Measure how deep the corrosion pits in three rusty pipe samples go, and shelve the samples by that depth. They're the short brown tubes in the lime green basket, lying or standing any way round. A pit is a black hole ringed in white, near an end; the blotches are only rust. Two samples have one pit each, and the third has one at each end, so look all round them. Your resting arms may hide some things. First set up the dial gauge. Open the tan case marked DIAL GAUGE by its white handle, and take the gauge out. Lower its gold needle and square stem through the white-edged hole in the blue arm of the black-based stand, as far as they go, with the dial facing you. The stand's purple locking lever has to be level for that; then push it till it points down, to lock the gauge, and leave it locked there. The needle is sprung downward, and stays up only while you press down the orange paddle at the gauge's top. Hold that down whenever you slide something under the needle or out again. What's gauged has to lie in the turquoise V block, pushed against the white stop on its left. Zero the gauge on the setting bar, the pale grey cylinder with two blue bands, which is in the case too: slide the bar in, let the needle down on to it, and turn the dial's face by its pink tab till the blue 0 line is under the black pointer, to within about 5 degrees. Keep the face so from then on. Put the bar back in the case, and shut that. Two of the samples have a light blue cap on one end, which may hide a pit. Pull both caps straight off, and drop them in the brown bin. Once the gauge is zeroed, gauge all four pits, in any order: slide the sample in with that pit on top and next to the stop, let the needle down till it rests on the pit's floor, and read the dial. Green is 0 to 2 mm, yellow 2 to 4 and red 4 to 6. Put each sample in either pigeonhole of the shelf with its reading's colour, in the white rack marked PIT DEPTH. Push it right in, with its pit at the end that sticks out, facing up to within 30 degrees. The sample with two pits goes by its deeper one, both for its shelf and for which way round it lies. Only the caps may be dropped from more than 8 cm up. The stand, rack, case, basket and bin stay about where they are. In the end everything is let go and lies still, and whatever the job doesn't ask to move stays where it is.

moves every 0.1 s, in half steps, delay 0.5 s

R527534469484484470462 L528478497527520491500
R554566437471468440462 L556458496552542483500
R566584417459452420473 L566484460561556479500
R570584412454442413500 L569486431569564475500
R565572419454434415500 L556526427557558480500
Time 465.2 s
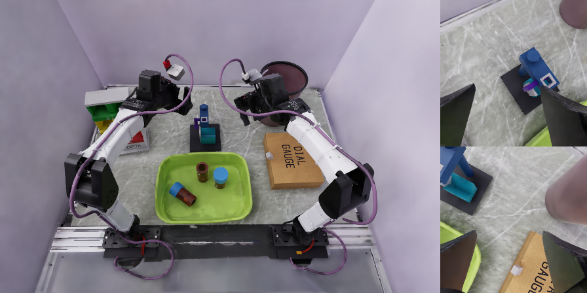C559 R534672396468564570585488551086 L470675408548549573585494448086

R559562422453428417500 L544554441545552482500
R554558427450422424500 L530574474526536489500
R553556434446418426500 L517592493511526494500
R545556447444424435500 L507556507508514497500
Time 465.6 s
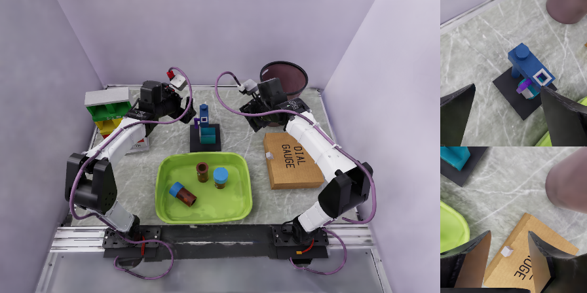C559 R541683387478582553571476567048 L476685402563538567574495433086

R537552459445428443500 L502514510509508496500
R524540473456444457500 L502478510515506495500
R515530483466458468500 L502470510515504495500
R512508486478472480500 L499476508511504496500
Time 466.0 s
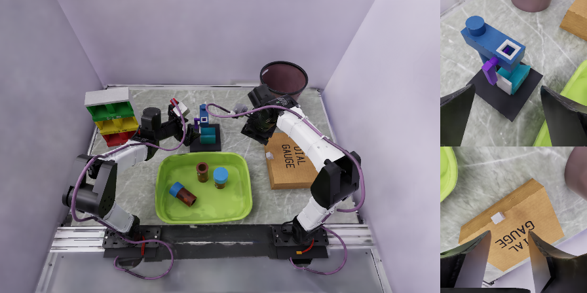C559 R548694377496597526535477591048 L481702393577530556559497420086

R506494491488482488500 L499480506509502496500
R506486491494488491500 L499484504508502497500
R504484491497492492500 L498488502
R504486491497492492500 L498492500
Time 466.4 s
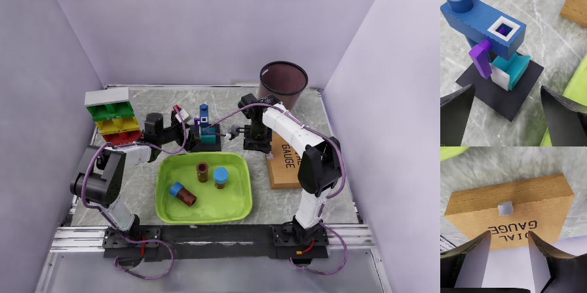C559 R552704373513599504505496600048 L481706393579530554558497418086

R504486491497494492500
R503488493497494494500
R503492495497496496500
R503496495
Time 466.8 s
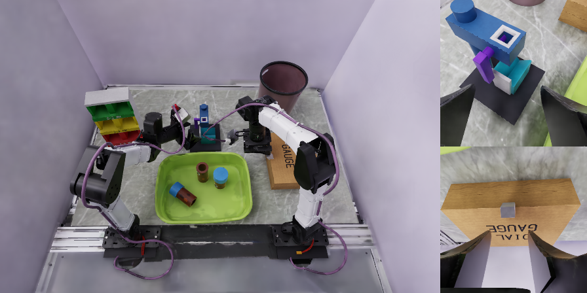C559 R552705373515599501500499600048 L481704394580526554557499418086

hold
hold
hold
hold
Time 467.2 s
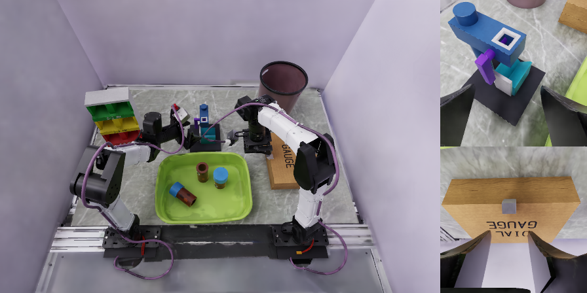C559 R552704373517598500497500600048 L481704394580526554556499417086

hold
hold
hold
hold
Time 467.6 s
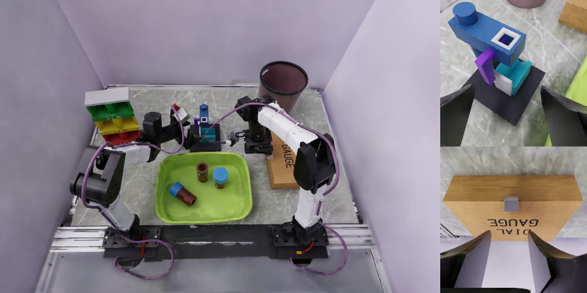C559 R553703372518598499496501600048 L481704394580526554556499417086

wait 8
R497522515515504503500 L508506513
R495544529527508505500 L517508525498498500500
R504562522525508504500 L526512534
R512558512523508502500 L536514542
R517542503514506501500 L539516536
R521534494508506499500 L546514528500502500500
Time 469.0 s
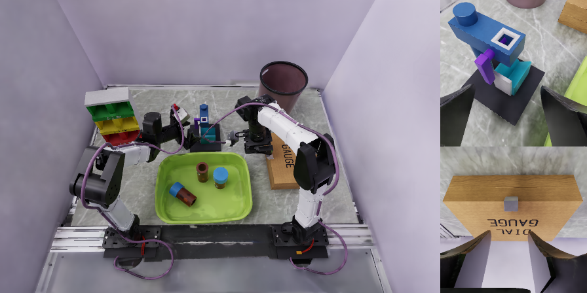C559 R553703372518598500496501600048 L481703394580526554556499417086

R520518496506506499500 L536502522497498494500
R518506497506506499500 L525492524494494491500
R514496501506506501466 L518486511487488482500
R516494499506506499466 L518484499480484477500
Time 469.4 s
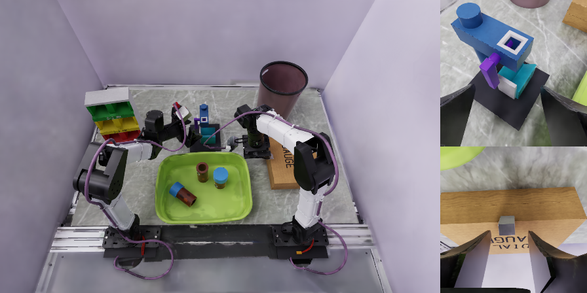C559 R553715373519598505498496600048 L483706398579527555557499418086

R525490489501506496476 L518482497474482470500
R534488484498504490492 L517482493472480466500
R538470485499504486492 L515474495471478463500
R542452484501502482492 L514468499471478463500
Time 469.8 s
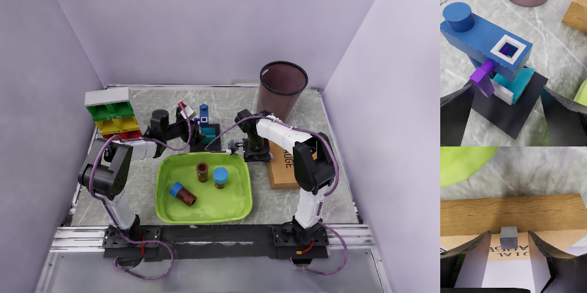C559 R554719373519598506497495600039 L486707399579528554558495419086

R556430482500500476490 L514462499471478461500
R567408478499498470490 L514462499471480461500
R584380483502496463490 L512462498472480458500
R597362487505494459490 L509460496472480456500
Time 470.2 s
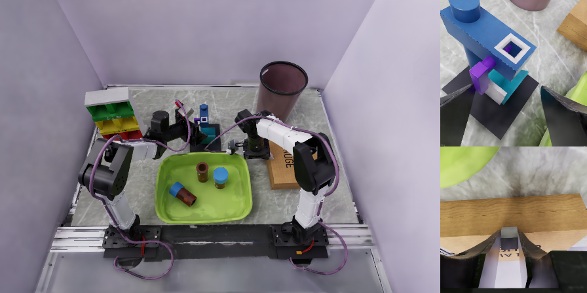C559 R554719372518598505498495600023 L486707397577528557563476426086

R610356492504492457490 L509460494471482454500
R620356499506488456490 L509458494471484454500
R631364503507488460490 L509458494471484454500
R640370509510486464490 L506456497473484454500
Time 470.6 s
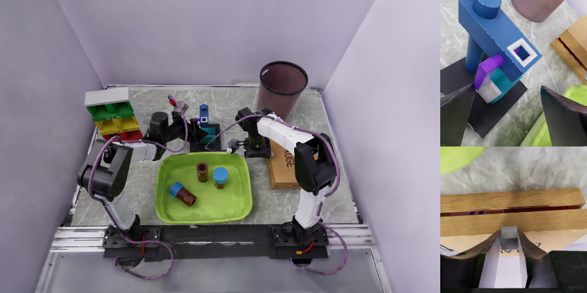C559 R555715373520598505498495600023 L486706397574526562566458438086

R653378515512488465490 L500454500474482456500
R666388519512486465490 L496454503476480456500
R675406525510486466490 L491454506476478456500
R680424529506486464490 L489454506476478456500
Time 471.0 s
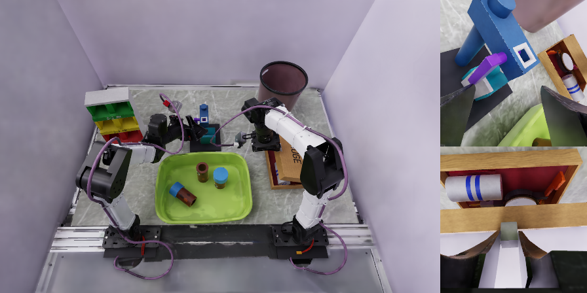C559 R562700373526596507495495600023 L487703395573523565562438453086

R682446530502490465490 L486454511476478456500
R680466531500492467490 L486452511475478454500
R667488527495496472490 L484452511478478455500
R653506523494498481490 L484454511480478457500
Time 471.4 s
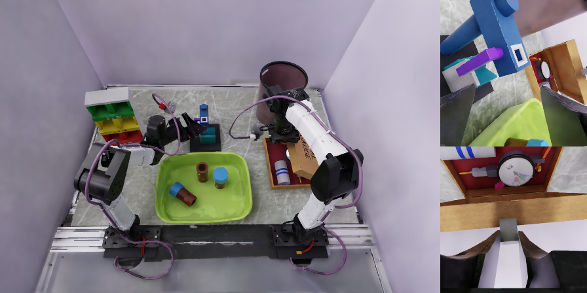C559 R577686374526596512494489599023 L487700393572521566552421468086

R620516521491494485490 L484456511483480460500
R599522519492492487490 L484456513485480464500
R579526512490496490490 L486460513490484469500
R574530507490500492490 L486462513494486477500
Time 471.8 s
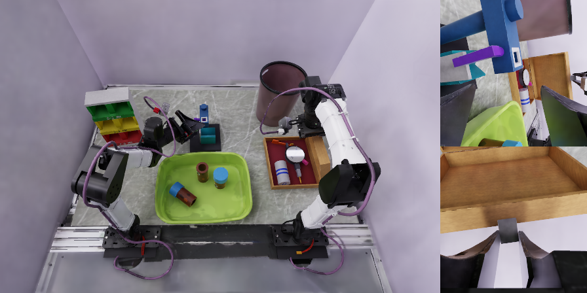C559 R602677375534593515496485599024 L485697393570518569538409486086

R554526507491500494490 L490470512499490484500
R538522505493500495490 L492474512504492489500
R518520489487500496523 L494480509505494493500
R509522472482502499523 L496482509505494495500
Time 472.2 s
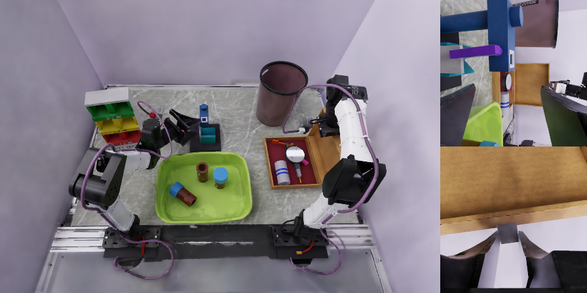C559 R620677376538591513497487599024 L484693393566516573522403501086

R494502469486512502520 L496482509507494495500
R478482465495522507500 L496482509507494495500
R452462468515544514500 L496484509508496497500
R428448474536562520500 L497488507506496497500
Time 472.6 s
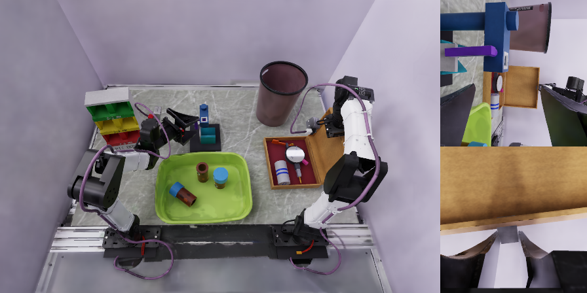C559 R625679376539591511498489599025 L483692393565515574517402505086

R404464464549578534500 L499492504
R392482452557590545500 L498496502
R389498457563598554500
R387512472564600560500
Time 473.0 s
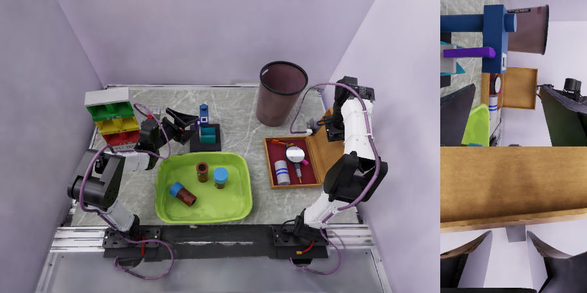C559 R624676373539592508506489599045 L482691394564513575516401503086

R391544505559598569500 L502504500
R398568541558598573500
R410600567550594574500 L502504500
R417614582544590573500
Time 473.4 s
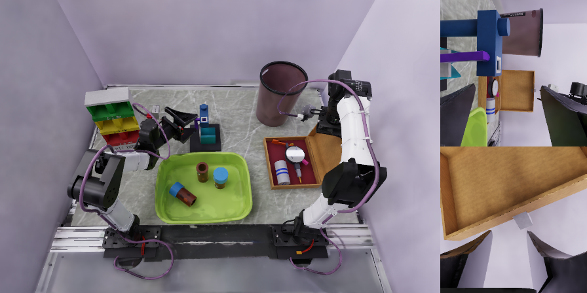C559 R610671369531593519541469586045 L482689394563511577515401502086

R431624581532578565500
R442626575522570557500
R460612558510552545500
R475602539500540535500
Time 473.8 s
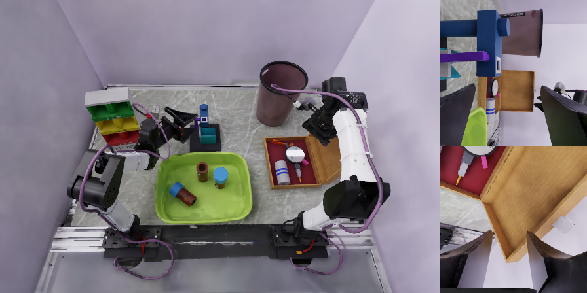C559 R599678367518594529577468555045 L482689394563511577515401502086

R485564527502526522500
R492532522505516515500
R495512519508510511500
R497508515506506509500
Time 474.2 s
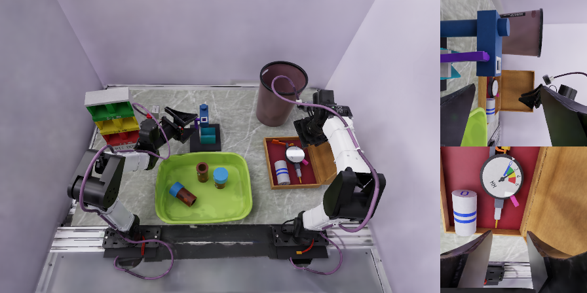C559 R589700374505594532598489517045 L482689394563511577515401502086

R498508511503506508500
R497508507501504506500
R499508504501504506500
R498508502
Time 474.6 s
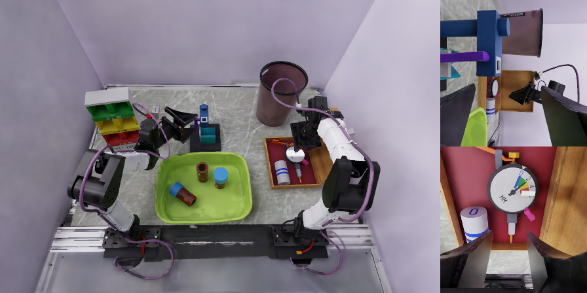C559 R587707376501595531600496508045 L482689394563511577515401502086

R498508500
R498504500
hold
hold
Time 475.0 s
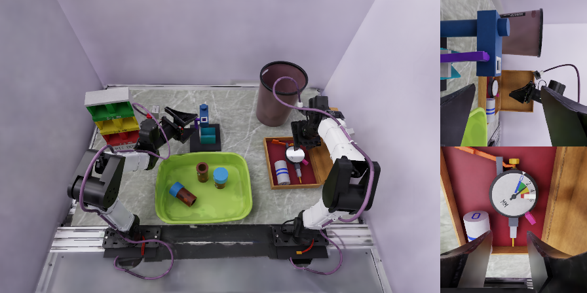C559 R587707378500594533600498506045 L482689394563511577515401502086

hold
R505518469479500498495 L510516478515532516500
R509534437461500497495 L521530458530564531500
R512552433449500497500 L509546472540576542500
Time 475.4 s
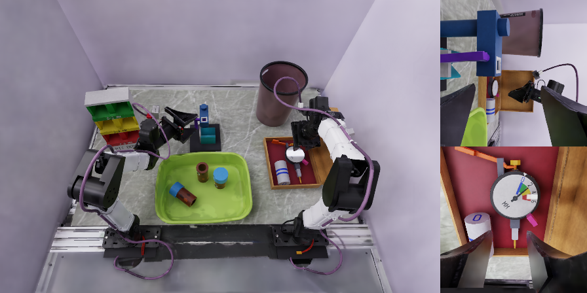C559 R587708378499594533600499505045 L482689394563511577515401502086

R515558438448500495500 L491544496549574544500
R519554460460500495500 L482536513559566546500
R520544478474500492500 L481534520566558549500
R518536489486498492500 L492528512572554550500
R516536489491498494500 L499526508574552550500
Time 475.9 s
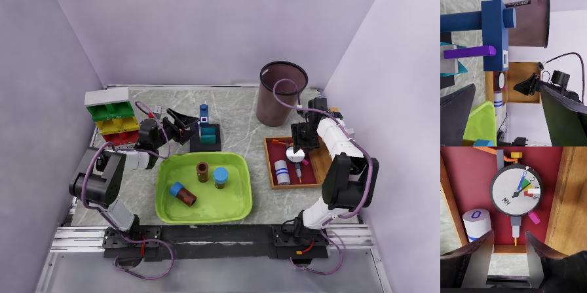C559 R587713373498598522600501505041 L483694392574513566524403493086

R514538489493498493500 L502518510571544546500
R512538488495498493500 L501510518566538541500
R512532488495498493500 L513502514557530532500
R511528484493498493500 L528496509545528526500
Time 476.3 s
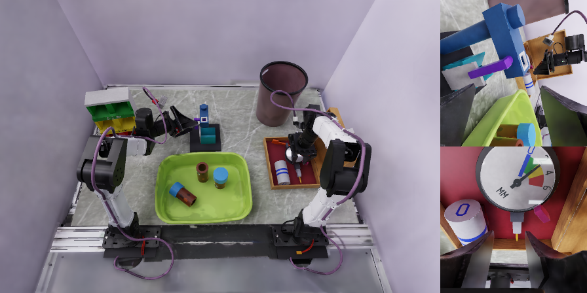C559 R587722368497600504600503504041 L480699398586515549538417460086

R512516488493496495500 L538496497531522517500
R510510490495496495500 L547494492523520512500
R511502492497496494500 L544500482511516506500
R511500492497498494500 L537502481507512505500
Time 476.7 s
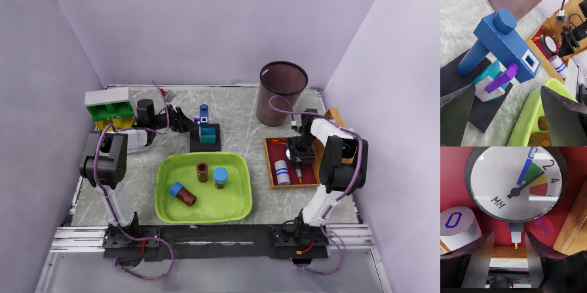C559 R587729367497600502600503503041 L480700402589519541544444430086

R510498490495496495500 L522500488503508504500
R510498490495496495500 L513500494
R510498490495498495500 L506500497
R509498494
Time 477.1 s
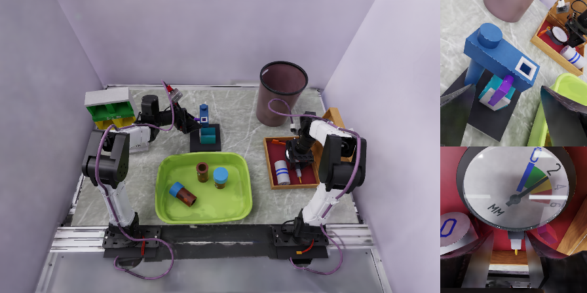C559 R587731366497600501600503503041 L484699402591519537542457420086

R507498495
R503498495 L504498497
R501498496 L504498497
L504496499
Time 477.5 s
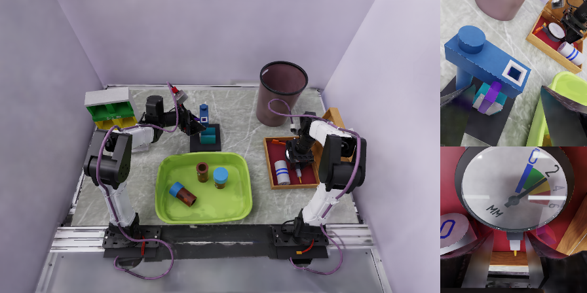C559 R588731367498600501600502504041 L488700401592520534539459418086

L502496500
hold
hold
R499498504
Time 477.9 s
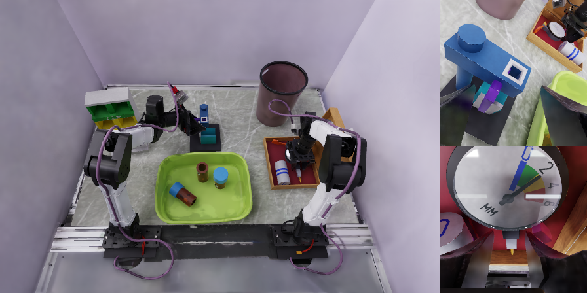C559 R589731366500600500600500504041 L488700401592521534539459418086

R499498504
R499498504
R499498504
R499498504
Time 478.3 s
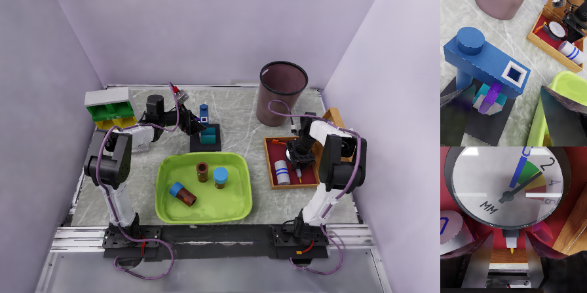C559 R589731365500600499600500505041 L488700401592521533539459417086

R499498504
R499498504
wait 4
R501506504502498500489 L499496496484492493500
R501512506504498499489 L499492496471486487500
R502516502502500500492 L499490494464482482500
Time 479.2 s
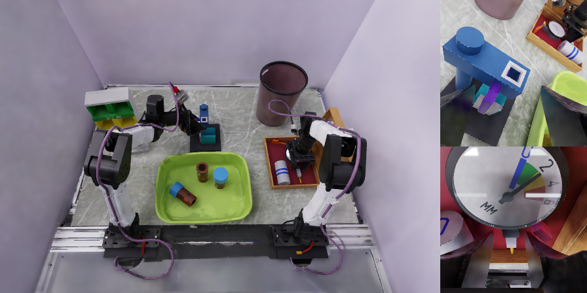C559 R589731366500600499600500505041 L488700401592521533539459417086

R502520498 L497492496462478480500
R501518494 L496494499464478480500
R500516490 L496492499464476480500
R500514488 L495494495462478478500
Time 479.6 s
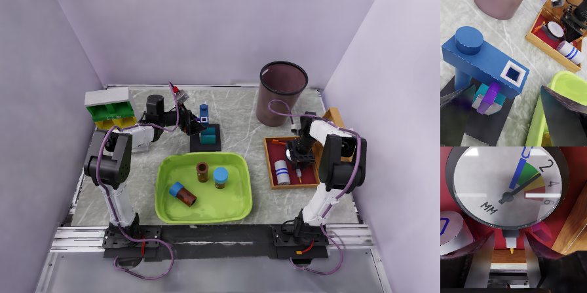C559 R589731366500600499600500505034 L488699400592521533539457418086

R500512488 L496494491462480478500
R500512490498500500470 L494494489459480477500
R500512490498500500470 L494494489459482477500
R498508478492500501481 L494492487459482477500
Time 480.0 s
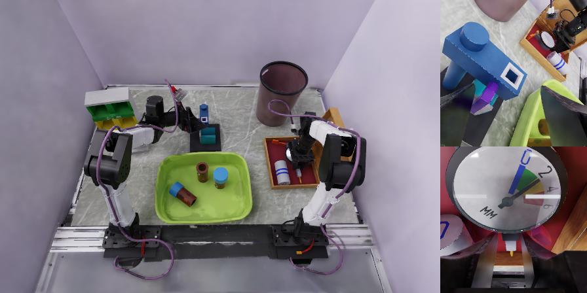C559 R589732366500600500600500505031 L488698400591518537540440431086

R496506464486500502481 L494490487459482475500
R495484460484500503481 L493488485461482475500
R495464460484500503490 L491486485461482475500
R495436452480500504490 L490480488465482474500
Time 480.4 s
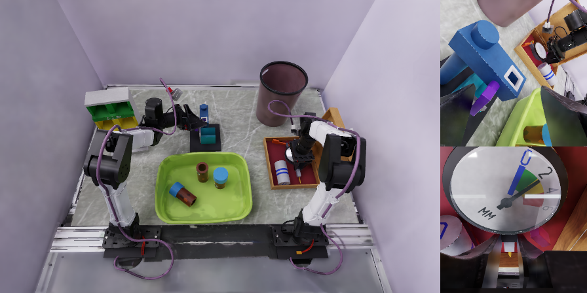C559 R589732366500600500600500504019 L488698400589516542540429442086

R495410450478500504490 L488472490467482473500
R498380476492500501490 L486466492469480473500
R499358496502500502490 L484462493470480471500
R501364518514500499490 L482460493470480471500
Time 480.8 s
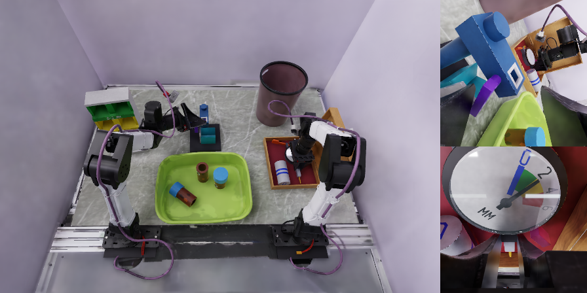C559 R589732366500600499600500504020 L488698399588516545536416459086

R503378528520498498490 L483460495472480470500
R501420514514498499490 L481460497473480472500
R498450498508500501490 L480458500475480472500
R499466492 L478454502479480473500
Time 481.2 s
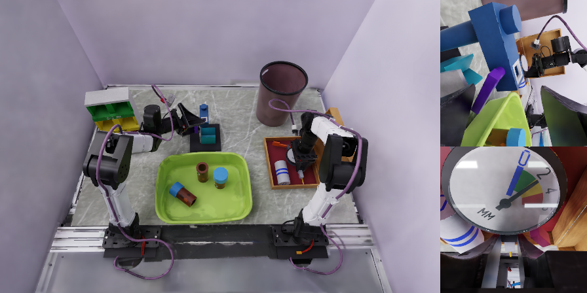C559 R589723362499600490600501504020 L487698398586515549529407477086

R499470494 L476452504481480473500
R498470498508498501490 L476452504488482478500
R498470500508498501490 L476454504495484483500
R498472502508500501490 L480458504500486488500
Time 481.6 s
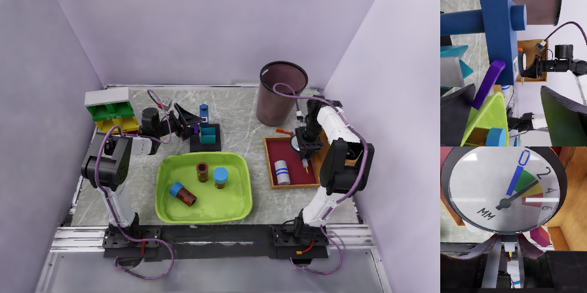C559 R590710366500600497600500504020 L486696396584514552518402498086

R499480504506500501490 L483462505504488491500
R501490506 L483464507509488494500
L483466507509488494500
L483466507511488496500
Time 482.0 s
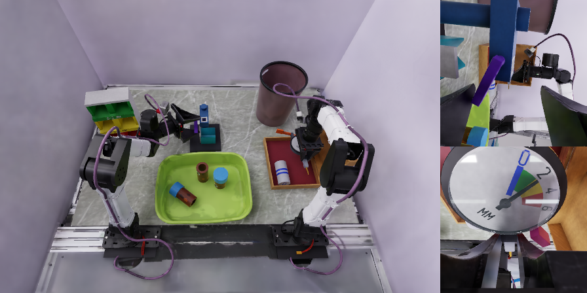C559 R589709365500600497600500504020 L485695396583514554509401511086

L485468507511490496500
L488474510510492498500
L490484512508494499500
L494494509504496501500
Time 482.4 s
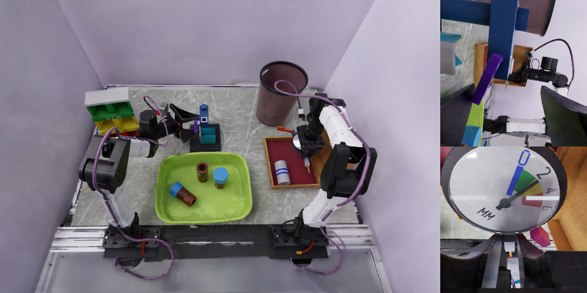C559 R590706366500600499600500504020 L484694396582513555507401513086

L499500506
L501504504
L502504502
L502502502
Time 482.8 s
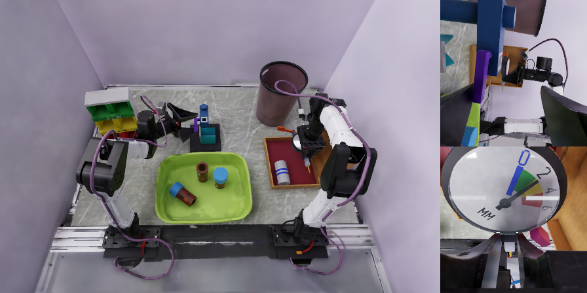C559 R590706366500600499600500504020 L483690396581510558505401510086

L500502502
L502502500
L504502497
L504502497
L504502497
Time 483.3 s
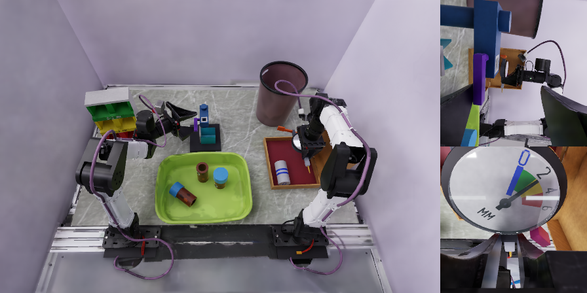C559 R590706366500600500600500504020 L482689397580509559505400508086

L504504497
L504504497
L504504497
L503502495
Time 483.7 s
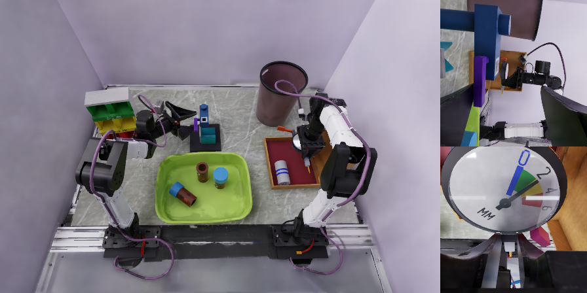C559 R590706366500600500600500504020 L482689397579509560505400508086

L503502495
L503502495
L503502495
L503502495
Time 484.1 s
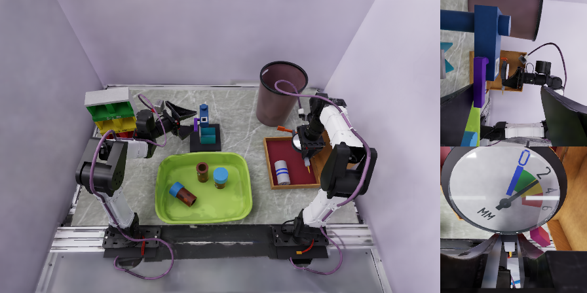C559 R590706366500600500600500504020 L482689397579509560505400508086

L502502498
R490490524517502483490 L488508502506480509500
R482478548533504468490 L473514507513456518500
R445454565555496458490 L468524490515448528500
R408430574573488452490 L467532477514448532500
R379406573588482458490 L467524477515454536500
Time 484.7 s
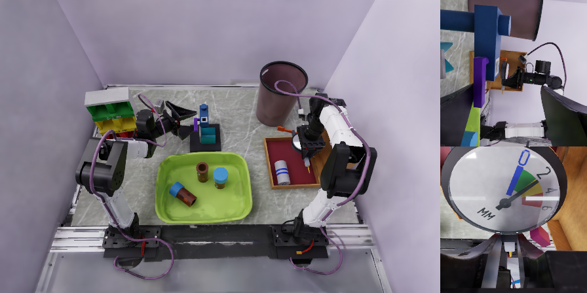C559 R590706366500600499600500504020 L482689397580509560505400508086

R369396574595484465490 L463524484515454538500
R368392581599490476490 L460518483515460536500
R367388585603494484490 L462516478512464534500
R365382583605498497490 L458512479509470527500
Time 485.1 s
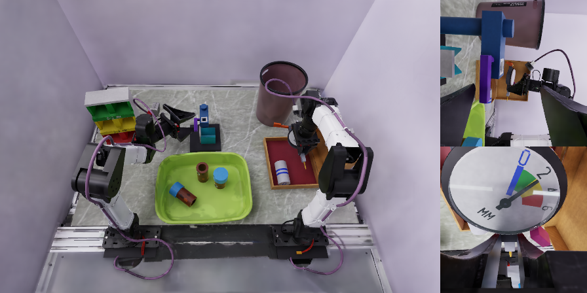C559 R584704372511599511599488508020 L480690395570511570511401505086

R362370582609500509490 L452510484507474519500
R363364573608504523490 L460520491502480514500
R363358565606506536490 L471532497496484511500
R368364556600508545490 L480536502493488507460
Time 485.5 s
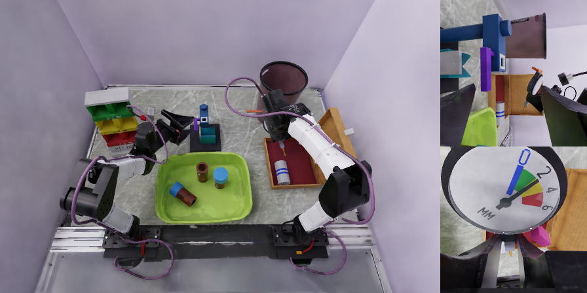C559 R560691380517584551593469519020 L478688391556512582525403497086

R368374548590508551490 L484534501493490505460
R369400542579510553490 L486532501493490505460
R368422534569508555490 L486530501495490505460
R368450524556506553490 L488528500494492503460
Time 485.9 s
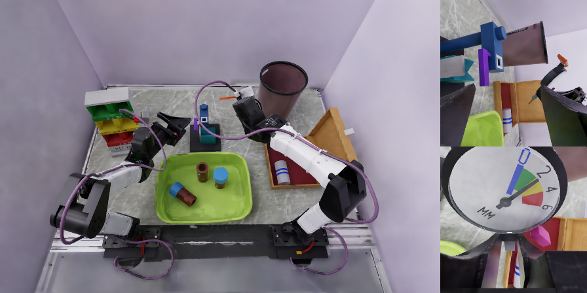C559 R533679391507553584592465515020 L474685388549509587533406492086

R367462518548502552490 L492518499496496503472
R393472517537502546490 L498508500498498500495
R418472519530502541490
R461480519522506531490
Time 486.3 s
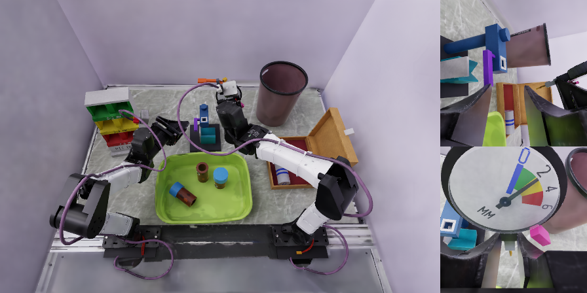C559 R511668397497522597597479508020 L473687388546512588535406494028

R487494521516508523490
R500486512513508518490
R505480507513508516490
R506470501511508516490
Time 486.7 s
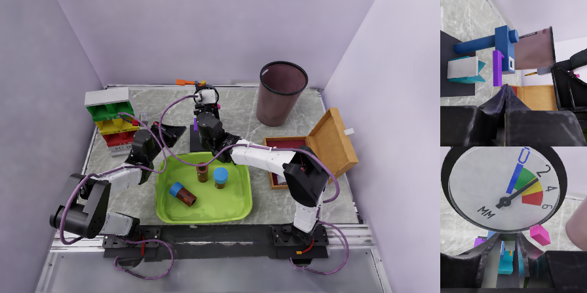C559 R492675401491510599599489510020 L472689388544513589536407496000

R508468501511508516490
R508472499511508514490
R508472499511508514490
R506476499508506513490
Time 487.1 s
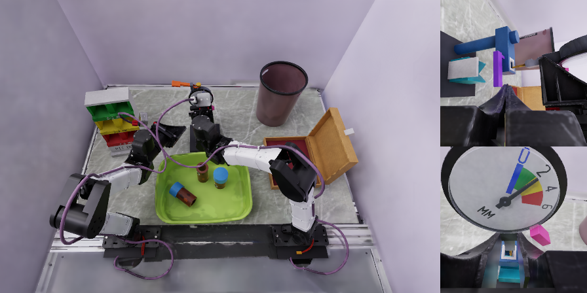C559 R489678403491507599599492509020 L472689388544513589536407496000

R506482499506504509490
R504490499503502506490
R502496498
hold
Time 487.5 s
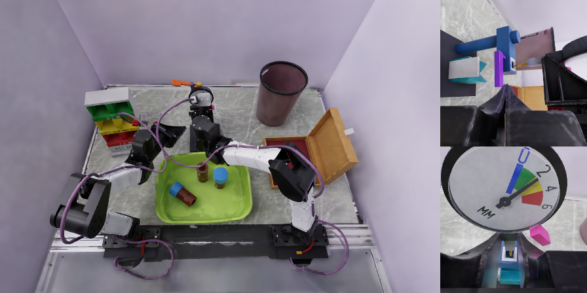C559 R489676403492505600600494508020 L472690388544514589536407497000

hold
R500504498
hold
hold
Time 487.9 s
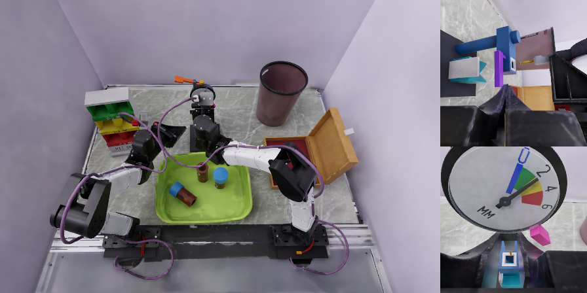C559 R490674404495501600600499505020 L472690388544514589536407497000

hold
hold
R495504497500498502490
R493510495503498504490
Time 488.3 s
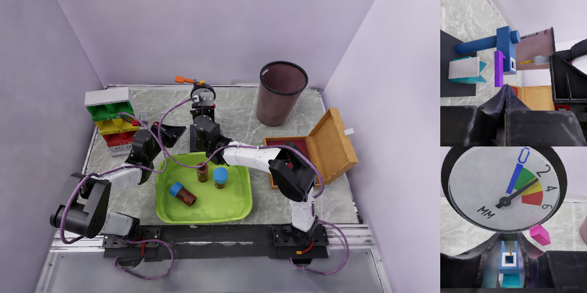C559 R490674404495501600600499505020 L472690388544514589536407497000

R491520496503498506490
R491524497503498506490
R489522498503498506490
R488526500
R488530500500498500490
R488534500
R490536500497498496490
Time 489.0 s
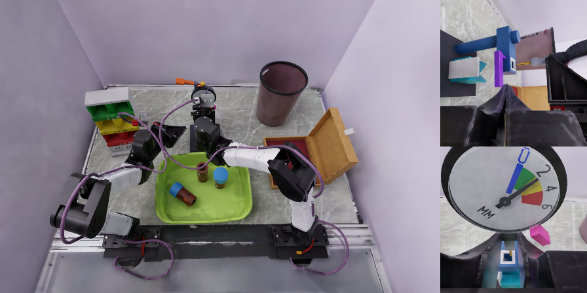C559 R491676403495501600600499505020 L472690388544514589536407497000

R490538500
R490534500
R490530500
R490526500
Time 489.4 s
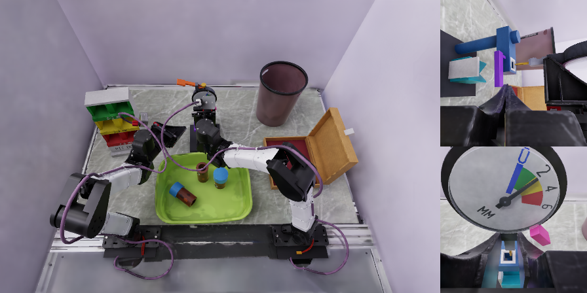C559 R491677403495500600600501505020 L472690388544514589536407497000

R490522500
R490522500
R490522500
R490520500
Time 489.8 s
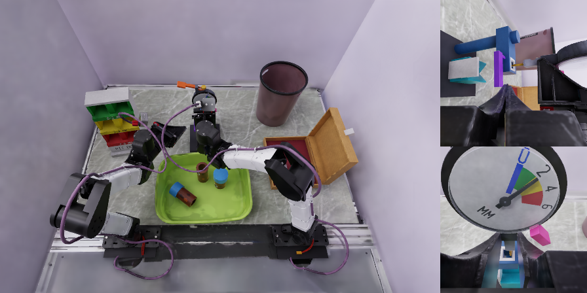C559 R491679403495500600600500505020 L472689388544513589536407496000

R492512499
R493502497
R495494497
R495494497
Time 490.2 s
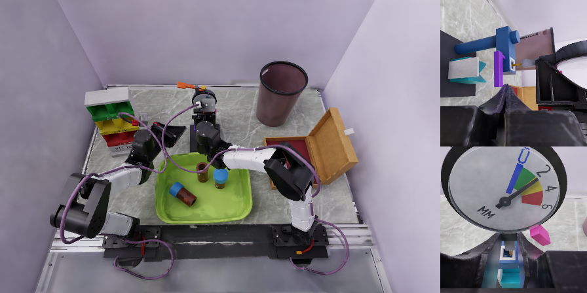C559 R491681403495501600600500505020 L472689388544513589536407496000

R495494497
R497496496
R498496498
hold
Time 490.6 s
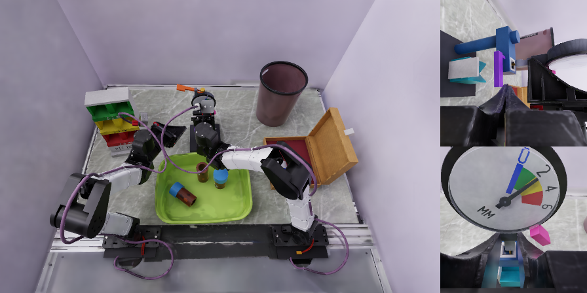C559 R490683404495501600600499505020 L472689388544513589536407496000

hold
hold
hold
hold
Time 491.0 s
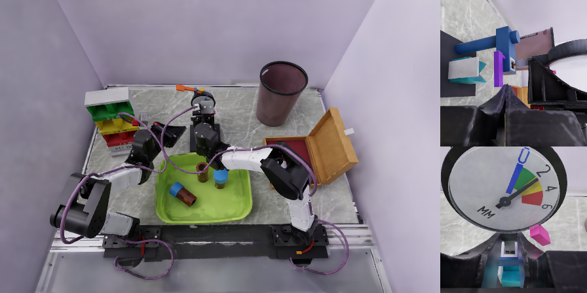C559 R490683403495501600600499505020 L472689388544513589536407496000

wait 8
R500498500
R500504500
R500508502
R500512500
R500516500
R500522500
R500530500
R502534500
R500534500
R500532500
R500528502
R500528502
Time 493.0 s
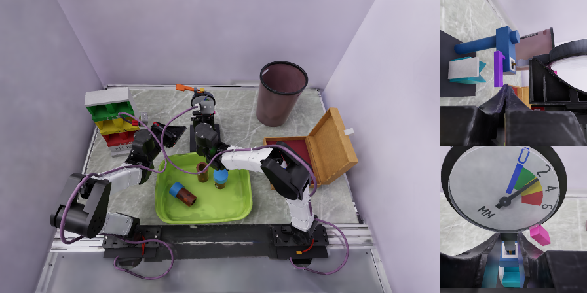C559 R490682403495500600600500505020 L472689388544513589536407496000

R500528500497500494490
R500526500497500494490
R502518500
R502506500
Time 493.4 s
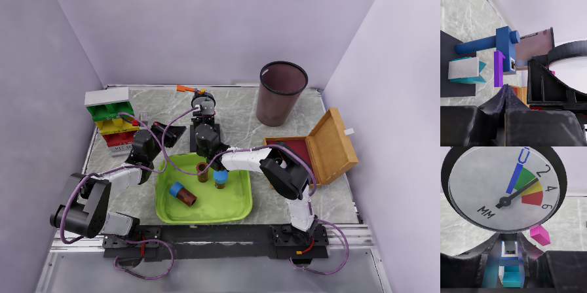C559 R490683403495500600600501505020 L472689388544513589536407496000

hold
hold
R500508502500500500490
R500512502500500502490
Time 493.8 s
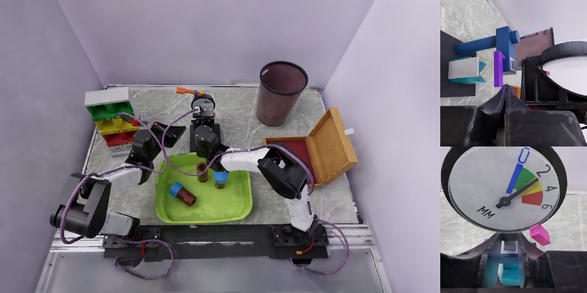C559 R490686403495501600600499505020 L472689388544513589536407496000

R500518502
R500522502
R500522502500500498490
R500520502
R500514502
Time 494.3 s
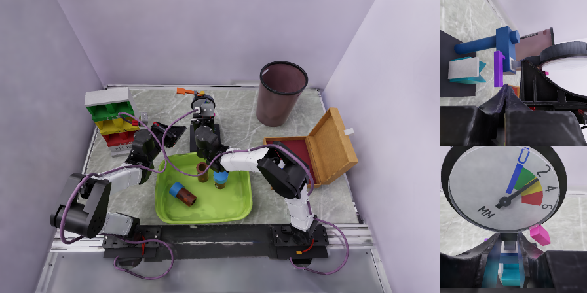C559 R490686403495501600600500505020 L472689388544513589536407496000

R500508502
hold
hold
hold
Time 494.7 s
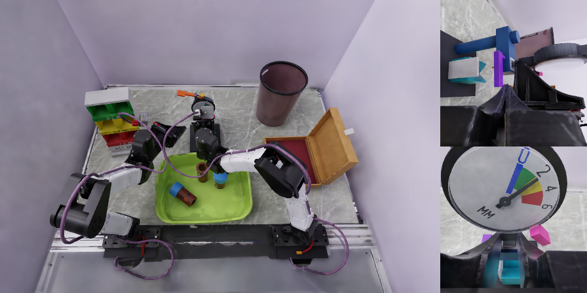C559 R490690403494501600600500506020 L472689388544513589536407496000

hold
R502498502500502498514
R502498502500500500510
R500498502500500500509
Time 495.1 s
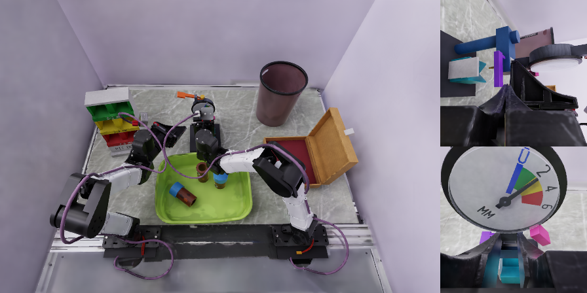C559 R490691403494501600600499506020 L472689388544513589536407496000

hold
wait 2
R504496501500504500500
R509494503500506502500
R510494486
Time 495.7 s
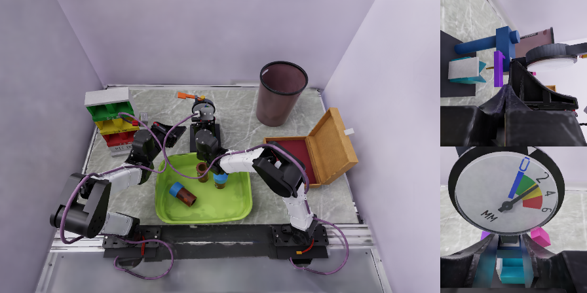C559 R490691403494501600600499506030 L472689388544513589536407496000

R511494470500506502500
R514498451498506500500
R515500436497506496500
R519514415487498484533
R523528402481490475533
R575532411472490466523
R621528427465494466500
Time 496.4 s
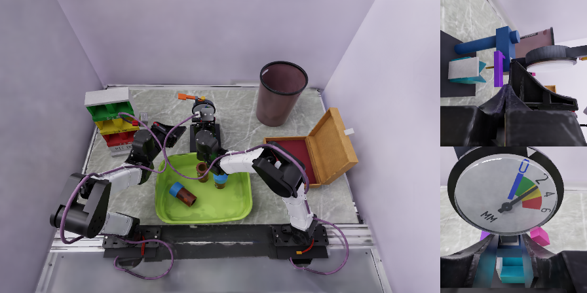C559 R490691402495500600600500505030 L472689388544513589536407496000

R658530439459496467500 L490516502500496512500
R668530441454498470500 L481530506498494525500
R672544439448498473500 L477534506505490550500
R668558427441498476500 L473538509509486574500
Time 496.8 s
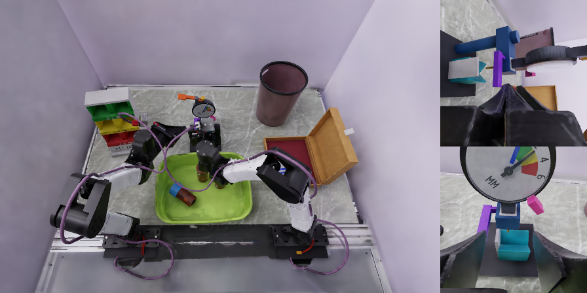C559 R492694391492505600599493508061 L472689388544513589536407496000

R657572415436496481500 L481514509521486596500
R652580408432498486500 L494482509534490608500
R640590398430498492500 L502448512543492616500
R631596391428498497500 L502436512548492619500
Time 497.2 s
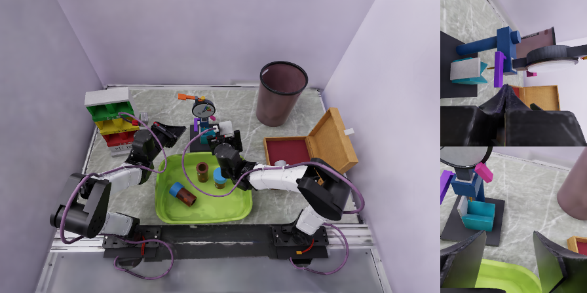C559 R514693381492521597598482512062 L471690389543514589540408496000

R618602385427498503500 L512442508544492610500
R607604383428500509500 L519448505540494600500
R600602391435506514500 L527460505532496576500
R595596398442512515500 L532472510526498556500
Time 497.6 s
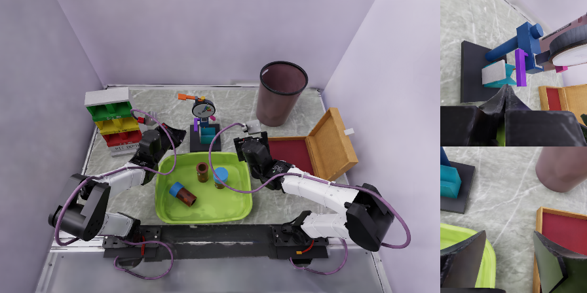C559 R540696372493544589597482516062 L473694389533521592576436487000

R584582416453516512500 L516502521513496538500
R571566432463518511500 L502520532505492528500
R540548450475510507500 L495510529505492515500
R516534463480502504500 L496492521505494507500
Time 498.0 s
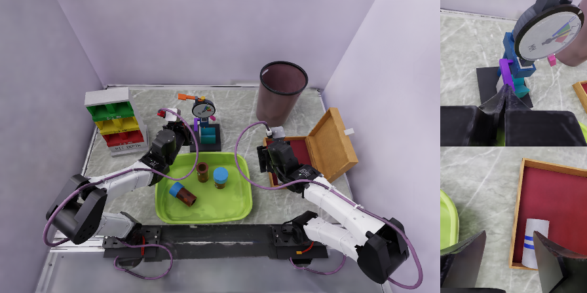C559 R556704362494563577598489516062 L479688388528515595594476476000

R501522471486496501500 L495474515508494501500
R498518476488496500500 L494468513510494498500
R500518478490498500500 L494468513508494499500
R502516479490500500500 L494470513508496499500
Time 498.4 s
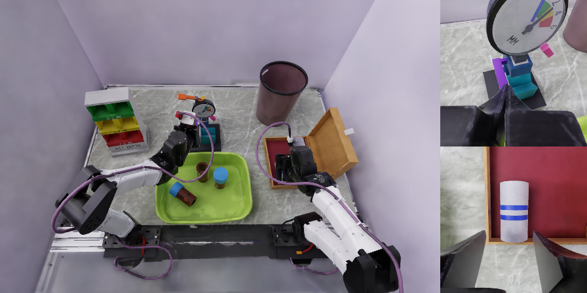C559 R572714353499576565600499503062 L483693389526519595596498474000

R503516481492500499500 L496474511506496499500
R501510486494500499500 L495484507
R501506492 L492492503
L494496501
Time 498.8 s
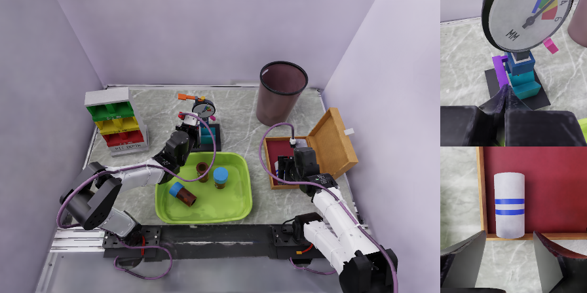C559 R572715351497578563600500504062 L483693390526518595597499474000

L496498501
hold
hold
hold
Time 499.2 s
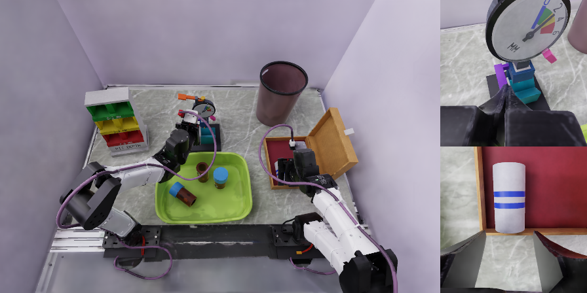C559 R572717349497580560600500504062 L483691391525516596597500475000

R495510519508500501500 L498502502505498495500
R491522538515498503500 L497506507508496490500
R491534542515498503500 L499526508507498493500
R491536542513498502500 L499558504
R495540527506500501500 L499588506494502503500
R500546512498500500500 L499596508491502506500
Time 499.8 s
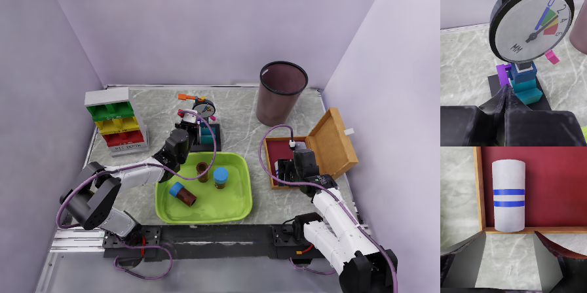C559 R572717349497580560600500504062 L482690392524515596597500476000

R501532508 L497586519491502506500
R500514510 L498582525491504506500
R500502510 L496580525487504506500
R501500508 L498574525487504508500
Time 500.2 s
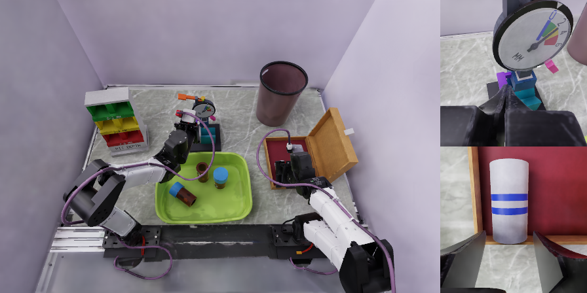C559 R572725351497580560600500505062 L482691393523510597597497477000

R501500506 L498556525489504506500
R501500506 L501542526493502505500
R501500506502500500460 L502532520492504503500
R501500506502500500460 L506526509494504503500
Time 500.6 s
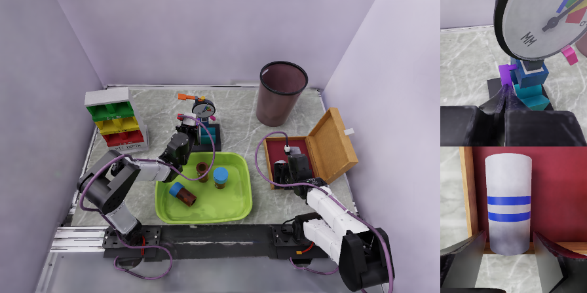C559 R572729351497581559600500505062 L481699397522510597598497479000

R501500504502500500460 L505524503494504503500
R500498502502500500460 L505524503494504503500
R500498502502500500460 L505524503494504503500
R500498502500500500460 L505524503494504503500
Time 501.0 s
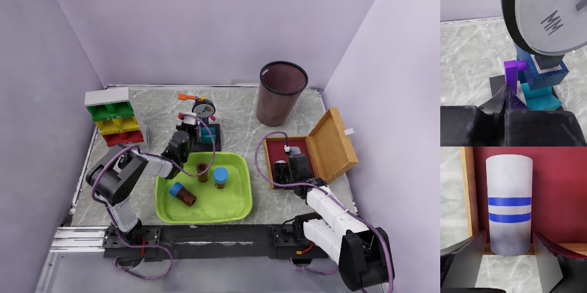C559 R571730351497581559600501505051 L480705402520514597598498480000

R503508485494500499490 L505522503494504503500
R507516470485500497490 L505522503494504503500
R508498466483500495490 L505522503494504503500
R510478464479500496490 L505522503494504503500
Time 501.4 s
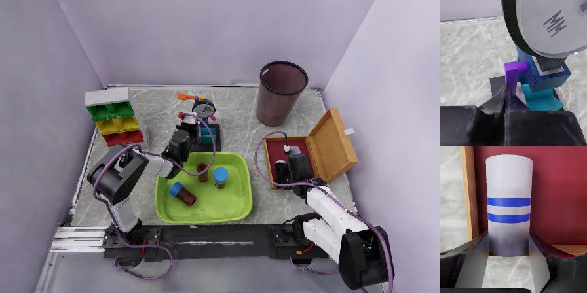C559 R571730352497580559600500505048 L480705402520514597598498480000

R508450468481500495490 L505522503494504503500
R506430477487500496490 L505522503494504503500
R503424485494500499490 L505522503494504503500
R503432491498500500490 L505522503494504503500
R500440498502500500490 L505522503494504503500
R497444509506500501490 L505522503494504503500
R497444515511500502490 L505522503494504503500
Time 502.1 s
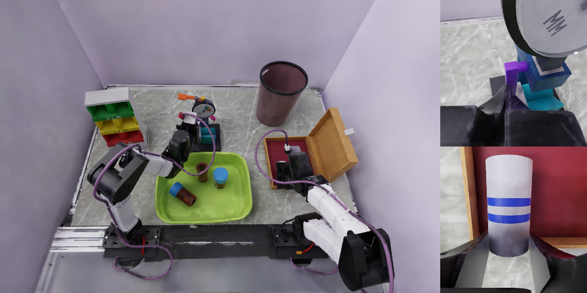C559 R572727350498583556600500505048 L480705402520514597598499480000

R497444519513500502490 L505522503494504503500
R498446521514500501490 L505522503494504503500
R496446521514500501490 L505522503494504503500
R496446521514500501490 L505522503494504503500
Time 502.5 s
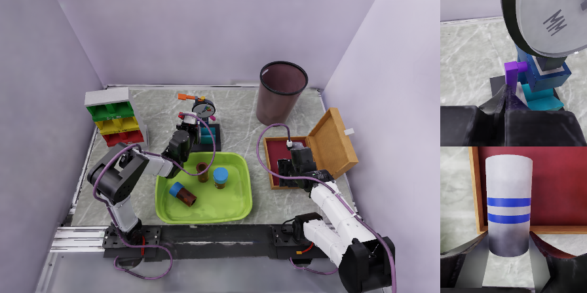C559 R572720348498585553600499505048 L480705402520514597598499480000

R496446521514500501490 L505522503494504503500
R497450519514502501490 L505522503494504501500
R499456516513502502490 L505522503494504501500
R499460514513500502490 L505522503494504501500
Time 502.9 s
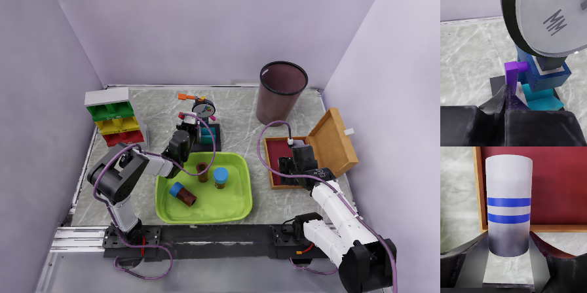C559 R572716349498584554600500505048 L480705402520514597598499480000

R499462514511502502490 L505522503494504503500
R499462514511500502490 L505522503494504503500
R497462515511500502490 L505522503494504503500
R499466514511500502490 L505522503494504501500
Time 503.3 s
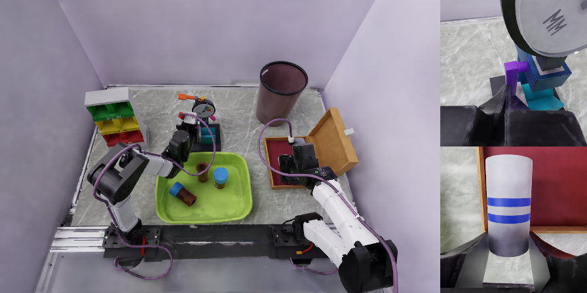C559 R572715350497583556600500505048 L480705402520514597598499480000

R497478509508500501490 L505522503494504501500
R500494502 L505522503494504501500
L505522503494504503500
L505522503494504503500
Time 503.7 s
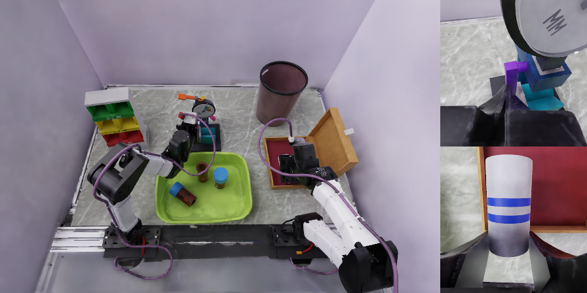C559 R572713350497583556600500505048 L480705402520514597598499480000

L505522503494504503500
L505522503494504501500
L505522503494504501500
R483488529510466488490 L498520480491502508500
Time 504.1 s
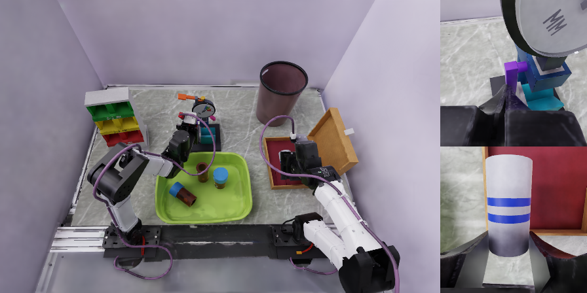C559 R571709352496580560600501505048 L480705402520514597598499480000

R466472559520432476490 L493518459488498512500
R443458591527404469490 L506502434491514530500
R424442617535388467490 L521484411498530545500
R406430633543382466490 L519454413509548563500
R395424639551378465490 L509440427516558578500
R385422643559380465490 L497424440524564587500
R380420644567380466490 L492412443529566592500
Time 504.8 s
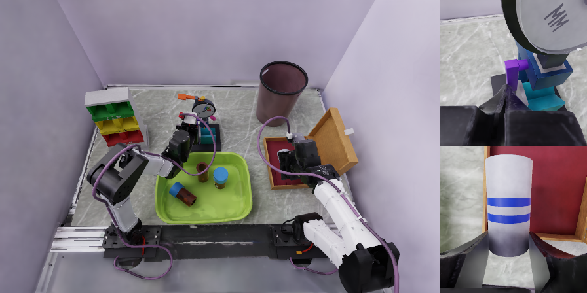C559 R570709356492580560597492524048 L479705400519517597598502480000

R371426643575384466490 L498396441537572591500
R365432640581386467490 L511378439543578590500
R370470623572402473490 L515356450554580588500
R377502607563416478490 L515350461564580586500
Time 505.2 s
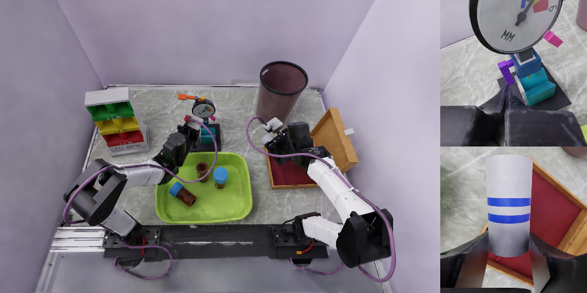C559 R561702372475575561574474562048 L481692391533513594590526465000

R392528578547438488490 L492376510560560577500
R400538557533456494490 L473402552555542567500
R406532529522466500490 L482474570533526549500
R406528511513472504490 L501534575515518536500
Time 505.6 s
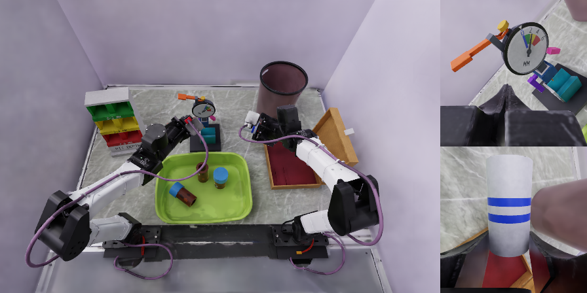C559 R546697393455565561529445579048 L476667386553507584561566456000

R427510503509480504490 L527594550494518523500
R450496503507486507490 L537608534486516515500
R467482506509490506490 L527576515489512508500
R475476511510492508490 L521554502492510503500
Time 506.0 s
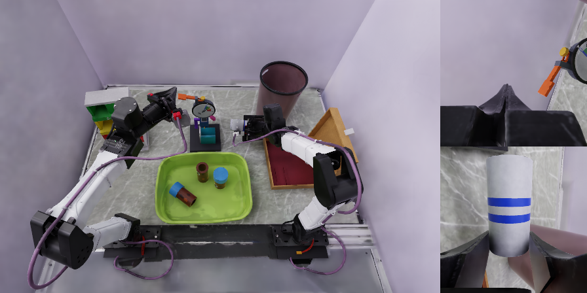C559 R535708403446562557501433574048 L469638391567499574527594477000

R475478509510492508490 L518536497494510501500
R475480507509492506490 L517530493494508501500
R476482504507492507490 L515534495492508501500
R480488502505492505490 L515536495492508501500
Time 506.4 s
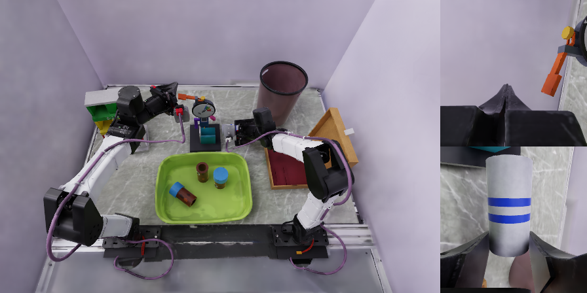C559 R527713403442562553495433574048 L470648401570508571513596476000

R486496499501494504490 L513532496492506501500
R493502497 L511526496494504501500
R497506496 L508512497
R501506496 L504502497
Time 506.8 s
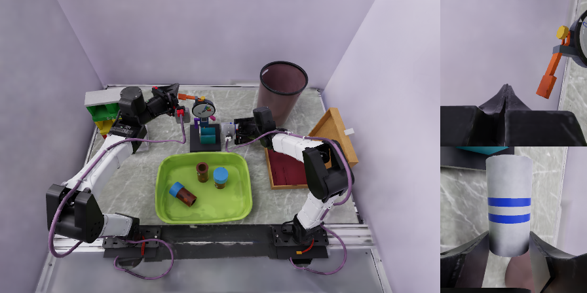C559 R526711404441559555495430571048 L470649401571508570513596477000

R502504498
R502504498
R504504497
R504504497
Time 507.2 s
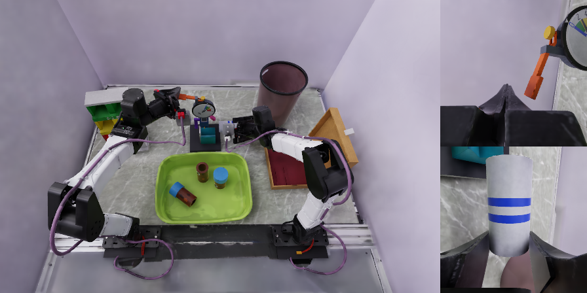C559 R524710405438557554495429570048 L471653401572511569512596473000

R502504498
R502504498
R502504498
R502502498
R502504498
R502504498
R502502498
R502502498
R504502499
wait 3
R483500509502504502490 L498502502506496499500
R464498517505506503490 L497504505514492498500
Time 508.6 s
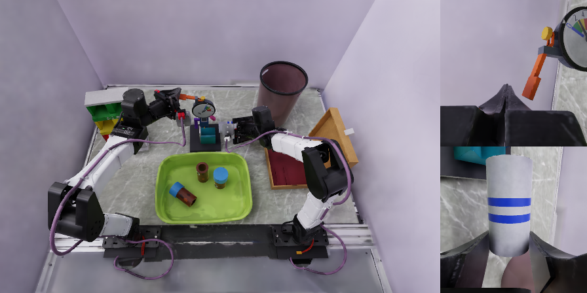C559 R524710404438558553495429571048 L471653401572511568511596473000

R449504519507504503490 L498526502512490498500
R445502524509504506490 L498544500508490499500
R460496526511504506490 L496540501506490499500
R478496522509506506490 L494532503504492499500
R487496521507508505490 L496536501498494500500
R491496516505506505490 L498542500494496501500
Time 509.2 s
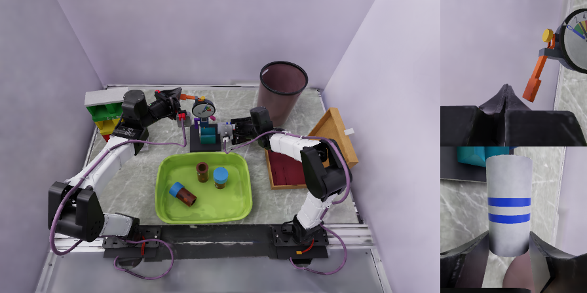C559 R520712404438559552493430571048 L472655401572508569512596476000

R492500514505506503490 L500548498491496504500
R492500512503504504490 L502550498489498504500
R492502510503504504490 L502552498489498504500
R493504507 L502554498489498504500
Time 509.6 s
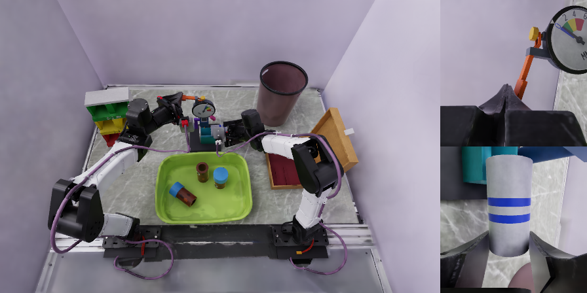C559 R515715404438558552492429570048 L472658400570505571513597480000

R493508505500504502490 L502556498487498504500
R495508505 L502550500489500504500
R495506505 L500544500489500504500
R497506505 L500544500489498504500
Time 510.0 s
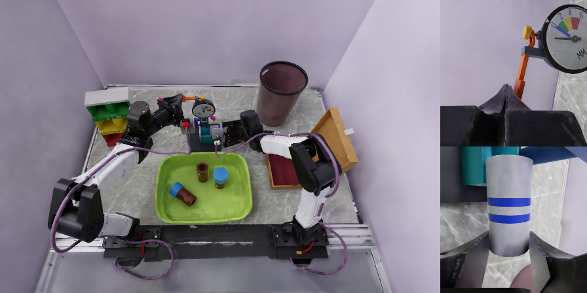C559 R514716404438558552493429570048 L472660400570505571513597480000

R498504502 L500544500489498504500
R498504502 L500544500489498504500
R498504502 L500542500489500504500
R498504502 L500538502491500504500
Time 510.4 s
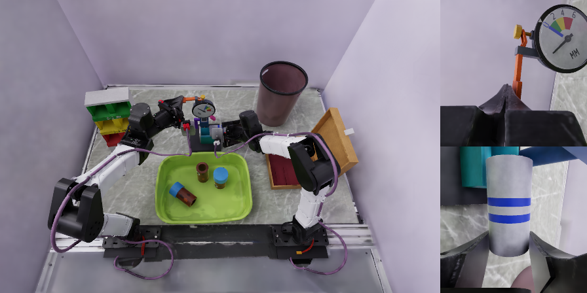C559 R514717405437558552493429570048 L473661399570506571513597479000

R498502502 L500526500492500501500
R501502504 L498518500
R503502504 L498512500
R503502504 L498508500
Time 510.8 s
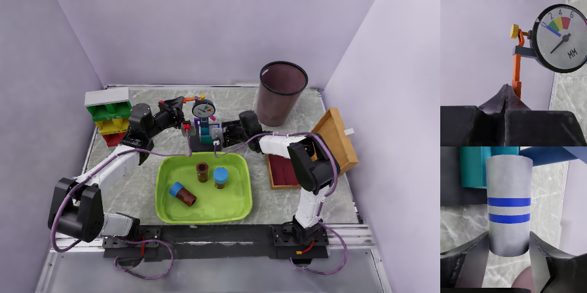C559 R514717405438558553493429570048 L473663399570507571513597478000

R503502504 L498508500
L498508500
L498508500
L498508500
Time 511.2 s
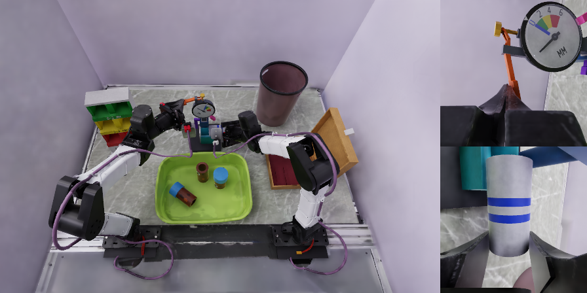C559 R513717405437558553494429570048 L473666399570509571512596476000

L498508500
L500508500
L500506500
L500506500
L500506500
L500506500
L500506500
L500506500
L500506500
L500506500
L500506500
R494500501502504498490 L500506500
R486500502502508498490 L500506500
R474500503502508498490 L500506500
R470500501502508498490 L500506500
R473498499502506498490 L500506500
R477498498 L500506500
R479498496 L500506500
R477496496 L500504500
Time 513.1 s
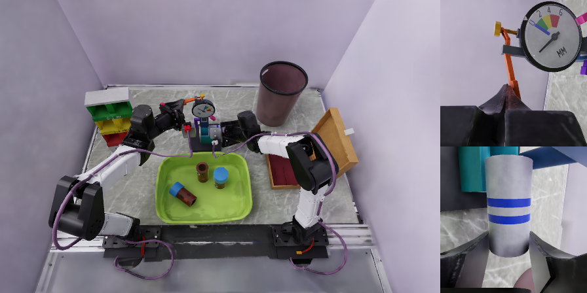C559 R512717405438558553495429570048 L473666399570509571512596475000

R477496494502498500490 L500504498
R475496494 L502504498
R479498494 L502504498
R482498493
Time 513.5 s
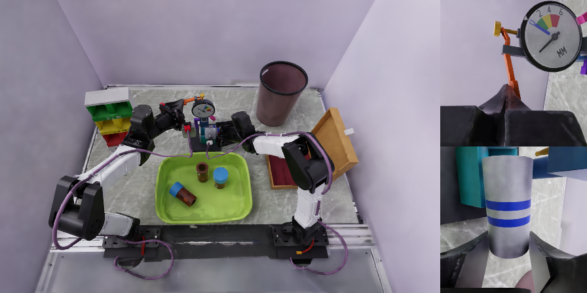C559 R508718405440558555495429570048 L473666400569509571512596475000

R487498494
R489498494
R489498494
R489498494
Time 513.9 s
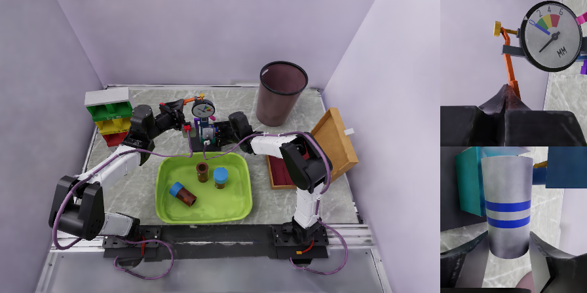C559 R506717405440558556495428570048 L473666400569509571512596475000

R489498494
R491498496
R493498495
R493498495
R493498497
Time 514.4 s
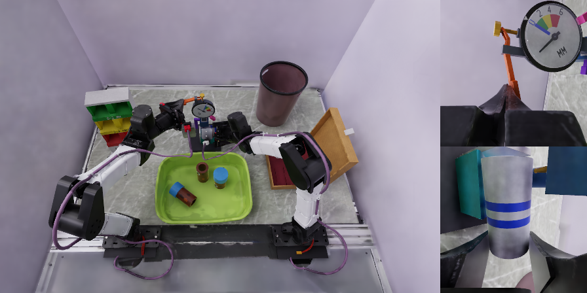C559 R505717405441558556495428569048 L473666400569509571512596475000

R495498497
R495498497
hold
hold
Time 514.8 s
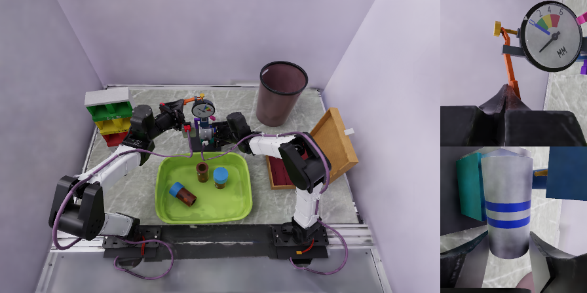C559 R505717405441558556495428569048 L473666400569509571512596475000

hold
R507500503503510495490
R513500506506520489490
R518500507506522489490
R511500504506518489490
R505498503505512493490
R500498500503508493490
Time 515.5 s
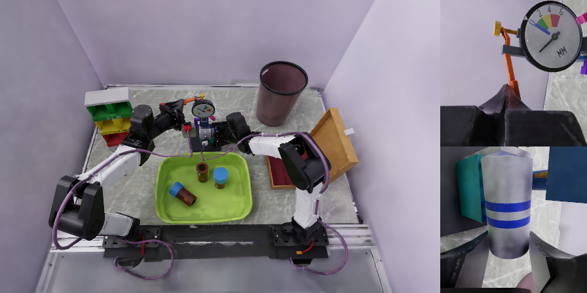C559 R505717405441558556495428569048 L473666400569509571512596475000

R496498499503506495490
R496498499
hold
hold
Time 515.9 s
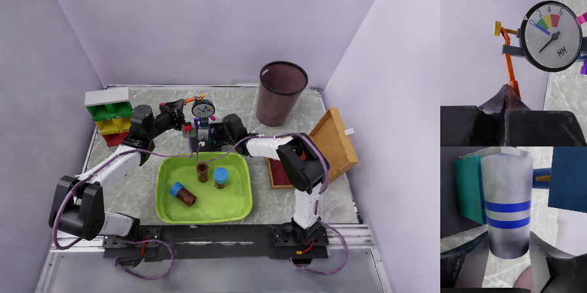C559 R505717405447559561496426567048 L473666400569509571512596475000

hold
hold
hold
hold
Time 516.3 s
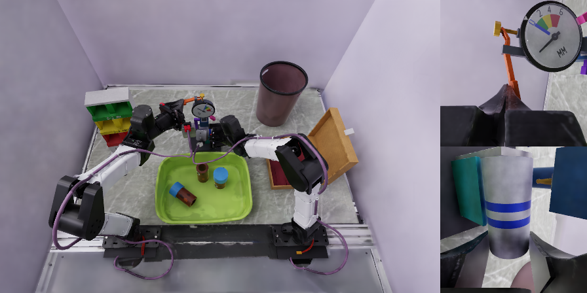C559 R504717405450559564497425566048 L473666400569509571512596475000

R498500500500498500517
R498498500500498500517
R498500500500498500516
R504504499
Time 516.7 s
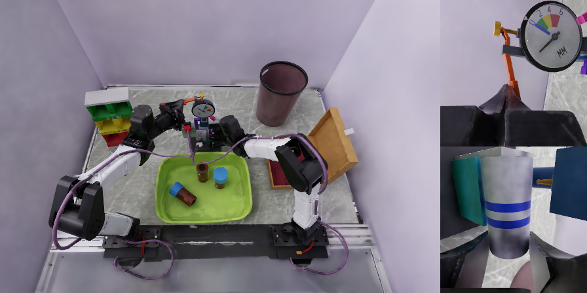C559 R504717405451559564497425566048 L473666400569509571512596475000

R511506502
R511506502
R511506502
R512508500497502496500 L500512498494500503500
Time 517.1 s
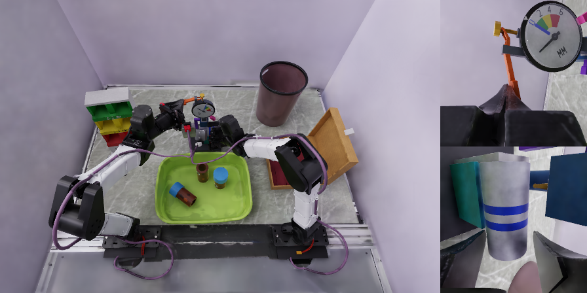C559 R503716404449558564496425566063 L472666400569509572512596475000

R512512498 L501524496489502504500
R525504479493502497500 L499508496488502502500
R540496462489504498500 L497492496488502502500
R554478448480516514500 L495478497488502502500
R560452436473528531500 L497464494488502502500
R540422452468542557500 L495434497500502498500
R521412470465552575500 L496402499509502496500
R507428481457556587460 L498406498515502495500
R503446483450556594460 L498408498519502494500
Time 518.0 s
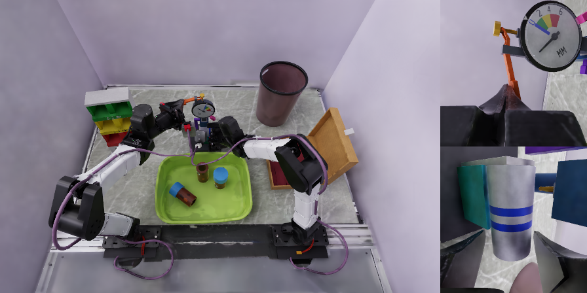C559 R505717401450560562497427568063 L472666400569512571512595472000

R502450487449554601460 L498412498526502495500
R500448490450554605475 L498410498528502495500
R500448488450550608480 L498408498528502495500
R499450486449546611494 L498408498528502495500
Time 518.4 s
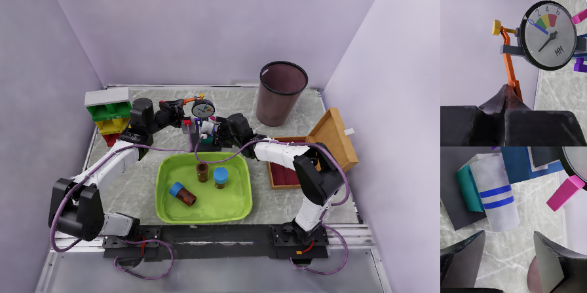C559 R507705397446553566526436573058 L472666400569519570511593464000

R501450486449542613500 L498412498528502495500
R502448487449540613500 L500426498524502496500
R502444487451534614500 L500452500518502497500
R502442487452532616500 L499468504514500499500
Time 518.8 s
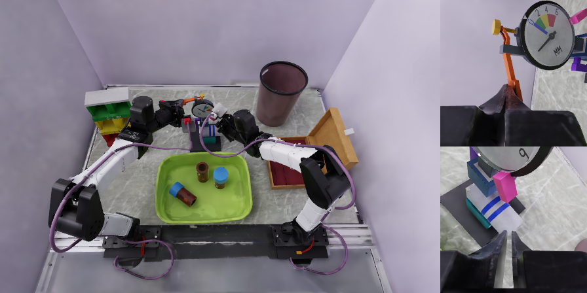C559 R507699397442542570569480569000 L472665400569521570511592462000

R506442487452528616500 L497478507512498500500
R508440488452524618500 L497482505510498500500
R512452488453520612500 L497486505508498501500
R514470489454516604500 L496492503
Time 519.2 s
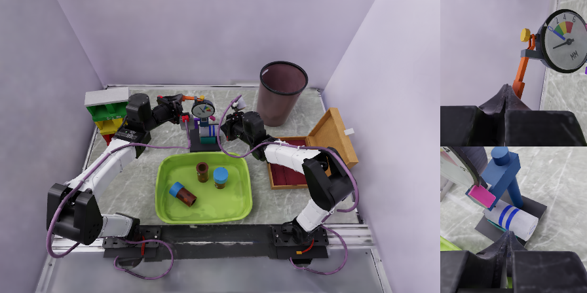C559 R506696396440531573579533551000 L472657399570515570512594468000

R517506491456514581500 L496498503
R517536491456512561500
R505536503467508541500
R493526518478506526500 L498504500
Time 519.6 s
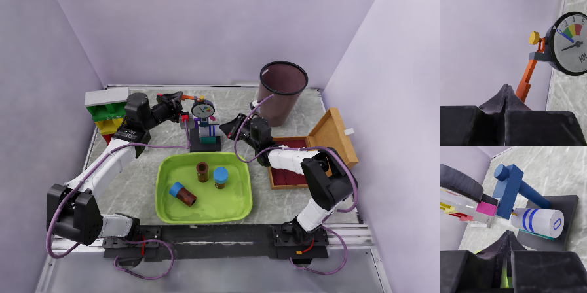C559 R507692395438518576559574531000 L472655399570512570512595472000

R483514529488506514500
R476502539496504509500
R473488541501504506500
R468490538503502506500
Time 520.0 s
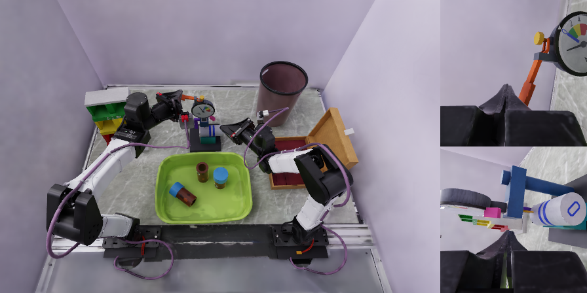C559 R508694393438512577526596507000 L472654399570510570512596474000

R478498524
R486502511
R496500501
R498496500
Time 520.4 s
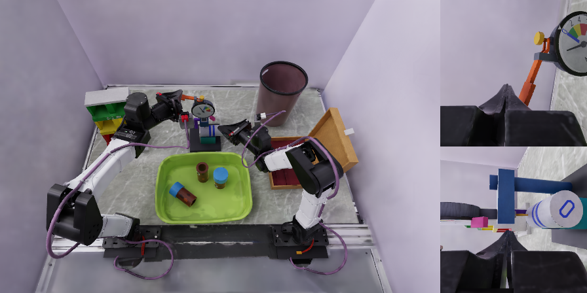C559 R505697399438512577521598502000 L472654399570510570512596474000

R498496500
R496496501
R498496500
hold
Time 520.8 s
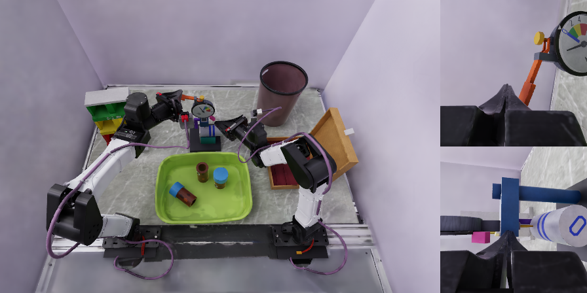C559 R502697402437511577520598502000 L472654399570510570512596474000

R502496502
R503498504
hold
hold
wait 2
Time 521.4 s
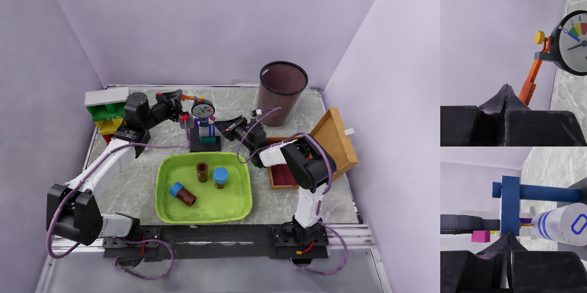C559 R502697401438511578520598502000 L472654400570510571512596474000

R495494495500498498500
R492490487497494496500
R496482489498494498500
R502474489498494498500
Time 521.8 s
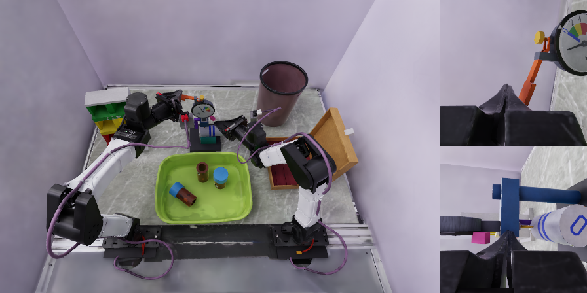C559 R502697402439511578520598502000 L472654400570510571512596474000

R510466490
R515462493500496500500
R520460496
R520464496
R520466498
R520466498
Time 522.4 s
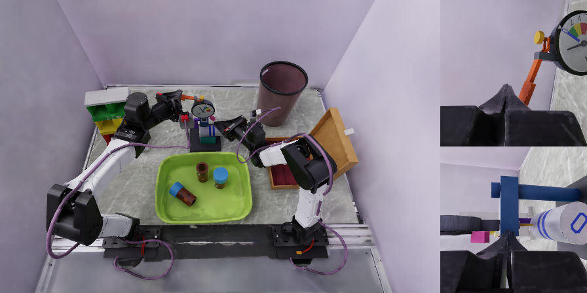C559 R502696401438512578521598501000 L472654399570511571512596474000

R518470499
R514468498
R514466498
R512464498
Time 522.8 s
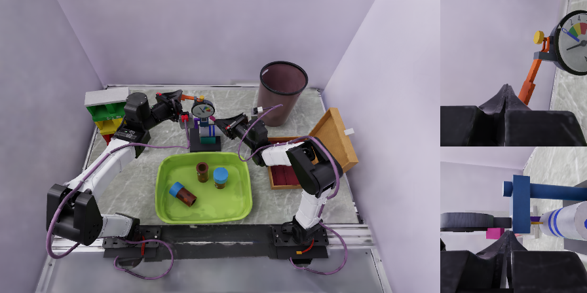C559 R503691401438512577520598501000 L472654399570511571512596474000

R512460498505498503500
R514460498
R514472498
R512478500
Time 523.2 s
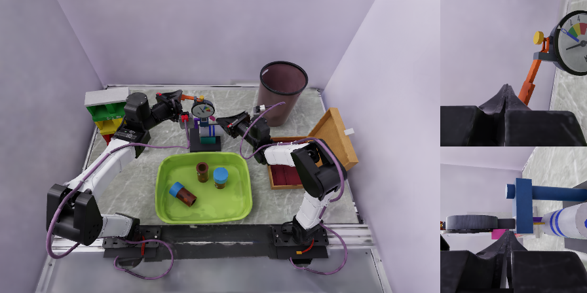C559 R504690401438514577521598499000 L472654399570511571512596473000

R512482500
R512488500
R512488500
R512486500
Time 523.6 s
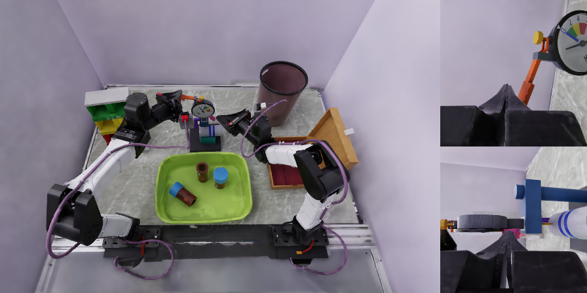C559 R504686401438511577520598502000 L472654399570511571512596473000

R510488498
R504490497
R499496496
hold
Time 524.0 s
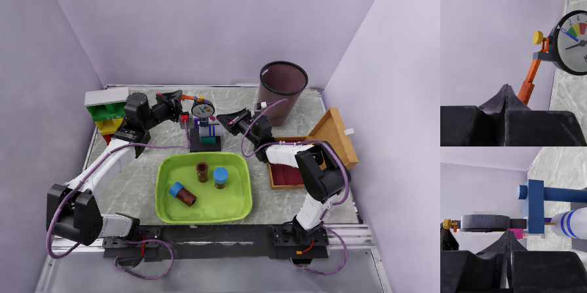C559 R504685401438511577520598501000 L472654399570511571512596473000

hold
hold
hold
hold
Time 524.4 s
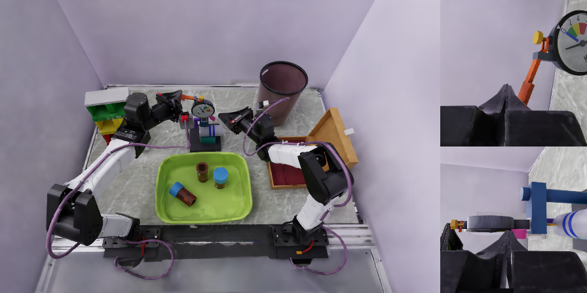C559 R506683401437511577519598502000 L472654399570511571512596473000

R506506499504506501500
R512512498507510503500
R509534496504510501500
R507560493500510500500
R506558497498508498500
R494570501493508495500
R484574501489506494500
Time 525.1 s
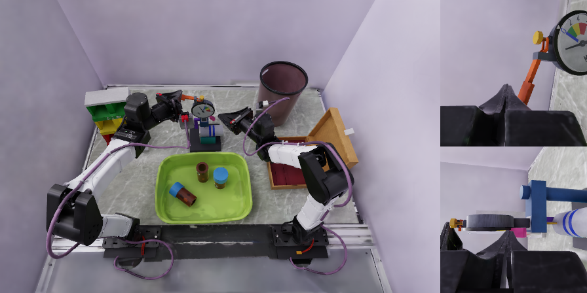C559 R506683400437510577519598503000 L472654399570511571512596473000

R482574499489504494500
R473564499491504494500
R472548501493504495500
R472532503495504497500
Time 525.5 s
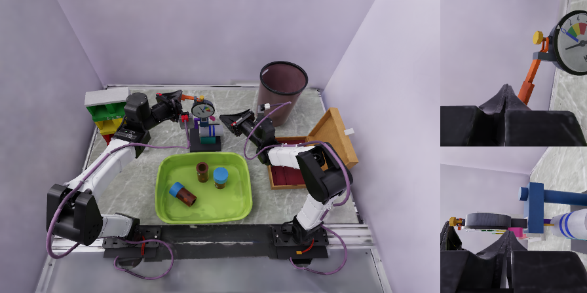C559 R507686400439508579518598504000 L472654399570511571512596473000

R472522505
R474518505498502498500
R476524504
R472524503498500498500
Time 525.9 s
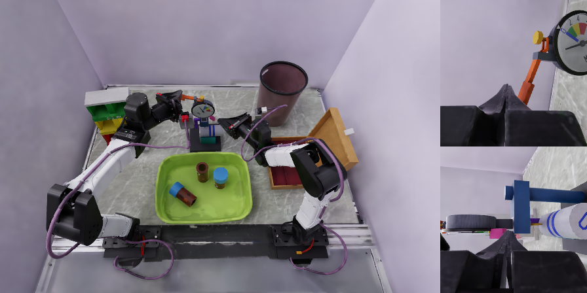C559 R505692400440512579521598500000 L472654399570511571512596473000

R472524501
R475522498
R479518498
R484516499
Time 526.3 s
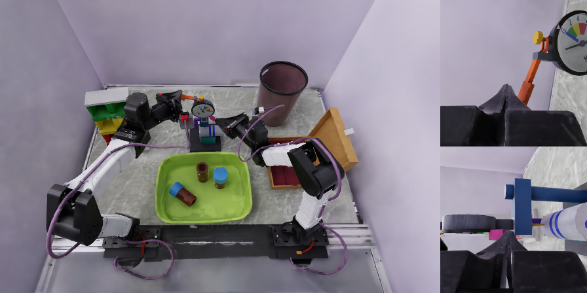C559 R503691401440512579520598501000 L472654399570511571512596473000

R484516499
R484516499
R487516498
R496512501
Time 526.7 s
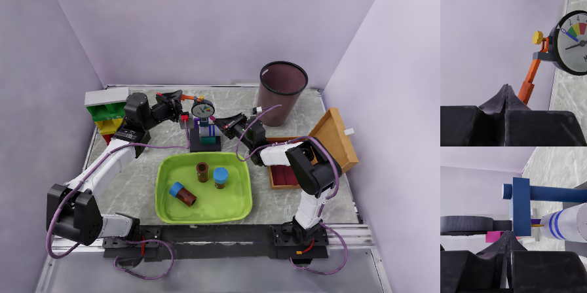C559 R501692401440513579521598500000 L472654399570511571512596473000

R503506504
R505502503
R502502502
R502504500
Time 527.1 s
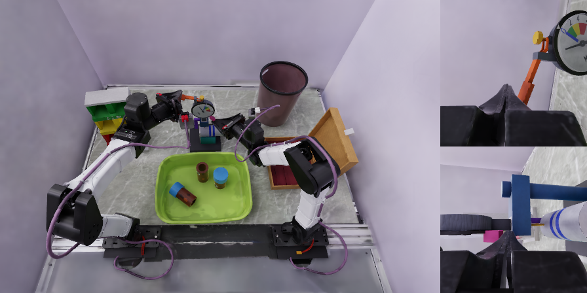C559 R499694401439513578521598500000 L472654399570511571512596473000

R502506500
R502504500
R502504500
R502504500
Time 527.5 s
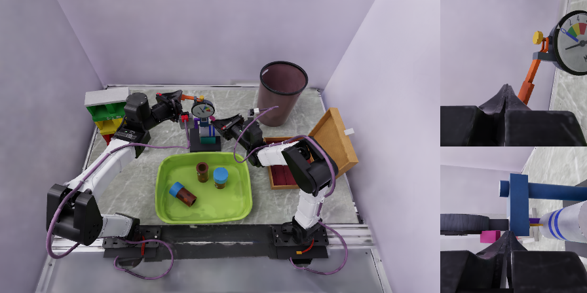C559 R499694401440513579521598500000 L472654399570511571512596473000

R502504500
R502504500
R502504500
R502504500
R502504500
R502504500
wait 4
R499500496498498498500
R499494494495496497500
R503488495
R509478496
R512462498
R518448499
R518436499507500505500
R518432499509500504500
R514438498507498505500
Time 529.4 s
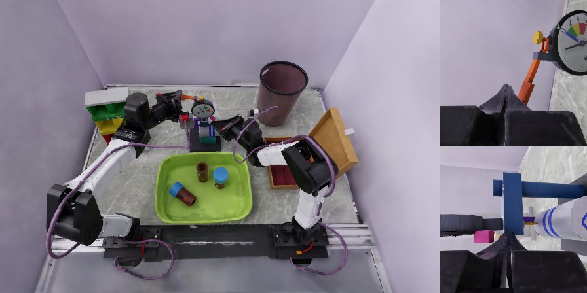C559 R499697400440517578523597496000 L472654399570511571512596473000

R512444498507498503500
R510450498507498503500
R508448497507498503500
R508444497507498503500
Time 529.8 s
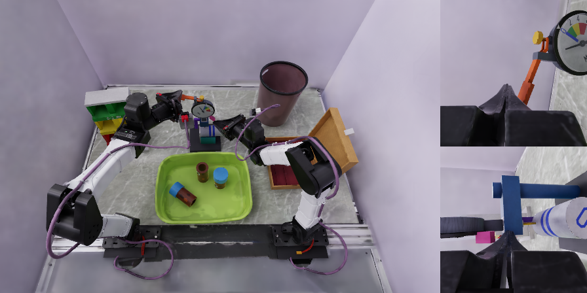C559 R501694401441518578523597496000 L472654399570511571512596473000

R508442499507498505500
R508436501509498504500
R506432501511500506500
R502438500511500506500
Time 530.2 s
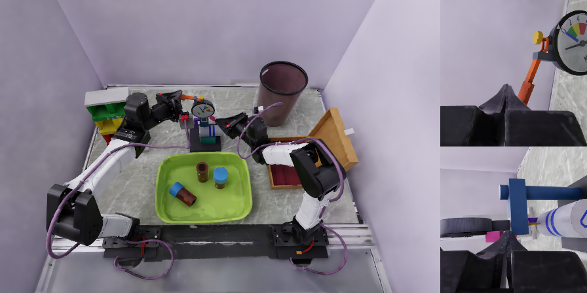C559 R503692401441518578523597495000 L472654399570511571512596473000

R502442500511498506500
R500448500511498504500
R500448500509498504500
R500450500509500504500
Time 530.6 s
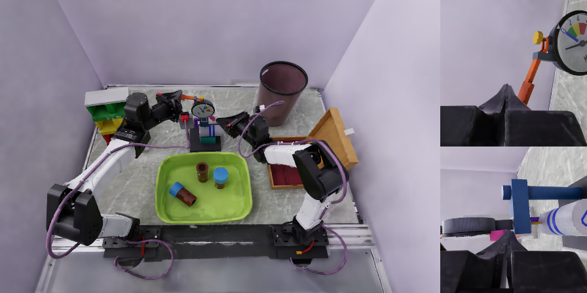C559 R504691401441519578523597495000 L472654399570511571512596473000

R500450500509500504500
R502454500509500504500
R502468500507500503500
R500490500
R500506500
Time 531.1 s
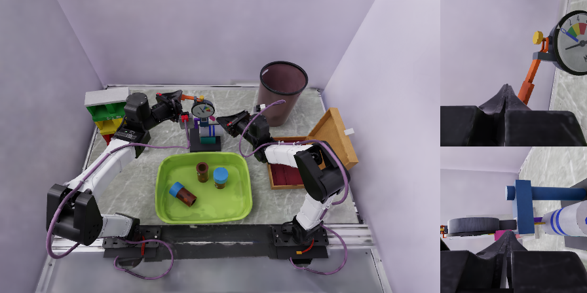C559 R504689401441518578523597495000 L472654399570511571512596473000

R500510500
R500510500
R500508500
R500508500
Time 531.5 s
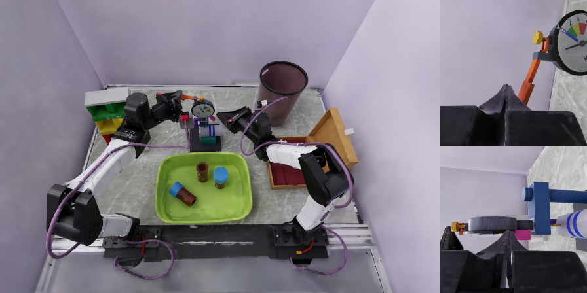C559 R504682401440512579520598500000 L472654399570511571512596473000

R500508500
R500508500
R500508500
R500506500
R500506500
R500506500
R500506500
R500506500
R500506500
R500506500
R500506500
R508506497505500503500
R515508493511500506500
R517532491509502504500
R513554494504502501500
R497566496498502498500
R487568498495502497500
R476544500
R468522502
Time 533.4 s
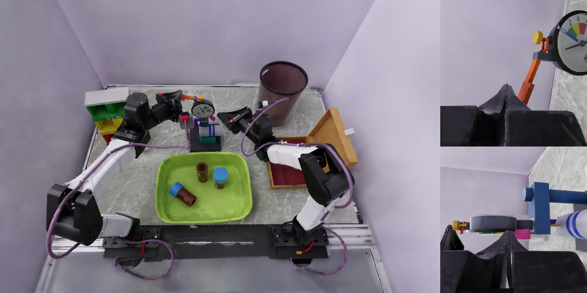C559 R506684400440511580520598502000 L472654399570511571512596473000

R456498502504500501500
R450480503507498505500
R461470507509500506500
R475476507507502505500
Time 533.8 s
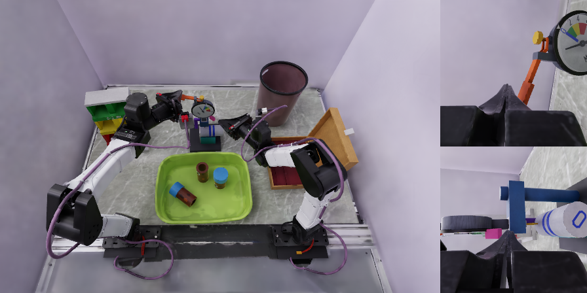C559 R506694401441515579522598498000 L472654399570511571512596473000

R487484504505504503500
R489490504
R489494504500504502500
R488488502
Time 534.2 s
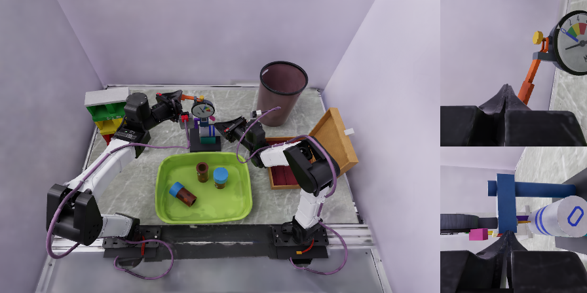C559 R501697400439516578523597497000 L472654399570511571512596473000

R488480502
R488474502
R488466500
R488456500505502503500
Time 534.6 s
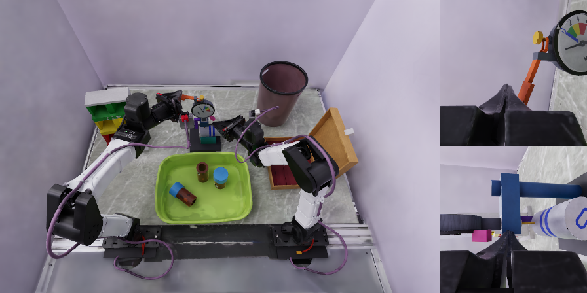C559 R500697401439516578522597498000 L472654399570511571512596473000

R490444500507502505500
R489442498509502506500
R489442498509502506500
R489448498509502506500
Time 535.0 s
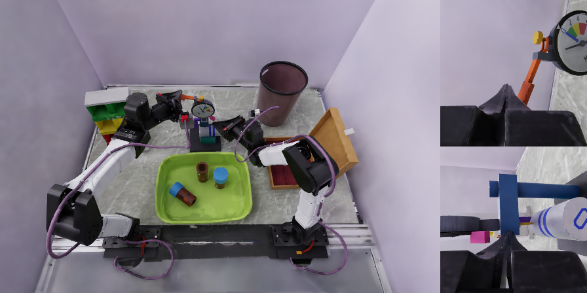C559 R500697401440517578523597497000 L472654399570511571512596473000

R489452498509502506500
R489454498509502506500
R489454498509502506500
R491458497507502507500
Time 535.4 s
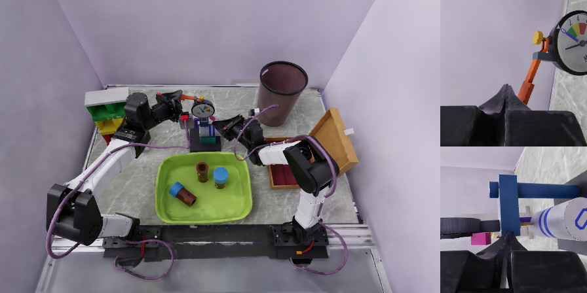C559 R500696401440518578524597496000 L472654399570511571512596473000

R496468499505502505500
R498478500
R498480500505500505500
R498480500505500505500
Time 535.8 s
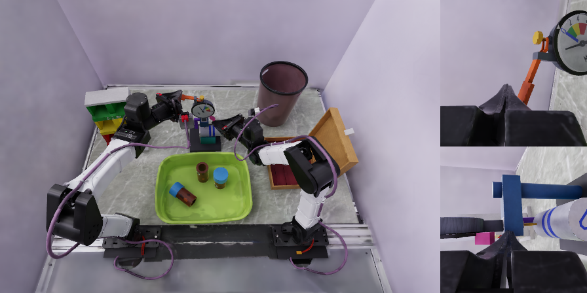C559 R499694401440517578523597497000 L472654399570511571512596473000

R498480500505498505500
R498480500505498505500
R496482501505498505500
R496482501505498505500
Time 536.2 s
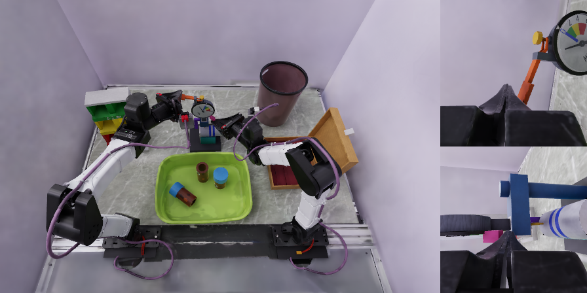C559 R499693401441516579523597497000 L472654399570511571512596473000

R498482500505498503500
R496482501505498503500
R498482500505498503500
R498484502
R498484502
R498484502
R498484502
R498484502
R498486500
R498486500
R498486500
R504498491 L495498497498502500500
R511508482 L489498494496504501500
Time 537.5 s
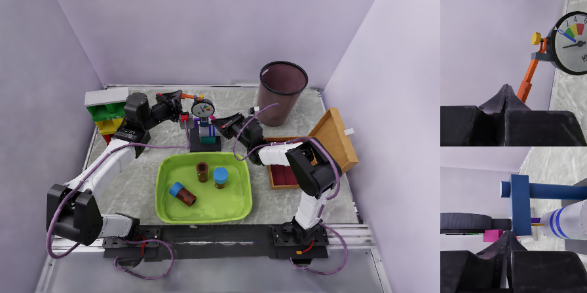C559 R499693401441516579523597498000 L472654399570511571512596473000

R531522468510500486500 L479490496498502500500
R551536454513502471500 L469482497500500500500
R551540454527504444536 L475480496
R549560467533506421536 L487482496
R540596483534512394529 L497486496
R531636490529520377500 L498488498
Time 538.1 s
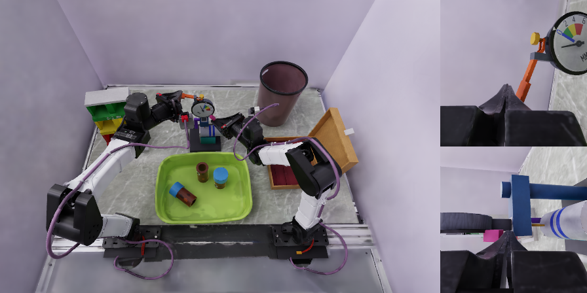C559 R500691401441514579522597499000 L471655399570512571512595472000

R526650495529524367500 L498488498
R526644499532526360500 L498488498
R531632505536528359500 L498486498
R532618507538528359500 L498486500
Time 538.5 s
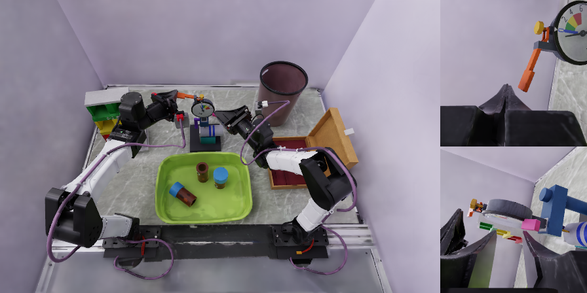C559 R504675396441496581530592527035 L468654399569511571513595472000

R530614507540530361500 L498490500
R527610505540530361500 L498494500
R525608504542530362500
R521608504542530362500
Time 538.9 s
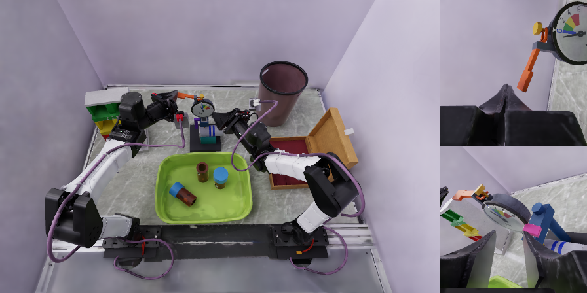C559 R502673394447493585570553548035 L468654399570512571512595472000

R515624503535528368500
R507642505526526373500
R505658505509520391500
R505664505498518407500
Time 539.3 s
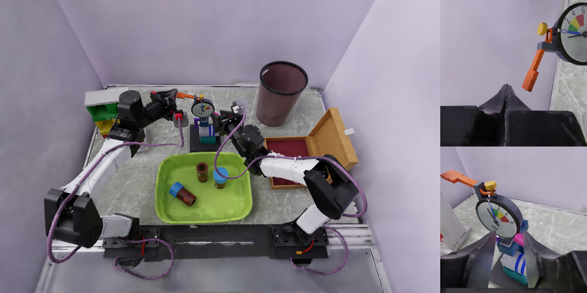C559 R501669393452487587588499548035 L468653399570511570513595472000

R507660505485514428500
R507660505479510439500
R503658516472510448500
R501656526471510452500
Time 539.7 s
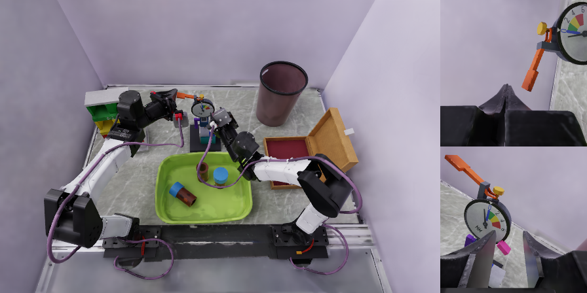C559 R500667391454480587582454533035 L468652399570511570512595473000

R496656535469510453500
R495654541470510455500
R501654540470510455500
R503660538467508453500
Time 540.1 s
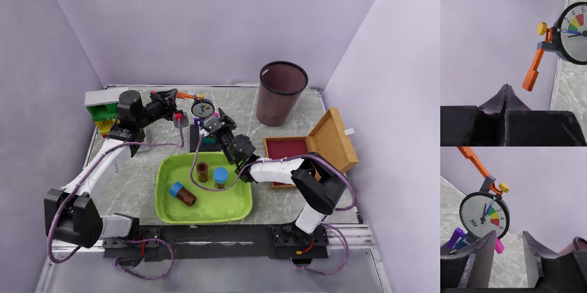C559 R500668391455480587577443527035 L468652399570511570512595473000

R507664537467510453500
R504662536466508455500
R503664530465508453500
R506668523465508453500
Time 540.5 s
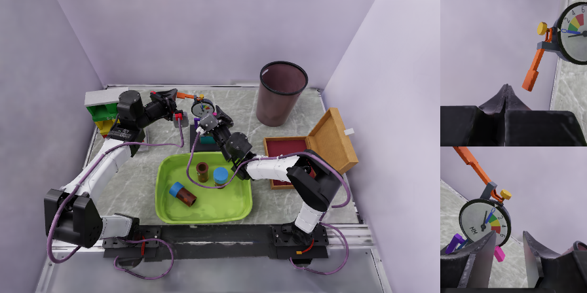C559 R497666394455478587578442526035 L468652399570511570512595473000

R507670519465508453500
R509672519463506454500
R509670519463506454500
R509670517465508453500
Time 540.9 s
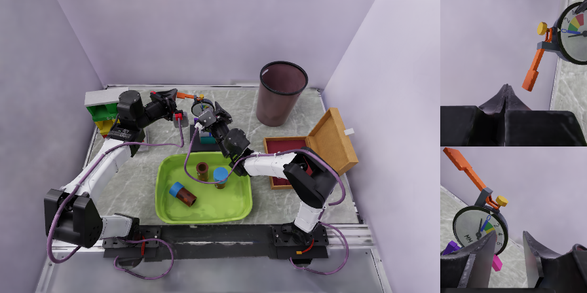C559 R496665397456477587578442524035 L468652399570511570512595473000

R509662515466506455500
R507642507469506461500
R513620506472506466500
R513594506477506472500
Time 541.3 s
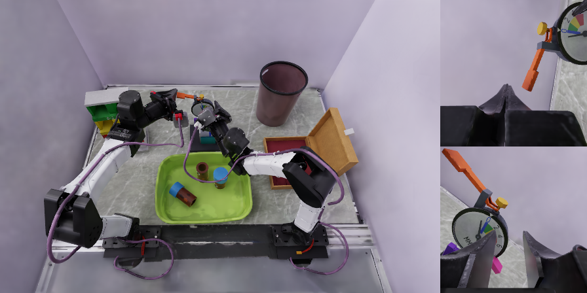C559 R496666398456478587578442524035 L468652399570511570512595473000

R513590506477506474500
R513590506477506474500
R512558500487504486500
R511526492497502496500
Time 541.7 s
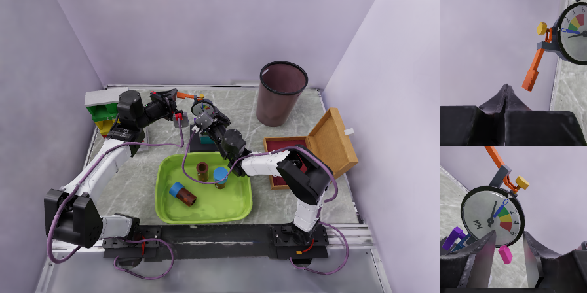C559 R495675399455485588573437527036 L468652399570511570512595473000

R514520485500502500500
R511502480503502506500
R513512471499502496500
R517526469494502487500
R515530469491502483500
R515520471490502479500
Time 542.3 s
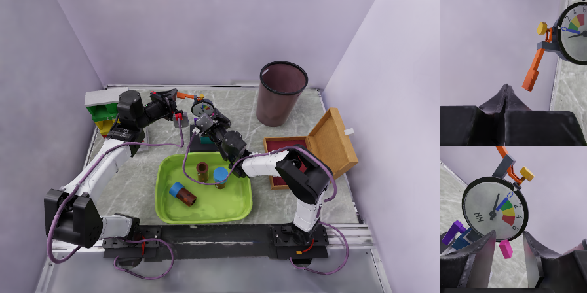C559 R497678398455486588572436527036 L468652399570511570512595473000

R513510473492502477500
R512510476492502477500
R513514479489504474500
R511520484489504472500
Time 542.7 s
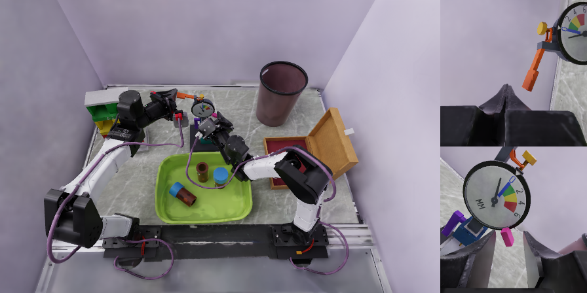C559 R500682396455488589570434527036 L468652399570511570512595473000

R512520486489504472500
R510506488492504477500
R511492492495504483500
R509486492496504489500
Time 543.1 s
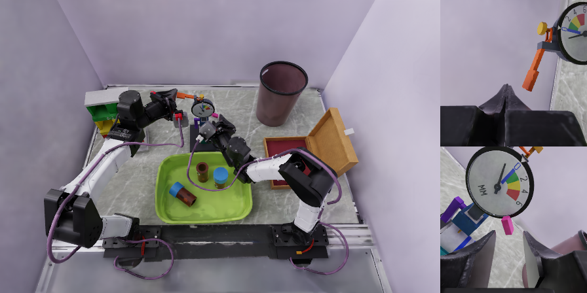C559 R502683395456493589565429527036 L468652399570511570512595473000

R507482493497504492500
R505482493
R503482493
R503480493
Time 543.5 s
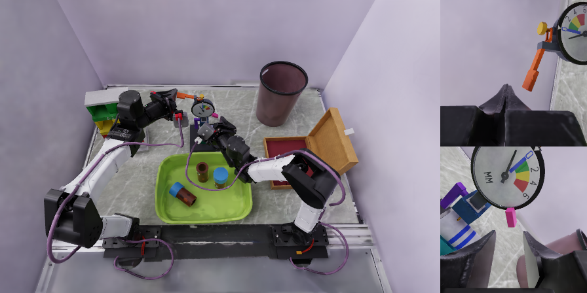C559 R503685394456499590558424528036 L468652399570511570512595473000

R501478494
R501476494
R497484494
R495496495
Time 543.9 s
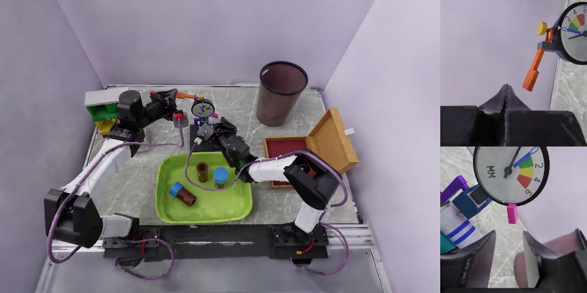C559 R504686394457502590555422529036 L468652399570511570512595473000

R495508497
R496508499
R498504500
R498504500
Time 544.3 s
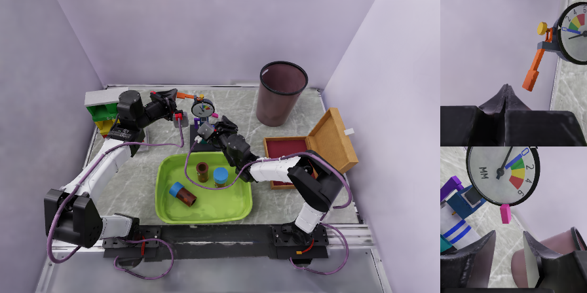C559 R505683394458502591556422527036 L468652399570511570512595473000

hold
hold
hold
R495504507
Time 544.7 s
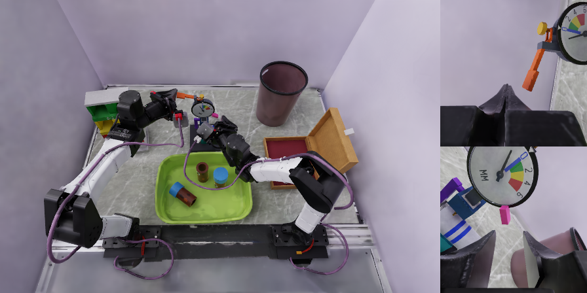C559 R504683393458503591555422528036 L468652399570511570512595473000

R491506516
R490508522
R489514528
R493518528496500499500
R495516529
R496514525
R501518526
R501524528
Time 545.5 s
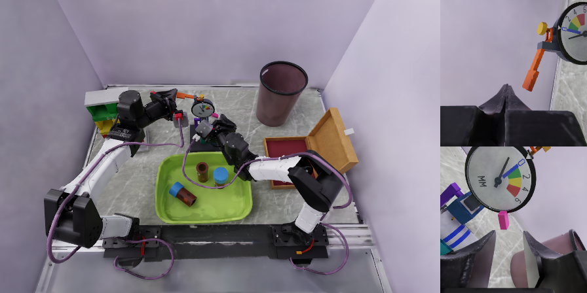C559 R503682395458502591556422527036 L468652399570511570512595473000

R501524528496500499500
R500522522
R501522516
R502518514
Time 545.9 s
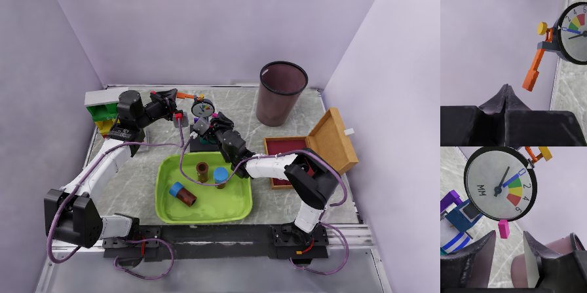C559 R501681397459501591557422527036 L468652399570511570512595473000

R502516512
R502518512
R504516509
R501512506
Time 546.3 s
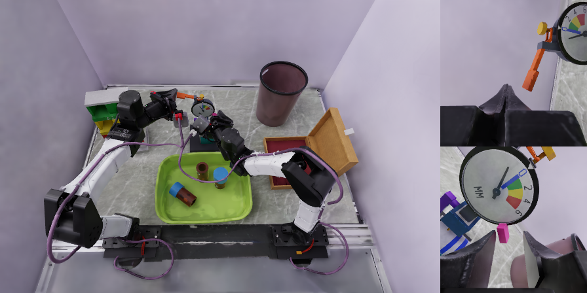C559 R501682399459502591557422526036 L468652399570511570512595473000

R500504502
hold
hold
hold
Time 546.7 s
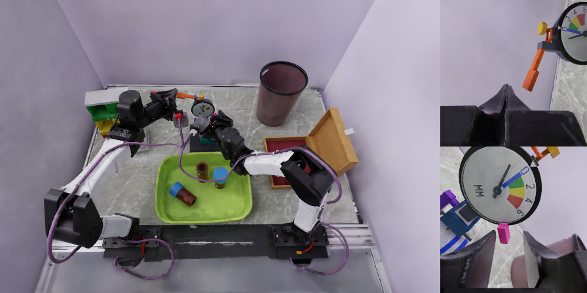C559 R501684401459503591556422527036 L468652399570511570512595473000

hold
R506496501501500494500
R513492504502500487500
R515486503503500483500
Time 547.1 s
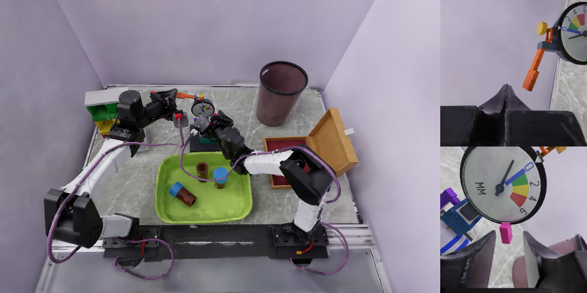C559 R501684401458503591556422528036 L468652399570511570512595473000

R516478501506500479500
R514466498510500478500
R511454496514500477500
R511440494517500483500
R511432494516500489500
R509438494515500493500
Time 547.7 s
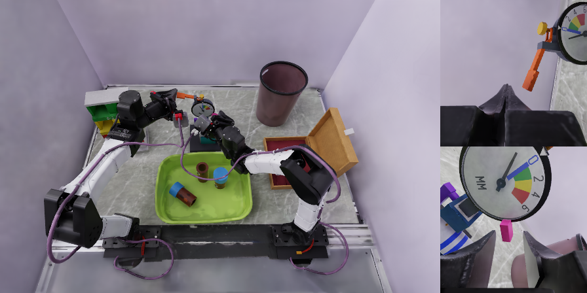C559 R502686402459507591552420529036 L468652399570511570512595473000

R507446495511500496500
R507458495510500498500
R507460495508500499500
R507460495508500501500
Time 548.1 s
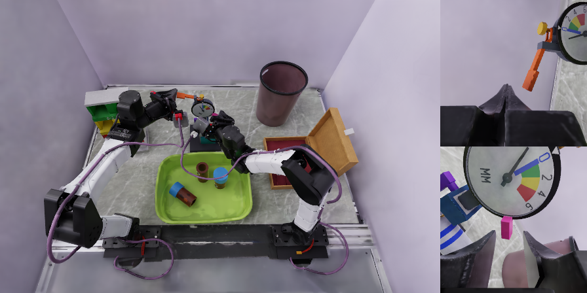C559 R503685402459508591544415527036 L468652399570511570512595473000

R507460495508500501500
R506460497509500503500
R504466497507500503500
R502476498507500503500
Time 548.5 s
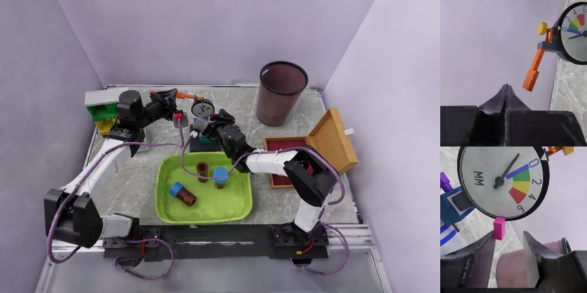C559 R503683402459507591543413526036 L468652399570511570512595473000

R498488500
R498494500
R498496500
R498496500
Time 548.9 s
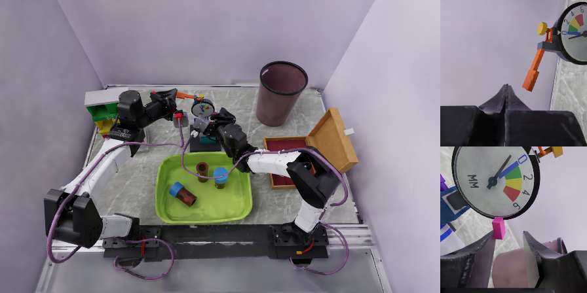C559 R504681401459506591542413525036 L468652399570511570512595473000

R498496500
hold
hold
hold
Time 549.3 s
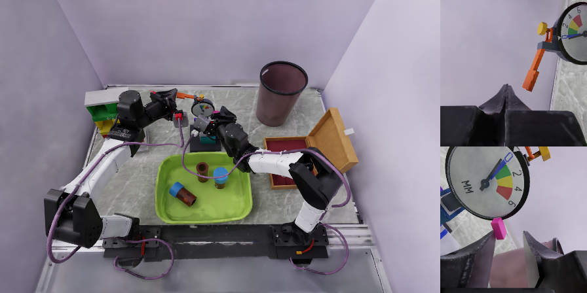C559 R504679401459505591541412524036 L468652399570511570512595473000

R500504502
R500506502
R498506502
R498506500
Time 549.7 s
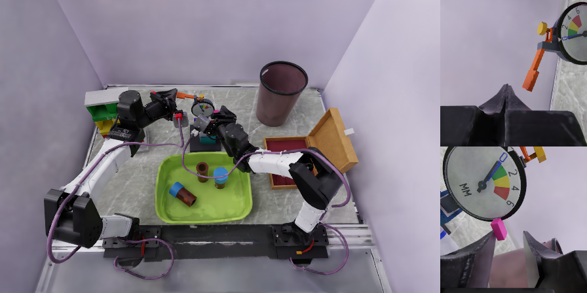C559 R504678401459503591543412522036 L468652399570511570512595473000

R498506500
R498506500
R500506502
R500506502
R504506497
R504506491498502500500
R511508480
R515508471
R524508461498504498500
R528508452
R519526436492496491500
R511546423487486482500
R502592410474468466530
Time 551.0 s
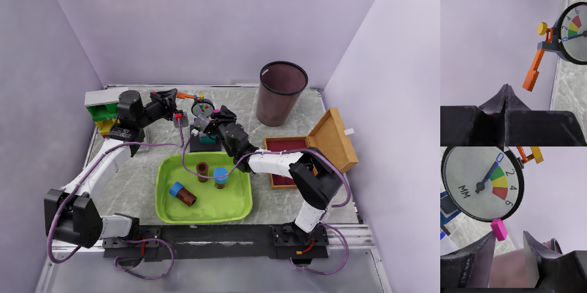C559 R504678401459502591543413522036 L468652399570511570512595473000

R495628403463450450530
R501656425449442444522
R506672444441438442500
R507666493438448450500
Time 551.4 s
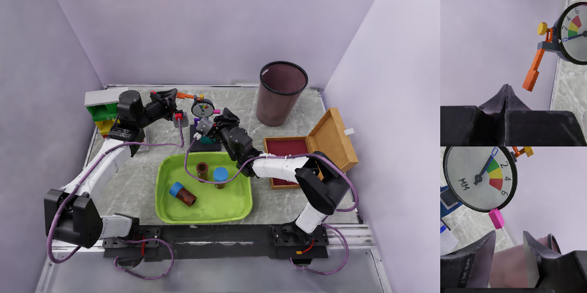C559 R507676394458502591543413522036 L468652399570511570512595473000

R507654527437460456500
R487618543450470470500
R479594542460478479500
R488576510469484485500
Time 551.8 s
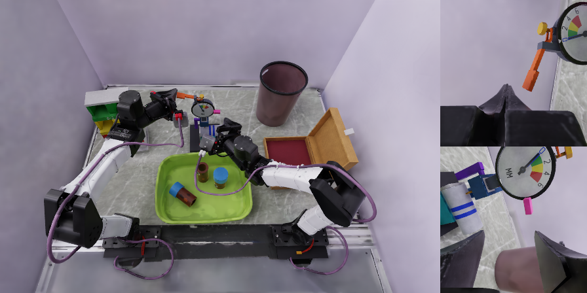C559 R506687385441522578521411541066 L468652399570511570512595473000

R496560491476488488500
R502550477482492489500
R506546477484494491500
R506542479484496491500
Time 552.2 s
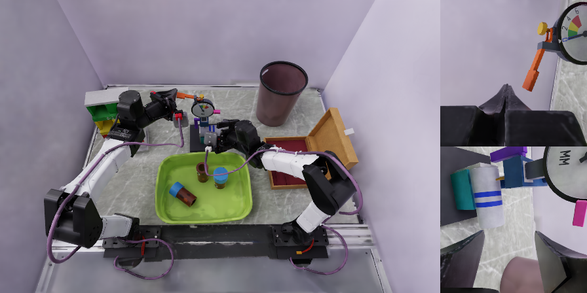C559 R507700396437543564504419559066 L468652399570511570512595473000

R507542481484496491500
R507540481486496492500
R506532487491498494500
R504522491493500495500
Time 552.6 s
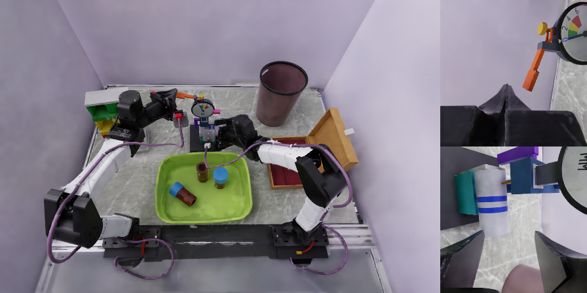C559 R505702397435547561501421562066 L468652399570511570512595473000

R505516493
R503510495
R504504499
R502504500
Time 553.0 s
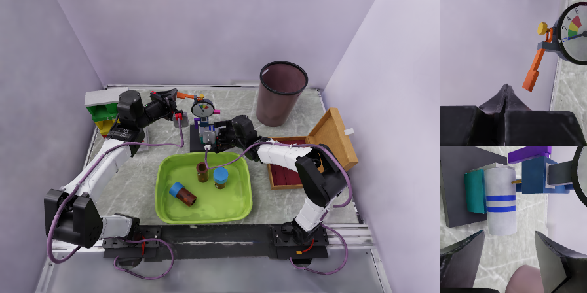C559 R505706395436551557498424565066 L468652399570511570512595473000

hold
hold
R502504500
R502502502
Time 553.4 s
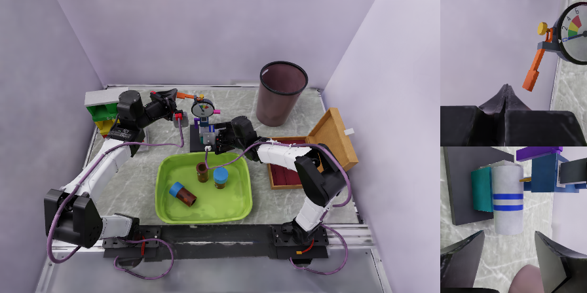C559 R506707395436553556497426567066 L468652399570511570512595473000

hold
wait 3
R497506515504500501500 L505504503506500497500
R493514528 L510508508513502494500
R490524534 L514534510509502492500
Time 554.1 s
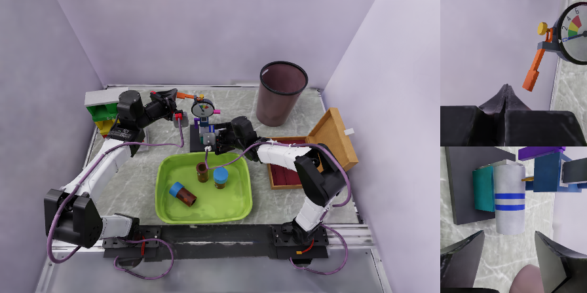C559 R506708394436553556497426567066 L468652399570511570512595473000

R489522539 L518568511501504494500
R488496535507500505500 L518568511495504497500
R487486531505498507500 L516570509490504500500
R488488524503498506500 L515564505490504500500
R486488523503498506500 L515566503488504500500
R485488521503498506500 L515574503484504503500
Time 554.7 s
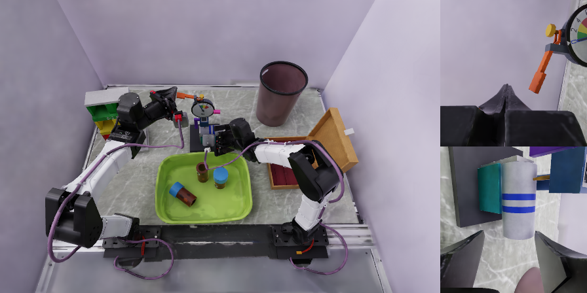C559 R506714396438555555495427568066 L468651400570504571515597479000

R485486517503496506500 L514572501484504503500
R486486515503496506500 L514570499482504503500
R485488517 L514566498484504503500
R485492519501496504500 L514562498484504503500
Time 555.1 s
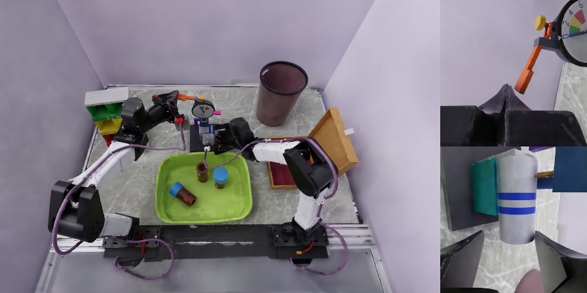C559 R506716400438554557496426567066 L469657401570504571516597479000

R483494519 L514556498484504503500
R485496519 L514556498484504503500
R486492515 L514554498484504503500
R488488512 L512550498486504502500
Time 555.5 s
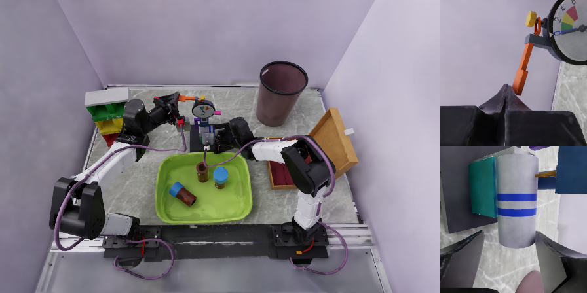C559 R505717401438554557496426567066 L469660402570505571515596478000

R487486508 L511540496488502502500
R487486508 L507524495492502501500
R487484508 L505512495
R487484506 L500508498
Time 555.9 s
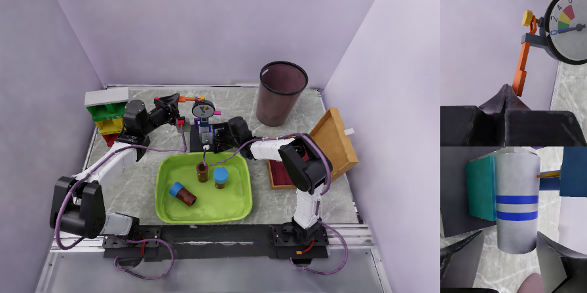C559 R505719403438555557496426567066 L469662402570506571515596477000

R491486506 L500508498
R495488505 L500508498
R498494502 L500508498
R500496500 L500506498
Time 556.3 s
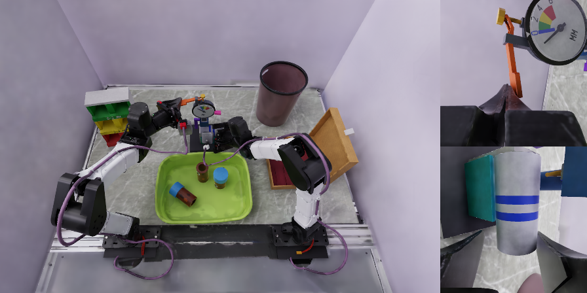C559 R505719403438554557496426567066 L470666402571509570514595474000

L500506498
L500504500
L500504500
hold
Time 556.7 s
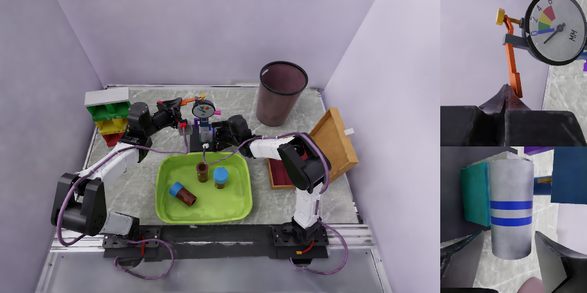C559 R503717404436553556496426567066 L470666402571509570514595473000

hold
L500504500
hold
hold
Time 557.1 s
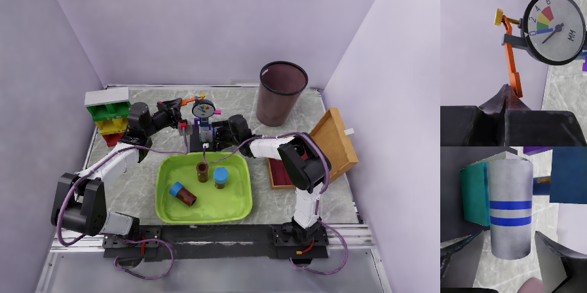C559 R503717404436553555496426567066 L470666402571509570514595473000

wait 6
R500498500500502500460
R500498502500502500460
R500498502500502500460
R502502500498502498460
R502502500498502498460
R502502500500502498460
hold
hold
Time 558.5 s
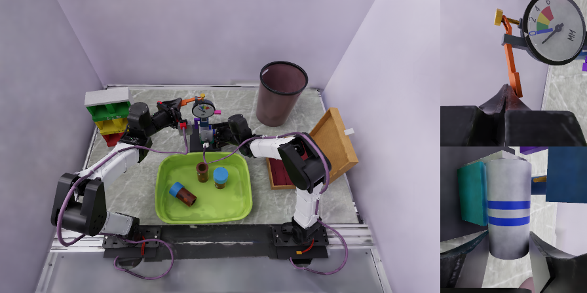C559 R503717404436553556497425566048 L470667402571509570514595473000

R500500498500498500490
R497500496
R509500496
R524498496498496500490
R537500493498494498490
R547500488495494497490
R562498485495492497490
R566494482493492497490
R585492477482504501490
R599490472472516505490
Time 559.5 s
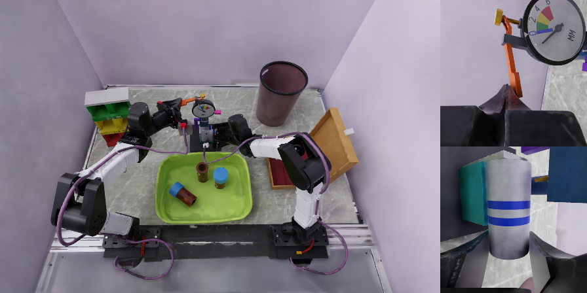C559 R504717404436553556496426567048 L470667402571509570514595473000

R609482452460536513490 L496516499492498501500
R617472436451552521490 L494534499485496505500
R618458422451570531490 L495514495485494507500
R621448417451582533490 L496492491485494509500
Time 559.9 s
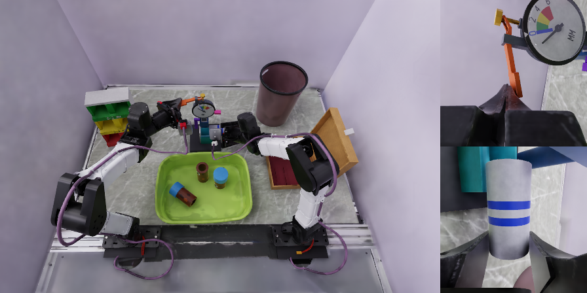C559 R516717404440558555497429571048 L470667402571509570514595473000

R622458409453594535490 L505460481490496510500
R620470401453600535490 L512430474496500509500
R610492391456604536490 L479442449490490512500
R603504384456606536490 L441456429486478515500
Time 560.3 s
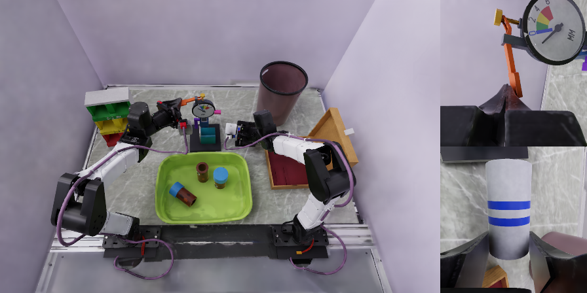C559 R533715398448566554513444582048 L470667402571510570514595472000

R592516380462610537490 L431496409471468521540
R584524377466612537490 L442528401456462528540
R564528391480600534490 L480558402441466533540
R550526406492588532490 L507566403431468535540
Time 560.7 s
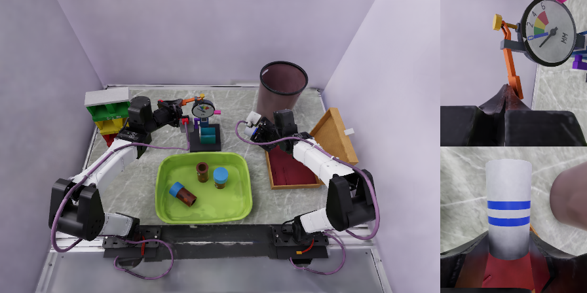C559 R551705386464571560556465575048 L471665399570521569510592461000

R530532442502564524490 L523568404425470536536
R519536470507546519490 L530574409422470538522
R511560484502528510490 L538582416420470539500
R510576486494516503490 L543582421422472538500
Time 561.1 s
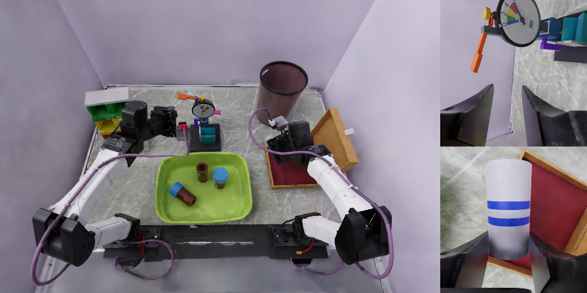C559 R565705367483578560591488541048 L467668383560543567505582442039

R506554499500508500490 L552578440431474535500
R502524514506504501490 L559572457439478531500
R499500527513504502490 L558558483457482522500
R497494529513502502490 L557546502472488513500
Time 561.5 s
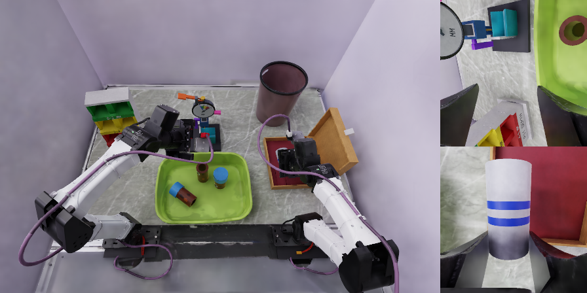C559 R570710354494579561599499511048 L475682365544580542496548412077

R498496525512502500490 L543518511490494502500
R500498522510502500490 L534496518503498491500
R500498520508502501490 L526482522512500486500
R499500516506500501490 L525478526514502485500
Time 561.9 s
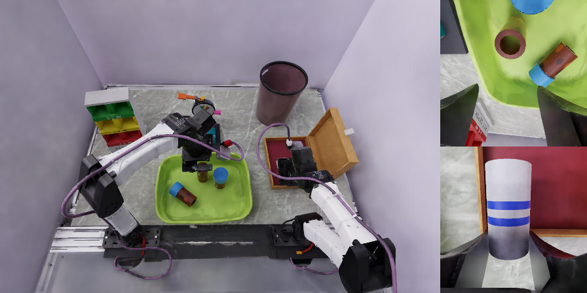C559 R571719350496583556600500507048 L483698353519598506499506400077

R500498512 L527480528516502485500
R501500506 L528480530515504483500
L525480528514504485500
L521482525512504488500
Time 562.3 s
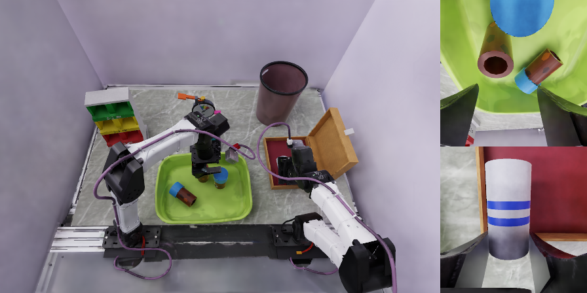C559 R571718352496581559600501506048 L486704351509599493504492400077

L518484519510504488500
L510490512507502493500
L503494506503502495500
hold
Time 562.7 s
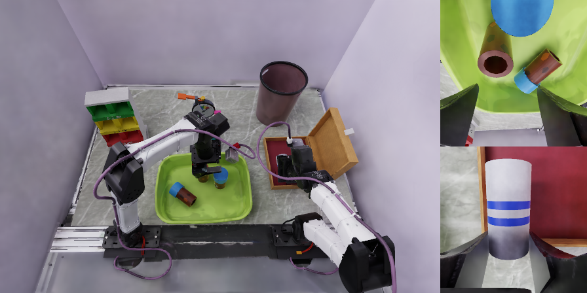C559 R571718354496579561600501506048 L487704351511599494504494400077

hold
L497502496
L497502496
L497502496
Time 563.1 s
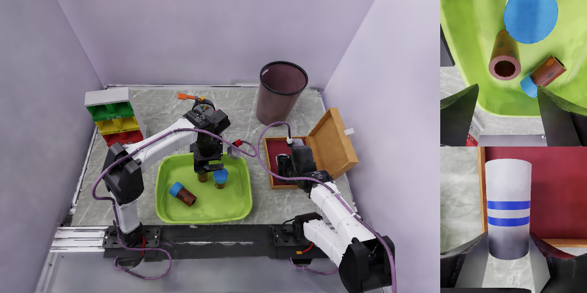C559 R571718354496579561600501506048 L490702354516599498503498400077

L497502496
L497502496
L497502496
L497502496
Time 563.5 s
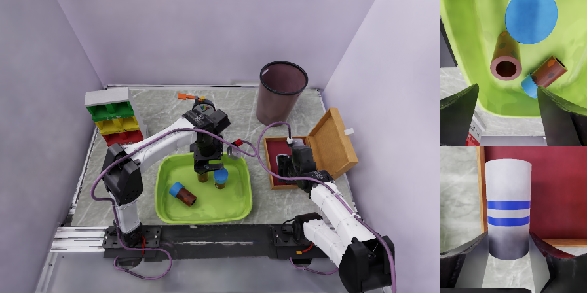C559 R571718354496579561600501506048 L490701354516599499502498400077

L498502498
L498502498
L498502498
L497502496
L498502498
L498502498
R498508511504500499490 L504520509504500499500
R498518521508500501490 L509536519508500497500
R499532518508500501490 L507550519508500497500
R501538516506500499490 L508554523508500497500
R499530518506500499490 L508548523508500497500
R498520521508500501490 L508546523508500497500
R499520516506502501490 L501548516504500499500
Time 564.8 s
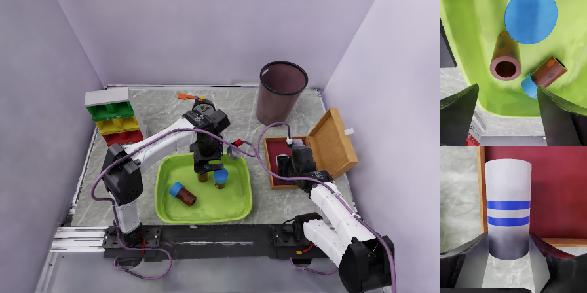C559 R571720353496580560600501506048 L489703354516599498502498400077

R501524506504502499490 L494552509501500504500
R501518506 L494540509
R501508508 L496526513
R499504506 L499518516
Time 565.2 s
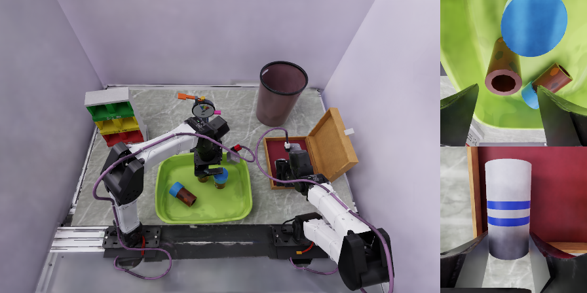C559 R571726352496581558600500506048 L490710354516599498502498400077

R499502504 L499518514
R499502504 L496518513500500502460
R501502504 L496518513500500502460
R501502504 L496516511500500502460
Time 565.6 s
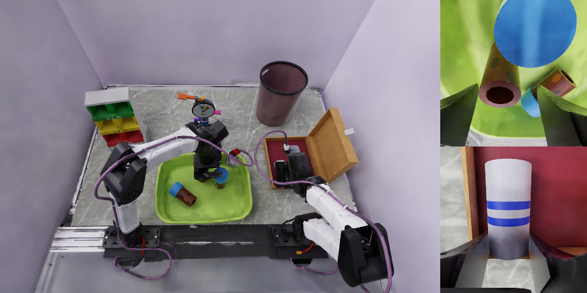C559 R571730353496581559600500506048 L489715353516599498502497400077

L495516505499498504460
L495516505499500504460
R502502500 L497514505499500504460
R507512481489500498514 L497516505
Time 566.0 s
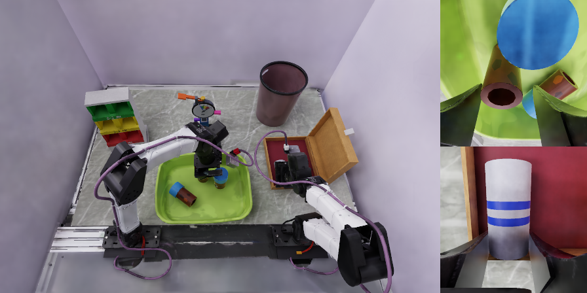C559 R571730353496580559600500506048 L489715354517599499502498400057

R511524459479500496513 L495516505
R511500457479500496512 L484514493494500509490
R509478458479500496500 L472514481489500516490
R513442469484492489500 L465488476487500519490
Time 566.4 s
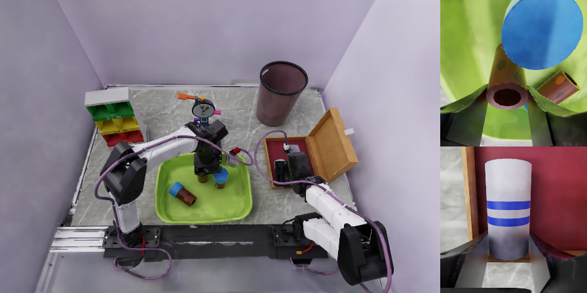C559 R571730354496580560600500506048 L489715354517599499502498400048

R518416474487484482500 L461462473485500519490
R539402477483468464500 L467424477489500516490
R558402471474456448500 L479390487494498509490
R579396463461442432491 L506372511506498497490
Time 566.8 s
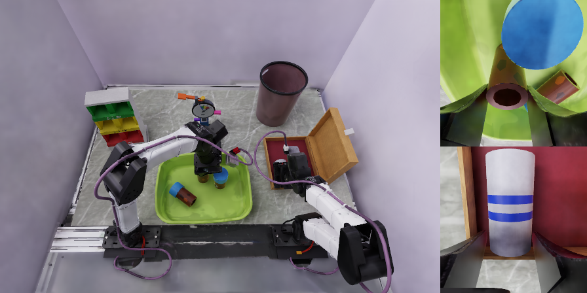C559 R572730352497582557600500506060 L489715354517599499502498400048

R594390459450434424491 L520378523512500490490
R597378454441426421493 L508420513509500494490
R598368448437420422500 L496456499
R592360449436414426500 L486480490
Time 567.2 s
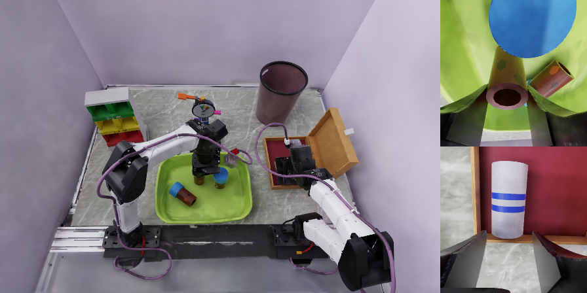C559 R573718352499583556599492513060 L486712352511599493502493400048

R591356453433410431500 L488482492
R591362474433408435500 L493482497
R590372494432408437500 L494482499
R596406523431414445500 L496482501
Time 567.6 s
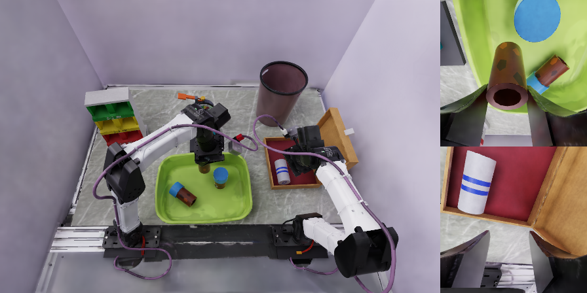C559 R584699354513588546585466541051 L491697356518598500502499400048

R598432547430420452500 L500484502
R596474562432434461500 L500488502
R588502570436444471500 L500492500
R566516553448460481500 L500496498
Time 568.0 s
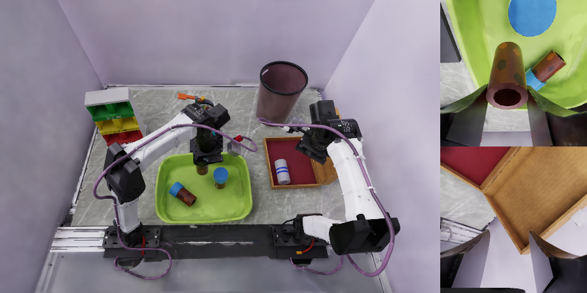C559 R598673356528590534544456578051 L489697355515599497502497400048

R550516540459472489500 L500496498
R526502510472482493500 L502496500
R512490490481488497500 L502496500
R504486475486492499500 L500496500
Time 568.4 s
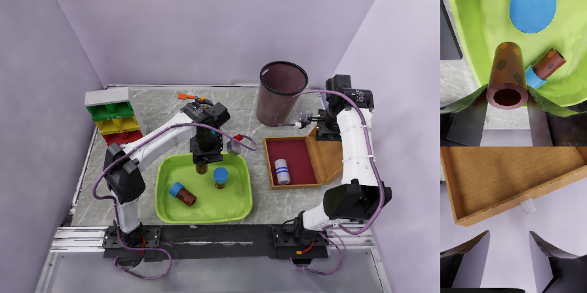C559 R613667370538590520511474596051 L489695355515599498502498400048

R501486473487494498500 L502496500
R501490473487496498500 L502496500
R501490473488498500500
R501492473490498500500
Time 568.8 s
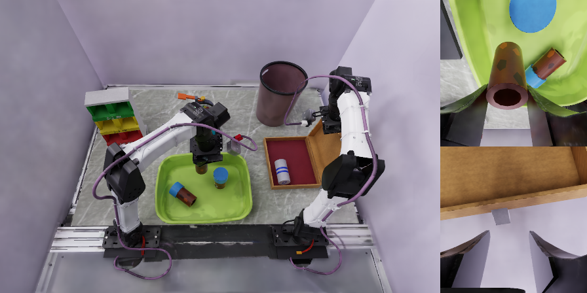C559 R619671378540591513501486599051 L489695355514599498502498400048

R500494478492500499500
R499500484492500499500
R498500490
R499498496
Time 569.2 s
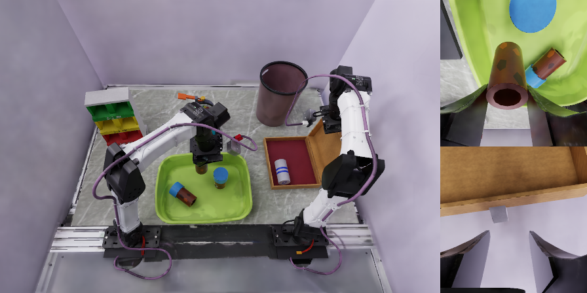C559 R620670378541590513499487599051 L489695355514599498502498400048

hold
hold
hold
hold
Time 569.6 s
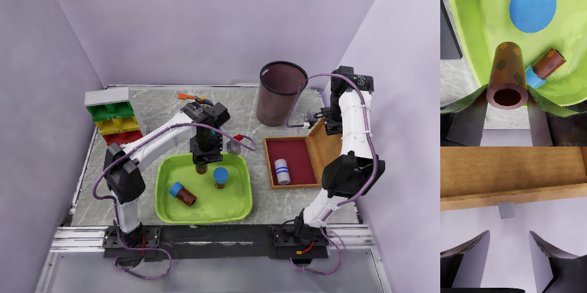C559 R620669375541591508498492600051 L489695355515599498502498400048

hold
hold
hold
hold
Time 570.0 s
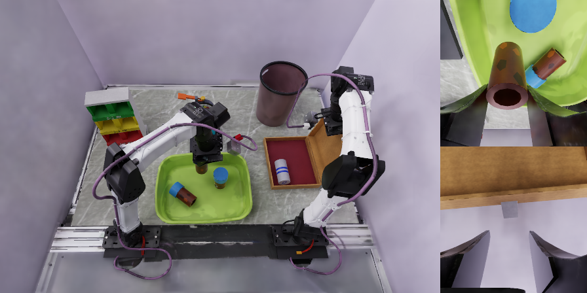C559 R620669375541591508498492600051 L489695355515599499502498400048

hold
R510516510506498499500 L490482469485474495490
R522530518510496498500 L483462438470448491490
R526544518508496499500 L479438429460422481490
R526542512508498501500 L480424433454406472490
R519536503506498501500 L487428448450398468490
R513536492502500502500 L498440458445396467490
R504524489 L512454465437398469490
R501510492 L523464469431398468490
R497500496505498503463 L528472473425400467490
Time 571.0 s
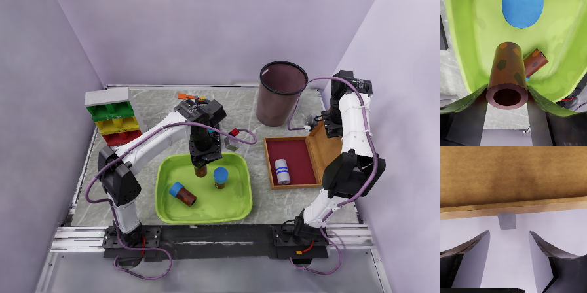C559 R624676376541591507498493600051 L486687349523597494527488405048

R495500495505498503463 L528476475421402465490
R496502487503502504474 L533476482418406464490
R493502483503506504492 L539474491418408462490
R476498482503508504492 L542472497414410461490
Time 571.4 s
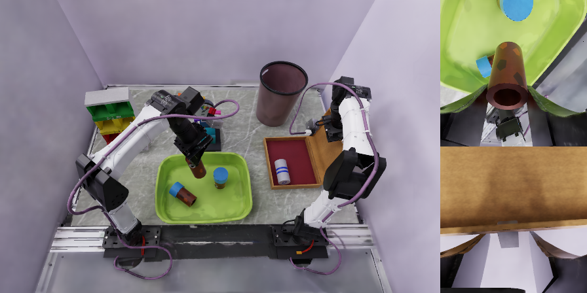C559 R626680376542591506499494600051 L484679346539592493561468428048

R460492481505508505492 L543472500411412459490
R445488475507512505490 L543470502407416458490
R430484472509516504490 L542468507403418457490
R406484472511518506490 L540466509400424455490
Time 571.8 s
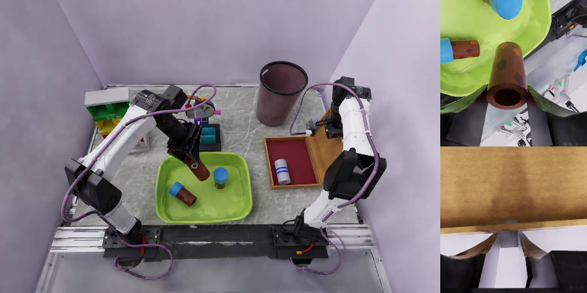C559 R626680376542591507497494600023 L484675343554584488580445476048

R392486475514520508490 L538466509398428455490
R374494476516518511490 L531472505403438457490
R364504480519518513490 L526476497409446459490
R359518485517518517490 L519484491427462464490
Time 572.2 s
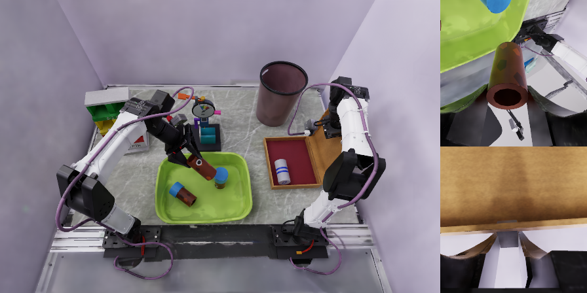C559 R622679376544590507497494600023 L487674343570571488569438538048

R357530487517518517490 L512488486441476468490
R358546491516518520490 L511486492461488473490
R355558496514516522490 L510486498471494477490
R356574500511514526490 L509484503480498479490
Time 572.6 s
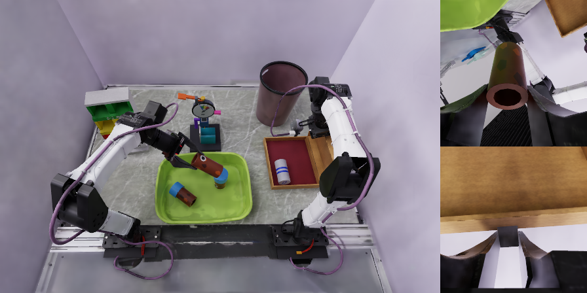C559 R609677375546588508496493600023 L489673342580559489545453577048

R352586504510512533490 L508484501484502479490
R357600507507512539490 L508486497486504480490
R357612509506510546490 L506486497486504480490
R372618509504510546490 L506488497489504482490
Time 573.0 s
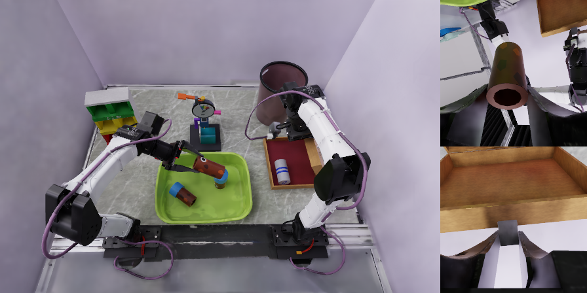C559 R588681374545589512494490599023 L490674340585551490529471591048

R387620506502512542490 L506490497489504484490
R406612507501514538490 L506490497492504487490
R422602506500514535490 L506492497492504491490
R439592501497514529490 L504494497495502495490
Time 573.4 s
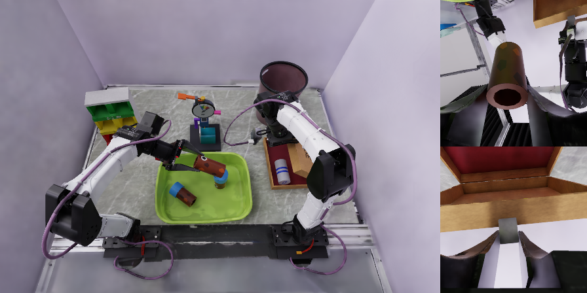C559 R574689373542590512493490599023 L490673341586550490527472592048

R455584496496516523490
R467564496495514517490
R473548497497514515490
R479536496498514513490
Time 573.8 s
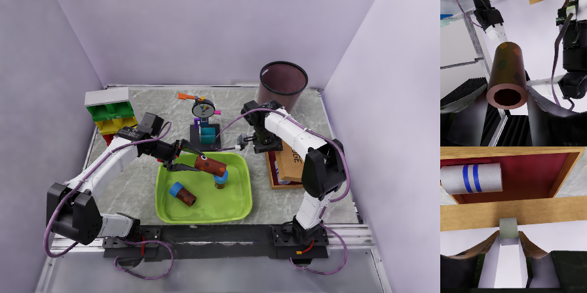C559 R563702373532594511493491599023 L490672341589544488526473593048

R481530495500514510490
R481530495500514510490
R481528495500514510490
R483526497500514510490
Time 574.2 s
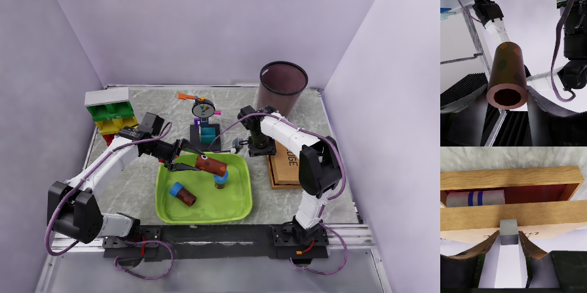C559 R559710373526596508494493600023 L491672341590542486526475593048

R487520496499512508490
R491510496499508506490
R493502497501506504490
R493500497501504504490
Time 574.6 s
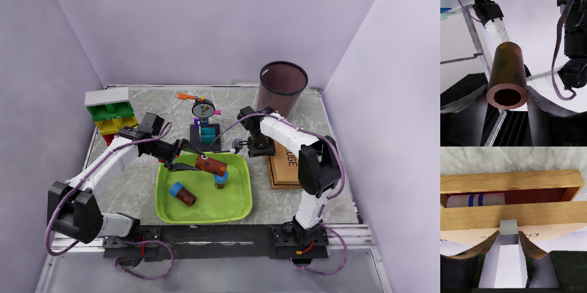C559 R558711373525596508494493600023 L491672341590542486526475593048

R495498497
R495498497
R495498497
R495498497
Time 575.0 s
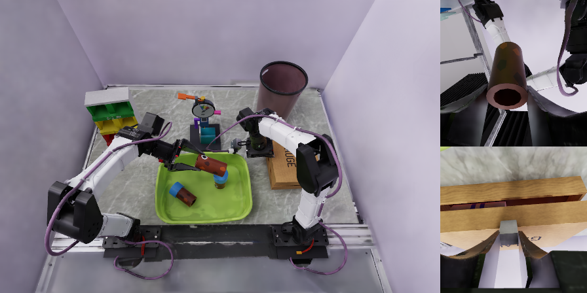C559 R557714373524597507498493600023 L491672341590542486526475593048

R495498497
R495498497
R495498497
R495504497
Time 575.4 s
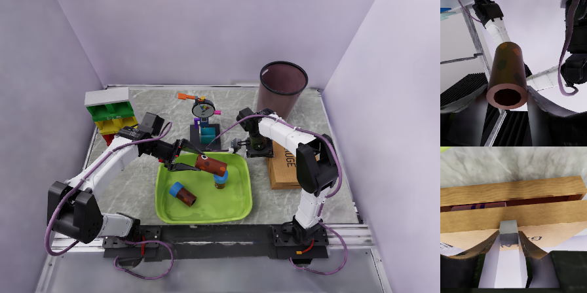C559 R557714373524597507499493600023 L491672341590542486526475593048

R493510497499500504490
R491512497
R491516497
R491518497497500505490
R491520496
R491522496494498503490
R489526496494498503490
R491526496494498503490
R489530496494496503490
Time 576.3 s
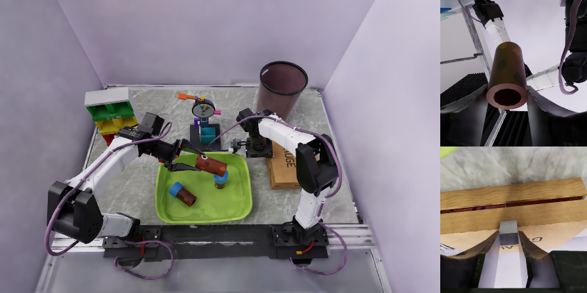C559 R557716373522597508501492600023 L491672341590542486526475593048

R489530496494496503490
R489530496492496503490
R500500500500500500490
hold
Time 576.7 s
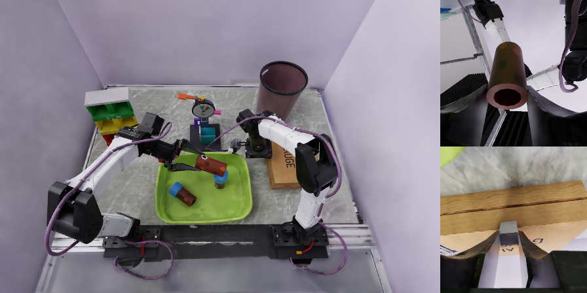C559 R556718373521597508502492600024 L491672341590542486526475593048

R500500500
hold
R500500500500500500525
R500500500500500500525
R504498499498494498521
R520492500498486486500
R525490502499486484500
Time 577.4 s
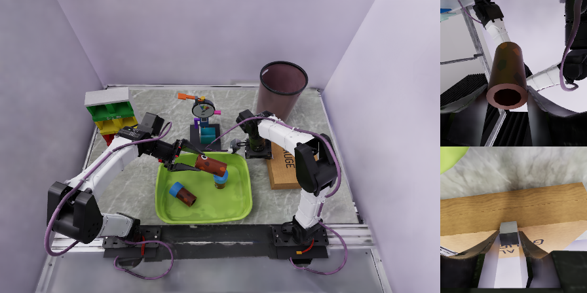C559 R556718373521597508503491600023 L491672341590542486526475593048

R525492502497486484500
R523492502498486486500
R525492489493488485500
R526492477487492486500
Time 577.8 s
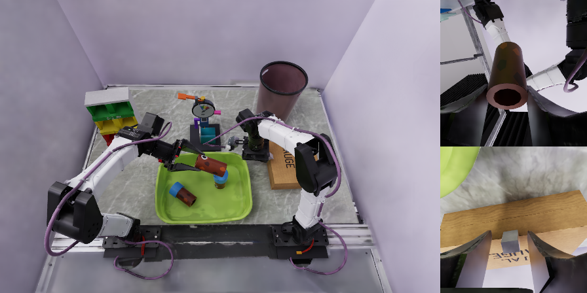C559 R552719373514599508510491599047 L491672341590542486526475593048

R516472475488496490500
R504454477489496494500
R473436499500498510500
R442424518509502525500
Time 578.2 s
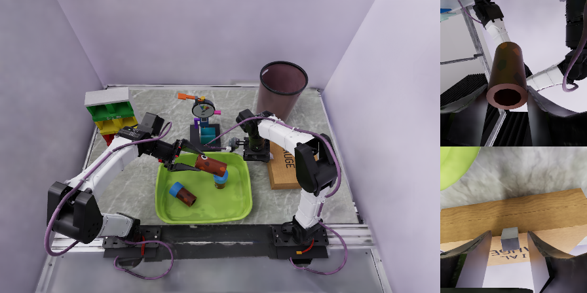C559 R554719372518598507505492600047 L491672341590542486526475593048

R424418528523512551539
R414410532533522571539
R415406511541528592527
R411398504545532606500
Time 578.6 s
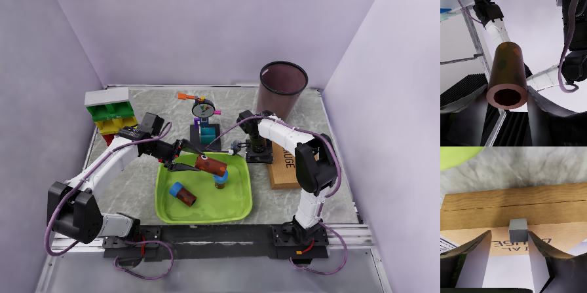C559 R557716370522598502503497600047 L491672341589542486526475593048

R408402486543530614500
R398402478540524619500
R390400467536512622500
R388392455535502626500
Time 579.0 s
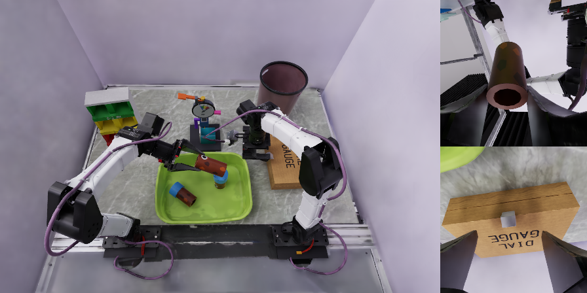C559 R548704373501599513509487599085 L491672341589542486526475593048

R396382440537490625500
R403374422536480624500
R418384405539468615500
R433394390539462605500
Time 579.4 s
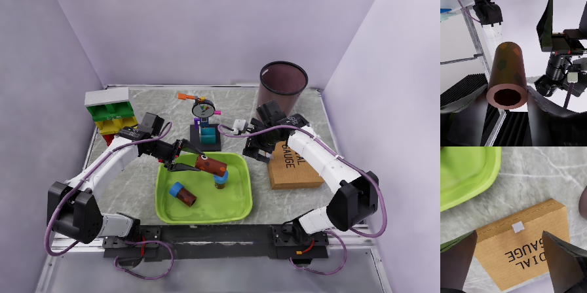C559 R541694367464588532529478593085 L491672341589542486526475593048

R454422403542468586500
R469442418541476570500
R454446447531480549500
R432446463521478535500
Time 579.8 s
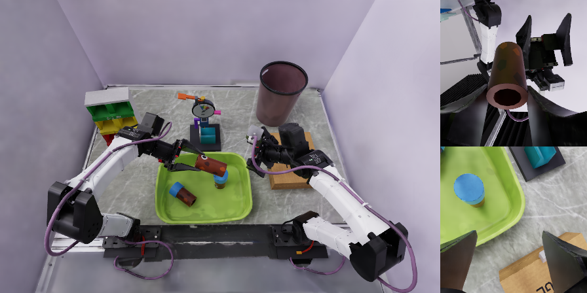C559 R532686354427553543540483590085 L491672341589542486526475593048

R419448478508478521500
R423466488500482510500
R451466499502492510500
R472450505506498513500
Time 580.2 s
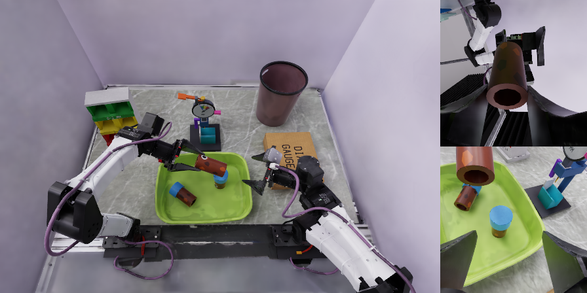C559 R527682338409512540537481591085 L491672341589542486526475593048

R487436508511502518500
R491430506514500520500
R491434504514498520500
R490436502513498518500
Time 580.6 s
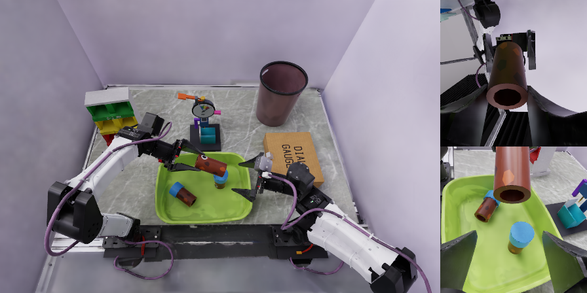C559 R517684334405513528526484595085 L491672341589542486526475593048

R490442502511498516500
R494458501508498513500
R496478499505498507500
R497496496
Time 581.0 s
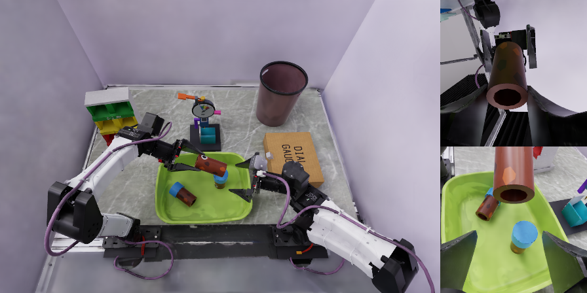C559 R515685334405515528526485595085 L491672341589542486526475593048

R499504496
R499508496
R499508496
R500508498
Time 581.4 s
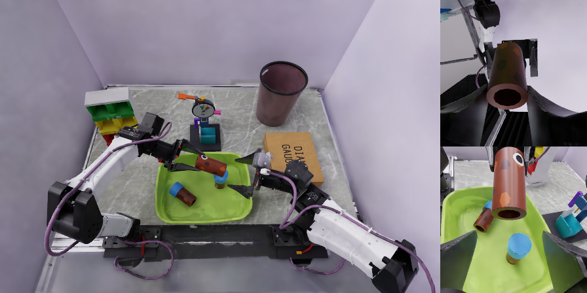C559 R514677335404506529527483595085 L491672341589542486526475593048

R500508498
R500508500
R500508500
R500508500
R500508500
R500508500
R500508500
R500508500
R500508500
R500508500
R500506500
R500506500
R500504500
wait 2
R489492508503502506500
R477484516508506509500
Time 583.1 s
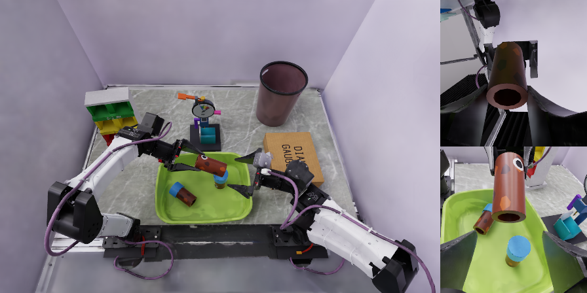C559 R514677335404505529527482595085 L491672341589542486526475593048

R465486519508504509500
R463486519507506507500
R465480522505508507500
R469470522508508509500
R467458520508506511500
R465454519508504509500
R474446515510504510500
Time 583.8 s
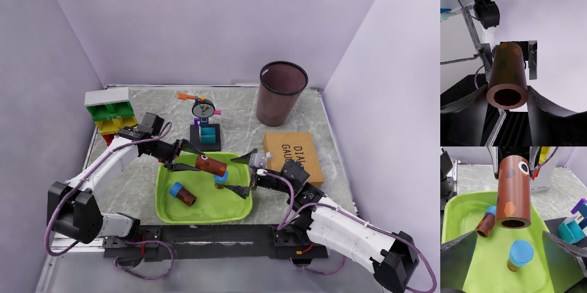C559 R509679335404507526524483595085 L491672341589542486526475593048

R484446515510506512500
R495452515510508512500
R497456515508508511500
R499456514508506511460
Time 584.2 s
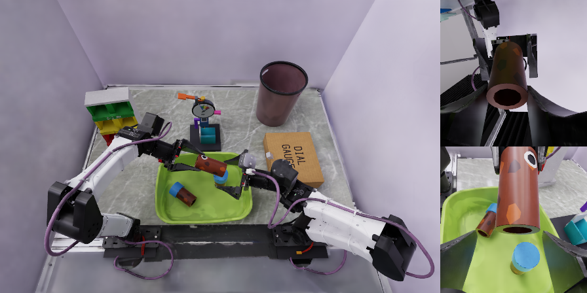C559 R504682336404510525523484596085 L491672341589542486526475593048

R498458513508506511460
R498462511508504511460
R496468501506498509460 L499502506
R496468499506498509460 L499502506
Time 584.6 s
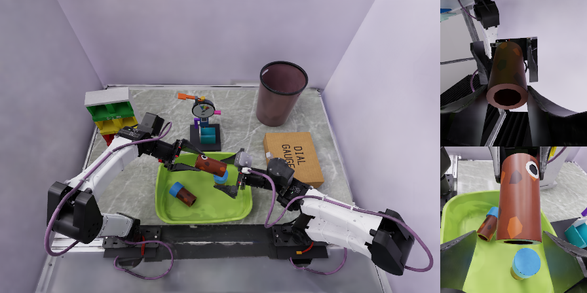C559 R503681336404509525523484596085 L491672341589542486526475593048

R496470499506498509460 L499502506
R496470499506498509460 L499502506
R496470501506498509490 L499502504
R496470501505498507490 L499502504
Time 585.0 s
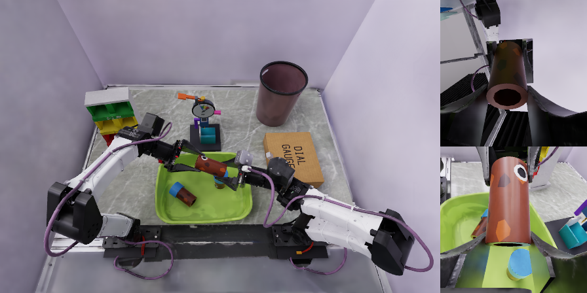C559 R503680338405508529527483595048 L491672340589542486527475593048

R496472499505498507490 L499502504
R496474499505498507490 L501504504
R498478498505498507490 L501506504
R498478498505498507490 L501506504
R498478498505498507490 L501506504503500504538
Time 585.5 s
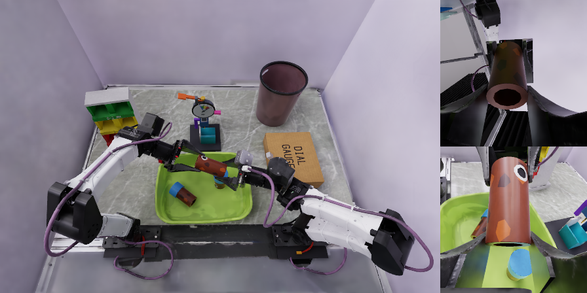C559 R503679338405508529527483595048 L491672340590542486527475593048

R498478498505498507490 L501506504503500504538
R498478498505498507490 L501506504503500504536
R500490500 L500506502
R502504502 L500508502
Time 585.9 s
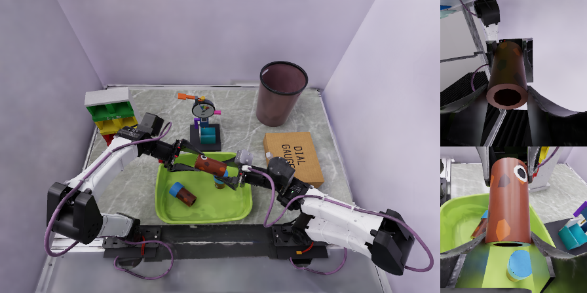C559 R503679338405508529527482595048 L491671340590541486526475593048

R502512502 L500506500
R504514501495502497490 L500506500
R504514501495502497490 L492510479497506505500
R502514502497502496490 L486514458495514505500
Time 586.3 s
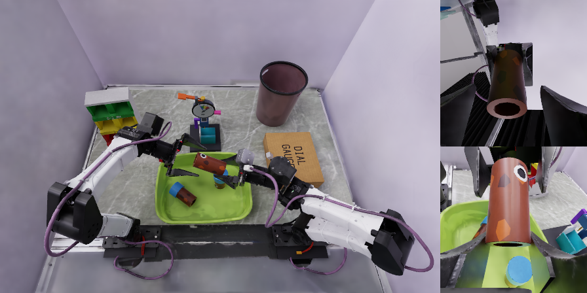C559 R502674338404502527526480594048 L491671341590541486526473593085

R502512502 L465504462498516502500
R502512502 L446494473502514502500
R502512502 L431482514524510500500
R502512500 L427478544542506497500
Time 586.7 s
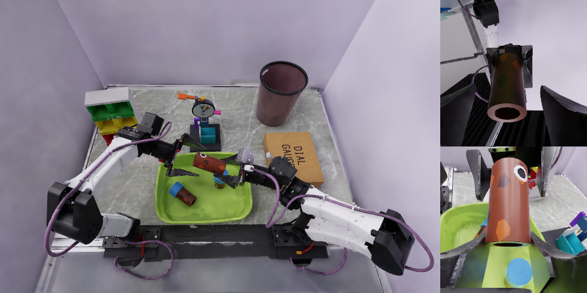C559 R502674337404502527526481595048 L491671341590542486527473593085

R502512500 L447478534565518499500
R502510502 L466484516581528500500
R502508502 L484486501594538505460
R502506502 L487486504603540506460
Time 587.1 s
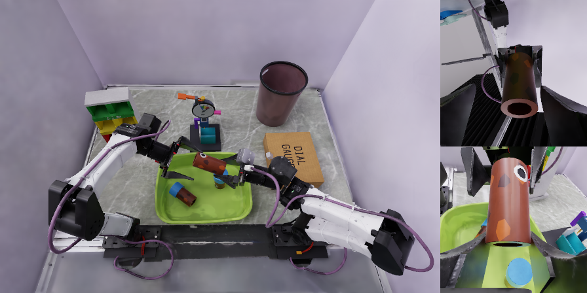C559 R502674337404502527526481595048 L486672339588544483531472591085

R502506500 L487482508609542509460
R502506500 L486478515614542510460
R501510496497498496490 L489474520618542511460
R501512492497496494490 L490472524622542513474
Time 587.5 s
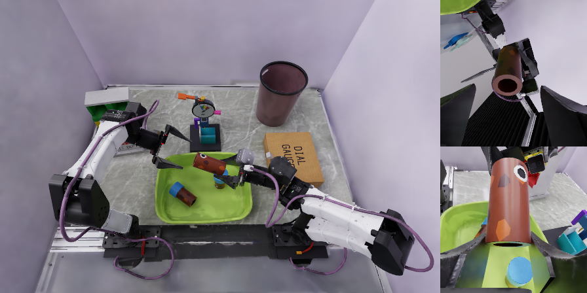C559 R502675337404503527526481595048 L478668346588547493536444575080

R512520486501492492490 L490470532623542517500
R525528479506488489490 L491468538625542518500
R535540479518478478490 L490464546626540520500
R542550482531470468490 L491464552626540522500
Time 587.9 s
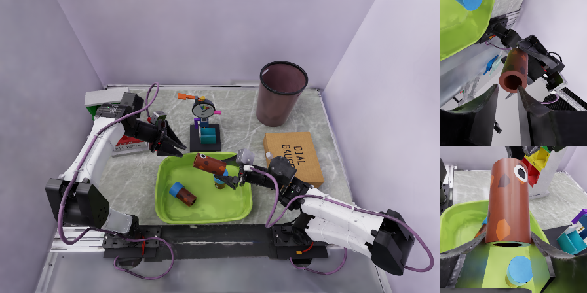C559 R502676337404504527526481595048 L476665348586552500548419534014

R548550516544466460490 L490458559629538526500
R552548539553462456490 L491452565631536527500
R558532575556462461490 L491444573631534529500
R560514597559460469490 L489438577634532531500
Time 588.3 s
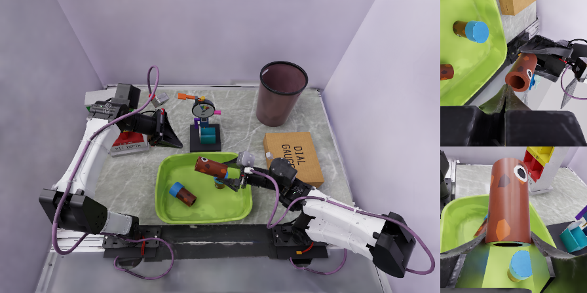C559 R504678336403507525523480595048 L475662352583554513555419479000

R561506611556460484490 L490436581632528533500
R561506613552460495490 L491434585632526535500
R566526616535472504490 L491436585631522537500
R570540619520482509490 L491434587631518539500
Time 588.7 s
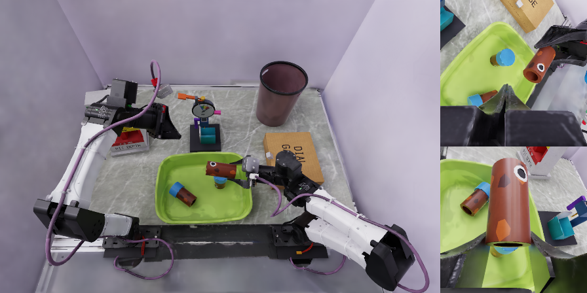C559 R514686342404521520510460591048 L474659358581552527554451432000

R542538608508486513490 L492430589631514541500
R514526601502484514490 L492422589634512543500
R485508596504484513490 L489418587632508543500
R469492601507482515490 L489418585630504544500
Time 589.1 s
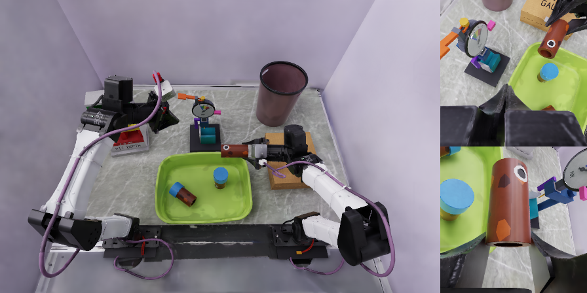C559 R527690365407530521499439579048 L472652369579543543545506411000

R463494588507486515490 L488432577614498536500
R454500569502486514490 L489446573601494531500
R442512537496486513490 L494484568573494521500
R430518519492486512490 L504518566549494514500
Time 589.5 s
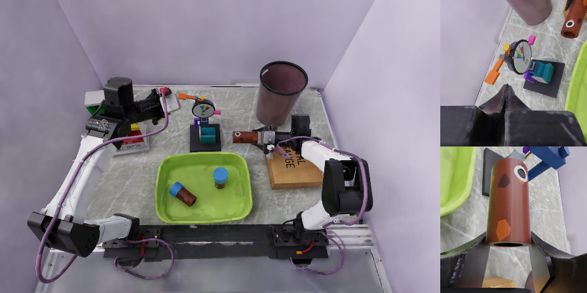C559 R537701388408530524499436577048 L471646382577528558528566430000

R430526505490484510490 L510550555524494510500
R435534500487486508490 L512568545509496506500
R453524498487488506490 L507540525507496503500
R471514499489492506490 L504514511508498501500
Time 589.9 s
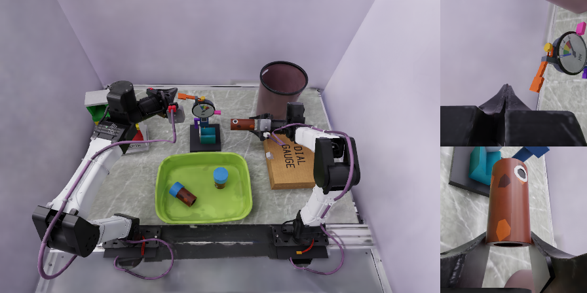C559 R534703403407527525500432573048 L470642393575513565513593466000

R484500499493494505490 L501492504510498498500
R487494498495494505490 L500488502510498498500
R487498496492494503490 L500492500508498499500
R487500494492494503490 L500494500506498499500
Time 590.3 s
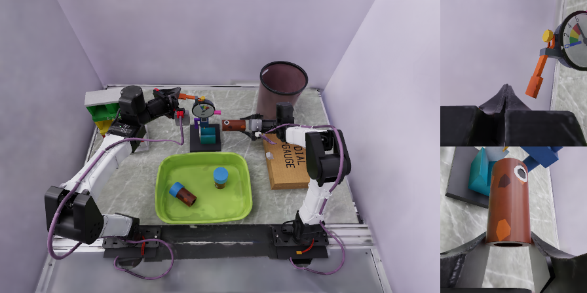C559 R526708404405526520498433575048 L471652400573514567509595470000

R488502492491494504490
R490508488490494502490
R492508487490494502490
R494504487494494503490
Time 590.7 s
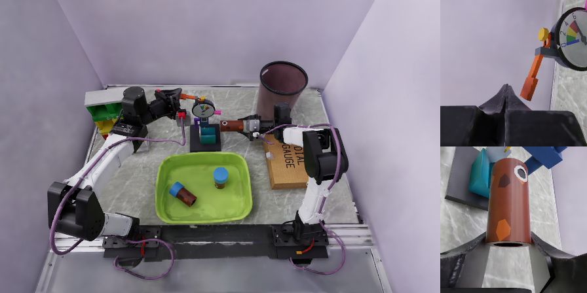C559 R525708404405525520498434575048 L472653401573514567509595471000

R496498491498494502490
R497496494
R499498496
hold
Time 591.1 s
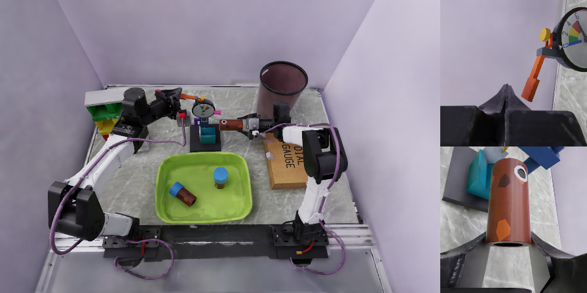C559 R524709405405525519498435576048 L472653401573512568509596473000

hold
hold
hold
R490508512502504498490 L500502500508500497500
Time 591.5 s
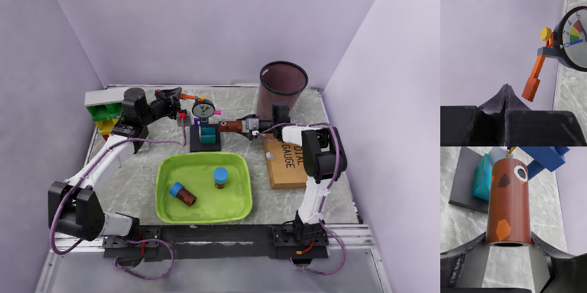C559 R523709404405525516497437578048 L472653401573512568509596474000

R479518520499508494490 L500508500513500496500
R466522524501508494490 L500530502511500496500
R458526526501508494490 L501540504509500496500
R466522526503510493490 L501542504504500497500
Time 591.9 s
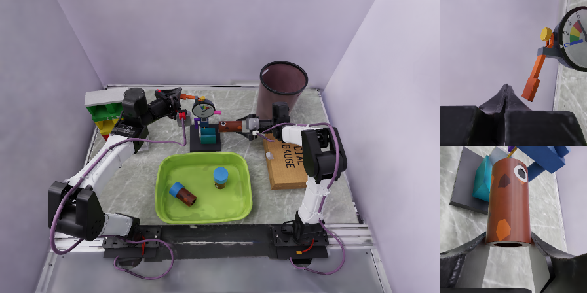C559 R523708403404524516497437577048 L472653401573512568509596474000

R478518526503512495490 L503552504496500501500
R490512526506512497490 L503558506490500502500
R494508525506512497490 L503560508488500502500
R498506523506512497490 L503560508486502502500
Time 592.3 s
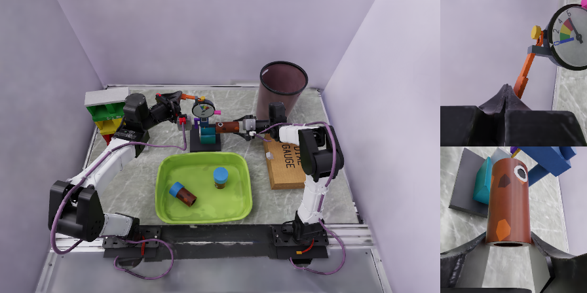C559 R518711404404526513494437578048 L471657400573508568510597477000

R495510519503512495490 L505552507486502502500
R495512515501510496490 L505544507488502502500
R496516513499510496490 L505540507488502502500
R498520513499510496490 L505540505488502502500
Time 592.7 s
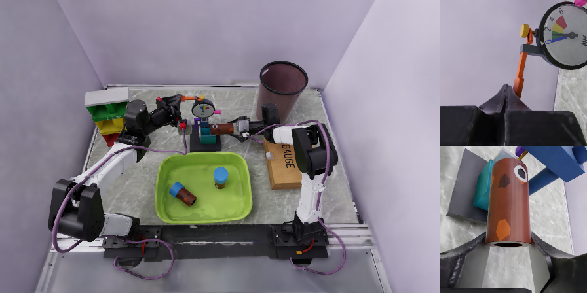C559 R514714404404526513494437578048 L471660400572506569511597480000

R498520513499510496490 L505540505488502502500
R498518513499510496490 L505540505488502502500
R500514512499510496490 L503538506488502502500
R502512512501510496490 L503528504490500502500
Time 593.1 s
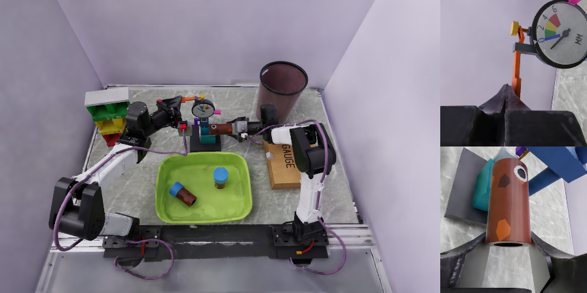C559 R513716404404527513493438578048 L471662400572507569511597479000

R502510512499510496490 L502516500494500501500
R502510512499510496490 L500512498
R504510511499510496490 L500510498
R504510511499510496490 L500508498
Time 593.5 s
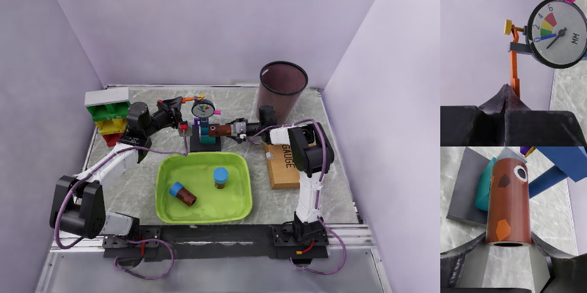C559 R512717404404527513493438578048 L471665401572509569510597477000

R504510509499508496490 L500506500
R503508508500506498490 L500506500
R503504504 L500506500
L500506500
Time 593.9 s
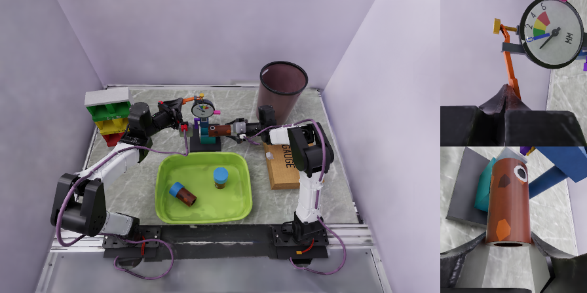C559 R512717405405527513494438578048 L471666401572510569510597476000

L500506500
L500504500
R502502498 L500504500
R502502498 L500504500
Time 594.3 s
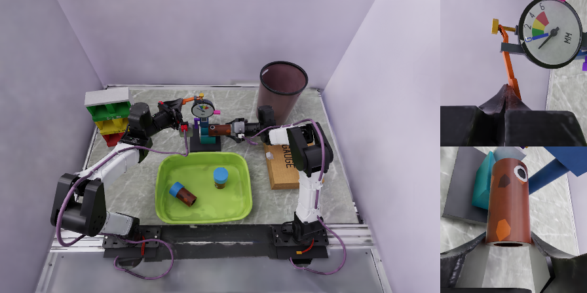C559 R512718406405528516495438579048 L471666401572510569510597476000

R502502498 L500504500
R501504496 L500504500
R502504498 L500504500
R502502498 L500504500
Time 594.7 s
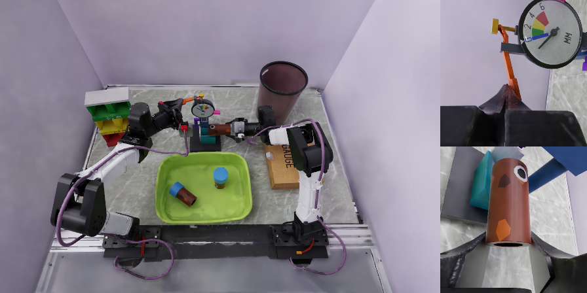C559 R512718406405528517496438578048 L471666401572510569510596476000

L500504500
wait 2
R490500502500502500490
R478498504502504500490
R470498503
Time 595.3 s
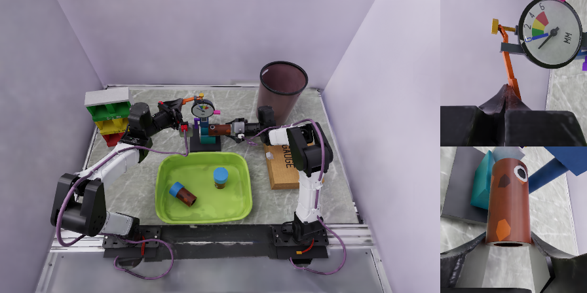C559 R512718406405528517496438578048 L471666401572510569510596476000

R466498504
R470500503
R476498504
R478498504502500502490
R478500502
R476500500
R478500500500498500490
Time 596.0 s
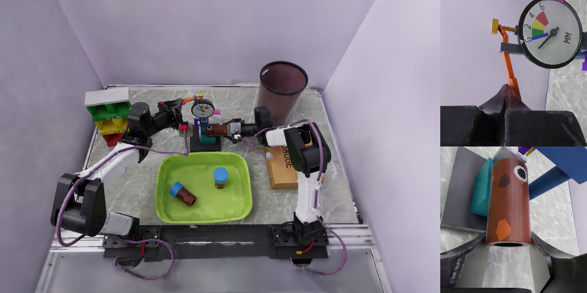C559 R508719405406528517496438578048 L471666401572510569510596475000

R482500499
R486500501
R486500501
R486500501
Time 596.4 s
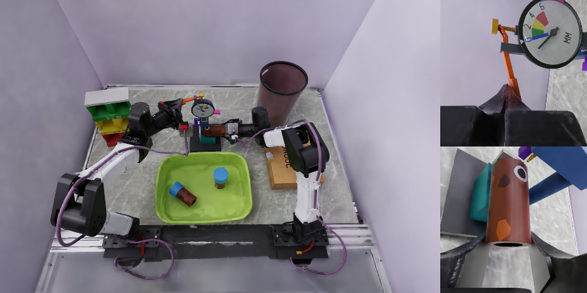C559 R506719405406528518496437578048 L471666401572510569510596475000

R486500501
R488500500
R494500501
hold
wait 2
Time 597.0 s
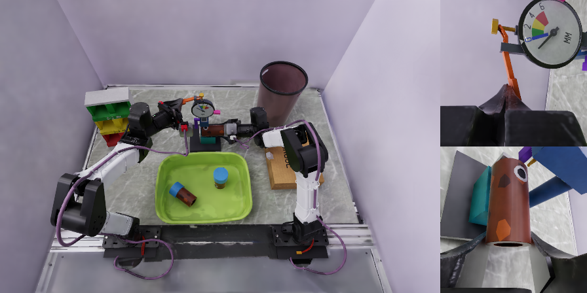C559 R505719405406528518496437577048 L471666401572510569510596475000

hold
R498500500500500502517
R498500500500500502517
R498500500500500502516
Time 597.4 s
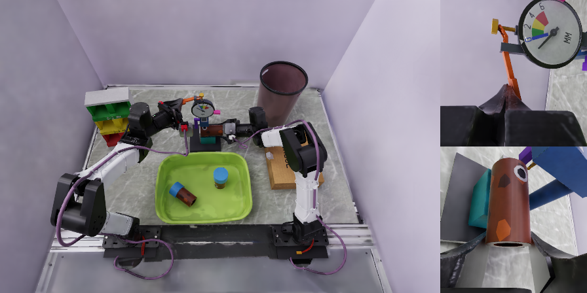C559 R504719405406528517495437578048 L471666401572510569510596475000

hold
R506508499
R508508499
R508508499
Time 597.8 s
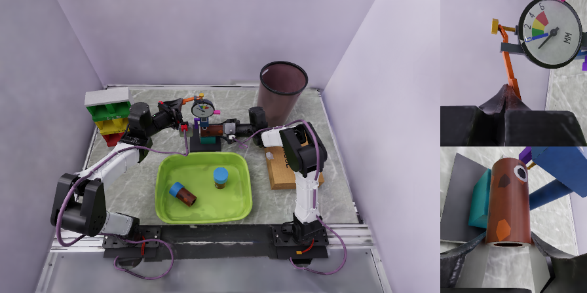C559 R503718405406528517496437578062 L471666401572510569510596475000

R508506499 L500512498494500501500
R508506499 L499524496488500502500
R506506499 L499506496488500502500
R506506499 L499490496490500502500
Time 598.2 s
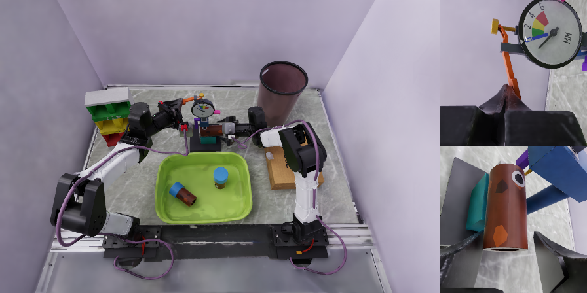C559 R502718405405527517496436577063 L471666401572510569510596475000

R504506497 L499474494490500502500
R504506497 L499462492494500501500
R503506495 L499450492
R504506497 L499440494508502499500
R502504498 L499432496514502498500
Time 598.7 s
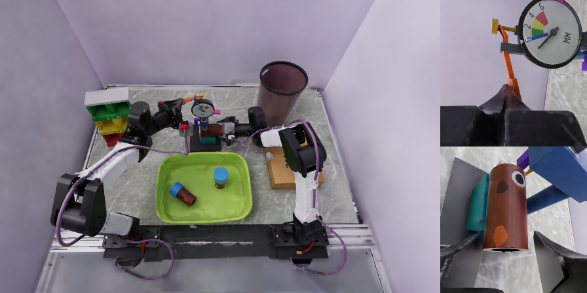C559 R502718405405527517496436577063 L471666401572513568509596472000

L499426496520502496500
L501420496524502496500
L500416498526502495500
L500410498528502495500
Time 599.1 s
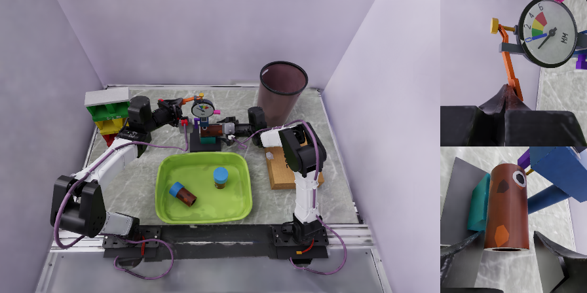C559 R503718405405527517496437578063 L471666401571520567508593464000

L500406498530502495500
L502408498530502495500
L499414496530502495500
L499418496530502495500
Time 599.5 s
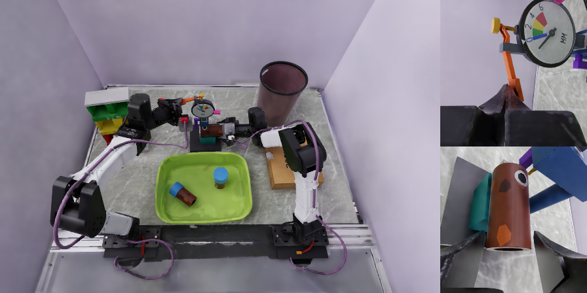C559 R503718405405527517496437578063 L471666401571522567508592461000

L499420496528502495500
L501420496528502495500
L501420496528502495500
L501422496528502495500
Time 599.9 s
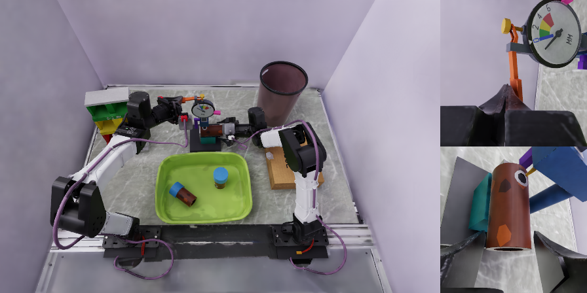C559 R503718405405527517496437578063 L471663401571521567508592462000

L501426496528502497500
L502440498524502498500
L502456502520502498500
L501468504516500499500
L498478502512500500500
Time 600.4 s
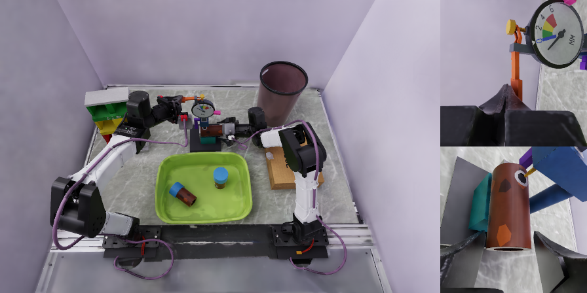C559 R503718405405527517496437578063 L471661401572519567509593464000

L498484502508500501500
L498492500
hold
hold
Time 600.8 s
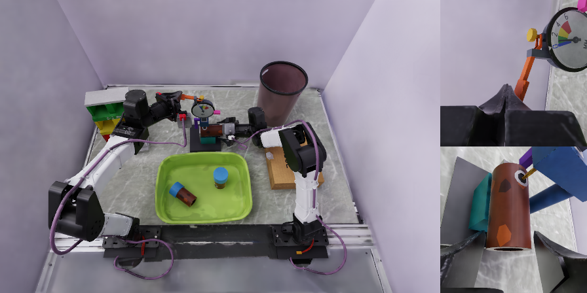C559 R503718405405527517496437578063 L472656401572514568510595470000

hold
hold
hold
hold
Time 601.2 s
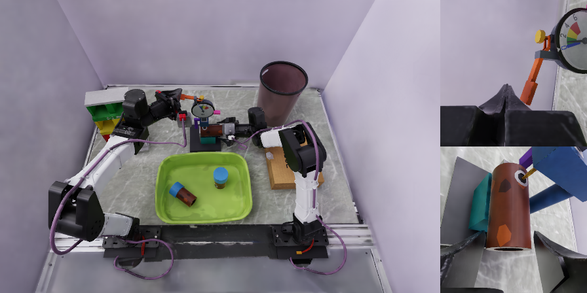C559 R503718405405527517496437578063 L472654401573511568509596474000

hold
L500506502504500497500
L501508504511500496500
L500532502509500496500
L500564502
R500500500500500500460 L500592500492500501500
R500500500500500500460 L500602502486500502500
R500500500500500500460 L501584504486500502500
R500502498500498498460 L501572506486500502500
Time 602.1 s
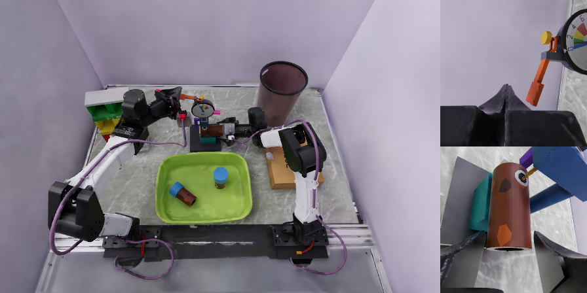C559 R503718405405527517496437578063 L472652401573507568511597479000

R499502494500496498460 L501558504488500502500
R498504490498494498460 L501554504486500502500
R512504490498494498490 L503558504484500503500
R526504489496494499490 L503558504484500503500
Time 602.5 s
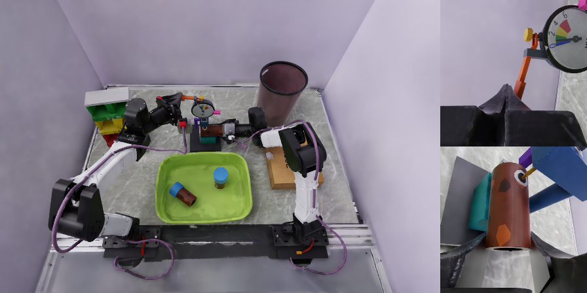C559 R503718405405527517496437578048 L472660400573507568511597479000

R542504486493492497490 L502556502484500503500
R551504481491492497490 L498544502488498502500
R565496476489494496490 L498524500492498501500
R572488471487494496490 L498514500
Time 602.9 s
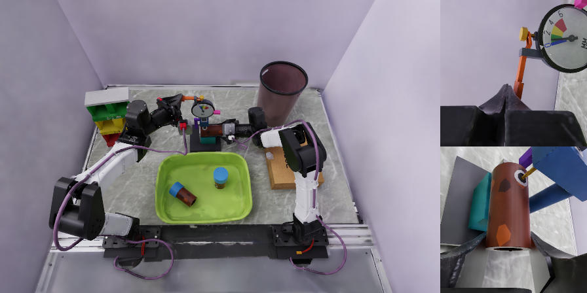C559 R503718405405527517495436577048 L472660400573506568511597480000

R581468465489494496490 L498512500
R584452458490492500490 L498512500
R580422445496492503490 L498528498488498502500
R574394436505492507490 L495542497481498506500
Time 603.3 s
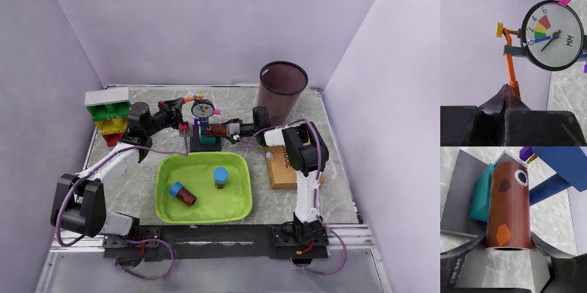C559 R508719405405527515494437577048 L472665401573509568510597476000

R555372409514494510490 L497520494479500506500
R538364385518492509490 L497498494479500506500
R504366373526490508490 L500464490480502504500
R476370380529488505490 L501436486486504502500
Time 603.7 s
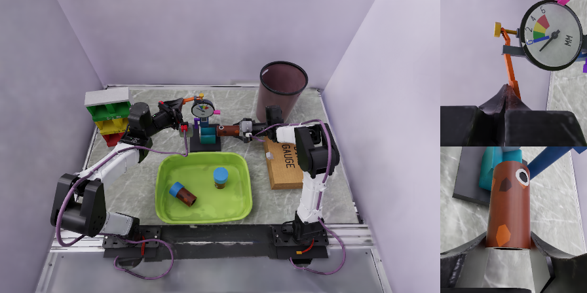C559 R525719403407534516495446584048 L472666401573510568510597476000

R427370397538480505490 L499434439479514496500
R386370411541474505490 L497434395471522487500
R362372419542472507490 L479462347451528476540
R360372424543474511490 L459482329435528467540
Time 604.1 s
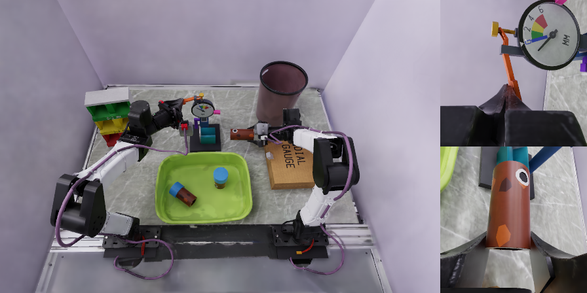C559 R536707389409536520498446584048 L472666401573515567508595470000

R371374426542476517490 L449506328422522459540
R377374427540476521490 L457524331413518455540
R397386435536480522490 L484532332410516451540
R415394446533482523490 L503530335412516449530
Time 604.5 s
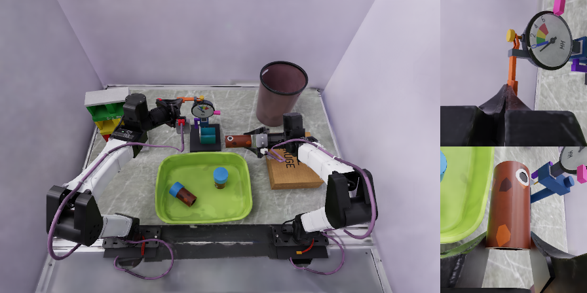C559 R525693374407533515490436576048 L472661393576521562508591459003

R447402475530492521490 L514516361431506454508
R469406497528498521490 L513500392448494459500
R481410509528502521490 L532492427470494469500
R486410511528502521490 L546488453484496479500
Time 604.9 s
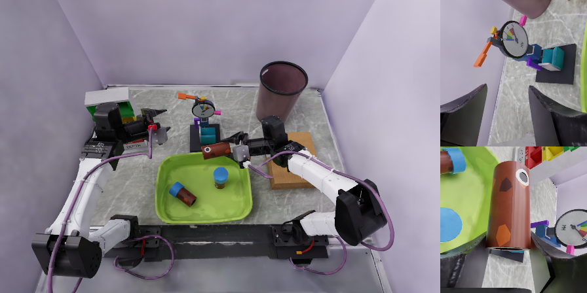C559 R503683357405530500477428566048 L461662369583527549522565427077

R485410509528500521490 L567492468494510487500
R485412507526500520490 L577492476497518492500
R485416507526498520490 L552484493505512495500
R487432504521498516490 L524476508509502496500
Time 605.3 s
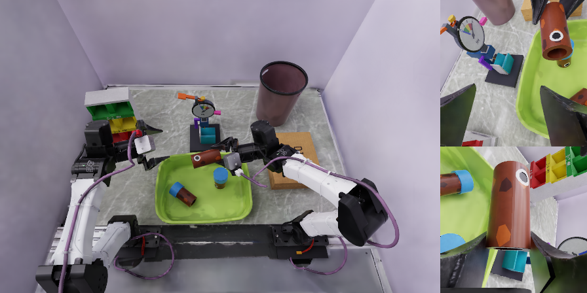C559 R498682353405529496475428564048 L462667351587525543533534412084

R492460503514498510490 L505472515513496496500
R496488503505500503490 L499470516515496495500
R498504500 L500468510517498495500
R498506500 L500468510518498497500
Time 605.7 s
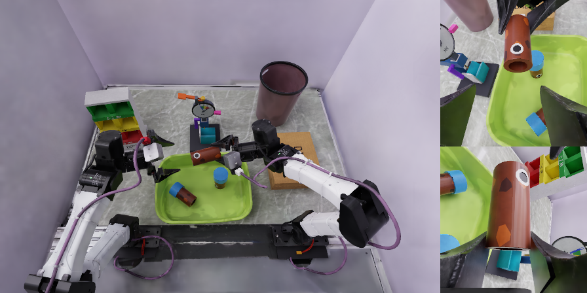C559 R497676354403525499479423560048 L474670342592525530524524406084

R500508502 L499472508516498497500
R500508502 L499478504512498498500
R501508504 L498484502508500499500
R500506502 L498490502
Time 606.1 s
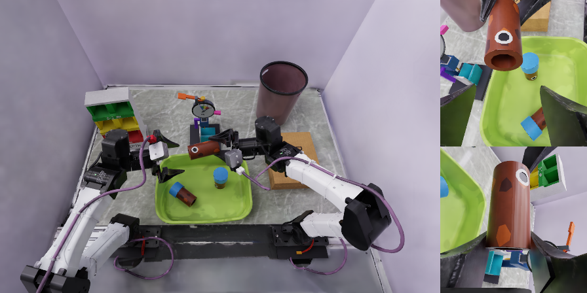C559 R496670355402520500483418554048 L474671344592525530525522406084

R500506502 L500496502
R500506502
R500506502
R500506502
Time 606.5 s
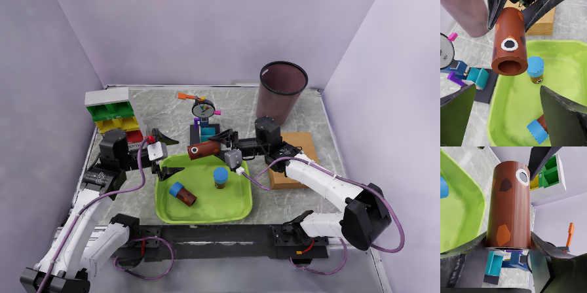C559 R496670354402520499483418554048 L474668345592522532526527407084

R500506502
R500506502
R500506502 L500496498
R500506500
R500504500
hold
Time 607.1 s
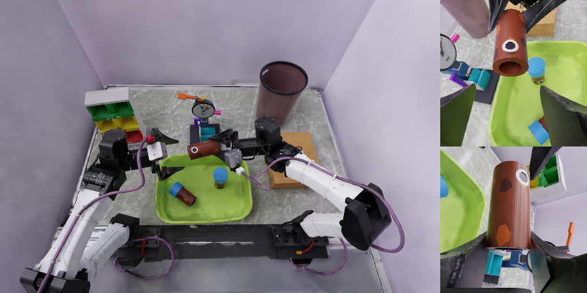C559 R496670354402520500483418554048 L474668345592522533526527407084

hold
L512496512501492504500
L525494524501484508500
L539492527501484508500
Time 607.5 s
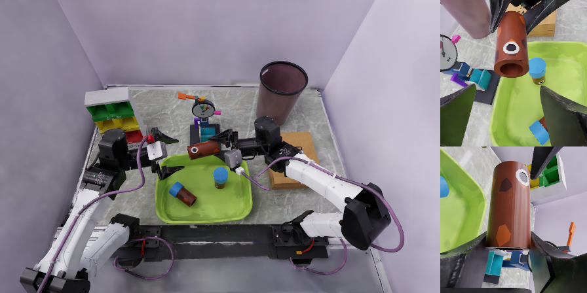C559 R496671355402521500482418555048 L474667345592521533526528408084

L547494526501488506500
L543504523498492502500
L543510515496496503500
L530504509
L518498507
L506494509502494498500
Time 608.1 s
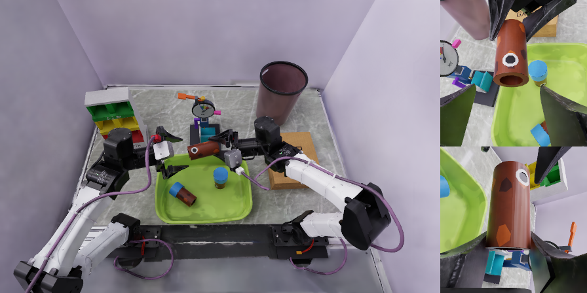C559 R496671354402521500482418555048 L479666346591524534526530408084

L503492508502496498500
L503492508
L503492506
L505494505500496498460
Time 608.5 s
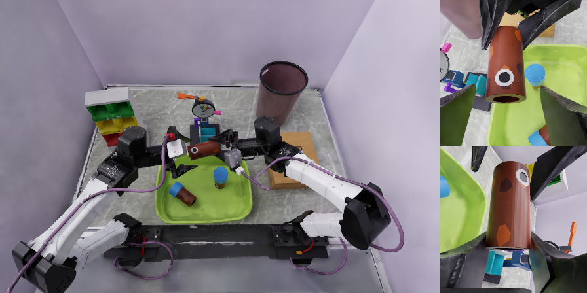C559 R496671354402521500482418555048 L485669347591528532524528407084

L503496504500498498460
L502498502500498498460
L500498502502500498460
L500498502502500498460
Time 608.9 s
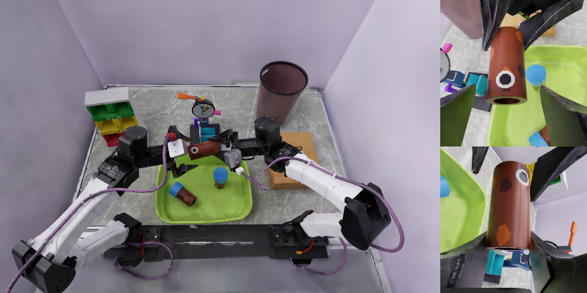C559 R496671354402521500482418555048 L485669347590528533525529408084

L502498502502500498460
hold
hold
hold
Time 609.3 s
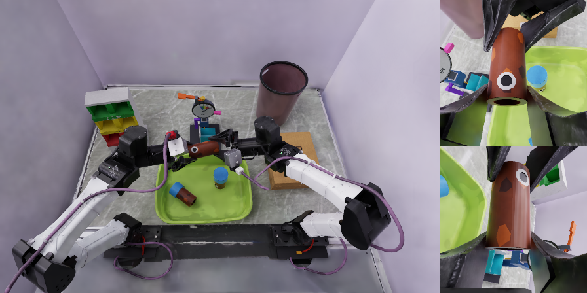C559 R496671355402521500482418555048 L485668348590527534526528408048

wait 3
R500500498500498502539
R500500498500498502539 L500496500
R500500498500498502536 L500496500
R502510498 L500494498
R504516499495502495500 L500494498
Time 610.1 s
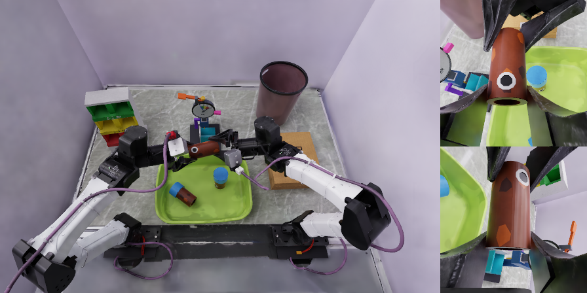C559 R496671355402521500482419555048 L485668348590527534526528408048

R504516499495502495500 L499494496
R504516499495502495500 L499494496
R504520489493496495500 L499494496
R502520479495490495500 L499496496
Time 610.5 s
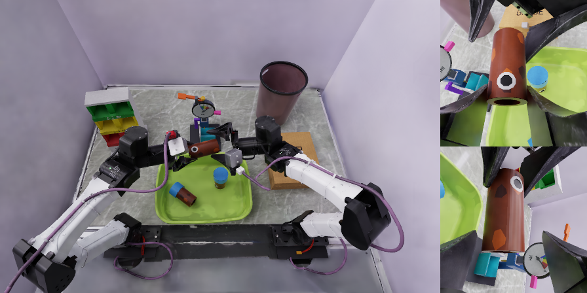C559 R496669355402519499484417553085 L485669349590527535528527408048

R522520486495488495500 L502502487498506502490
R544522494497488496500 L502508479497512505490
R572534514492498491500 L488506476494508503490
R590544526485510486500 L471504475494506503490
R584558526475518476500 L452504482488490502490
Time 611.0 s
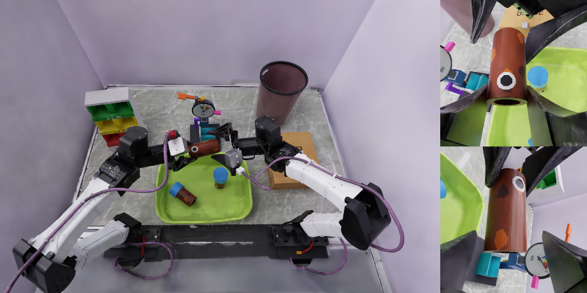C559 R496670354402520498483418554085 L485669349590526535528528408048

R571568524466524468500 L436508493484478501490
R540574507460522456500 L416510497480460500490
R518576499456522447500 L398512498475448498490
R508588486456520437500 L374506502476430492490
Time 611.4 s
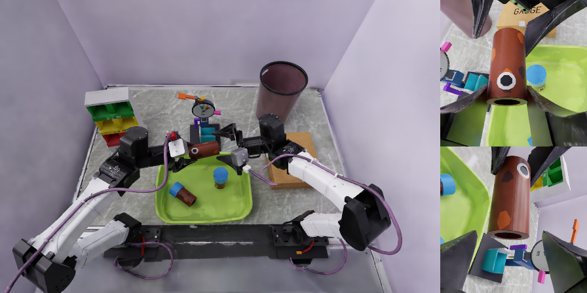C559 R502672356402522497480420557085 L485670347590528533525528407048

R505600473455518431500 L357500507477418488490
R512602463458518426500 L341496518479408484490
R520598464462520422500 L334494524480402481490
R527590461467516419500 L324488528486396478490
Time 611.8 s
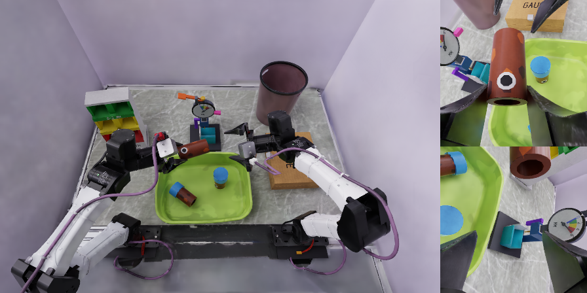C559 R511679361407536504477434571085 L473667347585527546539526412048

R531582460473514416500 L320478526491392475490
R537572459478512412500 L314474519498390476490
R542564460482508412500 L311468514504390477490
R538550465489504415500 L330462516511404482490
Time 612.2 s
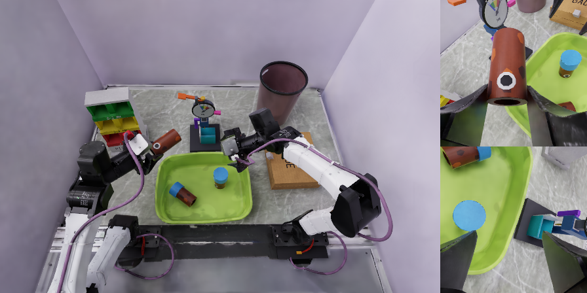C559 R508690356422563498464457583085 L450663349558523578576521438048

R535540469495500418500 L347452521518418489490
R512528477500496433500 L392466542517446493490
R493520483503492449500 L427482556515466495490
R500514490502494465500 L460510560507484495490
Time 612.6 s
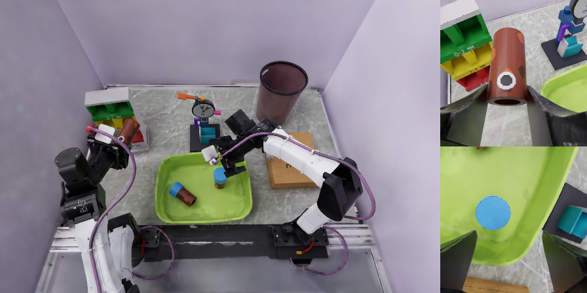C559 R507698351449586492454481587085 L423662352511522597598511487048

R515510493502498475500 L478538559499494492490
R530508495499500482500 L487534539497494492490
R528504495499500486500 L488516523499492496490
R522504496500500488500 L487492508506492499490
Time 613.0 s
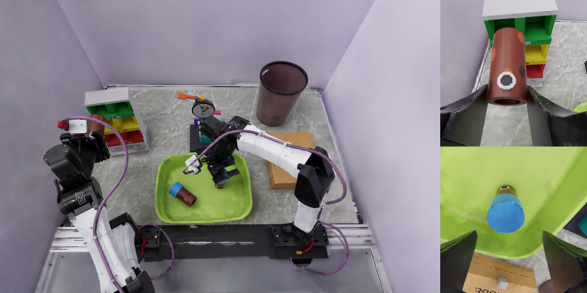C559 R504702348476597490448496585085 L406660357482520596598506517048

R518504499500500490500 L489484506508492501490
R516504497501500492500 L489488504508492501490
R510504498 L491490504506494499490
R504504499 L491492504506494499490
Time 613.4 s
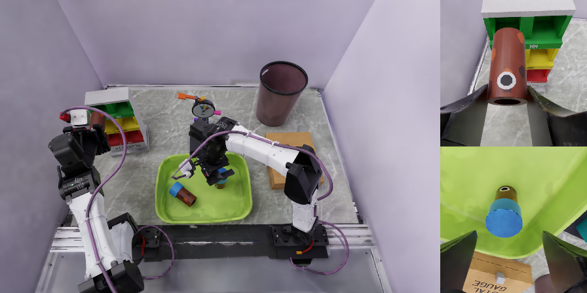C559 R503703348481598490447498585085 L404667364483526595599503517048

L494496503
hold
L498504500
L500506500
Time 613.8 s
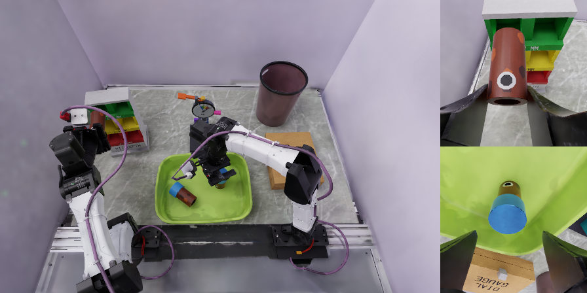C559 R505703348485598491447500585085 L404666365481524595598503519048

L500506500
hold
hold
hold
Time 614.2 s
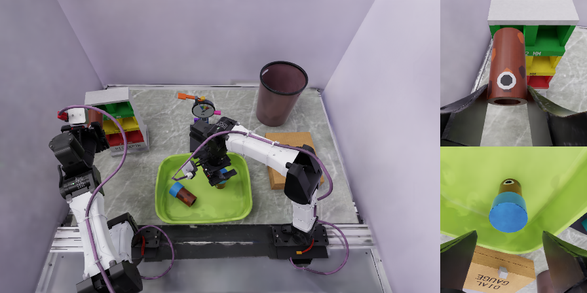C559 R505703348486599491447500585085 L403665365480522595598502520048

hold
R493516507503500504500 L499500508500502502490
R488530514507500507500 L497498515
R496546513507500505500 L494500521
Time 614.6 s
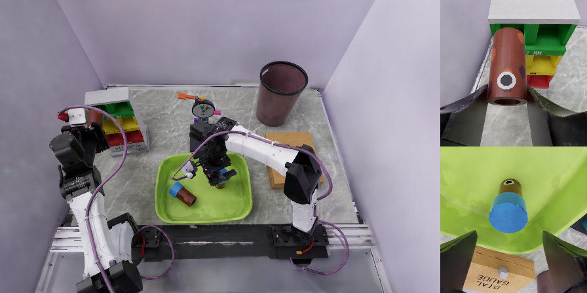C559 R505704348486599491447501585085 L403665365479523595598502521048

R502552510507500503500 L494502525501504504490
R502546510507500505500 L496500525501504504490
R498538511507500505500 L498498525501506504490
R501534508505500503500 L498502523499506504490
R507532503502500502500 L498506523498504502490
R509524503 L499496516
R507514503 L500488512503504506490
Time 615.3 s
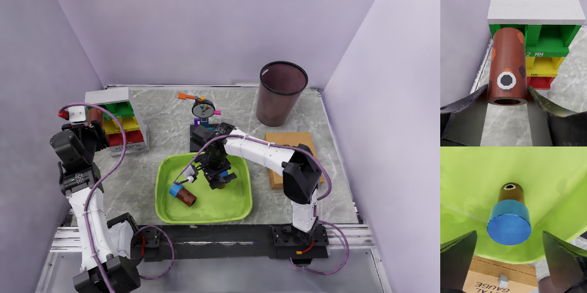C559 R506712348488599491447502585085 L402667368480524595598502520048

R501502506 L499488508505502505490
R501500506 L499490508505502505490
R503500506502500502460 L499498508505502505490
R505500505502500502460 L501506508
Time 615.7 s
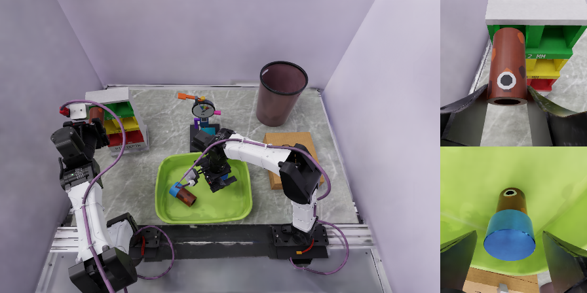C559 R507718347488599491447502585085 L401669371481526595598501519048

R505500503502500500460 L503518506498504502490
R505500503500500500460 L503520504
R521500492495500493460 L503512504
R535500481492500487460 L503506504
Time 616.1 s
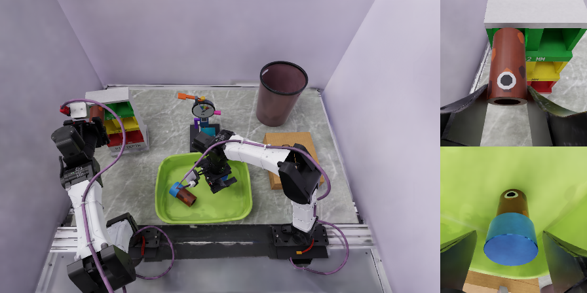C559 R507718347488599491447501585074 L401668372481524595598502519048

R539472477489500486490
R542446472489498484490 L501496504
R535420478491500485490 L502498502
R518400489495500493490
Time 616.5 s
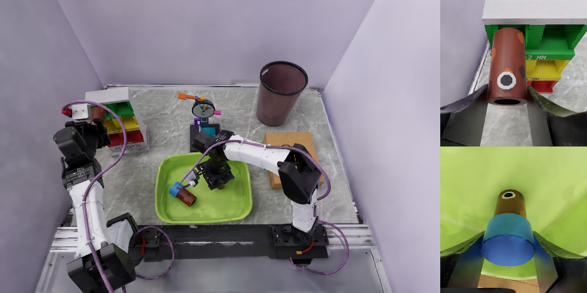C559 R507718348487599492447500585056 L401672372481525595598501519048

R501396504502500502490
R499416504
R500432502503500504490
R499442504503500506490
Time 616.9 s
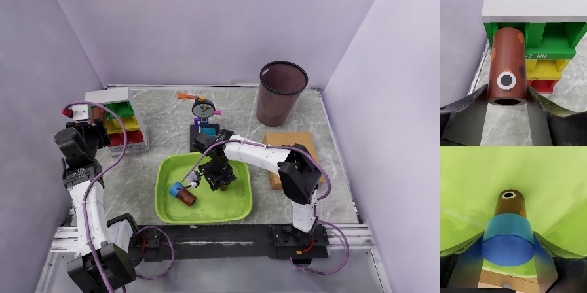C559 R511716345494599487448508585056 L401672372481525595598502519048

R494444509505500507490
R490448510506500509490
R490450510506500509490
R490454510506500509490
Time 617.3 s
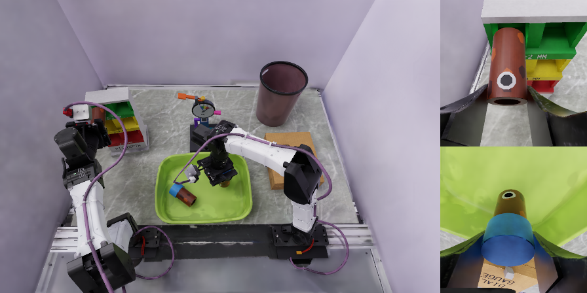C559 R510706346493599488448507585056 L401672373481525595598503518048

R490454510506500509490
R488456510506498509490
R490460510505498507490
R491464508505498507490
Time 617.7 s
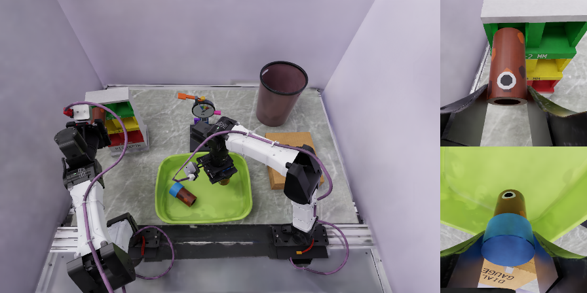C559 R509703346492599489447505585056 L401672373481525595598503518048

R495470505503500506490
R497474505
R495474505
R495474505
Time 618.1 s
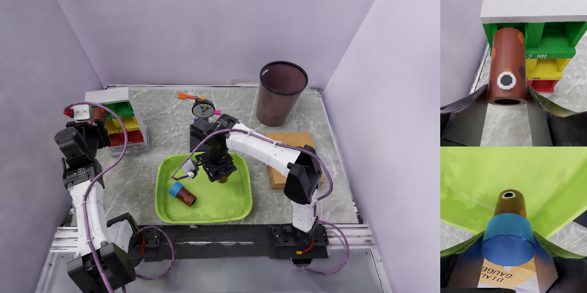C559 R507699347489599490447502585056 L401672373482525595598503518048

R495478505
R498488502
R500494500
hold
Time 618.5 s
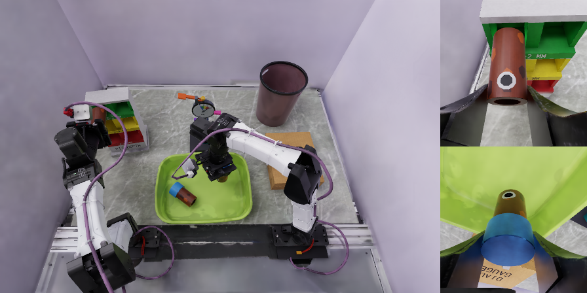C559 R507699347489599491447502585056 L401672373482525595598503518048

hold
hold
hold
hold
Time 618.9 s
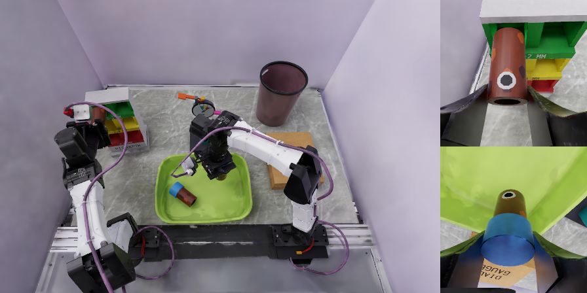C559 R507696348487599492447501585056 L401672373482525595598503518048

L499500506
L498500513
L497500515
L493500518
L491496518
L491494518
L491494520
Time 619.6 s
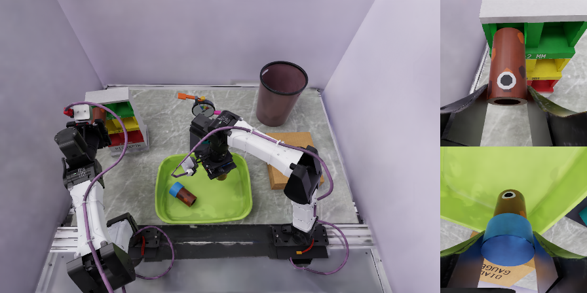C559 R507696348487599492447501585056 L401672373482525595598503517048

L491494520
L491494518
L491492518
L491492520
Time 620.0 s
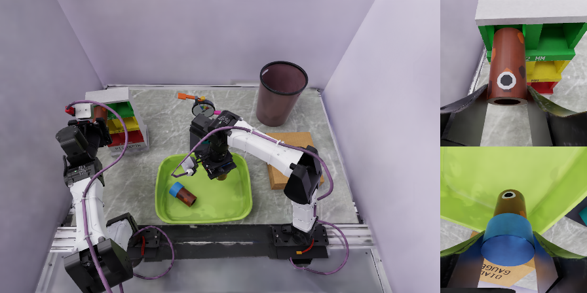C559 R507696348487599492447501585056 L401673375483525595599503517048

L491494518
L491494518
L493494518
L493494518
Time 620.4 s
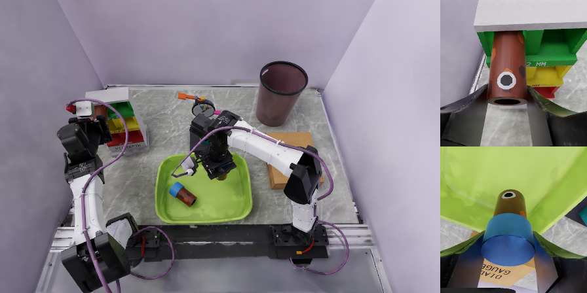C559 R507696348487599492447501585056 L400673378483524596599504516048

L491494518
L491494520
L491494518
L491494520
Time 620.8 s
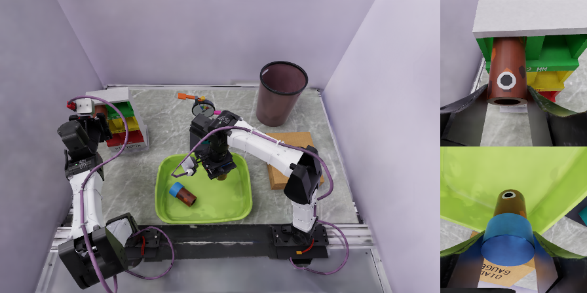C559 R507696348487599492447501585056 L400673380483524596599504516048

L491494520
L493496518
L493496518
L493496519
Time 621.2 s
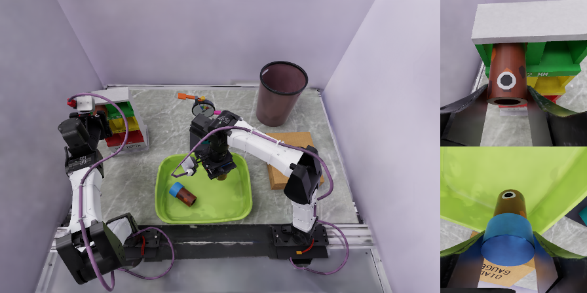C559 R507696348487599492447501585056 L399673383483524596599504516048

L491496520
L492496514
L495496507497496496490
L495496507497496496490
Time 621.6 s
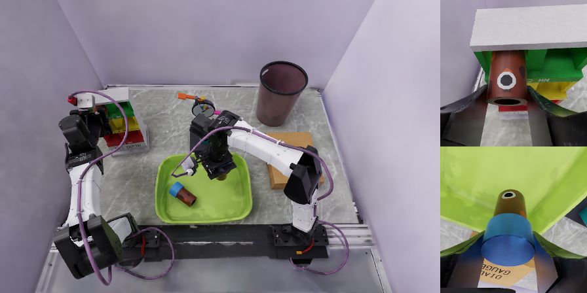C559 R507696348487599491447501585056 L399673385483523596599504516048

L495496505497496496490
L495496505
L495496507
L495496505
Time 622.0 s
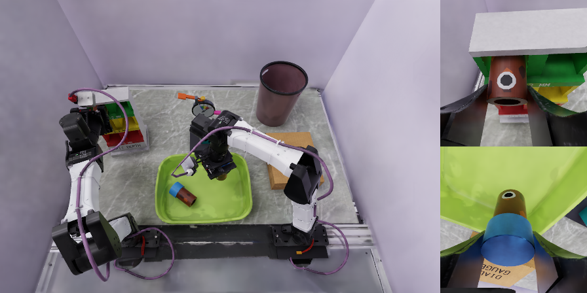C559 R507696348487599491447501585056 L398673387483524596599505516048

L495496505
R469500508500528522490 L495496505497496496521
R438500517500558547490 L495496507497496496521
R443502510493582560490 L499504504493496495520
R460504501483594566490 L500522498486498492500
R474498492472596570490 L506538475482498491500
R474492490466596573490 L508544452480498489500
R466480494459590578490 L516548428476500490500
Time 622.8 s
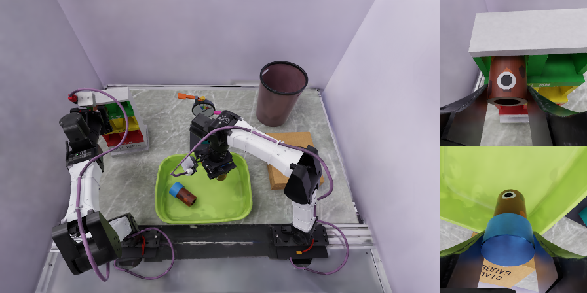C559 R505696349481598493454498589056 L399671387483522596599505516066

R459468497454586583490 L525554412474504490500
R453450500449578590490 L535556400474514501518
R450436503446572595490 L540556397474524511518
R448414505441560600490 L573564408474546527513
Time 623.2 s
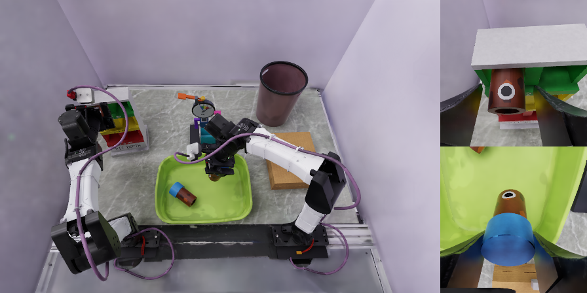C559 R506698347454589500498499600056 L399668388484520597599505516068

R448396507440552604490 L601570419474564537500
R454384506440540604490 L628582430478580547500
R464376500441530604490 L641588434481588550500
R472374491445516599490 L647584435489594553500
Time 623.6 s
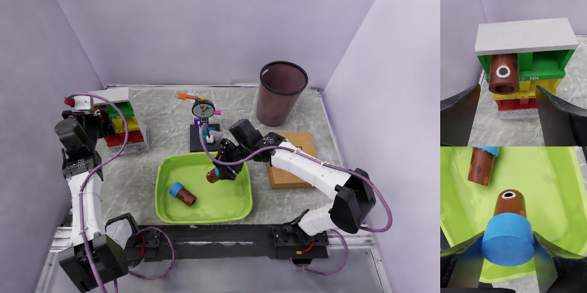C559 R507696345432573508534521592056 L403664378486517598599507513079

R479374484448506595490 L646576433495594554500
R486386476452496586490 L642568430506594554500
R494398469457490577490 L639564428513594550500
R498438468462488558490 L634560423521594547500
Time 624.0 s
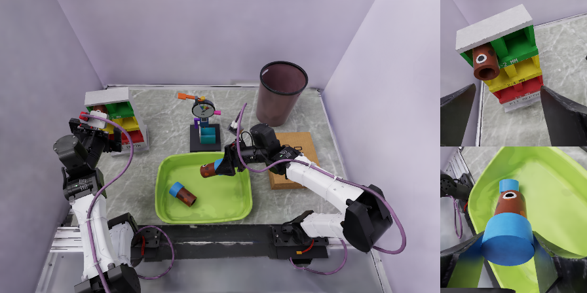C559 R504688346410541518542566562056 L417664366513515598593533483085

R499478474466490539490 L630558422526594544500
R499496484478492524490 L625554417531594537500
R501498492489496516490 L618550412536594532500
R499488496499498514490 L586548438529568525500
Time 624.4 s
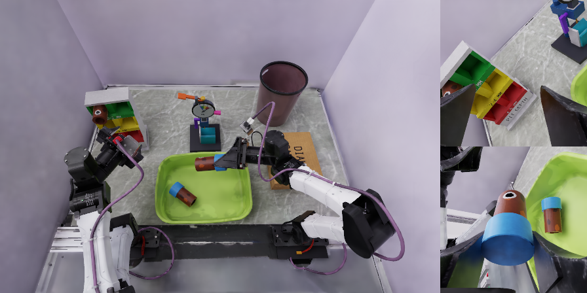C559 R502676344402511517517591537056 L438664357550512586562564454085

R500488500502500512490 L559542467524542518500
R500494502502502510490 L552538485514524510500
R498500502501502508490 L559540491505514505500
R498500502501502506490 L573550477491520506500
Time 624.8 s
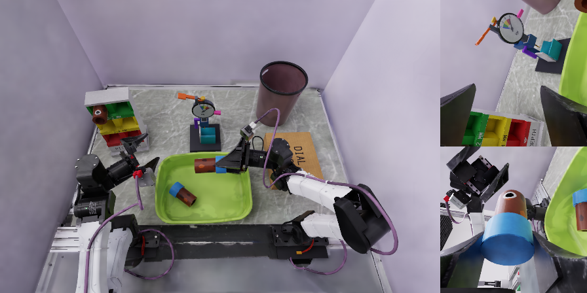C559 R502675341401501512504597523056 L457665347581510557522586453085

R498494502505502505490 L578560468481522506500
R500486502507502507490 L546560486475510509500
R500486502509502506490 L519564507473498509500
R500492502505502503490 L496560521474488511500
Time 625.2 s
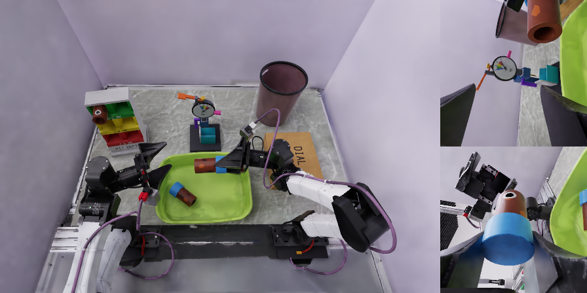C559 R502674340401499511501598522056 L469665341593507537506594467085

L489556520475486511500
L491558516475490511500
R499502504 L492558514475490511500
R501502504 L494556509475492511500
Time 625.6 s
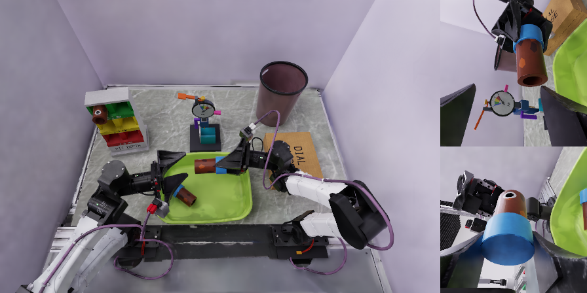C559 R502674340401497511500598522056 L480665334598505521502595469085

R501502504 L493550507477494508500
R501502504 L496534501483498507500
L498522498491500504500
L499510496
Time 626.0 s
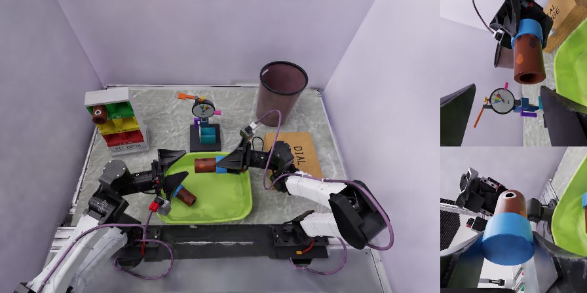C559 R502673340401495511498597524056 L480666336597506524502594467085

hold
hold
L500496498
L500494498
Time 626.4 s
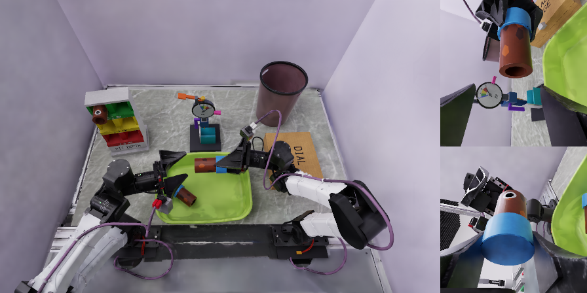C559 R502673340401496512498597524056 L479672337596511527500591460085

R500496498 L500496500
R500496498 L502494498
L502496498
L502496498
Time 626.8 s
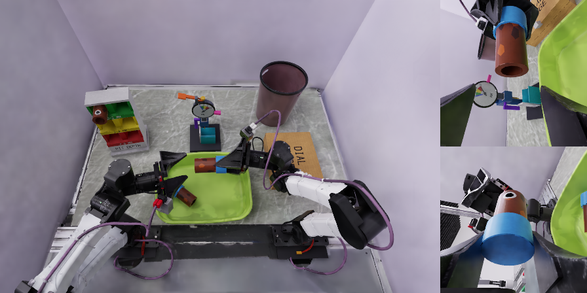C559 R502674341401497512499598522056 L479673337596513526499591457085

L502496498
L502496498
L502496498
L502494500
L502496500
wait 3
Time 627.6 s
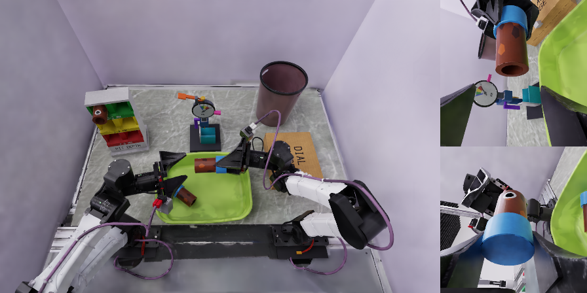C559 R502674341401497512500598522056 L478673337596513527500591458085

hold
hold
hold
L509494515501492496500
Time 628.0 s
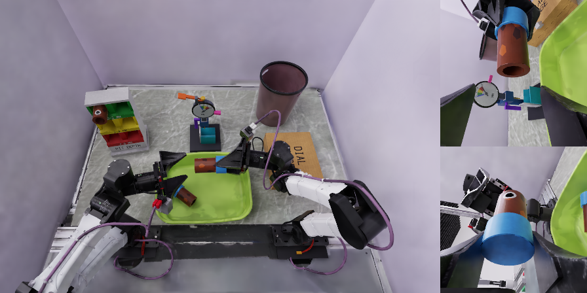C559 R502674340401497512499597522056 L479672337596512526500591459085

L516488530504484489500
L526496530502484489500
L532504529499486492500
L531498525499486494500
L530492521499488494500
L532496510497492496500
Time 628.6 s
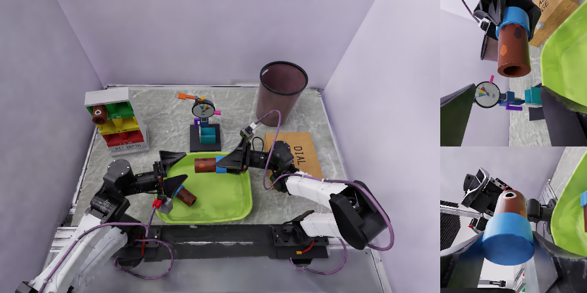C559 R502674340401497512499597522056 L479672337596511527501591460085

L535502504496498499500
L523502504
L510496508498494498500
L500486510501492496500
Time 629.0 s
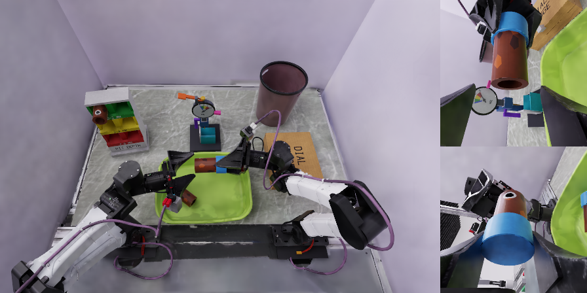C559 R502674340401497512499597522056 L486675339596510527502591459085

L497482507503492495500
L497482505501494496500
L497484505501494496500
L497486505501494496460
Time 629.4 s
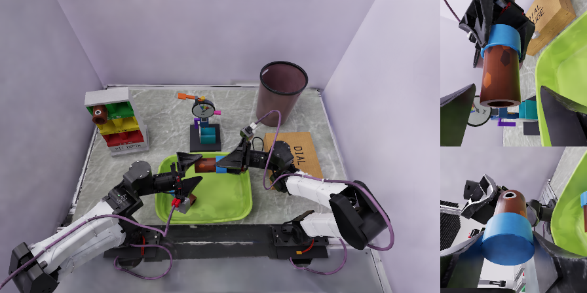C559 R502674340401497512499597522056 L491678338596514525499589455085

L499488504501496496460
L500490502502498498460
L502500500498500500460
L502500498498502500460
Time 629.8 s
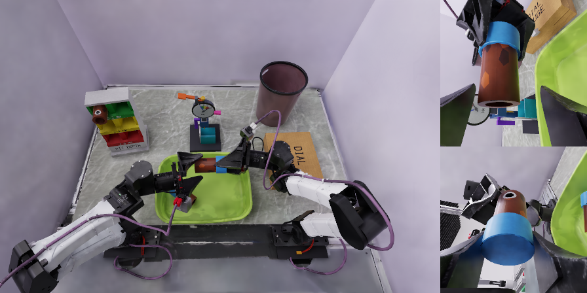C559 R502674340401497512499597522056 L491677339596513526500590456085

L502502498498502500460
hold
hold
hold
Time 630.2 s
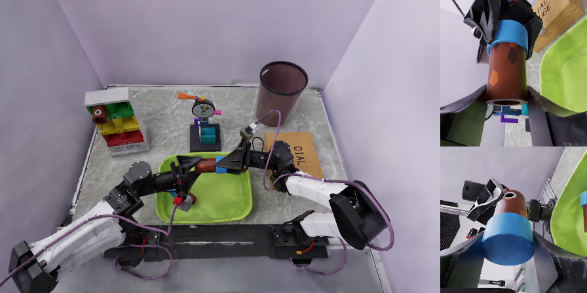C559 R502674340401497512499597523056 L490676339595511529503590457048

hold
R499500496500498500490
R500500490500494500490
R513500492
R525500493
R533500490500494500490
R543500490500494500490
R548504493 L496506501
R553508501 L493512505499496504490
R552510497496496499490 L491516508499494504490
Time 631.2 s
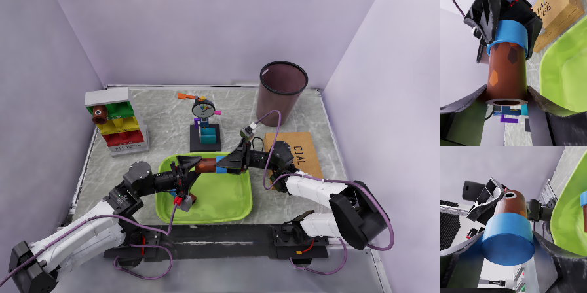C559 R503674340401497512499597523056 L491675339595511529503590457048

R545512488493490497490 L491518506499496506490
R532514484491490497490 L492518503497496507490
R523520484489492496490 L497510505
R518534487482492493490 L499482506509498494490
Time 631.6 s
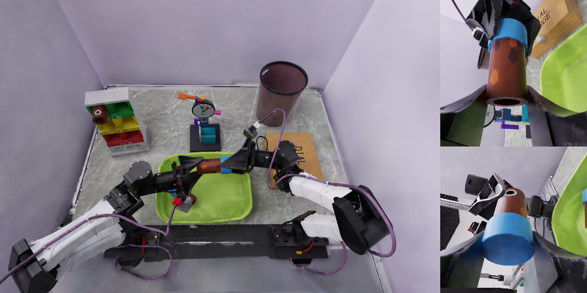C559 R507672340401495510498597525056 L492674338596508526504590457048

R519544493478494490490 L503466508514500489490
R520548498476496490490 L503462506516500489490
R518550497476498490490 L503462506516500489490
R518548497476498490490 L505464505514500489490
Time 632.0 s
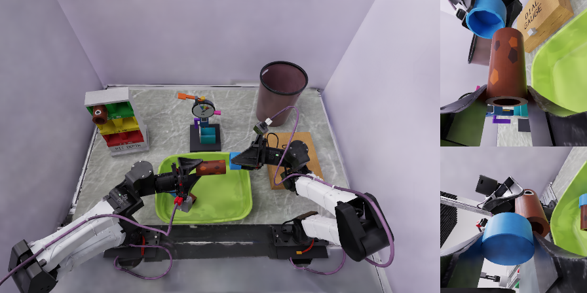C559 R514668341401490511494594532056 L491680338595517526498587450048

R513548494476496490490 L503470504511500492490
R509546492476494490490 L502480502507500495490
R504548489476492490490 L502488500
R502548489474492490490 L500494500
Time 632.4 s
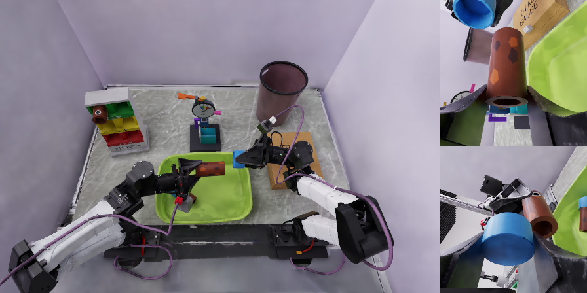C559 R516667342401490513494594534056 L490680338595517527499587451048

R502548489474494490490 L500498498
R502548489474494490490
R501544492476494490490
R499534496480496491490
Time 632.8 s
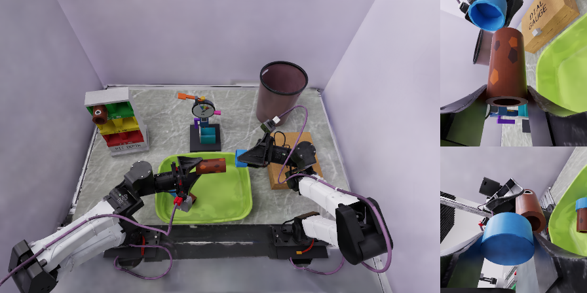C559 R518667343402489514495594534056 L491676339595511528502590456048

R500522500485498495490
R498516502489500496490
R498510502
R498504502
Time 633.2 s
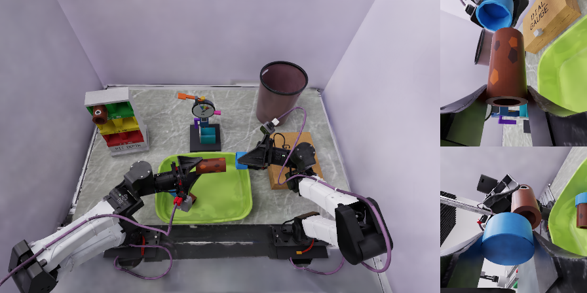C559 R518670341401492513496595530056 L491676339595511528502590456048

hold
hold
hold
hold
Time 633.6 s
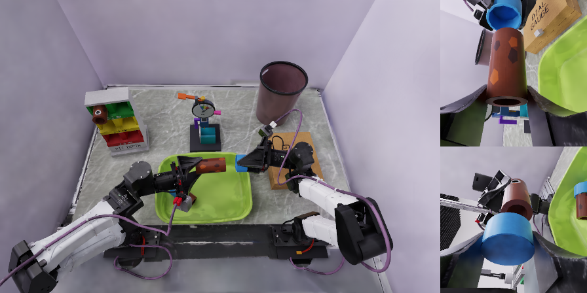C559 R518673341401495512498597523056 L491676339595511528503590456048

R505508530517510491490
R512516557529518481490
R526492597548530473490 L503508491490504500490
R535460628564538470490 L505516485480508500490
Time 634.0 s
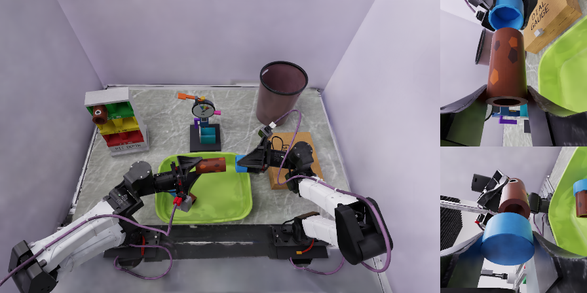C559 R518673341401496512499598522056 L491676339595511528503590456048

R545438646575542466490 L506518479459510497490
R552436651576542460490 L507518472438514495490
R560444654573540454490 L504506479419512490490
R566450655570538449490 L502496487406510488490
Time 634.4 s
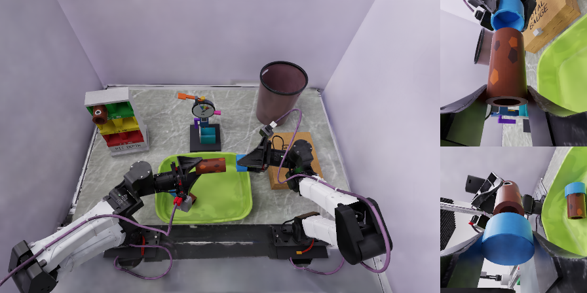C559 R519675344401500516504596527056 L491676339595512528502590456048

R574460653565536446490 L499488494396508488490
R578464651563534442490 L497488492390510487490
R585472647558532439490 L497490492386510488490
R591476644555530435490 L496494489384512486490
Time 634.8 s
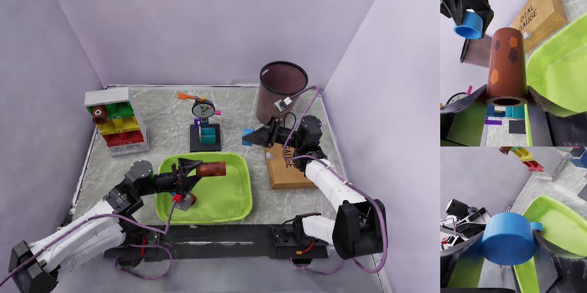C559 R527663369408505538528575559056 L491679337596516523502578438048

R597482643551526434490 L496494489382512487490
R600488640547524433490 L496494491384512486490
R602492636541520432490 L493492495392510487490
R603496634537518432490 L494494499400508487490
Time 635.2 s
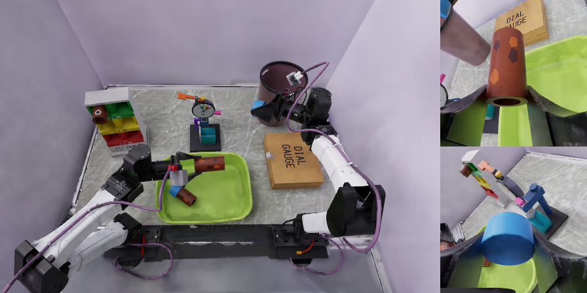C559 R536657390416512554552549570056 L490676341596518519508549413048

R598490627531516437490 L494498499419508490490
R593486621529514444490 L494502499435508491490
R573478601525512457490 L496502489456510494490
R555470582523508467490 L496502480469510495490
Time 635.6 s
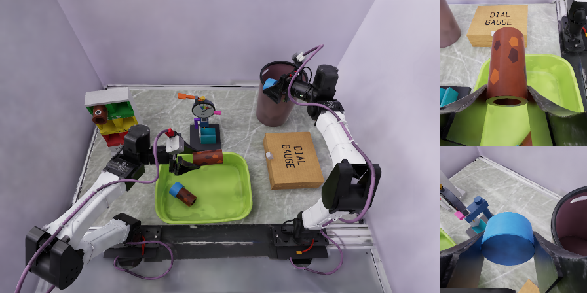C559 R552656415431522569572509569056 L489674345598519511512496401048

R532472545515504481490 L498498476477510496490
R518470521512502490490 L498498476481512495490
R509474504507502495490 L498498476483510495490
R506474501508502497490 L498500476483510495490
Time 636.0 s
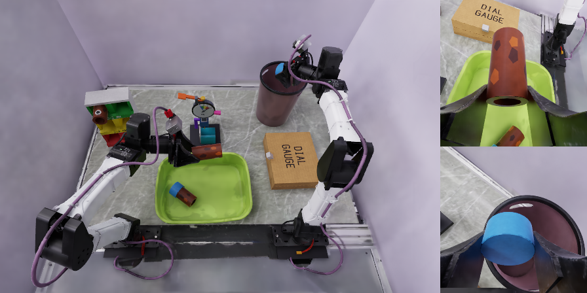C559 R566656436443529577575480563056 L488674349598518508514469406048

R504472501508502499490 L498500480485510497490
R504470501508500499490 L499502484489508498490
R502470502508500499490 L500504490492506499490
R502474502506500499490 L499502496
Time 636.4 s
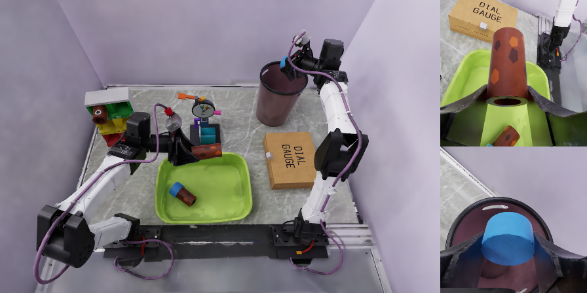C559 R569656442447531579574472561056 L488674349598518507513466407048

R502488500
hold
R500506498
R500506498
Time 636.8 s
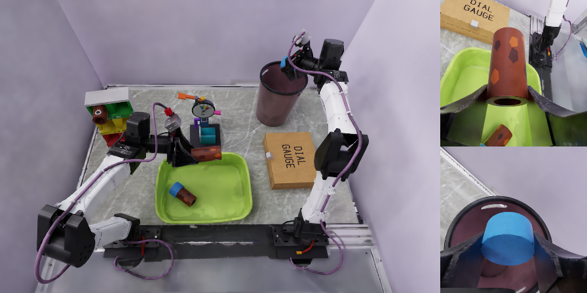C559 R569654442447530580574470560056 L488674346599517502509460409048

R498504500
R498504498
hold
hold
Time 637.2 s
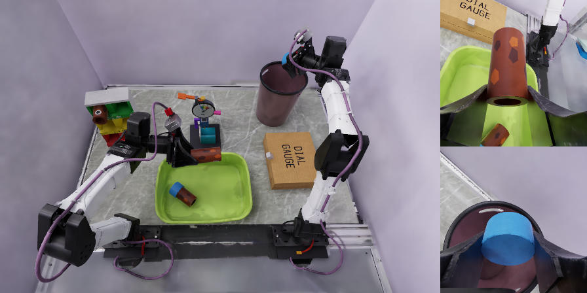C559 R570652442447528580574469560056 L487674346599517501508458409048

hold
R498504500500500500530 L502500524543500500490
R500502500500500500530 L504498546586502501490
R500502500500500500528 L505500560616502501490
L506504568630500501490
R495510495498496500500 L506510568633498505490
R490516490496492499500 L507510564635496504490
R473526460489482496500 L509500561639494505490
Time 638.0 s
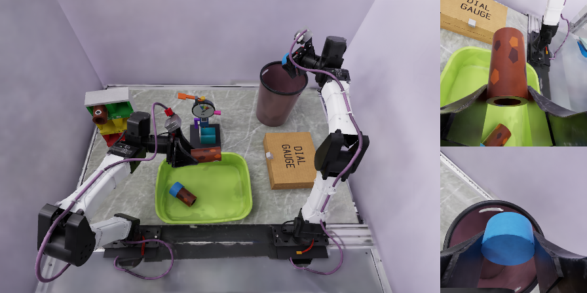C559 R570652442447529580574469560083 L487674347599516501506468405048

R457530432485470495500 L513494559643494505490
R436532392479458496500 L516488554643492505490
R420514358481450495500 L517482552645488504490
R405496332486444499500 L516480544643484505490
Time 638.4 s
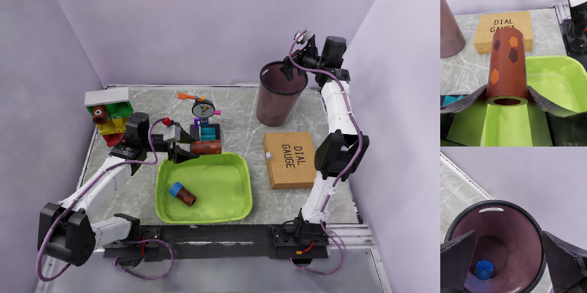C559 R570653442447529580574469560085 L488674355599514507504518402048

R393486322488438502500 L515476536643482503490
R389496321489434506500 L515488526627484504490
R389512325487434508500 L515502518613484504490
R394530330484436513500 L514516510582486506490
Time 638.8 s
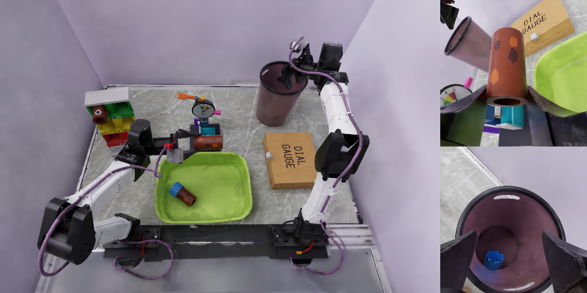C559 R566662433440540569565475571085 L490676362599509513502575434048

R395536332484436515500 L511524504558488504490
R398540338485436521500 L503506504541488501490
R400542341486436525500 L497492505530488499490
R408550362483446528500 L495484505522488496490
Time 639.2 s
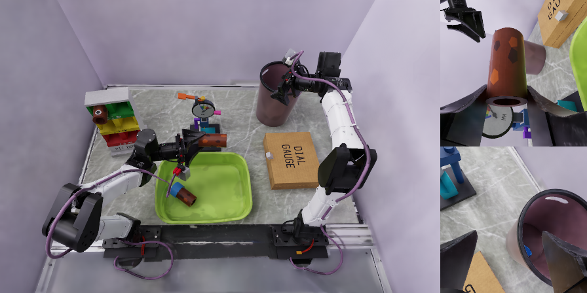C559 R553661410425543550545477587085 L493679366598505517498598482048

R414554385480458526500 L494484503517488495490
R417540411482470522500 L494486503513488496490
R415518436487478519500 L494490503511488496490
R414494442493480516500 L494492503510490498490
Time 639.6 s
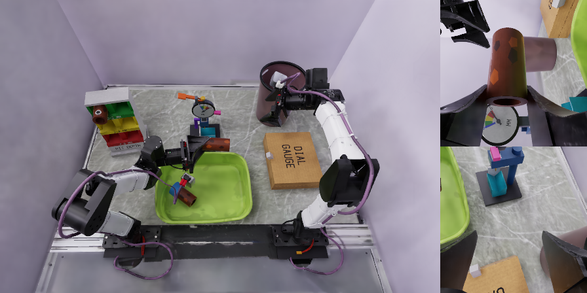C559 R540670388413542524520487597085 L495684366598505517495600500048

R416486442495480515500 L495490505508492497490
R442482451494486513500 L495488505506494497490
R465482466494490511500 L498490502
R484480480494496509500 L500494498
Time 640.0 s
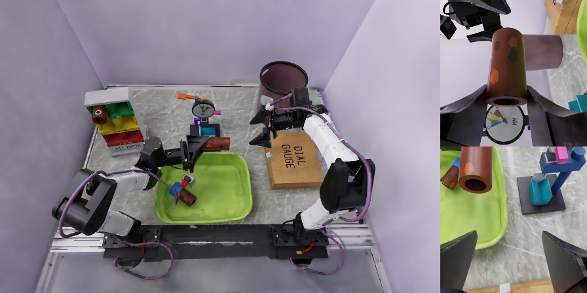C559 R529682375408538505505498600085 L495683366598503519496600504048

R491482481495496507500 L502496498
R490484479493494507500 L499500496
R492486477493494507500
R492486477495494505500
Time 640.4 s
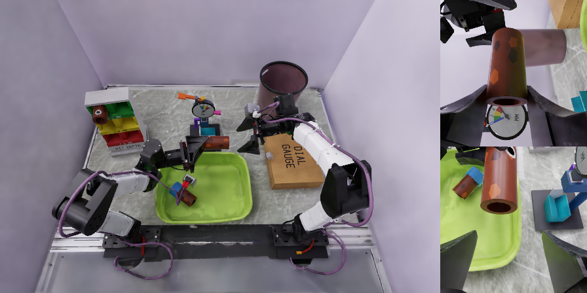C559 R520683369407536500499498600085 L495682367597502523497600508048

R493490481495494505500
R494494487
R497500492
R499504496
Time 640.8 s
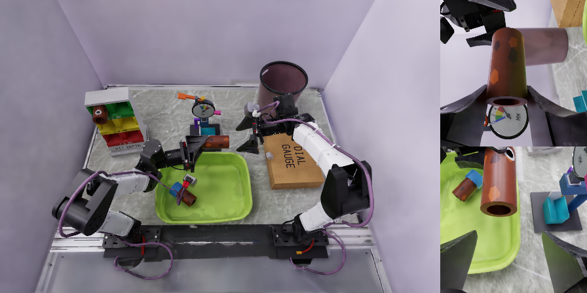C559 R520682370406534500499499600085 L495682367597501523497600508048

R502504498
R502504500
R500504502
R500504502
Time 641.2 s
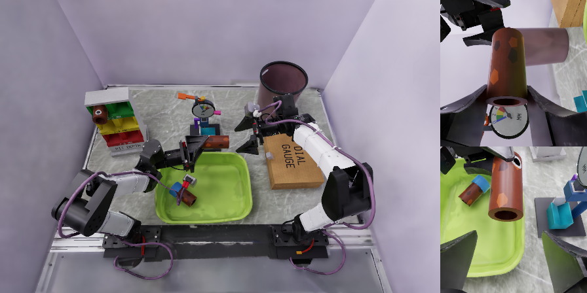C559 R518680367405532497497500600085 L495681366597501523497600508048

R501502504
R501502504
R501502504
R501502504
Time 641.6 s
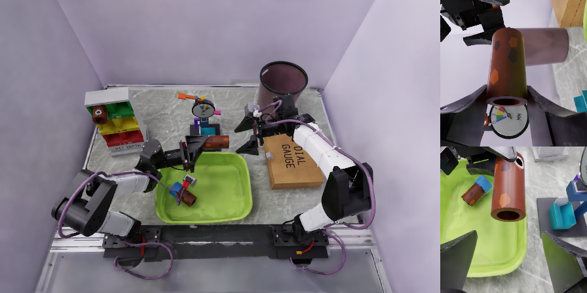C559 R519680367405532496497501600085 L495681366597501523497600508048

R501502504
R501502504
R501502504
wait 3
R485498509502504500500
R472494513504508499500
R459492511504508499500
R457498508502508498500
R461500507502508498500
R465502508502510498500
R466506504500506498500
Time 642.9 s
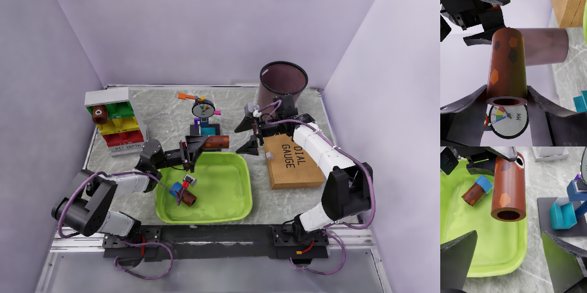C559 R517679367405531496496501600085 L495682366597501523497600508048

R467510498499504496500
R478510502
R487512506499506496500
R496510511499508496500
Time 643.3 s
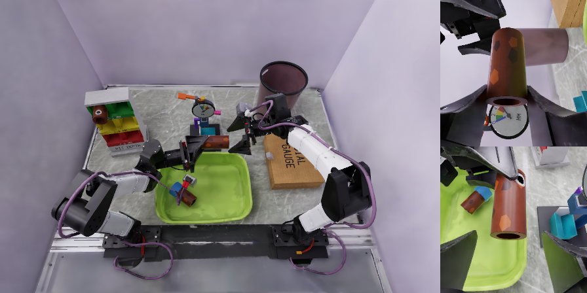C559 R510678366405531496496500600085 L495682366597501523497600508048

R498508513500508498500
R500508510500508498500
R500508510502506498500
R499508508502506498460
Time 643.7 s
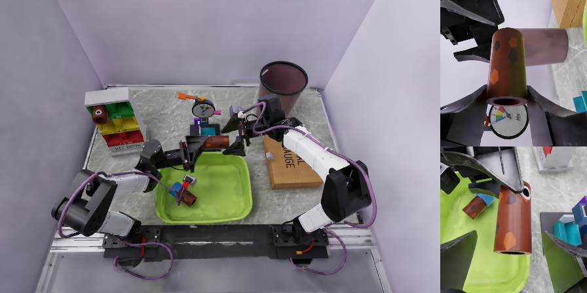C559 R506679365405531494494500600085 L495682366597501523497600508048

R499506504500504498460
R500504502500502498460
R500502500500500500460
R500500500500500500460
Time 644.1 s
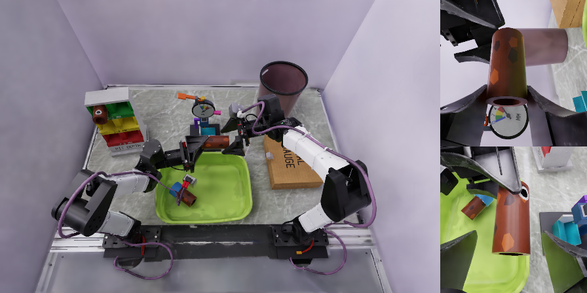C559 R506679366405532496496501600085 L495682366597501523497600508048

R500500500500500500460
hold
hold
hold
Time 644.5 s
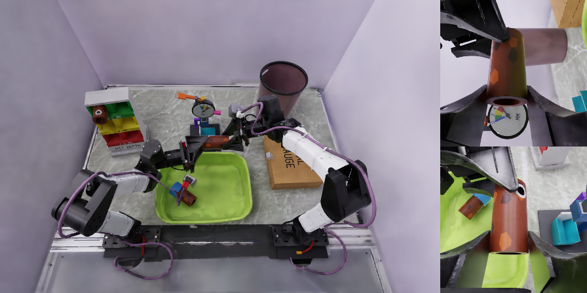C559 R506680366405532497497501600048 L495682366597501523497600507048

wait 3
L500498500500500500538
L500498500500500500538
L500498500500500500536
R498490498 L500508502
R497484496503496504490 L501514504494500503500
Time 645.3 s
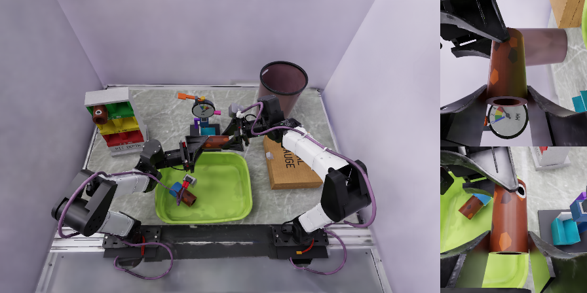C559 R506680366405532497497501600048 L495682366597501523497600507048

R497484496503496504490 L501514504494500503500
R497484496 L503514504
R497484496 L507514495494506503500
R498484498505498503490 L510514486494512503500
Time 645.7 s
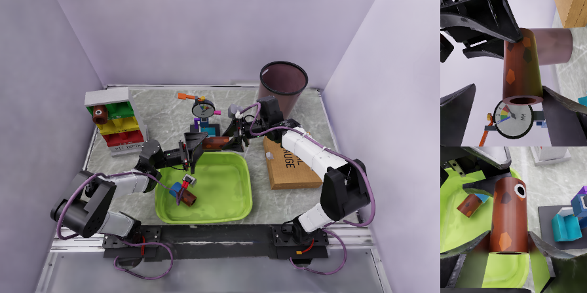C559 R507682367406534498499502600048 L495680366597500523498599510085

R498486490503494504490 L487514484494512503500
R499490484503490504490 L465512484494512503500
R514486489509490504490 L438522495489504504500
R528482499516490507490 L419532502481496506500
R538474520543488511490 L412546520463480507500
R546466539566486517490 L411558534446468508500
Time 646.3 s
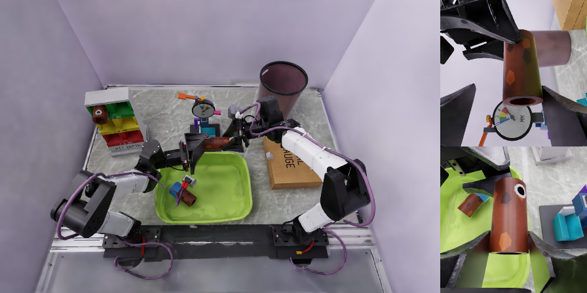C559 R507682366406535498499503600048 L495680364598500519498600509085

R566482551595486520490 L424524550440458507460
R582502550615484520490 L436488562440450505460
R607540544610492513490 L438438576441436502460
R620566544597502507490 L428418586441422500460
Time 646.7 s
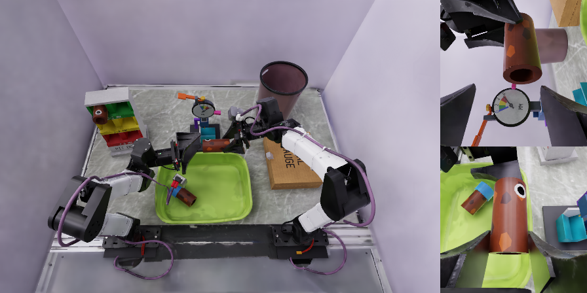C559 R508683365406534495495501600048 L486681366598501521497600507085

R596568562570506504490 L440376574456428494460
R569560577549504503490 L458342558475440486474
R525534607535500504490 L482374568486458488500
R504524623523498504490 L491418587490470490500
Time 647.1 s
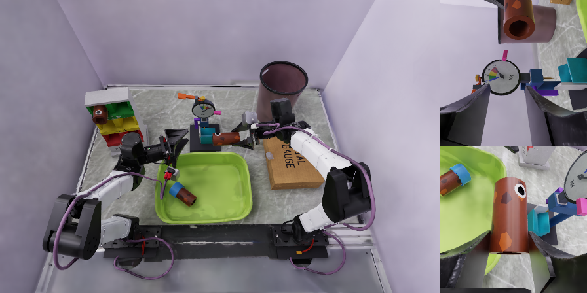C559 R518685372405530503492466594048 L476677372593508536496599489045

R487504622521500506490 L498498602485478495500
R479494611523500506490 L502552603481484497500
R467504575517500505490 L503576575482488499500
R454518551509498504490 L505568552488492500500
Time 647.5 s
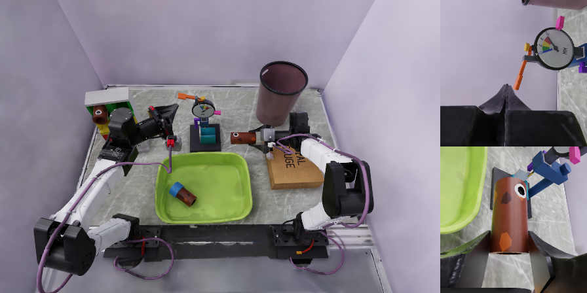C559 R534698382405528517497442582048 L470648382580506560505598483000

R446530528502496502490 L501538530496492499500
R449536521500496500490 L501522518498494498500
R469522520 L500516510498494498500
R487508521 L497512509
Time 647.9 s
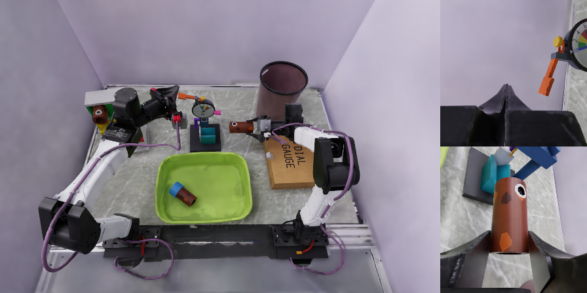C559 R532703399405526519498437577048 L471646396575509566508597477000

R502496520506506499490 L497514509
R506492519508506499490 L497514509
R505494517506506499490 L497514507
R505496517506506499490 L499514504
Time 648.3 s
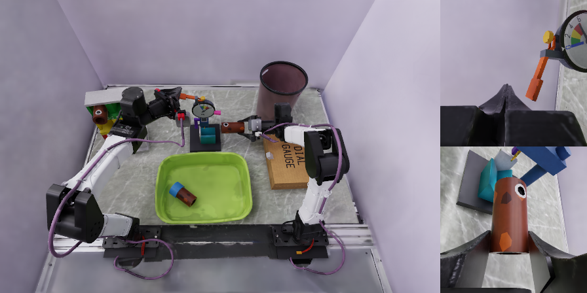C559 R524708401404524513495438578048 L472651400574511566508596475000

R505496515504506499490 L498508502
R504498511
R503500508
R503502504
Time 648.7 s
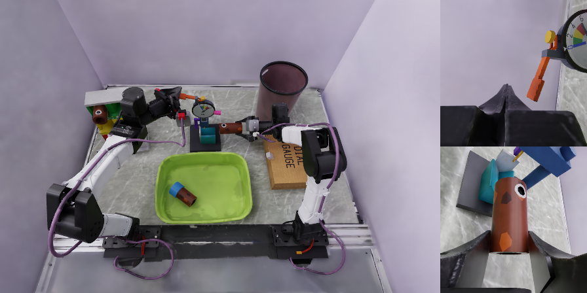C559 R522709402404524513495438578048 L472652400573511568509596475000

R504502501
hold
hold
hold
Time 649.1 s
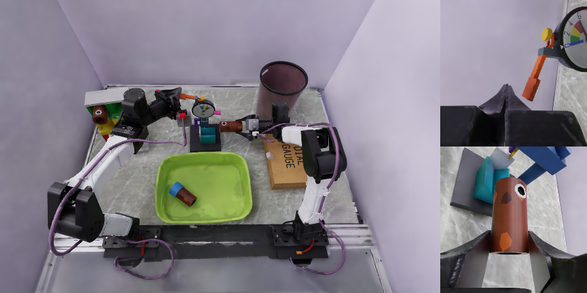C559 R523709403404524516496436577048 L472653401572511568510596474000

R489500504502504498490 L500504502506502499500
R473500509506508497490 L500510502513502496500
R458498505508506497490 L500530502512502498500
R442498494509502496490 L500544502510500498500
R447508487506498499490 L500544502504500499500
R461514489 L498546502500500500500
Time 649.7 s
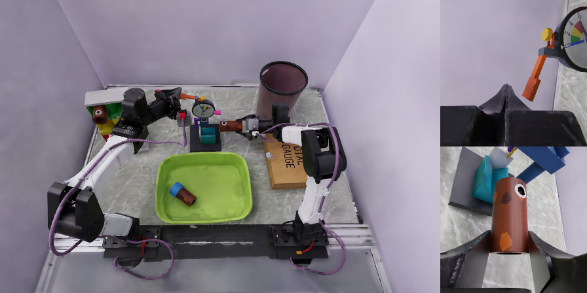C559 R523709404404524516497436577048 L472653401572511568510596474000

R476520492 L500548500494502501500
R484522493 L500546500492502501500
R486518488 L500540500491502504500
R485522484 L498530500492500503500
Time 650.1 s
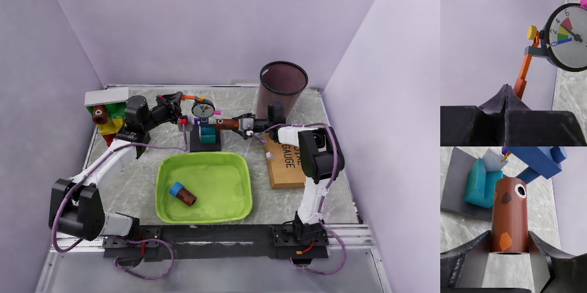C559 R516707405405525519497433574048 L472659401572508569511597478000

R484526480498498498490 L498526500492500503500
R486532480495498497490 L498526500491500504500
R486534478493498497490 L500526498491500504500
R486534478493498497490 L500526498491502504500
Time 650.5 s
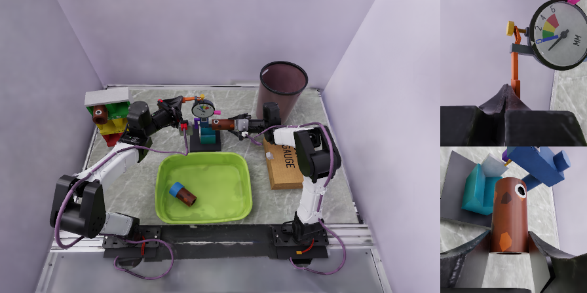C559 R514708405405525520498432574048 L472663401572508569511597478000

R486532478495498497490 L500526498490502502500
R488526480 L500526498490502502500
R493520481 L500522498492500501500
R495516483 L502516498494500501500
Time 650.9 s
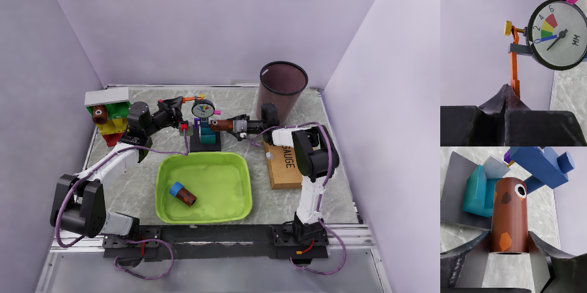C559 R513710405405525519497433574048 L472664401572508569511597478000

R495516485 L502510498
R495516485 L498506500
R495516485 L498506500
R498512488 L500506500
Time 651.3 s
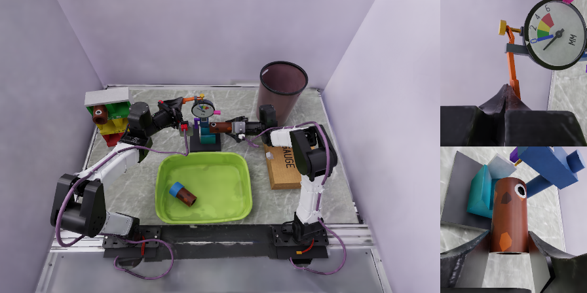C559 R511712404405525518496434575048 L472666401572510569510596476000

R499506496 L500506500
L500506500
L498504500
L500506500
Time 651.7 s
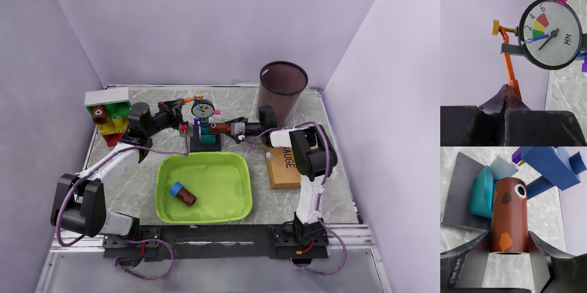C559 R511714403405526517496434575048 L472666401572510568510596475000

L500504500
L500504500
L500504500
L500504500
L500504500
L498504500
L498504500
L500504500
L500504500
L500504500
L500504500
L500504500
hold
L500504500
R491498504500502500490
R479498506500504500490
R469498506 L500504500
R464498504
R469498506
R474498505
R474498503
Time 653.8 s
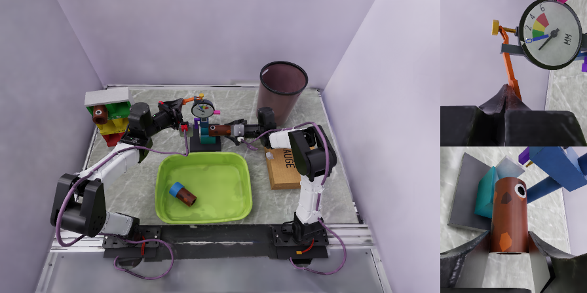C559 R510714402405526517495434575048 L472666401572510568510596475000

R474500501498498502490
R472500501
R473500499498494502490
R480500500498494502490
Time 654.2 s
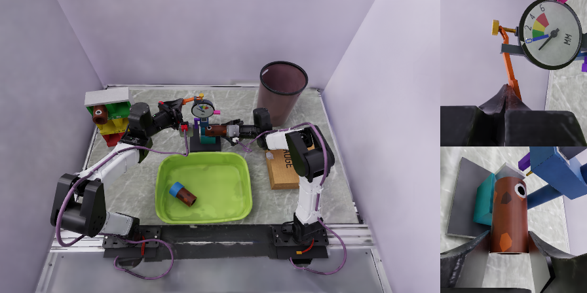C559 R507714402406528519496434575048 L472666401572510568510596475000

R484500501498496502490
R488500500
R488500500496496503490
R488500500496496503490
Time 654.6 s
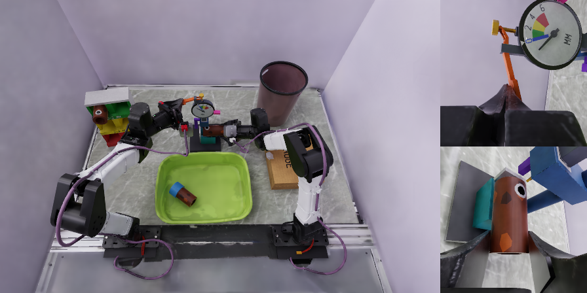C559 R504714401406528520496434575048 L472666401572510568510596475000

R490500500
R496500499
hold
hold
R500500498500498502517
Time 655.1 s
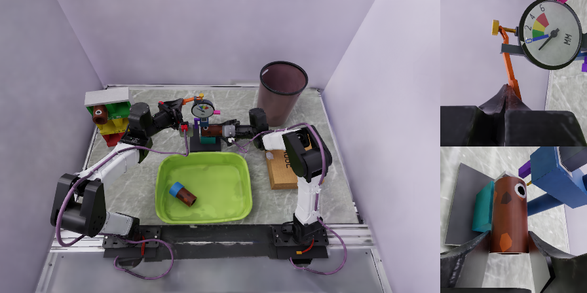C559 R503714401406528519496434575048 L472666401572510568510596475000

R500500500500498502517
R500500498500498502516
R501504496
R503510493
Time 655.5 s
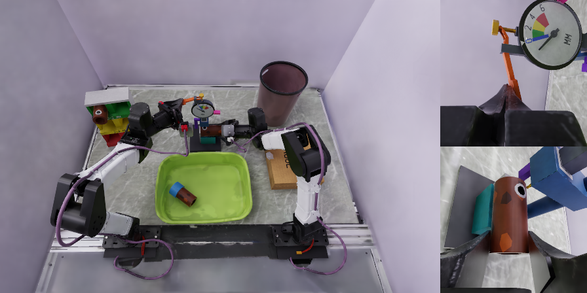C559 R502714402406528518496435576048 L472666401572510568510596475000

R505512493
R505512493
R505512495 L500512498494502503500
R505512495 L499524496491502504500
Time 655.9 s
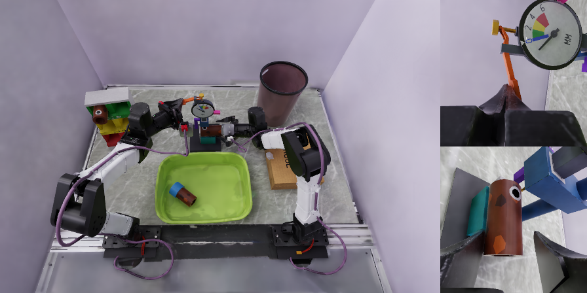C559 R501713402405526518496433574063 L472666401572510568510596475000

R505512495 L497506496491500504500
R505512495 L499488496491502504500
R503510495 L499474496489502504500
R504510497 L499460494491502504500
R504506499 L501446494498502500500
R502504500 L503438491
L503432493510502498500
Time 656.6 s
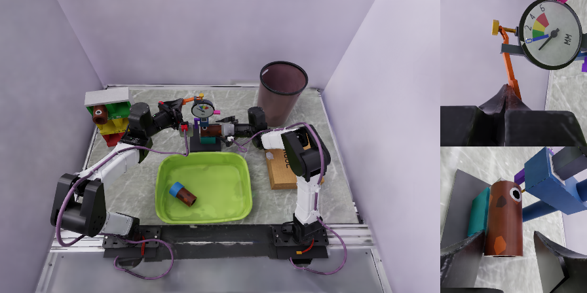C559 R501713402405526518496433574063 L472666401572511568510596474000

L501424494516502497500
L499418496520502496500
L499414496522502496500
L501408496524502496500
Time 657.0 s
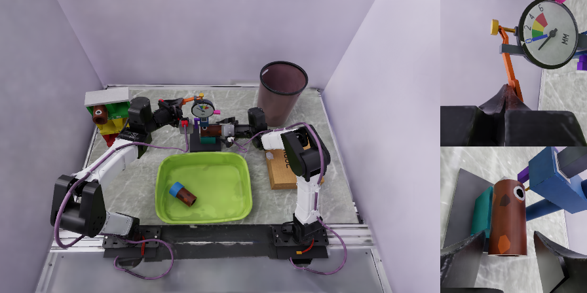C559 R502714401405526517495434575063 L472666401572518567508594466000

L501402496526502495500
L501398496528502495500
L500398498530502495500
L500400498531502494500
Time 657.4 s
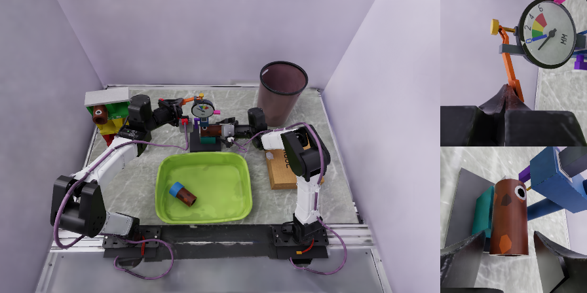C559 R502714401405527517495435575063 L472666401572521567508593463000

L500400498531502494500
L502400498531502494500
L502400498531502494500
L501404496530502495500
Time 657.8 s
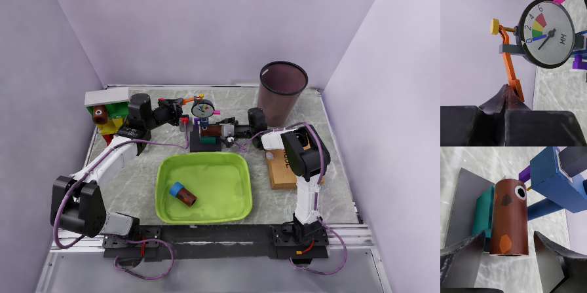C559 R502714401405527517495435575063 L472666401572522566507592461000

L501420496526502495500
L502446498520502496500
L502470502514502499500
L503482504510500500500
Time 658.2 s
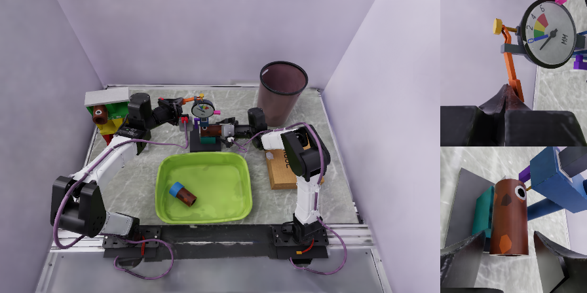C559 R502714401405527517495435575063 L472663401572521567508593463000

L502488502508500501500
L500492502
L498498502
hold
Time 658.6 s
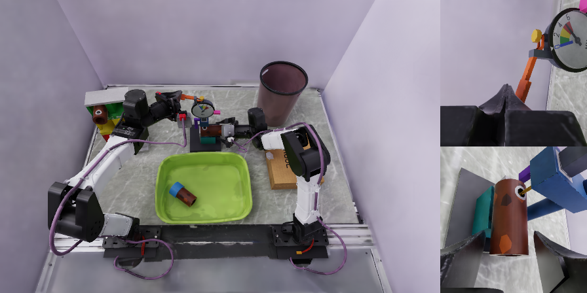C559 R502714401405527517495435575063 L472655400572514568510595470000

L500504500
L498506500
L498506500
L498506500
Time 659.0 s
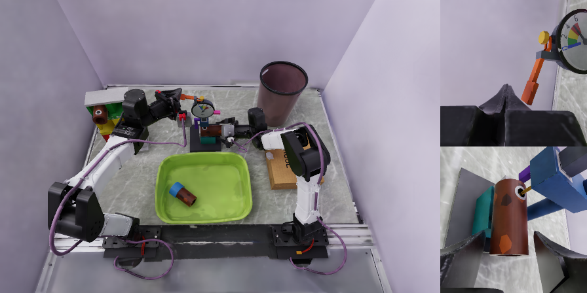C559 R502714401405527517495435575063 L472653401572511568510596474000

L498506500
L498506500
L498506500
L500506500
L500506500
L500506500
L500506500
L500508502504500499500
L500512502509500496500
L500534502509500496500
L500550502508500499500
R500500500500500500460 L501564504500500500500
R500500500500500500460 L501574504494500501500
R500500500500500500460 L501568506490500502500
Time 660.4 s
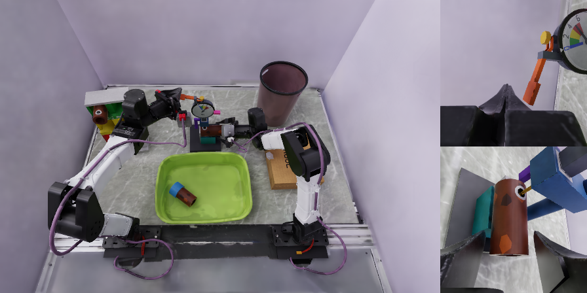C559 R502714401405527517495435575063 L472654401573510568510596475000

R500500500500500500460 L501556506488500502500
R499502496500498500460 L503536504492500501500
R499502492500496500460 L503530504492500501500
R513502492 L503530504492502501500
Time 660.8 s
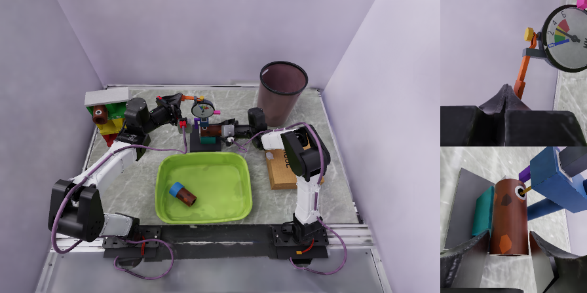C559 R502714401405527517495435575050 L472659400573507568511597478000

R527502491498494498490 L501534504490500502500
R540502487496492499490 L500532502490500502500
R551504481493492497490 L502526500492500501500
R567498476489492496490 L500520500494500501500
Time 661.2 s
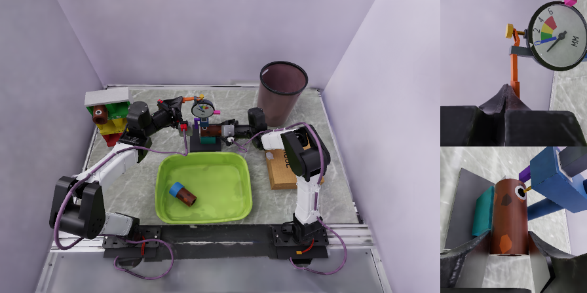C559 R502714401405527517495435575048 L472663400573508568510597478000

R576492470487492496490 L500516500
R583472465487492496490 L500510500
R586456458490490500490 L500506500
R583428444494492503490 L499522496488500502500
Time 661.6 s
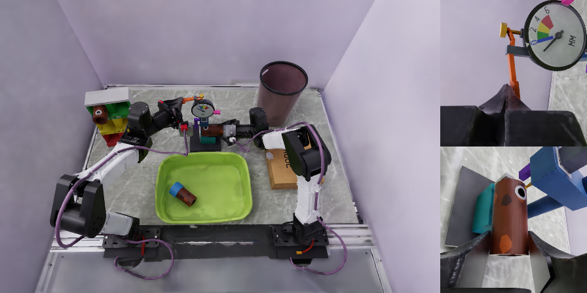C559 R504714401405526516495434575048 L472665401573509568510597477000

R577402433501492506490 L499540494483500505500
R559386396502492510490 L499518494481500506500
R541380365498490513490 L499498492479500506500
R507390334480488516490 L500462490480504504500
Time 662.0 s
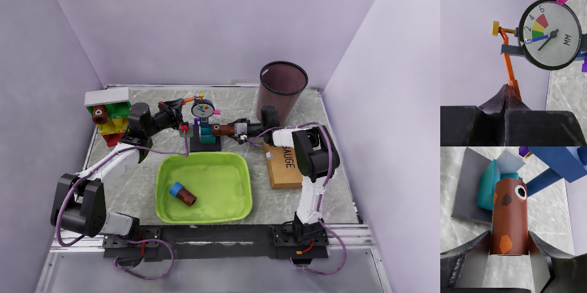C559 R518714402407531518495439579048 L472666401573510568510596476000

R481400325464488517490 L503434483484506503500
R434394349448480513490 L502410443491516496500
R395388368435472512490 L502392400496528487500
R368382388428466507490 L486410352494538479540
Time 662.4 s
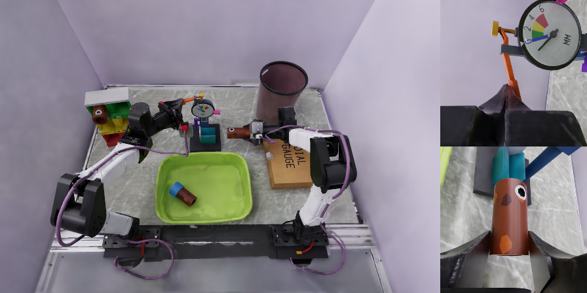C559 R533706391409535521498446584048 L472666401572512568509596473000

R366374400427468503490 L467428329489542472540
R375378413435472498490 L460474324483540471540
R378386420442472494490 L469506327479540471540
R395398438461474497490 L490534331475540474540
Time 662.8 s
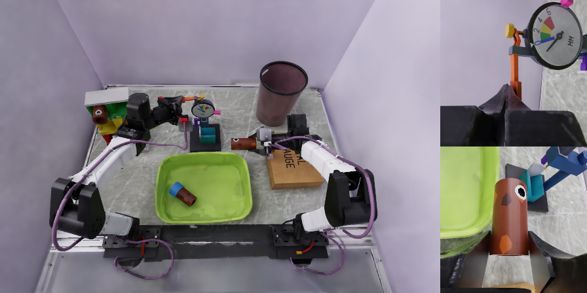C559 R528694370408537510495463593048 L472660397575518564507593465000

R411408455476478502490 L501546335475540476530
R450436470487486504490 L502546365484524480508
R474454480493492505490 L493540396493506483500
R489466484497494507490 L512524433502500487500
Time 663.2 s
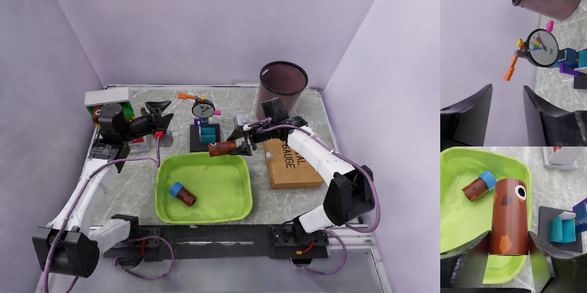C559 R507677358409538484480492598048 L464654373584512552514590458055

R492466487501494508490 L533508459506500491500
R490464490504492509490 L564494472505514495500
R488462490506492511490 L579496478500522498500
R488464490506492511490 L551488491504512497500
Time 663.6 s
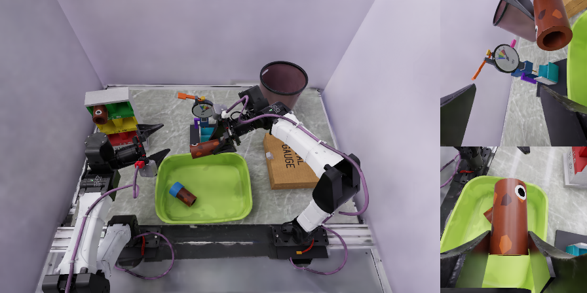C559 R497670354411538474473503596048 L462665353590508543518583447085

R490474490504492509490 L521482504508502497500
R494482489501494508490 L498472513511492496500
R497486492501494508490 L494466509513492496500
R497490494501496506490 L495468507513494496500
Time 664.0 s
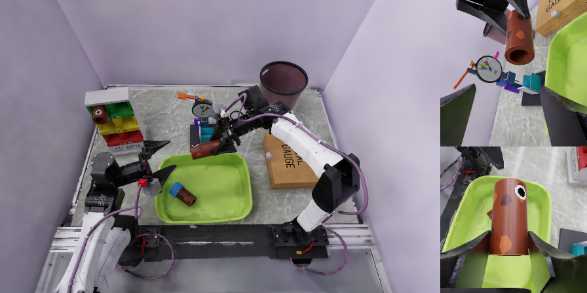C559 R497669354411538474474505596048 L471670344594506533515581443085

R497492496501496506490 L495468505513496496500
R498494498 L496470503514498498500
R500496500 L498476502510498498500
L498482502506498499500
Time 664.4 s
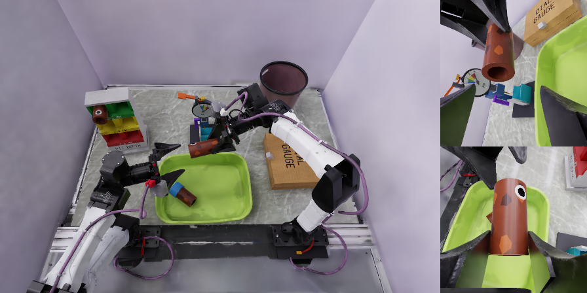C559 R496667353411537473472503596048 L475671344595508530513579440085

L498486502
L498488500
L500490500
L500494500
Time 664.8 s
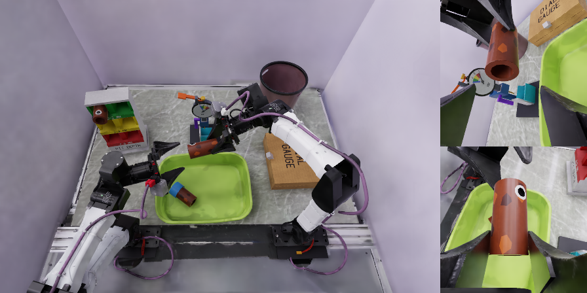C559 R496666353411535471470503595048 L475669344595506532514581443085

hold
hold
hold
hold
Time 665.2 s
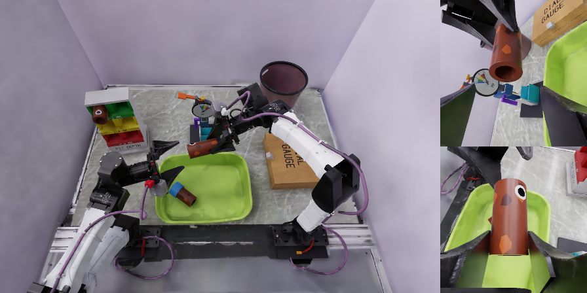C559 R495666353411534471470502595048 L474668344595504532515582445085

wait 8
L505502515500492502500
L510498533503486504500
L522498535503486504500
L532494531505492503500
L533488525508494501500
L532478521512496498500
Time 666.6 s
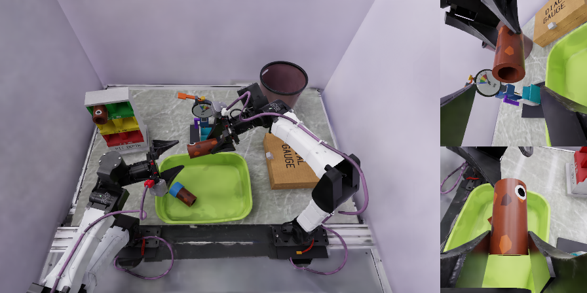C559 R495666353411534471470502595048 L474667344594504533515583446085

L535480512510500498500
L540484505508504499500
L529484501508504499500
L516478501509502496500
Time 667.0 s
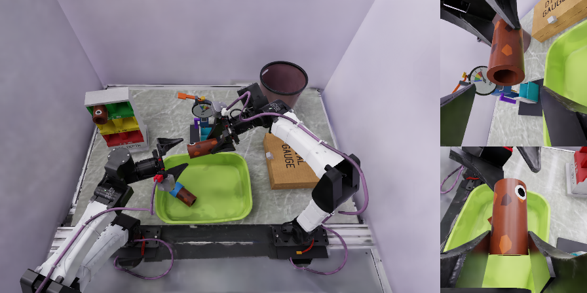C559 R495666353411534471470502595048 L478670348593509536515581443085

L506474501511500494500
L504474501511502494500
L506474499511502494500
L506476499511502494500
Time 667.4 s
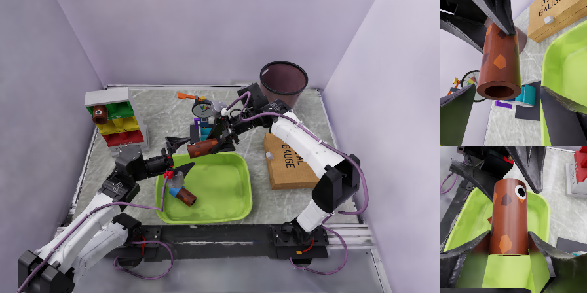C559 R495666353411534471470502595048 L484673350593513534511579440085

L506480497509502496460
L504486497506502497460
L502492498504502499460
L500496498502502500460
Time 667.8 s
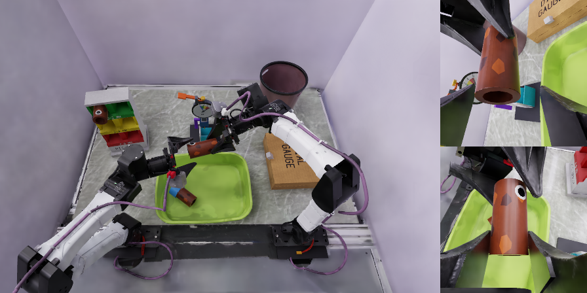C559 R495666353411534471470502595048 L484672350593512536512580441085

L500498498502502500460
L500498498502500500460
hold
hold
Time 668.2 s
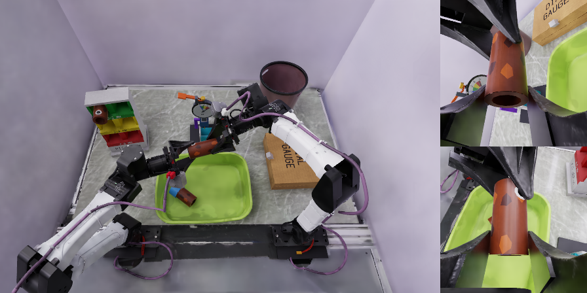C559 R496666353411535471470502595048 L485670350593509536514582444048

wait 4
R498500500500502498539
R498502500500502498539
R500502502500502498536
R500508502
R500514502495502495500 L500496502
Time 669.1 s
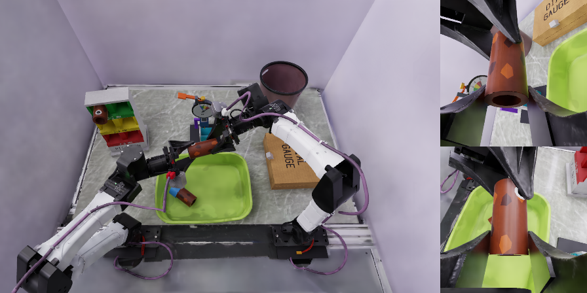C559 R496666352411534471470502595048 L485669350593509536514582444048

R500514502495502495500 L500496502
R500514502495502495500 L500496502
R504518491495496495500 L500496502
R511522482495492495500 L500496502
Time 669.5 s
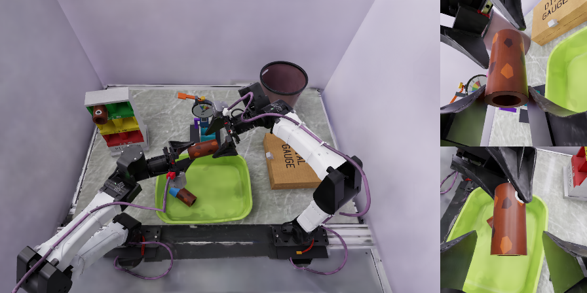C559 R496664352410534472470499595085 L485670350593510535513581443048

R532522484495492495500 L505504493498506500490
R549520491495492497500 L507510484494510503490
R564514507498494498500 L489518484491508504490
R573506521502498500500 L472526483485502505490
R567498545514504499500 L458540493467492510490
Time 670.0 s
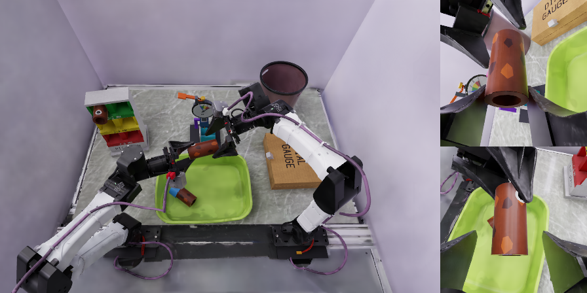C559 R496665352411534471469501595085 L485670350593510535513581443048

R562496560524510500500 L450552507452480515490
R580486536542518497500 L479562516427478525490
R599476511557526492500 L504556522410476532490
R626466479574534485500 L528548521404474544490
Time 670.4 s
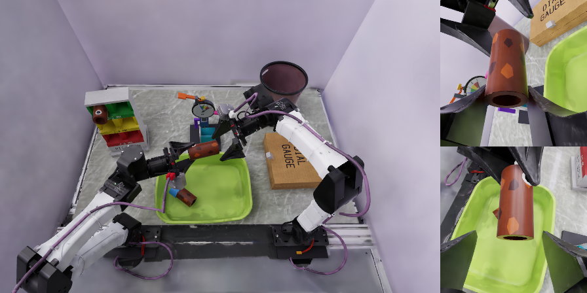C559 R504667353412537471469503595085 L484671349594510534512581442048

R638450467590538482500 L537556514402474554490
R643464468595542475500 L530576499403470568490
R644492474590544470500 L518574485410468577490
R636524478577546466500 L509574472420468586490
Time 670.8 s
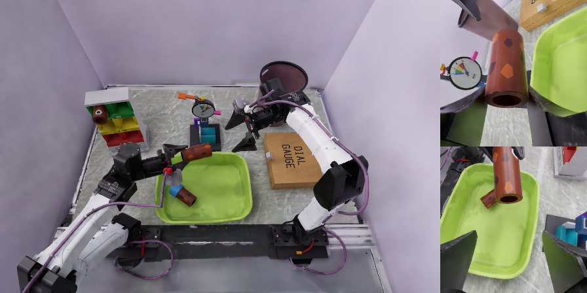C559 R514667359410539481476494597085 L479676351589523538512570430048

R630538477567546466500 L501578459426470595490
R607538487552542470500 L490576445437472603490
R590534494538538475500 L480572436446476609490
R556524504521524482500 L497568440461484600490
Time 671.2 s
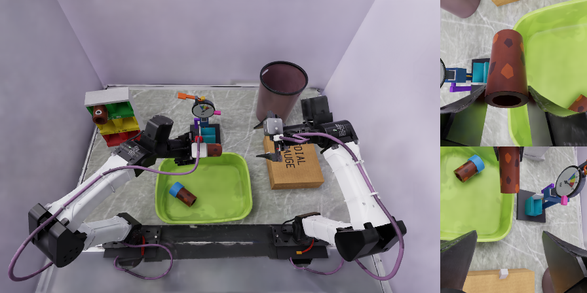C559 R537658350413544522496450586085 L491682356573563526504534406048

R531522513508512486500 L513562447474490592490
R512514512501504492500 L517564456484494570490
R508510511499502492500 L512564463491496552490
R508510511499500494500 L478558465493494540490
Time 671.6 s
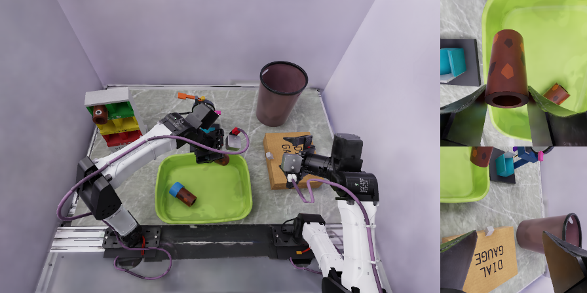C559 R554662344427542554508427568085 L499690356544589512503511401048

R506510511501500494500 L461550475493494532490
R506508509 L441546476491492530490
R505508507 L430554472488492533490
R503502506 L436536473489492528490
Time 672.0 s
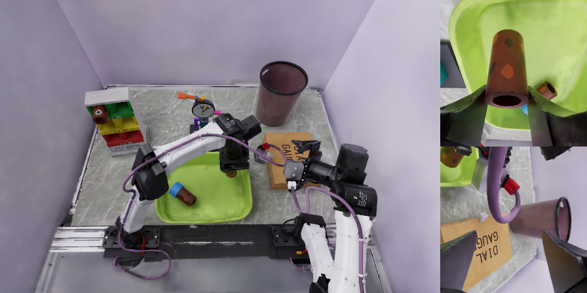C559 R558663344433541562510422562085 L514704351511599503499503400048

L447516479490494524490
L456500483493494519490
L456496483493494518490
L454496482491494520490
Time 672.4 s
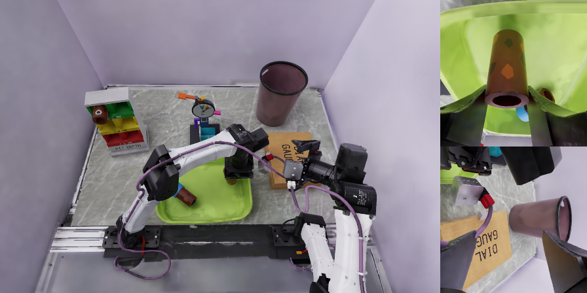C559 R559664345434543562508422562085 L513713348503600502499502400048

L452496482491494520490
L454494480491494520490
L456494483491496518490
L460494483493496518490
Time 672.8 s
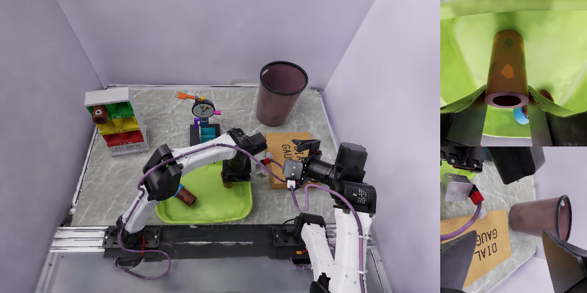C559 R559664345434543562508422562085 L512715348502600501500501400048

L467496486492498514490
L476496490494498511490
L483498495497500507490
L491498497
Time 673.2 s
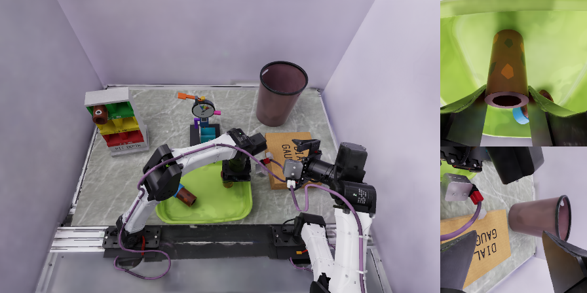C559 R559664345435543562508422562085 L511715348500600501501501400048

hold
hold
hold
hold
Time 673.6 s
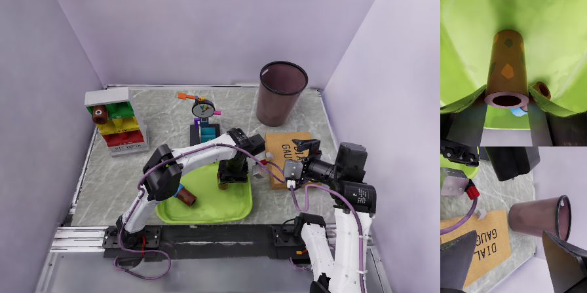C559 R559664345435543562508422562085 L507714346494600498502498400048

L504506501
L509512503499500496490
L504516501498500498490
L504520501
L507518503
L509514503
L511508504
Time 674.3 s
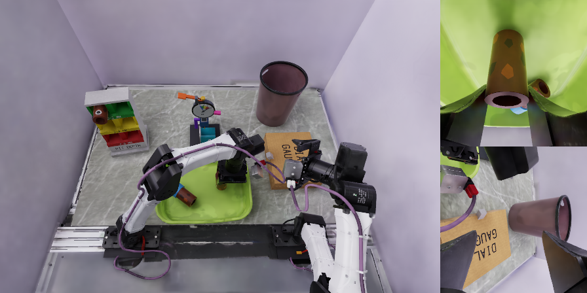C559 R559664345435543562508422562085 L506715346493600498502498400048

L511508504
L511508504
L511508504
L511508504499500496539
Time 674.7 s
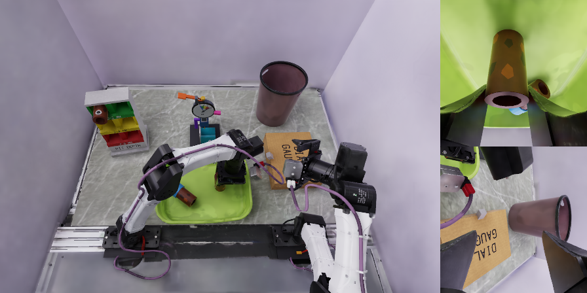C559 R559664345435543562508422562085 L505716345492600497503497400048

L509508503500500498539
L507508503500500498536
L504506501
L502506500
L502506498
L502504498
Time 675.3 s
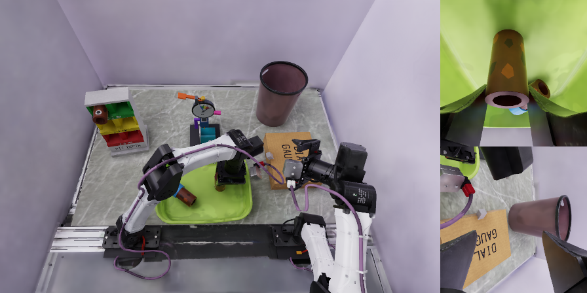C559 R559664345435543562508422562085 L505716346492600497503498400082

L490502492495502505500
L479498485492502510500
L477474484492502512500
L477454484492500512500
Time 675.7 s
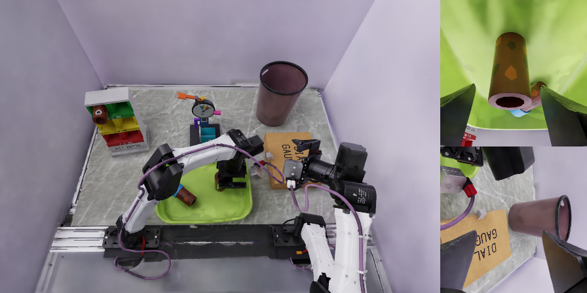C559 R559664345435543562508422562085 L506717346493600498503498400085

L492436489494504503500
L507426495495506495500
L535418516501512469500
L561410534507516448500
R524504512502512489500 L524394553516516428460
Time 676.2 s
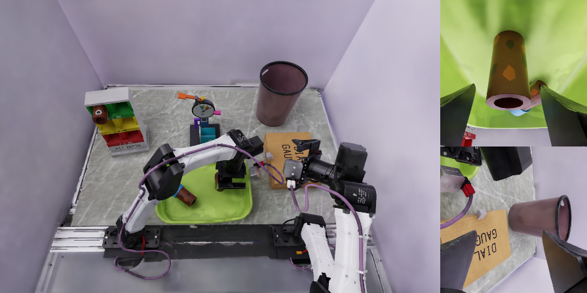C559 R559664345435543562508422562085 L505715345490599496503496400085

R549506524504526479500 L488368567525516412460
R553526543498526458491 L449330578545518400460
R549544560491522441491 L443304588564520391460
R519568572476508425493 L446308585583526398460
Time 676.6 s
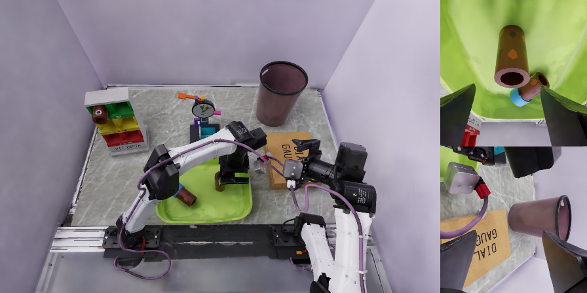C559 R559664345435543562508422562085 L509706348499600497499497400085

R503584583467506417500 L449320578597530409474
R476582569468504410500 L450328572611534425500
R456570551472502410500 L447324568623534437500
R428558515478498412500 L437324568632532454500
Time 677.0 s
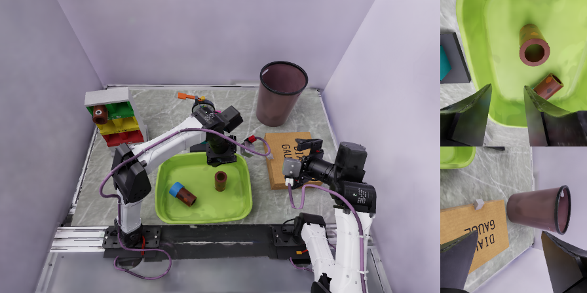C559 R562666348442549565503421562080 L500692356531595506499506400035

R411548490481494416500 L425324566636526465500
R401544469483492418500 L411352569623516482500
R401540457484492420500 L403380568609506495500
R397532458489492429500 L417420558580500502500
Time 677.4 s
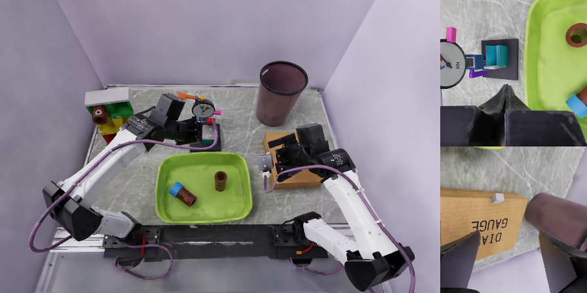C559 R554684356461581544468443576077 L485671367566566537504546411000

R389526459495492436500 L431450545556498506500
R399520471500492453500 L469458522539504503500
R413514481504494467500 L494468509527506503500
R464498494506498477500 L508476501518508501500
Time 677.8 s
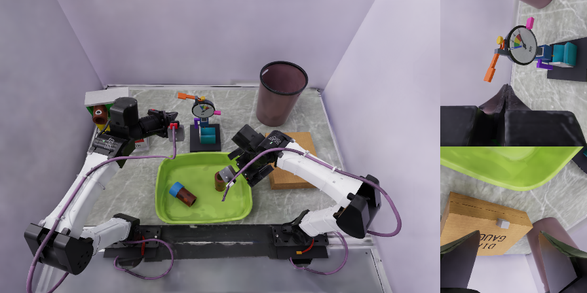C559 R533695353492596525438475574077 L467655379574529561511584446000

R498484502509502484500 L509480496514506499500
R521478506510504486500 L509484496510506500500
R524478508508502486500 L508488497508504501500
R519478507508502488500 L506490497506504501500
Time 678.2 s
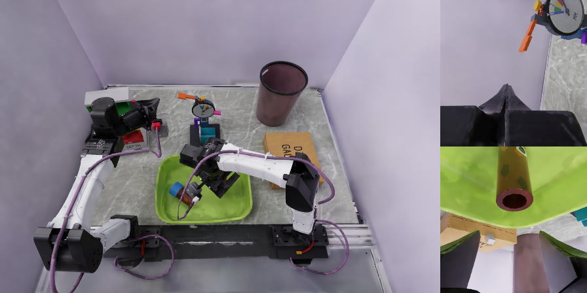C559 R507705346515597519426498567077 L455650387571515569511594469000

R516480507508502490500 L504492497
R514484508507502493500 L504496497
R511492504505500493500
R506498501
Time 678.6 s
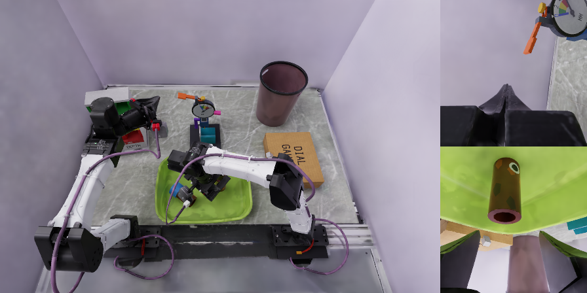C559 R504705345518597519426500568077 L456648387572513568510595472000

hold
hold
R496502499
R496502499
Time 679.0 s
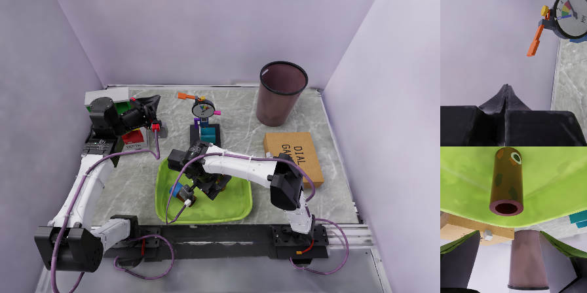C559 R506703346521595522427500568077 L456647387573511568509596474000

hold
hold
hold
hold
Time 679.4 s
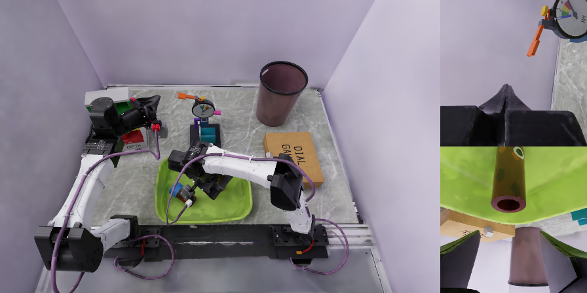C559 R507702346523595523427501568077 L456647387573511568509596474000

R491520504503498506500
R481538509506496511500
R487554508506496509500
R495560505505496505500
R497552505505496505500
R495546505505496507500
R502542502503498504500
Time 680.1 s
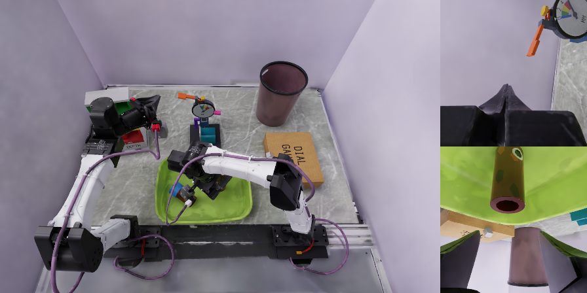C559 R506704346521595523427500568077 L456647387573511568509596474000

R508540501500498500500
R508526501
R506518501
R504510501
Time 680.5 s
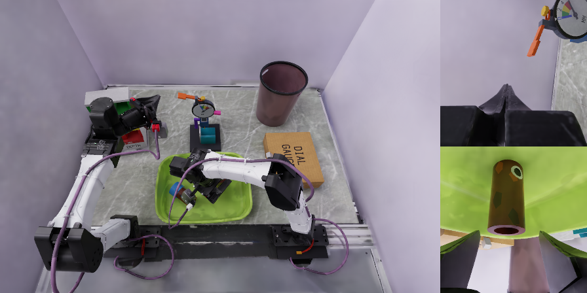C559 R506713346521595524426500568077 L456647386573511568509596474000

R504510501
R506508501500498498460
R506508501500498498460
R506506501500498498460
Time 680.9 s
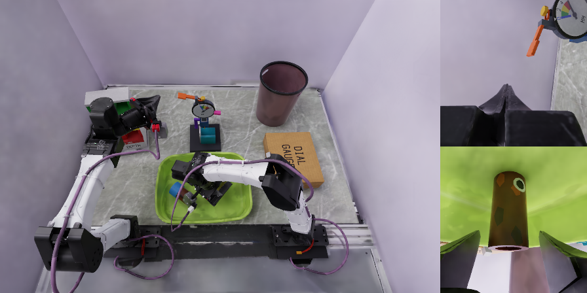C559 R507717346521595524426500568077 L456647386573511568509596474000

R504506501500498500460
R504506501500498500460
R504506501500498500460
R504506501
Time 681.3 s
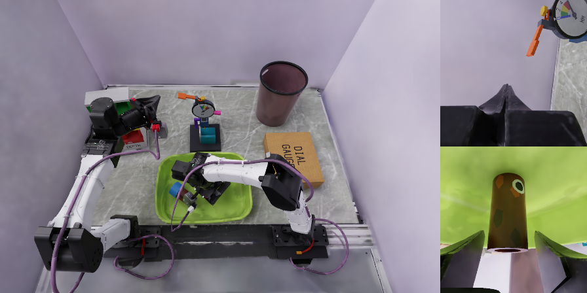C559 R507718346521595524426499568047 L456647386573512568509596474000

R504506501
R518502497497500492490
R531500492496500487490
R537474489493500483490
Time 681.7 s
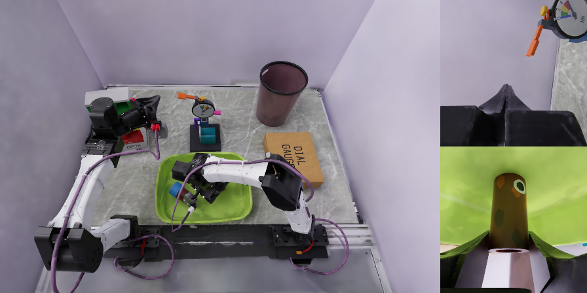C559 R507718346521595524426499567048 L456647386573512568509596474000

R542448486493500481490
R531418482490502488490
R507392482488504502490
R491382471479506528490
R494384454470510546490
R519386458460516570490
R532378472455520591490
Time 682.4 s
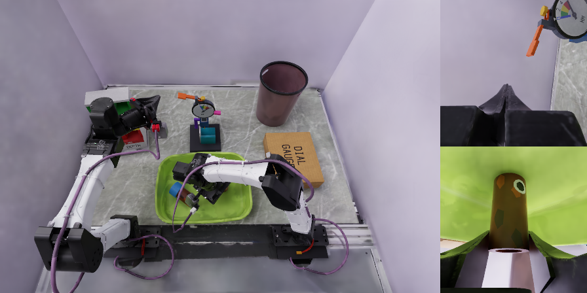C559 R511715344527594522426506567048 L456647386573512568509596474000

R533390512459524609490
R517410540462522619490
R491428565476512626490
R468430581490504634490
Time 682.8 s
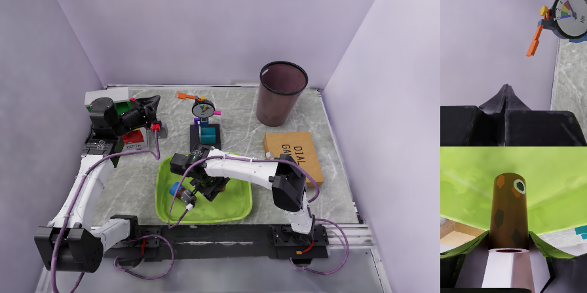C559 R507705341516598514427502568048 L456647386573512568509596474000

R468414591513496638490
R475390596534490642490
R495382584553486635490
R515380571567484624490
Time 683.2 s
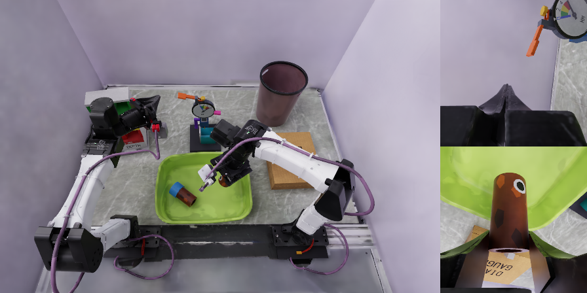C559 R520692345468595496447486584048 L456647386573512568509596474000

R527406550570484597490
R535432536568484575490
R521460561554484551490 L491500506500492500500
R510482590539484538490 L482502513500486500500
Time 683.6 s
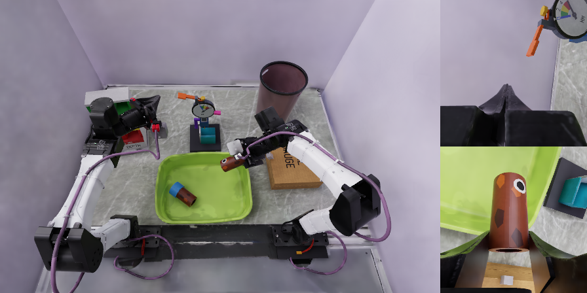C559 R526692359425566504473464589048 L456647386573512568509596474000

R495492619529484527490 L499500508500484498500
R491500632522486522490 L519498503500486498500
R485472641528488521490 L564480495506500497500
R480450648534490522490 L594464491509512496500
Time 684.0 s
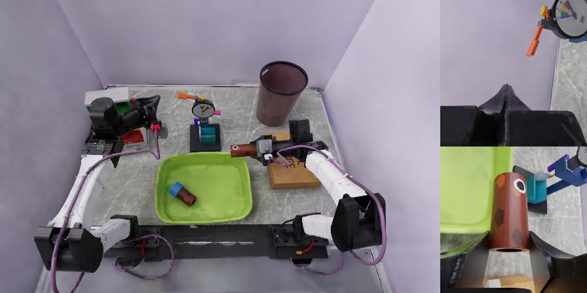C559 R534693366410539519493445583048 L456647386573512568509596474000

R468442628536490522490 L575466531509508496500
R460446607532490521490 L544466575509500494500
R451454576526490520490 L515482595509492494500
R437460558524488518490 L506498588509490494500
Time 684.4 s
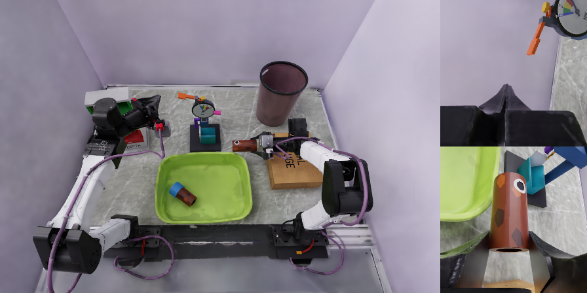C559 R536707383408536518496447584048 L460647386570512570509596474000

R429468537519486515490 L505518560505494495500
R432476528515484514490 L504528546501496496500
R452464525516488511490 L503516530
R470450528519490513490 L499510518
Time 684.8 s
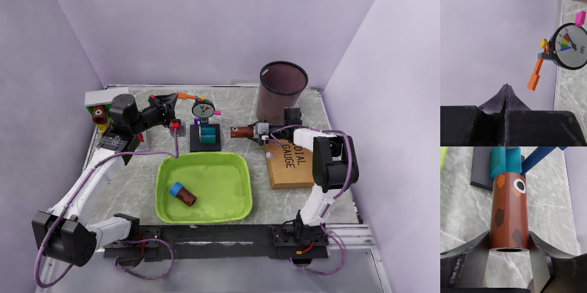C559 R534710399408532521498441581048 L471647392575512565508596474000

R482440526521494513490 L498502511
R487436527523494512490 L497500509
R486438525521492513490 L496502509
R488440523521492513490 L497504509
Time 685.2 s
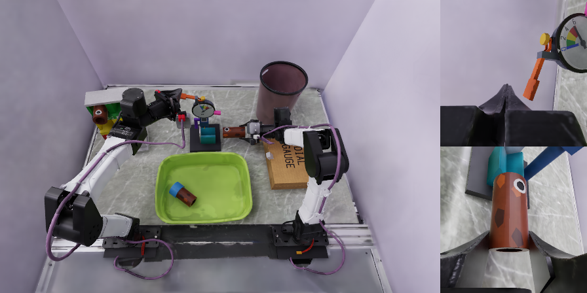C559 R526715400406531517496443582048 L473652399574513566508596473000

R487444519518492511490 L497504509
R489456508514492510490 L497506507
R491472497507492507490 L497504505
R495484495503494506490 L496502503
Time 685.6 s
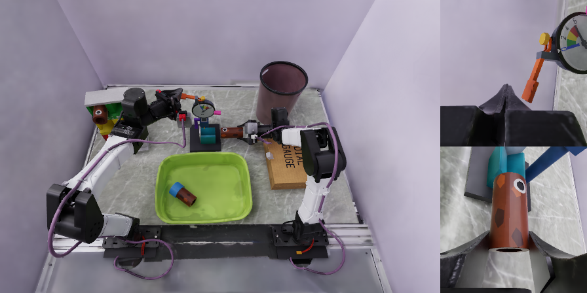C559 R525716401406531517496443582048 L473652399574512566508596473000

R499490496
R500492498
R502496500
R502498502
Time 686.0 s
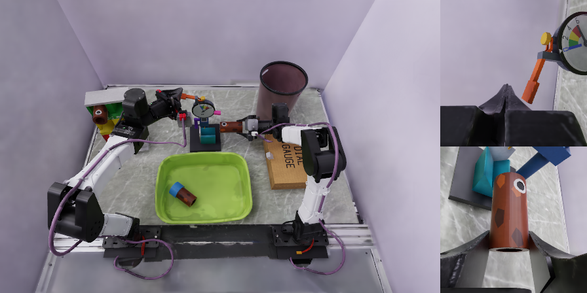C559 R523710404405526517497437577048 L473653400573511567510596474000

R502498502
hold
hold
hold
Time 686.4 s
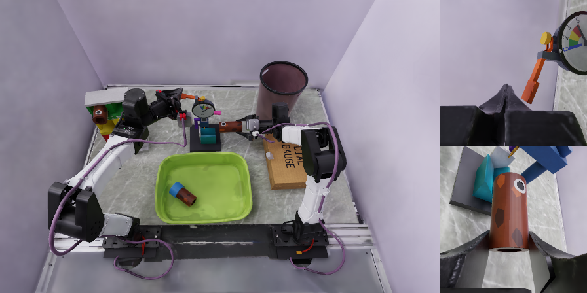C559 R523709403404524515496436577048 L473653400573511567510596474000

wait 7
R489500506498504498490 L502504502506500499500
R475500511497508496490 L502508502514500498500
R459502509500506498490 L502530502512500498500
R445502508 L500546502510500498500
R448506505 L502546502506500499500
R463514509 L502546500500500502500
R478522512 L504546497
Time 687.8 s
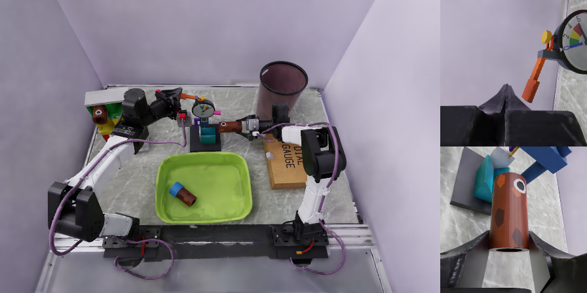C559 R523709404404524516497438578048 L472653400573510568510596475000

R486528513 L504544497494502503500
R486532511 L504542497494502503500
R485540505497502496490 L504532497494502503500
R484548501495500495490 L504526497494502503500
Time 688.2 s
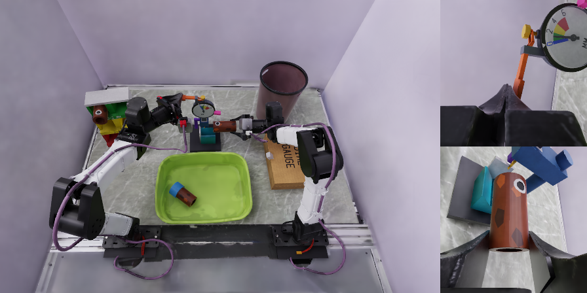C559 R516708403404524515496437578048 L472660401573508568511597477000

R484554501493500495490 L503524495492502503500
R484558499493500495490 L503524495492502503500
R484558499493500495490 L503524495492500503500
R484552499495500495490 L503524495492500503500
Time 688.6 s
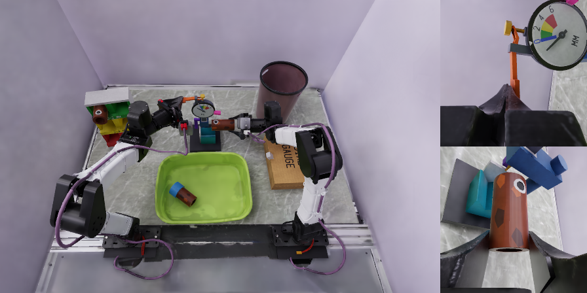C559 R514706404404523517498435576048 L472664401573508568511597477000

R488548500495502495490 L503524495492500503500
R490544502495502495490 L503524495492502501500
R492542503495502495490 L504520497494502501500
R492542503495502495490 L504514497
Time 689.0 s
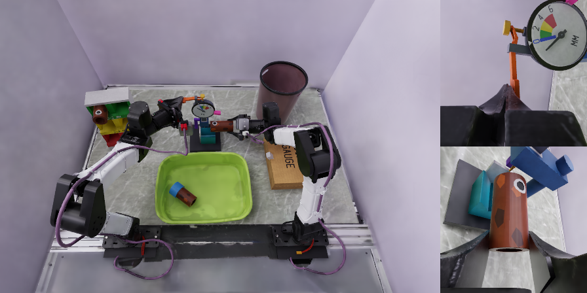C559 R513709403404524515497437577048 L472664401573508568511597477000

R492542503495502495490 L504510499
R494538503 L502506500
R496522503 L502506500
R499502504 L500506500
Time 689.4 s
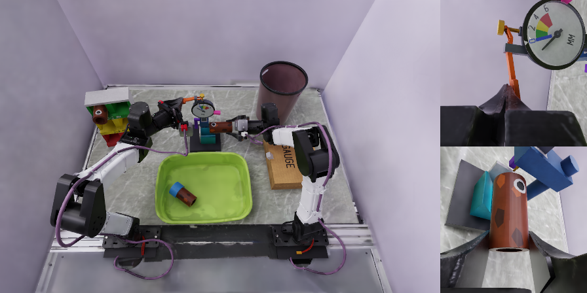C559 R512710403404524515496437577048 L472665401572510568510597476000

L502506500
L500506500
L502506500
L500506500
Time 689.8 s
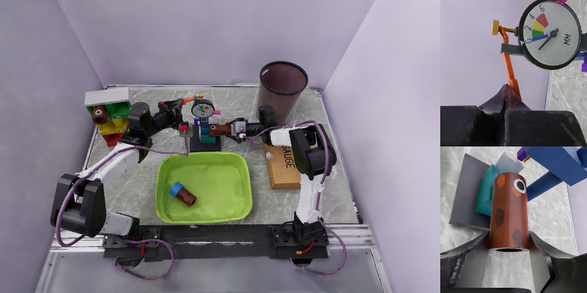C559 R512715403405527515495440580048 L472666401572510568510596475000

L500504500
L500506500
L502504500
L502504500
L500504500
L500504500
L500504500
L502504498
L502504498
L502504498
hold
L500504500
L500504500
R490498502502502502490 L500504500
R479496506504504501490 L500504500
R469498506504504501490 L500504500
R466502502
R469506499 L500504500
R475506498 L502504500
R479506498 L502504498
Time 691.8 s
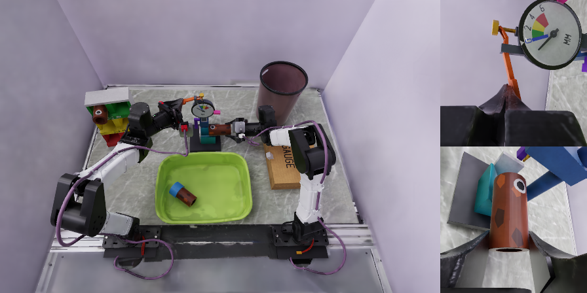C559 R511714404405526516496437578048 L472666401572510568510596475000

R481504497
R479506496496500501490
R481506495
R485506497
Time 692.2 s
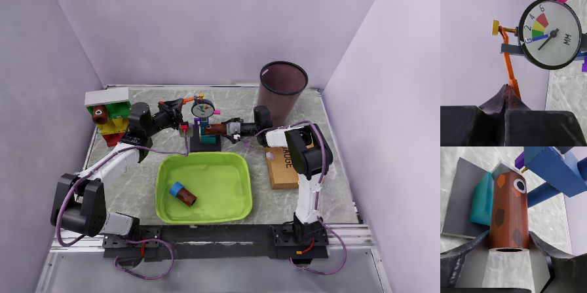C559 R506714403405526516496436577048 L472666401572510568510596475000

R491506496
R495504497
R495504497
R495504497
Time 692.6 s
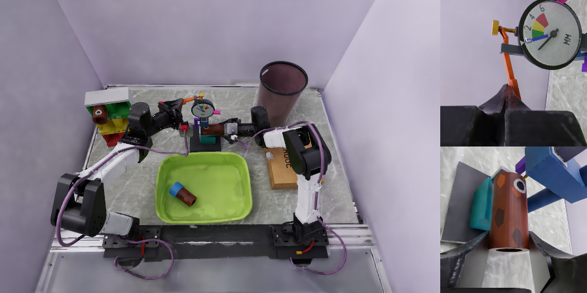C559 R504715403405526516496436577048 L472666401572510568510596475000

R495504497
R495504497
R496504499
R498504498
hold
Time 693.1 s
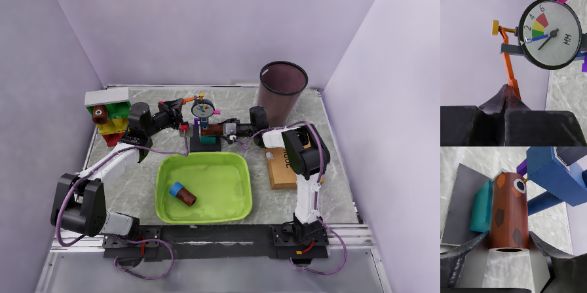C559 R503715403405526516495436577048 L472666401572510568510596475000

hold
R500502498500500500517
R500502498500498500517
R500504498500498500516
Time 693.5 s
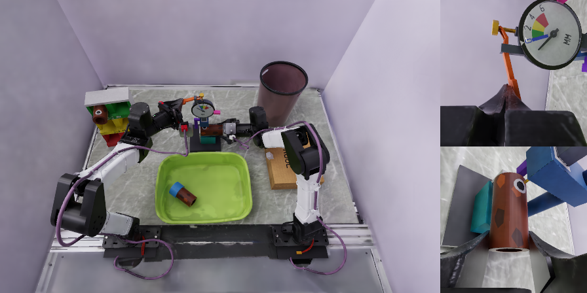C559 R503715403405526516496437578048 L472666401572510568510596475000

R501510496
R503514493
R503512493
R503512495
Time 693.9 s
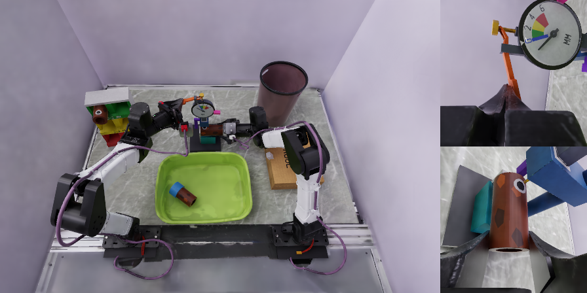C559 R503714403405526516496436577055 L472666401572510568510596475000

R503512493 L500512498494500501500
R503512493 L499524496488500502500
R503512495 L499506496488500502500
R503510495 L499490496490500502500
R502508498 L499474496489500504500
R502504500 L499458494490500502500
L497446496496500501500
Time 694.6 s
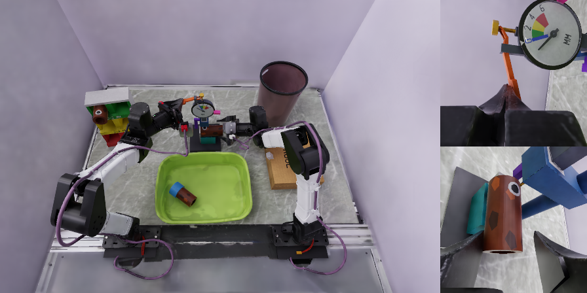C559 R502714403405525516496435576064 L472666401572510568510596475000

L497440496504500499500
L499432496512500498500
L499426496515500495500
L500420498519500494500
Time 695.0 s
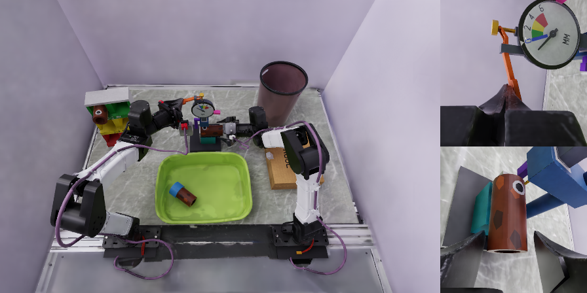C559 R502715403405526515495437578064 L472666401572515567508595469000

L500414498521500494500
L500408498523500494500
L500402500525500493500
L500398500527500493500
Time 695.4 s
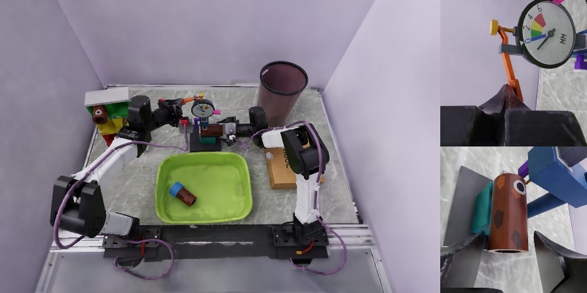C559 R502715403405526515495437578064 L472666401572520566507593465000

L500398500527500493500
L500400500529500493500
L500400500529500493500
L500400500531500492500
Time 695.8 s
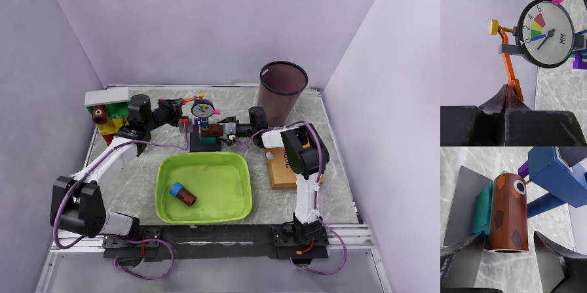C559 R502715403405526515495437578064 L472666401572521566507593463000

L500400500531500492500
L498400500531500492500
L500406500529500493500
L500422500526500495500
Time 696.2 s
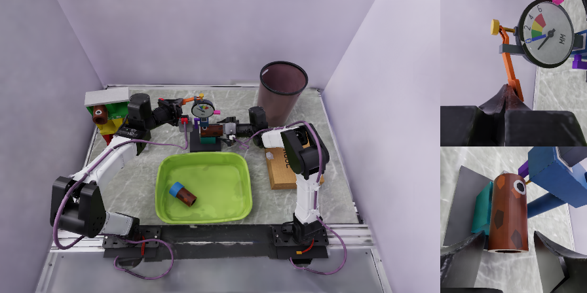C559 R502715403405526515495437578064 L472666401572522566507592462000

L500448500520500496500
L499468504514500498500
L499480504510500498500
L500486502506500501500
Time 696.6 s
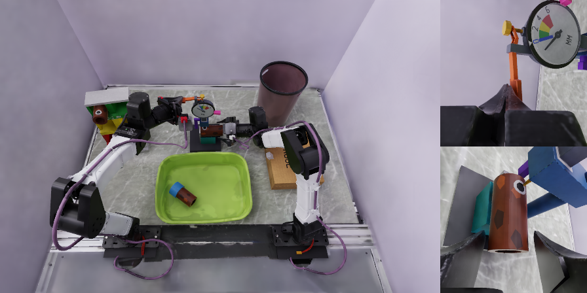C559 R502715403405526515495437578064 L472660401572518567508594466000

L502492500
hold
hold
hold
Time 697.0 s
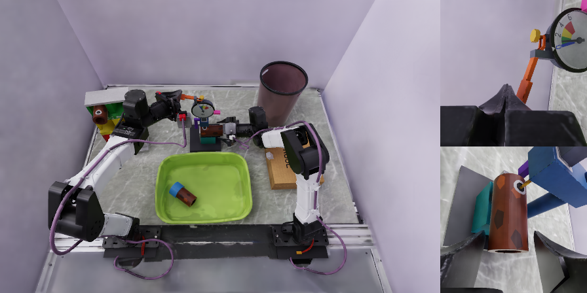C559 R502715403405526515495437578064 L472655401573512568510596472000

hold
hold
hold
L498504500
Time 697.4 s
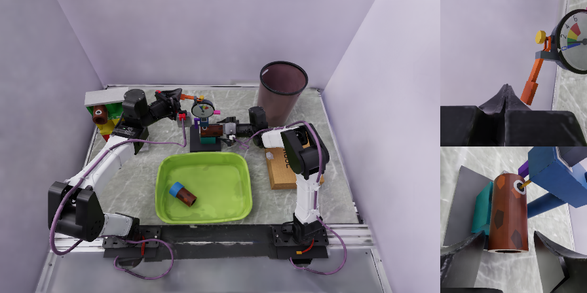C559 R502715403405526515495437578064 L472654401573511568510596473000

L498504500
L498506502504498497500
L498510502511498496500
L498534502509498496500
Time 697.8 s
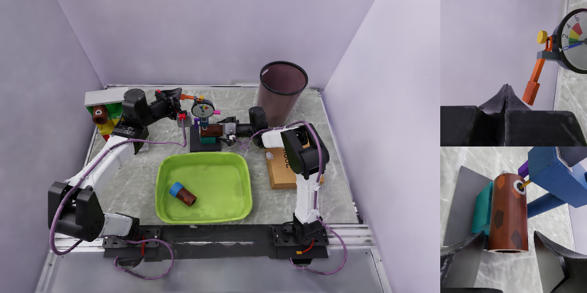C559 R502715403405526515495437578064 L472653401573511568509596474000

L498560502
R500500500500502500460 L498582500496500501500
R500500500500502500460 L498592502490500502500
R500500500500500500460 L501576504490500502500
R500500500502502500460 L501566504490500502500
R499502496502498500460 L501552504490500502500
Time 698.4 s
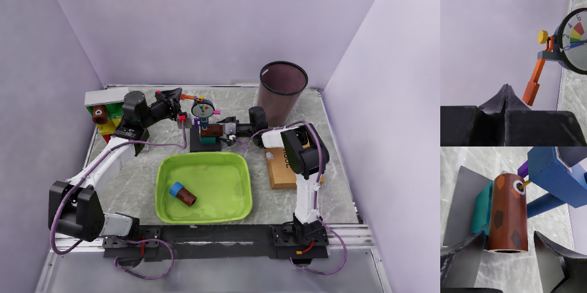C559 R502715403405526515495437578064 L472656401573508568510597478000

R499502492500496500460 L501550504490500502500
R513502492 L501554504488500502500
R527502491 L503554504486500502500
R540502487498494498490 L501552504486500502500
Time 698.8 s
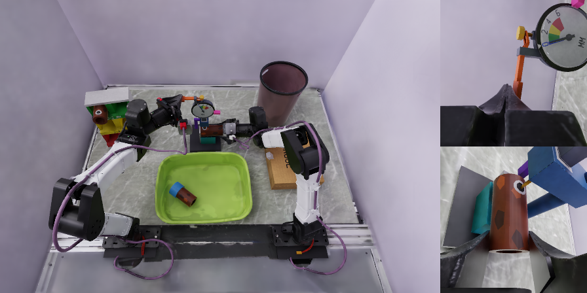C559 R502715403405526515495437578048 L472661400573508568510597478000

R549504481494492499490 L500538502490500502500
R563498477489494498490 L500522500494500501500
R574492470485494497490 L500514498
R585476464485496495490 L500510500
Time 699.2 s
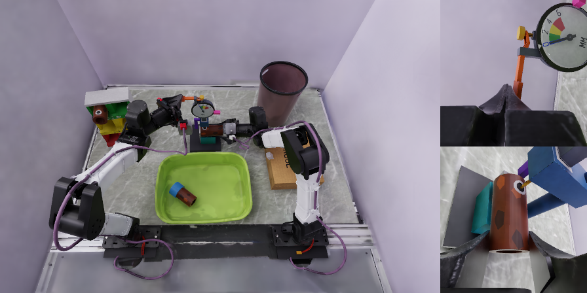C559 R503715403405526515495437577048 L472662400573508568510597478000

R590458459487496496490 L500508500
R588434448492496499490 L499526496488500502500
R582410436499496504490 L499540494480500504500
R567402400499494506490 L499520492480500504500
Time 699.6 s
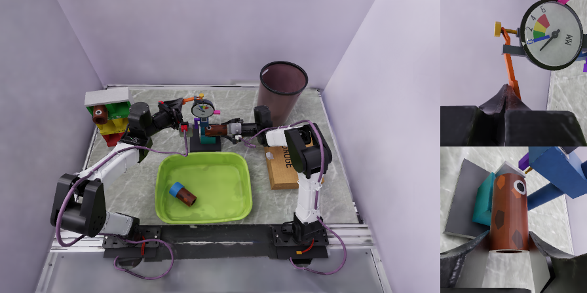C559 R510715403404526513494437577048 L472666401573510568509597476000

R554402370499494506490 L499498492478500504500
R544432338492496491490 L500464490480502504500
R541460322484500479490 L501436486482504503500
R529470334486502454490 L481440453475498496500
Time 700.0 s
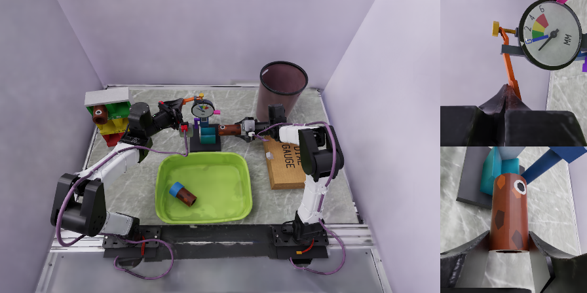C559 R526713402407532517495443582048 L472666401573510568509597476000

R522474354488506435490 L460450422466492490500
R505464367498502421490 L443476398444482482540
R494452375503498414490 L435492400427472477540
R497446393510500411490 L441504411412464471540
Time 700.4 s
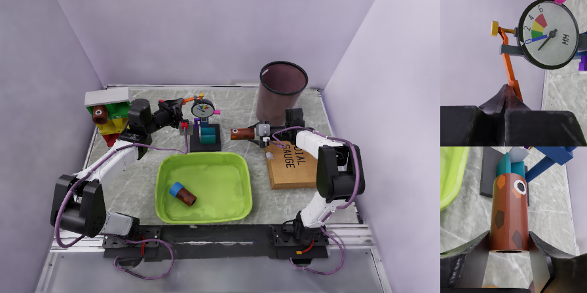C559 R535701384408536519495443582048 L472665401572518567507594467000

R507450405512504410490 L447502420407458470534
R507468417514504406490 L447504420407450468530
R505480428515504404490 L446508416407446468518
R487502451516498399490 L446516416407442470500
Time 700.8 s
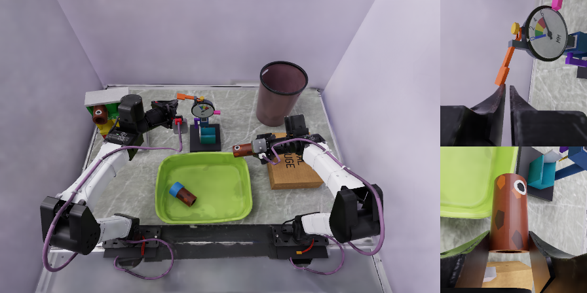C559 R534695364425563517475448582048 L466661389570528566514585449038

R474524470518496397490 L449520418408440474500
R464550494519498401490 L453516429419442478500
R457560510520498409490 L456510439429444480500
R457564522522498431490 L464496458451454486500
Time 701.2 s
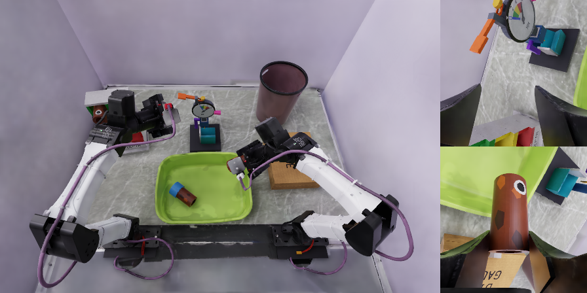C559 R527688350450585517450456575048 L461662380564546562532557424071

R456564528521498449490 L471484475470464489500
R482552522519500468490 L482476489487478494500
R499540516517500481490 L487474496499486496500
R524530508513500483490 L491470504506492497500
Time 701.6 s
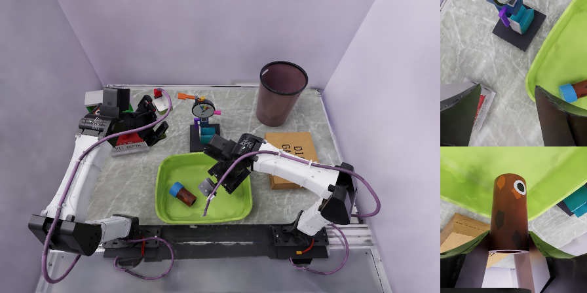C559 R513697343497599516426487566048 L454667368554567551560512421071

R541530501511500480490 L493468507510494498500
R544520498508500478490 L494468509512496498500
R538506499509500480490 L494466511512496498500
R529494503509500484490 L494470509512496498500
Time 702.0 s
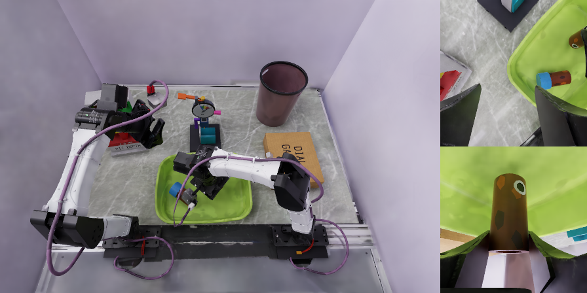C559 R505712345514597519423498564048 L452669364549574545570497429071

R529488503512500486490 L497478507510498498500
R531488501509500484490 L498488502506500499500
R531488501509498484490 L500490502
R530488499507498484490 L500490502
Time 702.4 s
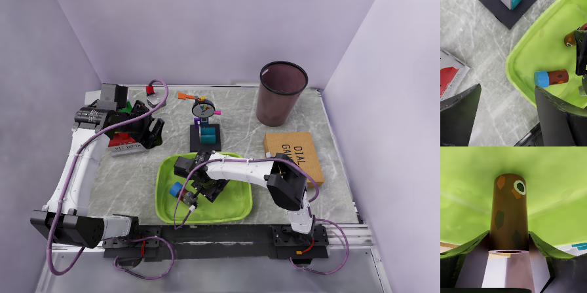C559 R506717345516597519424500564048 L451668364549574546571497430071

R526490499506498487490 L500492502
R520490500504500491490 L500494502
R513492502 L501496504
R504492501 L503498504
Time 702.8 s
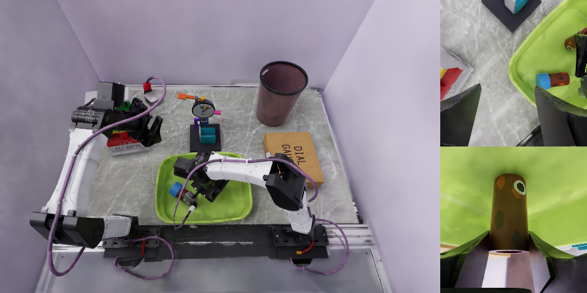C559 R506717346517596521424499565048 L450666365549573548572498431071

R500494500
R498494498
R496496499
R496496499
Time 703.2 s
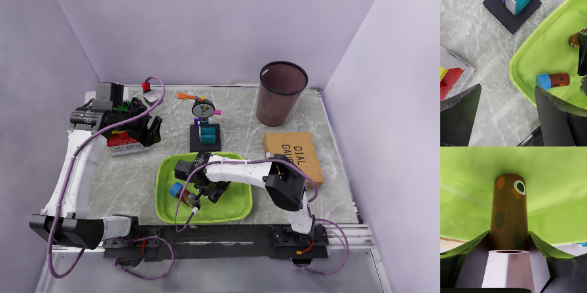C559 R510716346523594524423502564048 L450665364549572549572499431071

R496496499
R496496501
R496496501
R498496500
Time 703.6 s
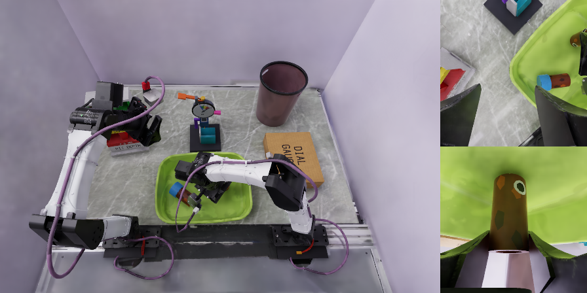C559 R510716346524594524423503564048 L450665365549572550572499431071

R498496500
R498496500
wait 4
R494508501
R492514501501500504490
R491518504
R494522501
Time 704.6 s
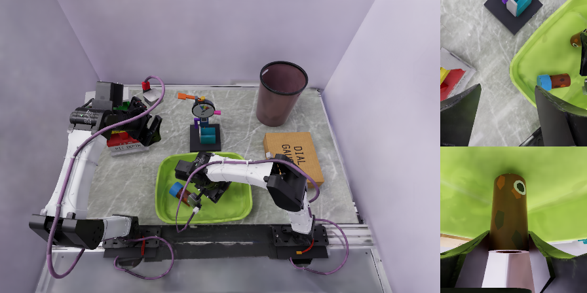C559 R510715346523594524423502564048 L450665365549572550572499431071

R500522500
R504522497500500498490
R502516498
R500512498
R500512500
R500512500
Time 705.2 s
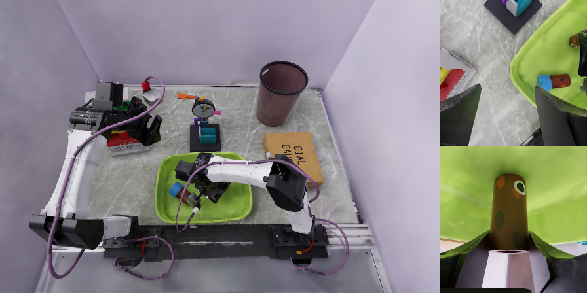C559 R510717346521594525423501564048 L450665365549572550572499431071

R500512498
R500512498
R500512500
R500512500
R500512500
R500512500
R500510500
R500510500
R500510500
R500510500
R500510500
R500510500498500498539
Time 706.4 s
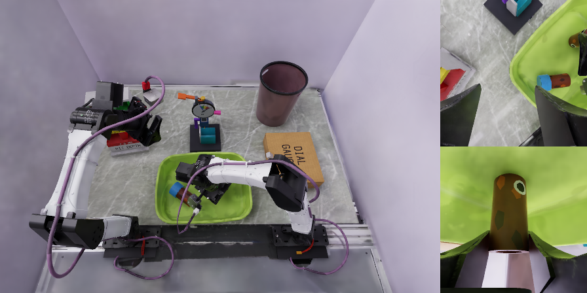C559 R510718346522594526423500564048 L450665365549572550572499431071

R502510500498500498539
R502510500498500498536
hold
R500496500
R500494500
R500494500
R509492494497500494500
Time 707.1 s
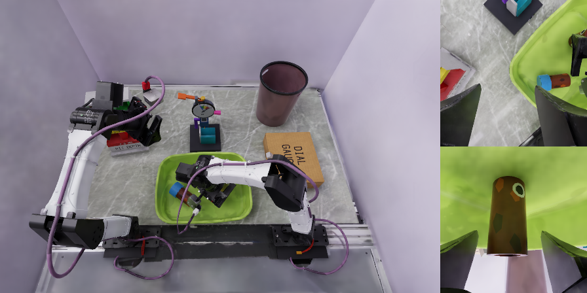C559 R510720346522594525423501564085 L450665365549572550572499431071

R521490490494500491500
R523470490494500489500
R519450493494500491500
R506432491496502499500
R496422491497506505500
R488416488494518525500
R479410487494530544500
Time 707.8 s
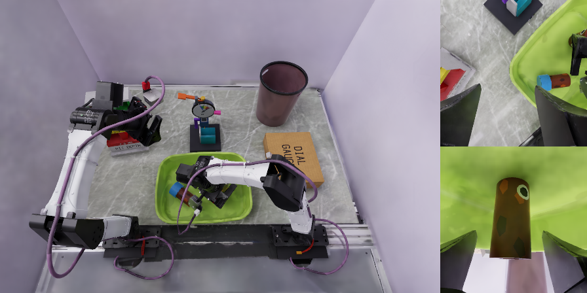C559 R512719345525594524423504564085 L450665365549572550572499431071

R522404486491550565500 L488504500494482499500
R563396487489566577500 L478510500486464499500
R594398483489574587500 L496522487469440495500
R598408478490574593500 L516534475454424494500
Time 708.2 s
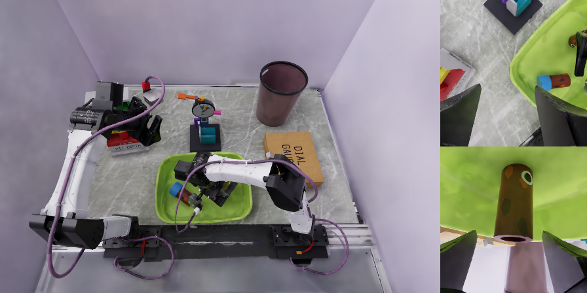C559 R510712345525594523424505565085 L450665365549572550572499431071

R579426478493566599500 L561548456438416493500
R564436482498560602500 L591558443425410491500
R559446498506558599500 L609564438417406493500
R558452508513556595500 L613564437414400495500
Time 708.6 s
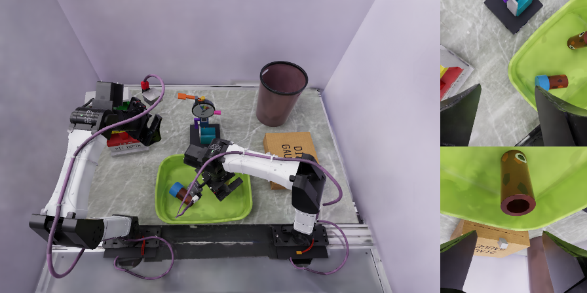C559 R519698344501599516446487583085 L450666365545573551578494438071

R551468513517548574500 L614562443414396499500
R545482512518540556500 L614558447415396501500
R512486512513520536500 L610560454422402506500
R490488512509506525500 L602560459426410509500
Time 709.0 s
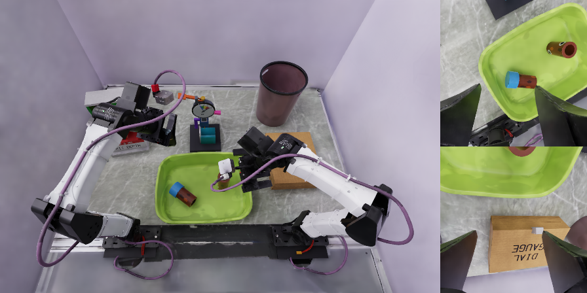C559 R537690341470593521483474595085 L464671359538583540590477463071

R478486512505498517500 L585564466437426513500
R476486512506496513500 L572566473448438517500
R479488510506498511500 L553570480459452522500
R481488509506498511500 L542570486466462524500
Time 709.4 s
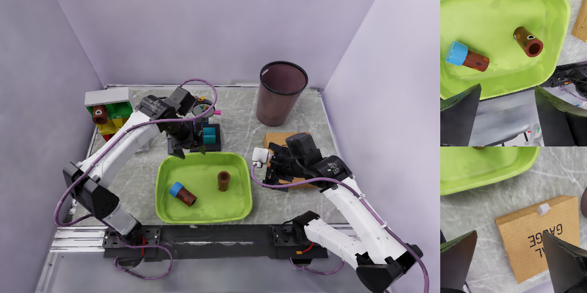C559 R551687341451577541523466591085 L489681351529595512593469518071

R483490509506498509500 L533568492474472523500
R489492506503498508500 L528564497478480522500
R492494503 L511542494485488519500
R498496500 L499522492490492514500
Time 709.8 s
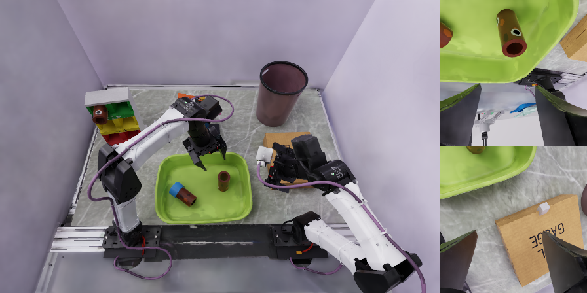C559 R550687342449575541525467591085 L504691348524597494585483550071

L488506488494494511500
L484498489496496509500
L483500487496496509500
L483500487496498509500
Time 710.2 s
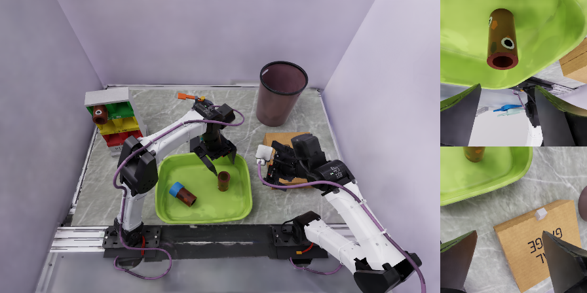C559 R549686343446573542526466591085 L511701349518597486580493559071

L484500489496498509500
L486500490497498509500
L489500494499500506500
L493500497
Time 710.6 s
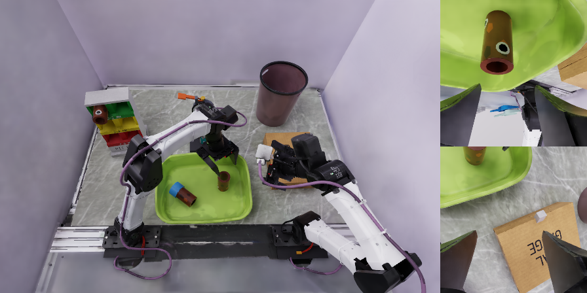C559 R548686343445572542526466591085 L512702350517597485579495561071

hold
hold
hold
hold
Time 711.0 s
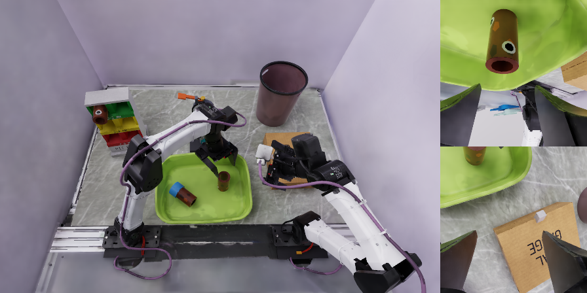C559 R548686343445572543526466591085 L511702348515597483579499562071

hold
hold
hold
hold
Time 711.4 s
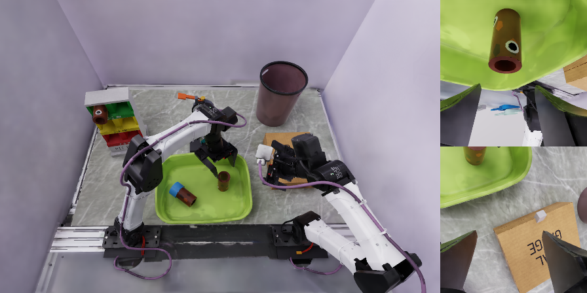C559 R548686343445572542526466591085 L510702348514597482579500562071

L509514504503498493500
L516528507506496489500
L511544502504496489500
L508546499504494491500
L510540500504496491500
L513534504504496491500
L510532500503498493500
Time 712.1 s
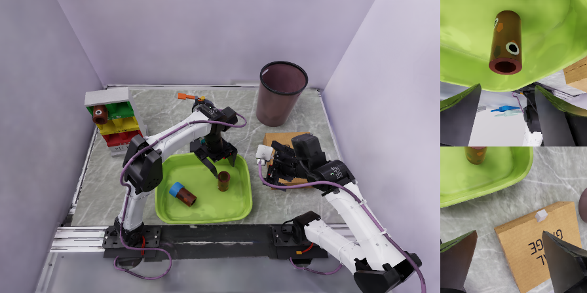C559 R548686343445572542526467591085 L510704348513598482579500562071

L503534495499498496500
L501526494
L503514495
L506504501
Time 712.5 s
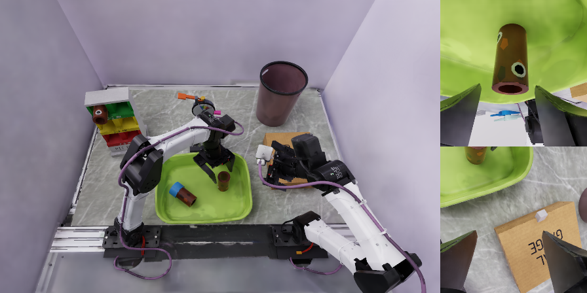C559 R548686343445572542526467591085 L509712347513598483578500562071

L506500501
L506500499499498496460
L504500499499498496460
L504500499500498498460
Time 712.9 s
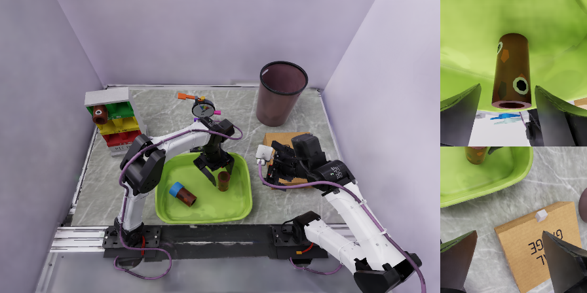C559 R548686343445572542526467591085 L508717346513598482578501562071

L502500498498498498460
L499500496498498498460
L499500496498498498460
hold
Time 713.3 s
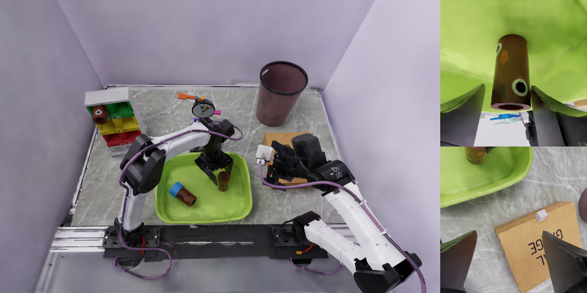C559 R548686343445572542526467591085 L509717346514598483578499563048

hold
L492500487493500505490
L480500477488500510490
L482474477487500508490
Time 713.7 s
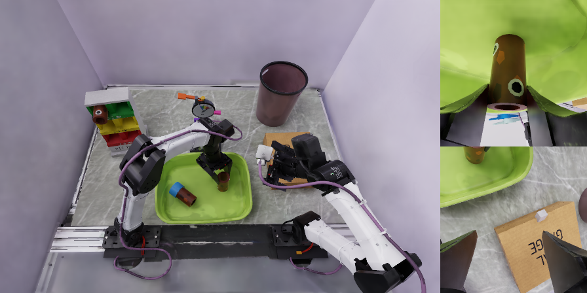C559 R548686343445572542526467591085 L509717346515598484577499563048

L482448477487500508490
L516410509503504485490
L553378543522506462490
L510376543531502448490
L450380529536498443490
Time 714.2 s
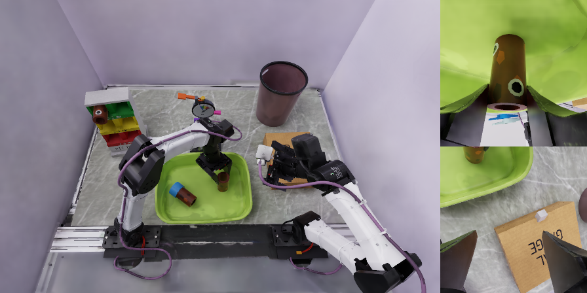C559 R548686343445572542526467591085 L508717345513598482577501563048

L387392516543494444490
L363402517551492446490
R502494510501510504500 L370416521566498450490
R503490518501520506500 L376426524577504454490
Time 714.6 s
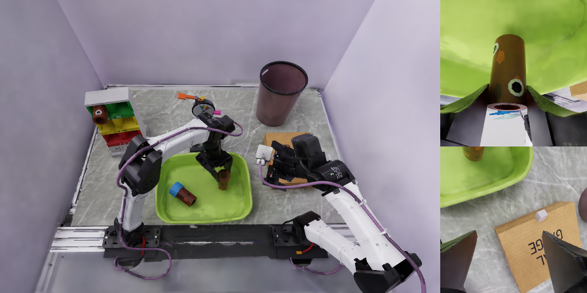C559 R548686343445572542526467591085 L511707347520597486578493563048

R478492524496526511491 L375434527589504464490
R451496531491532518491 L370436532599504472490
R405510527479530520493 L370442536605504487490
R374522523471528519500 L373446539610502501490
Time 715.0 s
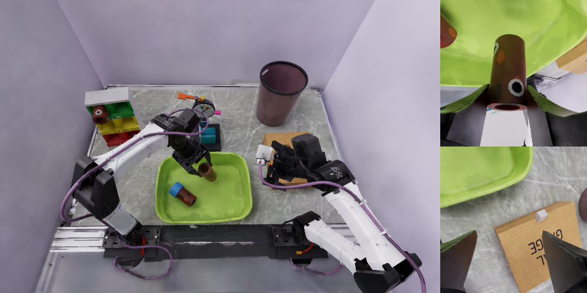C559 R548686343445572542526467591085 L490695346539592503568470566048

R355534518464530517500 L378454544609502517490
R346534513464532515500 L380456546607502532490
R347530505470534514500 L373452553607502552490
R341524498474536513500 L362448557610498568490
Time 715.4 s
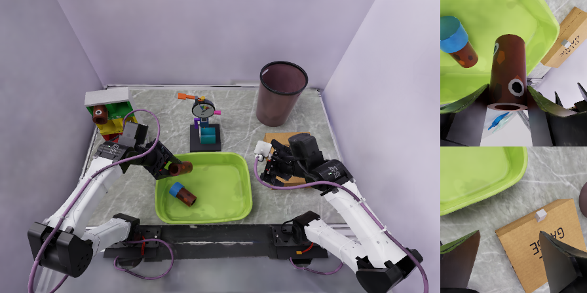C559 R545686345447572545534470589077 L465690345550578537556438555048

R343526488475536511500 L341454551601488586490
R344528481475536509500 L321460542593476599490
R345528475479532508500 L321466532573466599490
R346528471483528507500 L328468525558460595490
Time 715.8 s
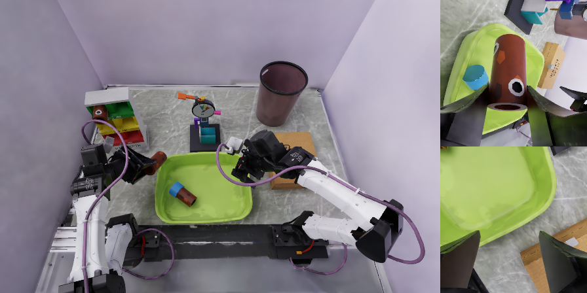C559 R521695345449580532541491591077 L441690347536555575556423530048

R351526472489520508500 L380468542544476573490
R358524477494514509500 L420466561535488557490
R387532492497512509500 L460486570519502535490
R411540504499510506500 L486506570509510519490
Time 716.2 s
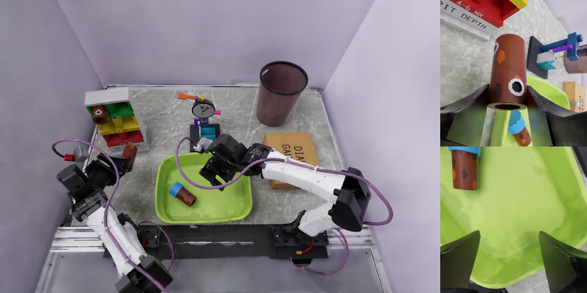C559 R497700341452584526551502586077 L415695351503533595574435520048

R439550511500508502500 L483490550511504516490
R450554513500508498500 L474466535516498520490
R465536506 L466440526523494524490
R474518503 L466434524523496524490
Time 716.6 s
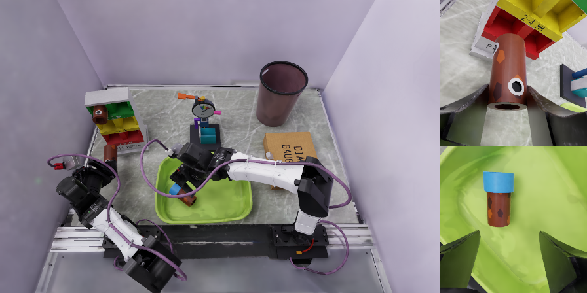C559 R478705337451584524554508584077 L405701355491524597582447521048

R484502499 L469440522520496523490
R486496499503504504500 L471442521520496521490
R487498496 L473444521518496521490
R487500496 L477448518517498517490
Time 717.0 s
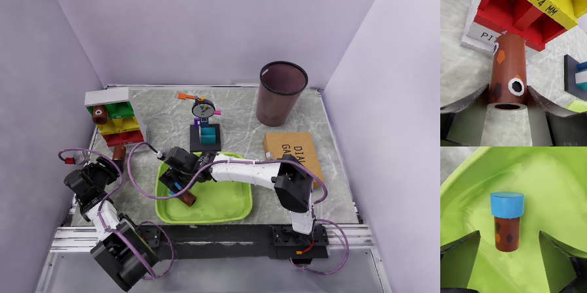C559 R469713338453585523556509582077 L407709359497530595581445520048

R489500496 L480456516515498516490
R492502499 L486468511510500510490
R498504500 L493482505505500507490
R502506502 L498494502
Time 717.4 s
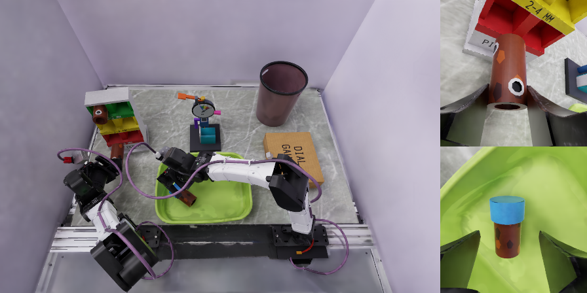C559 R468714339453585523557509582077 L405707360495527596583447519048

R502504502
hold
L502504498
L502504498
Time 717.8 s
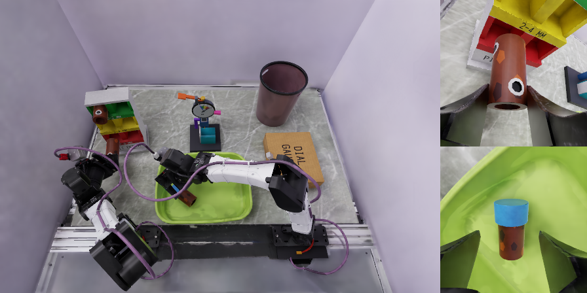C559 R466714338452584525558509581077 L403701362493521598586451516048

L502504498
L502504500
L502504500
hold
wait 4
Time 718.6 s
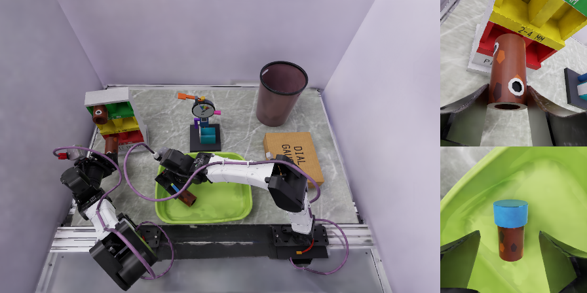C559 R466714338452584525558509581077 L403701362493520598586452516048

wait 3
L493498507503498504490
L485490517508496509490
L484494523508496509490
L487494527508498509490
L492504524505500505490
L498510521503502504490
L497500517505500505490
L496488513507500507490
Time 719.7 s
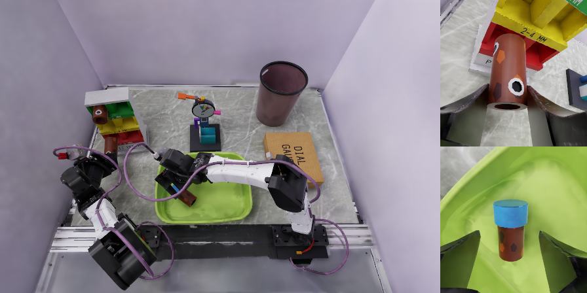C559 R466714338452584525558509581077 L402702364491521597586453518048

L494486511510498508490
L494492511509500506490
L496502511507500505490
L499510508505500503490
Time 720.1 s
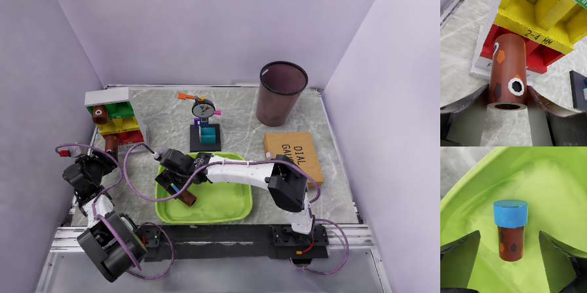C559 R466714338452584525558509581077 L401704366492522597586453518048

L503512504
L504516501502500500490
L504520499
L506520499500500498490
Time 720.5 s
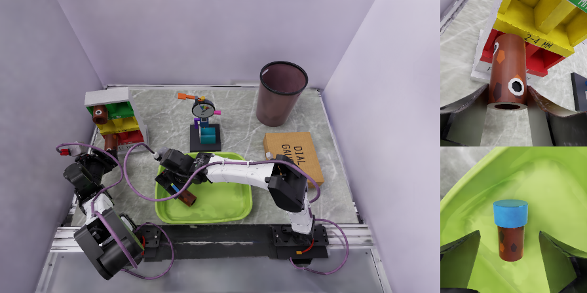C559 R466714338452584525558509581077 L401703367491520598587455517048

L506514499
L506508499
L504504501
L504504499
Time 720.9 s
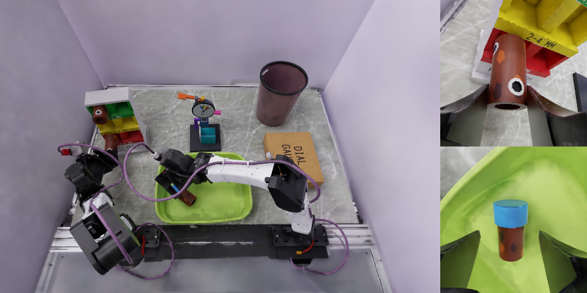C559 R466714338452584525558509581077 L400705368491520598588455517048

L504506499
L504506499
L504504499
hold
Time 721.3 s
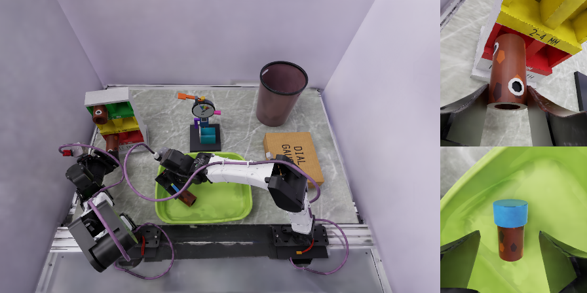C559 R466714338453584525558508581077 L401706368491520597587454518048

hold
hold
hold
hold
hold
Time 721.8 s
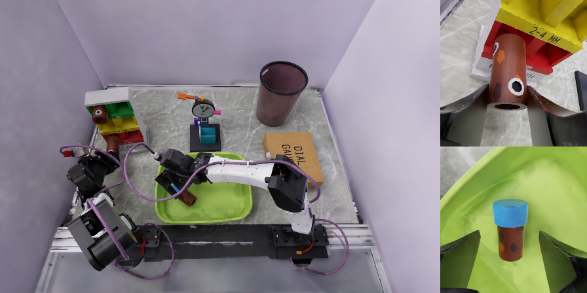C559 R466714338453584525558508581077 L401707368491520598587455517048

L499502506
L498504511
L496504513
L493500518
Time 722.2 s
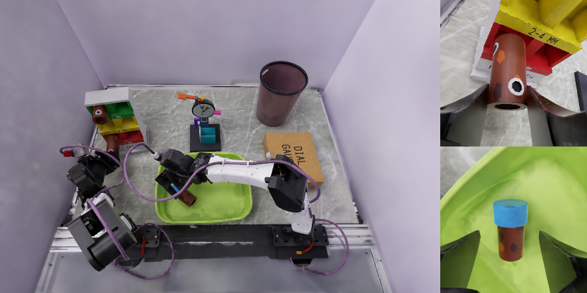C559 R466714338452584525558509581077 L401707368491519598588455517048

L491498520
L491498520
L489498520
L490498522
L489498520
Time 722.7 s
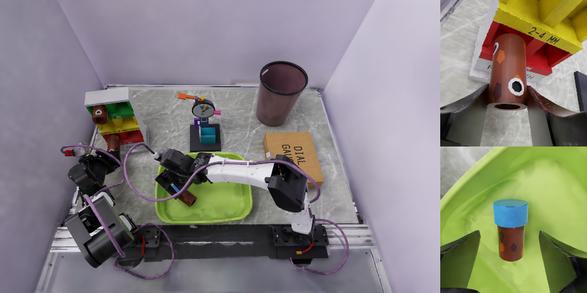C559 R466714338452584525558509581077 L401707369492519598588454516048

L490498522
L490498522
L489498520
L490498522
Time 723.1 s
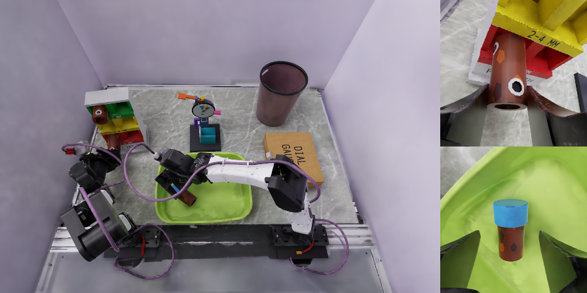C559 R466714338452584525558509581077 L401708372492519598588455516048

L490498522
L490498522
L490498522
L490500522
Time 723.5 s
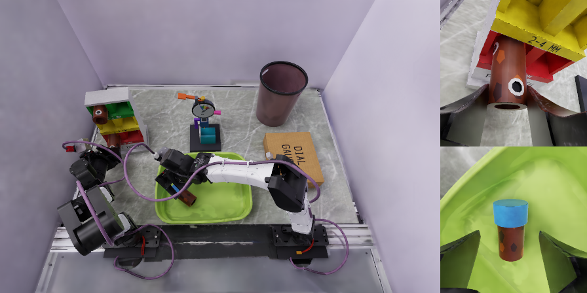C559 R466714338452584525558509581077 L401708374492519598588455516048

L490500522
L490500522
L490500522
L490500522
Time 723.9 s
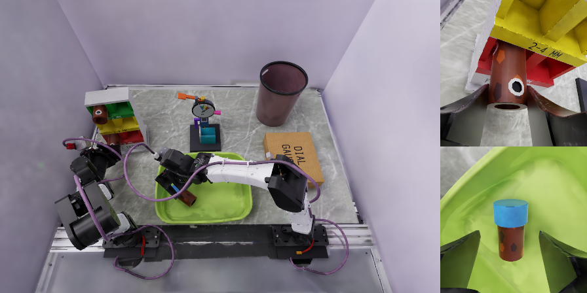C559 R466714338452584525558509581077 L400708376492519598588455516048

L490500522
L490500522
L490500522
L491500516
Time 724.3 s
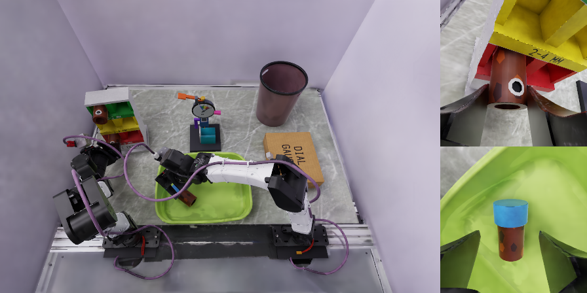C559 R466714338452584525558509581077 L400708379492518598588455516048

L492500512
L493500507
L493500507
L493500507
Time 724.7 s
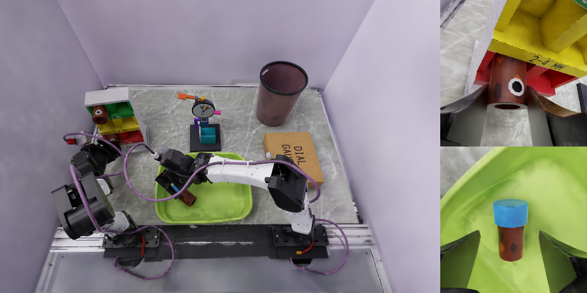C559 R466714338452584525558509581077 L399707381492518598588454516048

L493500507
L493500507
L493500507
R489512504503500504500 L495500505496500499525
R475524509503500508500 L498500502496500499525
R474542511503500508500 L498500502496500499524
R472550511503500508500 L503514493493500497500
R474544511503500508500 L504520491491498496500
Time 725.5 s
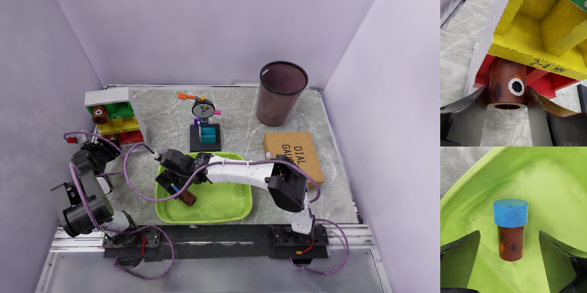C559 R466714338453584525558509581077 L399707382492519598588454516048

R470536512504500509500 L504520491491498496500
R473532509503500508500 L504520491491498496500
R481534506503500504500 L504520489491500496500
R487524504 L502520489491500496500
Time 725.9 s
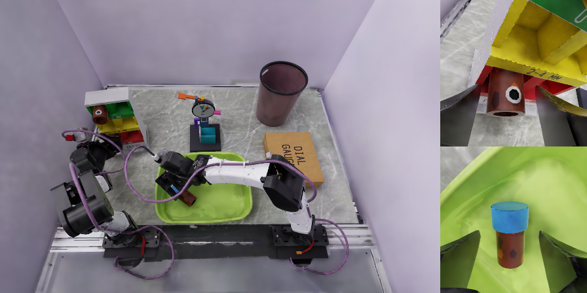C559 R466719338453585525558508581077 L398705383492516598588455515072

R489510504 L504518489493500497500
R487496504503500506500 L503516491493500497500
R485490505503500508500 L503512493
R485490505503500508460 L503510493
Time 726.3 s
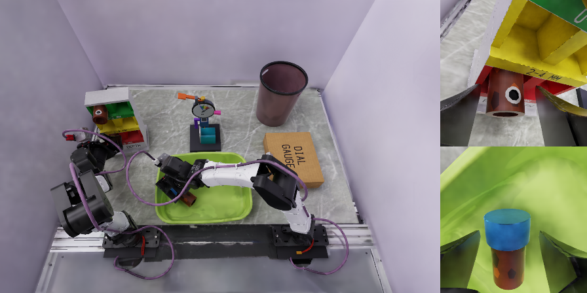C559 R464728339454585524558508581077 L398705384492517598588455515072

R489492504503500506460 L503506495
R492494501503500504460 L502504498
R494494503502500502460
R494494503502500502460
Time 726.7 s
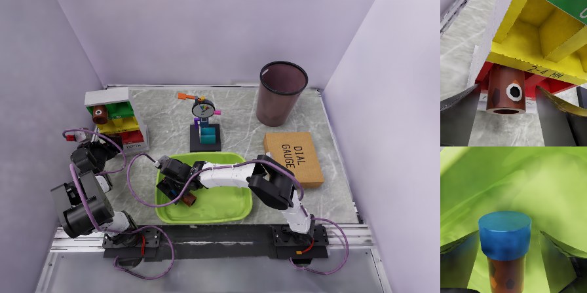C559 R464731339455586524558508581077 L399706383492519598587454516072

R494494503502500502460
R494494503 L504506499498502500500
R494494503 L508512497496504499500
R508500499499500496490 L511510484496504499500
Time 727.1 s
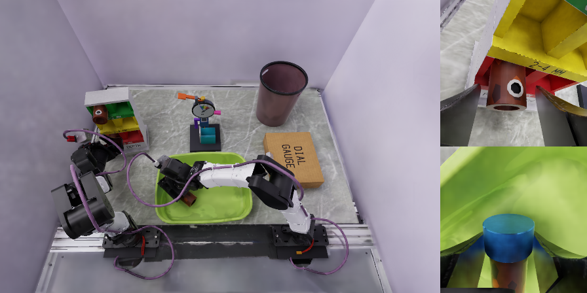C559 R463730339453585524558509581057 L399707382492520598587454517072

R519508493498500490490 L511510470495504497500
R527486491496500487490 L519512456493506495500
R531462490495500485490 L519514450491506494500
R508416499497506496490 L524514443488508490500
R475370509501510514490 L531516435488508488500
R443314531507526552490 L540508428489514484500
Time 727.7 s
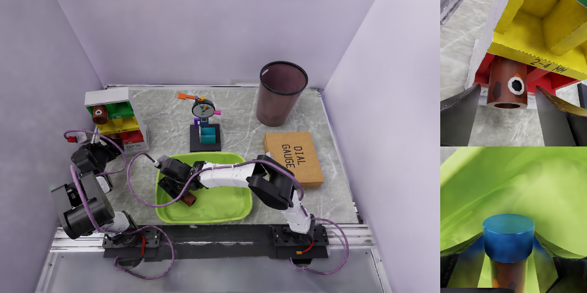C559 R463730339453585524558509581057 L400708381492522597587454517072

R425276544510540579490 L552500426493518481500
R476282547509558596490 L573488432494530477514
R523296549507570604490 L595482438495542472514
R567328547501578608490 L614476447492554469510
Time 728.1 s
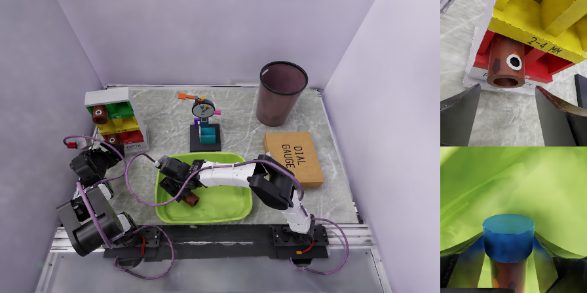C559 R465727339458588523559507581057 L402708373494524597586453518072

R575338558499582610490 L623468451492560467500
R571338567501584620490 L627452459492562467500
R571334567504584625490 L627438463494564469500
R579334567505584629490 L630436464495564470500
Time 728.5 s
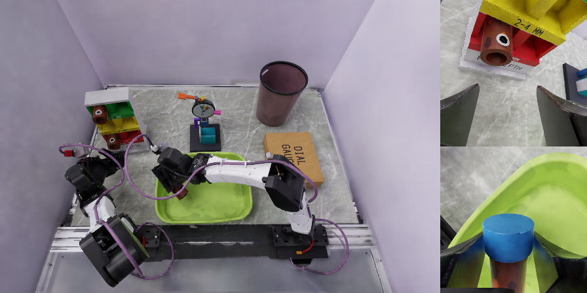C559 R459709342441573534567521572057 L407703364500522597586450512080

R587330568508584633490 L630436464492564469500
R598338568508584635490 L630436464488564470500
R607346564508584635490 L630432464486564470500
R615366563506582633490 L630430464485564472500
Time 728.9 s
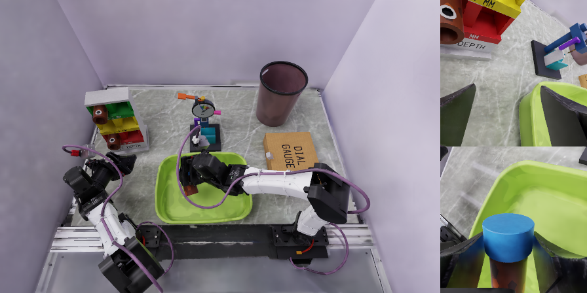C559 R477697346435546560575551542057 L424696357529521593579440489085

R620380558505580629490 L627432463483564473500
R609406552507572617490 L624436468481560475500
R596436548504564601490 L623436472482558479500
R570462538504548577490 L610440488489546484500
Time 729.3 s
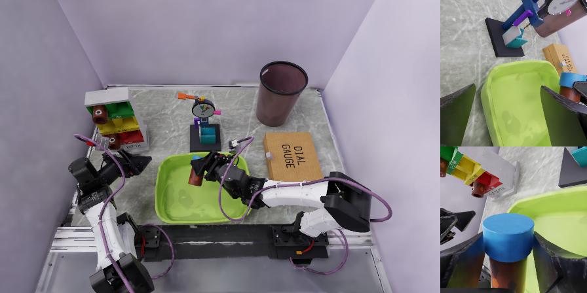C559 R488689353446521581560577520057 L441689354555519581568434469085

R554474531502536557490 L596444505494534487500
R536470520503522542490 L578458527499516492500
R525468514504512534490 L566466537501506494500
R516470509505506526490 L559474536501504496500
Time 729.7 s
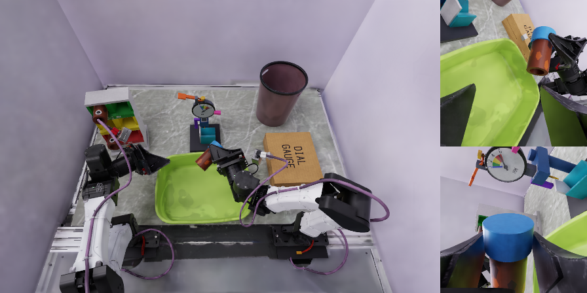C559 R502680361475500597525597507057 L461681347581517556547425454085

R509472506506504521490 L555484533499504496500
R507476505505502517490 L537484526
R505478505505500515490 L520480523
R505480503502500514490 L507474519506498497500
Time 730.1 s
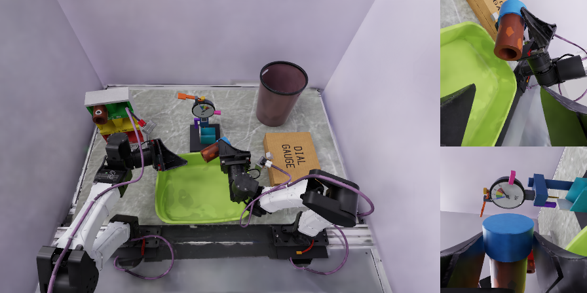C559 R508680365493496600507600504057 L477677345592516535532419452085

R502484502502500510490 L505474517506498497500
R500488500501498506490 L505476515
R498490498 L502480514
R498490498 L502484512
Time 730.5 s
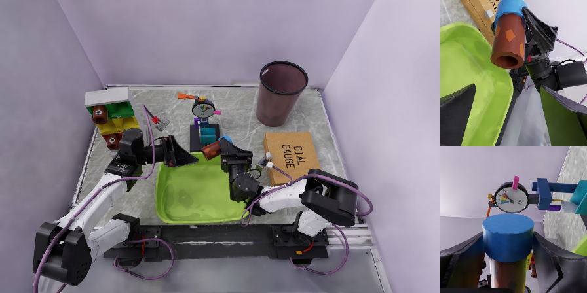C559 R510679365495495600503600505057 L484678347594517530530417453085

R500490500 L501490508
R500492500 L501496504
R500492500
R498496500
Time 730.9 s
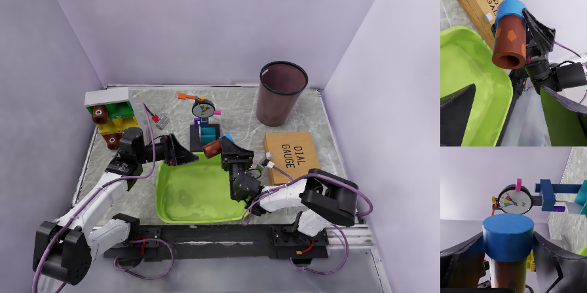C559 R510678366496494600498600505057 L485677349594516532530418452085

R496500499
R496502499
R496502499
R496502501
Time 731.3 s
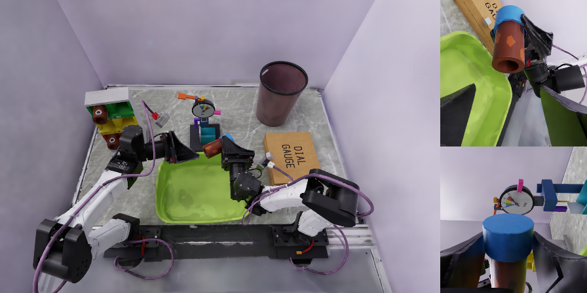C559 R511677366496494600497600506057 L485675350594515532530418451085

R496502501
hold
hold
hold
hold
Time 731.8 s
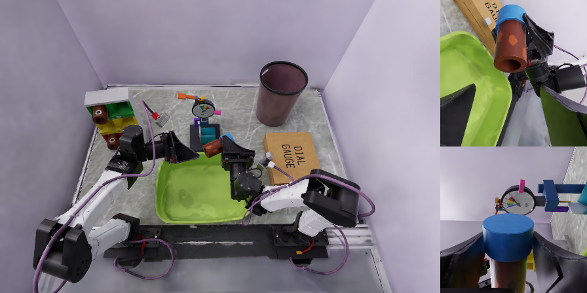C559 R511677366496494600497600506057 L485675350594515532530418451085

L516500507502502500500
L529498515504504497500
L538502522502504500500
L543504523500504500500
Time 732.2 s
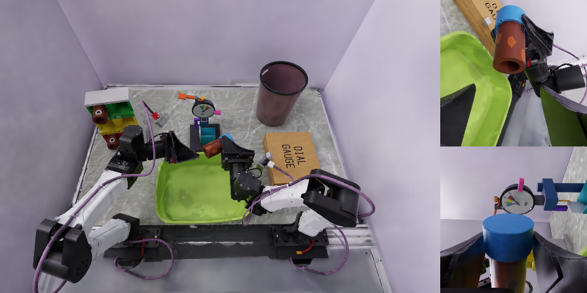C559 R510677366495494600498600506057 L485675350594515532530418451085

L539500525
L539498525
L536500520500500498500
L537502516498502500500
L524500510
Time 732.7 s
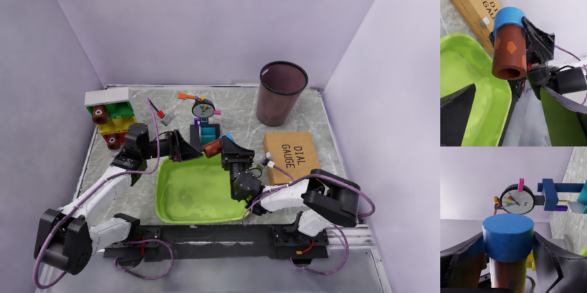C559 R510677366495494600498600506057 L489676351595515529528418451085

L513498506
L503498504
hold
hold
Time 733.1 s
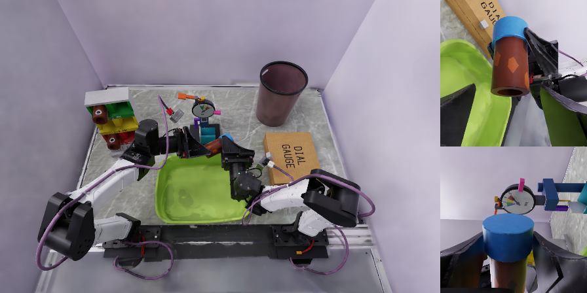C559 R510677366495494600497600506057 L496677355595516526528417451085

hold
L502498500502500498460
L502498500502500498460
L502500498500500500460
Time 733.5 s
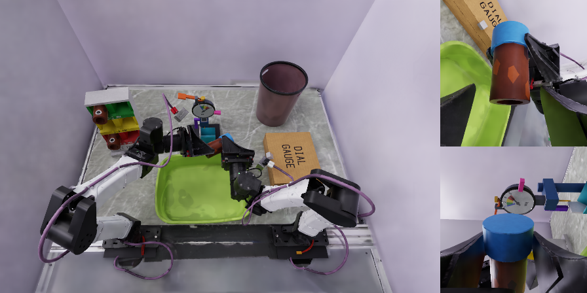C559 R510677366495494600497600506057 L497677355595517526528417452085

L500504498500500500460
L500504498500500500460
L500504498500500500460
L500504498
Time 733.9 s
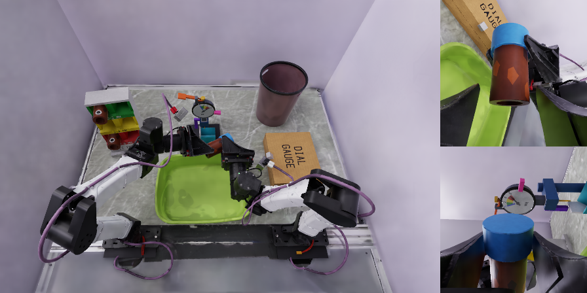C559 R510677366496494600498600506057 L498676356595516526527417451048

L500504498
L500504498
L500504498
R495502497500498500490 L500504498
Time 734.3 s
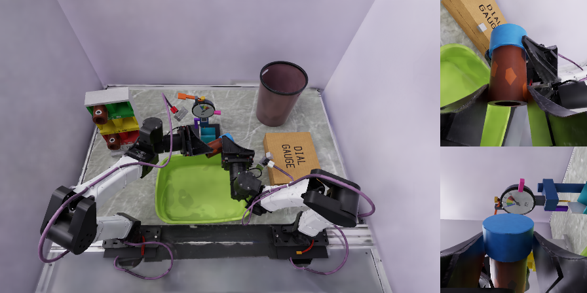C559 R510677366496494600498600506057 L498676356595516527527417451048

R491502497500496500490 L500504498
R501502504 L500504498
R512504510
R521504513
R529504515 L499504496
R539506515 L499504494
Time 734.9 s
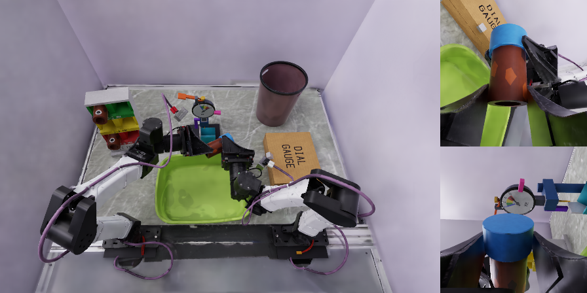C559 R510677366496494600498600506057 L498676356595515527527417451048

R548508518498500500490 L498506490
R555512521498502500490 L498508490494506503490
R559514524496504499490 L498508488494506503490
R570514526496512501490 L498508488494506503490
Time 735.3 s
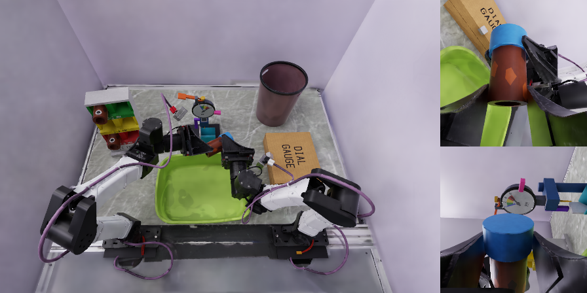C559 R510676367493493600498600506057 L498676357595515529528417451048

R578512529496520501490 L498508488492506501490
R583512530496528501490 L498508486492506501490
R589512533496534503490 L498508486492506501490
R593512534496538503490 L497508484492508501490
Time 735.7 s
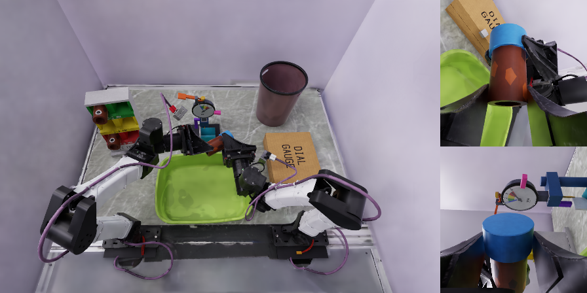C559 R510676368484493598497600507057 L498676357594514530528418450048

R600512535496540503490 L495510485492508501490
R604512538496542503490 L495508485490508502490
R604512538496544503490 L497510482490508502490
R604512538496544503490 L497510482490508502490
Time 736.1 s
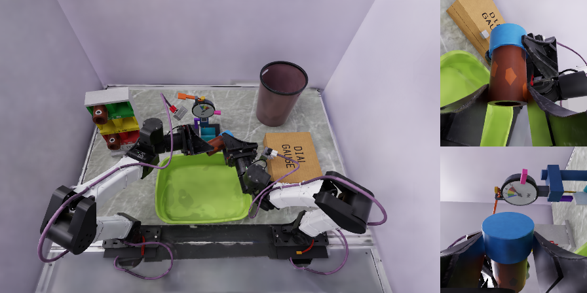C559 R510676369477493597497600506057 L498676357594514531529419449048

R602512537496546503490 L497510482490508502490
R593512530496542503490 L497508482490510502490
R588512529496542503490 L497508482490510502490
R588512529496542503490 L497508482490510502490
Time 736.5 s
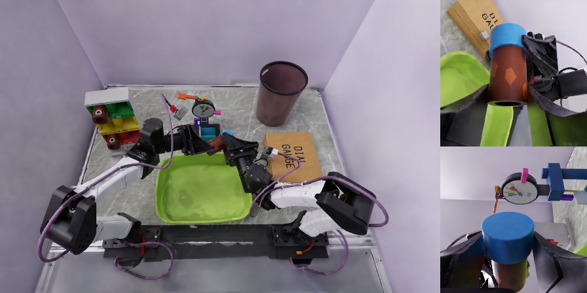C559 R511676369475493596497600506057 L498676357594514531529419449048

R588512529496542503490 L497508482490510502490
R588512529496542503490 L497508482490510502490
R588512529496542503490 L497508482490510502490
R591512530496540503490 L492510479490510502490
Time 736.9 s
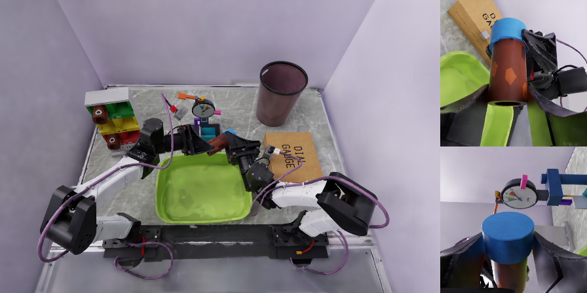C559 R512676370476493597497600506057 L498676358594514531529419449048

R593514532496538503490 L489510475490510502490
R595514534496538503490 L487510474490510502490
R598512535496538503490 L483510471490510502490
R598510535496538503490 L480508469490510502490
R569510520496526503490 L481500475494510499490
R540528505493512495490 L484476491505506495490
R531540505490510492490 L484460499513502492490
R529542503490508490490 L486458501515500491490
R525542502490508490490 L490458502515502491490
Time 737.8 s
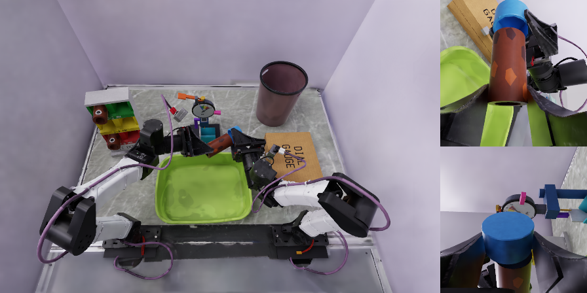C559 R520675375486492599496600507057 L497679355594517529530417452048

R520544498490506490490 L492462503513502494490
R518546497490504488490 L495464505513502494490
R515546495490504488490 L495464505513502494490
R515546495490504488490 L495462507513502492490
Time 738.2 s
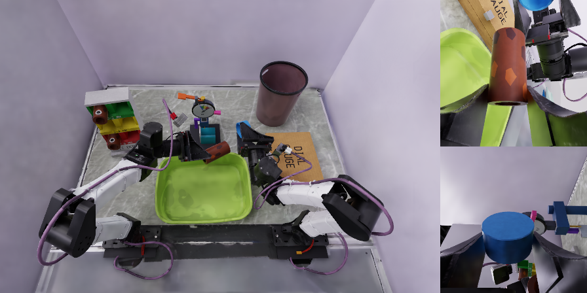C559 R526671377493489599492599510057 L495682353594521526531415457048

R515546495490504488490 L495462507513502494490
R514540498490504490490 L499466506511500494490
R508528499493504493490 L503468506511500494490
R504516501495504495490 L503474506509500496490
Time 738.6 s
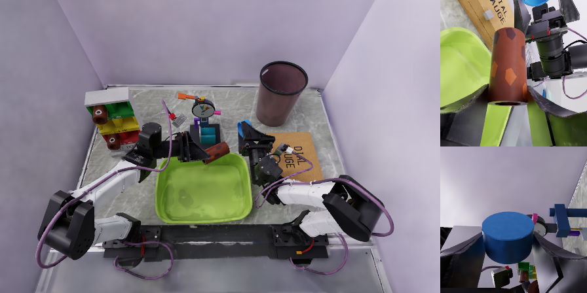C559 R526671377494489599491599510057 L495682352594521526531415456048

R504510501 L503480506508500497490
R502506502 L503490506
R500504500
hold
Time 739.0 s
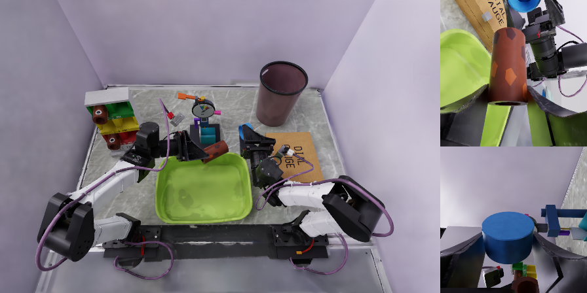C559 R528675377494493600495600507057 L494680352595518526529416454048

L500504500
L500504500
L500504500
L500504500
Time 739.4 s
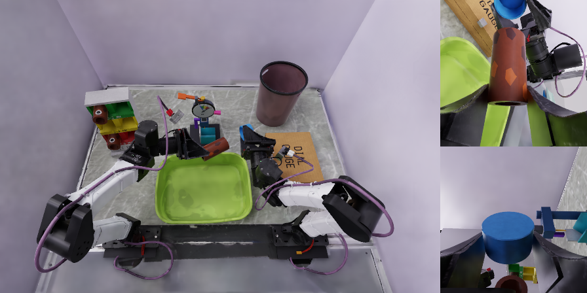C559 R528677377496494600496600506057 L495677353595516527527417451048

L500504500
L500504500
L500504500
L500504500
L500504500
L500504500
L500504500
L500504500
R499520506487490482490 L494536491463490511490
R499542514473482462490 L489566484429482521490
R529498537474486458490 L487580474406474529490
R551444556483492462490 L486578470397470535490
R566400584489502459490 L491574463396468541490
R570390597490510453490 L491574461394466545490
R559418615480512434490 L486578458395464551490
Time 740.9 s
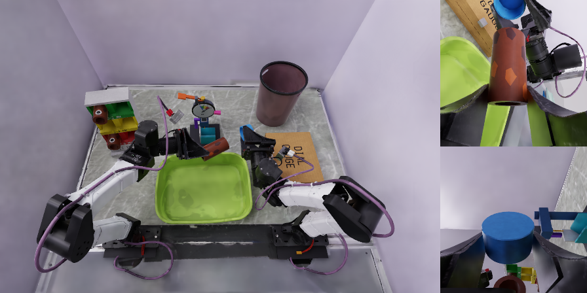C559 R529678377495497600499600503057 L494678353595518527529415455048

R554446629470516424490 L482582455396462557490
R546486640455516410490 L479580449400460563490
R546506644448516402490 L476576447403458568490
R555520638441516397490 L476572445410458573490
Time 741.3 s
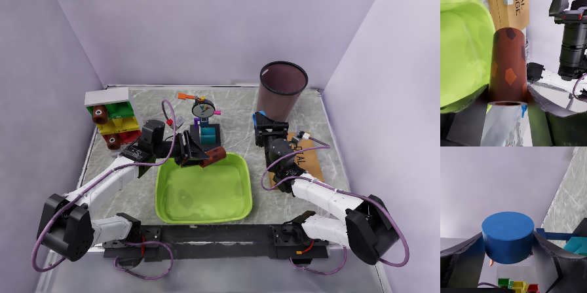C559 R542666388501502600513599498057 L494685350587542526545411497048

R566526632434516394490 L474568444415460578490
R586524615438518405490 L481564449424466577490
R599518600444520415490 L485560452434472575490
R599512565456518437490 L491550459448480560490
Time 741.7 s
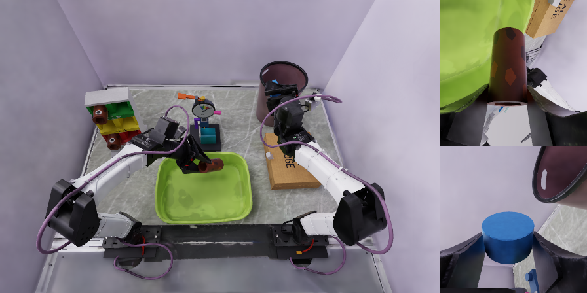C559 R552652409515509598541590486057 L494692347570570515561431539048

R589500545470516455490 L496542464460488550490
R560500518481510471490 L483528464470492536490
R533496504489506482490 L478520465476494527490
R514498499492504489490 L469514463479494520490
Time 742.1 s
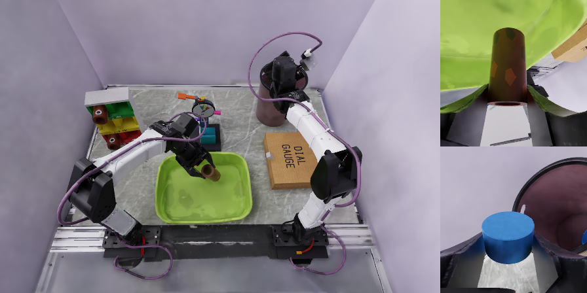C559 R560652433529523593572558463057 L497699345545589497568468566048

R508496501497504492490 L469512465479496518490
R505492503 L469512465481498518490
R505494503 L471512465481498518490
R503494506 L474510468482498515490
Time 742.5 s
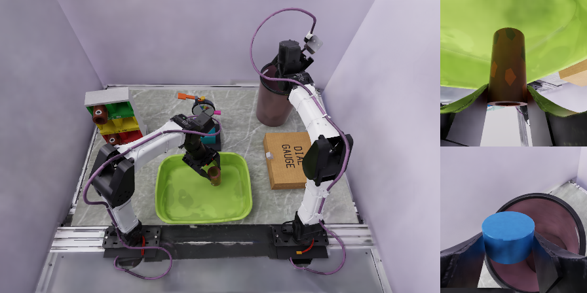C559 R573653440541528586579535450057 L501704346530595489568487572048

R501496504 L477510472484498513490
L484508479488500510490
L489504486493500505490
L494502491
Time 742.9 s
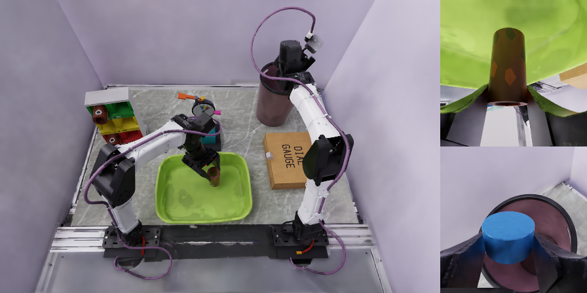C559 R573653440543529586580532449057 L500704345528595487567490573048

L497500496
hold
hold
R498500500500498500530 L514508489504500497490
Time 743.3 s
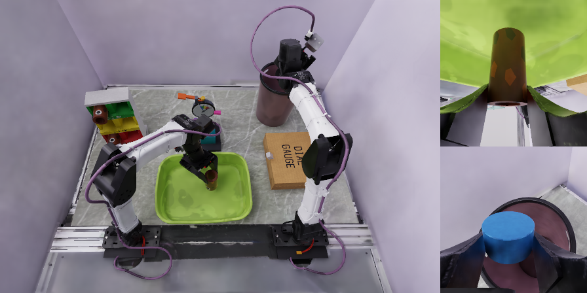C559 R574653441544528585580532448057 L497705342523596482567498574048

R496500501500498500530 L529518479505498495490
R498500500500498500528 L529530456505502495490
L524534443503506495490
L517524460505504493490
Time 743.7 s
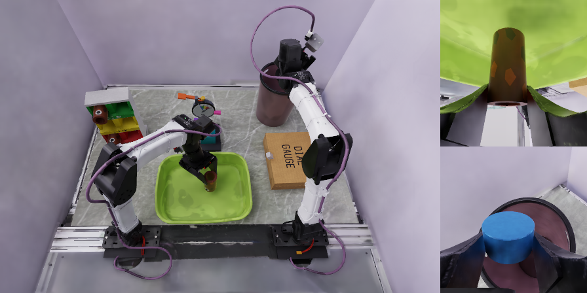C559 R574653441544528585580532448057 L497705341522596481567499574048

L517514481508502490490
L514510499508500490490
L513512506508498490490
L507514505507498493490
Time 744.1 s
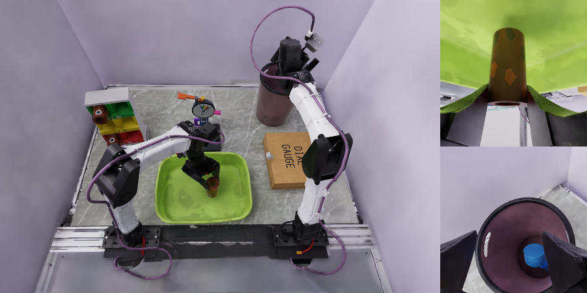C559 R574653441544528585580531448085 L500711334520596478569502573048

L500518502503498495490
L500510502
L500508502
L500508502
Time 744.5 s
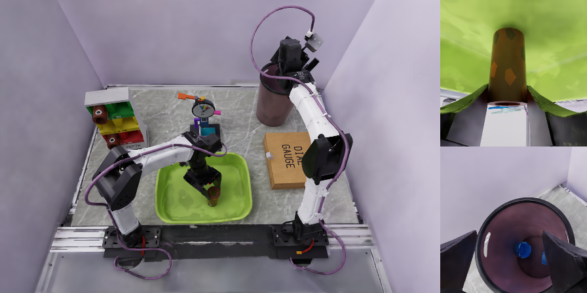C559 R574653440544528585580531448085 L501715330519596478570502571048

L500508502
L500506502
L500506502
L500506502502500498539
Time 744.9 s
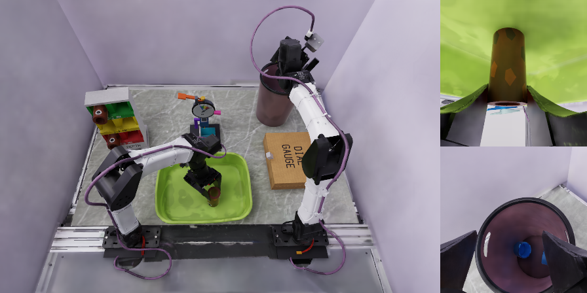C559 R574653441544528585580531449085 L501716330520596478570502572048

L500506502502500498538
L500506502502500498536
hold
hold
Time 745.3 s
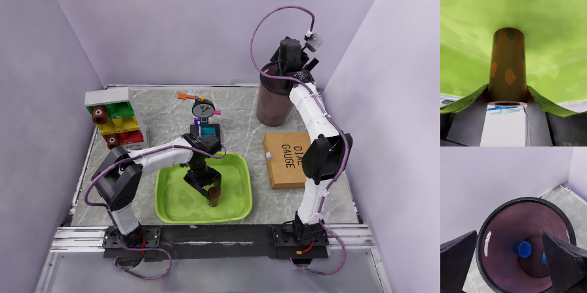C559 R574653441543528585580531449085 L500716330520596479570501572048

hold
hold
L490496492495500505500
L483496485492500510500
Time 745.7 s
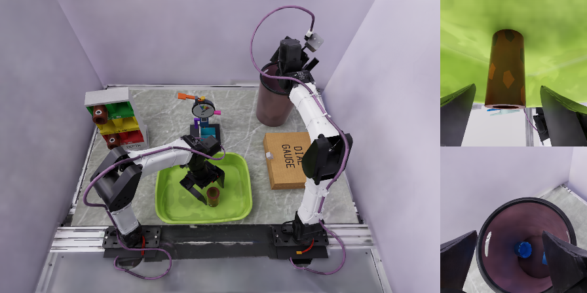C559 R574653441543528586580532449085 L501717330522596480570499572085

R497508496493496495500 L483478485492500510500
R495514493486490490500 L485460484494500509500
R488518468473476476500 L488438488495502507500
R481520440463464462500 L488426488497504505500
R470516404452450450500 L501408504508522488500
R459498375451438442500 L515396516520540474500
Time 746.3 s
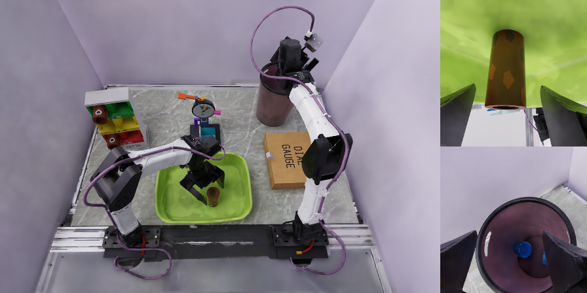C559 R574653441543528586580531449085 L500717329520596478570501572085

R445486362454428437500 L505402526536560461500
R438494359455422433500 L487414529546572453500
R437516365455420429489 L465426533557578453460
R441534373452418427489 L459432544565582454460
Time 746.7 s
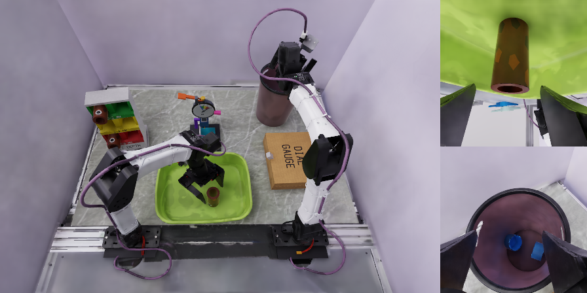C559 R572659436537537585589512456085 L500709329520596478571502571085

R442544378454416425491 L462440549576584458460
R442544378458414426500 L467444553580586461460
R442542378463412427500 L469444556590584468460
R444538378467412429500 L471440562596582470474
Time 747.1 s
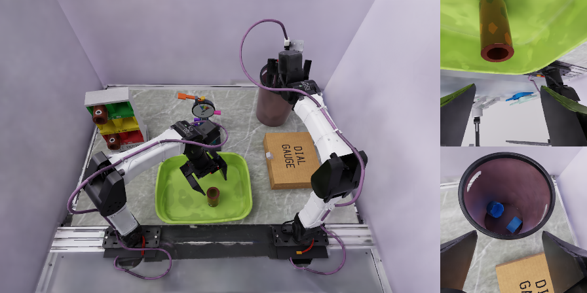C559 R564656416519546587597479490083 L500694332534593488585475547075

R444536380471410430500 L474436568602578478500
R446540382473410430500 L475434574606574481500
R447544384475408431500 L475430578612570488500
R447546386476408433500 L476428582614568492500
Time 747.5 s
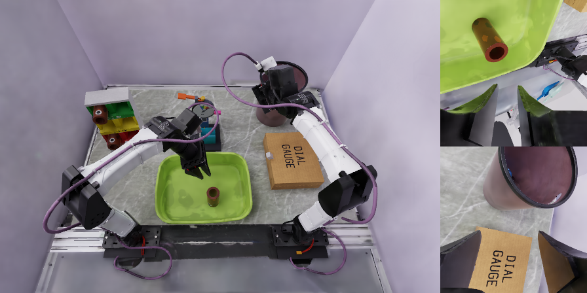C559 R554663399502560580579450536074 L493685338550586503586449502002

R447546386478406435500 L476422583620562499500
R449546387480406436500 L479418587622558502500
R449548385483404438500 L479416589626554510500
R451546387483404440500 L478410591628550513500
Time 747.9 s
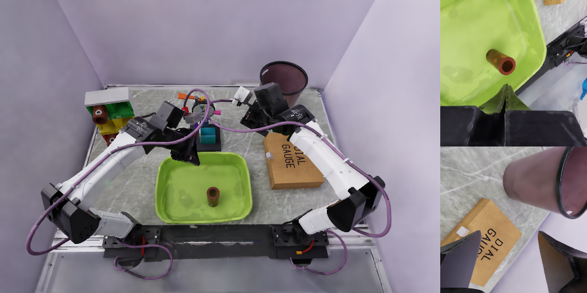C559 R544668384490569572542438566074 L488678345562577519575450457000

R451546387483402442500 L476406594631544519500
R453548386485400442500 L476402592632538523500
R453550386486400444500 L475396590633532527500
R454554388488402443500 L475390588634528531500
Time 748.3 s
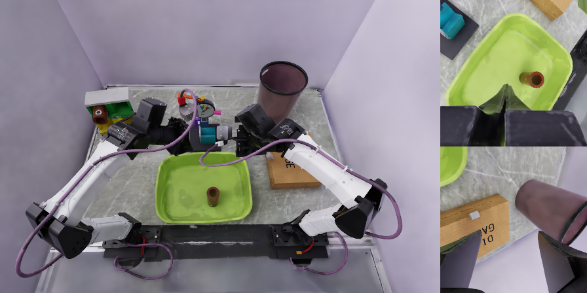C559 R532675366481581556481441578074 L482668355571560538555487418000

R452554401491412449500 L472388584634522535500
R452558413493420450500 L472388580635516537500
R457566432495434452500 L471406574620510535500
R463572450498446454500 L470420570605504532500
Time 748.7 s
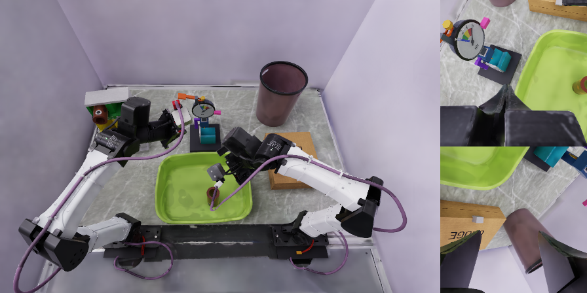C559 R522681349477588541432455558074 L477659365575542552537538415000

R467576461500456453500 L479436587579500522500
R468576467500460455500 L491452607558498516500
R471570473501468459500 L504472615538498509500
R473560476502474465500 L509482608529496503500
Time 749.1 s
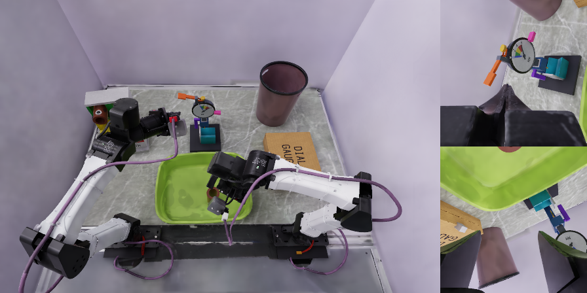C559 R511687336479593531407472524074 L472650376575523562520582446000

R483532487504484477500 L511492575522498500500
R491508496504490487500 L510504555516498499500
R498492502505496493500 L504496536514498499500
R503488504505498493500 L500490524512498500500
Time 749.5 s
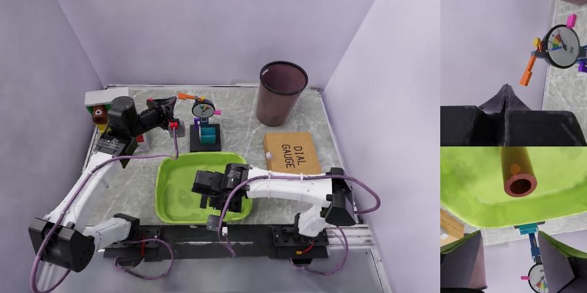C559 R505699330493596526400491503074 L470650390573515566510594467000

R505490503505498493500 L499486516512498500500
R507490503505498493500 L498484513512498500500
R509494503503500491500 L498486513510498500500
R510500500501500492500 L498488513510498500500
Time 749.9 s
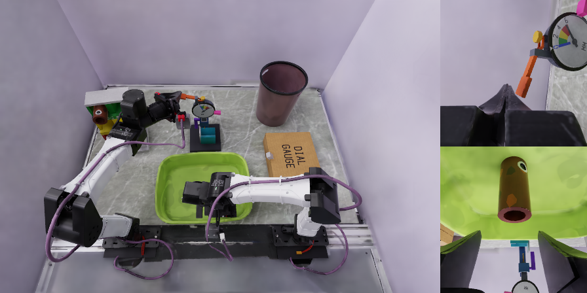C559 R502705328497597525400498496074 L472654398573515567509595469000

R510502498501500494500 L498492513508498501500
R508504499 L498496511
R506502499 L497498507
R504502499 L496498503
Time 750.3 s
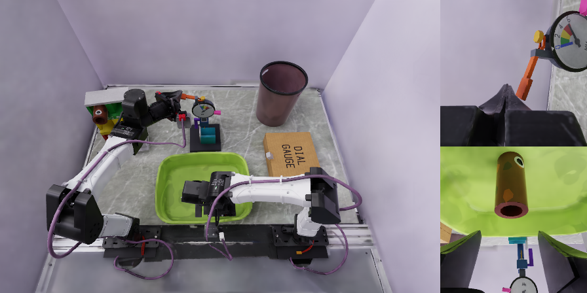C559 R501703328496596526400497496074 L472654399573514567509595470000

L496498501
hold
hold
hold
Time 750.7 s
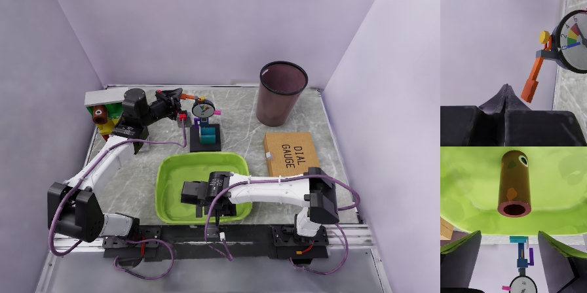C559 R502703328499596527400500495074 L472653400573511567509596474000

hold
hold
hold
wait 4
R483514507501500508500
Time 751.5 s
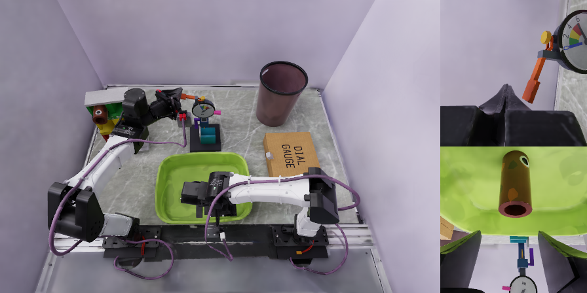C559 R502703328500596527400501495074 L472652400573511567509596474000

R468528512504500513500
R468542514506500511500
R472548513506502509500
R478550512505502505500
R484552511
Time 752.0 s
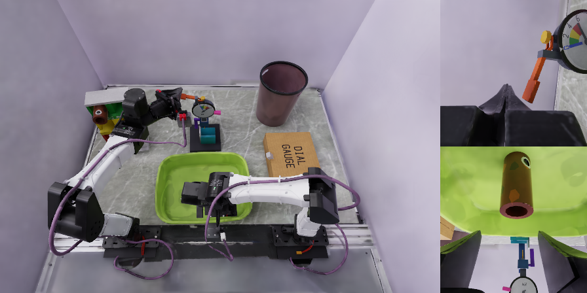C559 R502704328500596527400501495074 L472653400573511567509596474000

R493550507502502500500
R503550506501500496500
R503536506
R499524506
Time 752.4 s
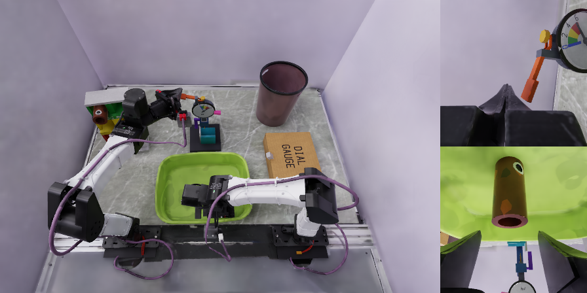C559 R500710329496596529400498495074 L472653400573512567509596474000

R493510507
R495508507
R495508505500502500460
R497508507500502498460
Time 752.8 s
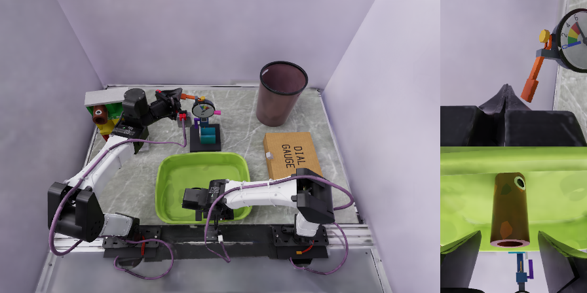C559 R501716329498596529400499495074 L472653400573512567509596474000

R499506504500502498460
R501506504500502498460
R498506502500500498460
R498506502500500498460
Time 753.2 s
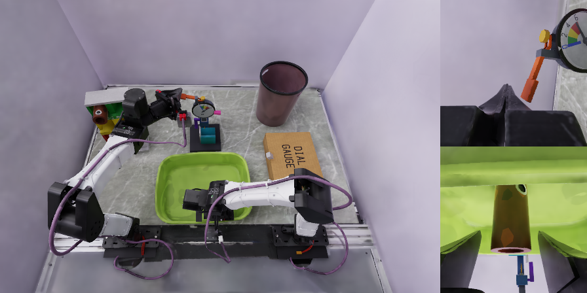C559 R501718329497596529400499495069 L472653400573512567509596474000

R498506502
R498506502
R514506499498500490490
R530508497497500484490
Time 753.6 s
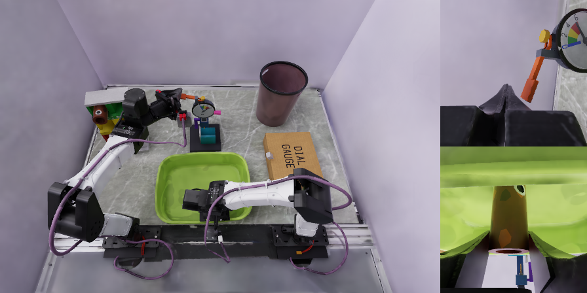C559 R500718329497596529400499495048 L472653400573512567509596474000

R529484493495500485490
R527460491493500485490
R485426484482498511490
R433392478473498543490
R445384498461510576490
R481380520450522596490
R521380535444532606490
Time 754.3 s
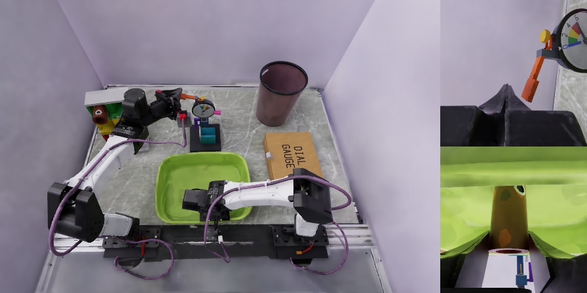C559 R501718329499596529400501495048 L472653400573512567509596474000

R533386537442532608490
R517392527443526612490
R504392522444522618490
R505384528447520621490
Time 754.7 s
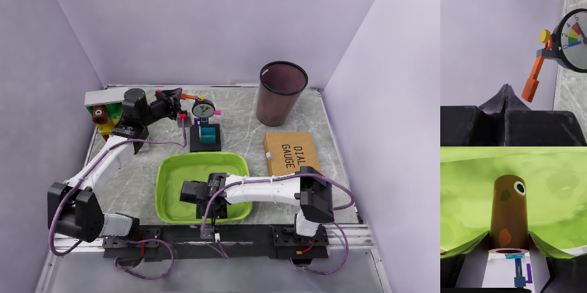C559 R498708329483598514402483502048 L472653400573512568509596474000

R511372537453518622490
R523366561465518620490
R537364579476516616490
R557398600489518597490
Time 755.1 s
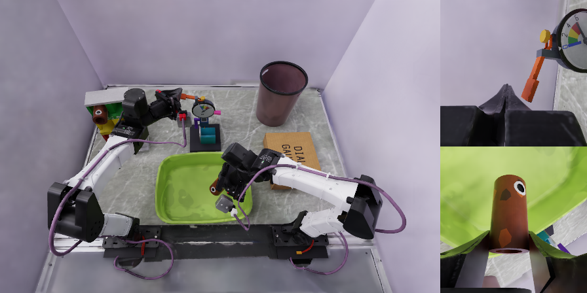C559 R512700339446584500421450537048 L472653400573512568509596474000

R571430611500518577490
R546470610504504554490
R519496606505494538490
R490498603509484529490
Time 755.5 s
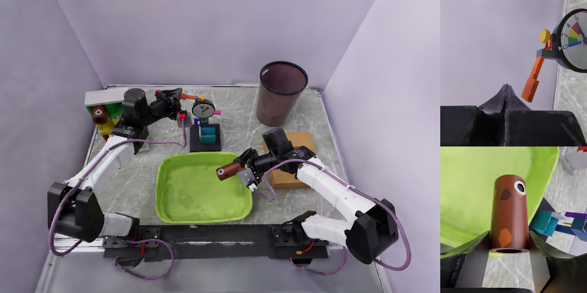C559 R522694350418557503459436565048 L472653400573512568509596474000

R479482611515482526490
R476456628527486524490
R473446635531488523490
R464446616530488521490
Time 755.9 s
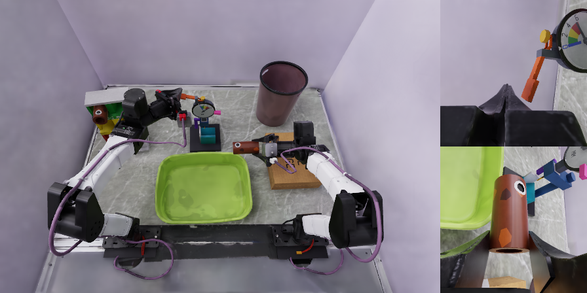C559 R536696370408533520494438578048 L472653400573512568509596474000

R455446598528488521490
R445452569526488520490
R431456547524486518490
R424464528519482517490
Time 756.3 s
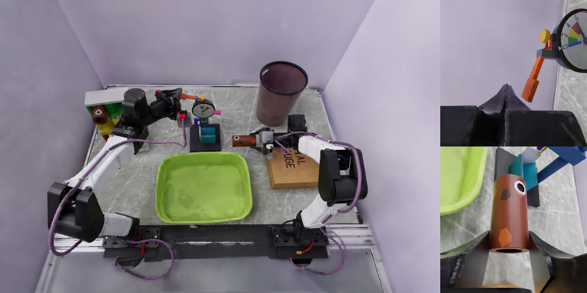C559 R536708389407532518496443582048 L472653400573512568509596474000

R422470520517482513490
R444458518517484513490
R462446517519488513490
R477434516521490513490
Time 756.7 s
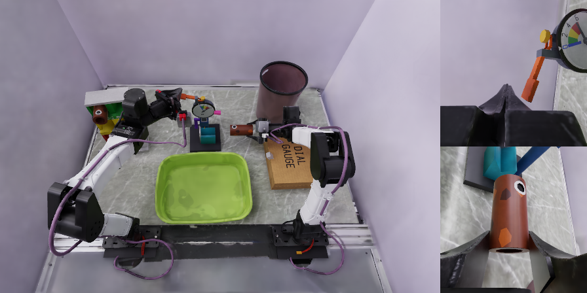C559 R533711401406529520499441581048 L472653400573512568509596474000

R479428518523490512490
R480430516523490512490
R480432516523490512490
R481438509520490511490
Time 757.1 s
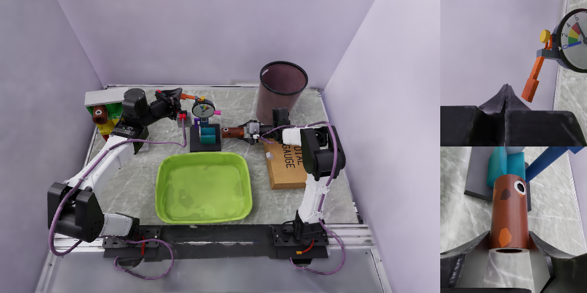C559 R525717401405529515496444583048 L472653400573512568509596474000

R484450501516490509490
R486462492510490508490
R490470492505492507490
R495476493505496503490
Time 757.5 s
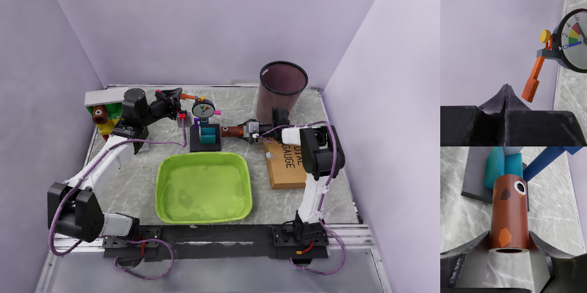C559 R525715403405527516497441581048 L472653400573512568509596474000

R497482496
R500488500
hold
R502508502
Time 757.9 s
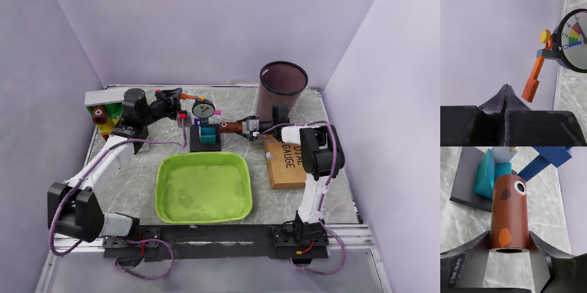C559 R523711404404524515496437578048 L472653400573512568509596474000

R502510502
R502510502
R502510502
R502510502
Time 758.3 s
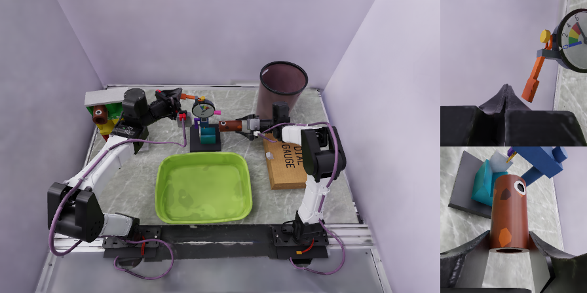C559 R522708403403521513496435576048 L472653400573512568509596474000

R502510502
R502510502
R502510502
R502510502
R502508502
R502508502
R487508506500504498490 L500506502506500497500
R474506513502508500490 L501510504511500496500
R459508511504506499490 L501534504511500496500
R450512507 L500564502
R460524503500502500490 L500580502496500501500
R474530505 L500576502492500501500
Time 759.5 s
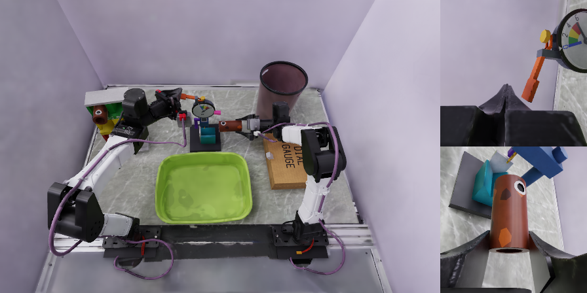C559 R522708403403522513496435576048 L472653400573511568509596474000

R487530506 L501570504490500502500
R494526509 L501578504487500504500
R495520507 L501582504485500505500
R492524503 L503578504483502505500
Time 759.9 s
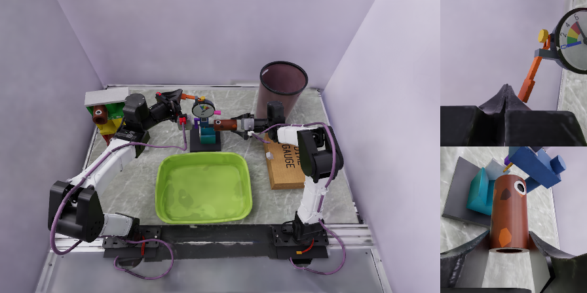C559 R515707403403521514496433574048 L472656400573507568511597479000

R492528499 L503572504485502505500
R491534497498502498490 L502566502485502505500
R493538495496502499490 L504564501485502505500
R493540493494502499490 L504564501485500505500
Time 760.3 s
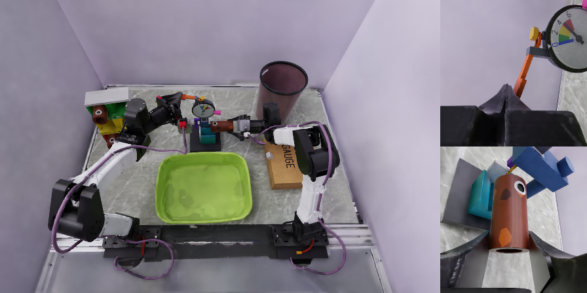C559 R513709404403522514496434575048 L472658400573505568511598481000

R495536495494502499490 L502564502485500505500
R497532494 L502558502485500505500
R499528496 L504540499488502502500
R501524496 L504520499494502501500
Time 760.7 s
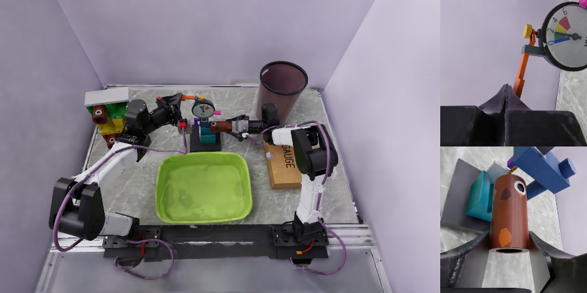C559 R512710404403522514496434575048 L472659400573505569511597481000

R501524496 L502512498
R501524496 L502510498
R501522496 L502508498
R502516498 L502508498
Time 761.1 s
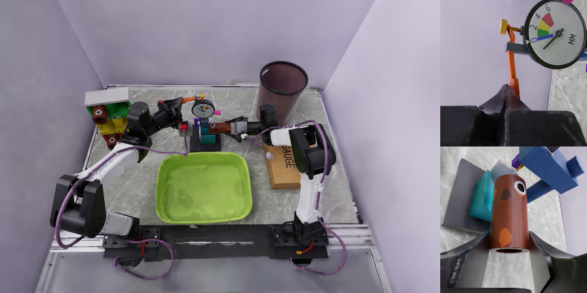C559 R511712404403522513495434575048 L472665401573509568510597476000

R500504500 L502506498
L502506498
L502506498
L502506498
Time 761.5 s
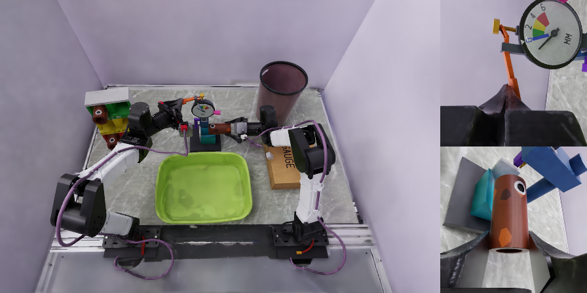C559 R511714403403522513496435576048 L472666401573510568510596475000

L502506498
L502506498
L502506498
L502506498
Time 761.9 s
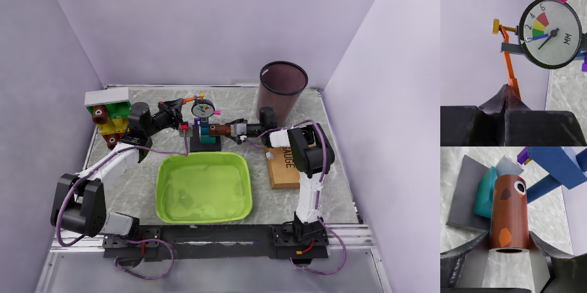C559 R511715403403522514496436577048 L472666401573510568510596475000

L502506498
L502506498
L502506498
L502504500
L502506500
L500506500
L500504500
L500504500
L502504500
L502504500
R488498502 L502504500
R479498506500504500490
R469498506
R467498506
R473498507
R477498506
R478500504
R478500502500498502490
R478502502
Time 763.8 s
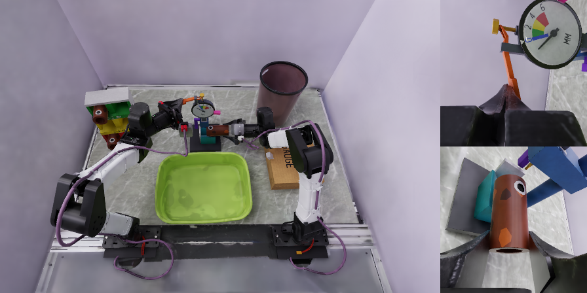C559 R508715403404523514496436577048 L472666401573510568510596475000

R480502502
R484502501
R486502501
R488502502
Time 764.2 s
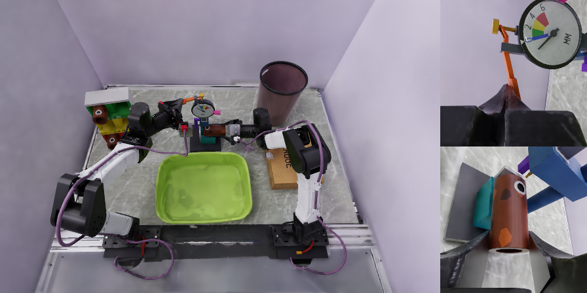C559 R505715402404523515497435576048 L472666401573510568510596475000

R490502502
R490502502
R490502502
R492502501
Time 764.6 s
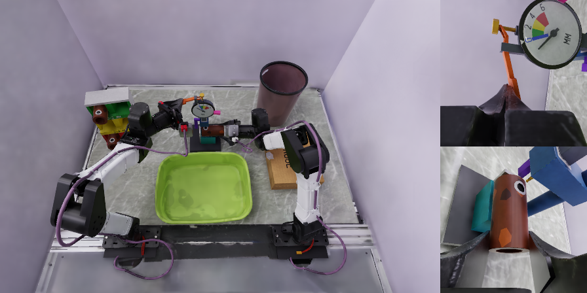C559 R504715402404522515497434575048 L472666401573510568510596475000

R496502501
hold
hold
R498500500498498500517
R498500500498498500517
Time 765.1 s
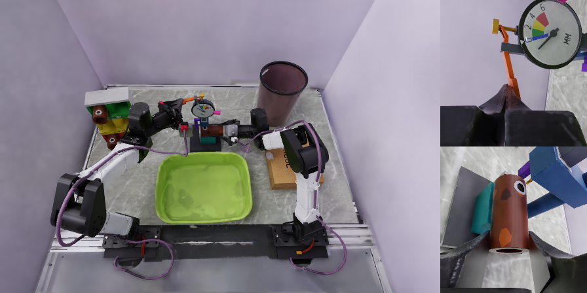C559 R503715402404522515496435576048 L472666401573510568510596475000

R498500500498500500516
R501506496
R505512493493500497500
R505512493
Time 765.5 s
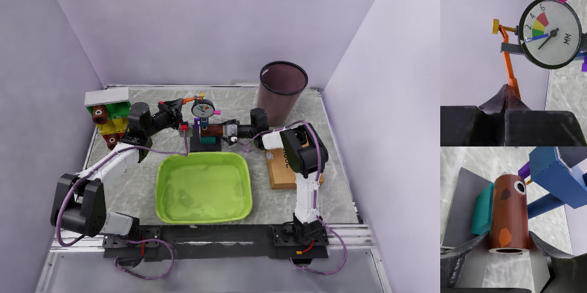C559 R503715402404522514496435576048 L472666401573510568510596475000

R505512493
R505512493 L500512498494500501500
R505510495 L499524496491500504500
R505508495 L497508496491500504500
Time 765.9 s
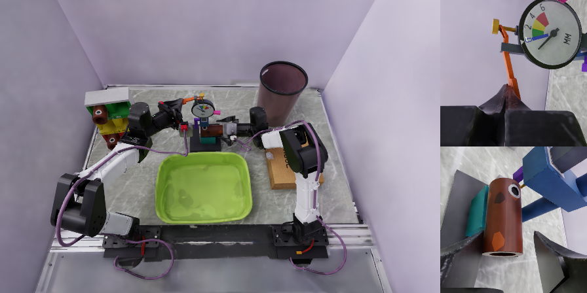C559 R502714403403521514497434575063 L472666401573510568510596475000

R504506497 L497490496491500504500
R504504497 L497474494491500504500
L499460492494500501500
L499450492
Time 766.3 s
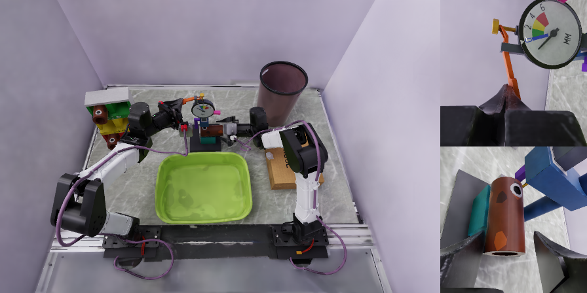C559 R502715403403522514496435576063 L472666401572510568510596475000

L499442492508500499500
L499434494514500498500
R500496502 L497426496517500495500
R500496502 L497420496521498494500
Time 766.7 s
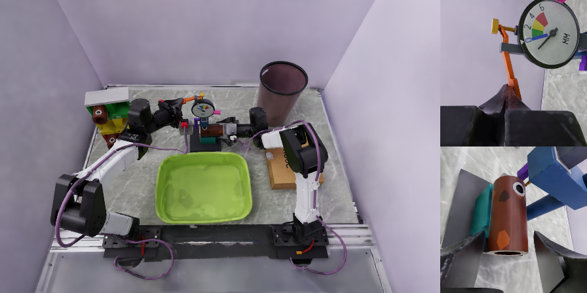C559 R502715402404523514496437577063 L472666401572517567508594468000

R500496502 L497416496523498494500
L500410498527498493500
L496404499529498493500
L496400501531498492500
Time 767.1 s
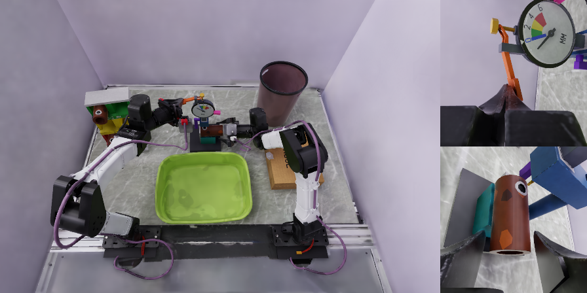C559 R502716402404523514496436577063 L472666401572521566507593463000

L496402501531498492500
L496404499531498492500
L496408499531498492500
L496410499530498495500
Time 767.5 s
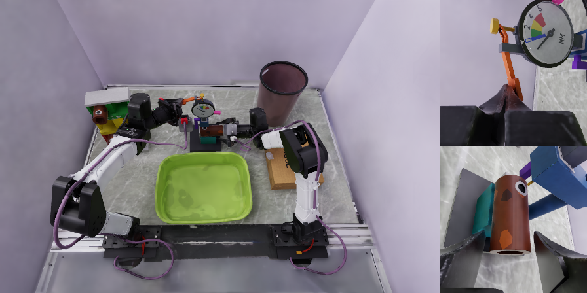C559 R502716402404523514496436577063 L472666401572523565506592461000

L496410499530498495500
L496410499530498495500
L496416499530498495500
L496432501526498495500
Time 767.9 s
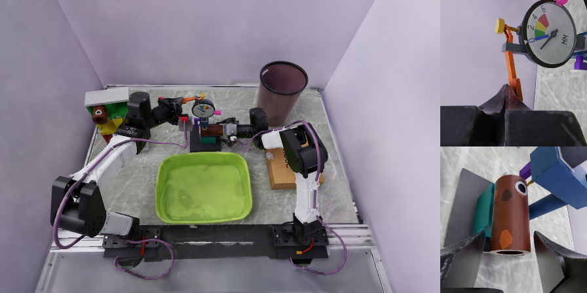C559 R502716402404523514496436577063 L472665401572522565507592461000

L499452504520498496500
L497466507516498497500
L499474506514498498500
L497478507510498498500
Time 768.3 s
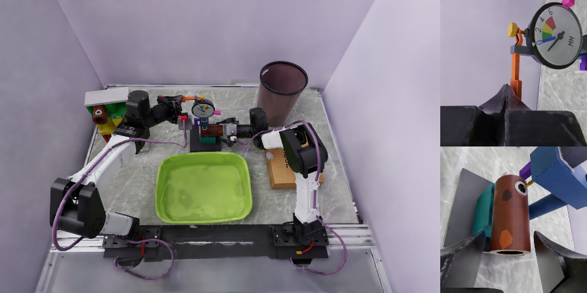C559 R502716402404523514496436577063 L472660400573519566508593465000

L499486504506498499500
L496494503
hold
hold
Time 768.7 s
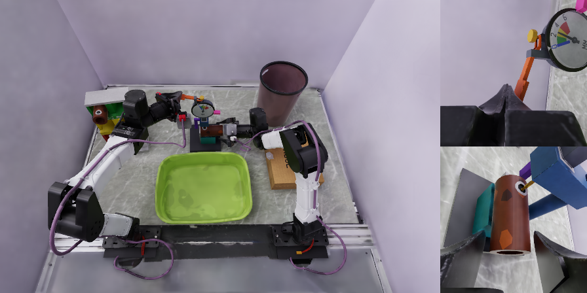C559 R502716402404523514496436577063 L472655400573514567509595471000

hold
L500506502506500499500
L501510504512500498500
L500534502510500498500
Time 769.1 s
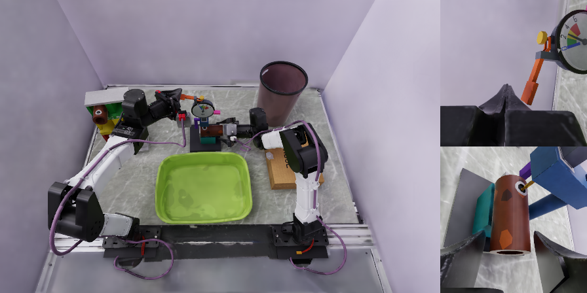C559 R502716402404523514496436577063 L472653400573511567510596474000

L500568500
R500498500502500502460 L500596500492500503500
R500498500502500502460 L500608500487500504500
R500498500502500502460 L500586502487500504500
R500500500500500500460 L500570502489500504500
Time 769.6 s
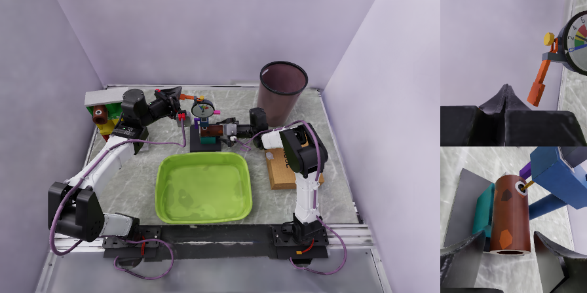C559 R502716402404523514496436577063 L472651401573507568511597478000

R499502494500496500460 L500556502489500504500
R498502490500494500460 L500556502486500502500
R512502490 L500560500484500503500
R526502489498494500490 L500564500482500503500
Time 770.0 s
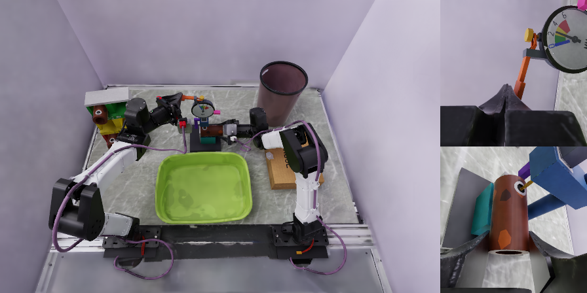C559 R502715402404523514496436577048 L472660400573507568511597479000

R540502485494492499490 L500558500482500503500
R549504479492492499490 L500540500486500502500
R562496473489492498490 L500524500490500502500
R570490469487492496490 L500518498492500501500
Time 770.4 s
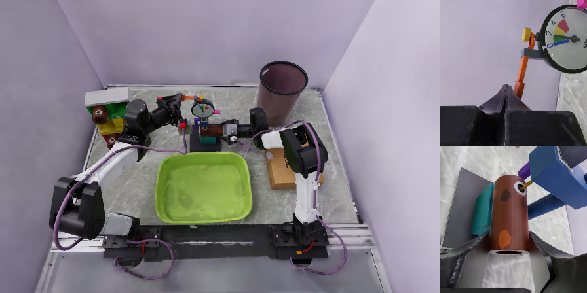C559 R502715402404523514496436576048 L472659400573505568511598481000

R576474462487490498490 L500518498492500501500
R579456455488490500490 L500516498494500501500
R580430445494492503490 L499530496486500502500
R578408437501494506490 L499542494483500505500
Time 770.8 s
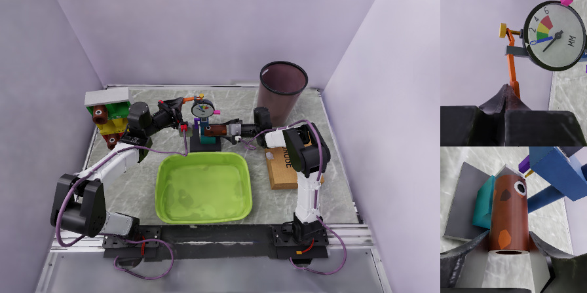C559 R507715403403522513495436576048 L472665401573508568510597477000

R564402405503494506490 L499518494481500506500
R549406377503494506490 L499496492481500506500
R518412363507494503490 L500464490482502503500
R492414365510494500490 L501434486486504502500
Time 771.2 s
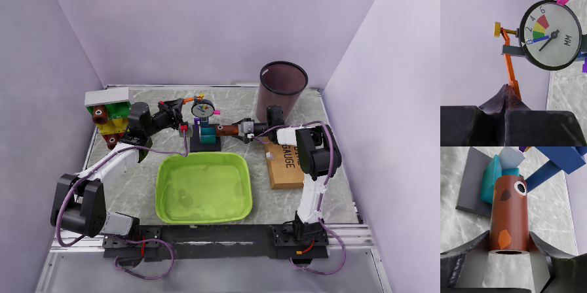C559 R521714402404526513495440580048 L472666400573510568510596475000

R441406387518486501490 L500432441479514496500
R399402404524478500490 L496432397473522487500
R370406412525474502490 L477456350455526474540
R367412418525476506490 L459476329437528465540
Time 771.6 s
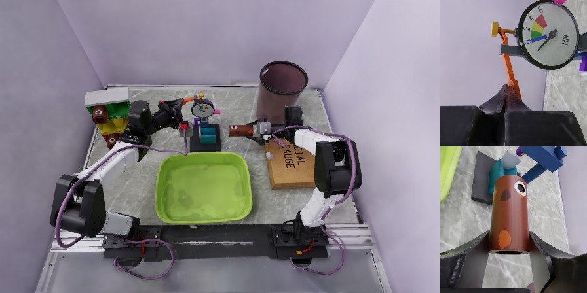C559 R533701391405527518497439579048 L472666401573514567508595471000

R379412424526480510490 L453502330424522459540
R385410425527480513490 L460520332415518454540
R405422436523484514490 L486526334414516450540
R422430449519486513490 L503522337415514448530
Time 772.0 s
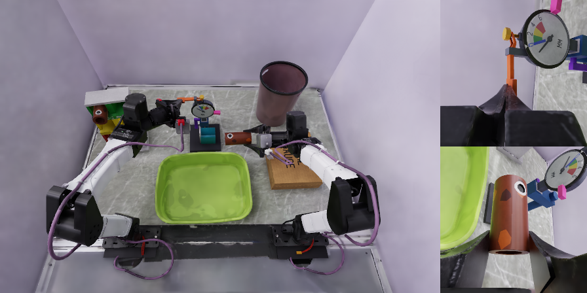C559 R521684370404525510489430570048 L470660391577523560508589456006

R453440478516496511490 L512508366435506453508
R476446500514502512490 L512492396452494458500
R488446514516506511490 L530486432474494468500
R491446516516504511490 L549484457488498476500
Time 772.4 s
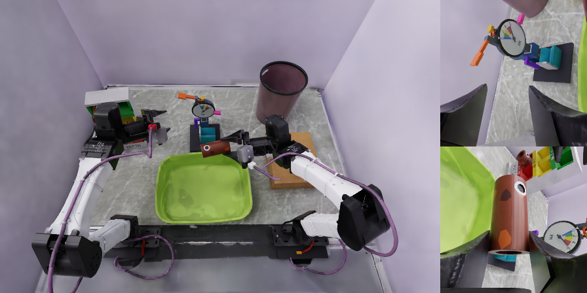C559 R502676354403522495479424562048 L460663368583528548521564426077

R490448514516504511490 L570484469498512486500
R490448514516504511490 L580484480503520491500
R492452512514504510490 L552474497511512494500
R493464507512502508490 L526472510513502496500
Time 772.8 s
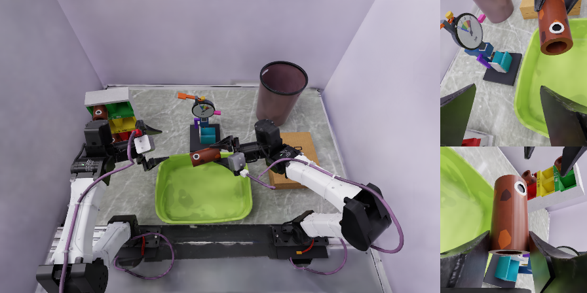C559 R498675350403522491477424561048 L461668350587526542534531411085

R496480501507500505490 L506466519517496495500
R497496496 L499462518519496494500
R497504496 L501460514521498494500
R500506498 L502462512521498494500
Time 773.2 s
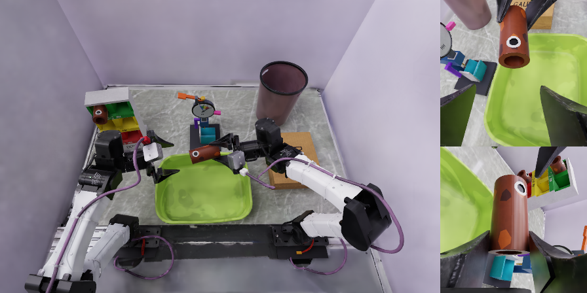C559 R497671352402520494480421558048 L473671342592526529524522405085

R500508500 L502464510520500496500
R502508500 L501470508516500497500
R502506500 L501480506510500498500
R502506500 L501486504508500499500
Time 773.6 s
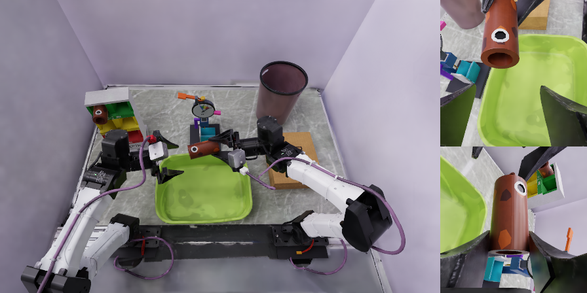C559 R496668352402517495483418555048 L474672343592526530525520405085

R502506500 L500490502
R502506500 L500492500
R500506500 L500496500
R502506500
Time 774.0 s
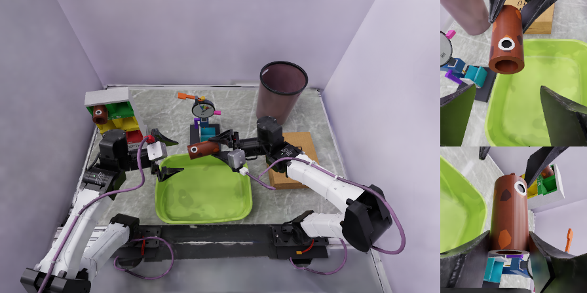C559 R496668352402517494483418555048 L474669344592523532526525407085

R502506500
R502506500
R500506500
R500506500
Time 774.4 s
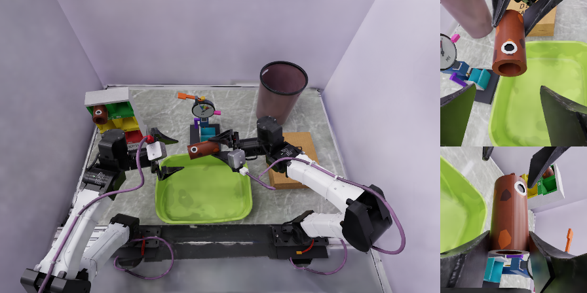C559 R496668352402517494483418555048 L474668345592521533526527407085

R500506500
R502506500
R500506500
R500506500
R500504500
R500504500
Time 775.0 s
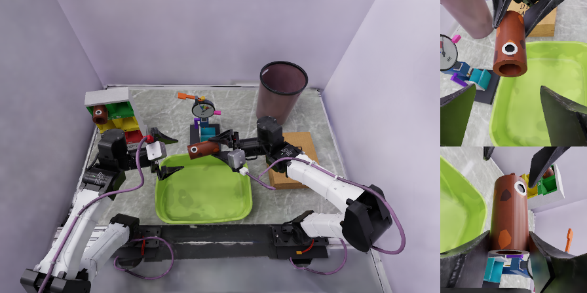C559 R496668352402517494482419555048 L474667345592521533527528408085

R500504500
R500504500 L513498514502494502500
L525496528504486501500
L540494531504488501500
L544494531502490500500
L543500523498494498500
L543504515496500499500
L530498507
L518492507
L506488509503496495500
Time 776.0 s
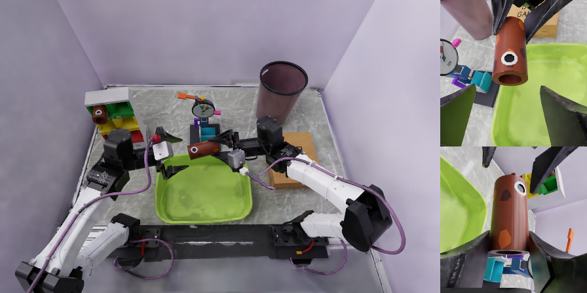C559 R496668352402517494482419555048 L479667347591523534527530408085

L503486508503496495500
L505488505
L505490503
L504492501501500496460
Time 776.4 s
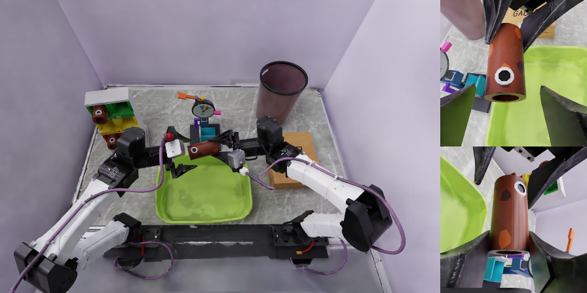C559 R496669352402517494482419556048 L484670348591526532526527407085

L502494502502500498460
L500498500500500498460
L500500502500500500460
L500500500500500500460
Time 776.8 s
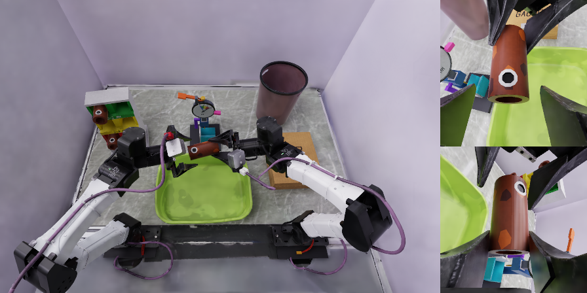C559 R496669352402518494482419556048 L485669348591525534527528408085

L500500502500500500460
hold
hold
hold
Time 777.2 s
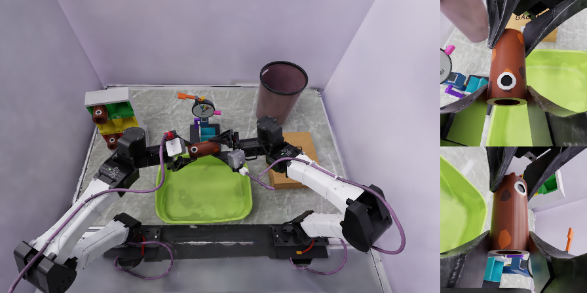C559 R496668352402517495483418555048 L485668348591523534527527408048

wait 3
R500502498498500498539
R500502498498500498539
R500500498498500500536
L499492496
L499488494506502497490
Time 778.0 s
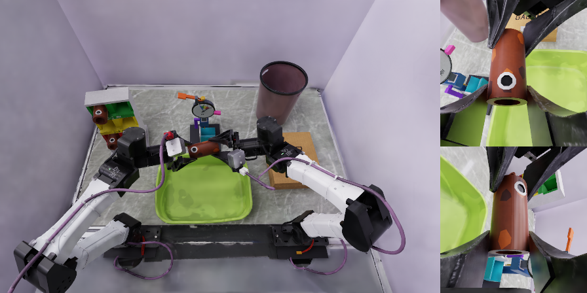C559 R496668352402517495483419555048 L485668348591523533527527408048

L499488494506502497490
L499488494
R500508490497494496500 L501490496
R500512480495488497500 L502494498
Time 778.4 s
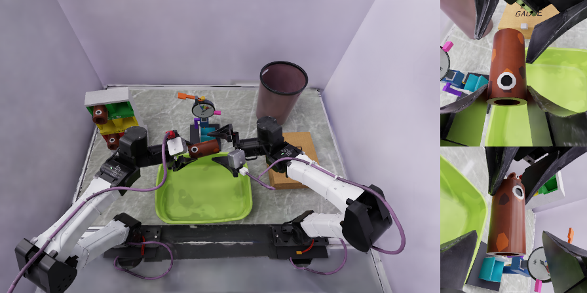C559 R496668352402517495483418555085 L485670349591525534527526407048

R521512484495488497500
R541512493497490496500
R562512507497494496500 L504504489498508500490
R578508516 L507510481496512503490
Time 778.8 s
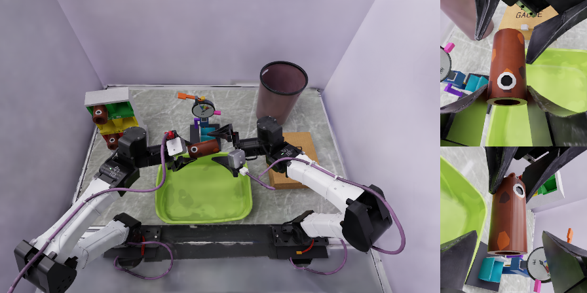C559 R496668352402517494483418555085 L485669348591524534528527408048

R576502525502504500500 L489508482496508501490
R571494532502508502500 L469508487496500501490
R546490520502506502500 L443504510492476499490
R526492508 L422506530489456498490
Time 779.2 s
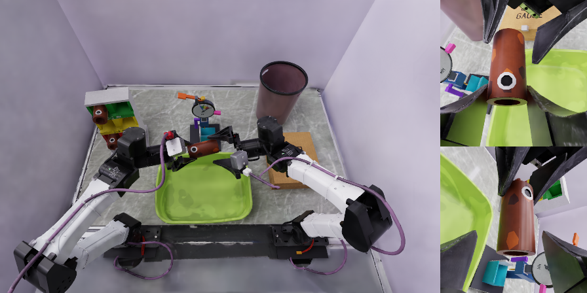C559 R498669350402518489479420556085 L485669348591524534528527408048

R509494496 L399516547485430495490
R505492495 L377526561478408492490
R506492497 L352532561477390486490
R506492497 L336530560478380482490
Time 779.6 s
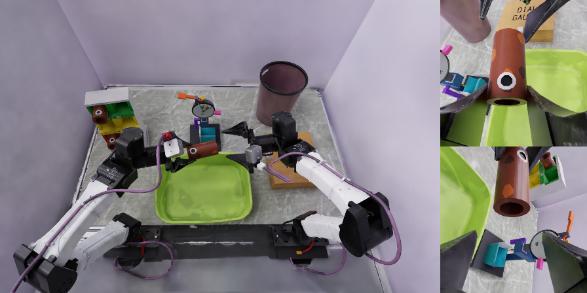C559 R510670356402517494482420557085 L483667347592523533527527407048

R504490499 L326536550480374479490
R502490500 L320540540482372477490
R502494500 L322548528484376477490
L324552517488380476490
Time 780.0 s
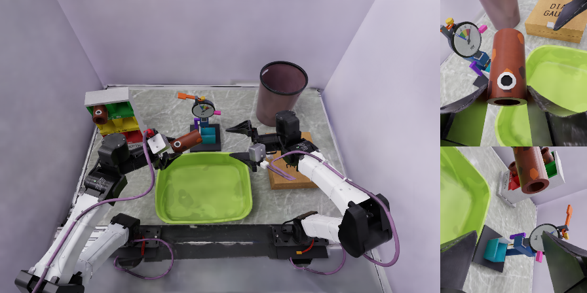C559 R511670357402517495483420557085 L468665353576519563559523422048

L347540517496398476490
L374522521504418479490
L403520538508440486490
L425518556509456492490
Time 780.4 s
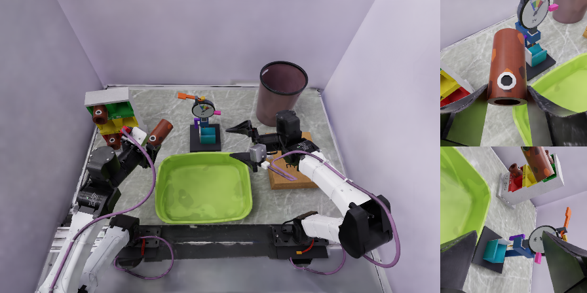C559 R511669356402517494482419556085 L449667357541517590589514457048

L440536562501468496490
L450560560490476500490
L462542537492482499490
L475516519500488500490
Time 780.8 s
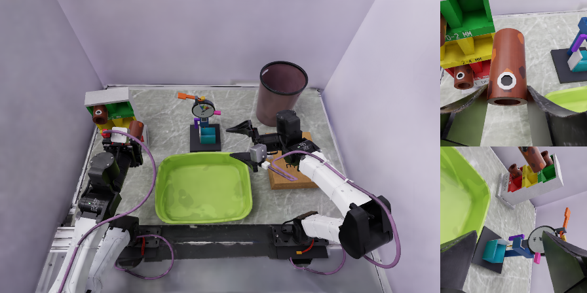C559 R512668356402517494482419556085 L429674360498519598600503502048

L485482509510492500490
L487478508512492500490
L487482506510492500490
L487486506508492501490
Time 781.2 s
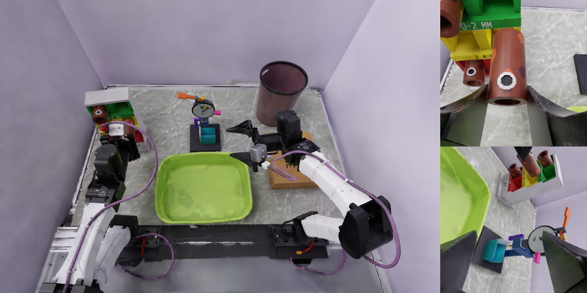C559 R512668356402517494482419556085 L423686368487528595599504513048

L487490504508492499490
L488496502504492499490
L488500500502494500490
L492504499
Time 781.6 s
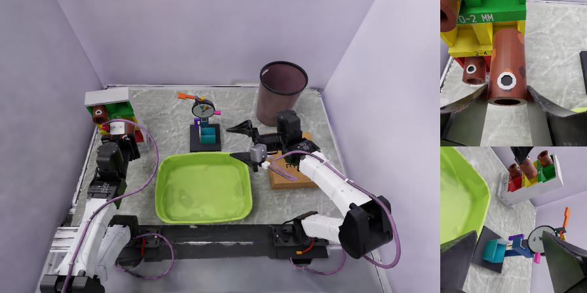C559 R512668356402517494482419556085 L422685368486527595599504513048

L496504499
L500504498
hold
hold
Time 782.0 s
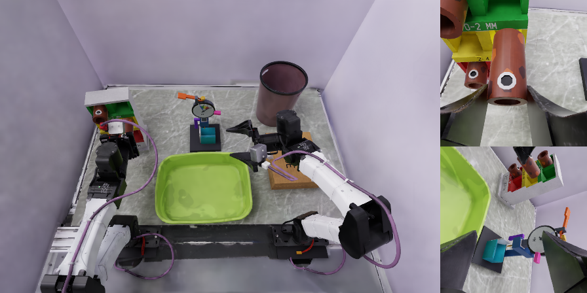C559 R512668356402517494482419556085 L422683369485523596599503515048

hold
L501498508502500498490
L499496518505498495490
L498508523503498493490
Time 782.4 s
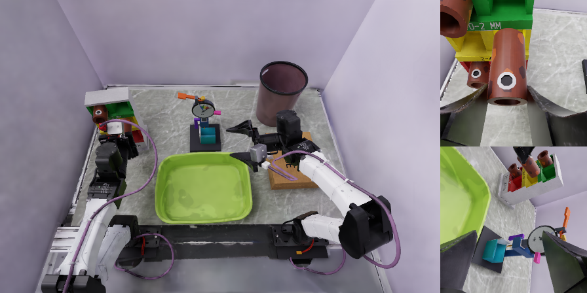C559 R512668356402517494482419556085 L421683369483523596599503517048

L496520523497496496490
L495520515
L498508511500498498490
L499494508506500499490
L499494508506500499490
L497502509
L497510509
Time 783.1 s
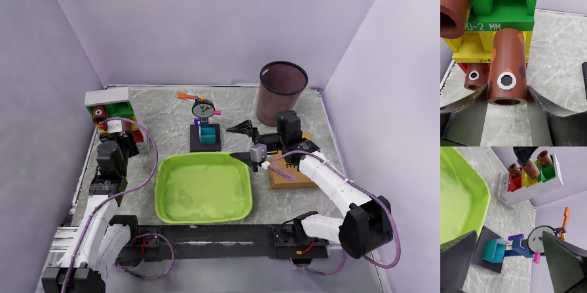C559 R512668356402517494483419556085 L420686372482525595598501518048

L499514508
L501516508
L501516506498502500490
L501516506
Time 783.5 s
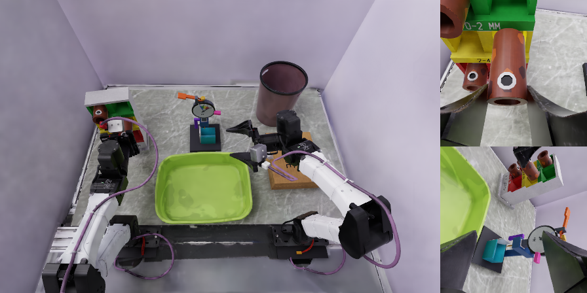C559 R512668356402517494482419556085 L420685372482523596598500518048

L501510504
L503508504
L503502504
L503500506
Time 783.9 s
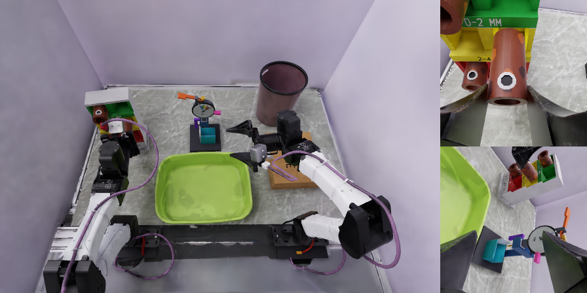C559 R512668356402517494482419556085 L420688373481523595598500519048

L503500504
L503502504
L503502504
L503502504
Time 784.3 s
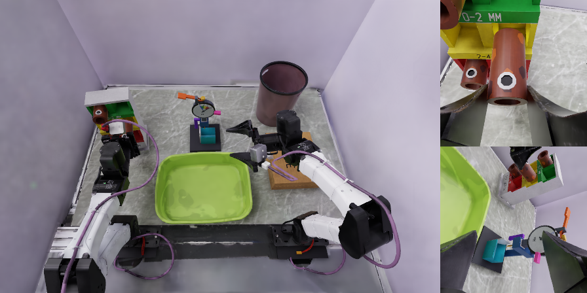C559 R512668356402517494482419556085 L420689373481524595598500519048

hold
hold
hold
hold
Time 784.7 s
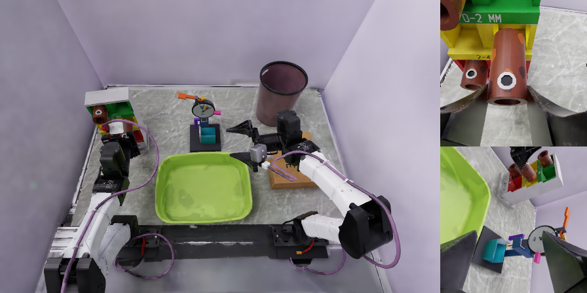C559 R512669356402517494482419556085 L420689373481524595598500519048

L504502499
L506504501
L506504501
L506502501
L503500506
L500500512
L501500514
L503496518
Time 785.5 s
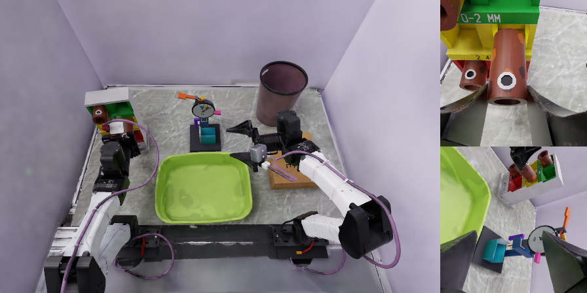C559 R512669356402517494482419556085 L420690374482524595598500519048

L501496516
L501496516
L499494516
L497494517
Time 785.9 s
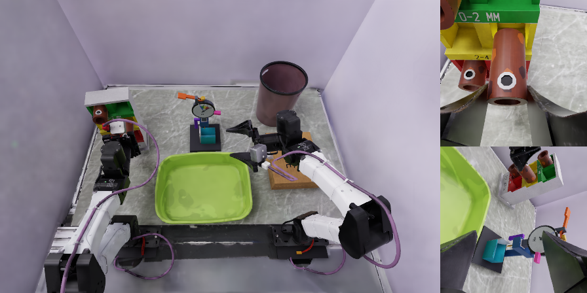C559 R512669356402517494482419556085 L420690375482524595598500519048

L497494517
L497494517
L497494519
L499496516
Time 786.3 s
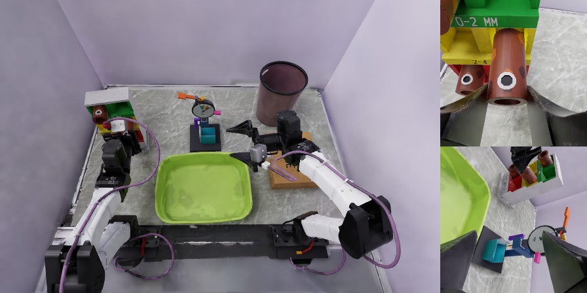C559 R512669356402517494482419556085 L420691377482523596598500519048

L497496519
L497496519
L499496516
L499496516
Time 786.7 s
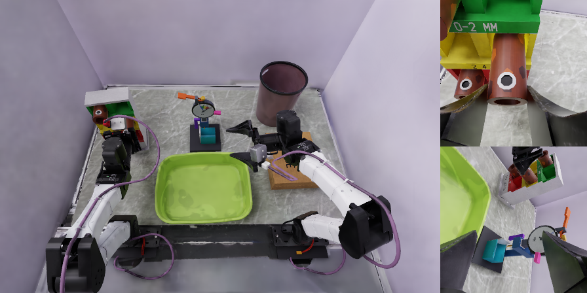C559 R512669356402517494482419556085 L419691379481523596598500519048

L499496516
L497496517
L497496519
L497496519
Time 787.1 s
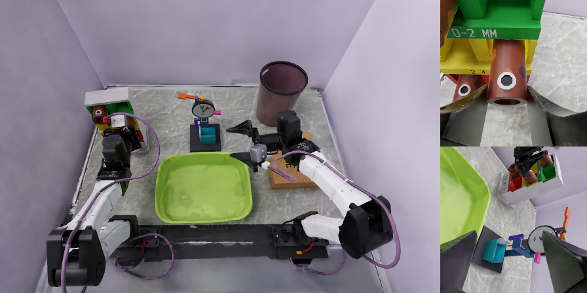C559 R512669356402517494482419556085 L419691382481522596598499519048

L497496519
L497496519
L497496519
L497496517
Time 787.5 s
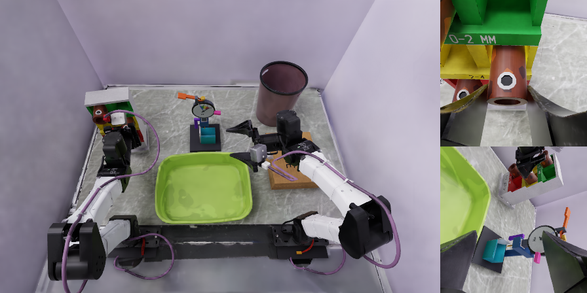C559 R512669356402517494482419556085 L418691384481522596598499519048

L498496513
L499498508
L500500500500500500490
hold
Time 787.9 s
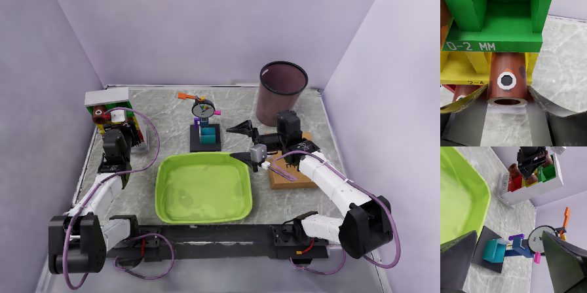C559 R512669356402517494482419556085 L418690386481522596598499519048

L500500498
hold
L500500498500500500521
L500500498500500500521
L500500498500500500520
L501514494492500499500
L501524492488500500500
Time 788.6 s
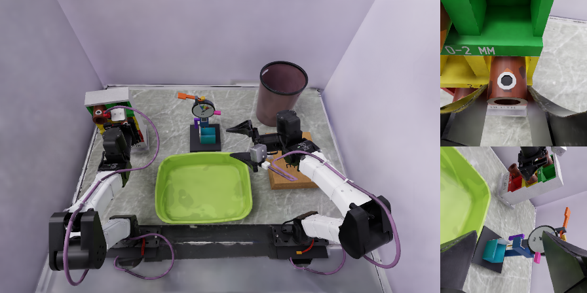C559 R512669356402517494482419556085 L418690387481522596598499519048

L501524492488500500500
L501524492490500500500
L500530488486500501500
L498534486484498499500
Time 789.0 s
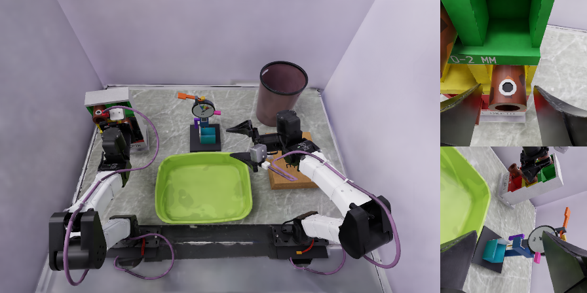C559 R512669356402517494482419556085 L417687389481517597598499519068

L501530469486498501500
L504522455488498500500
L505522436486496501500
L507534424482494501500
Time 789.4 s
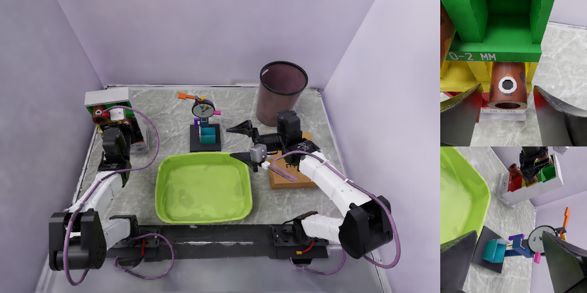C559 R512669356402517494482419556085 L417689388481520596598499519068

L507538413480494504500
L509540403480494504500
L505536426482494503500
L500502433491492506518
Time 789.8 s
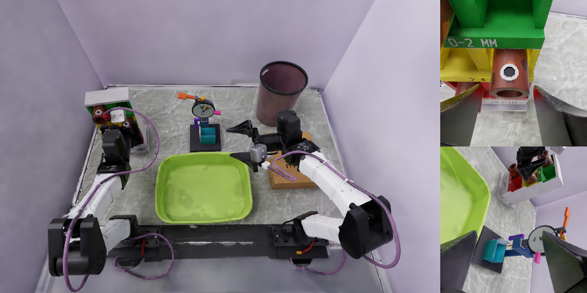C559 R512669356402517494482419556085 L418690384481524595598500519068

L495480438495490507518
L497446436505490507513
L497406436515490505500
L499392451521494504500
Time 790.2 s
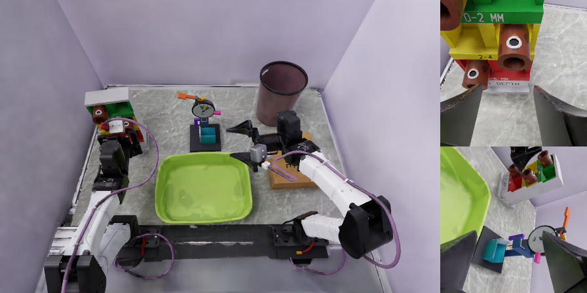C559 R512669356402517494482419556085 L419688370480524595598501520068

L503406463519498503500
L500458480507498503500
L500492490
L497504496494496503500
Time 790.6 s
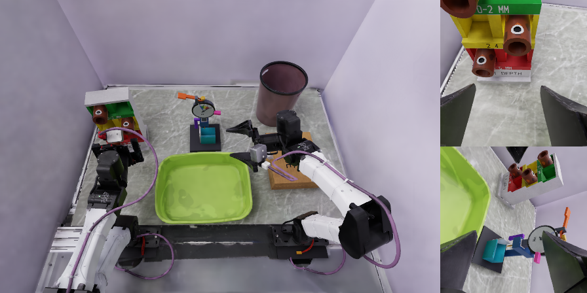C559 R512669356402517494482419556085 L420680361478518596598502522085

L498504500494496503500
hold
hold
hold
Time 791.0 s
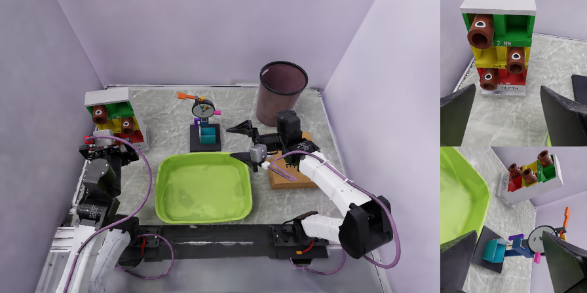C559 R512669356402517494482419556085 L421668356479507597598499521085

hold
hold
hold
hold
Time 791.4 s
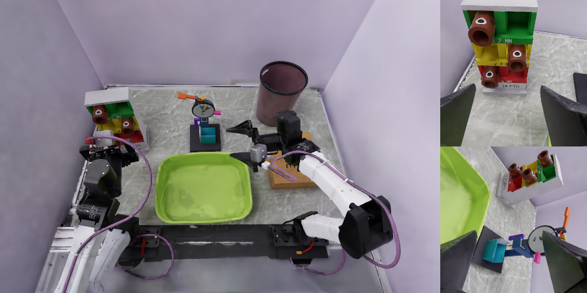C559 R512669356402517494482419556085 L421668356478509597598500522085

hold
hold
hold
hold
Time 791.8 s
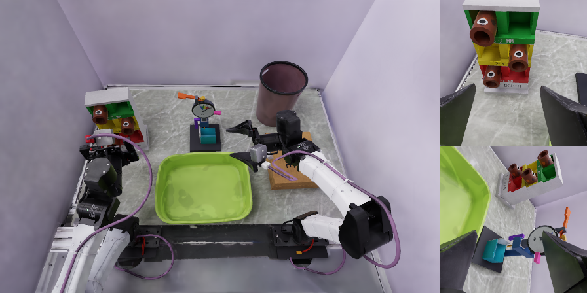C559 R512669356402517494482419556085 L420668356477509597597501523085

hold
hold
hold
hold
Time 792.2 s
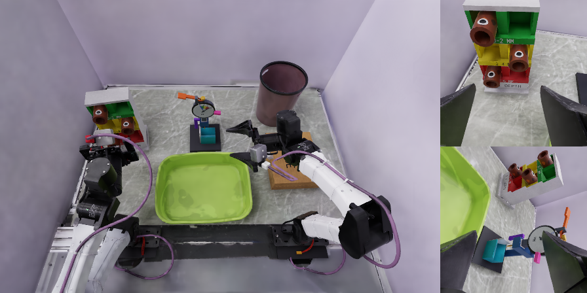C559 R512669356402517494482419556085 L420668356477509597597501523085

hold
hold
hold
hold
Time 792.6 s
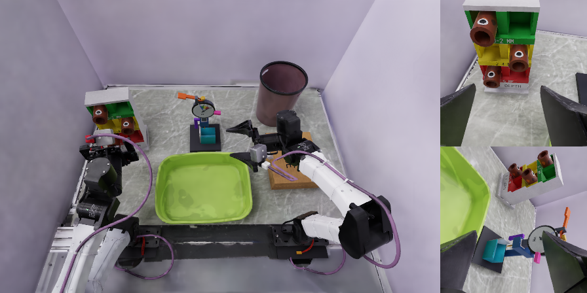C559 R512669356402517494482419556085 L420668356477509597597501523085

done
